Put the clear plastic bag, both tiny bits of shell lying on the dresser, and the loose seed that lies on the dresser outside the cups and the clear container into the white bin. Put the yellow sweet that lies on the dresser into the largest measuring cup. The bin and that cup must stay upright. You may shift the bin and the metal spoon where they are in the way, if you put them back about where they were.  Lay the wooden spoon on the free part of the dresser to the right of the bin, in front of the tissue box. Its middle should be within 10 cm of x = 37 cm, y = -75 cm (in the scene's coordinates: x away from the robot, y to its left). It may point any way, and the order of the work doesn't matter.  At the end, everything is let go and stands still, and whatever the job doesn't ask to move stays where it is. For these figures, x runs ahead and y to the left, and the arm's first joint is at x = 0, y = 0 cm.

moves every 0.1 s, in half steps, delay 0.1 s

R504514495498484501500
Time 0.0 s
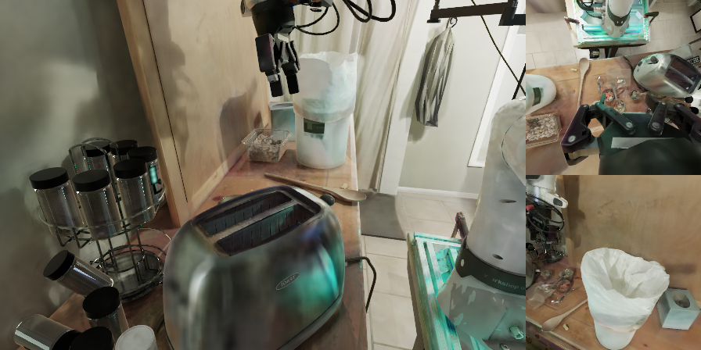C525 R510533405520596479459488410088e600457360

R509530489498468504500
R513542483498456504500
R514550482499448506500
R517550483500446507500
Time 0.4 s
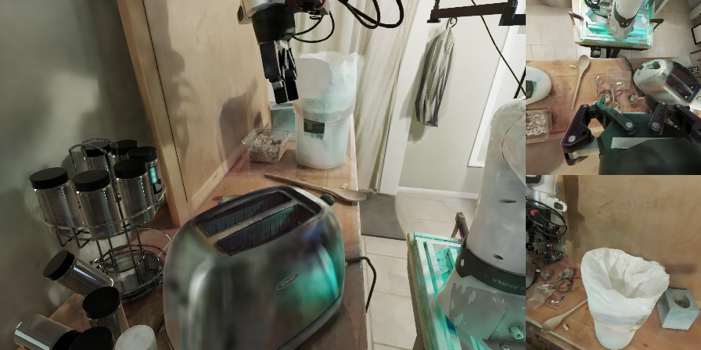C525 R511537403522595479472486405088e600457360

R518548484500444510500
R520546483500444510500
R521544482500444510500
R523546481500444510500
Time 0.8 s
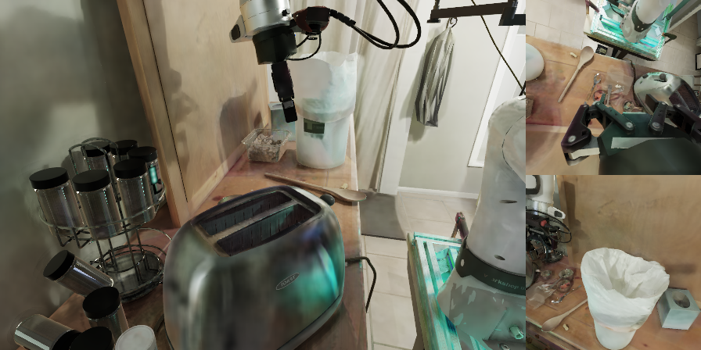C525 R513545401525595483498483402088e601457359

R523546481501444512500
R523548481501442512500
R523548481501442512500
R522548479498442511500
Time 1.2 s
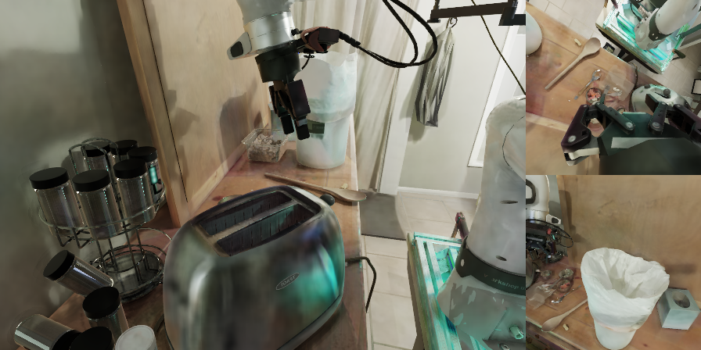C525 R515553398526596488525481405088e604458359

R522548479498444511500
R522550479498444511500
R523550481499444513500
R523552481499442513500
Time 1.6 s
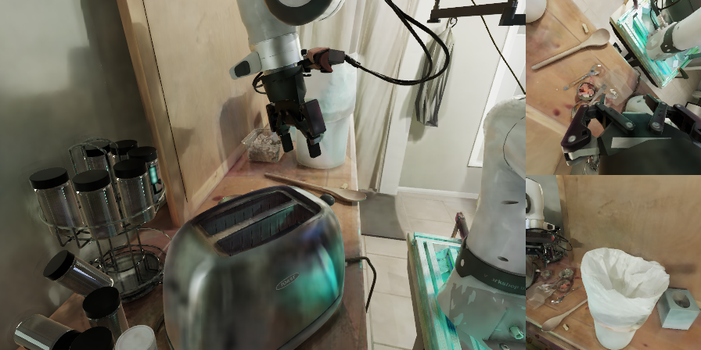C525 R518561395526596493550480416088e606458358

R524552478499442513500
R524552478498442511500
R524552478498444511500
R522560479497446512500
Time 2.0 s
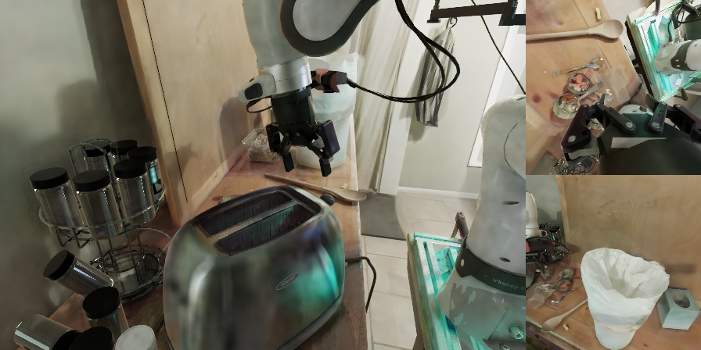C525 R521570391525597498572480434088e609458358

R521562482497450512500
R519552486498460511500
R516544491499472508500
R512536496500482507500
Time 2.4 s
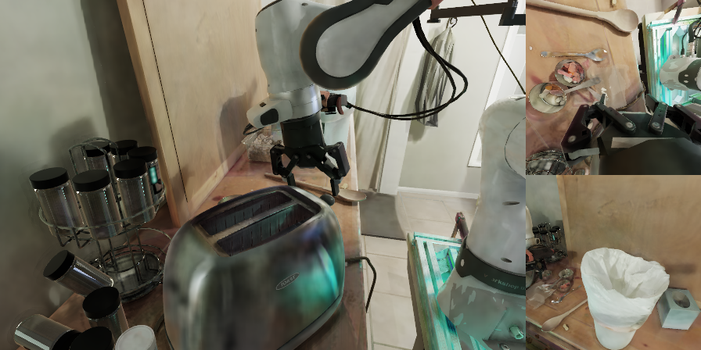C525 R524580388522597502585481451088e611458358

R507532500500488507500
R504528502500492507500
R502524503500494507500
R501522504501494504500
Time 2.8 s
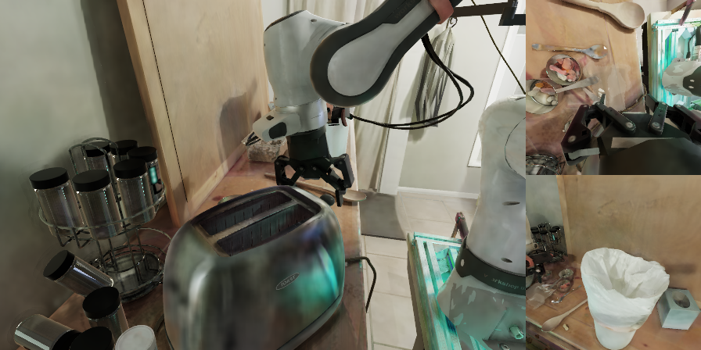C525 R526585388521598502588482455088e611458358

R501520504501494504500
R498522504501494504500
R498522504501494504500
R496518505
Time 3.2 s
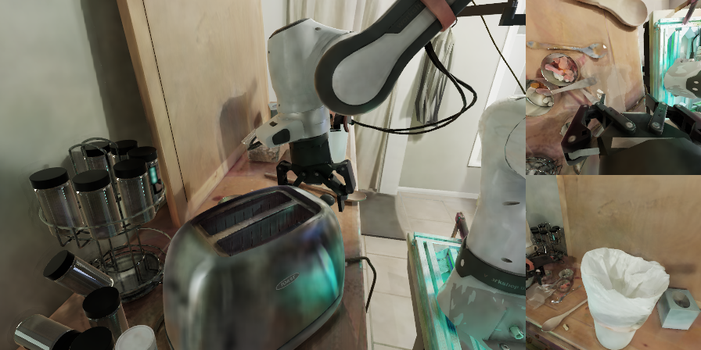C525 R526587387520598502588483456088e610458358

R496512505
R495506506
R495502506
R495502506
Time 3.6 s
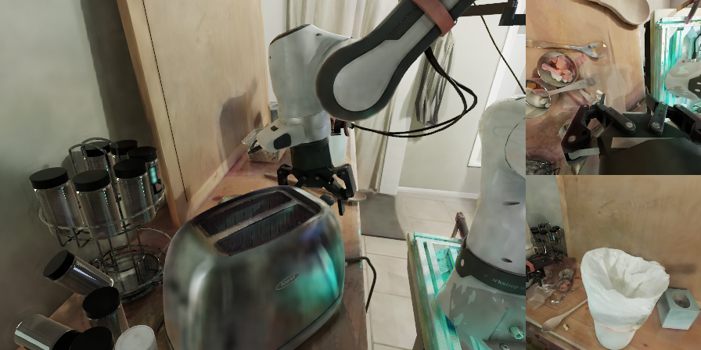C525 R527589387520598502589483457088e609458359

R495502506
R495502504
hold
hold
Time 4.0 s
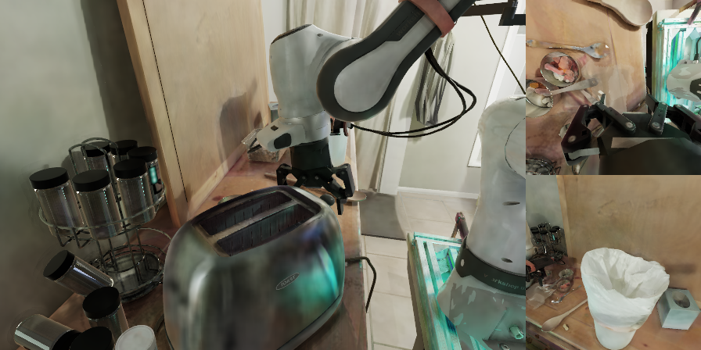C525 R526589388519598503589484458088e609458359

hold
hold
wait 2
R508526504
R515554507
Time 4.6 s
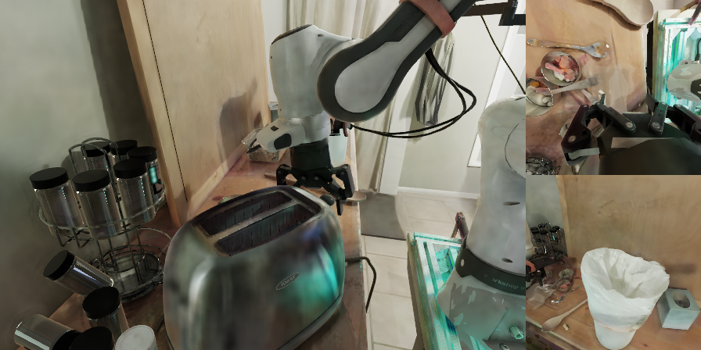C525 R526590388518598503590485458088e609458359

R515562507
R512560503
R505544504
R507534502
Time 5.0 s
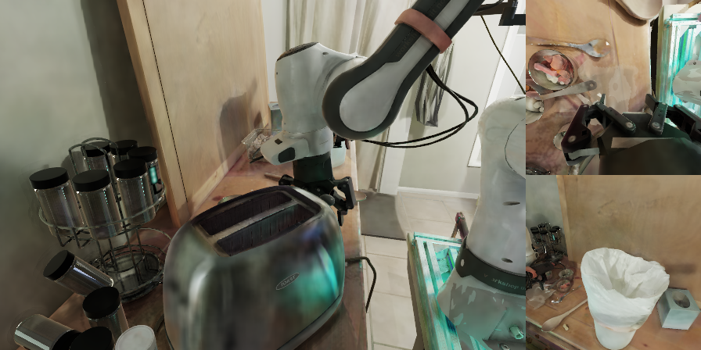C525 R527596389517599503590486459088e605458360

R511532502
R514532499500502493500
R525528497500502493500
R535526494500502493500
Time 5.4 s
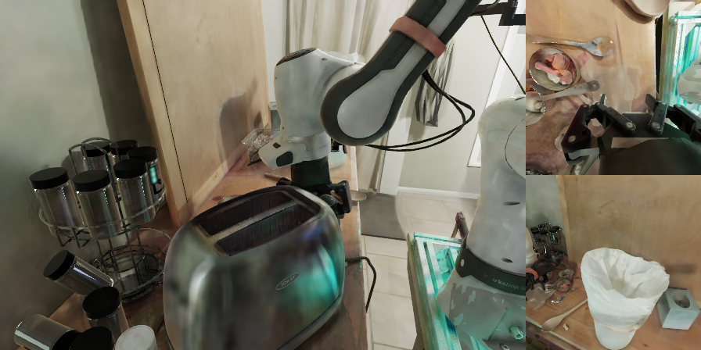C525 R525598389515599504590487459088e603458361

R545522490500502493500
R551520488500504493500
R555516487498504494500
R561516485498506494500
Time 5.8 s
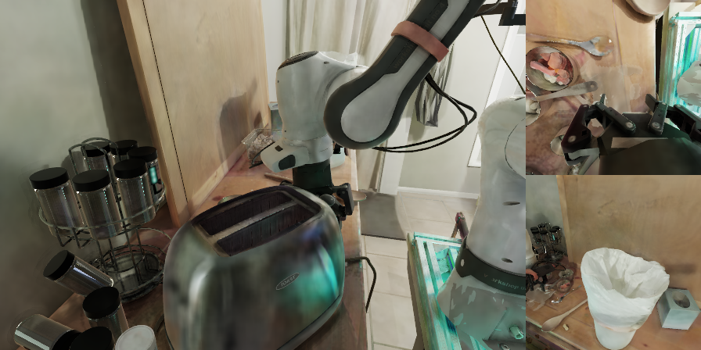C525 R527599389516599504591487460088e603458361

R565516485498506494500
R567516483500506493500
R567514483500504493500
R551504488500506497500
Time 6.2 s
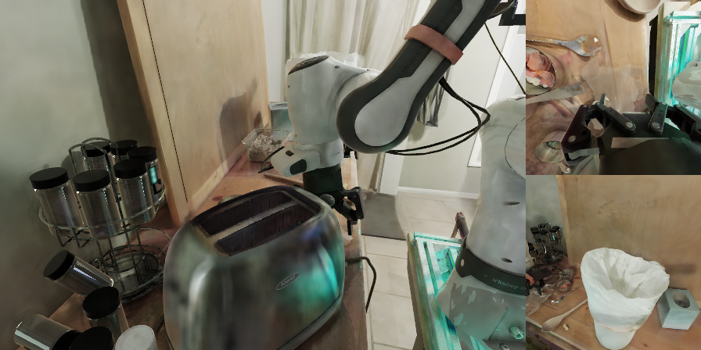C525 R532601387517598503591486460088e606458360

R545498490500506497500
R537496493499506496500
R529482496500506497500
R523470498500506497500
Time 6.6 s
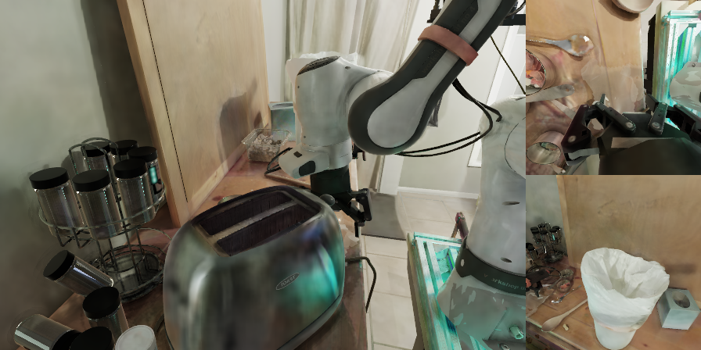C525 R535601386517599503591486460088e610458359

R517468500500506497500
R508468501500506500500
R494474502500506507500
R481478501499506513500
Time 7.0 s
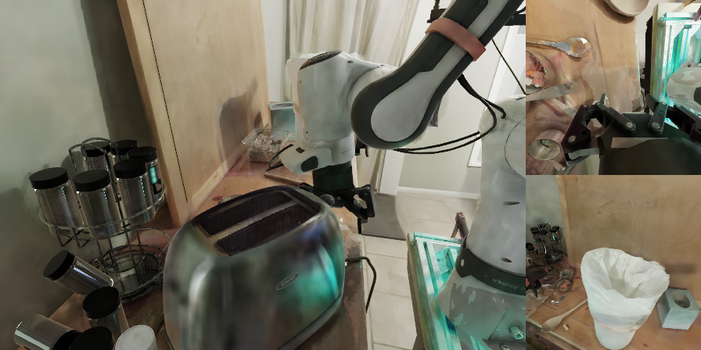C525 R536599386517599503591486460088e614459359

R484484502498506511500
R480488500498506514500
R479490498496506515500
R478492496496506515500
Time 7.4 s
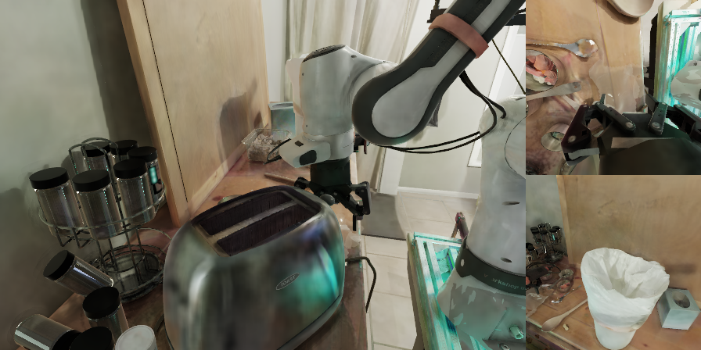C525 R533597386511599503591491459088e615459359

R479492495495504514500
R480494493494504512500
R480494493494504512500
R479494491494504512500e514504509
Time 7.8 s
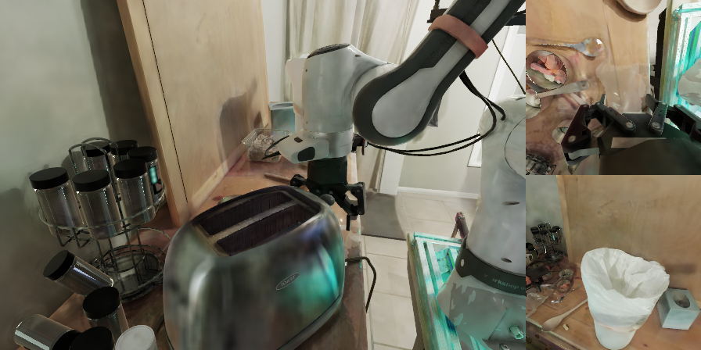C525 R529597387506600503591496459088e616459359

R483494490494504512500e514504509
R489496491496502508500
R495496494496502505500
R498494494
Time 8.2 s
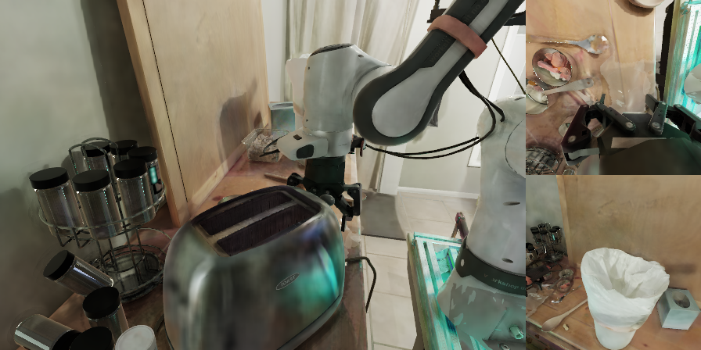C525 R527597387501600502591499458088e616459360

R500494493
R500494493
R500494493
R501496494
R500496497
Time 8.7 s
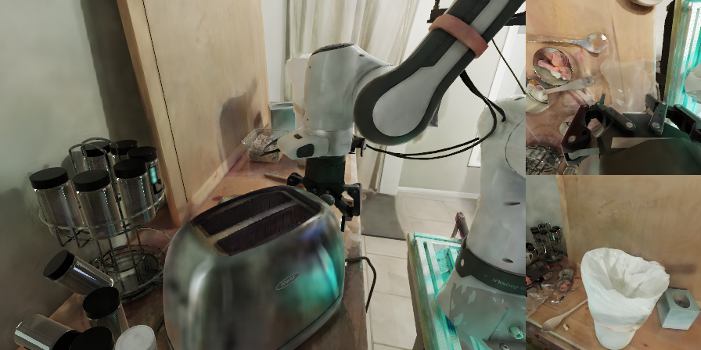C525 R527596386500600501591500458088e616459360

hold
hold
hold
hold
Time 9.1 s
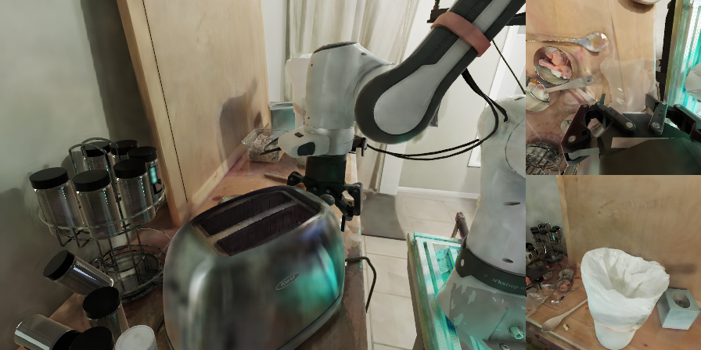C525 R527596386499600500590501457088e618460360

hold
R503504490486500505500
R503506480473500510500
R502510479468500514500
R499510481472500516500
R497518485482500513500
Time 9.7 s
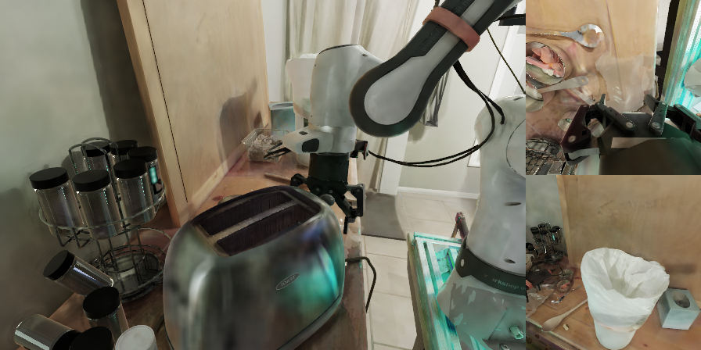C525 R528597384496599488590498457088e619460363

R495524489491500509500
R495522494
R494524499
R494526505
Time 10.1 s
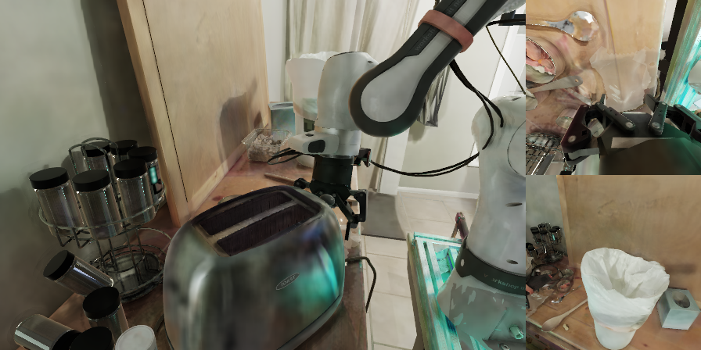C525 R528599381491598481590500457088e620461366

R494524509
R495524511
R495526511
R495526511
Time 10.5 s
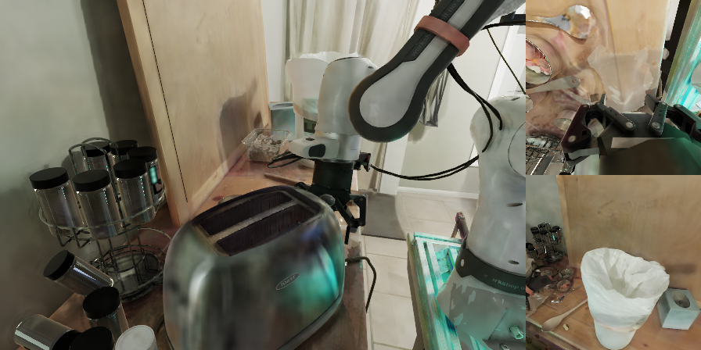C525 R528601381490598480590500457088e617460367

R495526511
R497520510
R495516511
R495512511
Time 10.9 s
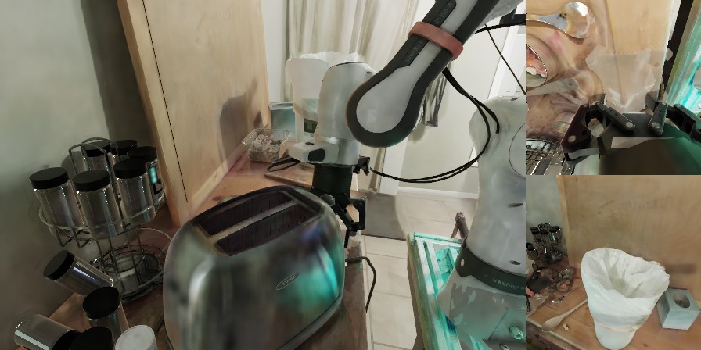C525 R528603381491598480590500457088e615460368

R495510511
R495510511
R495508511
R497508510
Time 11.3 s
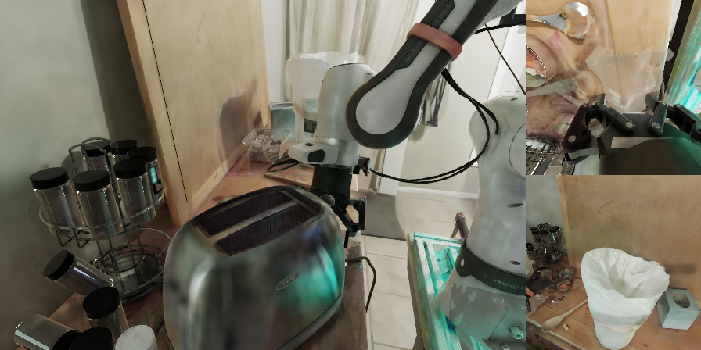C525 R527604381491598481590500457088e614460368

R498506507
R496504505
R496500505
R495498504
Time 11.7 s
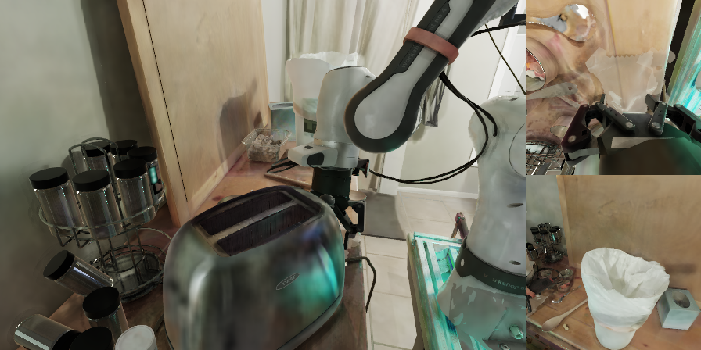C525 R527605382491598482590500457088e612459368

R497496502
hold
hold
hold
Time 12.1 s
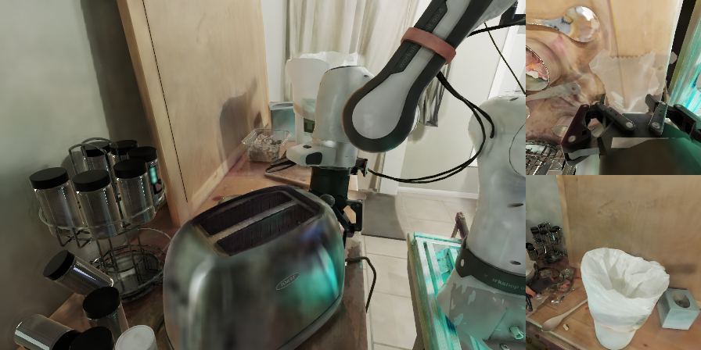C525 R527605382491598482590501457088e611459368

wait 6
R503498498497500500465
R502498499497500500465
R502498499498500501468
R504502499500500500478
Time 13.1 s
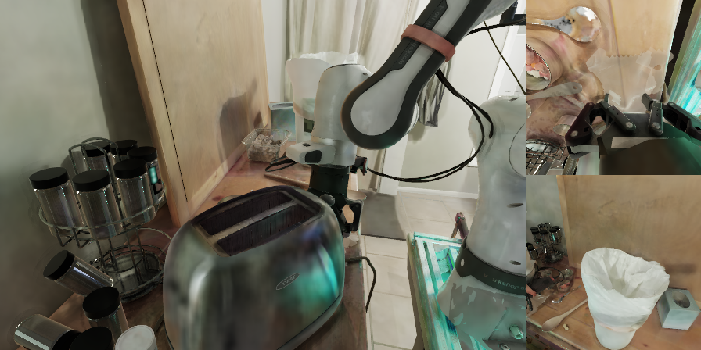C525 R527604382491598481590500457073e612459368

R506504498500500500481
R505504496500500500481
R505504496500500500481
R503504498
R503504498
R503504498
R503504498
R503504498
R503504498
R503504498
R503504498
R503504498
R503504498
R506464505
R510424510
R512384531502508499490
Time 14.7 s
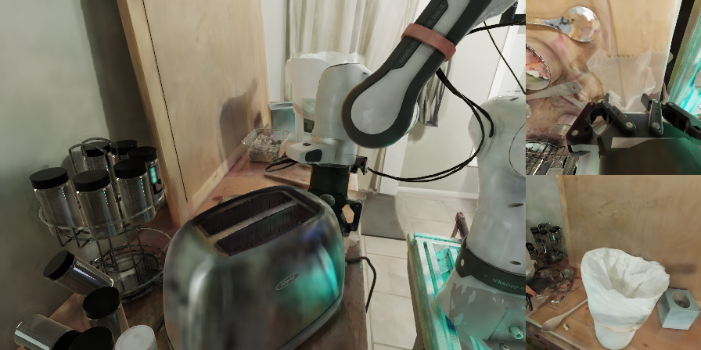C525 R527603382492598481591499458072e614460367

R506352552503518500490
R505340578507532500490
R511340596508540497490
R516346607510546493490
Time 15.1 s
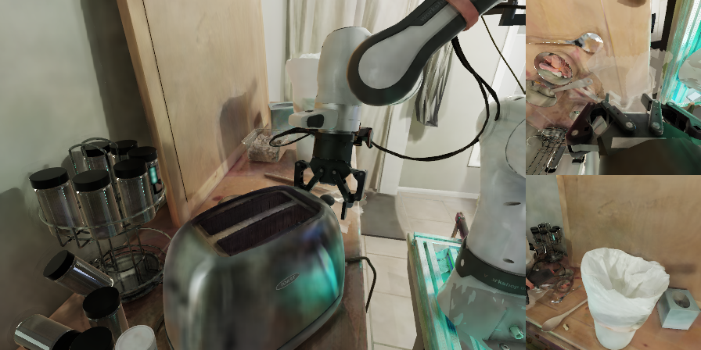C525 R528587388491597479587498452072e629463362

R520350612510550490490
R519354615511552487490
R519356615511552487490
R519358615511552485490
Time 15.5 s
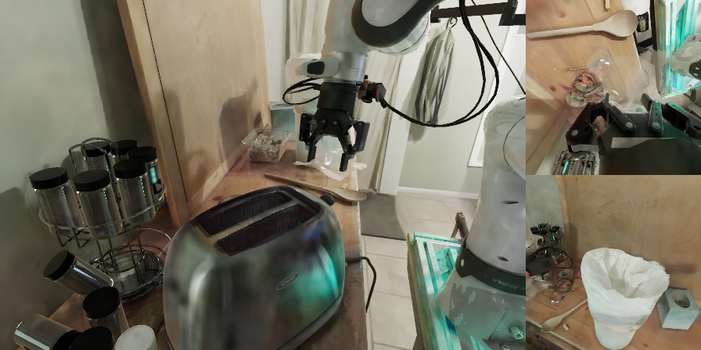C525 R530566402488598483575497434072e637467355

R520358616511552485490
R520358616510554483490
R520360619509554481490
R519362622509554481490
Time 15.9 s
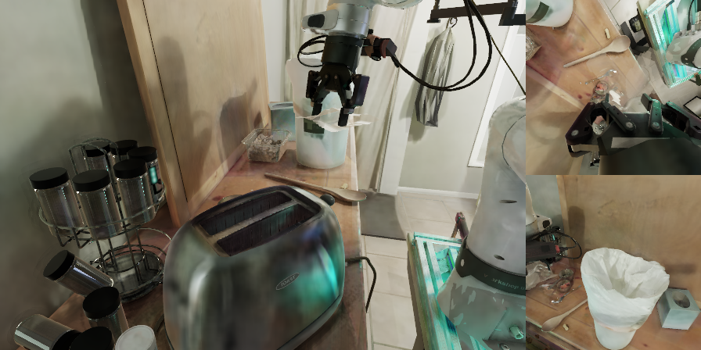C525 R533547416486598487557497418072e636466352

R518364623507554480490
R517368629507554480490
R516372631506556478490
R517384643506556478490
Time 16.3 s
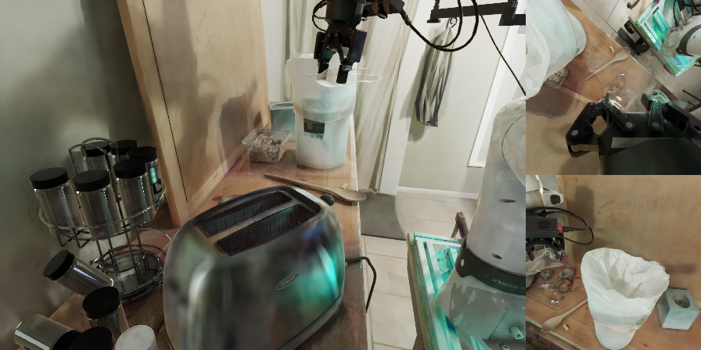C525 R535528432487599491536497407072e629463353

R519394652505556479490
R517418646503550480490
R513436634503546480490
R509448622503542483490
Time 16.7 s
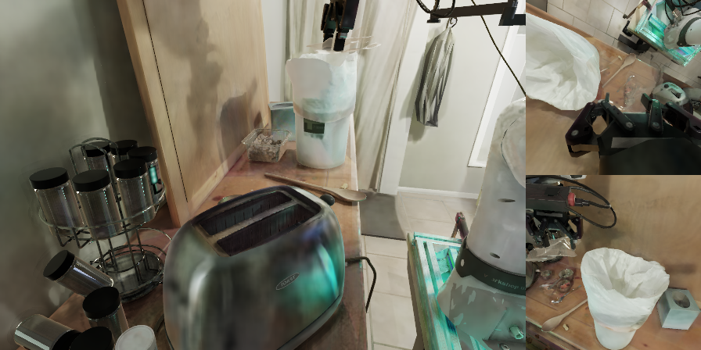C525 R539514450490599496514497401072e618460358

R501460590501534487490
R503464589501532487490
R507468591499532488490
R510468602502534489490
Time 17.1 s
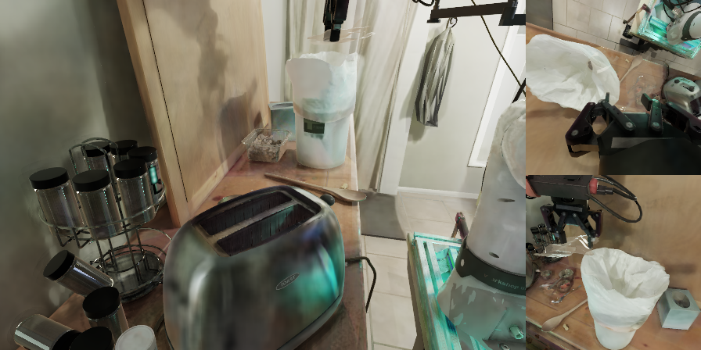C525 R540511464494600498500498400072e607458364

R507472584500528490490
R505486585502528489490
R505496588502530489490
R507504599502532489490
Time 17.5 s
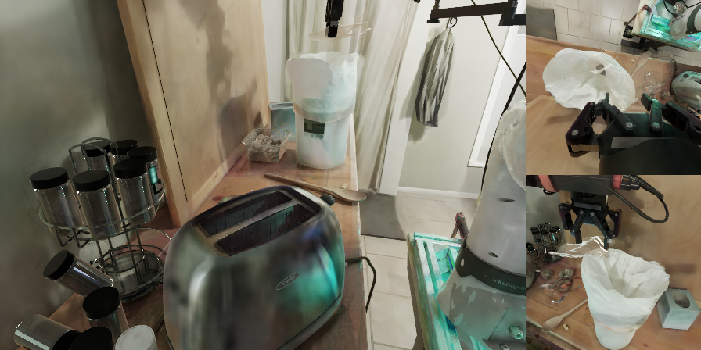C525 R542509475495600499490498401072e598459370

R506502582500528490490
R502524575501526492490
R501542566501522492490
R500558564501522492490
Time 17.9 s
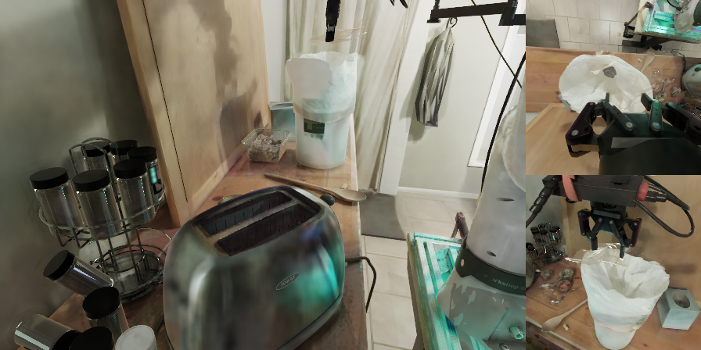C525 R544513485497600498480498402072e591460376

R497572554502520493490
R496582542504516495490
R496590528505514496490
R496570518503512498490
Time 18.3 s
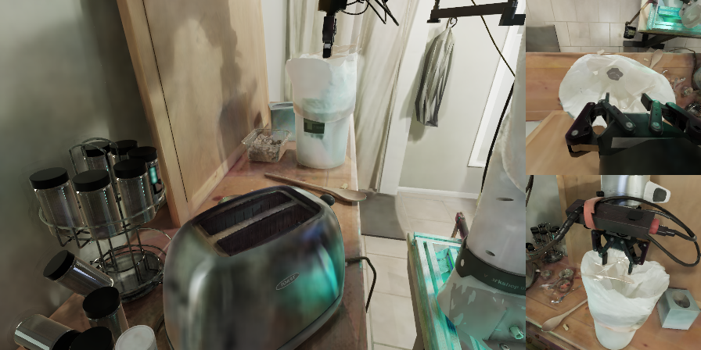C525 R544524492500600498475498403072e586462380

R497570510503510498490
R496572508504508499490
R495580506504508499490
R492570503503508500490
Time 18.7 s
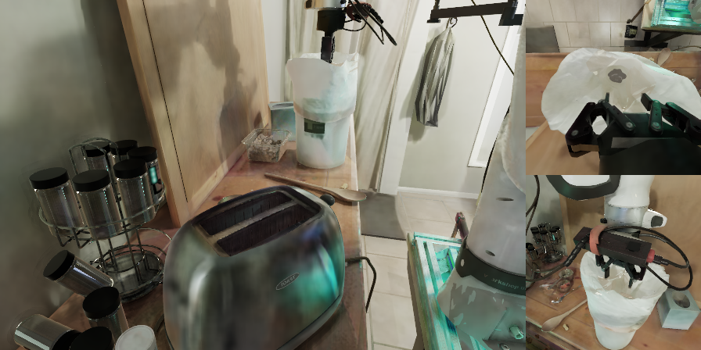C525 R545536493500600499474499404072e585462381

R493566500502508499490
R491556501502506499490
R492548503502506499490
R492542503
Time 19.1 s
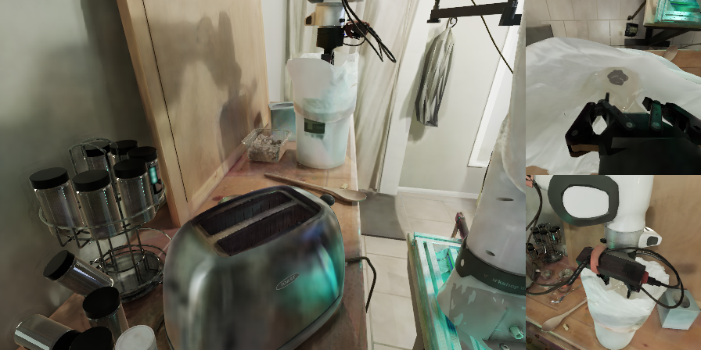C525 R545546493500600499472499404072e584463381

R494534505
R494528505
R494524505
R494522505
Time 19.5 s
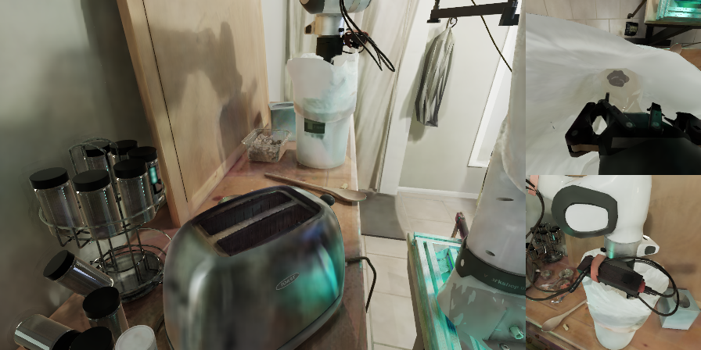C525 R545552493500600498472498404072e584463382

R494520505
R494520505
R494516505
R494512505
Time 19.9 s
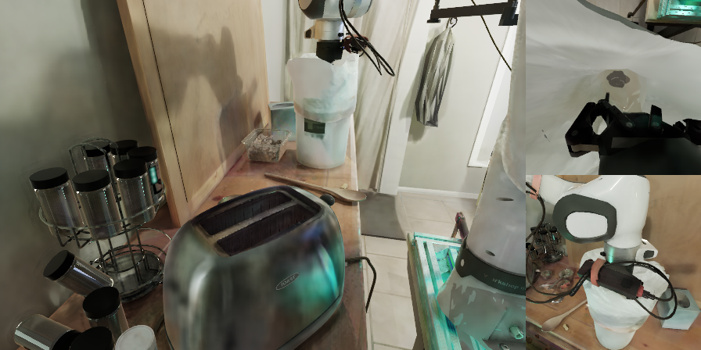C525 R545554493500600499471498404072e583463382

R495506506
R495504506
R495502506
R495502506
R495502506
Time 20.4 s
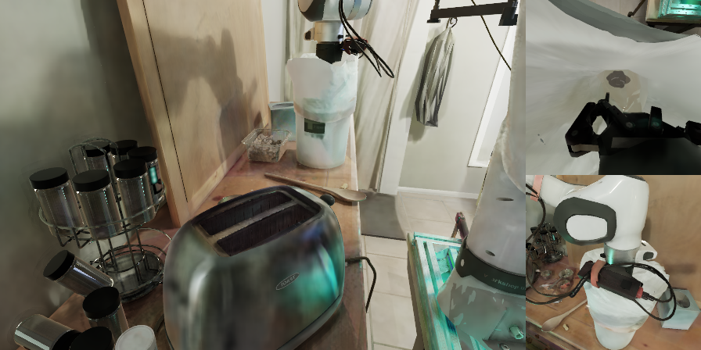C525 R544555493500600499471499404072e583463382

R496502505
R499500506
R501498504
R501496504
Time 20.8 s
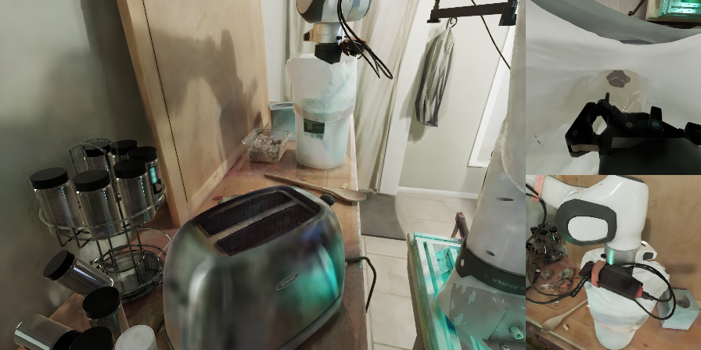C525 R544556493500600499471499404072e582463382

R501494504
R500494503
R500494503
R501496502
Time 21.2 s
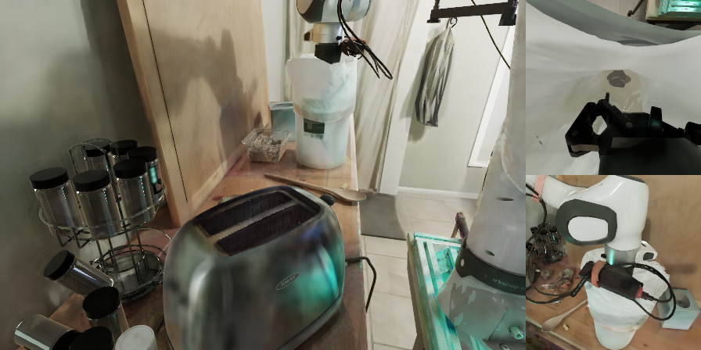C525 R544556493500600499470499405072e582464383

hold
hold
R503498500500500497517
R502496499500500497517
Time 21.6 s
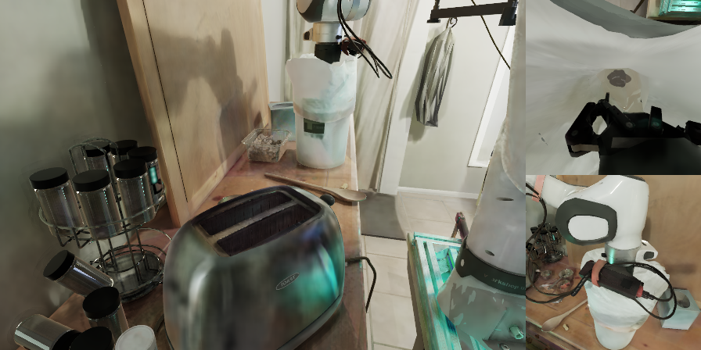C525 R544556494500600500470500405072e582464383

R502494499500500500517
R500492497500500500508
R500494497
R501496494
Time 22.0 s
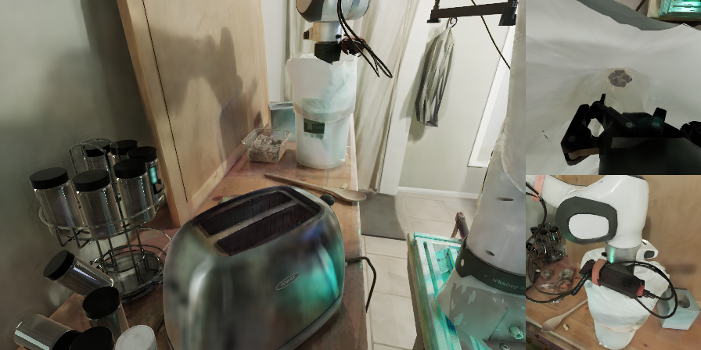C525 R544555494500600500470500405088e582464383

R501498494
R501498494
R501498494
R501498494
R501498494
R501498494
R501498494
R501498494
R501498494
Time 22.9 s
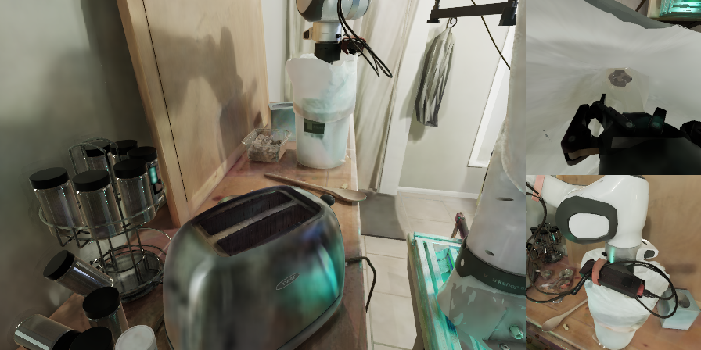C525 R544555494501600500470500405088e582464382

R499498496
R500498497
hold
hold
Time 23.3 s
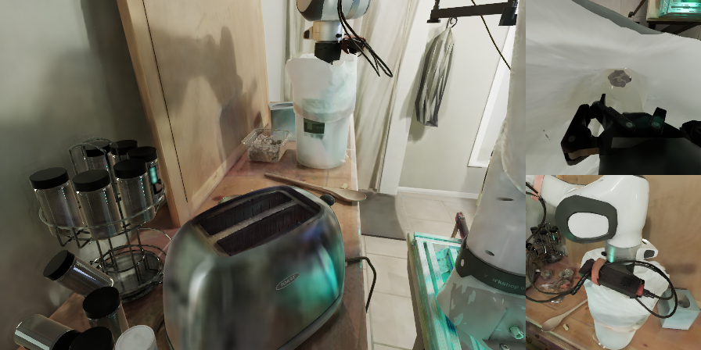C525 R544555494500600500470500405088e583463382

hold
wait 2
R499452498500500500460
R499404498500500500460
R498360501500500500460
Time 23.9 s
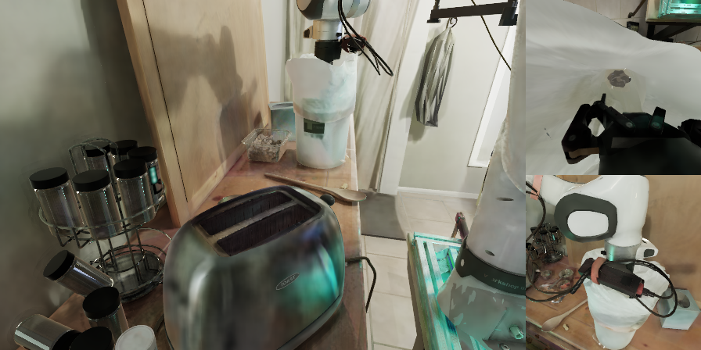C525 R544553493501600500470500405080e583463382

R498336504501500502460
R500330500501502502464
R502336499500502500474
R504354478502512499485
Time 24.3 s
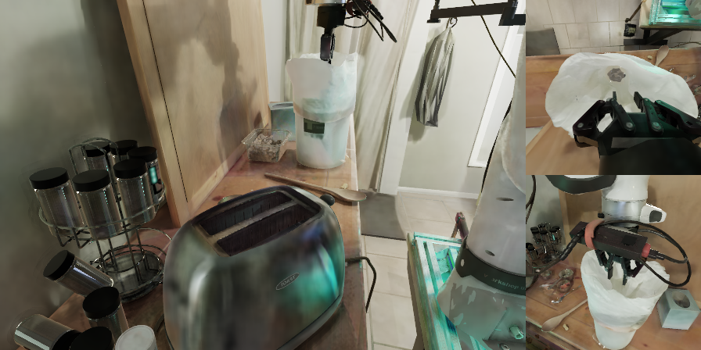C525 R544529492499600499470499405039e587462379

R505368456500522497495
R507410435500530497500
R507442421502534499500
R508468415500534500500
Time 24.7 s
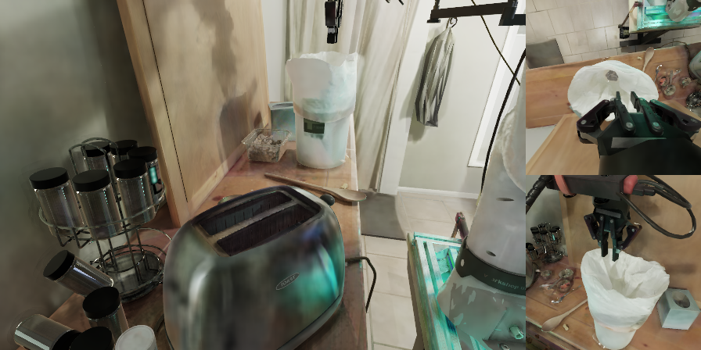C525 R547510485501600500459500409029e591460376

R508492405498534501500
R507510398500534503500
R507518404500532503500
R507528401501534504500
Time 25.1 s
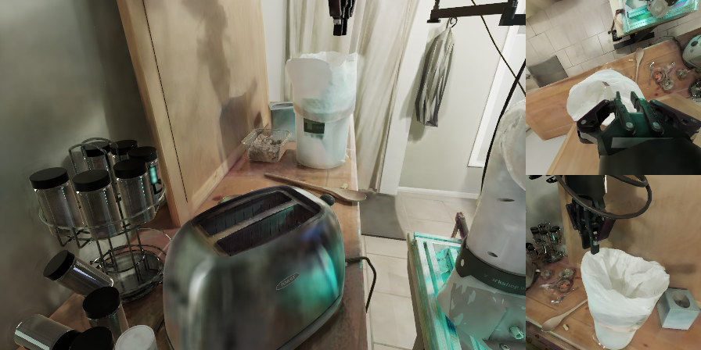C525 R549506473502600499442501418029e601458369

R507536404502538503500
R504536420504532505500
R503548426504536505500
R504558430504542505500
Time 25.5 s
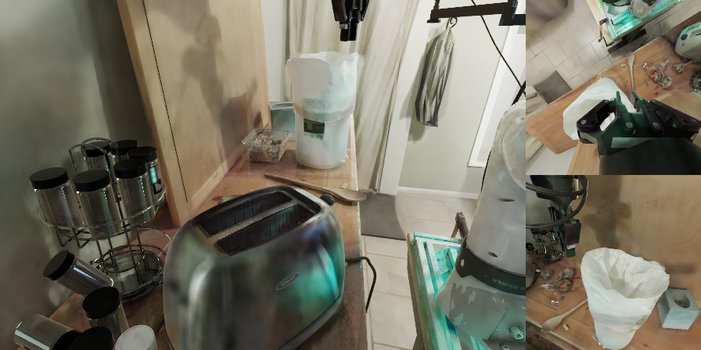C525 R551509460502600498428500431029e612459361

R502550452504534505500
R502560459505536504500
R502570462505542504500
R501586464505548504500
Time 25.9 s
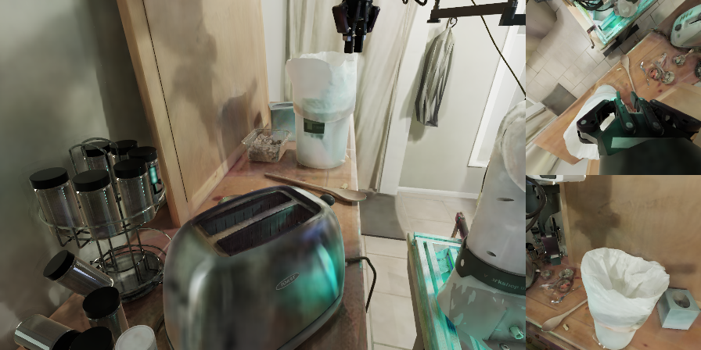C525 R552516451502600498416500446029e619460354

R501596467505552504500
R499574478505538504500
R498576487504536502500
R498582494505540504500
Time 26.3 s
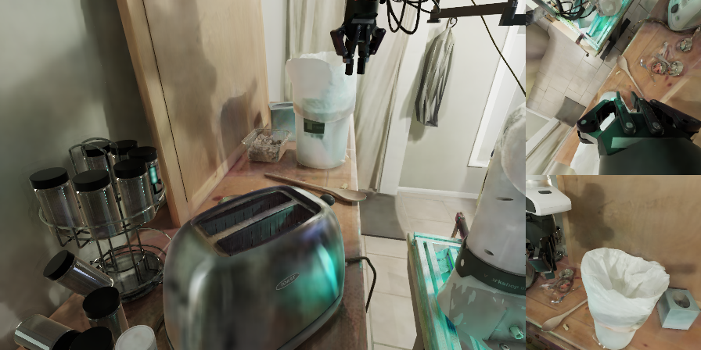C525 R553528446502600498405501467029e623461350

R497572500504534502500
R497580500504536502500
R497586500504540502500
R497574502504534502500
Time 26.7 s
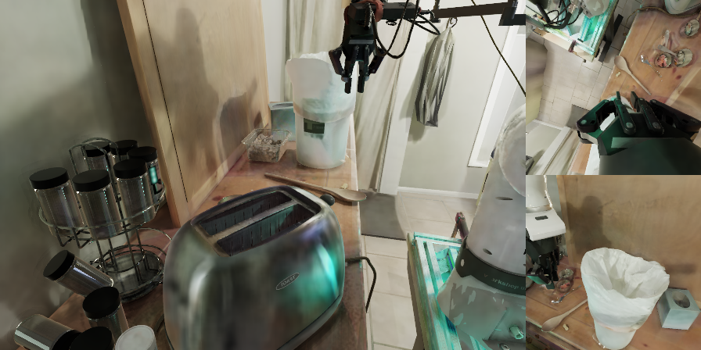C525 R553539445501600498401501486029e623461348

R498582501502538503500
R497586502502542503500
R496576505502536503500
R495584504501538502500
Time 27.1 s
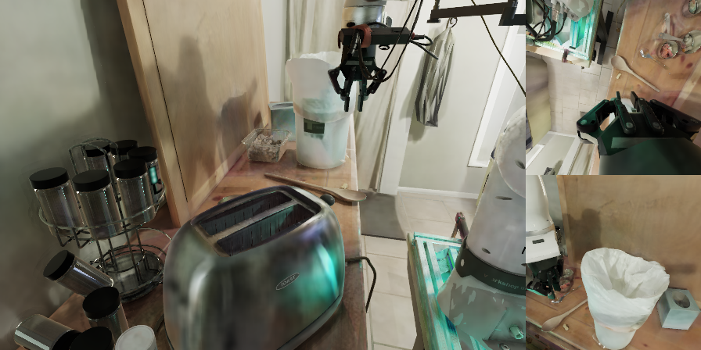C525 R554550444501600499400501505029e622461347

R495590506501542502500
R495578506501536502500
R495586506500538500500
R495592506500542503500
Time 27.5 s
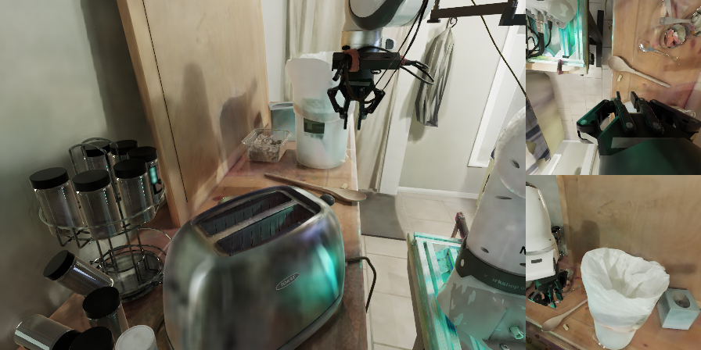C525 R554561443501600500403501523029e619460347

R495580506500538503500
R495586506500538503500
R494588505500536503500
R494588505498534504500
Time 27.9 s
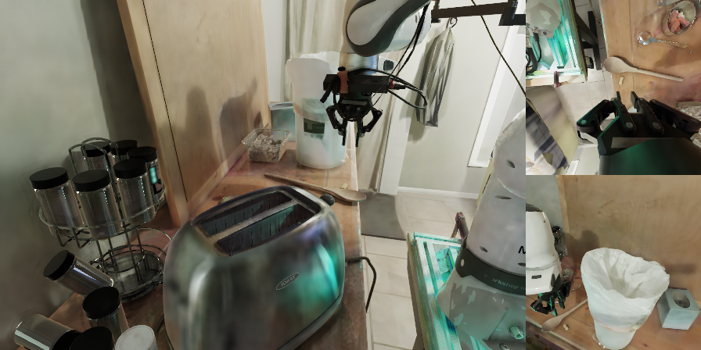C525 R554572443501600501408501540029e615459350

R494568505498526504500
R495560506497518502500
R494552509498512504500
R493548510498508504500
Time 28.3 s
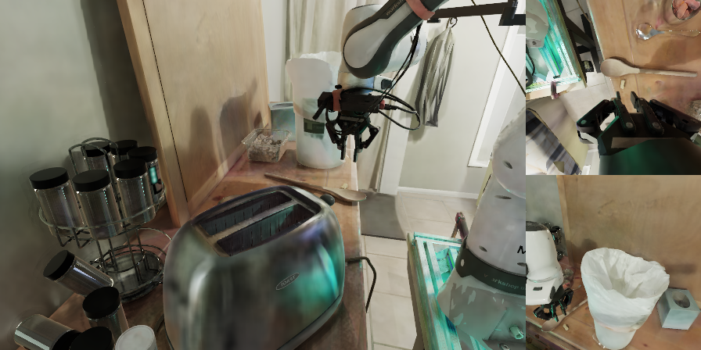C525 R554581442501600500413501550029e611458354

R494546509500506503500
R497542510500506503500
R497538510500506503500
R497534510498506504500
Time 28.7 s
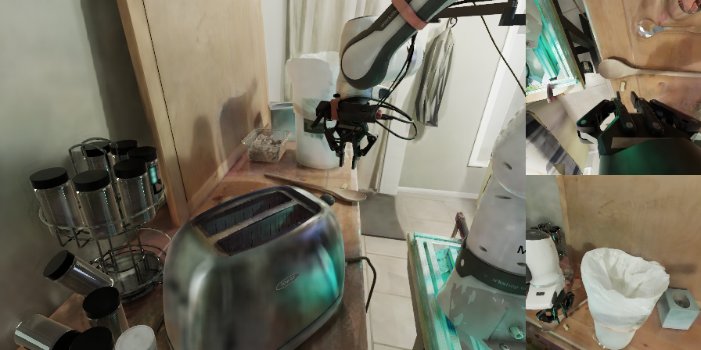C525 R554586442501600500414501551029e608458356

R497532510498506504500
R497532510498506504500
R499528508500506503500
R499522508
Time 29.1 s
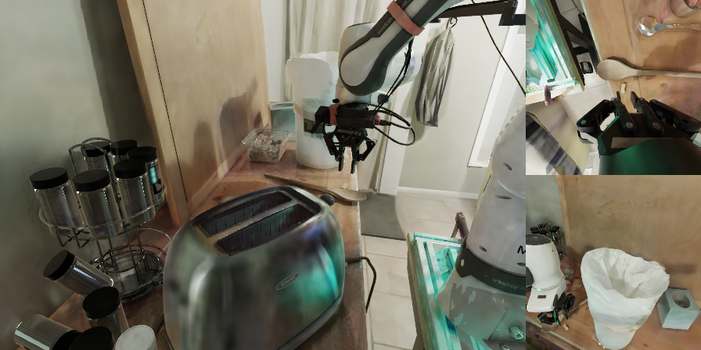C525 R553589442501600500414501552029e607458358

R499518508
R500514510
R500512510
R500510507
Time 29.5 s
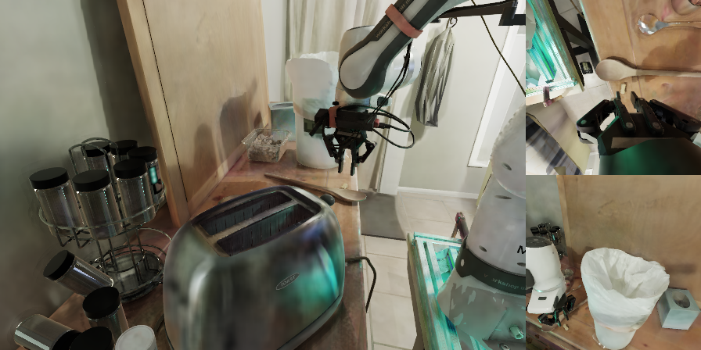C525 R553591442501600500415501553029e605458359

R499508506
R497504502
hold
hold
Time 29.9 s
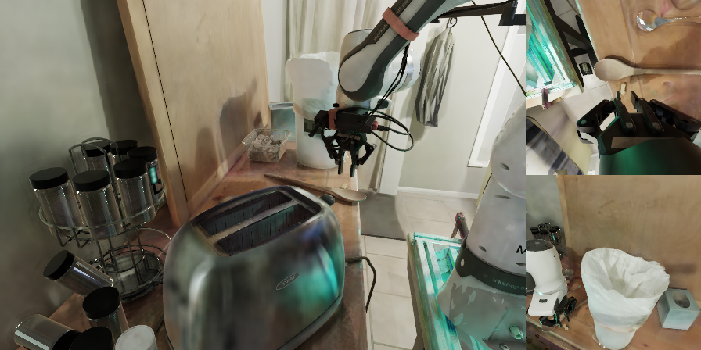C525 R553592443500600500416500555029e604458360

R500496503
R500496503
R500496503
hold
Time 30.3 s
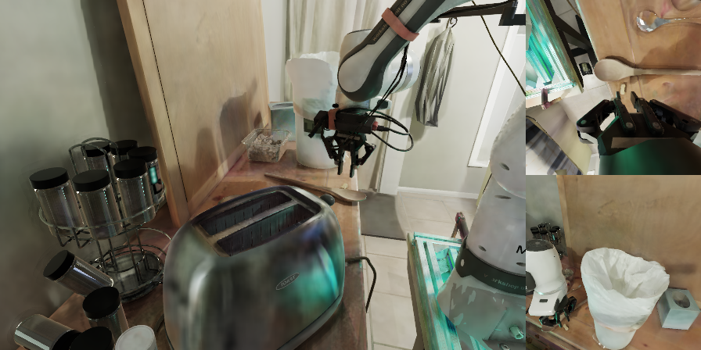C525 R553592443500600500416500554029e604458360

hold
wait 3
R502516499
R502530499
R502530499
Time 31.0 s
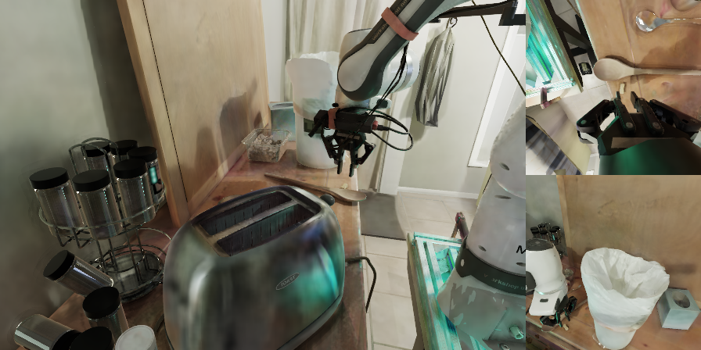C525 R553592443500600500416500554029e604458361

R502538499
R503538498
R502538496
R502532496
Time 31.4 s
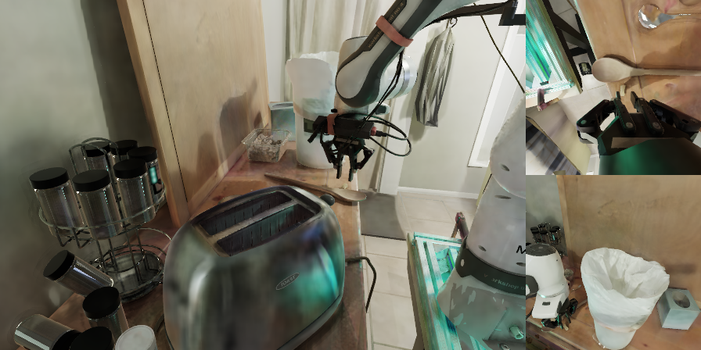C525 R553596444500600500416500554029e601458364

R502526496
R502524496
R502522496
R502522496
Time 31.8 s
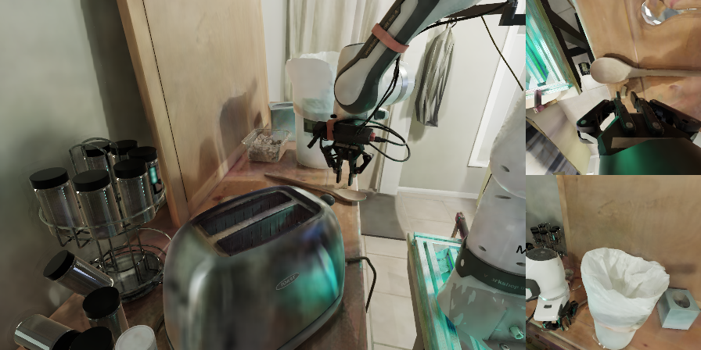C525 R553599444501600500416501554029e599458366

R502522496
R502520496
R501516494
R501512494
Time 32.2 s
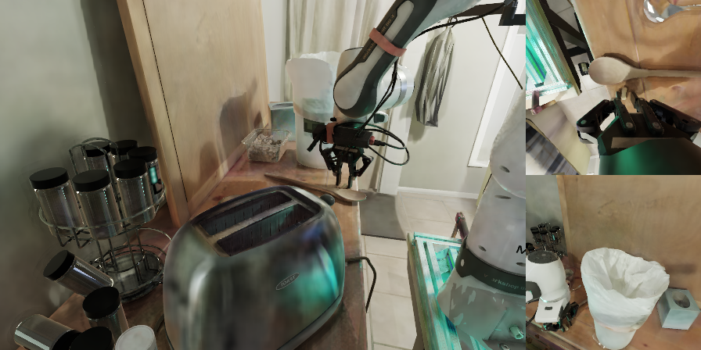C525 R553601444501600500416501554029e598458367

R501510494
R501508494
R501508494
R501506494
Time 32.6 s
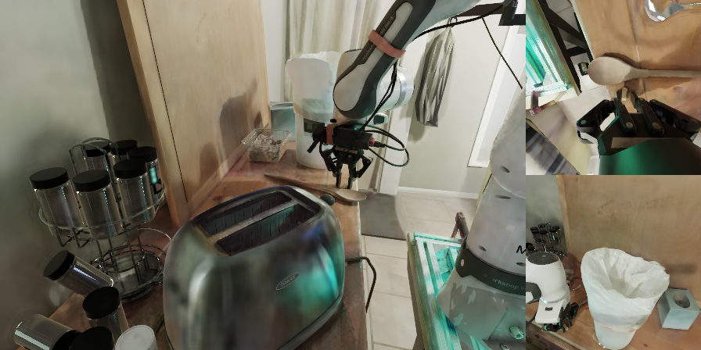C525 R553602444500600500416501554029e597458368

R499504496
R499504496
R499504496
R499504496
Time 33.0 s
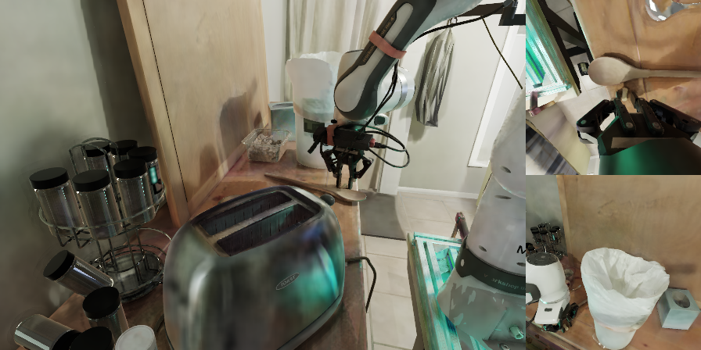C525 R553602444500600500416500554029e597458368

R499504496
R499504496
R499504496
R499504496
R499504496
R499504496
R499502496500500500472
R499502496500500500472
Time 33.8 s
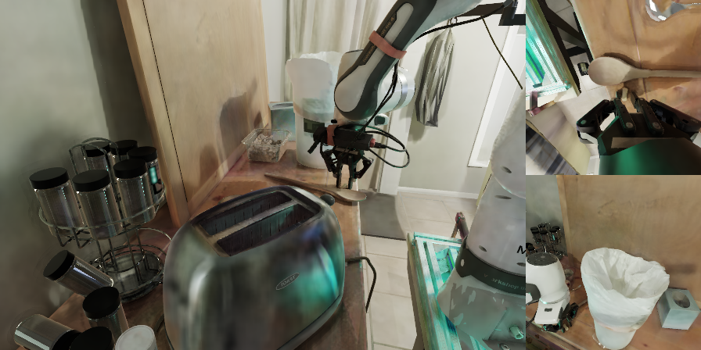C525 R553602444500600500416500554027e597458368

R501502494500500500475
R501504494500500500485
R502498496499500498493
R502498496499500498492
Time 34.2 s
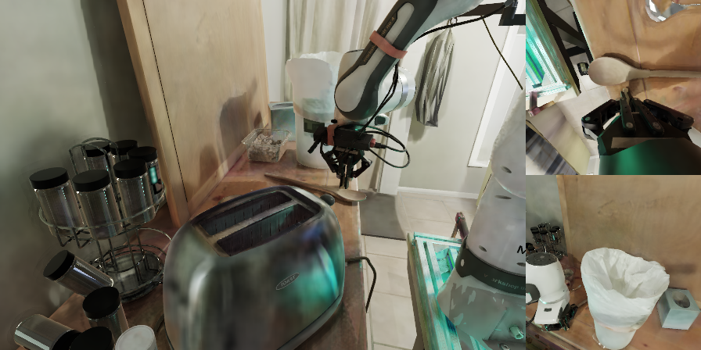C525 R553602444500600500416500554008e597458368

R502498496499500498492
R502498496
R502498496
R502498496
R502498496
R502498496
R502498496
R502498496
R502498496
R502498496
R502498496
R502498499
hold
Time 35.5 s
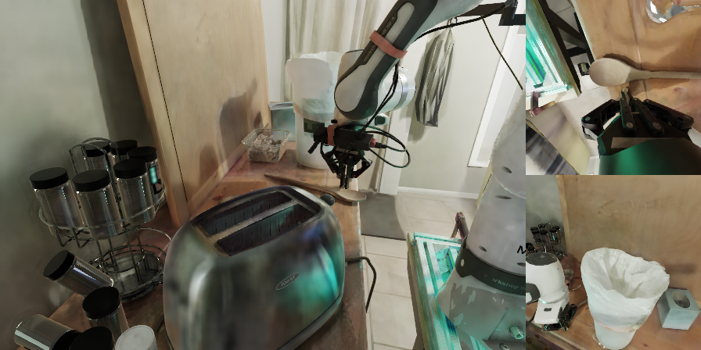C525 R553602443500600500415500553009e598458367

R500458500
R500418500501500502492
R483398497502494503492
R466388498504490505492
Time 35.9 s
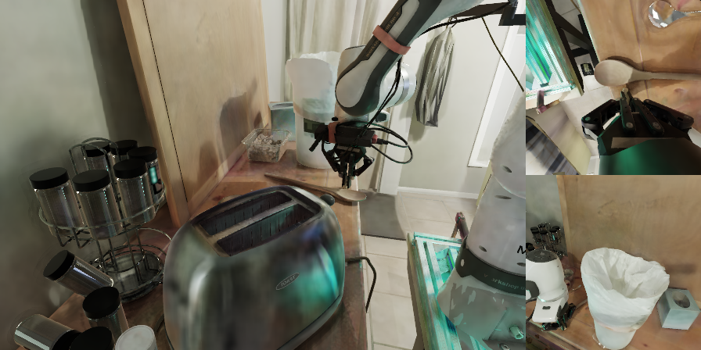C525 R554598442502600498415503552009e600458365

R443408487505478504492
R426430480505470504492
R423452479504468502492
R419462477501464502492
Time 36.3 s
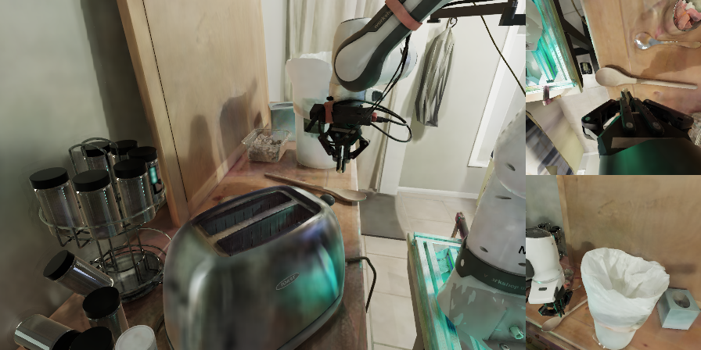C525 R547586438501600499410501544008e607458357

R416466480501462502492
R414468481500462503493
R408468478500460503493
R402470475498460504493
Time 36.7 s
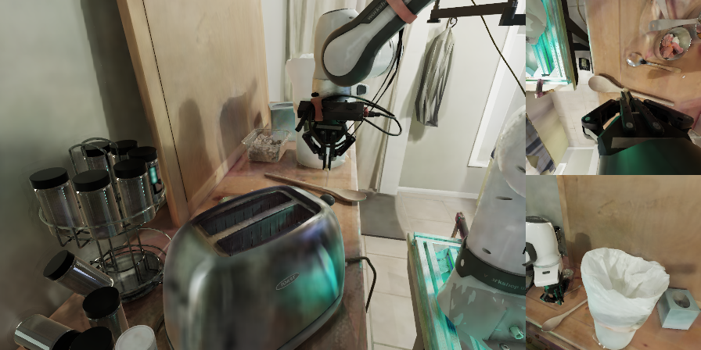C525 R537582432502600500404502527008e607458356

R404474476498462504492
R401480476498460504493
R398486475497458502493
R402490477495462504493
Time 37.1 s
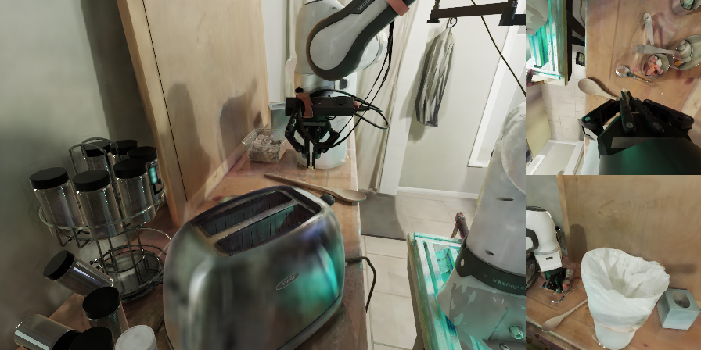C525 R525578427501600501400501508008e606458357

R396494476495460504492
R394498476495460504493
R396500476497462502493
R395504475496460501493
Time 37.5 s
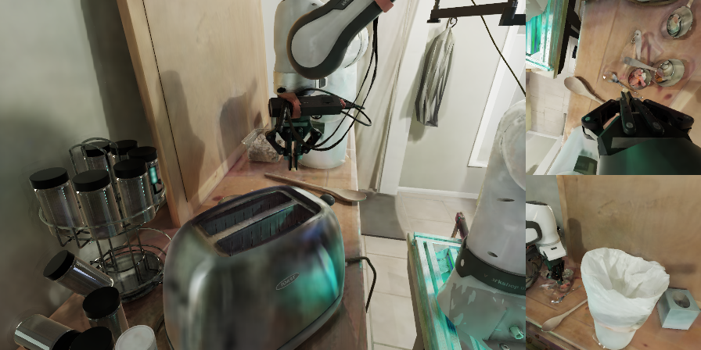C525 R513577421501600501401501489008e601457359

R391506473496458501493
R395508475496460501493
R391510473495460504493
R388512472494460502492
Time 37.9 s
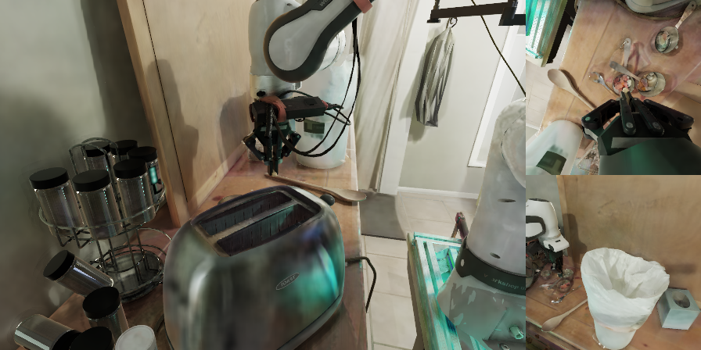C525 R501577415501600502405502470008e594458361

R392512474495462504493
R402518477495466504493
R413526482495470504493
R429544490495478504493
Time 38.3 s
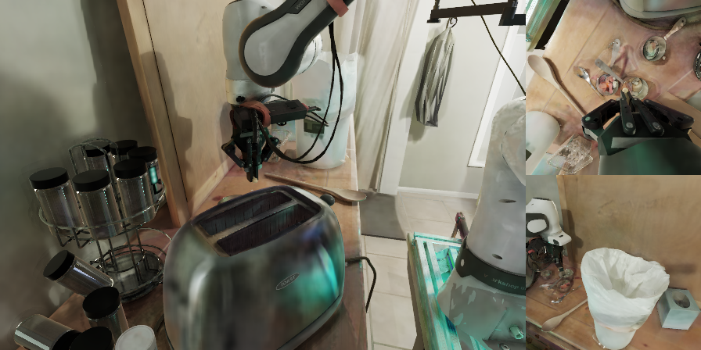C525 R490579410502600501412502453008e586459363

R442556498495484504493
R451548504496490505493
R459548508498494507493
R461544508498496507493
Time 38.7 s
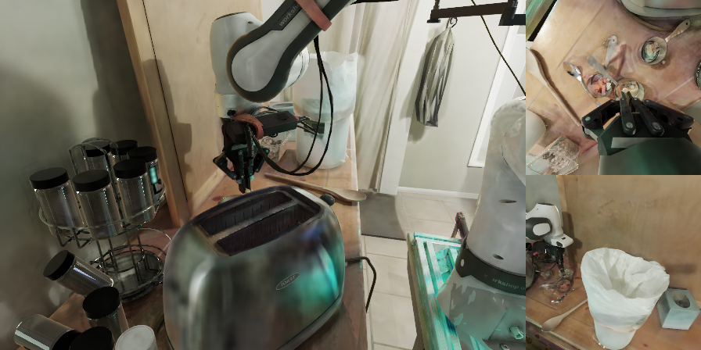C525 R486585408503600501415503447008e580460365

R463540507498496507493
R465538506498496507493
R468530506499498508493
R468528506499498508493
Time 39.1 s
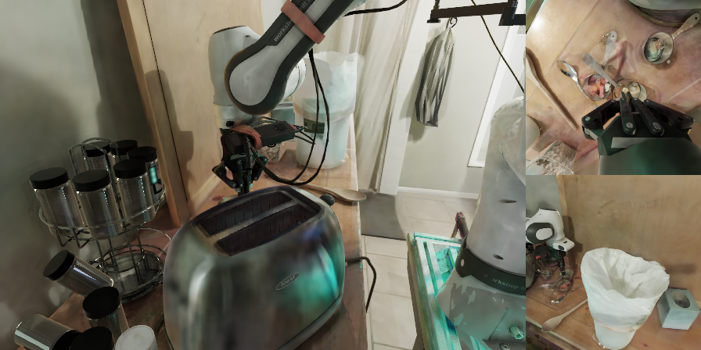C525 R486590408504600501415504447008e576461366

R469526505499498508493
R471526504499498508493
R472528506498498507493
R474526504498498507493
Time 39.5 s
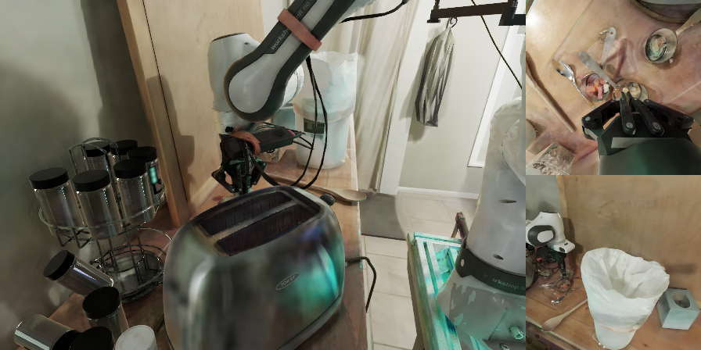C525 R485593408504600501416504447008e574462367

R474520504499498508493
R474514504497498510493
R474510504497498510493
R475508503499498508493
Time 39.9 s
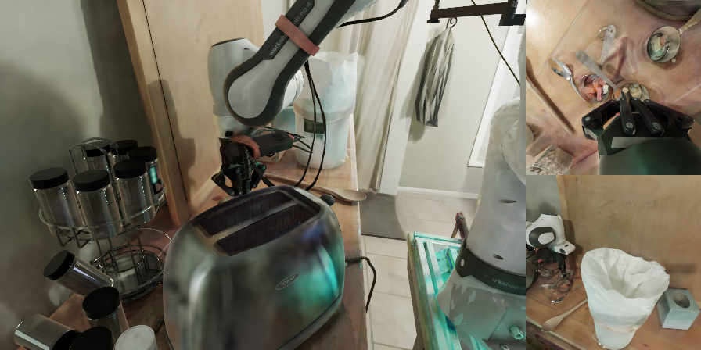C525 R485595408504600501416504447008e573462368

R476508505499498508493
R481508504498498507493
R485508503
R491504504
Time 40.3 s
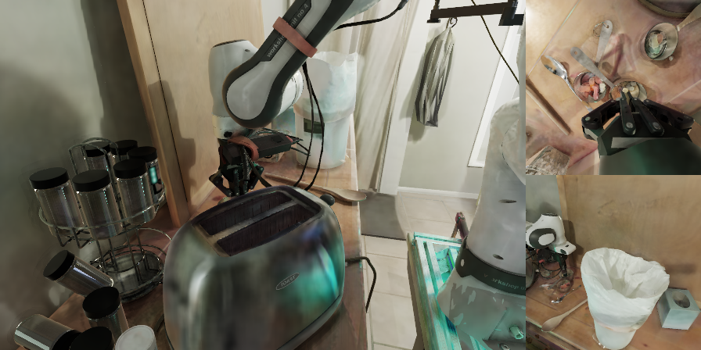C525 R482596408501600500416500446008e572463368

R494500505
R496498505
R498496504
hold
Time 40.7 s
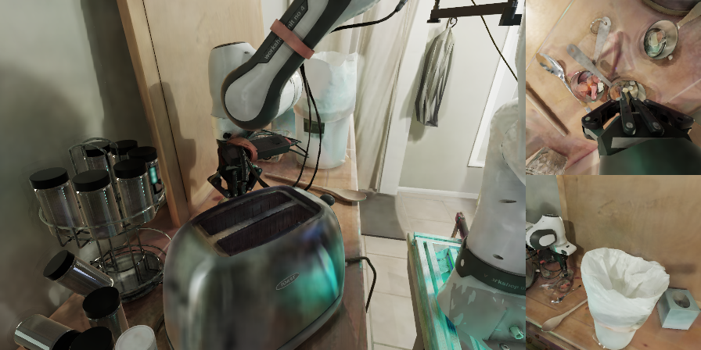C525 R482596409500600499416499446008e571463368

hold
hold
R502498499500500497515
R502496499500500497515
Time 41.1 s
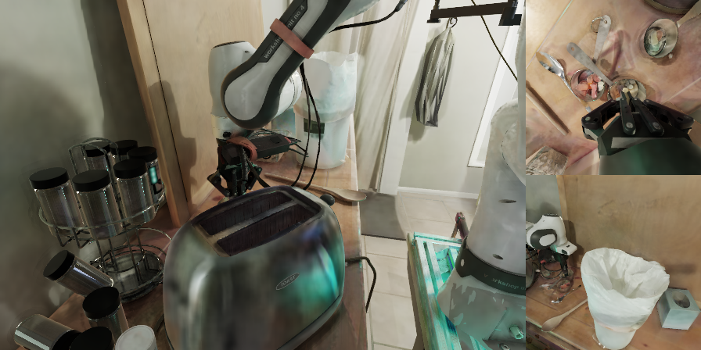C525 R481596409499600500416499446009e571463368

R503496498500500497514
R503498498
R505498496
R505498496
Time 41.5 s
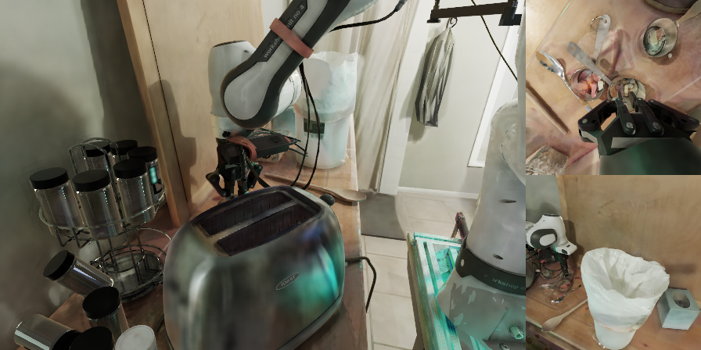C525 R481596409499600500416499446023e571463368

R505498496
R503498498
hold
hold
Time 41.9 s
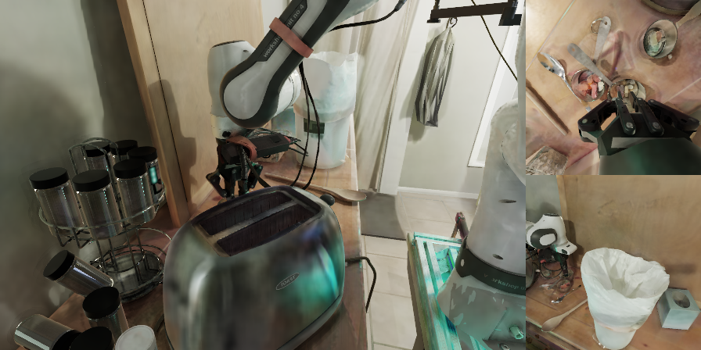C525 R481596409500600499416500446023e571463368

hold
hold
R502456499
R500412497500498500500
R495398484501486502500
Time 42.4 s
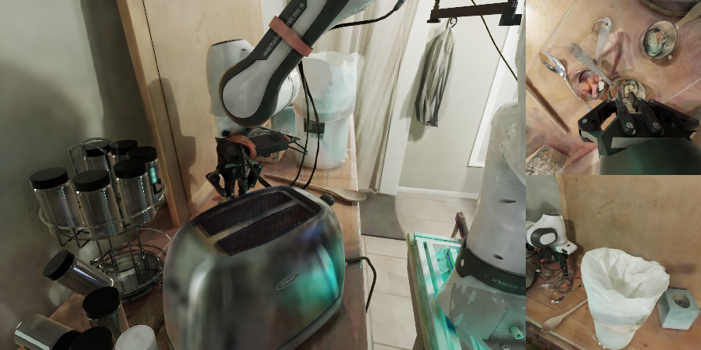C525 R481594409501600499416501445023e572463368

R495400469501474504500
R495428452500460503500
R496454444501452502500
R492476441500448500500
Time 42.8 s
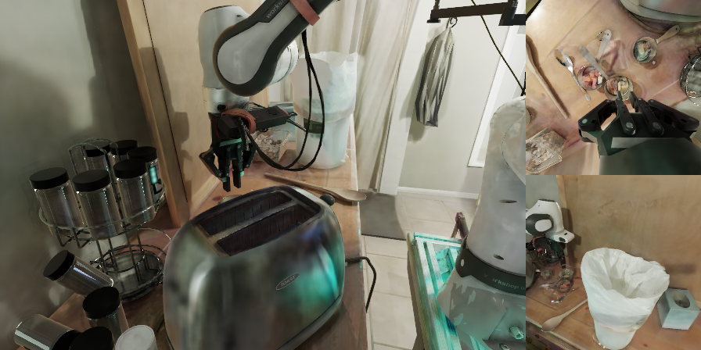C525 R479581405501600500423500436023e578461365

R490486443500444500500
R490492443500444500500
R490492443498442501500
R489492444500442503500
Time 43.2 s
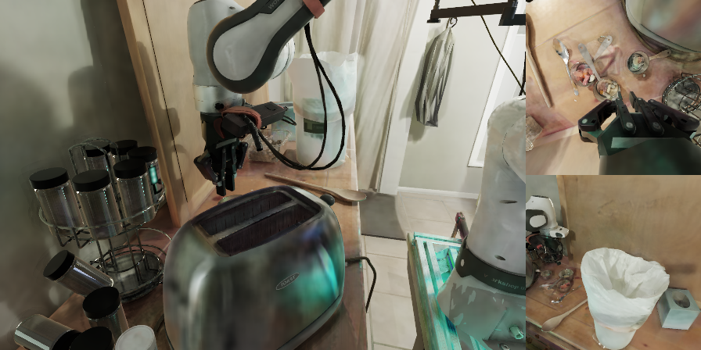C525 R477579396501600500443500418023e579460363

R489494444500442503500
R488496442500442503500
R488498442500442503500
R488502442500442503500
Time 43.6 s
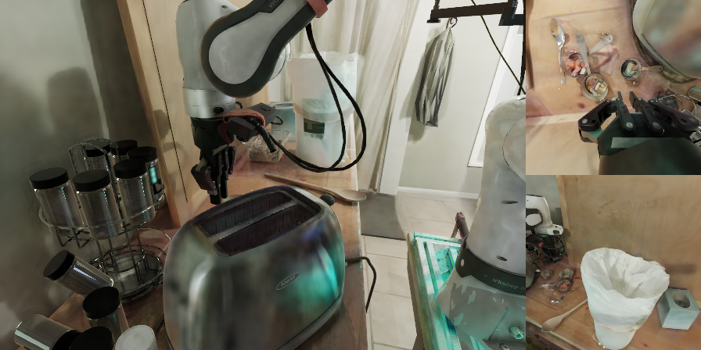C525 R474579387501600500468500405023e579460362

R486508443500444503500
R488520452500450503500
R489532461500458503500
R491532477500472503500
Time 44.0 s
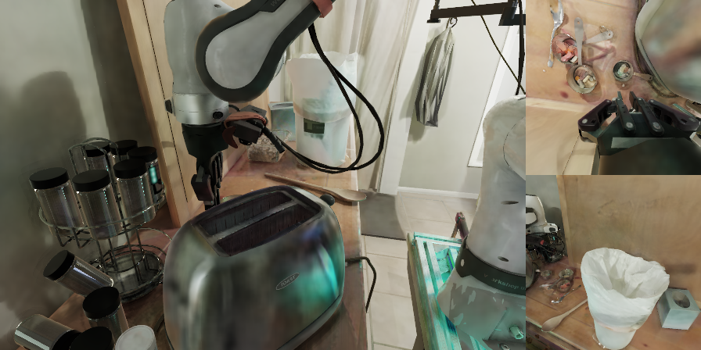C525 R473580379502600500494500400023e578460360

R490540490500482503500
R493540498501490504500
R493540500501492504500
R494538502499494506500
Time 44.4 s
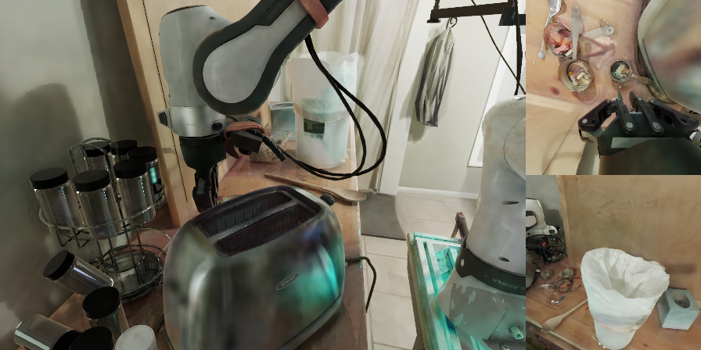C525 R472584377503600500502500400023e575461360

R494534499499494506500
R496530501499494506500
R497528500499496506500
R497528500500496507500
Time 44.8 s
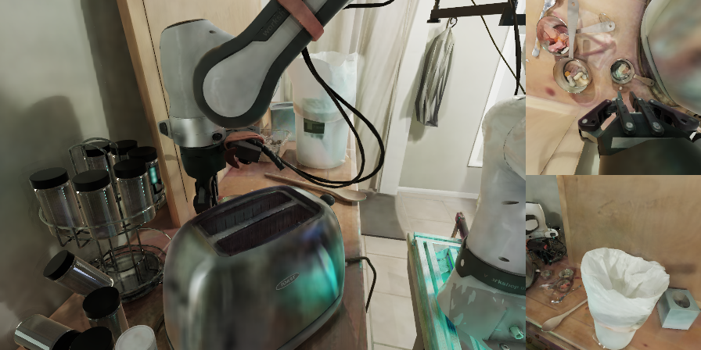C525 R472588376503600500503500400023e573462361

R497524500500496507500
R497518500499496506500
R497512500501496504500
R496508501501496504500
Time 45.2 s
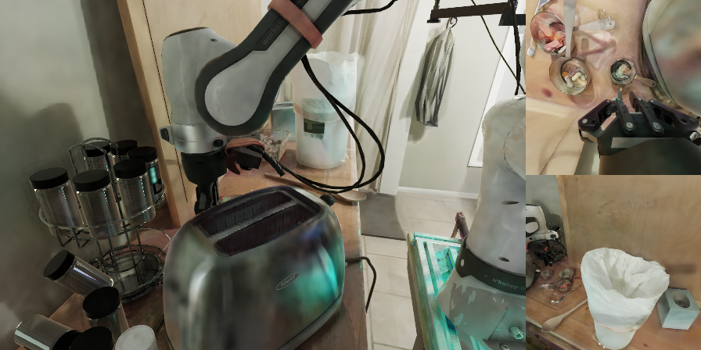C525 R472590376503600500503500400023e572462361

R496508501501496504500
R496508501499496506500
R497508500
R500506500
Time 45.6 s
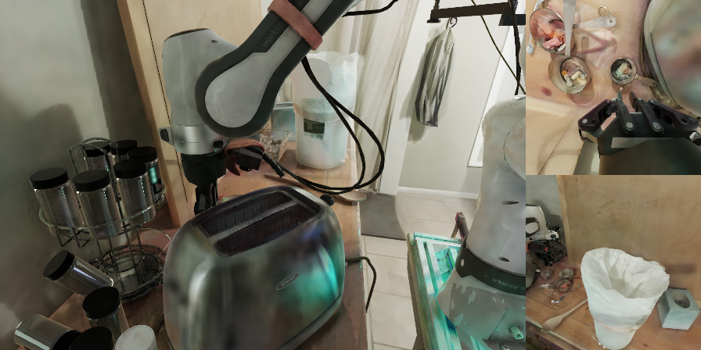C525 R472591376502600500504500400023e571462361

hold
hold
hold
hold
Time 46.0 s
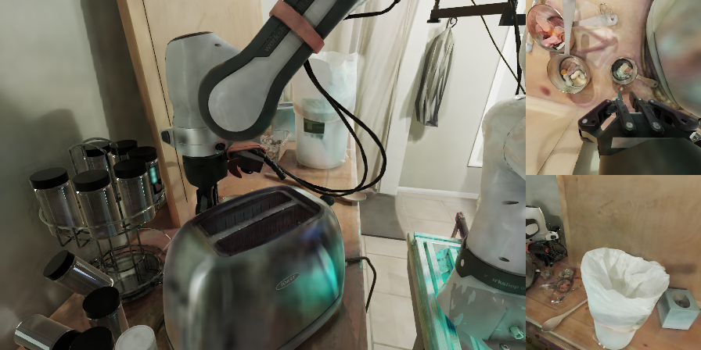C525 R472592377501600500505500400023e571462361

hold
R500498497
hold
hold
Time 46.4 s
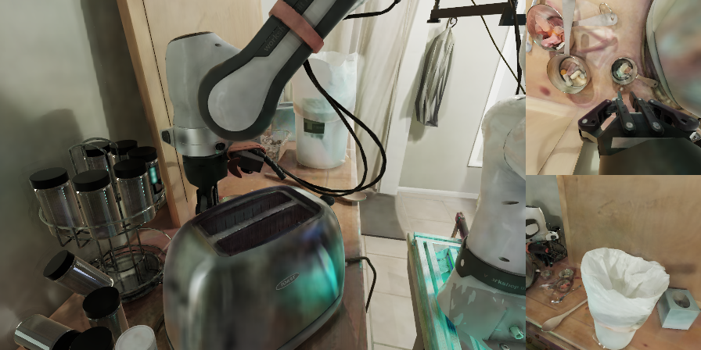C525 R472592377501600500505500400023e571462361

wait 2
R501512502
R502526503
R502528503
R500534503
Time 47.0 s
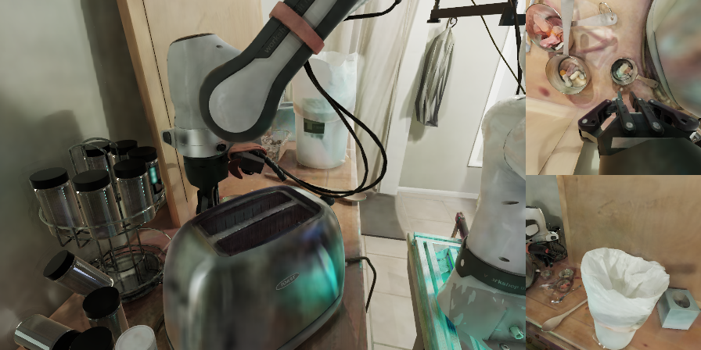C525 R472592377500600499505499400023e571462362

R498536504
R497536502
R497532502
R497526502
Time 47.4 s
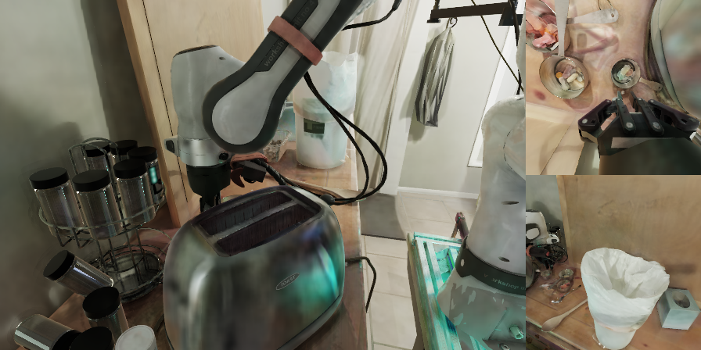C525 R472597377500600499505499400023e569463362

R497522502
R496520501
R496520501
R496522501
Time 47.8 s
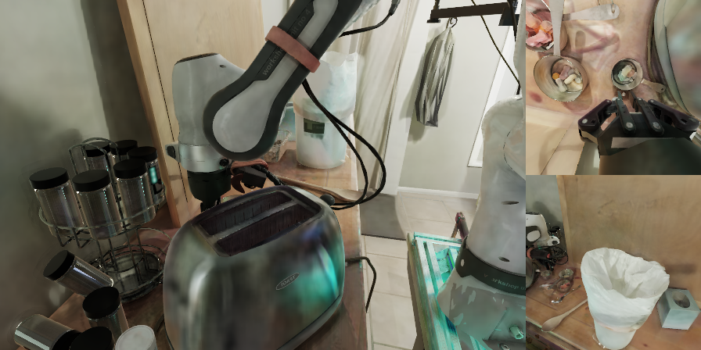C525 R472599377500600499505499400023e568464362

R497522502
R497518502
R497514502
R497510502
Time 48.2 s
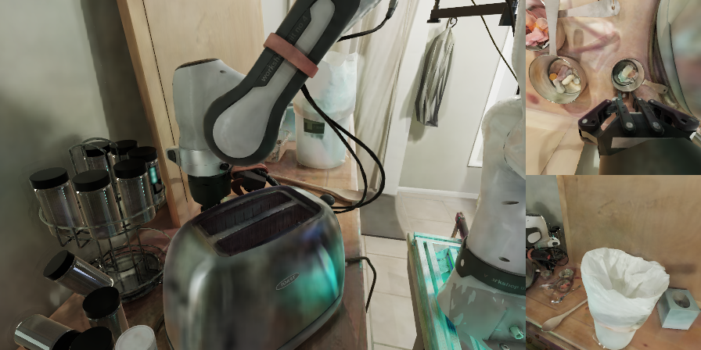C525 R472601377500600499505499400023e566465363

R496508501
R497506500
R497504500
hold
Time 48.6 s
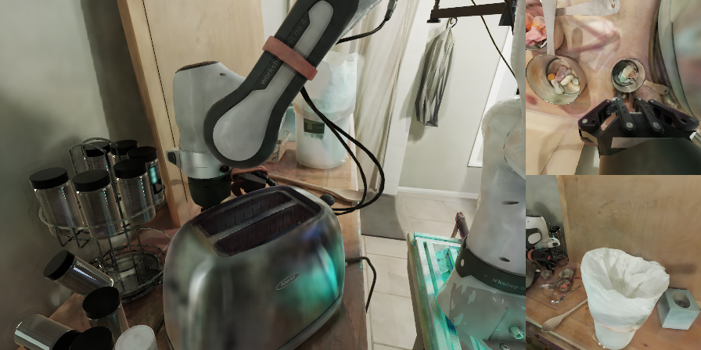C525 R472602377500600499505499400023e566465363

R497500502
R497498502
R497498502
R497498502
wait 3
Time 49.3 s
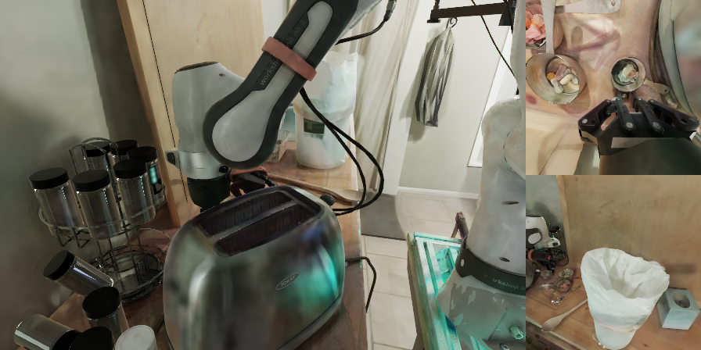C525 R472602377500600499505499400023e565465363

R501500502502500499478
R501500502502502499478
R501500502502502499481
R502498499500502500491
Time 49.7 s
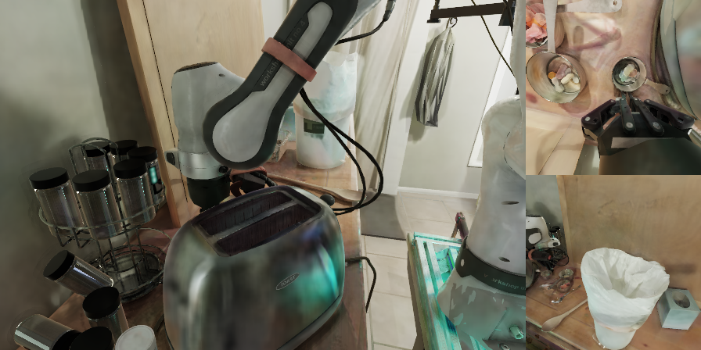C525 R472602377500600500506500400010e565465363

R502498499500502500492
R502498499500502500492
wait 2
R502460499
R502420499
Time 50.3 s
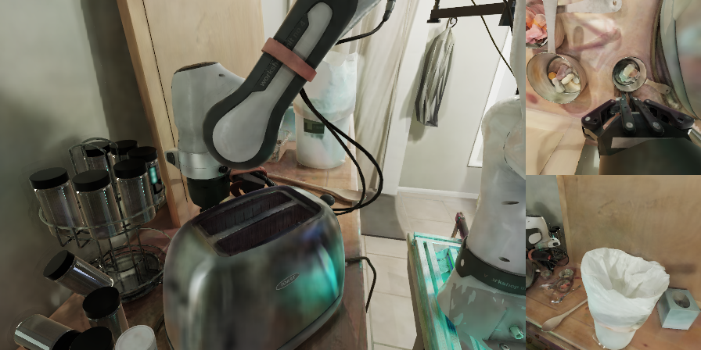C525 R472602377500600500505500400009e566465363

R515386517
R528362532
R551360557500502500492
R568370577
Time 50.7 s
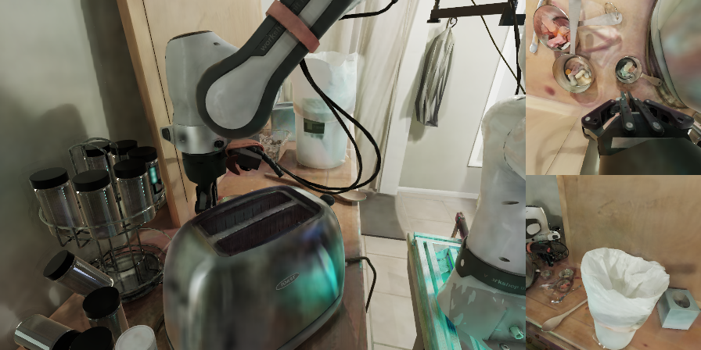C525 R471589380501600501503501400009e573462362

R576380591
R581388597
R582394596497496500492
R581394594
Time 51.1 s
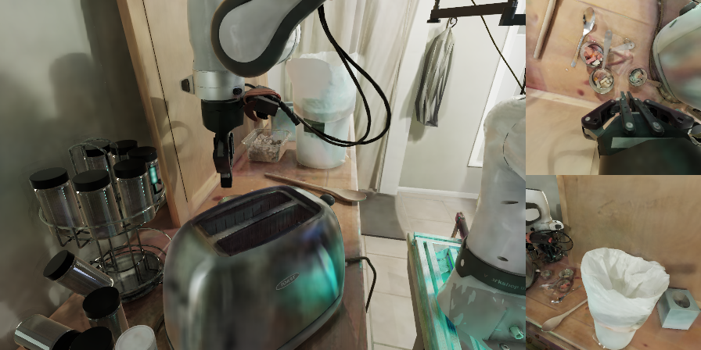C525 R480571394501600501501501400009e586459361

R577394592
R574392592498496501492
R571392591
R570392593
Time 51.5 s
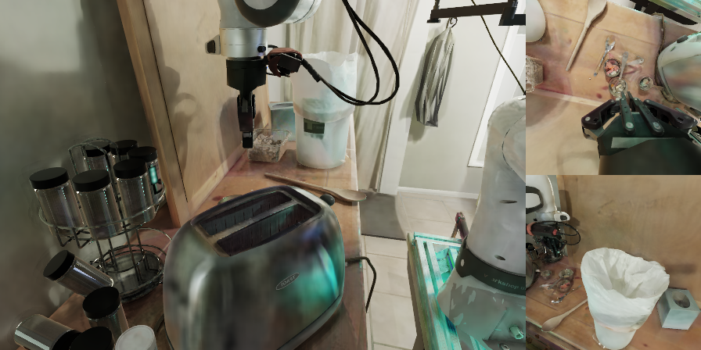C525 R491555410501600500499500400009e596458360

R570394593
R567394592500494500492
R567394592
R565394593
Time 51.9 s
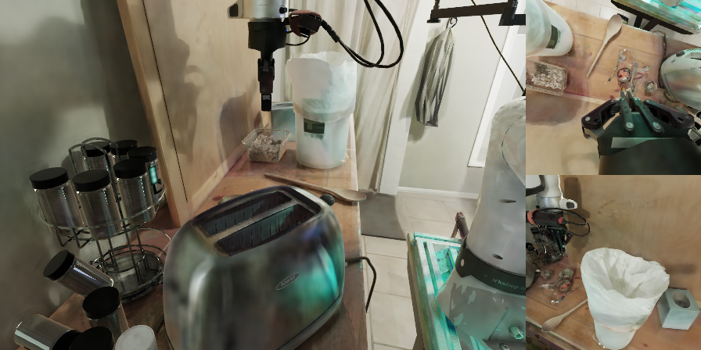C525 R501540425500600501498501400009e601458360

R564396595497494500492
R564396595
R563404600
R563410607499494498492
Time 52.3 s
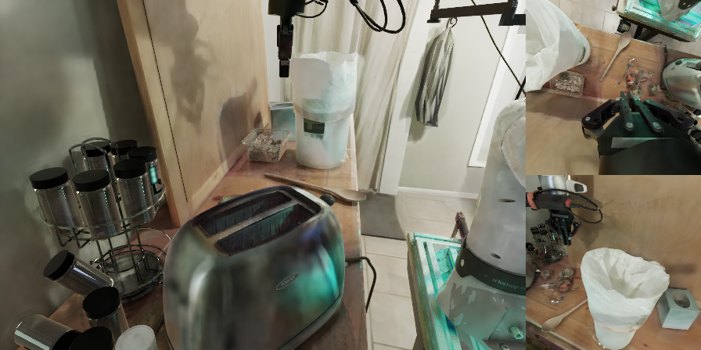C525 R511524439500600500496500400009e603458361

R554430602499494498492
R547446595499494498492
R538458586498494497492
R523472562498492497492
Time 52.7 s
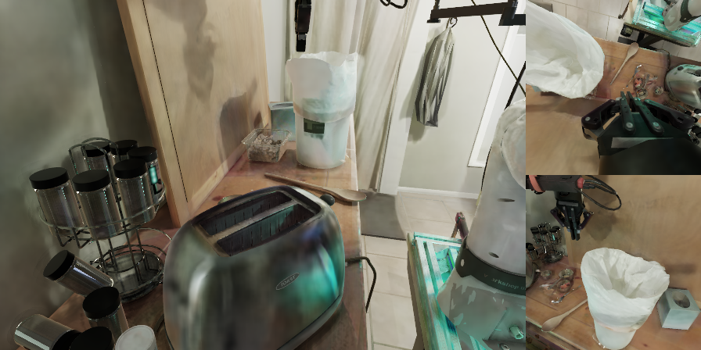C525 R522513454499600501495501400009e601458364

R523476562498492497492
R525478566497492500492
R534476577497492500492
R527480562496492501492
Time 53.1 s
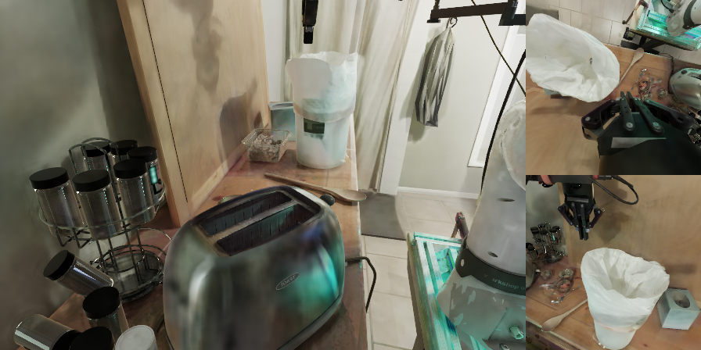C525 R527509464501600502494502400009e597458367

R526484563495492504492
R525486566495492504492
R531488576495492504492
R521492559495492504492
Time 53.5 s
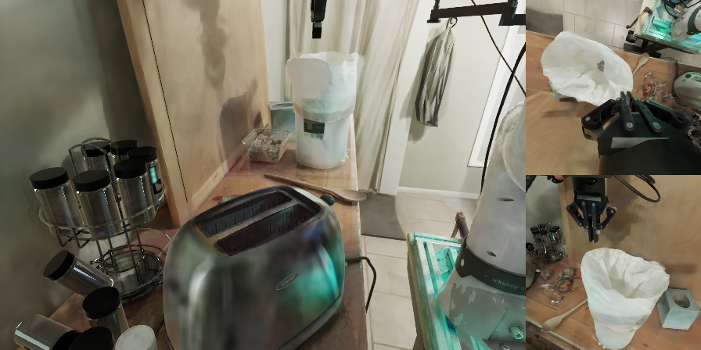C525 R534507473502600502494502400009e594459371

R520504562495492504492
R521516566495492504492
R527524574495494504492
R526546570496494505492
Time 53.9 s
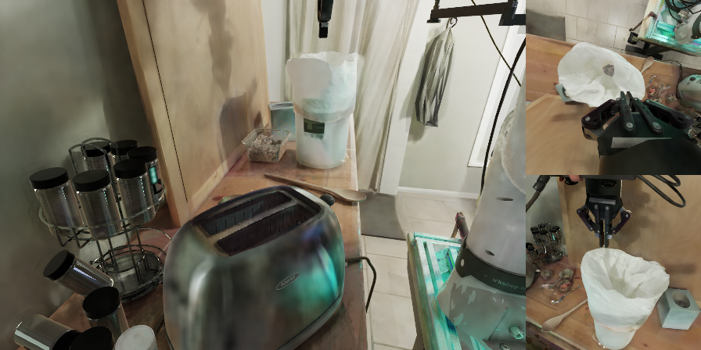C525 R539508482502600501493501400009e590460376

R521564564498492504492
R513576555499492506492
R501590539499492506492
R495598524499492508492
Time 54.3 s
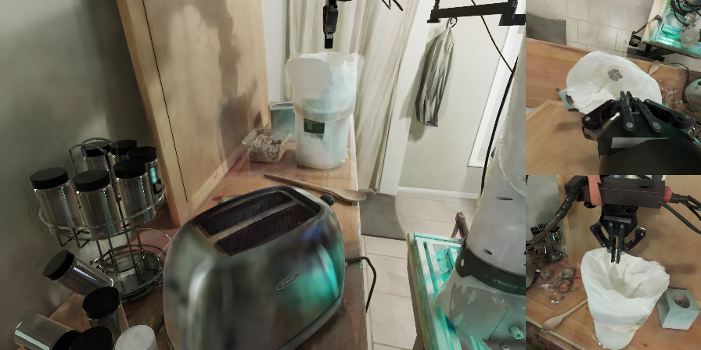C525 R545516491504600500492500400009e586462380

R492604513499492508492
R492580506500492510492
R494580502500492510492
R492582499500492510492
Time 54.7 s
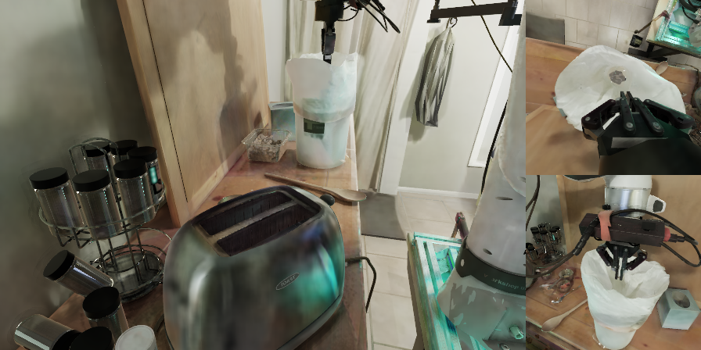C525 R545529494505600500493500400009e585463382

R492590499500492510492
R490576497500492510492
R489570495500492510492
R488562497500492510492
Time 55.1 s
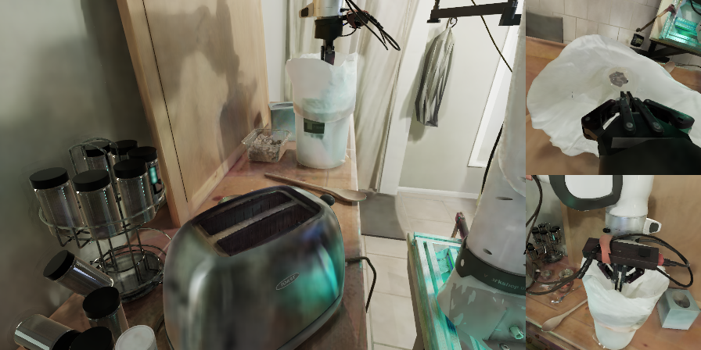C525 R546541494505600500493500400009e584463382

R488556497500492510492
R488550497500492510492
R488542497500492510492
R489536498500494510492
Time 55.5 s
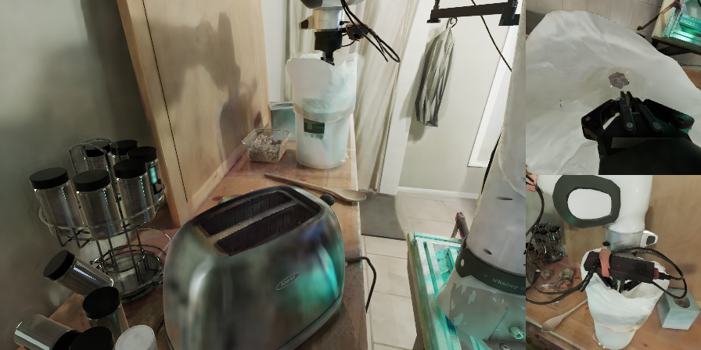C525 R546548494505600500493500400009e584463382

R487530499500494510492
R487528499500494510492
R488528501501494509492
R490530500501492509492
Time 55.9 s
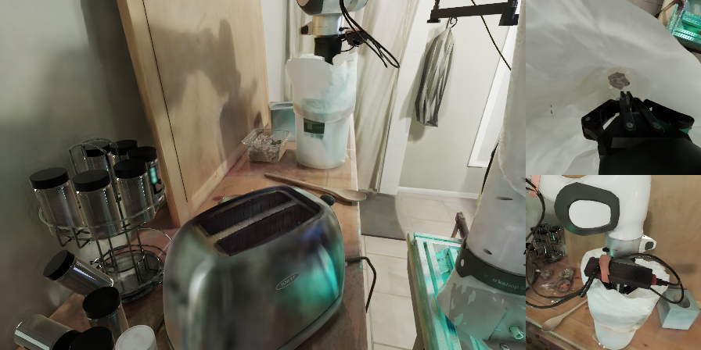C525 R545551493504600499493500400009e584463383

R490524500501492509492
R489518498499494508492
R489512498499494508492
R487510499500494510492
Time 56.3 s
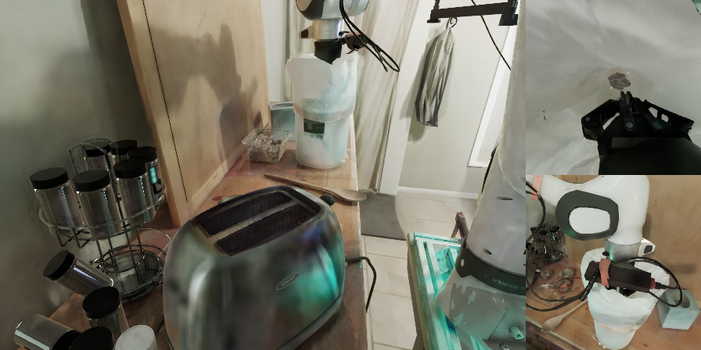C525 R546554493504600500493500400009e583463383

R488508501501494509492
R490508500501494509492
R493508500500494507492
R496504498499496506492
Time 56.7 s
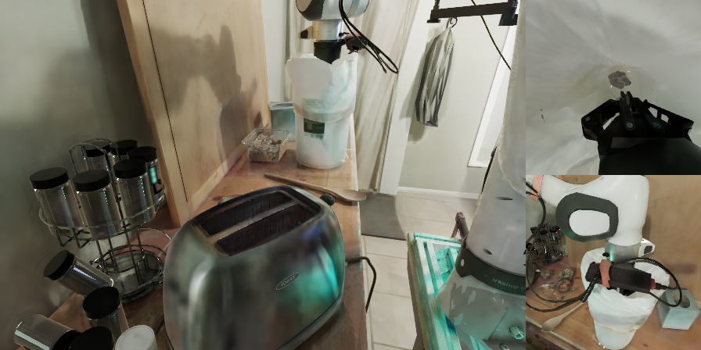C525 R544554494502600500495500400009e583463383

hold
hold
R499496498500500500514
R499494498500500500513
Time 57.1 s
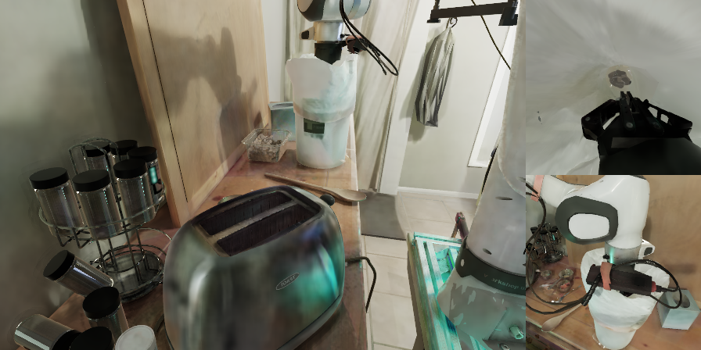C525 R544555494500600500496500400009e583463383

R499494498500500500513
R500494497
R502494499
R502494499
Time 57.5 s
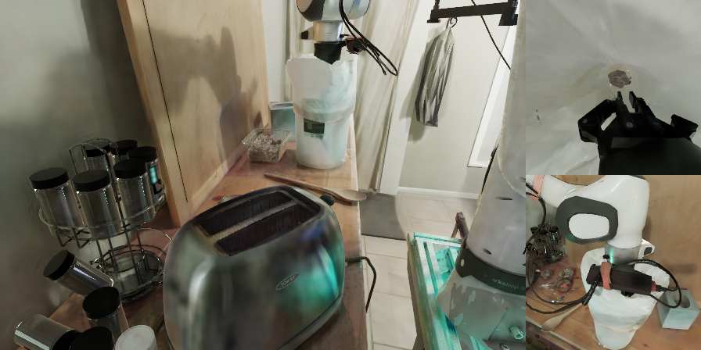C525 R544555494500600500496500400023e583463383

R502494499
R502494499
R502496499
hold
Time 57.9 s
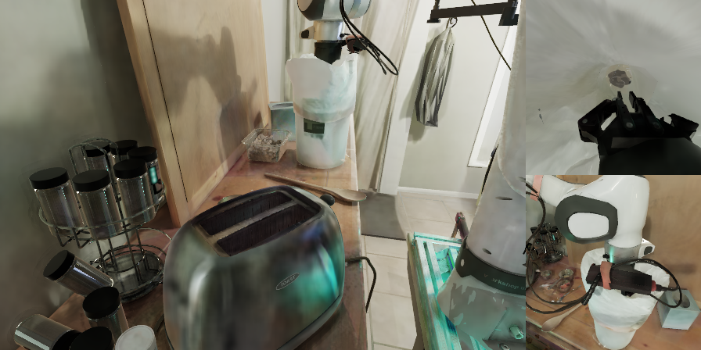C525 R544554494500600500496500400023e584463383

hold
hold
hold
R500454497
R502408499
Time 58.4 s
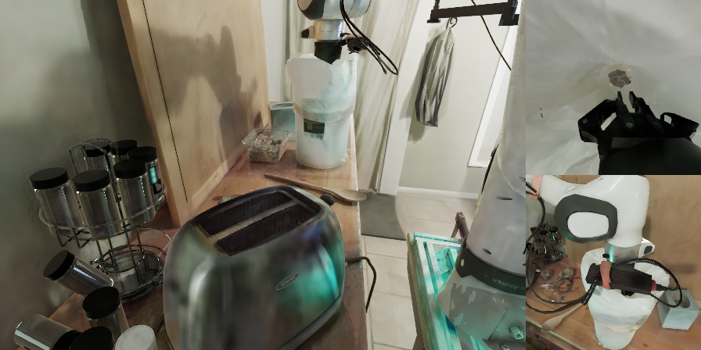C525 R544554494500600500496500400023e584463382

R502364499
R503340500
R504334499
R503338500501504494500
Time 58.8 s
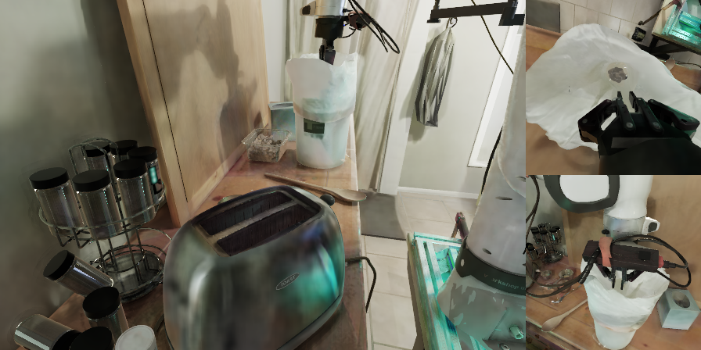C525 R543536493498600499498499400023e586462381

R486352488501506494500
R469366478500508493500
R450404462500512493500
R436436453501512492500
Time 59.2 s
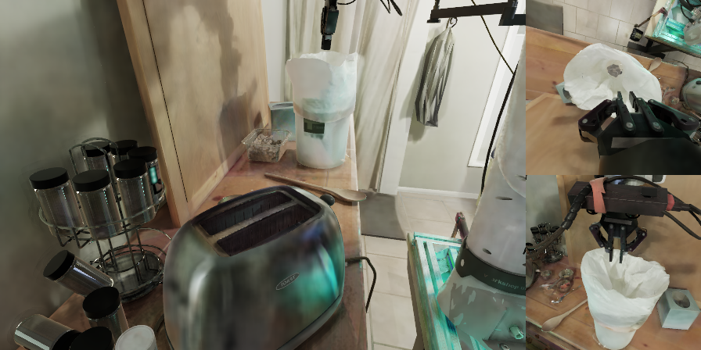C525 R542513489497600499497499400023e587462380

R430462447501514492500
R430484442501514492500
R433496438500514493500
R434506437501514494500
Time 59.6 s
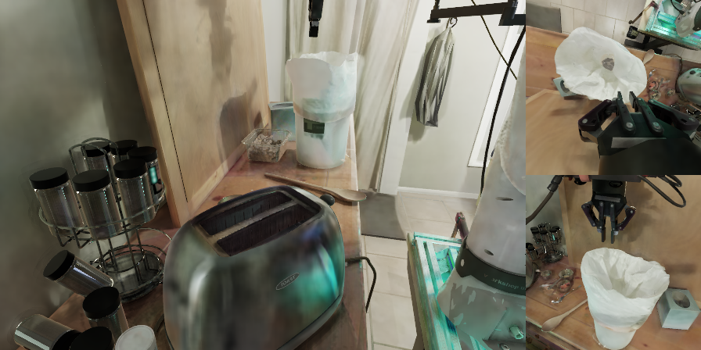C525 R531506481498600500493500400023e586461378

R437520434499514496500
R441530432499514496500
R442536434500514497500
R456532453503512498500
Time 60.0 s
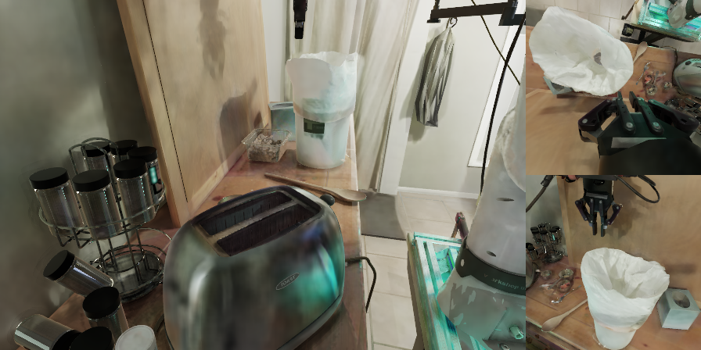C525 R520508472499600498488498401023e586461375

R458540456503512498500
R457550457504514499500
R451562454504516499500
R463552463504512499500
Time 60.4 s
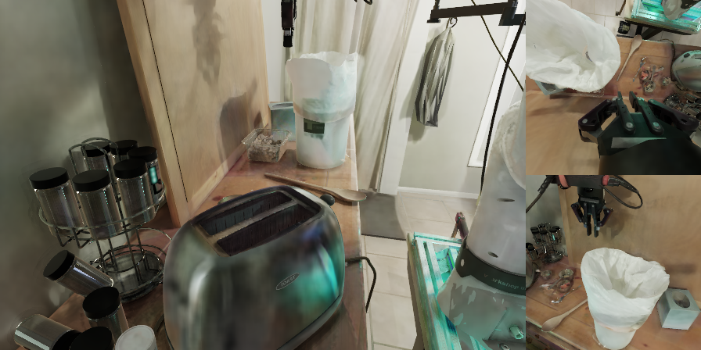C525 R513513464500600498483498401023e587460373

R467560465504512499500
R468568466504514499500
R467578465504516499500
R474564472503512498500
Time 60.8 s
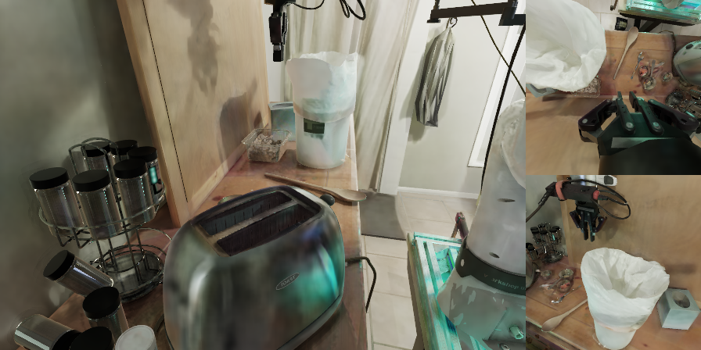C525 R507521459500600498478498402023e588460371

R477570475503512498500
R478576476504512499500
R475588476504514499500
R483572480504512499500
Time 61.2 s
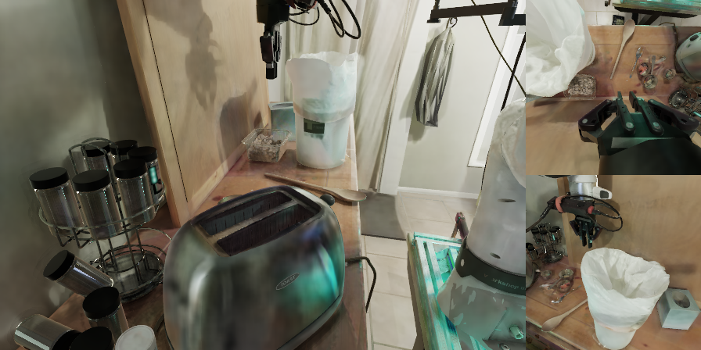C525 R503531455500600498474498403023e587459370

R482574479504512499500
R480578480504514499500
R476588478504514499500
R480572483504512499500
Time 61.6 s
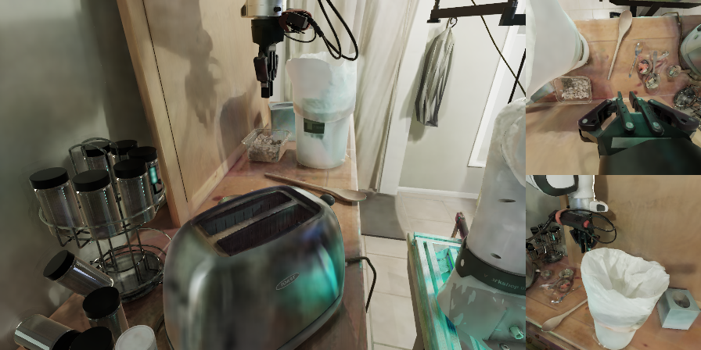C525 R500542451500600498470498405023e587459370

R478576484504512499500
R475582486504512499500
R471594484503514498500
R476578488503512498500
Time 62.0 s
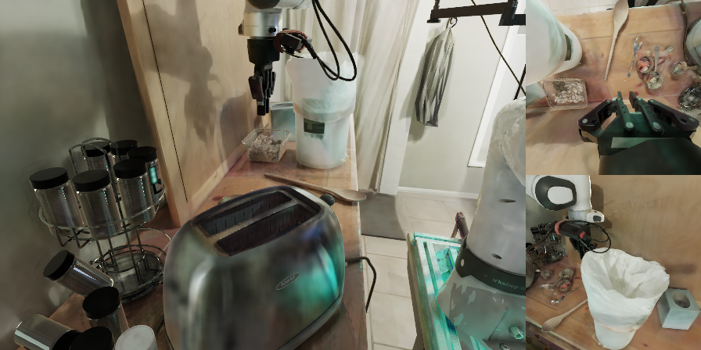C525 R497552448500600499466499406023e586460370

R472582486502512499500
R471584484502514499500
R469594481502516499500
R471578484500514500500
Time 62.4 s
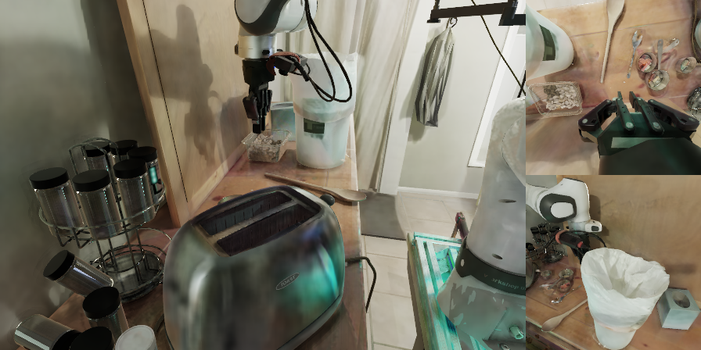C525 R494563445501600499462500407023e582461371

R471582484500512500500
R472584486501512502500
R473586487501512502500
R476576488501512502500
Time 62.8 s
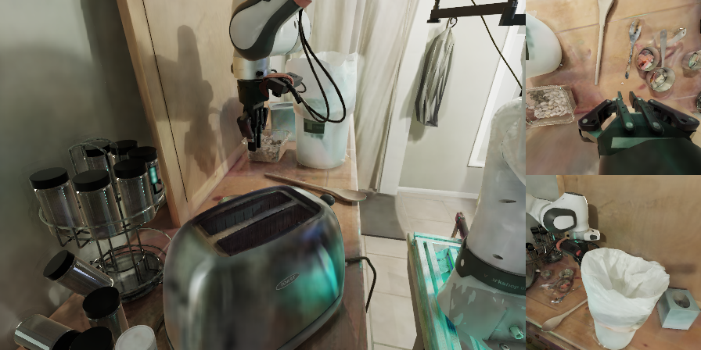C525 R491573442501600500459500409023e577462372

R483568493500510500500
R486560498500508500500
R488552501501508502500
R491546501501506502500
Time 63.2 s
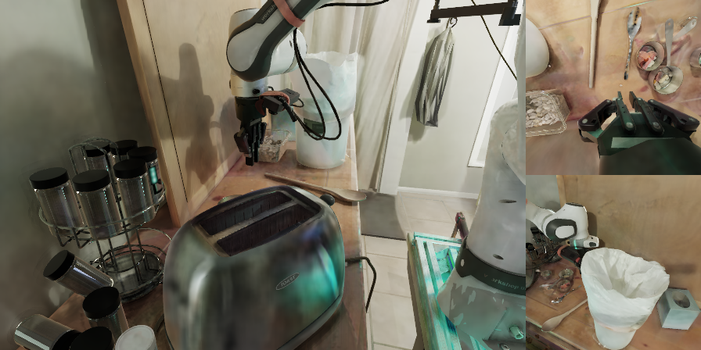C525 R490582441501600499457500410023e573463373

R491542501
R493536500
R493534500
R493534500
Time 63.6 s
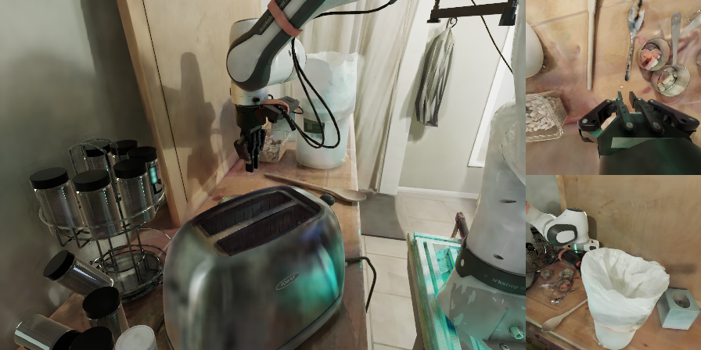C525 R489586441501600500456500410023e571464374

R491534501
R491530501
R491524501
R494520502
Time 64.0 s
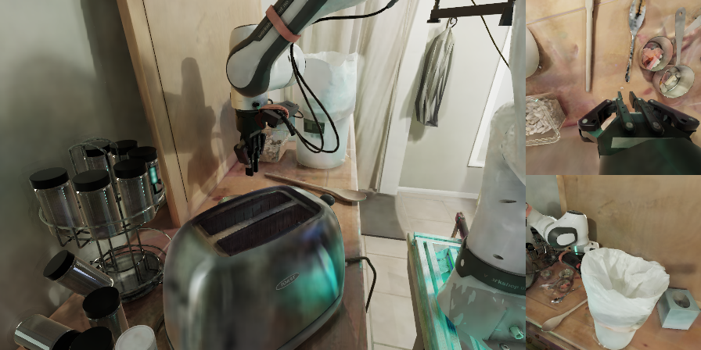C525 R489589441501600500456500410023e570465374

R494516502
R494514502
R496512501
R497510502
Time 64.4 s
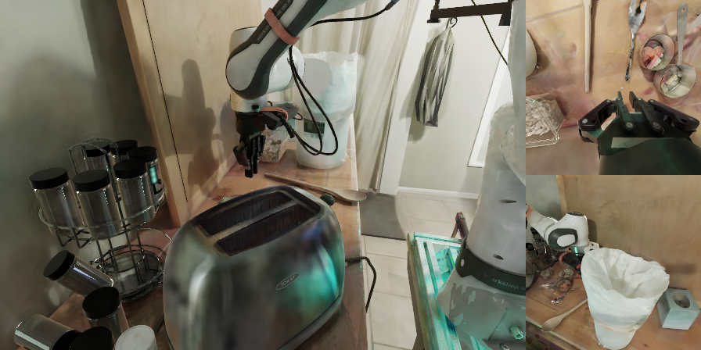C525 R489590441500600500455500411023e569465374

R498506501
hold
hold
R501496502
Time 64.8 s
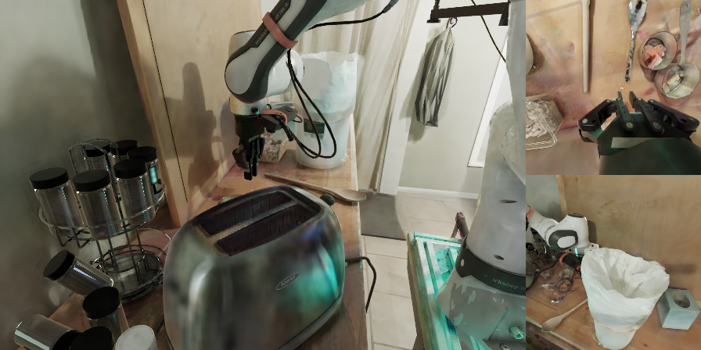C525 R488592441500600500455500411023e568466375

R501496502
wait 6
R500512500
R502526499
R502528499
R503538498
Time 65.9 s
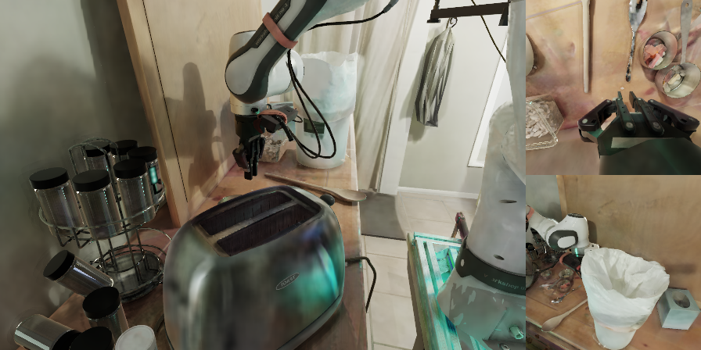C525 R488592441500600500454500411023e568466375

R503540498
R505540496
R503536498
R502532496
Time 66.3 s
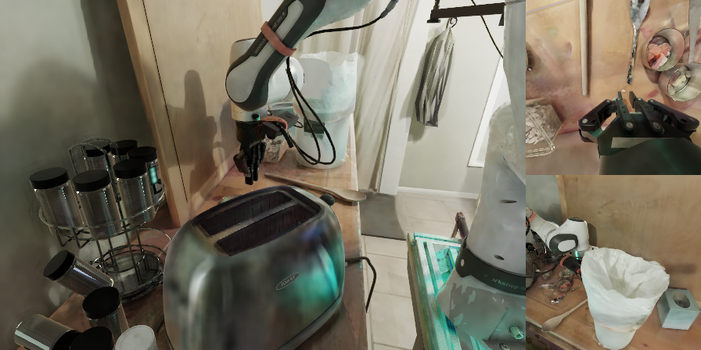C525 R489596441500600500454500411023e566467375

R500528497
R500526497
R500526497
R502526496
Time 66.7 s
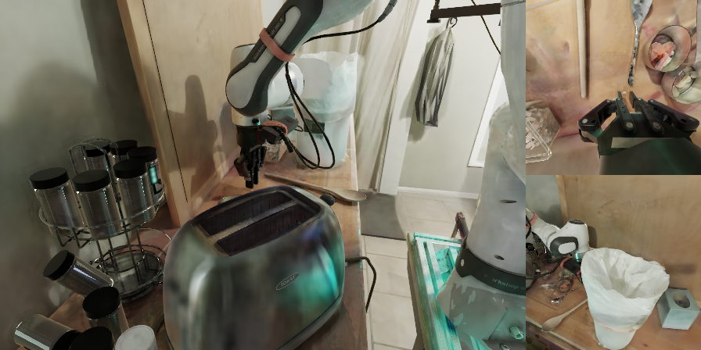C525 R489598441500600500453500412023e565468376

R501526494
R501522494
R501518494
R499514496
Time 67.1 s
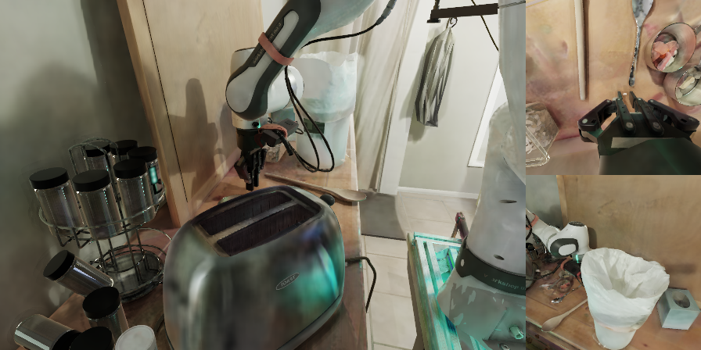C525 R489600441501600500453501412023e564468376

R499512496
R500510497
R502508499
R503504500
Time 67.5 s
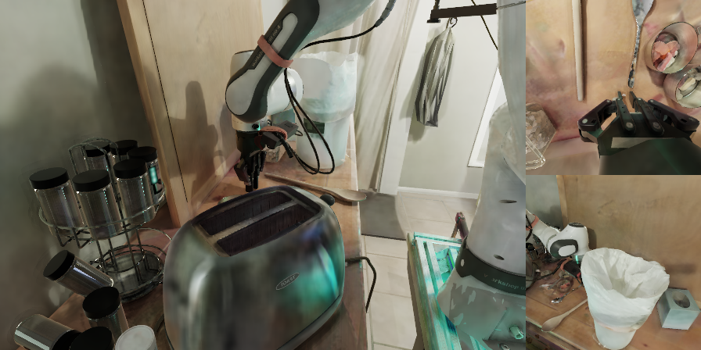C525 R489601440500600500454500411023e563468376

hold
hold
R501498502500500500478
R500498500500502500478
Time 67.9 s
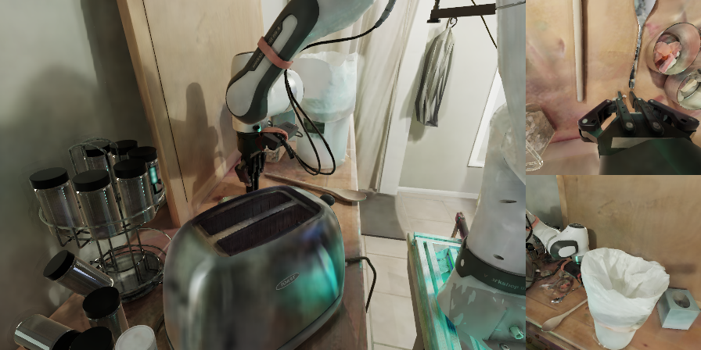C525 R489602440500600500455500411021e563469376

R500498500500502500481
R500496500500500500492
R500496500500500500493
R500496500500500500493
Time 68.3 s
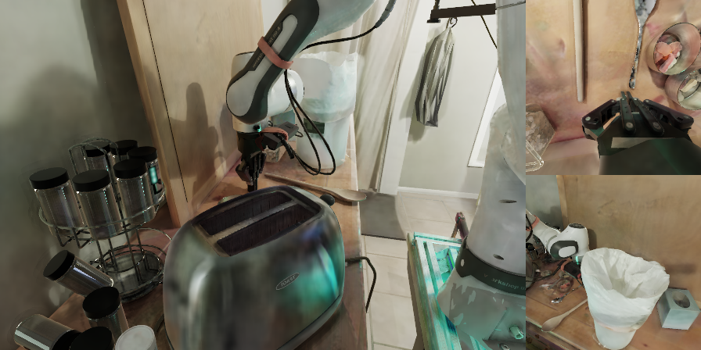C525 R489602440500600500455500411008e563468376

R500496500500500500493
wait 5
R500458500
R500422500
R508384504
R519360509
R534350520
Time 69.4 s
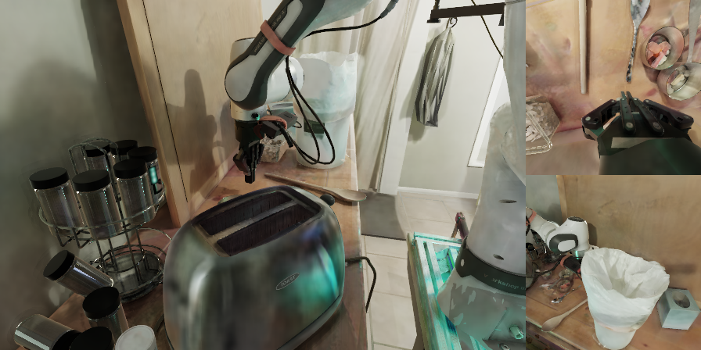C525 R488592441498600500456499410008e568466375

R544350527501504494493
R551352532501504494493
R553356536501504494493
R553358538501504494493
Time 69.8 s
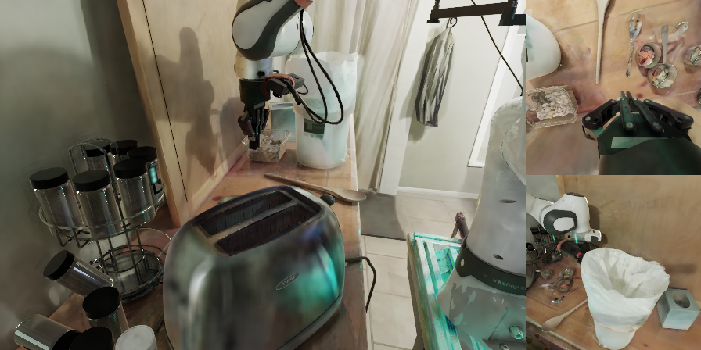C525 R492569445498600499456498410008e579461371

R553360538500502493493
R551362540500502493493
R548362542501500492493
R547362545502498493493
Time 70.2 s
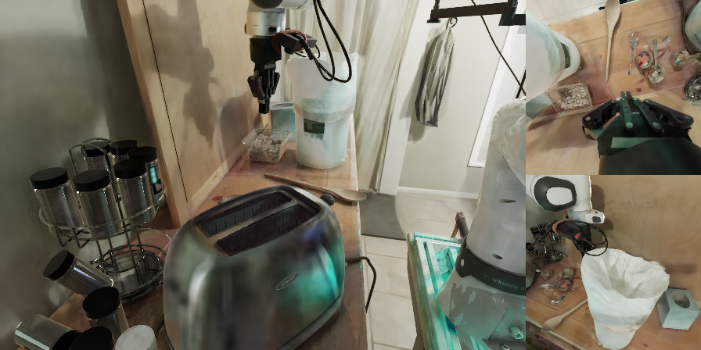C525 R499547450497600499454498411008e588459369

R547362545502498493493
R553368553501498492493
R561374560501498492493
R572390576501500492493
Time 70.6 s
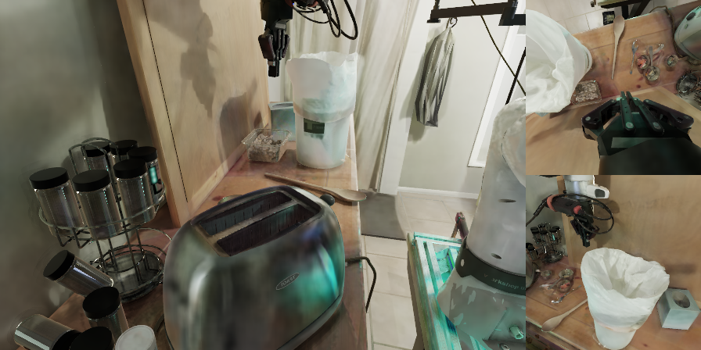C525 R506526456497600499454498411008e591459369

R582402586501500492493
R579430588501500492493
R572454586500498490493
R563472583499498491493
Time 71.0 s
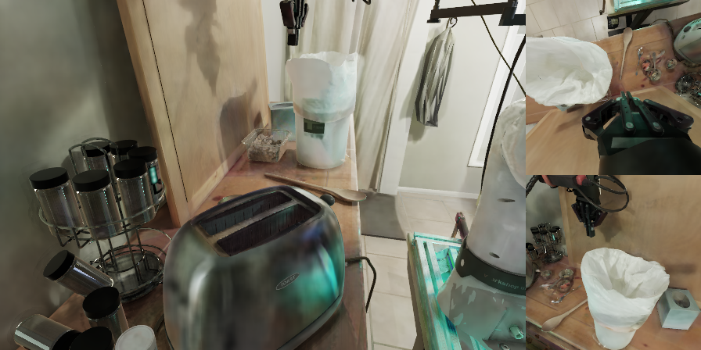C525 R519510466496600500454499411008e592459370

R537488562499498491493
R535494561497500492493
R540498562497500492493
R551498570498500494493
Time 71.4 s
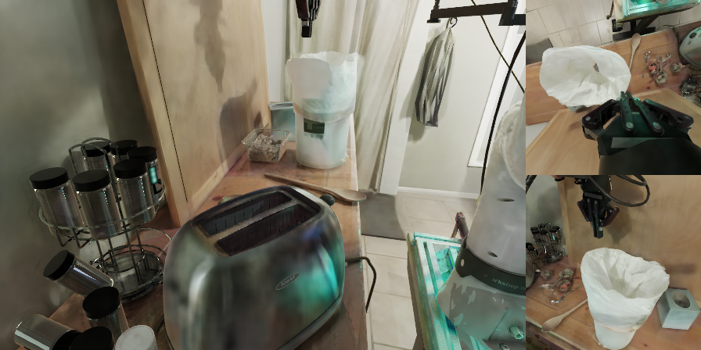C525 R527506475498600501454500411008e590460373

R558510576
R560522575
R557532572
R544554564
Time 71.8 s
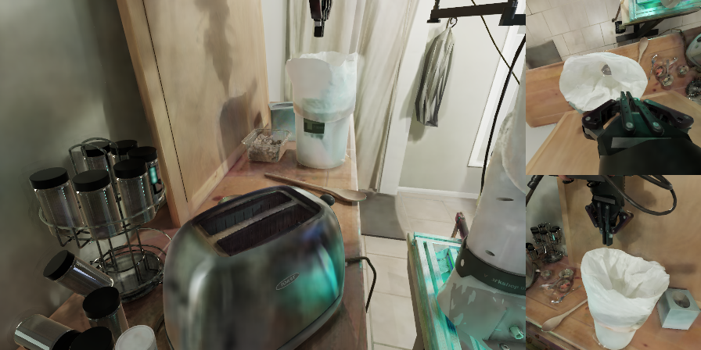C525 R537507484498600500454500411008e588461377

R531572556
R522584551
R510598535
R505606524
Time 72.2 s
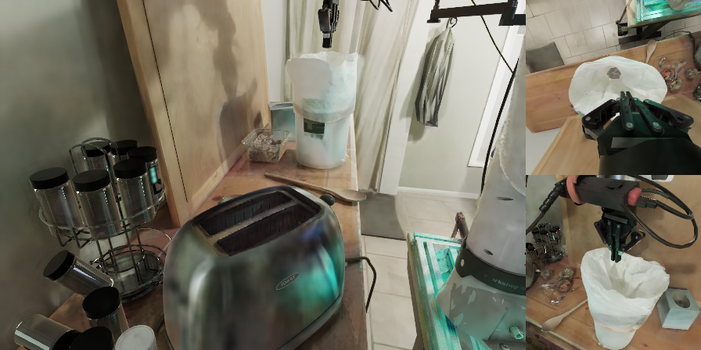C525 R544516491500600500454500411008e587462380

R499610516
R499584508
R498584507
R496586505
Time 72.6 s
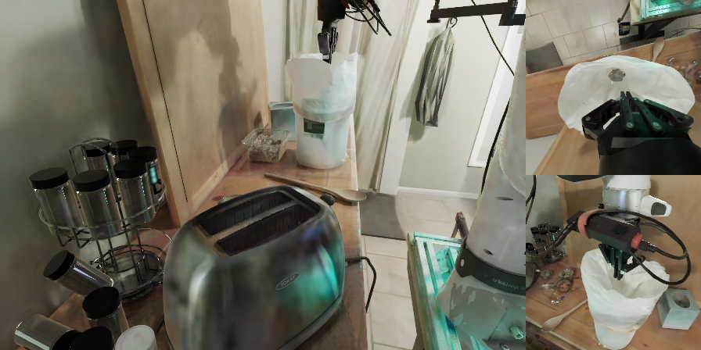C525 R545529493500600499454500411008e586462380

R495592504
R494580502
R494574502
R492564503
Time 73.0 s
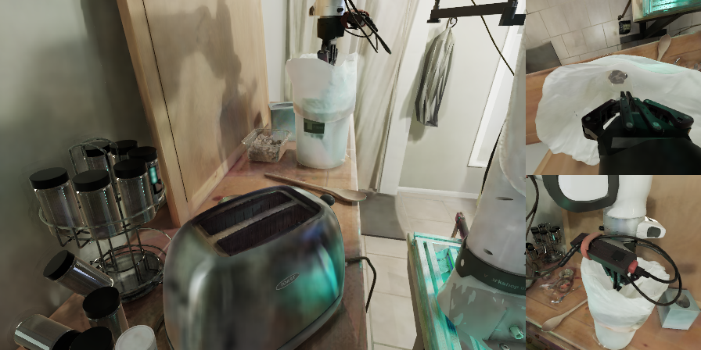C525 R545540493500600499454500411008e586462381

R492558503
R492552503
R492546503
R492540506
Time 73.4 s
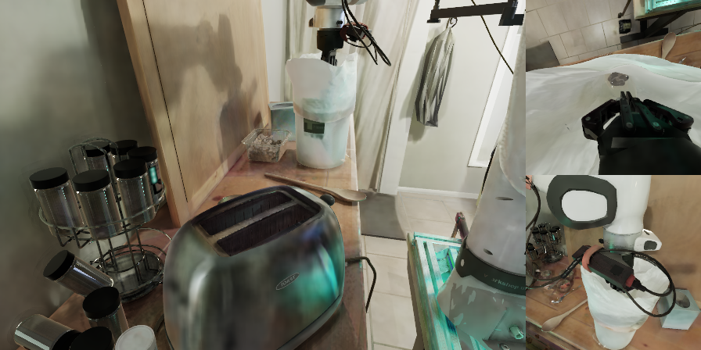C525 R545547493500600499454499411008e586462381

R492536506
R492532506
R492532506
R492532506
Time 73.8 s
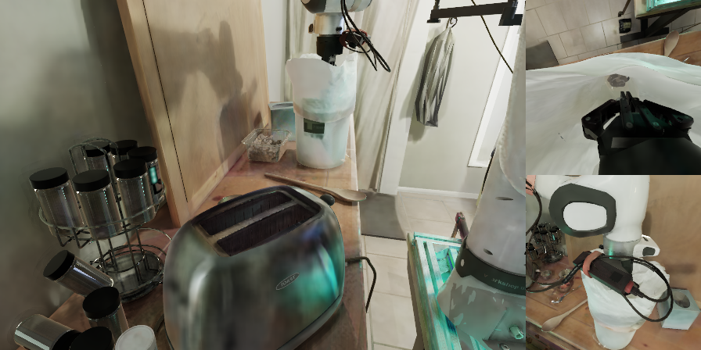C525 R545551493500600499454499411008e585463381

R494528505
R494522505
R494516505
R492514506
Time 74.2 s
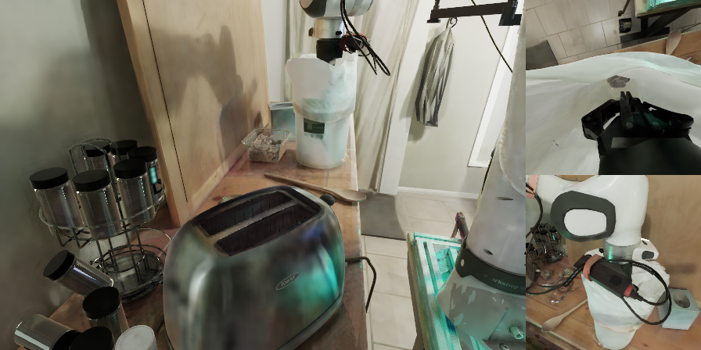C525 R545553493500600499454499411008e585463382

R492512506
R494512505
R496508505
R500504503
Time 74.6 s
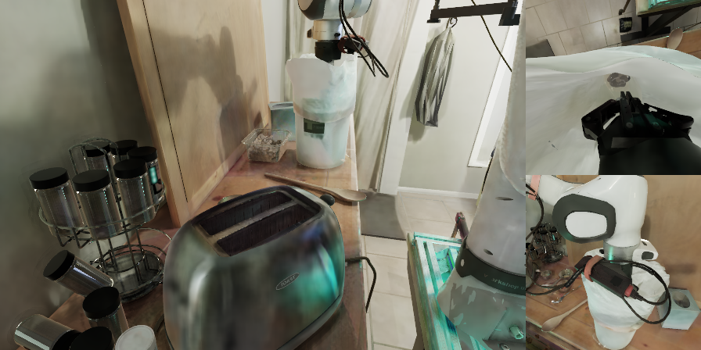C525 R544554493500600500454500411008e584463382

hold
R504498502
R501496502
hold
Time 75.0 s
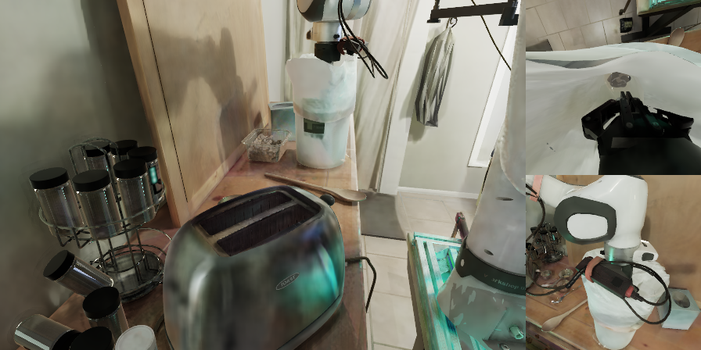C525 R544555493500600500454500411008e583463382

hold
R500496500500500500515
R500494500500500500515
R500494500500500500514
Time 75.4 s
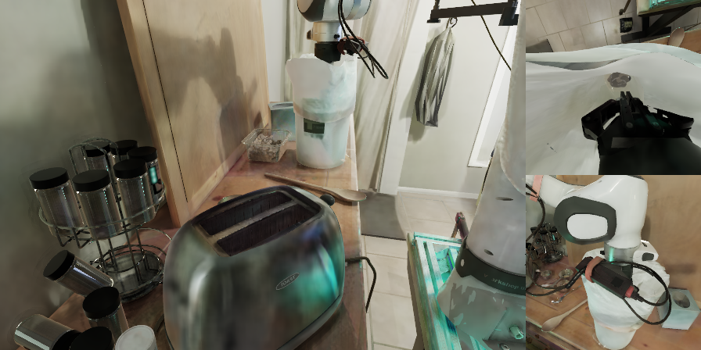C525 R544555493500600500454500411013e583463382

R500494500500500500505
R500494500
R500496497
hold
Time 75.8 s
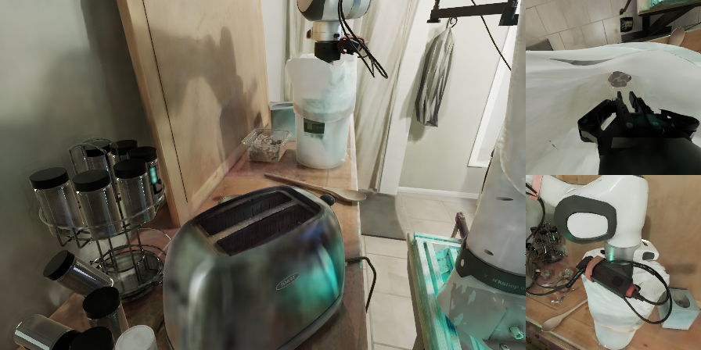C525 R544554494500600500454500411023e583463382

R502498496
R502498496
R502498496
R502498496
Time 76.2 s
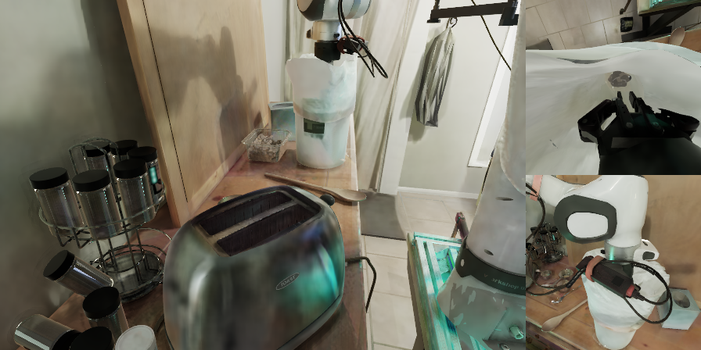C525 R544554494500600500454500411023e583463382

R502498496
hold
hold
hold
hold
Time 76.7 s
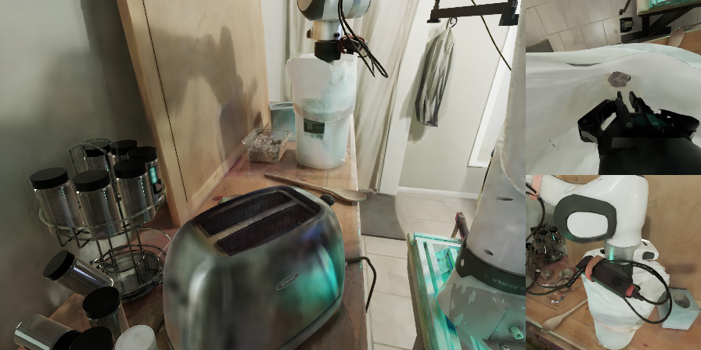C525 R544554494500600500454500411023e583463382

hold
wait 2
R500454500500500500538
R500408500500500500538
R501364502500500500535
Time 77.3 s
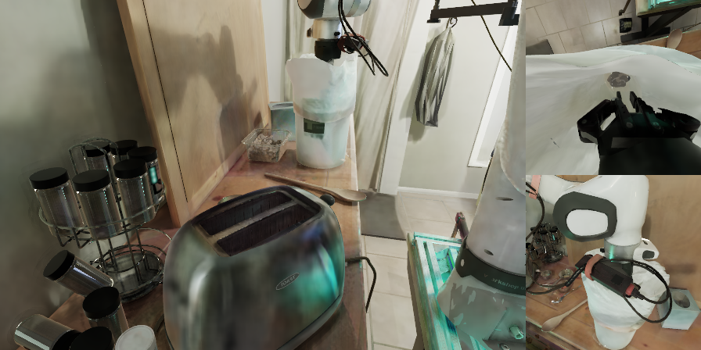C525 R544552493500600499454499411031e584463382

R502342503502500499525
R505338504503502498516
R504342505502502496506
R494368499504506495500
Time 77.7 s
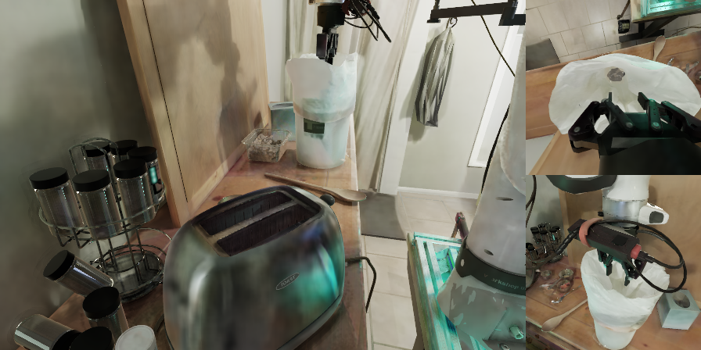C525 R544529492498600499455498411061e587462380

R485392493504508492500
R470430475506514491500
R454456457507518490500
R460480465506516491500
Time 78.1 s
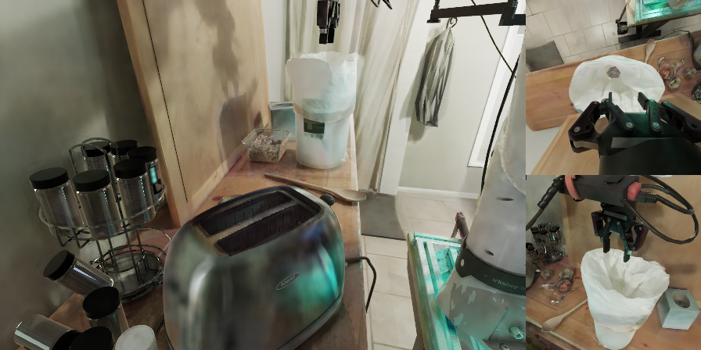C525 R542512489499600500453500412061e587462379

R455494451509516491500
R454504444509520491500
R448510429510522493500
R459512443509518496500
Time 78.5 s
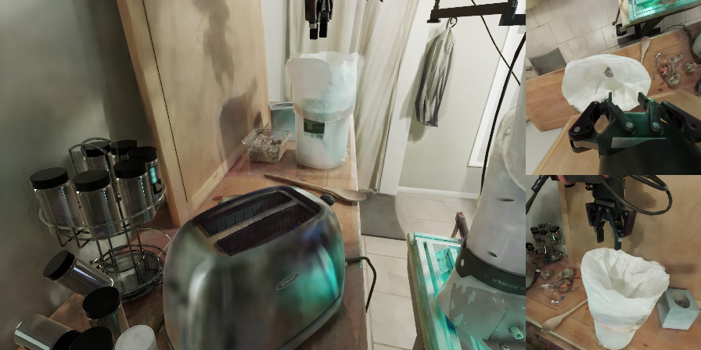C525 R535509483504600503447504415061e588461376

R464524450509514499500
R468538459509514499500
R476566470509512499500
R480590480509510499500
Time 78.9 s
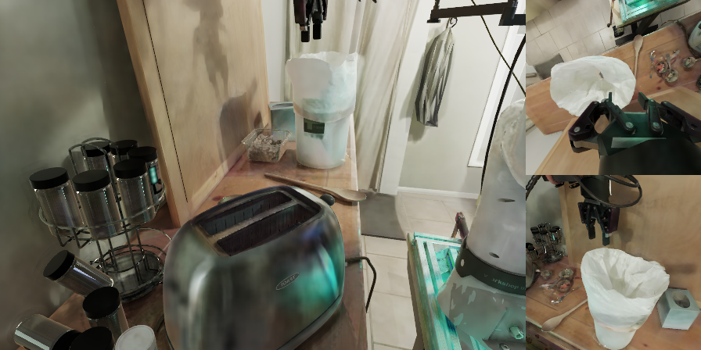C525 R530511475506600504442507419061e591459372

R487576489507508500500
R495582496507506500500
R497578500507504502500
R498578501507504502500
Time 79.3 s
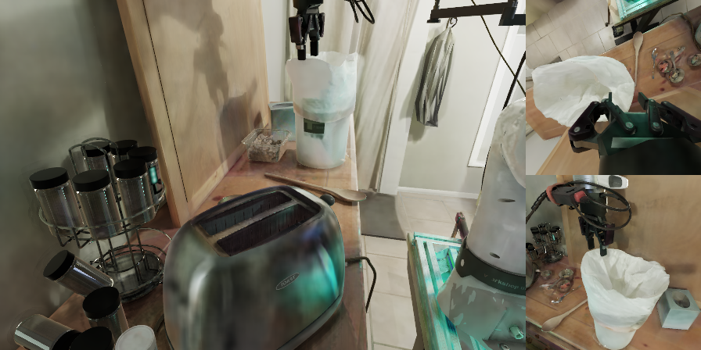C525 R528522473508600505440509421061e593459371

R498560501507502502500
R501552502506502501500
R501546504506504501500
R502544506507504502500
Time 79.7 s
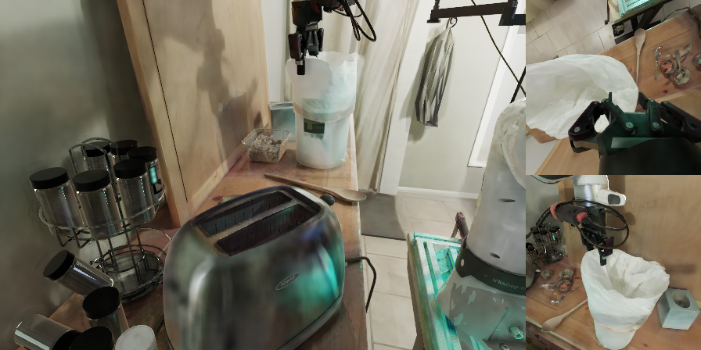C525 R528530473508600505440509421061e593459371

R503542508507504502500
R503530508507504502500
R502526506506504501500
R502524506506504501500
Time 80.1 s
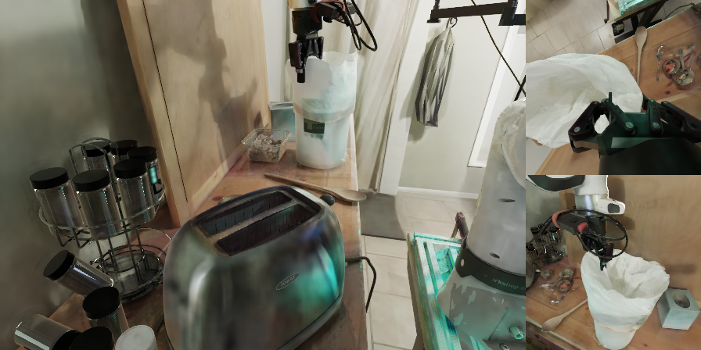C525 R528535473507600505440509421061e593459371

R500526507506504501500
R501528509506504501500
R501528509506504501500
R501524509506504501500
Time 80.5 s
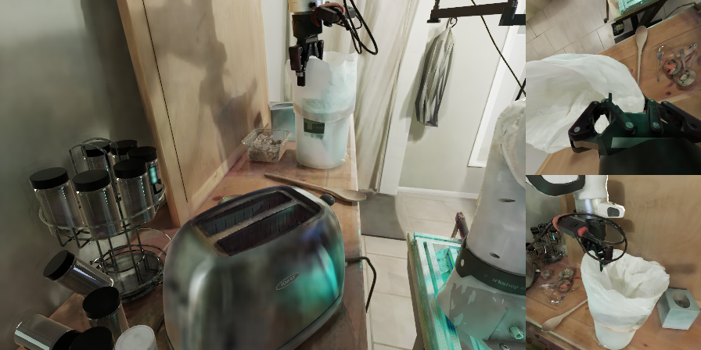C525 R529537473507600505440509421061e593459371

R500520510506502501500
R500514510506502501500
R500512510506502501500
R500510510506504501500
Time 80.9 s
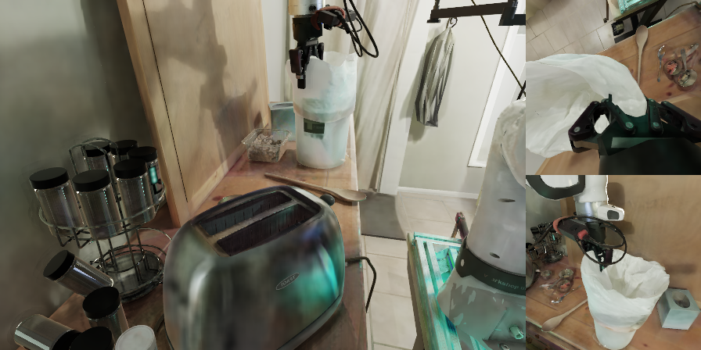C525 R529538473507600505440508421061e593459371

R500510510506504501500
R500510507506502501500
R501508504
hold
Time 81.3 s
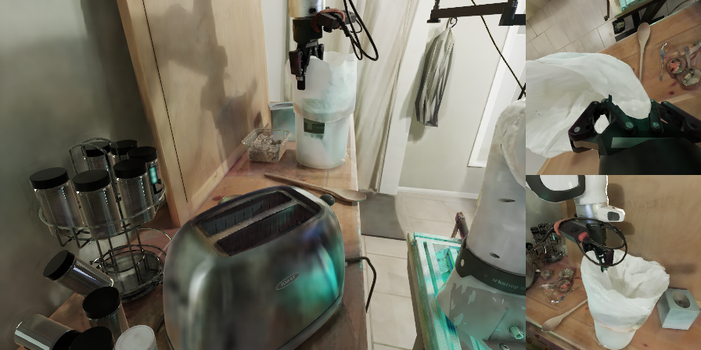C525 R529540474507600507439510421061e593459371

hold
R499496498
R498496497
R499496498
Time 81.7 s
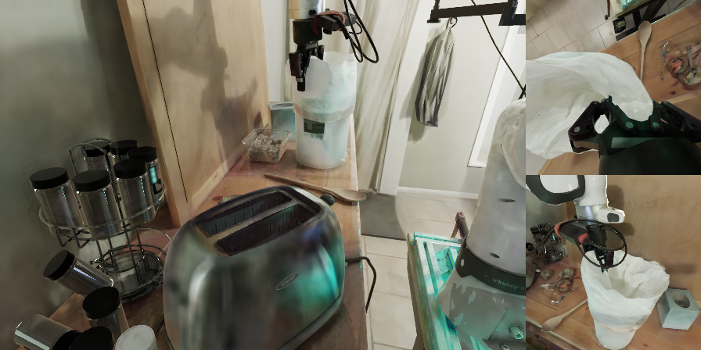C525 R529540474507599508439510422061e593459371

hold
hold
R502500499500500500460
R502500499500500500460
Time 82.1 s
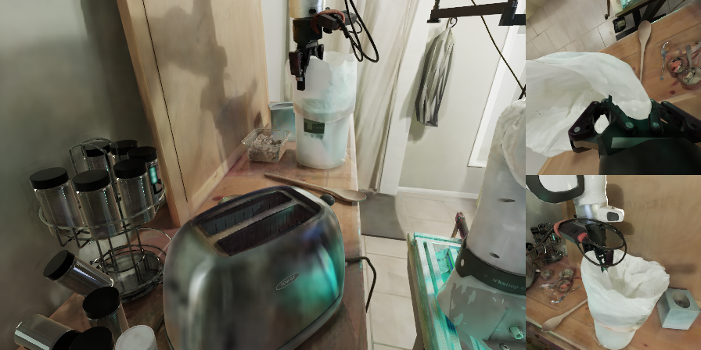C525 R529540474507599508439510422059e594459370

R502500499500500500460
R500500500500500500460
R500500500500500500464
R500500500500500500474
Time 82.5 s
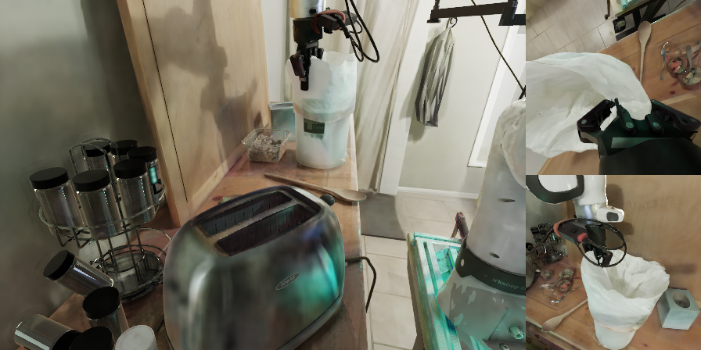C525 R529540474507599508439510422022e594459370

R500500500500500500484
R499500498500500500490
R500500500500500500491
R500490500500500500491
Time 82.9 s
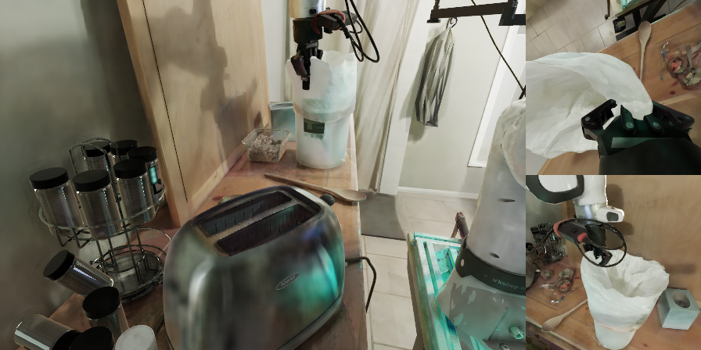C525 R529540474507599508439510422010e594459370

R501482502
R502480503
R504478505
R510482517
R518484529
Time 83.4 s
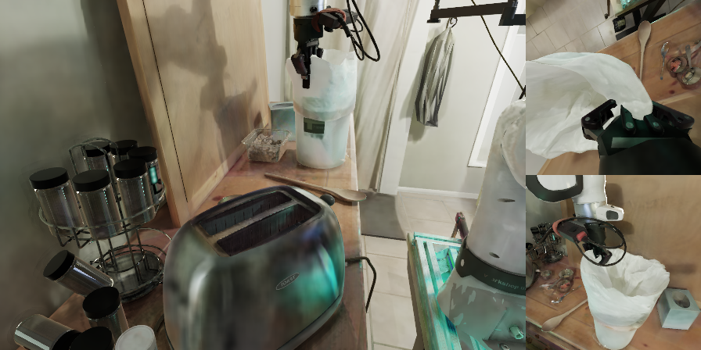C525 R529539474506599508439510422010e595459370

R527486540
R530488548
R529490550
R521490546
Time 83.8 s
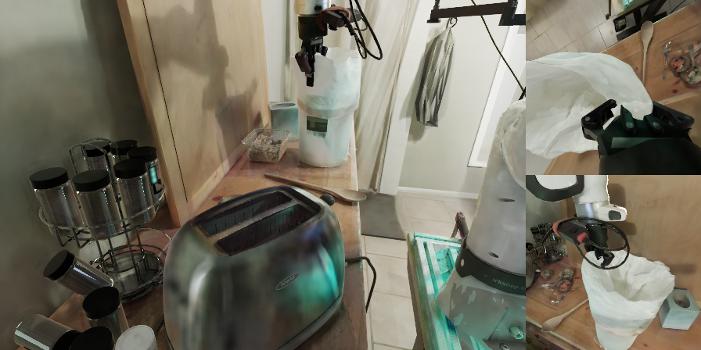C525 R533538477506599509437510423010e595459370

R513492542
R505494538
R502494533
R500496530
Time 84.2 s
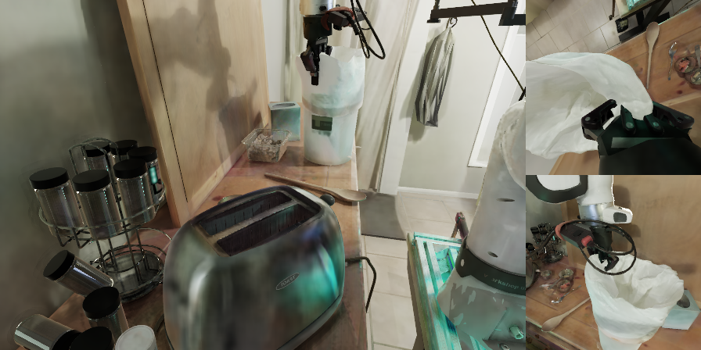C525 R536538481507599509437511423010e594459371

R497500527
R496506525
R496512522
R496512522
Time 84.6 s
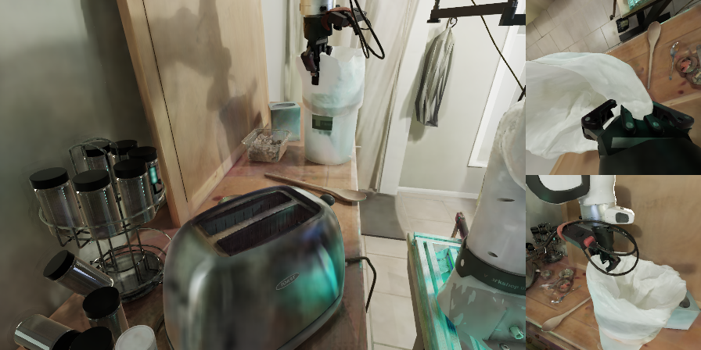C525 R536538482507599509437511423009e593459372

R496512522
R496512522
R496510522
R495510521
R497508520
R496506515
R495504511
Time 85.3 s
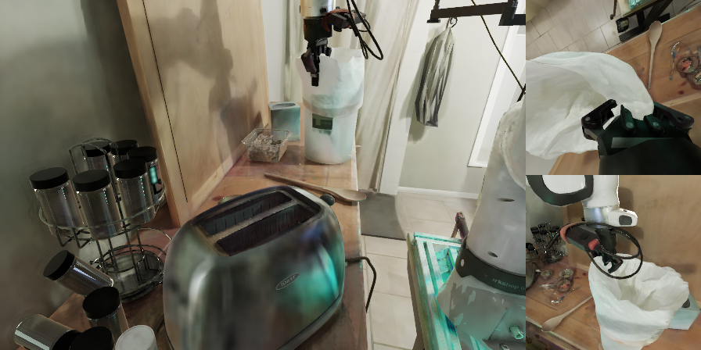C525 R536539483506599508438510422009e592459373

R495502504
hold
hold
hold
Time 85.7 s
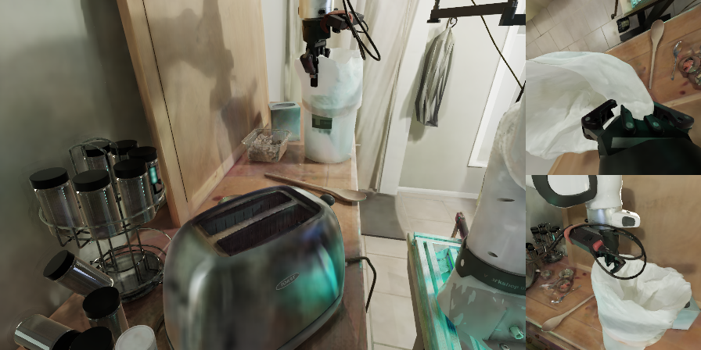C525 R536540485507599508439511422009e590460374

R498498497
R498498497
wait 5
R498496497500500500532
R498496497500500500532
R498494497500500500530
R500494497500500500520
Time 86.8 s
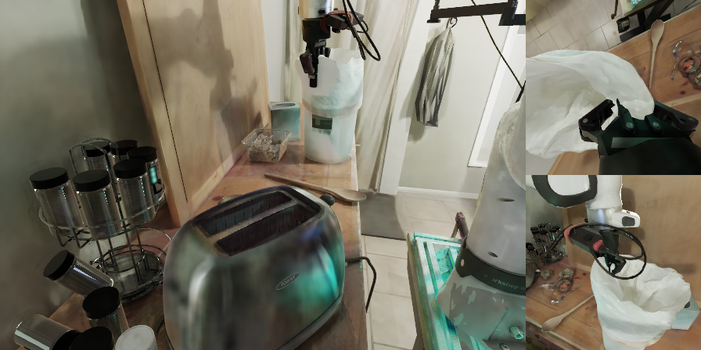C525 R536540485507599508439511422025e590460374

R499462496500502500510
R499430491
R498402487
R499388481
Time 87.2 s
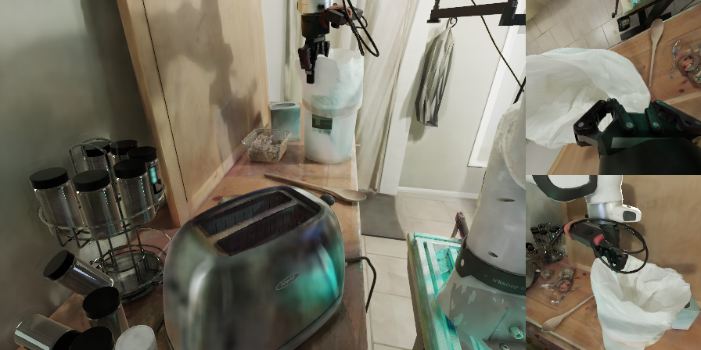C525 R535535485506599509439511422041e590460374

R499382478
R501384477
R503418480
R504452485
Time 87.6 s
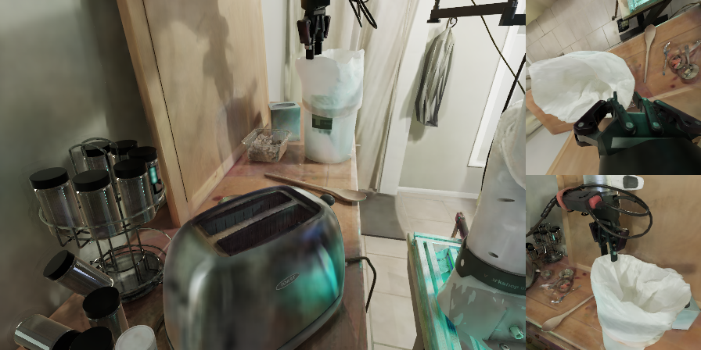C525 R534518484506599510439511422041e591460373

R506482488
R507496490
R507500490
R507500490
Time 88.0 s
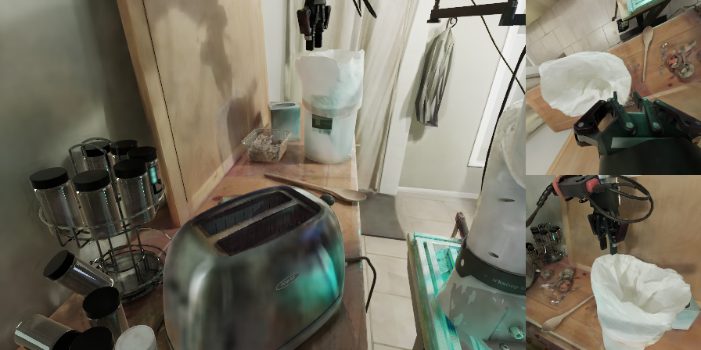C525 R533515483506599510439511422041e591460373

R505498494
R503498498
hold
hold
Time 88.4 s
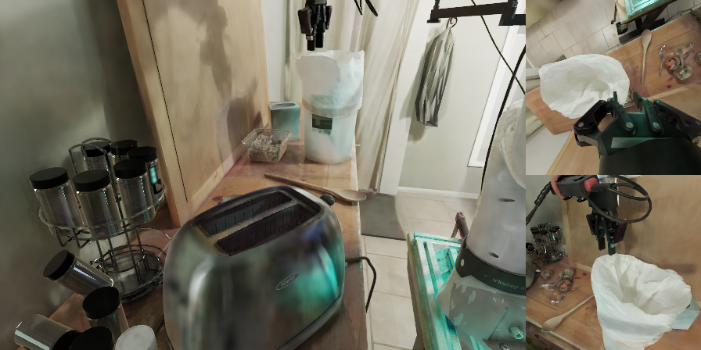C525 R534514482507599508439510422041e591460373

hold
hold
hold
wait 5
R482502489512510499482
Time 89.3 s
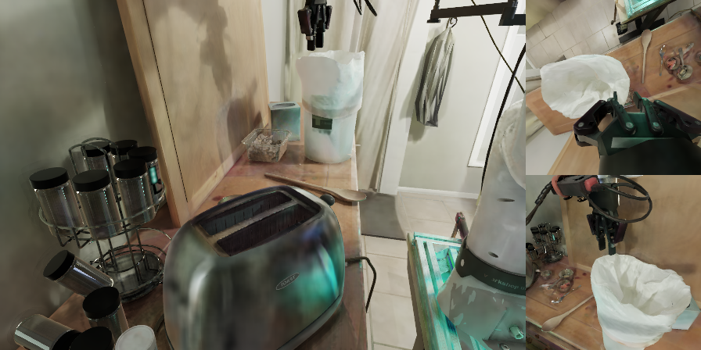C525 R534515482507599508438511422041e590460373

R463504480525520497482
R448506473538528495485
R442510461544530495500
R441514454545530497500
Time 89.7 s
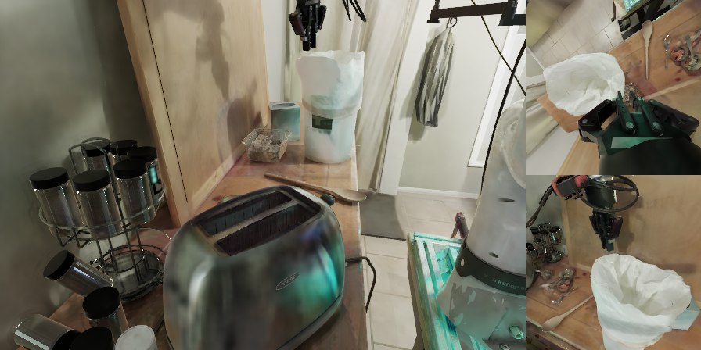C525 R529514482512598518430521432023e590459372

R446514453546530499500
R450516455546530499500
R452518458544530500500
R455526461544530503500
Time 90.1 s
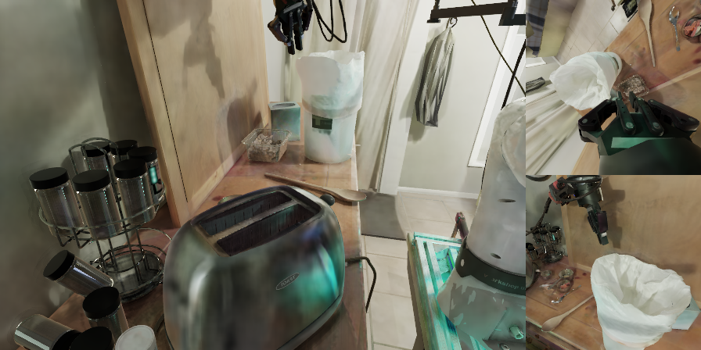C525 R519515476521591536420537452023e592459368

R457534465544532503500
R466550470542534507500
R470566475539534509500
R486584488529530513500
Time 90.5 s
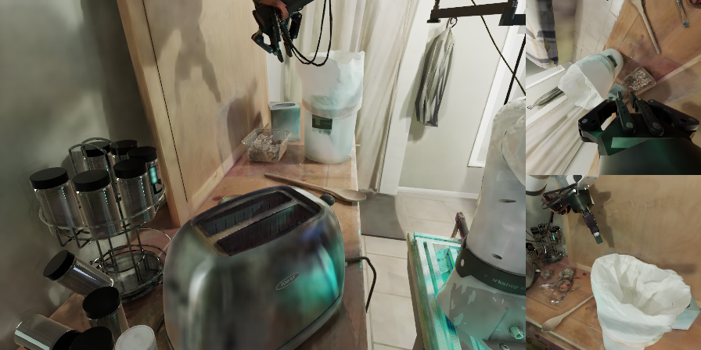C525 R512520471529582549413544478023e590459366

R502596499522526516500
R512602506517522520500
R521602509511518522500
R527600510509516523500
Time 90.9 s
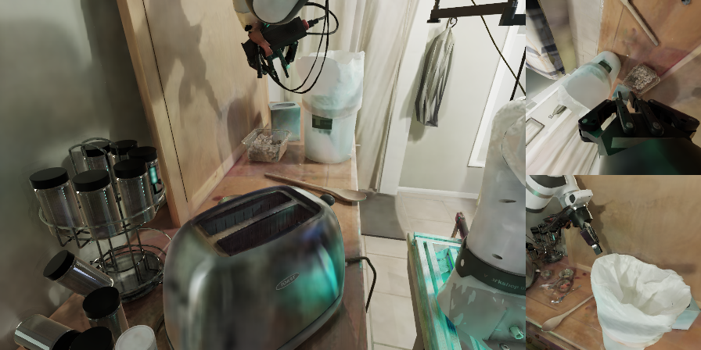C525 R511533471532579552408539498023e588459367

R530600510506514522500
R524578505504508519500
R522580504504508519500
R521584502504508519500
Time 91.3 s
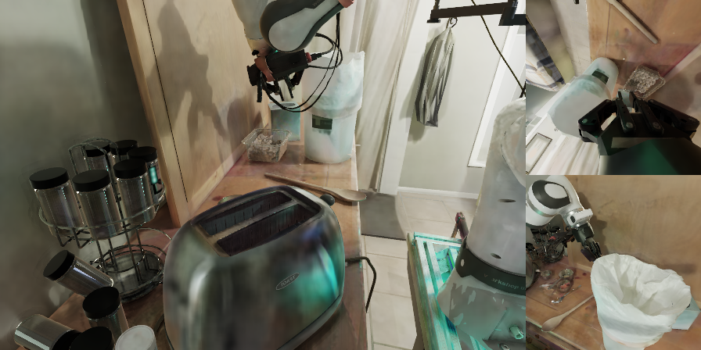C525 R515546473529581551405529508023e588459368

R524594502504510522500
R520580500503508518500
R523582501504508519500
R521584502504510519500
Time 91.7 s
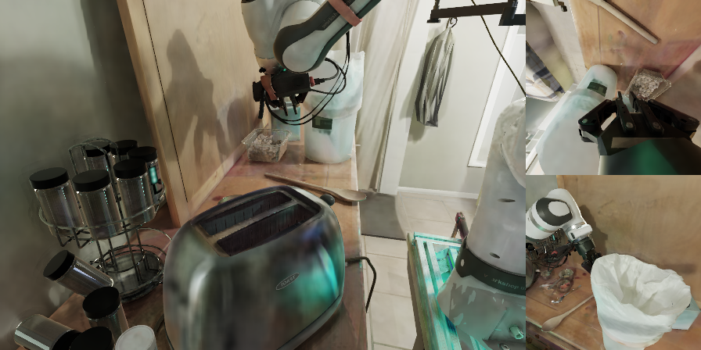C525 R518558475525583550403520516023e587459369

R523594501504510522500
R519580499503506518500
R520582500503506518500
R518584501503508518500
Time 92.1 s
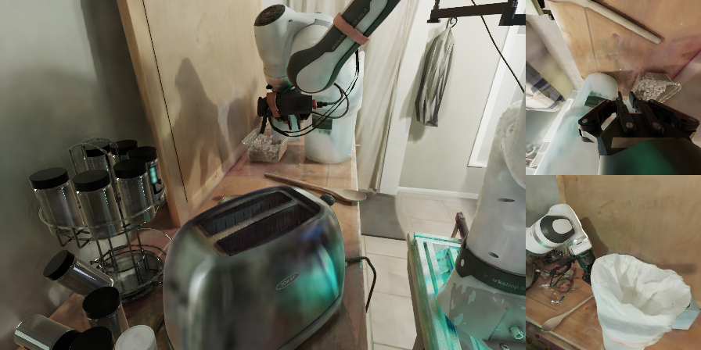C525 R522569476522584550404511524023e585460372

R518586504503508518500
R516576501502504516500
R511566505501500512500
R508554504500498507500
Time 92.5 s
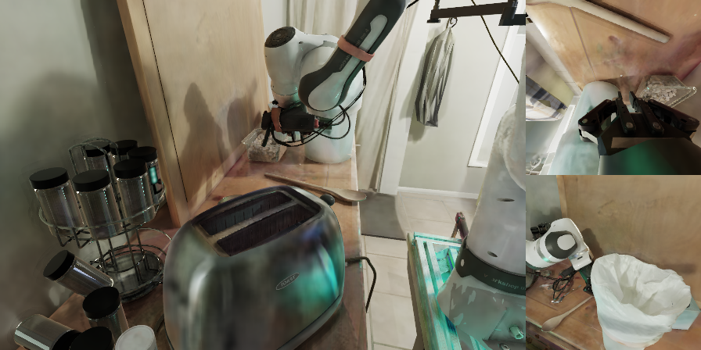C525 R525580479519585550405503531023e582462375

R504544505501496504500
R502538503501494504500
R500532503501494504500
R498526504500494503500
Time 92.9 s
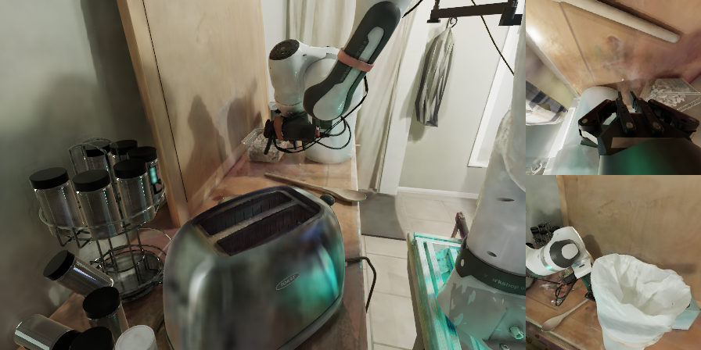C525 R526586480518585550405502532023e579463378

R498522504501494502500
R496520505501494502500
R496520505502492503500
R496518505502492503500
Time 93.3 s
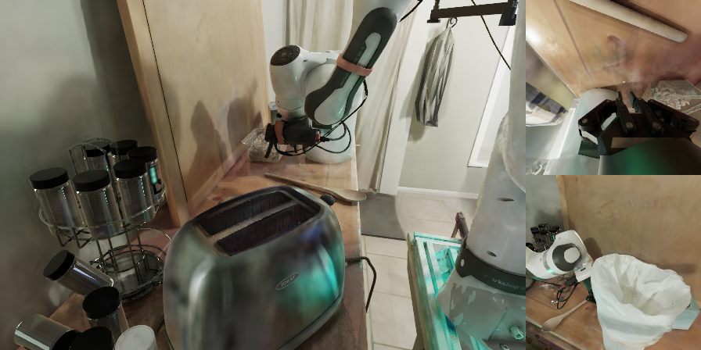C525 R527589482518585549405502533023e577464380

R497514502501492502500
R496508498500494503500
R493504498500494503500
R494502495500494503500
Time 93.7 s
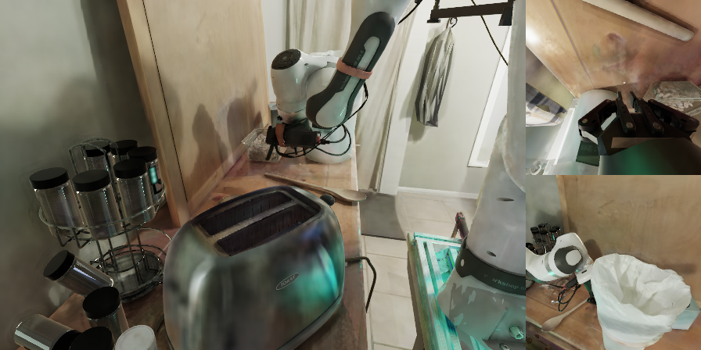C525 R527591483518585550405501532023e576465381

R494502495500494503500
R495504494501494502500
R500504493
R501504492
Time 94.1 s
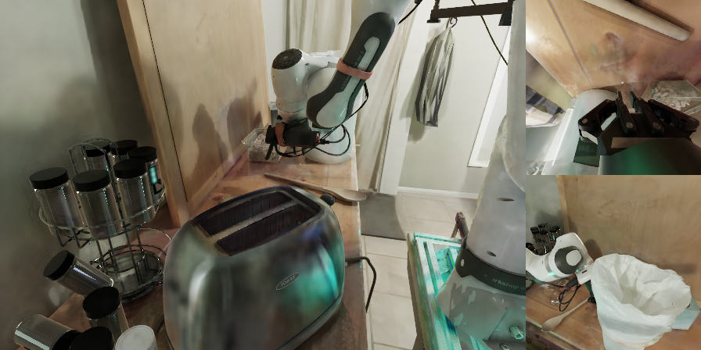C525 R526591483516585550405500531023e575465381

R501502492
R500500493
R501498494
R500496497
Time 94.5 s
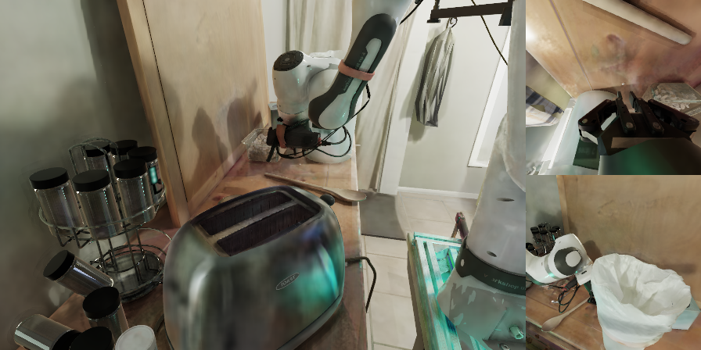C525 R526592482516585550404500529023e575465381

R502496499
R502496499
R502496499
R502496499
R502496499
R502496499
R502496499
hold
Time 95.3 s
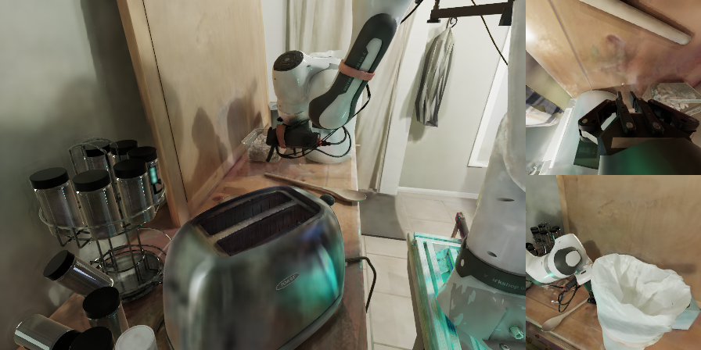C525 R526591482516585551405500530023e575465380

hold
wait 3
R503514508
R505526516
R505526516
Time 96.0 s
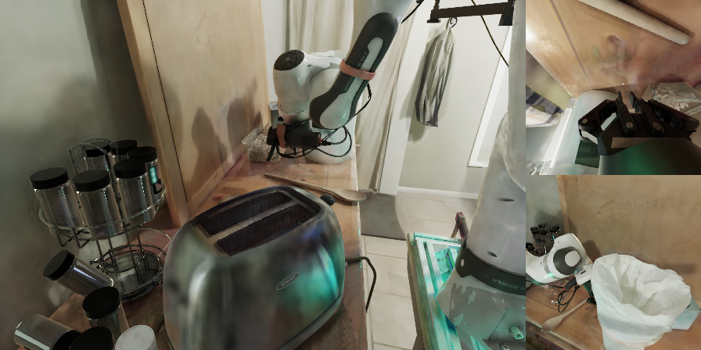C525 R527591482516585551405500530023e576465380

R501534522
R498538524
R497538527
R496534528
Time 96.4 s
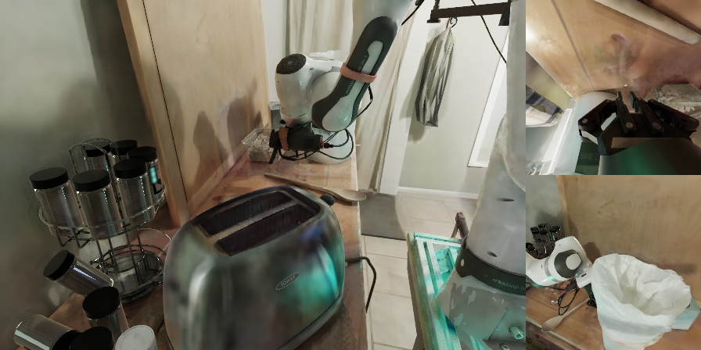C525 R528594483516585550404501530023e575465381

R493530527
R490528524
R489526523
R488526521
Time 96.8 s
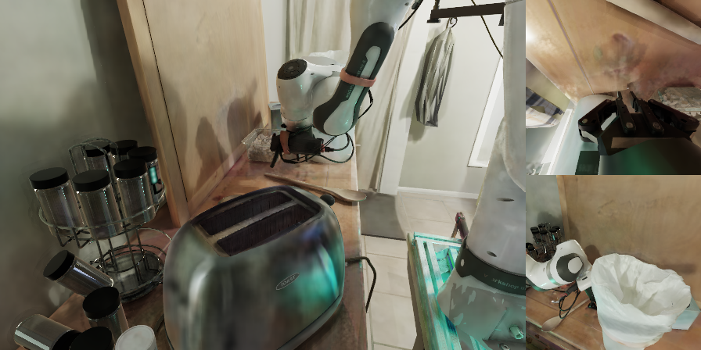C525 R529597483516585550405501530023e573466383

R488526521
R488526521
R488522521
R491518521
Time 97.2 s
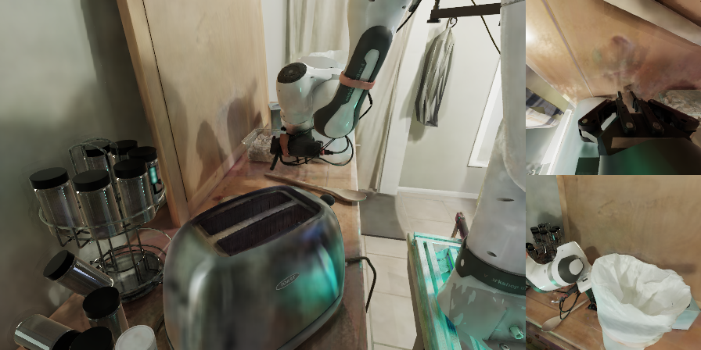C525 R529599483516585550405501530023e572467384

R490514520
R490512520
R490512520
R490512520
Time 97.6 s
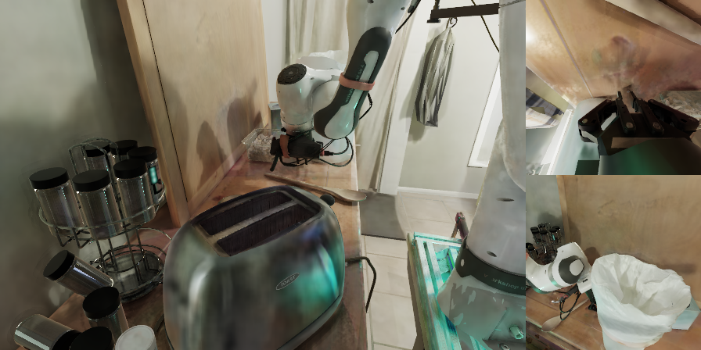C525 R529599484516585550405501530023e571468384

R491512519
R493510515
R496506508
R497502502
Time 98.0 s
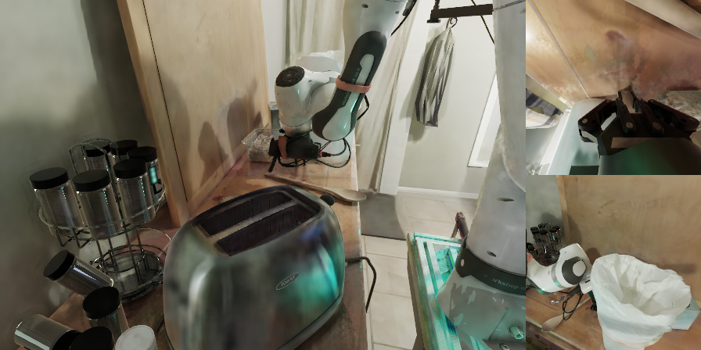C525 R528601486516585551404500530023e569469385

hold
R502498496
R501498494
R501498494
R501498494
R501498494
R501498494
R501498494
R501500494
R501498494498500501478
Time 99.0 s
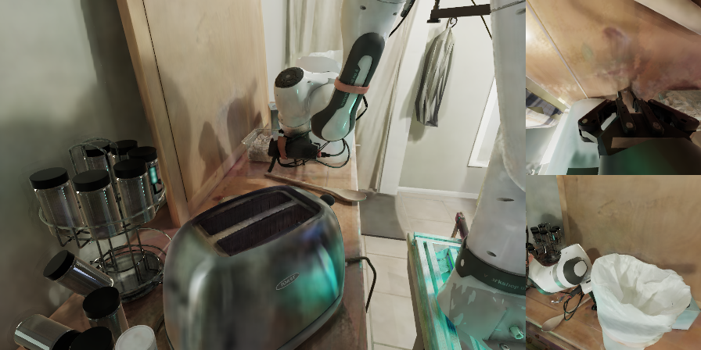C525 R527601487516585551405500530023e568469386

R501498494498500501478
R502498496498500501481
R502498496498500501492
R502498496
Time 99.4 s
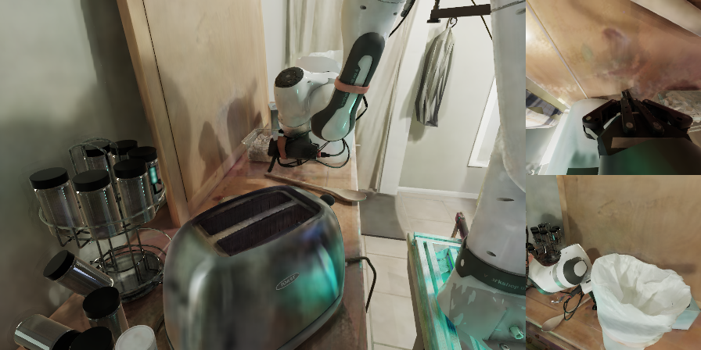C525 R527601487516585551404500530005e569469386

R502498496
hold
hold
hold
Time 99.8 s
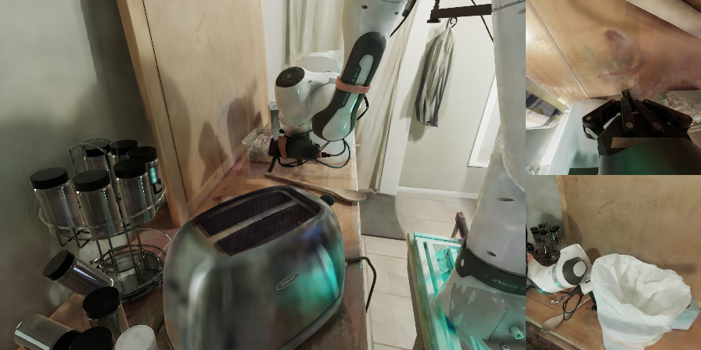C525 R528601486515585550405500530005e569469386

hold
hold
hold
hold
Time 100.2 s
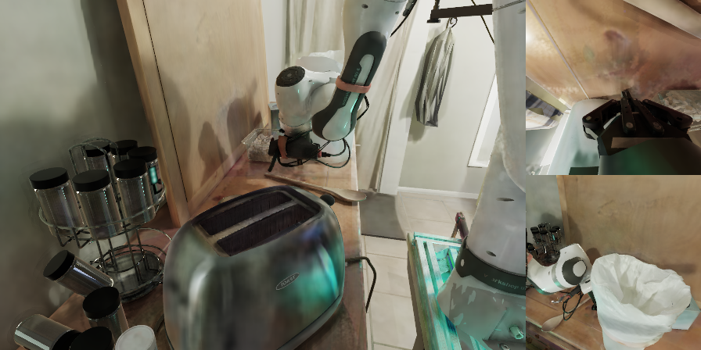C525 R528601486515585550405499530005e569469385

R492472476
R485442452
R480406435498498497496
R483380426495498496496
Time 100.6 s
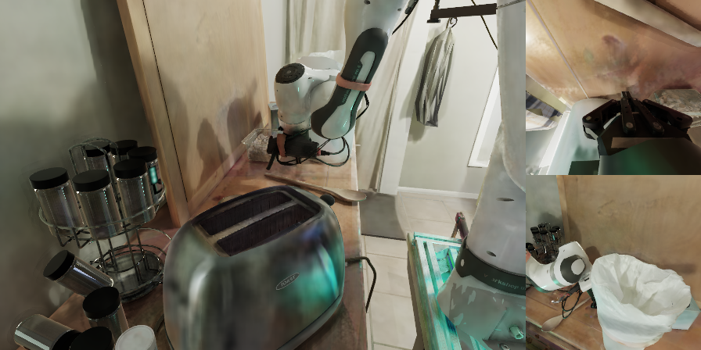C525 R526598484514585550404499529005e572467383

R491358440490496497496
R501346457484494499496
R508342474480492500496
R509340486478490501496
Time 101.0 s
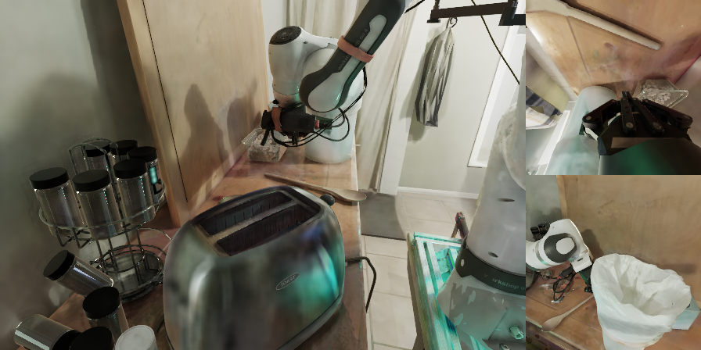C525 R522578477513588546404499527005e584461374

R504340492478488501496
R498342497477488499496
R493344498477490499496
R490344500477490499496
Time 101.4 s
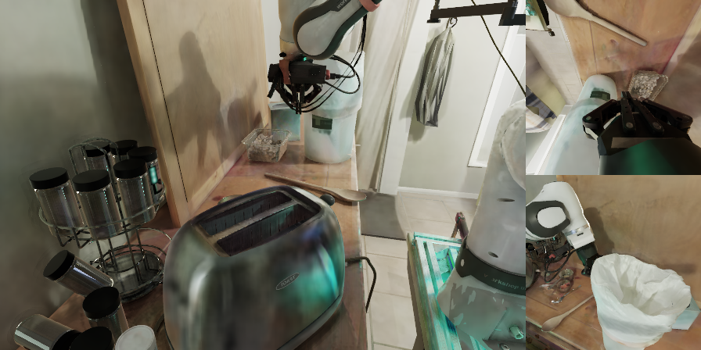C525 R524553475507593536402499522005e596458367

R489346505479490498496
R490346510478490496496
R505350524476490498496
R515356538474490499496
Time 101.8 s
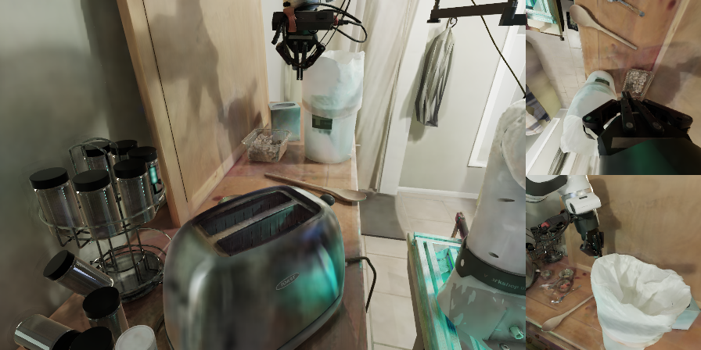C525 R523530474503596526401499515005e600458366

R541376567473490497496
R557398589475492496496
R563436600480494493496
R560464600484496492496
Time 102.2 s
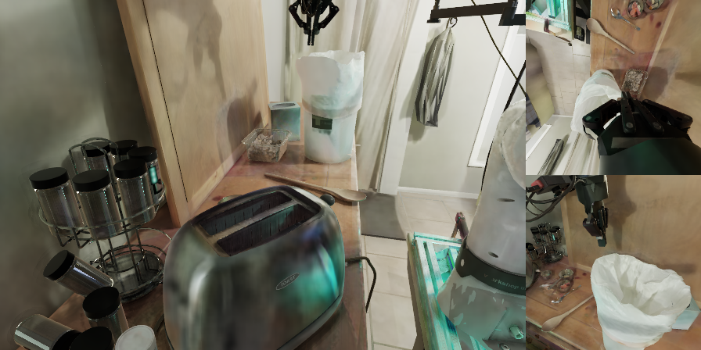C525 R532510480497599513400496509005e597458369

R554484594487496489496
R533494572490498490496
R535506569490498490496
R541518569490498490496
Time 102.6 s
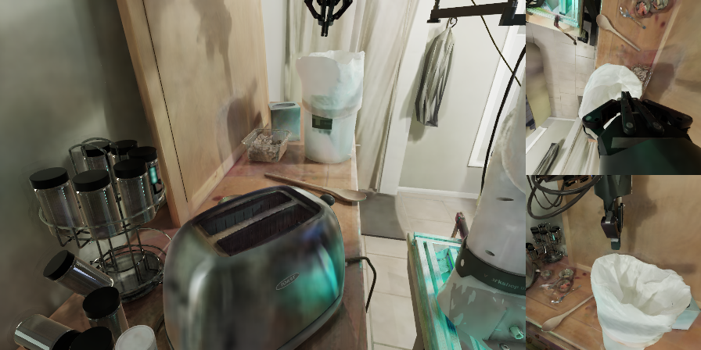C525 R541506491496600507400496505005e590461377

R550524572490500490496
R548548569490500490496
R539566561493500490496
R528578549493500490496
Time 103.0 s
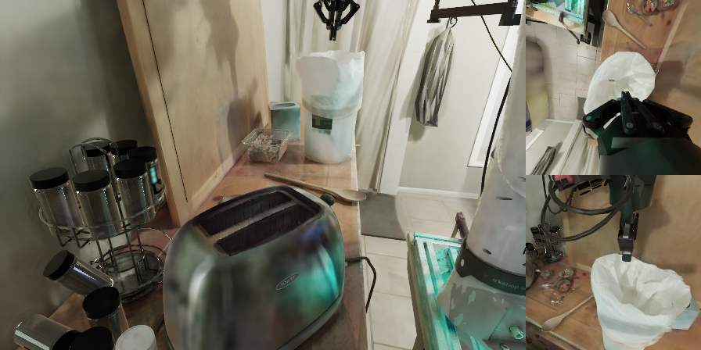C525 R549511498496600502400496503005e586463383

R513588538496502491496
R504596529500502493496
R500604520501502494496
R498582514
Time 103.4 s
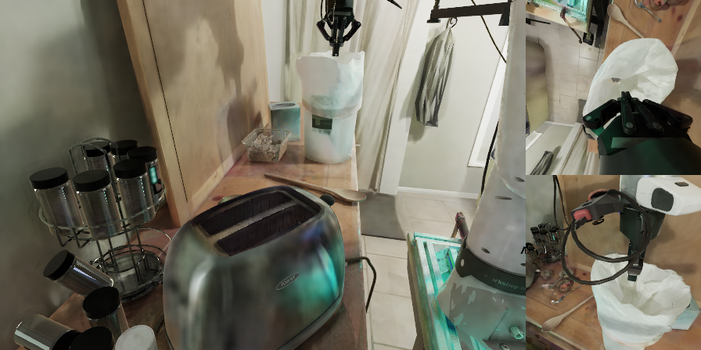C525 R553523503498600499400498503005e583465387

R496582508
R492584506
R491592504
R492580503
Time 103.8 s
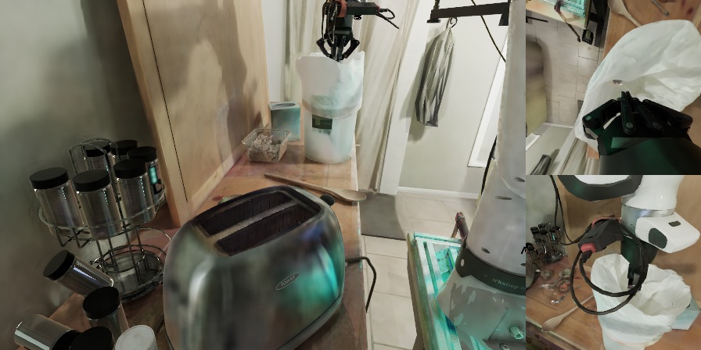C525 R553535504498600499400498503005e583465387

R492572503
R492562503
R492556506
R492552506
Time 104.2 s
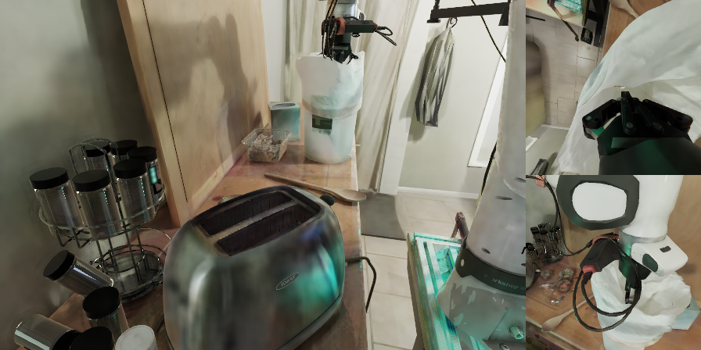C525 R553544503498600499400498503005e583465387

R491544509
R491538509501502494496
R491534509501502494496
R491532509501502494496
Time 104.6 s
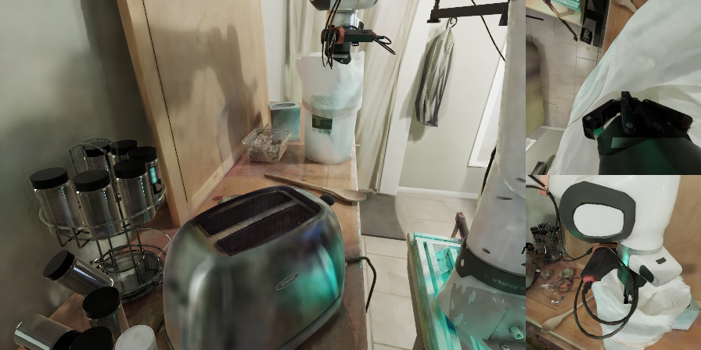C525 R553550503498600499400498503005e582465387

R493532510
R493530510
R493526510
R493520510
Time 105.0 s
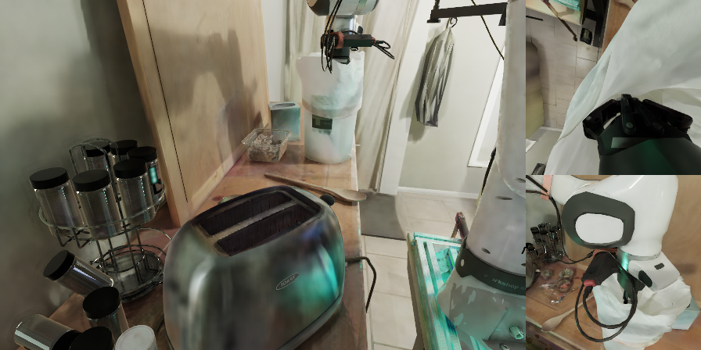C525 R553553503498600498400498503005e582466387

R493514510
R493512510
R491510511
R493510510
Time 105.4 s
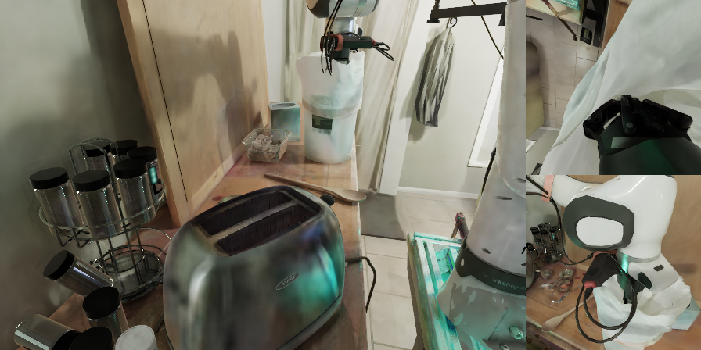C525 R553554503498600498400498503005e581466388

R496508508
R500502507
R503498508
R505494506
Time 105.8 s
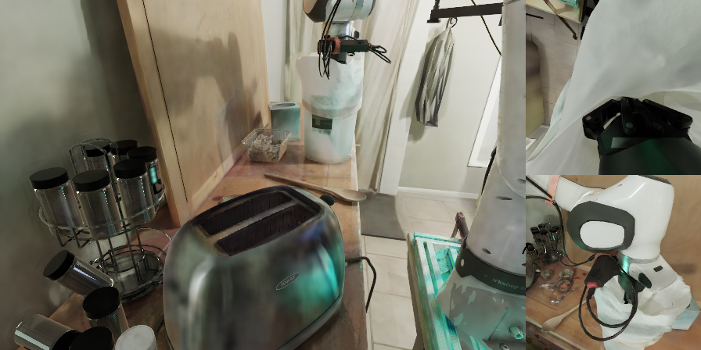C525 R552556504499600499400499502005e580466388

R502494503
R503496500
hold
hold
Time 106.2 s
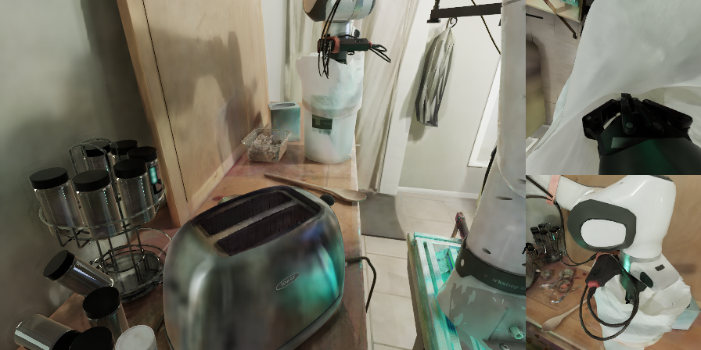C525 R552555505500600500400500504005e580467388

R502500496
R502500496
R502500496
R502500496
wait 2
R502496499500500500518
R502494499502500499518
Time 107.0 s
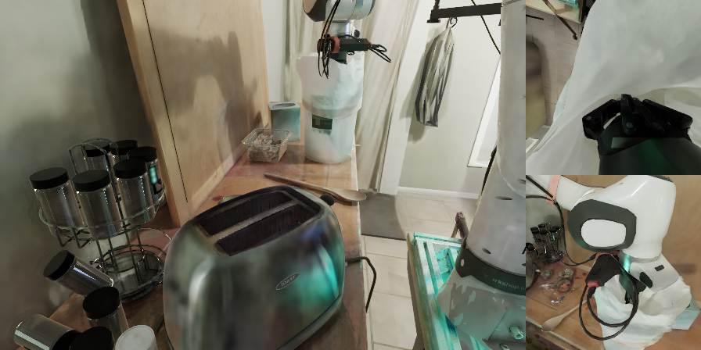C525 R552555504500600499400500504006e580467389

R500494500502500499516
R502496499500500500506
R500496497
hold
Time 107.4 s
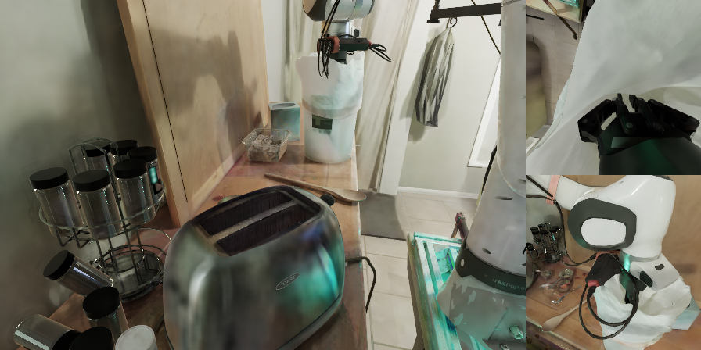C525 R552555504500600499400500504023e579467388

hold
hold
hold
hold
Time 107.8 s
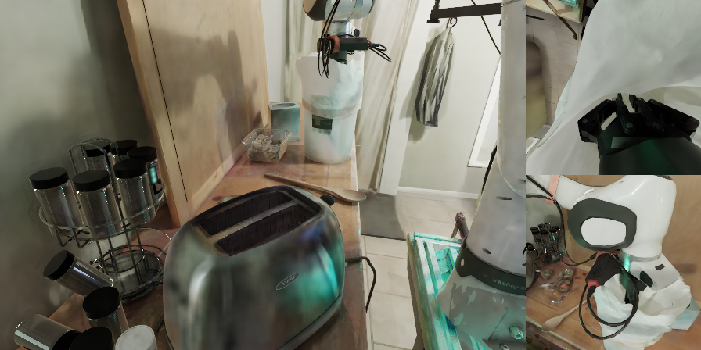C525 R552555504500600499400500504023e579467388

hold
hold
R500452500500500500538
R500406500500500500538
R500364500501500502535
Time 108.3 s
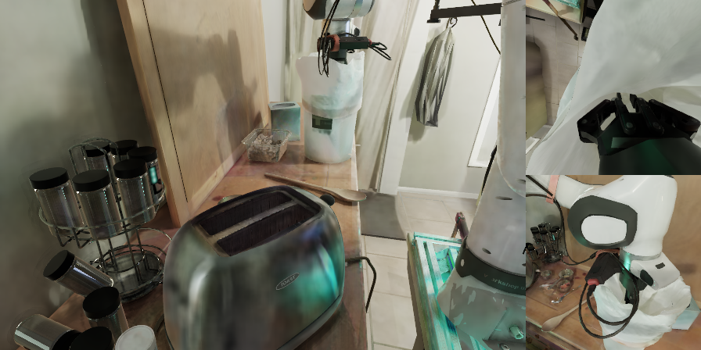C525 R552552504501600499400501504030e580466388

R499344498501500502525
R499340498501500502516
R500346500503500500506
R493368498503490498500
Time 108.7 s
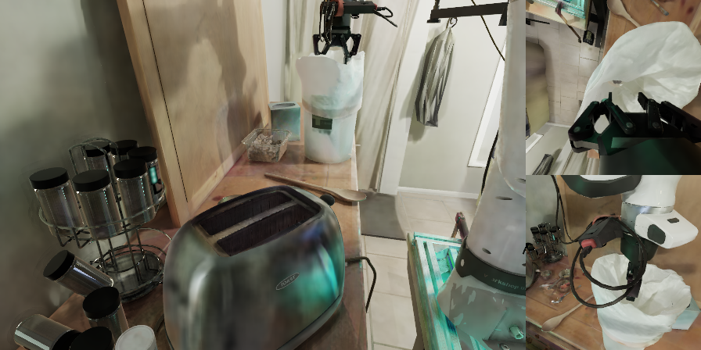C525 R552529503499600499400499504061e582465387

R485390493502480496500
R477426485501466494500
R469454478502454493500
R464480474504446492500
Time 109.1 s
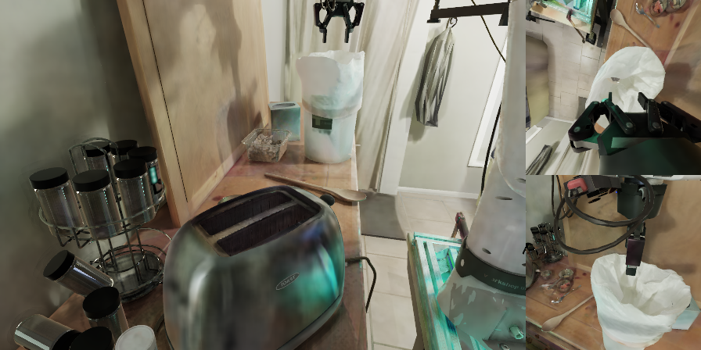C525 R551512500500600500400500496061e582465386

R461494467502442493500
R461500459502440493500
R463506453501438494500
R465508451500438497500
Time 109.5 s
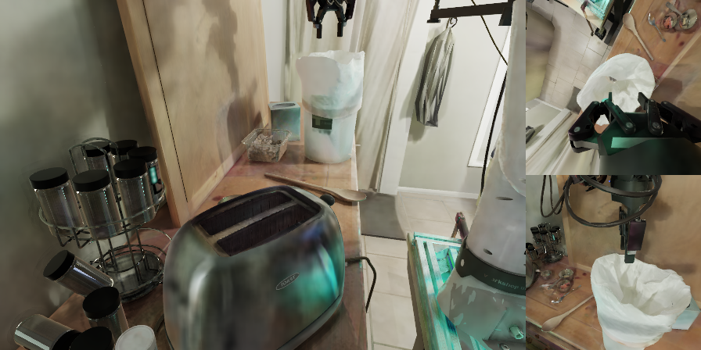C525 R546509496505600502404505471061e582464384

R464510450502438499500
R465514451502438499500
R463518455504438499500
R462532458504440499500
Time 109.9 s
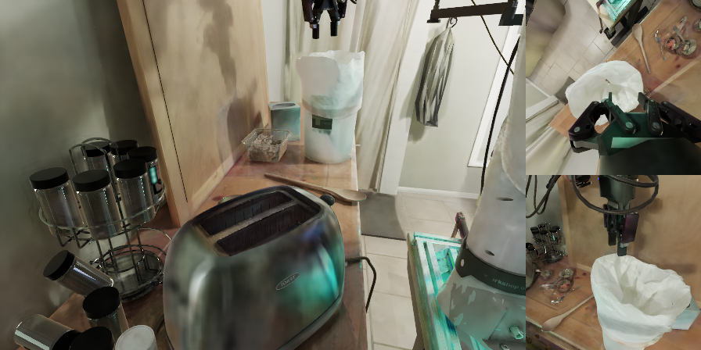C525 R541509489508600503416508446061e585462380

R463542460504442499500
R472568468504452502500
R479590478504460502500
R488576487502472503500
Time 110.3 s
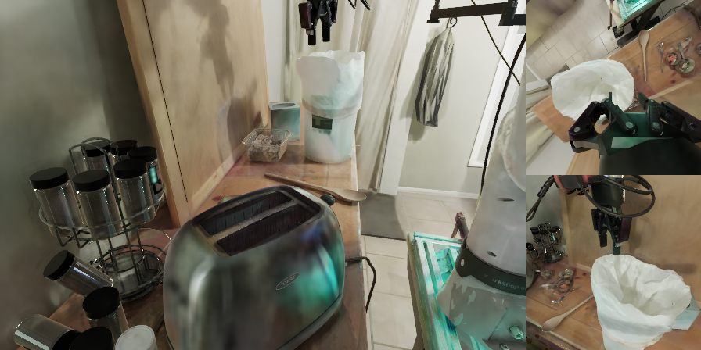C525 R537513485509599506431510429061e588461376

R494582492502480503500
R495578496504486505500
R494578499504488505500
R493560498504490505500
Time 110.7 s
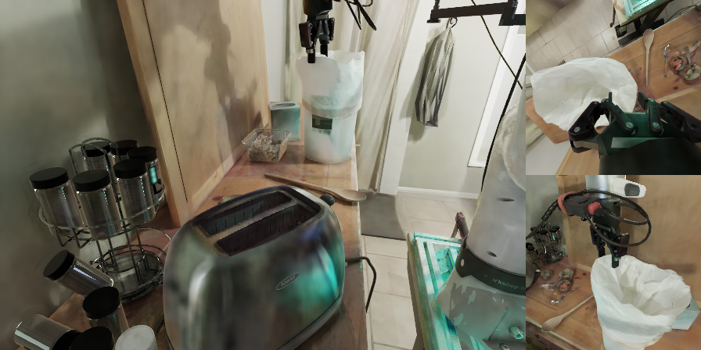C525 R537525484509599506435511425061e589460375

R496552498504490505500
R496544501504490505500
R496542501504492505500
R498538501504492505500
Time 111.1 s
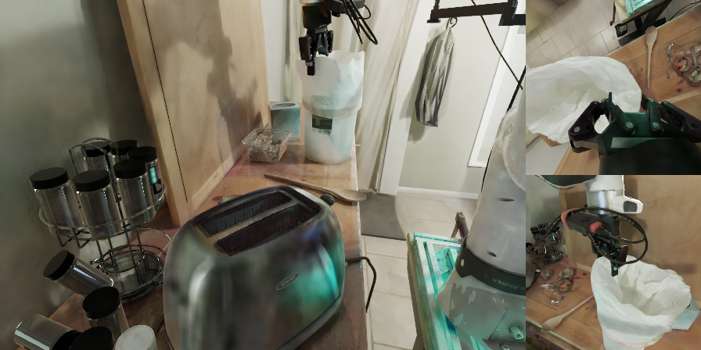C525 R537532484509599506436510424061e590460374

R498534501504492505500
R498530504504492505500
R498528504504492505500
R498528504504492505500
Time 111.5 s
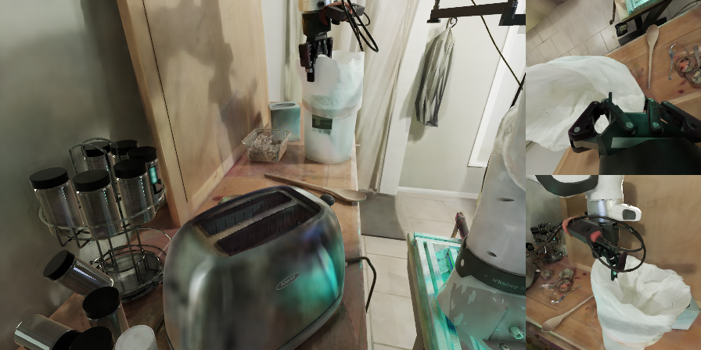C525 R537536484509599506436510424061e590460374

R499528506504492505500
R499522506504492505500
R499516506504492505500
R498512504504492505500
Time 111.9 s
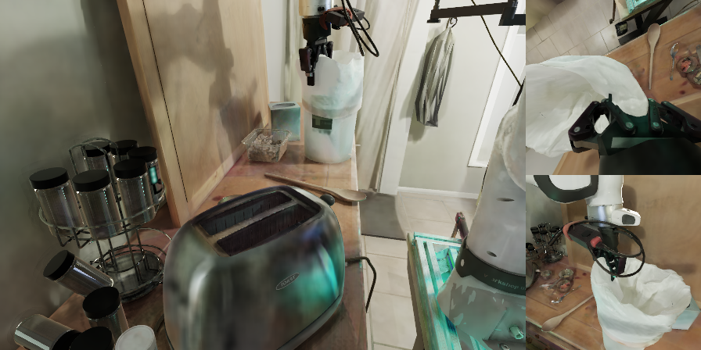C525 R537538484509599506436510424061e590460374

R498510504504492505500
R498508501502494503500
R499504498
hold
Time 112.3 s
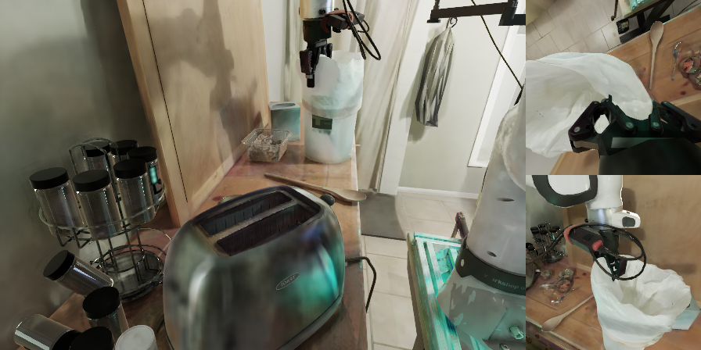C525 R537540484508599508438511422061e590460374

hold
R497498500500500500460
R497500500500500500460
R498500501500500500460
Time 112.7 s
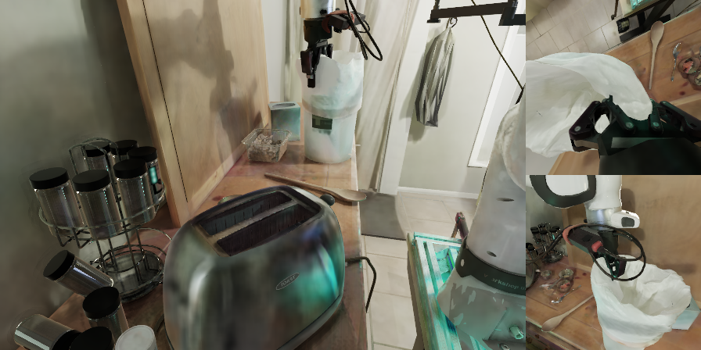C525 R537540484507599508439510422053e591460374

R498500501500500500460
R498500501500502500464
R498500501500502500474
R498500501500502500484
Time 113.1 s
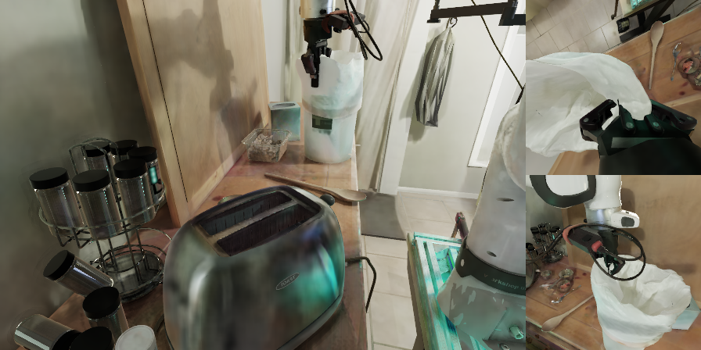C525 R537540484507599508439510422014e591460374

R500500500500502500490
R500500500500502500491
R500492500500502500491
R500482500
R498480497
R496478495
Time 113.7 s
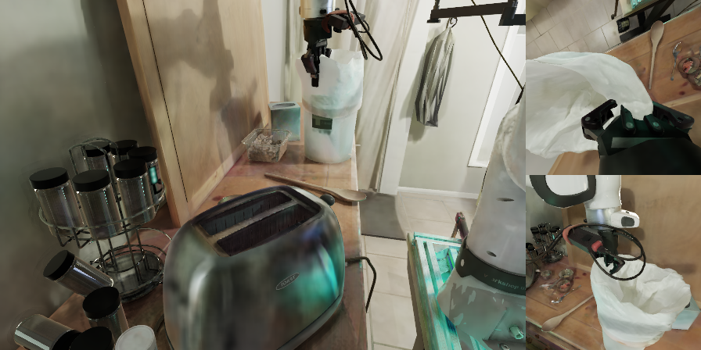C525 R537539484507599508439510422009e591460374

R488480484
R480482473
R471484460
R469486454
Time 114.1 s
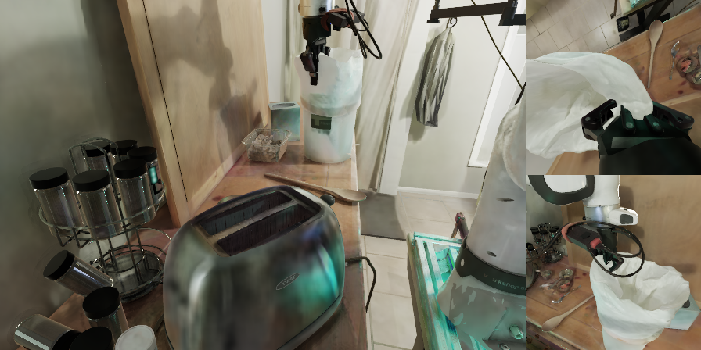C525 R535538483506599508439510421009e591460373

R471488454
R479490458
R487492462
R491494467
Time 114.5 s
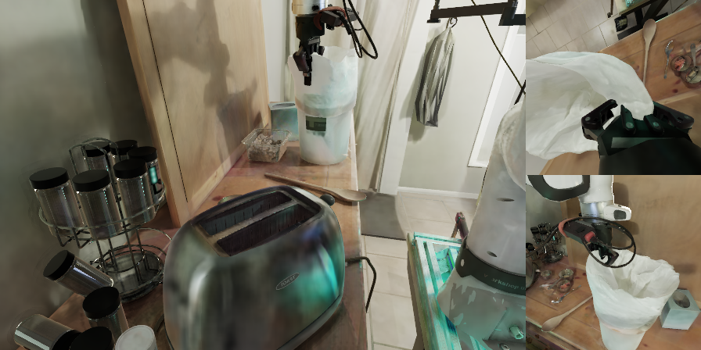C525 R530537479506599509439510421009e592459372

R492496469
R494498472
R497502475
R498508477
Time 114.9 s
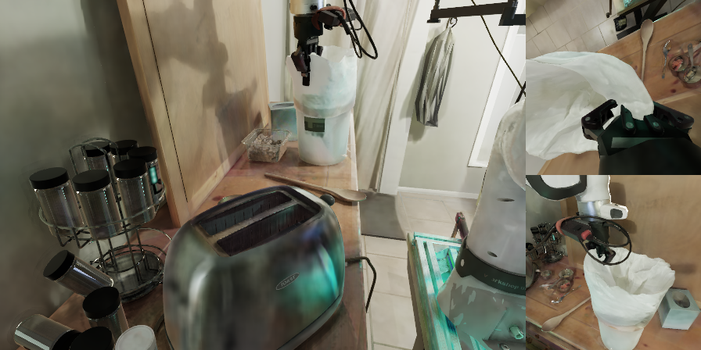C525 R529537477506599509439511421009e593459371

R499514481
R499514481
R497514482
R495512484
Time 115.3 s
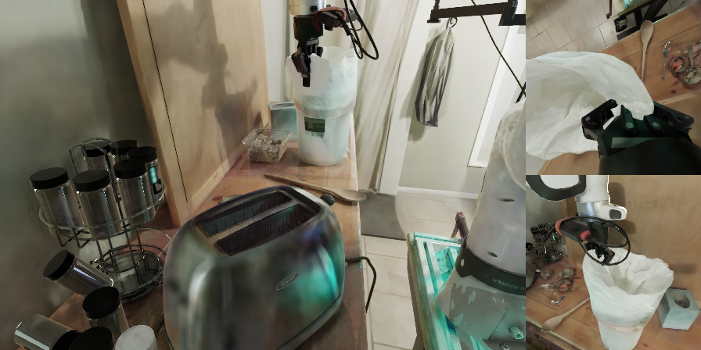C525 R529538476506599509439511421009e593459371

R495510484
R495508486
R495506486
R495506486
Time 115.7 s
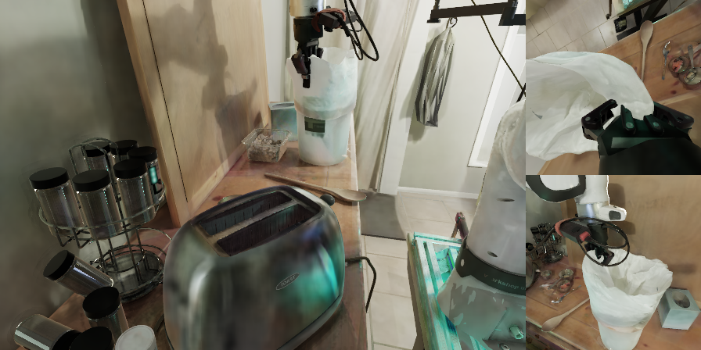C525 R529539475507599509439511422009e593459371

R497504490
R501502494
R503502498
R504502499
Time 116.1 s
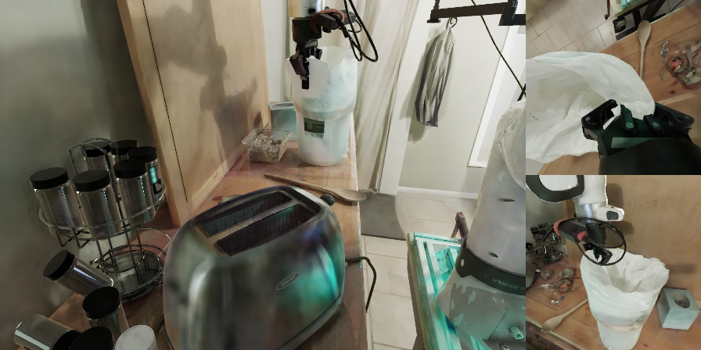C525 R528539474507599508438511422009e594459370

hold
R501500502500500500532
R501500502500500500532
R501498502500500500530
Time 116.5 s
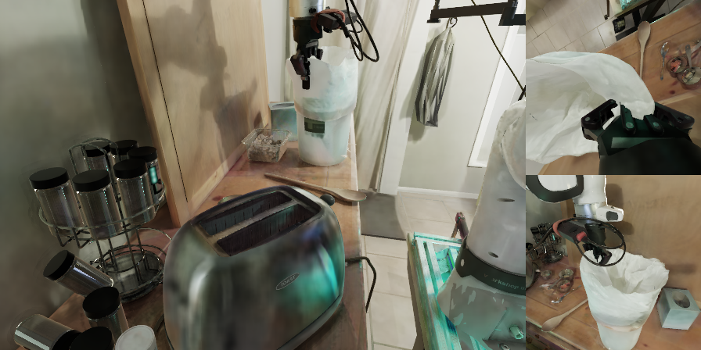C525 R529539474507599508438510422015e594459370

R498492504500500500520
R495456504500500500511
R493424500
R490394497
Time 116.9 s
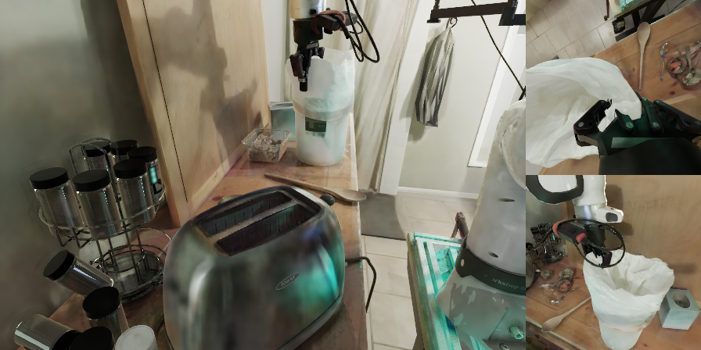C525 R529539473507599508438510422041e594459370

R489374495
R489368495
R489370495
R490406497
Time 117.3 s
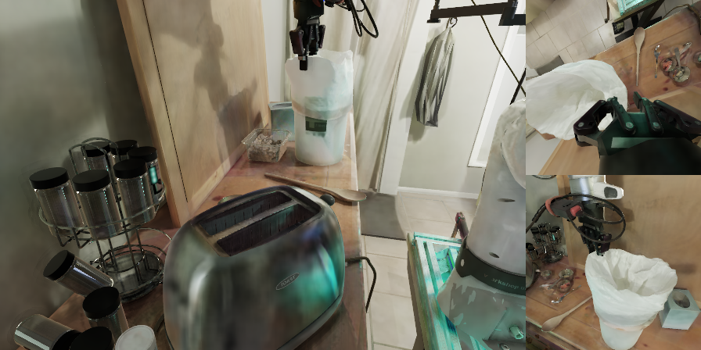C525 R528524472506600508438510422041e595458369

R490442500
R491472504
R492486506
R492488506
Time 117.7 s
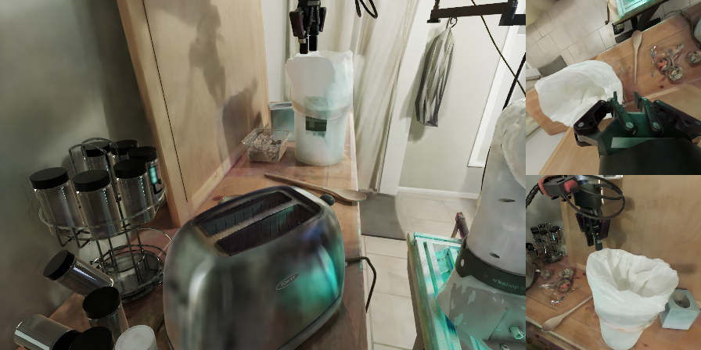C525 R528516471506599508438510422041e595458369

R492490506
R493492507
R496498508
R500500507
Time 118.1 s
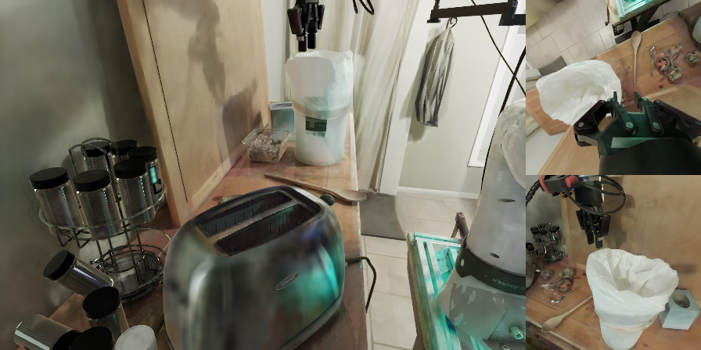C525 R527514471507599508438510422041e594459370

R504500505
hold
hold
hold
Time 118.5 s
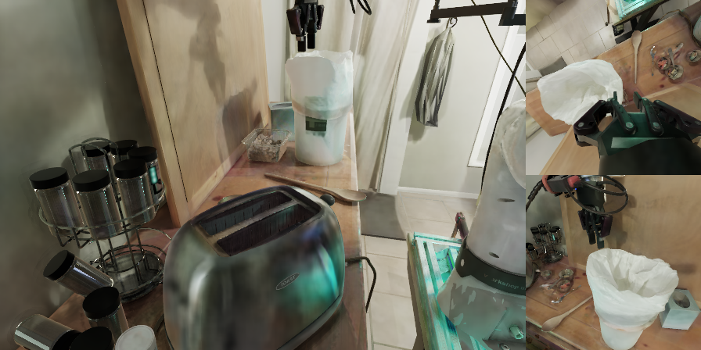C525 R527515472507599507437510423041e593459370

hold
hold
hold
hold
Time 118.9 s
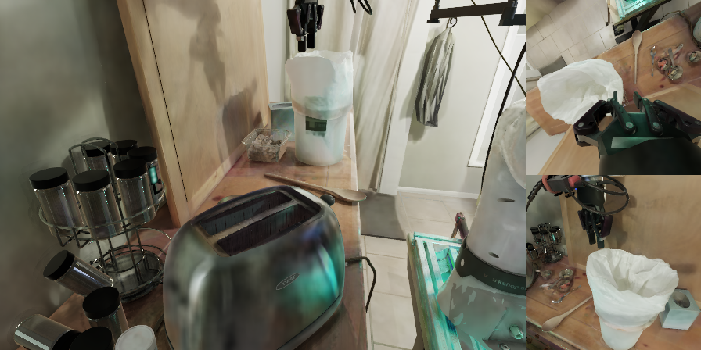C525 R527514472507599507438510422041e593459370

hold
hold
R511516512501486502520
R520532525501472502520
R524554530501474502517
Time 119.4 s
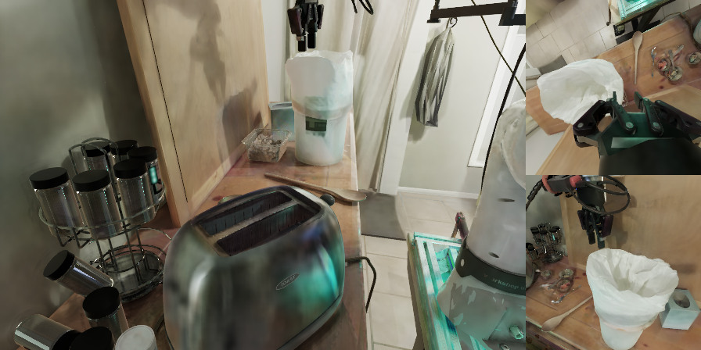C525 R527515473507599507441510420049e593459370

R520574530501480502507
R511586522502488503500
R503586515502494503500
R501580512
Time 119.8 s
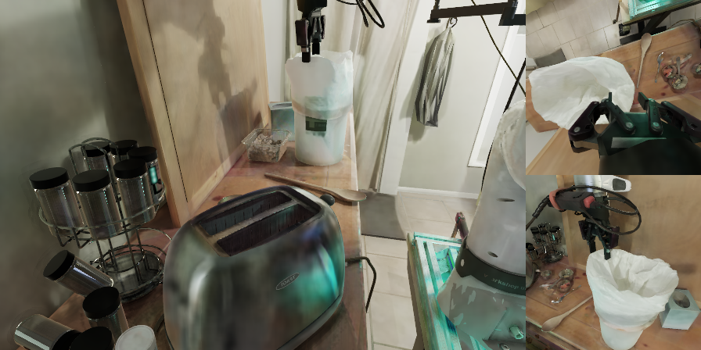C525 R531523476507599508449510415061e593459371

R499556508
R500548510
R498542511
R499540513
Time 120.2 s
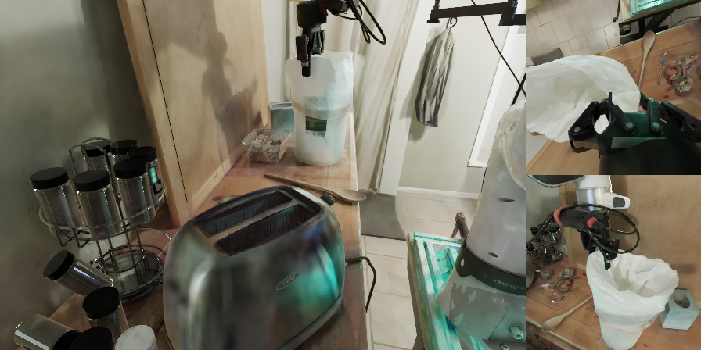C525 R531531476507599507450510414061e593459371

R499536513
R499532513
R498532511
R498532511
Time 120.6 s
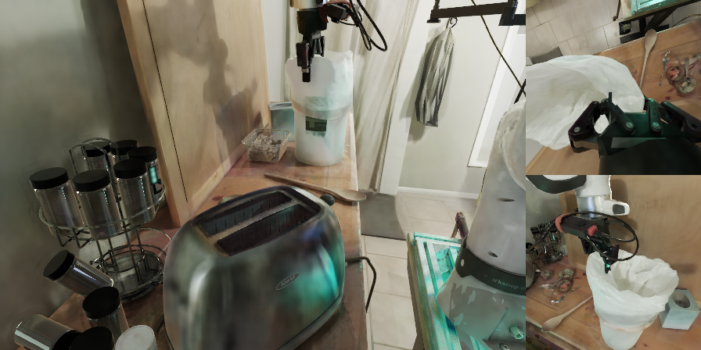C525 R531535477507600507450510414061e593459371

R498532511
R498530514
R497524512
R497520512
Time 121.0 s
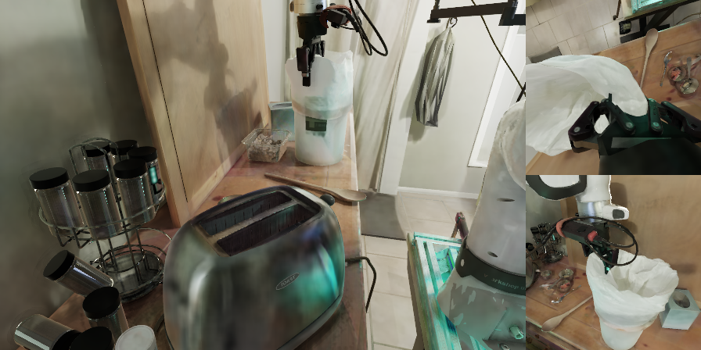C525 R532538477507600507450510414061e593459371

R497516512
R497514512
R498512511
R498512511
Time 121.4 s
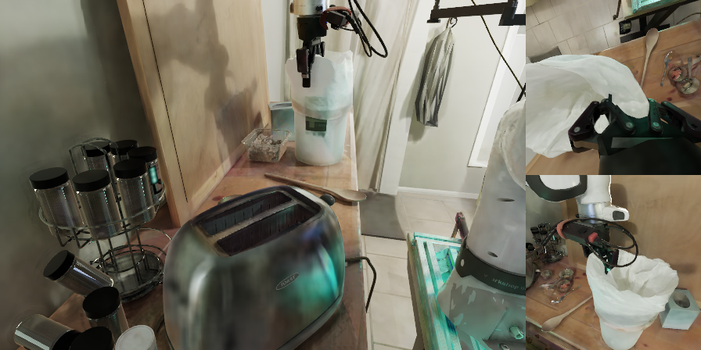C525 R532538477506600508450510414061e593459371

R499512508
R496508505
R496504501
R496500498
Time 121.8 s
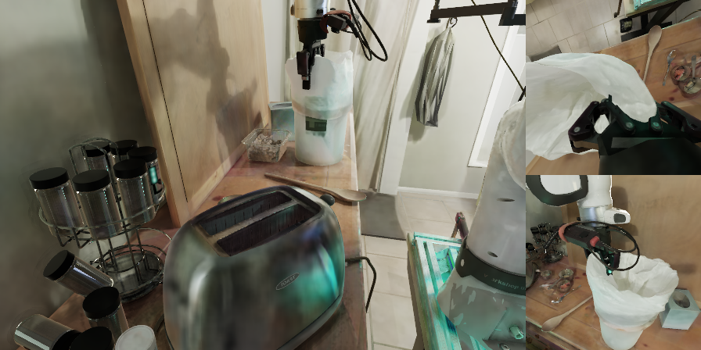C525 R532540478506599509450510414061e593459371

R496498498
hold
hold
R500498500500500500460
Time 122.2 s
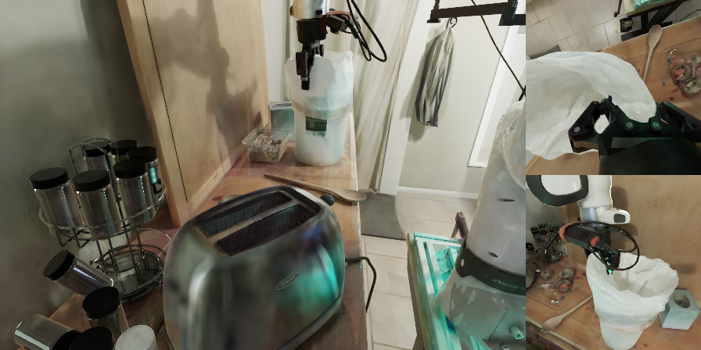C525 R531540478506599509450510414061e593459372

R502498499500500500460
R502496499500500500460
R500496500500500500460
R500496500500500500464
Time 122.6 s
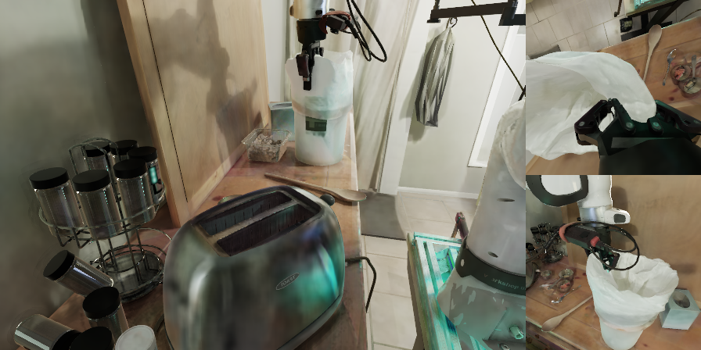C525 R531540478506599509450510414032e593459372

R500496500500500500474
R500496500500500500484
R502496499500500500489
R502496499500500500490
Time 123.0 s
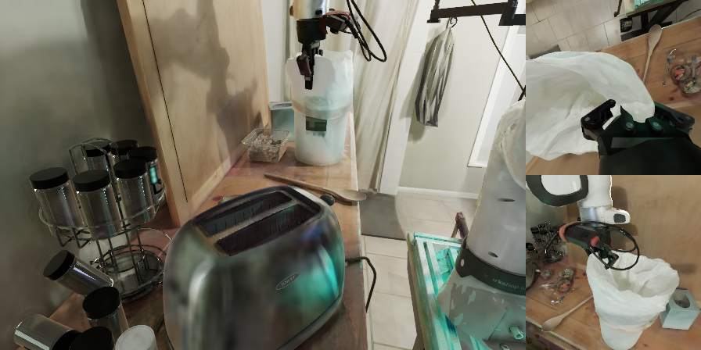C525 R531540478506599509450510414011e593459372

R502496499500500500490
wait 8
R502490499
R502480499
R500476497
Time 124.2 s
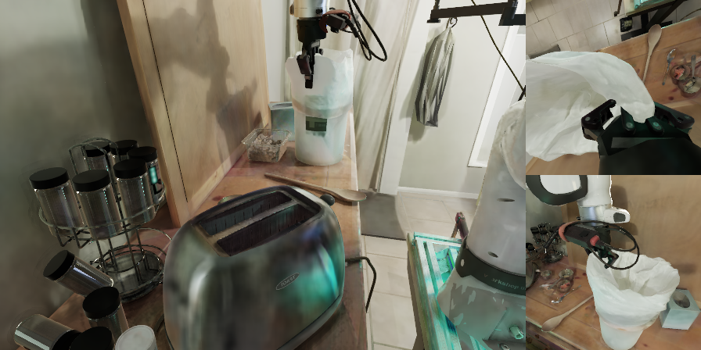C525 R531539478505599509450510414010e593459371

R498474497500504500491
R494476492500508500492
R490480490500512500492
R485482483503518500492
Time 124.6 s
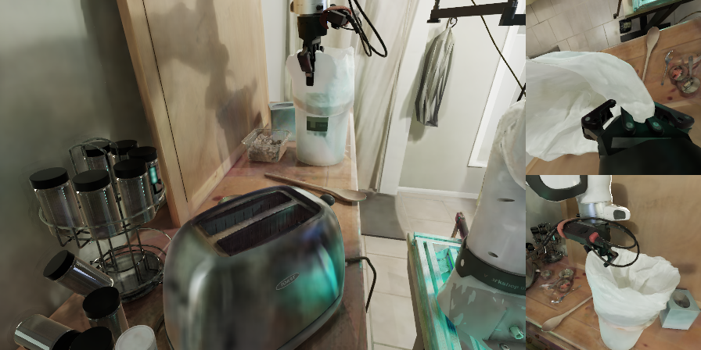C525 R532537477506600508449510414010e593459371

R480486480503522500492
R483490480503520500492
R487494482503518500492
R492500489502514499492
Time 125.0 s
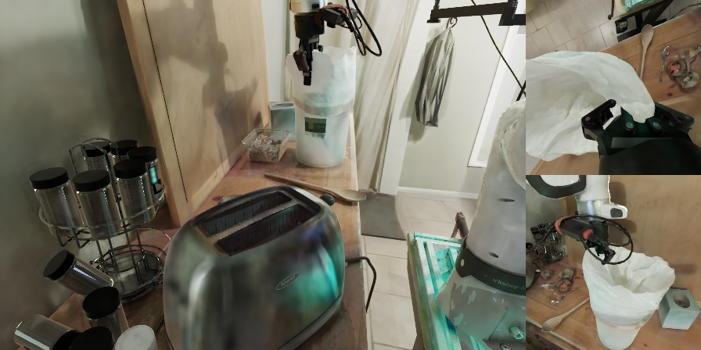C525 R529537475506600507443509419010e593459371

R496506491502510499492
R497514490502508499492
R499520491502508499492
R499520491502506499492
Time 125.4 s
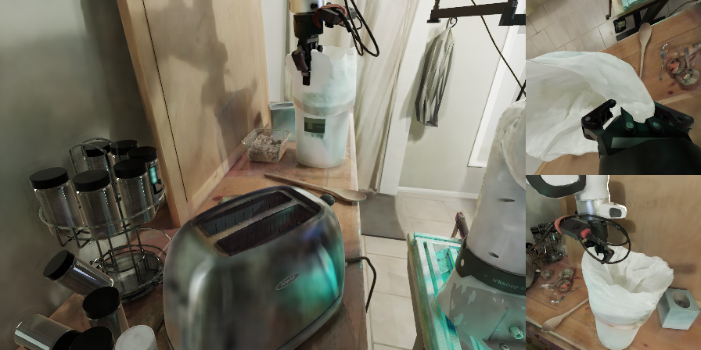C525 R529537475506600507441509420010e593459371

R499520491502506499492
R499520491502506499492
R499520491502506499492
R499520491502506499492
R499518491
R499516491
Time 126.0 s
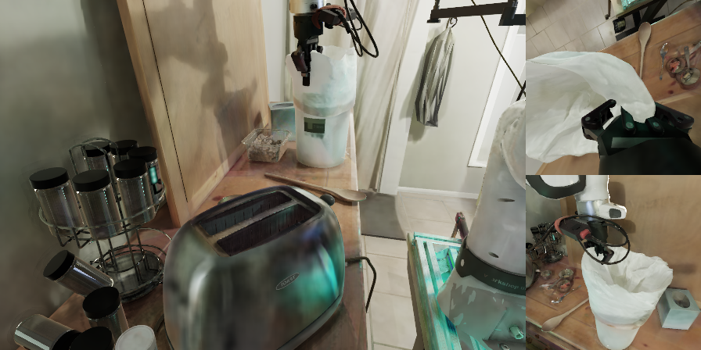C525 R529537475506600507439509421009e593459371

R500512493
R500510493
R501508494
R502504496
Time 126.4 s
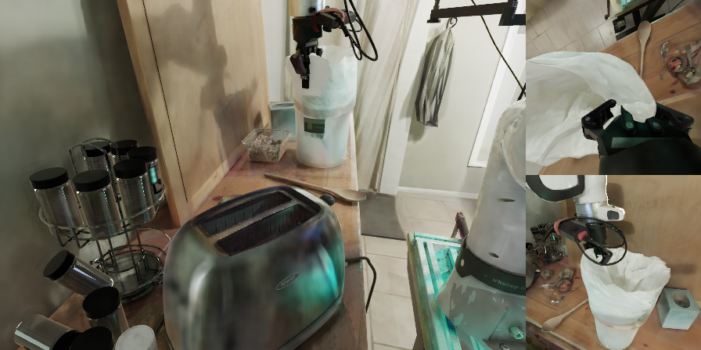C525 R528539474507599508438511422009e593459371

hold
hold
hold
R501498504
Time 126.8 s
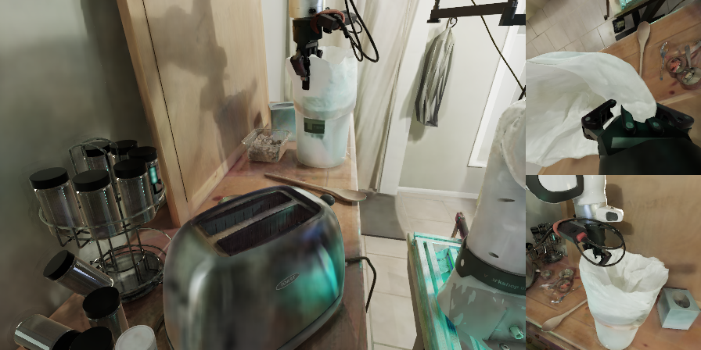C525 R528540473507599508438510422009e594459370

R501496504
R501496504
R499496506
R499496506
R498496504
R498496504
R498496507500498500536
R499498508500498500536
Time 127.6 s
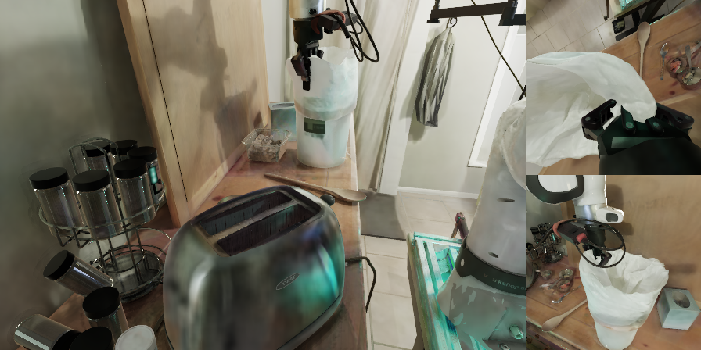C525 R529540473507599508438510422009e594459370

R500496510500498500534
R498496511500498500524
R497496510500498500515
R497496510500498500505
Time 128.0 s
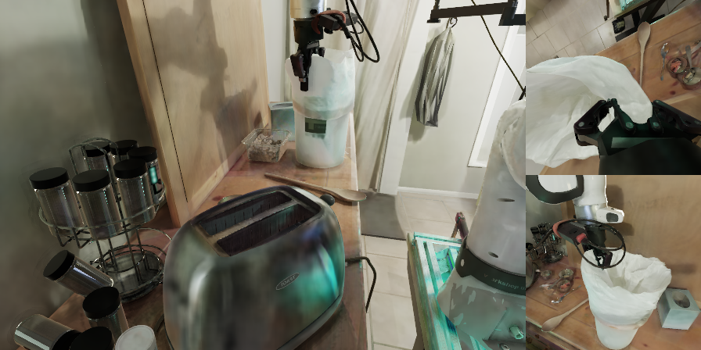C525 R529540474507599507438510422042e594459370

R497496510
R497496510
R496496508
R496496508
R498498507
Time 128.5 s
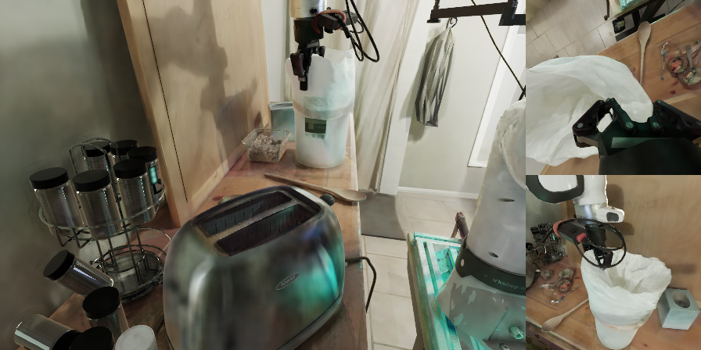C525 R529539474507599508438510422045e594459370

R498500504
hold
hold
hold
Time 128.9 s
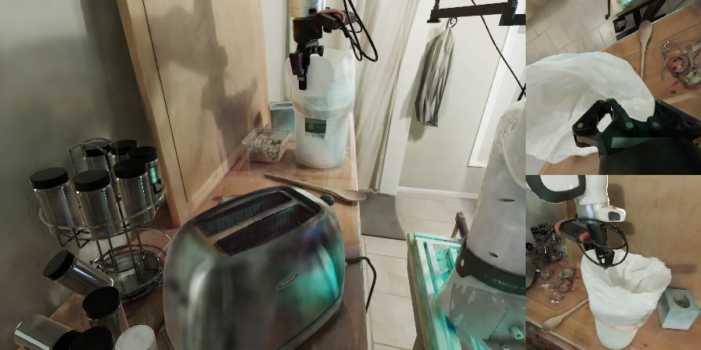C525 R529539475507599508439510422045e593459371

hold
hold
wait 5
R496452495
R493404490
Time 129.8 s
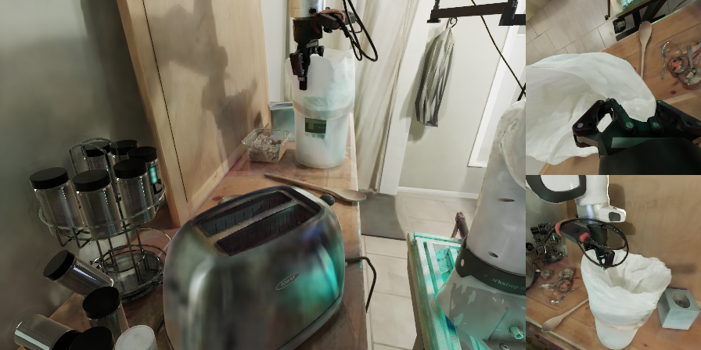C525 R529539475507599507438510422045e593459371

R488368487
R485352483
R488382474
R490420470502498503500
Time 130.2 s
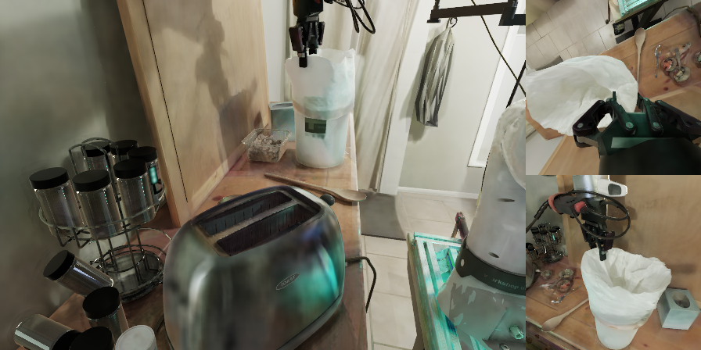C525 R528522474507600507438510422045e594459370

R492460449502498503500
R494486430504498505500
R497502411503500508500
R502514394504502509500
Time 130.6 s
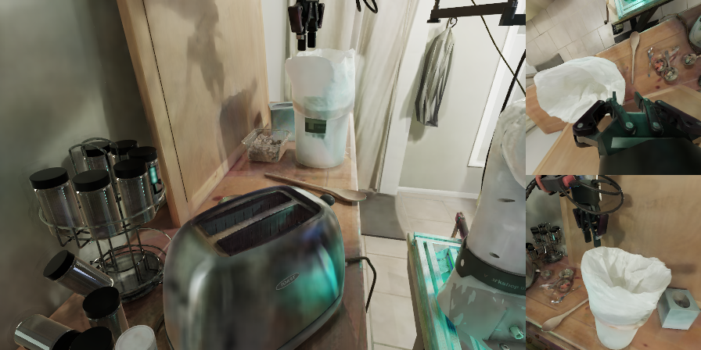C525 R526514468504600507440508420045e597458368

R508520388507502510500
R509518414509502509500
R511532420511502509500
R512548425511502512500
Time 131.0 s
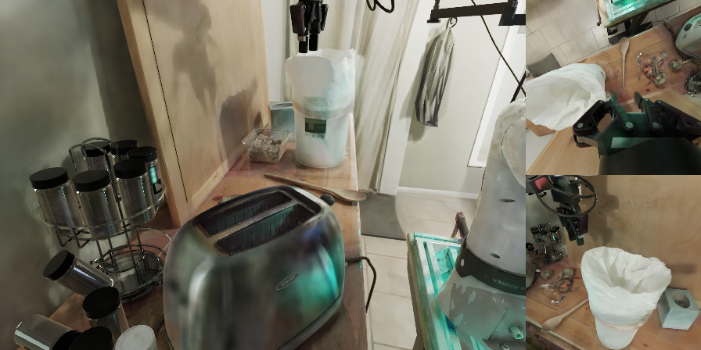C525 R526515454501600505441505419045e607458362

R512562422512502513500
R511552437513502511500
R516564451513502511500
R517576463513502511500
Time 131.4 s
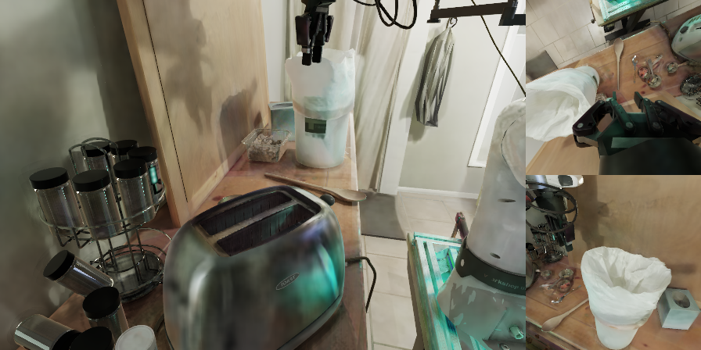C525 R527521445496600506442503419045e616459357

R519592469511502512500
R517576475511502509500
R520580483511502509500
R522582489510502510500
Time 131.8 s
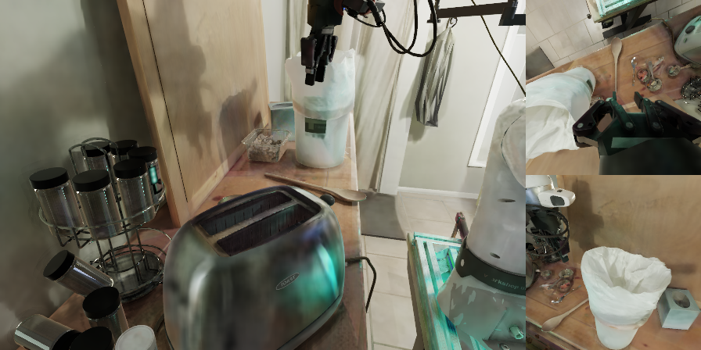C525 R528532440493599508443502418045e622461353

R524594492510502510500
R521576495509502509500
R521580495509502509500
R521582495510500510500
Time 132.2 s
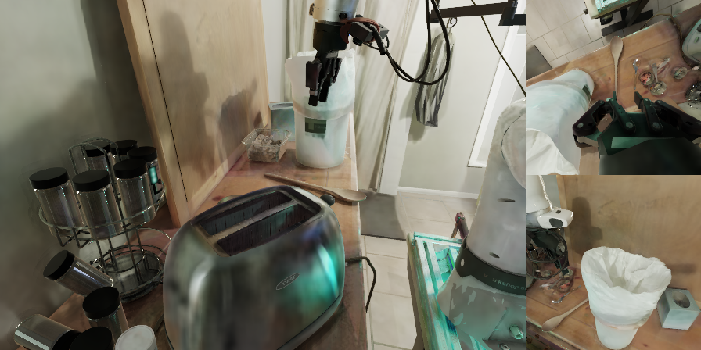C525 R530544440490599509442501418045e625462352

R522592494510498510500
R520576493510498507500
R520576490509496509500
R519580491510496510500
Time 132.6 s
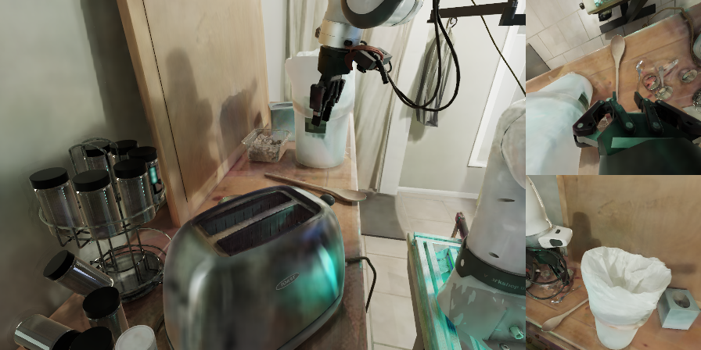C525 R533556439487599510442500419045e626462352

R521590492510496510500
R519574491509496509500
R515578494509496509500
R510580497509496509500
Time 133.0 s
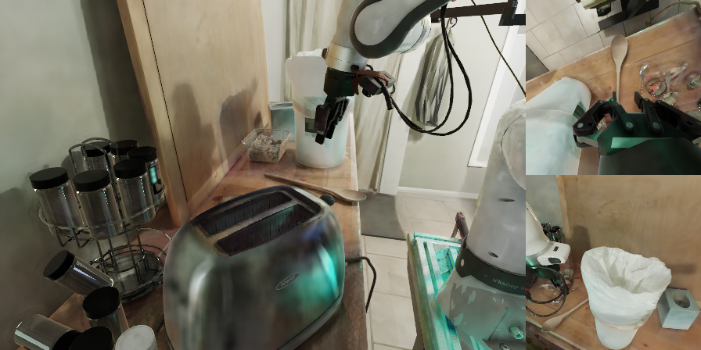C525 R535567438483598511442499418045e627462352

R510586500509496506500
R509578499508496504500
R503568500507496502500
R498558504506496501500
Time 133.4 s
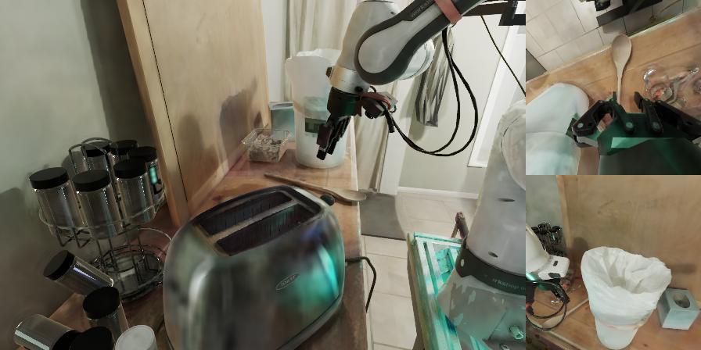C525 R537577438480597512443498418045e624461355

R495550504506496501500
R491542501506496501500
R489536498504496502500
R488532497504496502500
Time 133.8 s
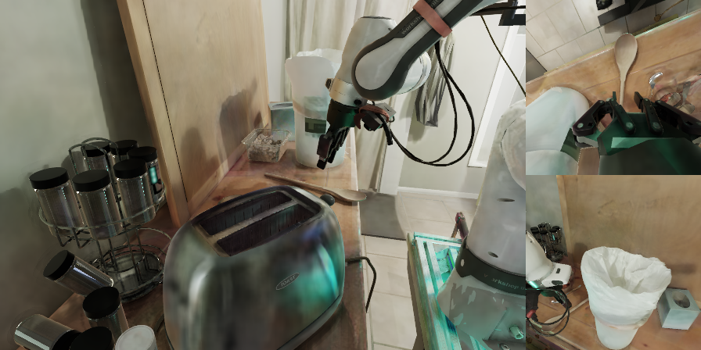C525 R537584440480597513443499418045e619460358

R486528495
R486528495
R486526495
R488522494
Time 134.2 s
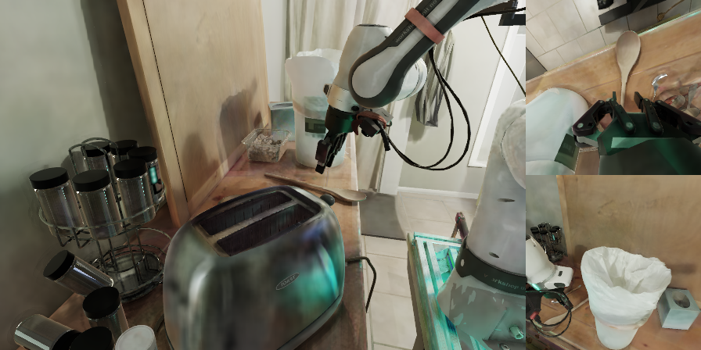C525 R537587440481597513443500418045e615459361

R490516493
R489512491
R489508491502498506500
R490506490502498506500
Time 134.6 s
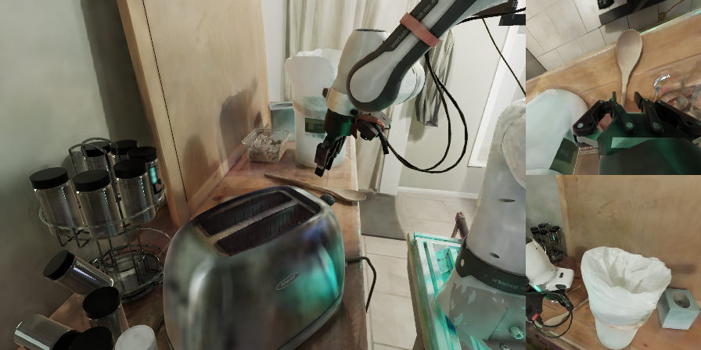C525 R536589441481597513443500418045e613459362

R491504491502498506500
R491504491
R493504490
R496504491
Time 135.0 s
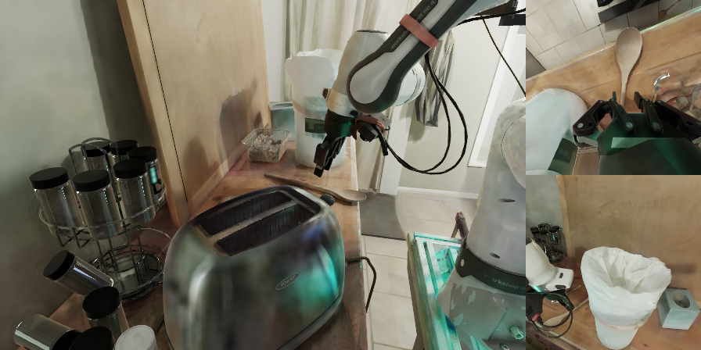C525 R536589440480597514444500417045e613459362

R498502494
hold
hold
hold
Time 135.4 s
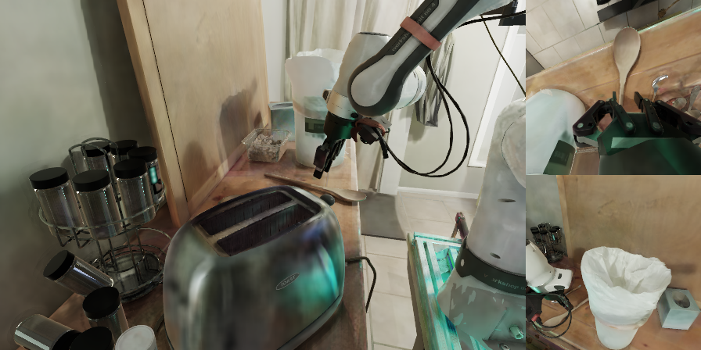C525 R535590439479597514444500417045e613459363

hold
R497514502
R494530505
R495532504
R495540506500502497500
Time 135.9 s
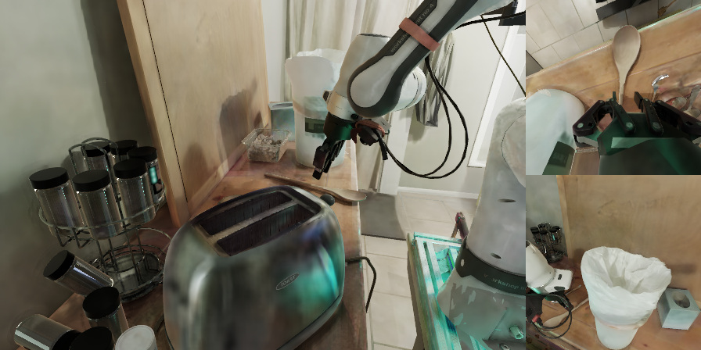C525 R534591439477596514444499417045e612459364

R496540508
R494538509
R496534508
R499528508
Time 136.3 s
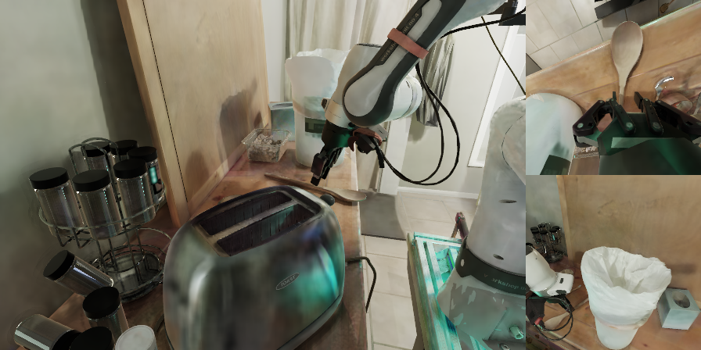C525 R534596439477596514443498418045e607459367

R499524508
R499520508
R500518507
R500520507
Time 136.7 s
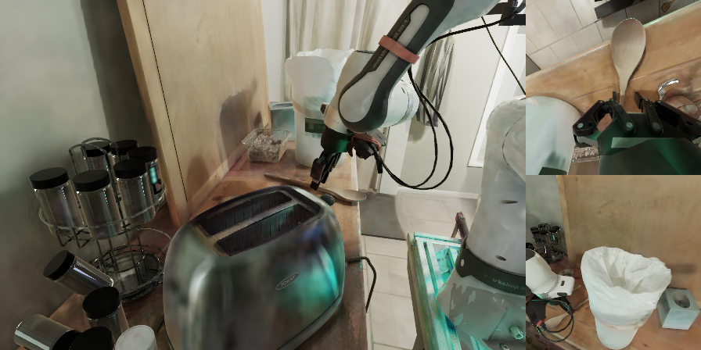C525 R533599440478596514443499418045e604459369

R500520507
R500516507
R499512506
R499508506
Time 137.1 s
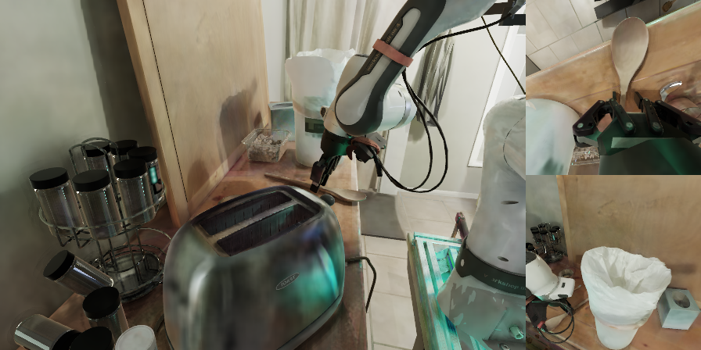C525 R534601440478596514443499418045e601459370

R499504506
R499504506
R499504506
R499502506
R499502506
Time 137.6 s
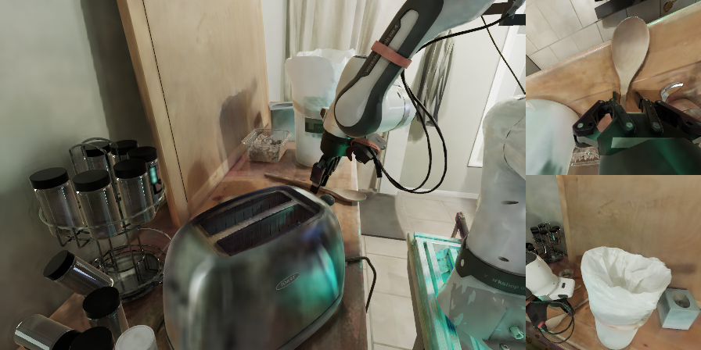C525 R534601440478597514443499418045e600459371

R498500507
R498500504
hold
hold
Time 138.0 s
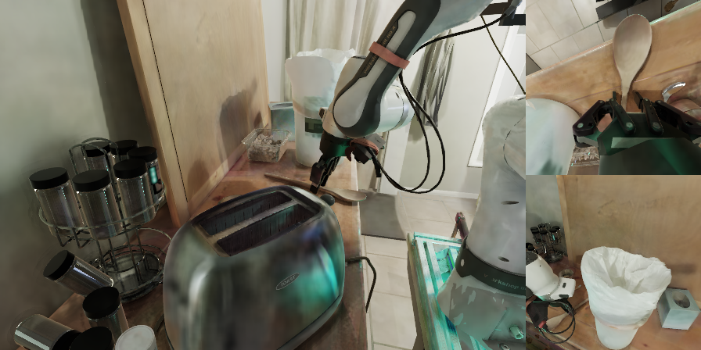C525 R533601440479597514443500418045e599459371

R500500500500502500460
R500498500500502500460
R499498498500502500460
R499498498500502500470
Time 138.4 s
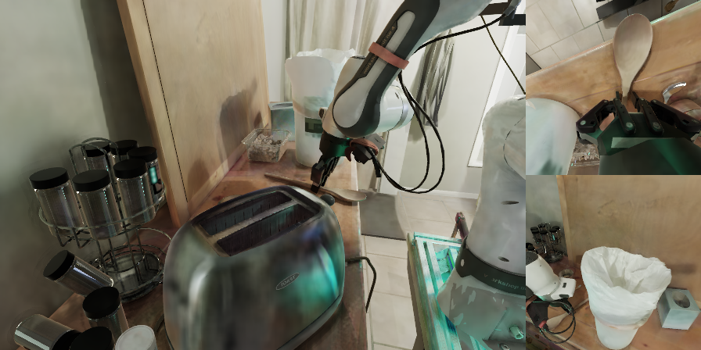C525 R533601441479597515443500418026e599459371

R499498498500502500480
R500498500500502500486
R502498499500502500486
R503498500500500500486
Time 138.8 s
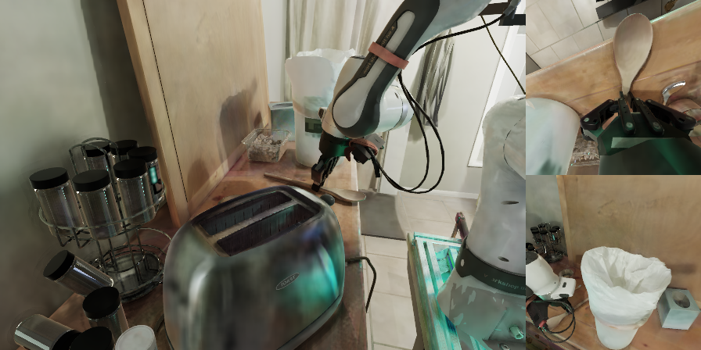C525 R533601440479597515443500418015e599459371

hold
hold
hold
hold
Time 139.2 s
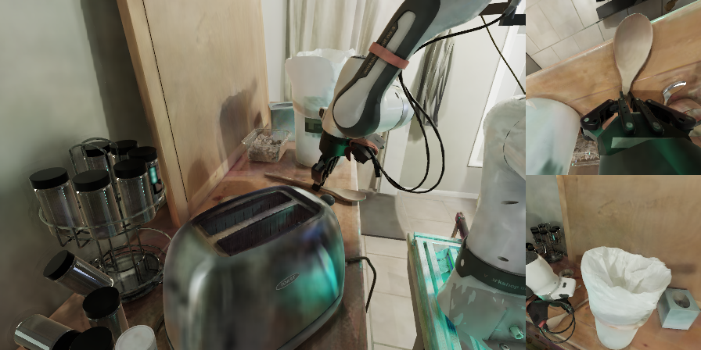C525 R533601441479597515443500418015e599459371

hold
R498466497498502504490
R494434495498502507490
R488390494499506508490
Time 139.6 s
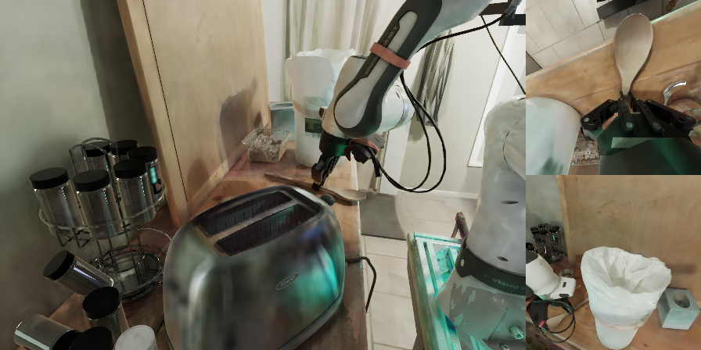C525 R533600441479597515443501418015e601459369

R484354492499508513490
R484330495501510512490
R486322495503510510490
R490324497503512508490
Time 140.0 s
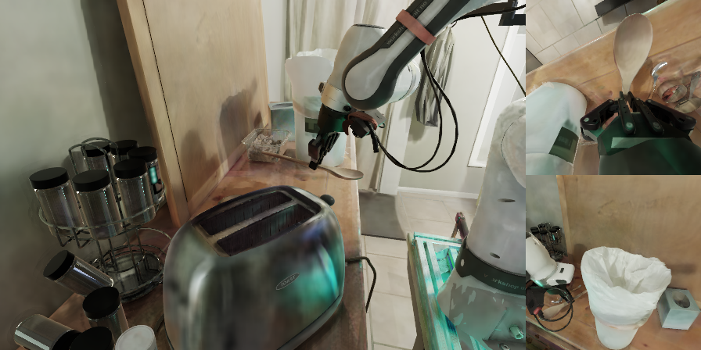C525 R530582442477596517439499420015e614459361

R492330499502512506490
R495336506501514504490
R495340514501514502490
R496344522500516500490
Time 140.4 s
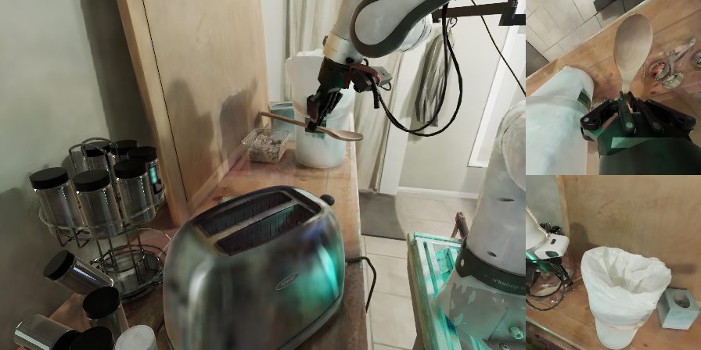C525 R529556444474594521434499425015e627463350

R496346528498516501490
R499352536497518500490
R501356542496518501490
R504368546494518499490
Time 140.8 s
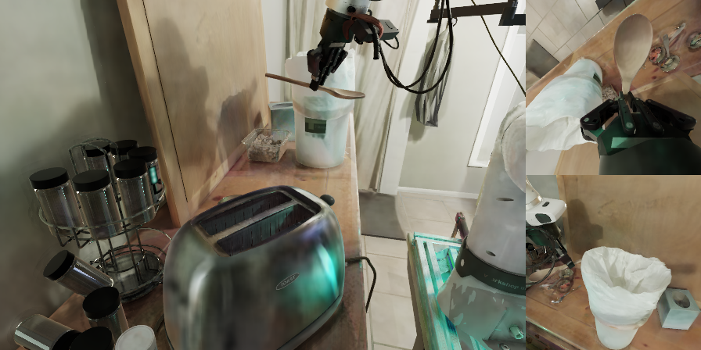C525 R530532450476593527427501432015e630464346

R504378554493518500490
R507400561492518499490
R509416567490518500490
R515440571489516498490
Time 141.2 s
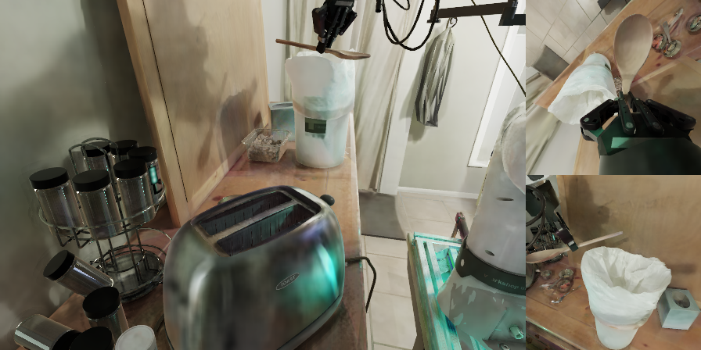C525 R535513458478593530420501440015e627463346

R518454576487516499490
R518468569487514499490
R522478571488512501490
R525484571490510500490
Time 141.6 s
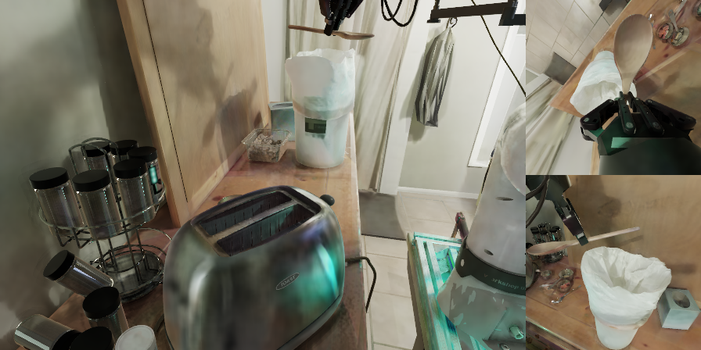C525 R541504469482594531414500448015e621461350

R526488573490510500490
R530496575488508501490
R532502578488508501490
R536506580488506501490
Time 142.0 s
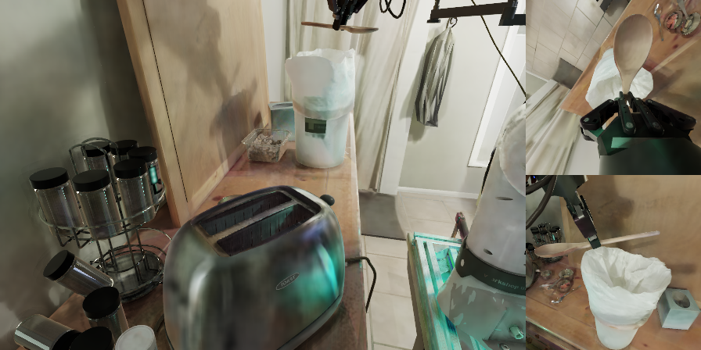C525 R549502480485594530410499457015e617459355

R518506559490502500490
R517510557490500500490
R519514560491502501490
R528520569491504501490
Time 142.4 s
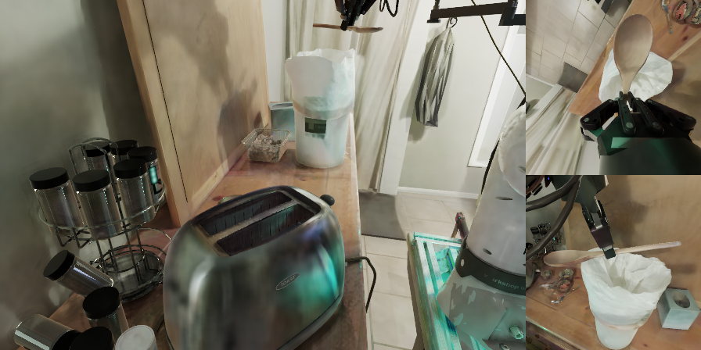C525 R556503490487595529407498463015e612458360

R521518559491500501490
R521522564492500503490
R522524568492502503490
R528528576492502503490
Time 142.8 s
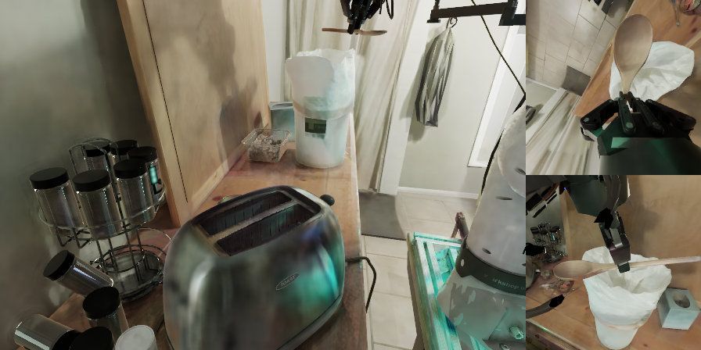C525 R563505498488595527405497469015e607458365

R520524565494500502490
R518528569495500504490
R516532570495502506490
R520538579495502506490
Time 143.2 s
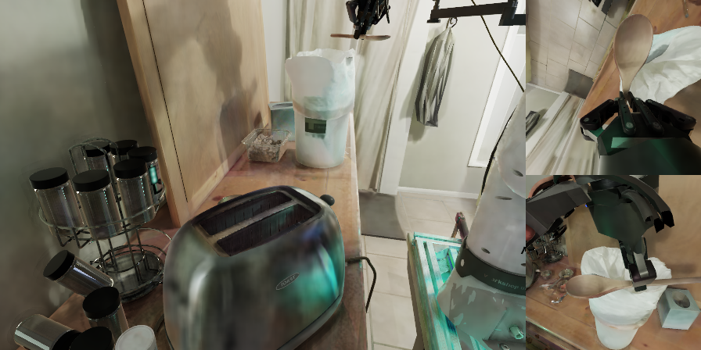C525 R570509506488596525404495474015e602459371

R514530567
R512538571498500504490
R507546571498500507490
R509552577499500508490
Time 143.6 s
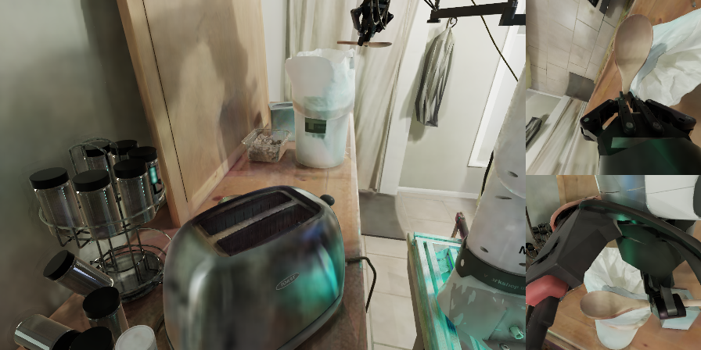C525 R576515514487596523403491479015e596461379

R510564582500500510490
R507570584500500510490
R499570580500500510490
R491574576501500512490
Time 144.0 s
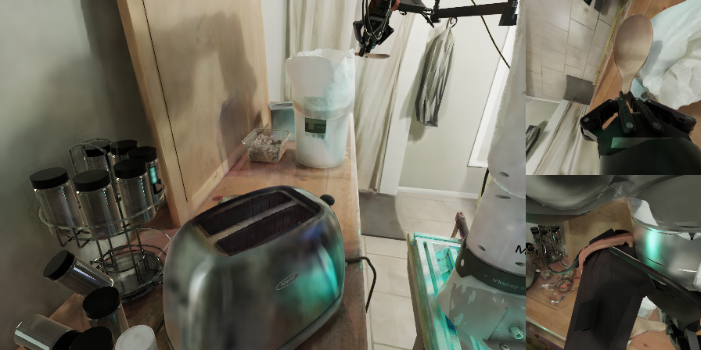C525 R580524523482596522402486483015e591464387

R484578573501498512490
R480582571502498513490
R478560558503496510490
R474562556503496510490
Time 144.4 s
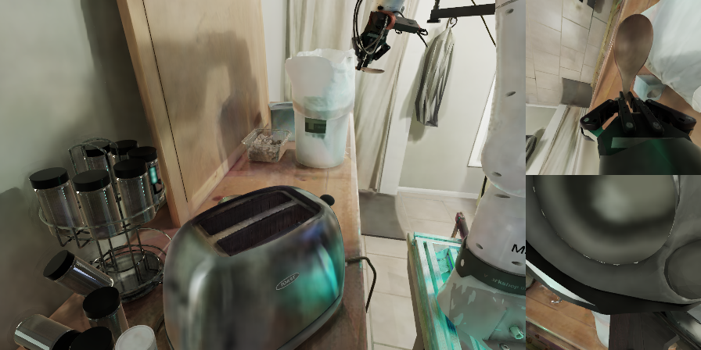C525 R581536530478595520403480487015e587469396

R468566555504496512490
R465574557503496515490
R470564551504494512490
R470570551502494513490
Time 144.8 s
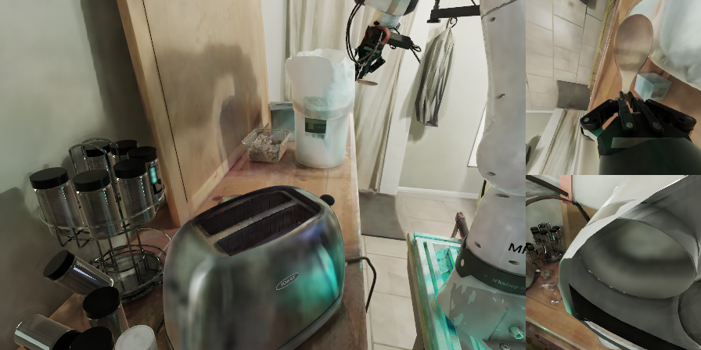C525 R579546535473594519404475489015e585473403

R466572552502494513490
R463580554502494516490
R466566549505494514490
R466570552505494514490
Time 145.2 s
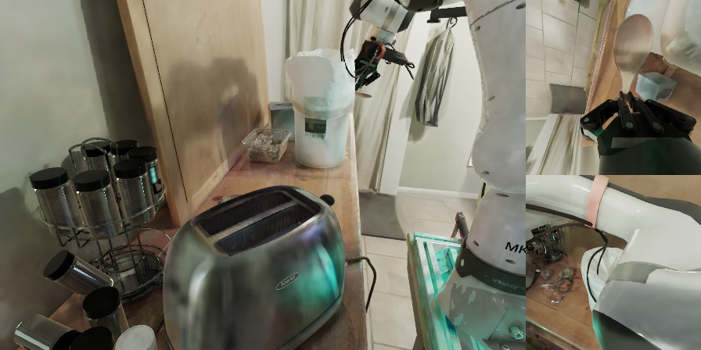C525 R577557540468593517405469491015e584479409

R463574551505496516490
R460580554504496519490
R465566547506494515490
R468572548506494515490
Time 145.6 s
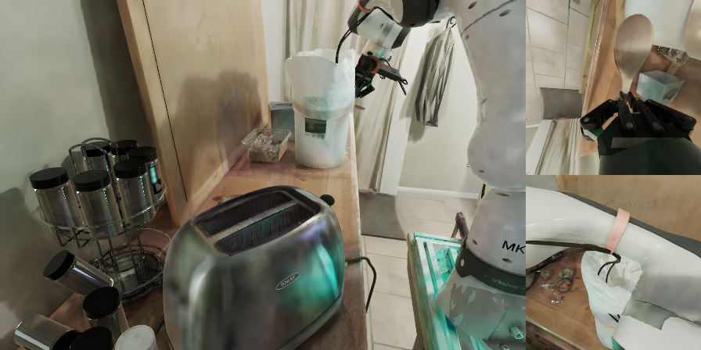C525 R575568544461591517408462492015e584485415

R465574550506494518490
R462582553506494522490
R469562545507494517490
R471566546507494517490
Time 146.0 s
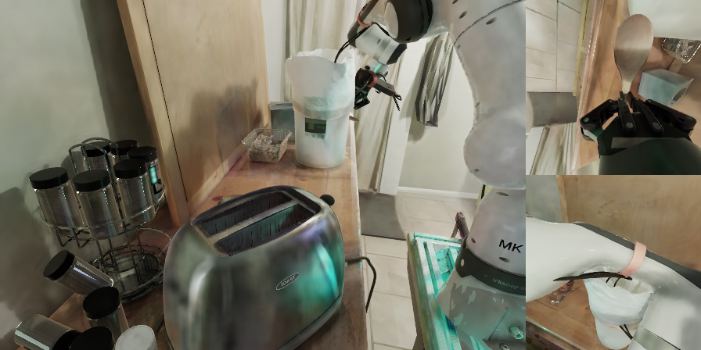C525 R572579548455588516411455492015e585492421

R470562544509494519490
R469554542509494519490
R473554537507494517490
R475548533508494514490
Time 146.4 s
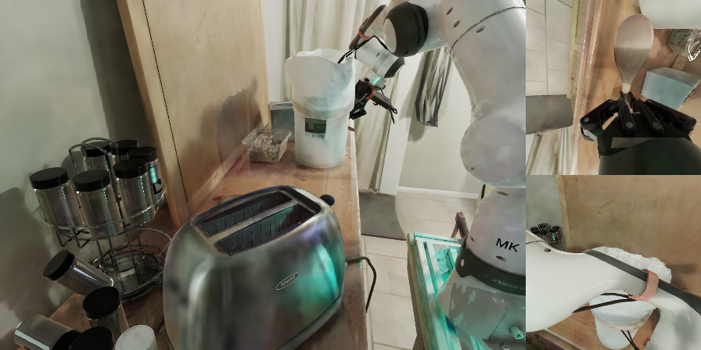C525 R571588551448584516414449492015e588498426

R474540529507494512490
R474534526507494510490
R475528523507494510490
R475524520509494509490
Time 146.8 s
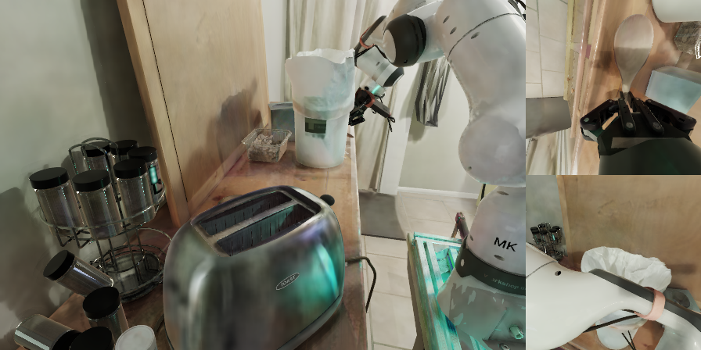C525 R571594553445582516416446492015e589504429

R476520518507494507490
R479520515507494507490
R479520515507494507490
R479522515507494507490
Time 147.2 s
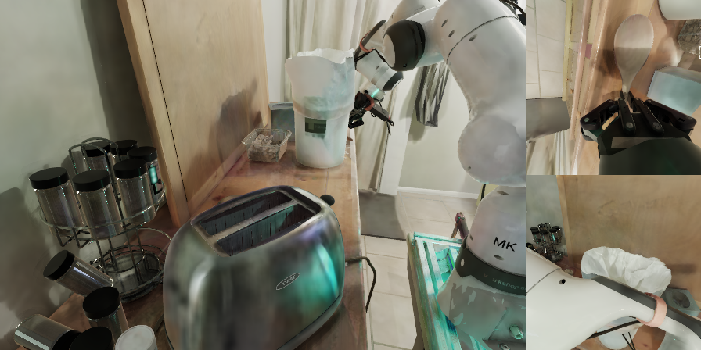C525 R570597554444581516417445492015e590506430

R479518515506494505490
R479512515508494504490
R478506514508494504490
R478504514508496504490
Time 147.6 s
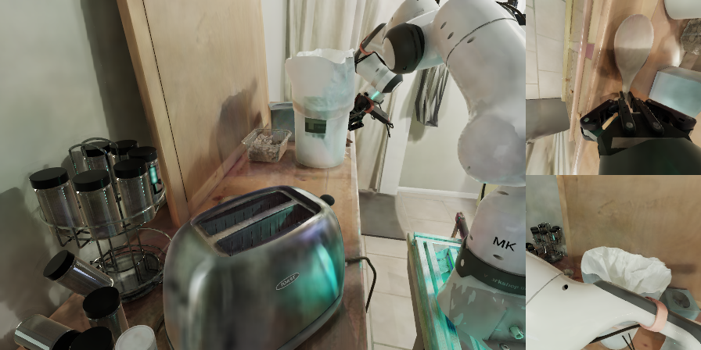C525 R570599554444581515417444491015e590507431

R479504512506496505490
R479504512506496505490
R483506510505496504490
R489506508
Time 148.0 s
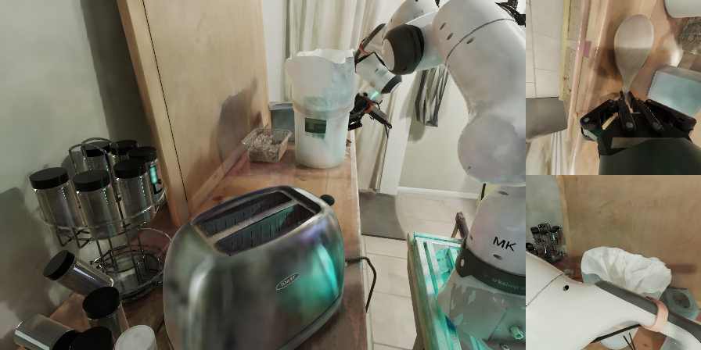C525 R569598555442580516418443490015e590508431

R495504504
hold
hold
R502498499500500500518
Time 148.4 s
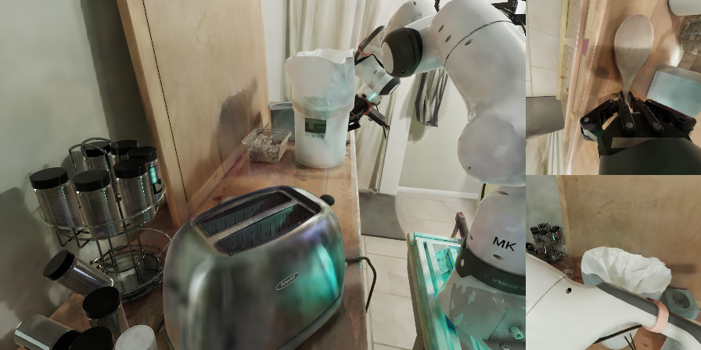C525 R567599556441579516419443488015e590509432

R502496499500500500518
R502496499500500500518
R503496498500500500509
R518480497
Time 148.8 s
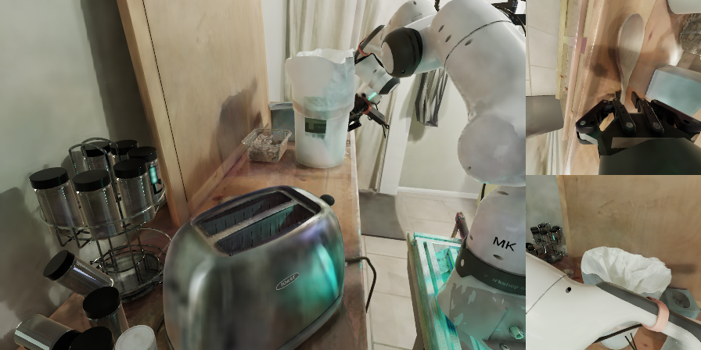C525 R567598556441579517419443487033e590509432

R530460498499500498500
R528432487499502491500
R522410472498500484500
R505382449497500475500
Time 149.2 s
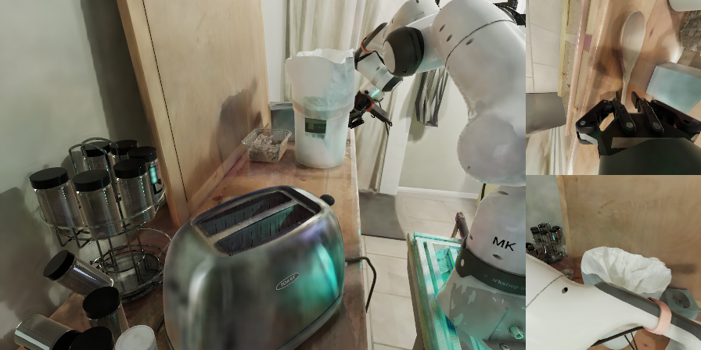C525 R571594558443580519418444487033e590507431

R493364429492502469500
R489396431492504476500
R493436439492506486500
R505478449491506494500
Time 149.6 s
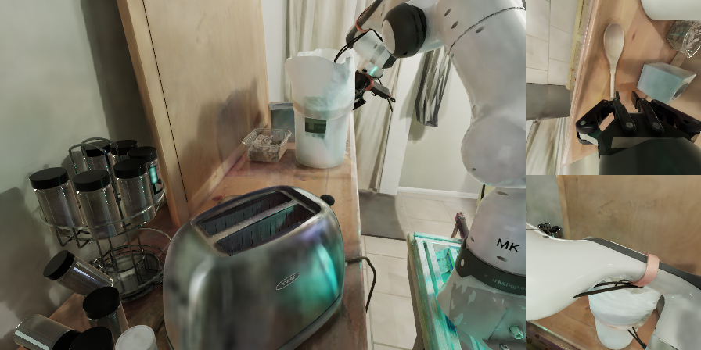C525 R569577555452586520412455485033e586497425

R516506461492506496500
R518512470492506496500
R511506475494504495500
R505498479495504496500
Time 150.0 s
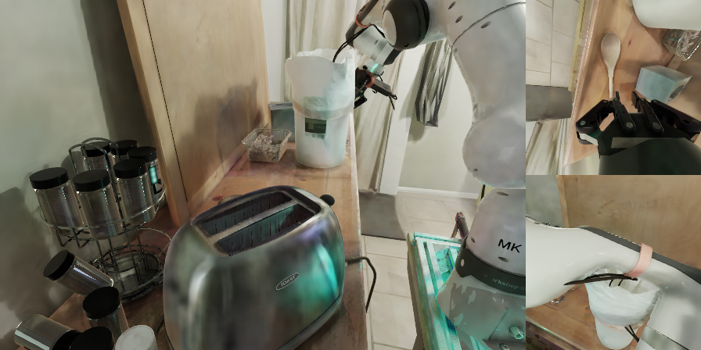C525 R570577552454587519411456486033e585494423

R501492484
R497492490
R499496496
hold
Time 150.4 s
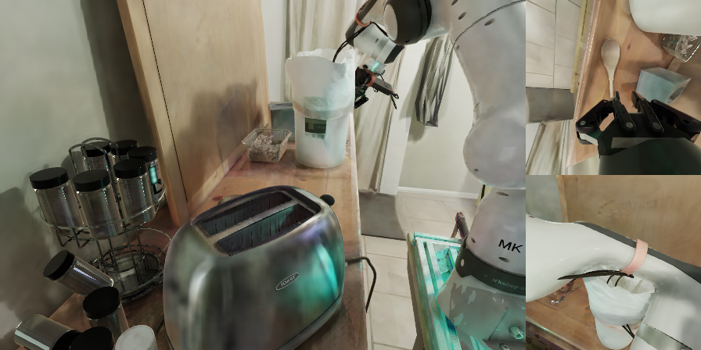C525 R570576550455587518411456489033e585492421

R502504503
R502504503
R501502504
R501502504
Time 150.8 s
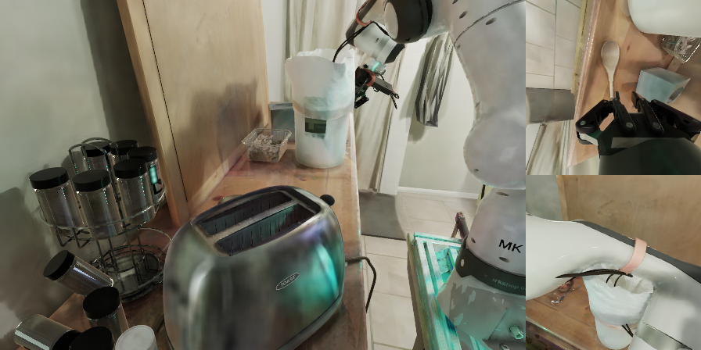C525 R570576549455588518411456489033e585491421

R501502504
R501502504
R501502504
R501502504
R501502504
R501502504
R501502504
R501502504
R501502504
R501502504
R499500506
R501500504
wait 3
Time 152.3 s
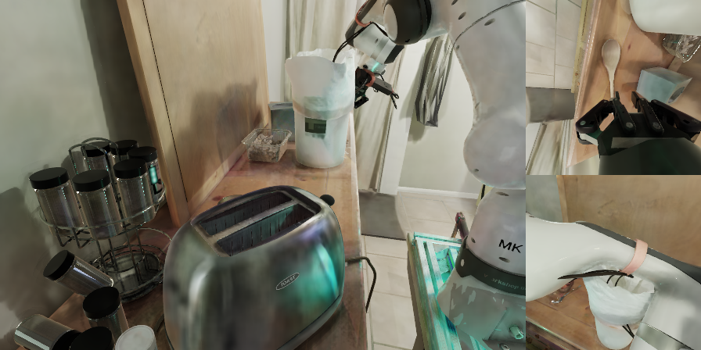C525 R571576550455588518411457489033e585492421

done
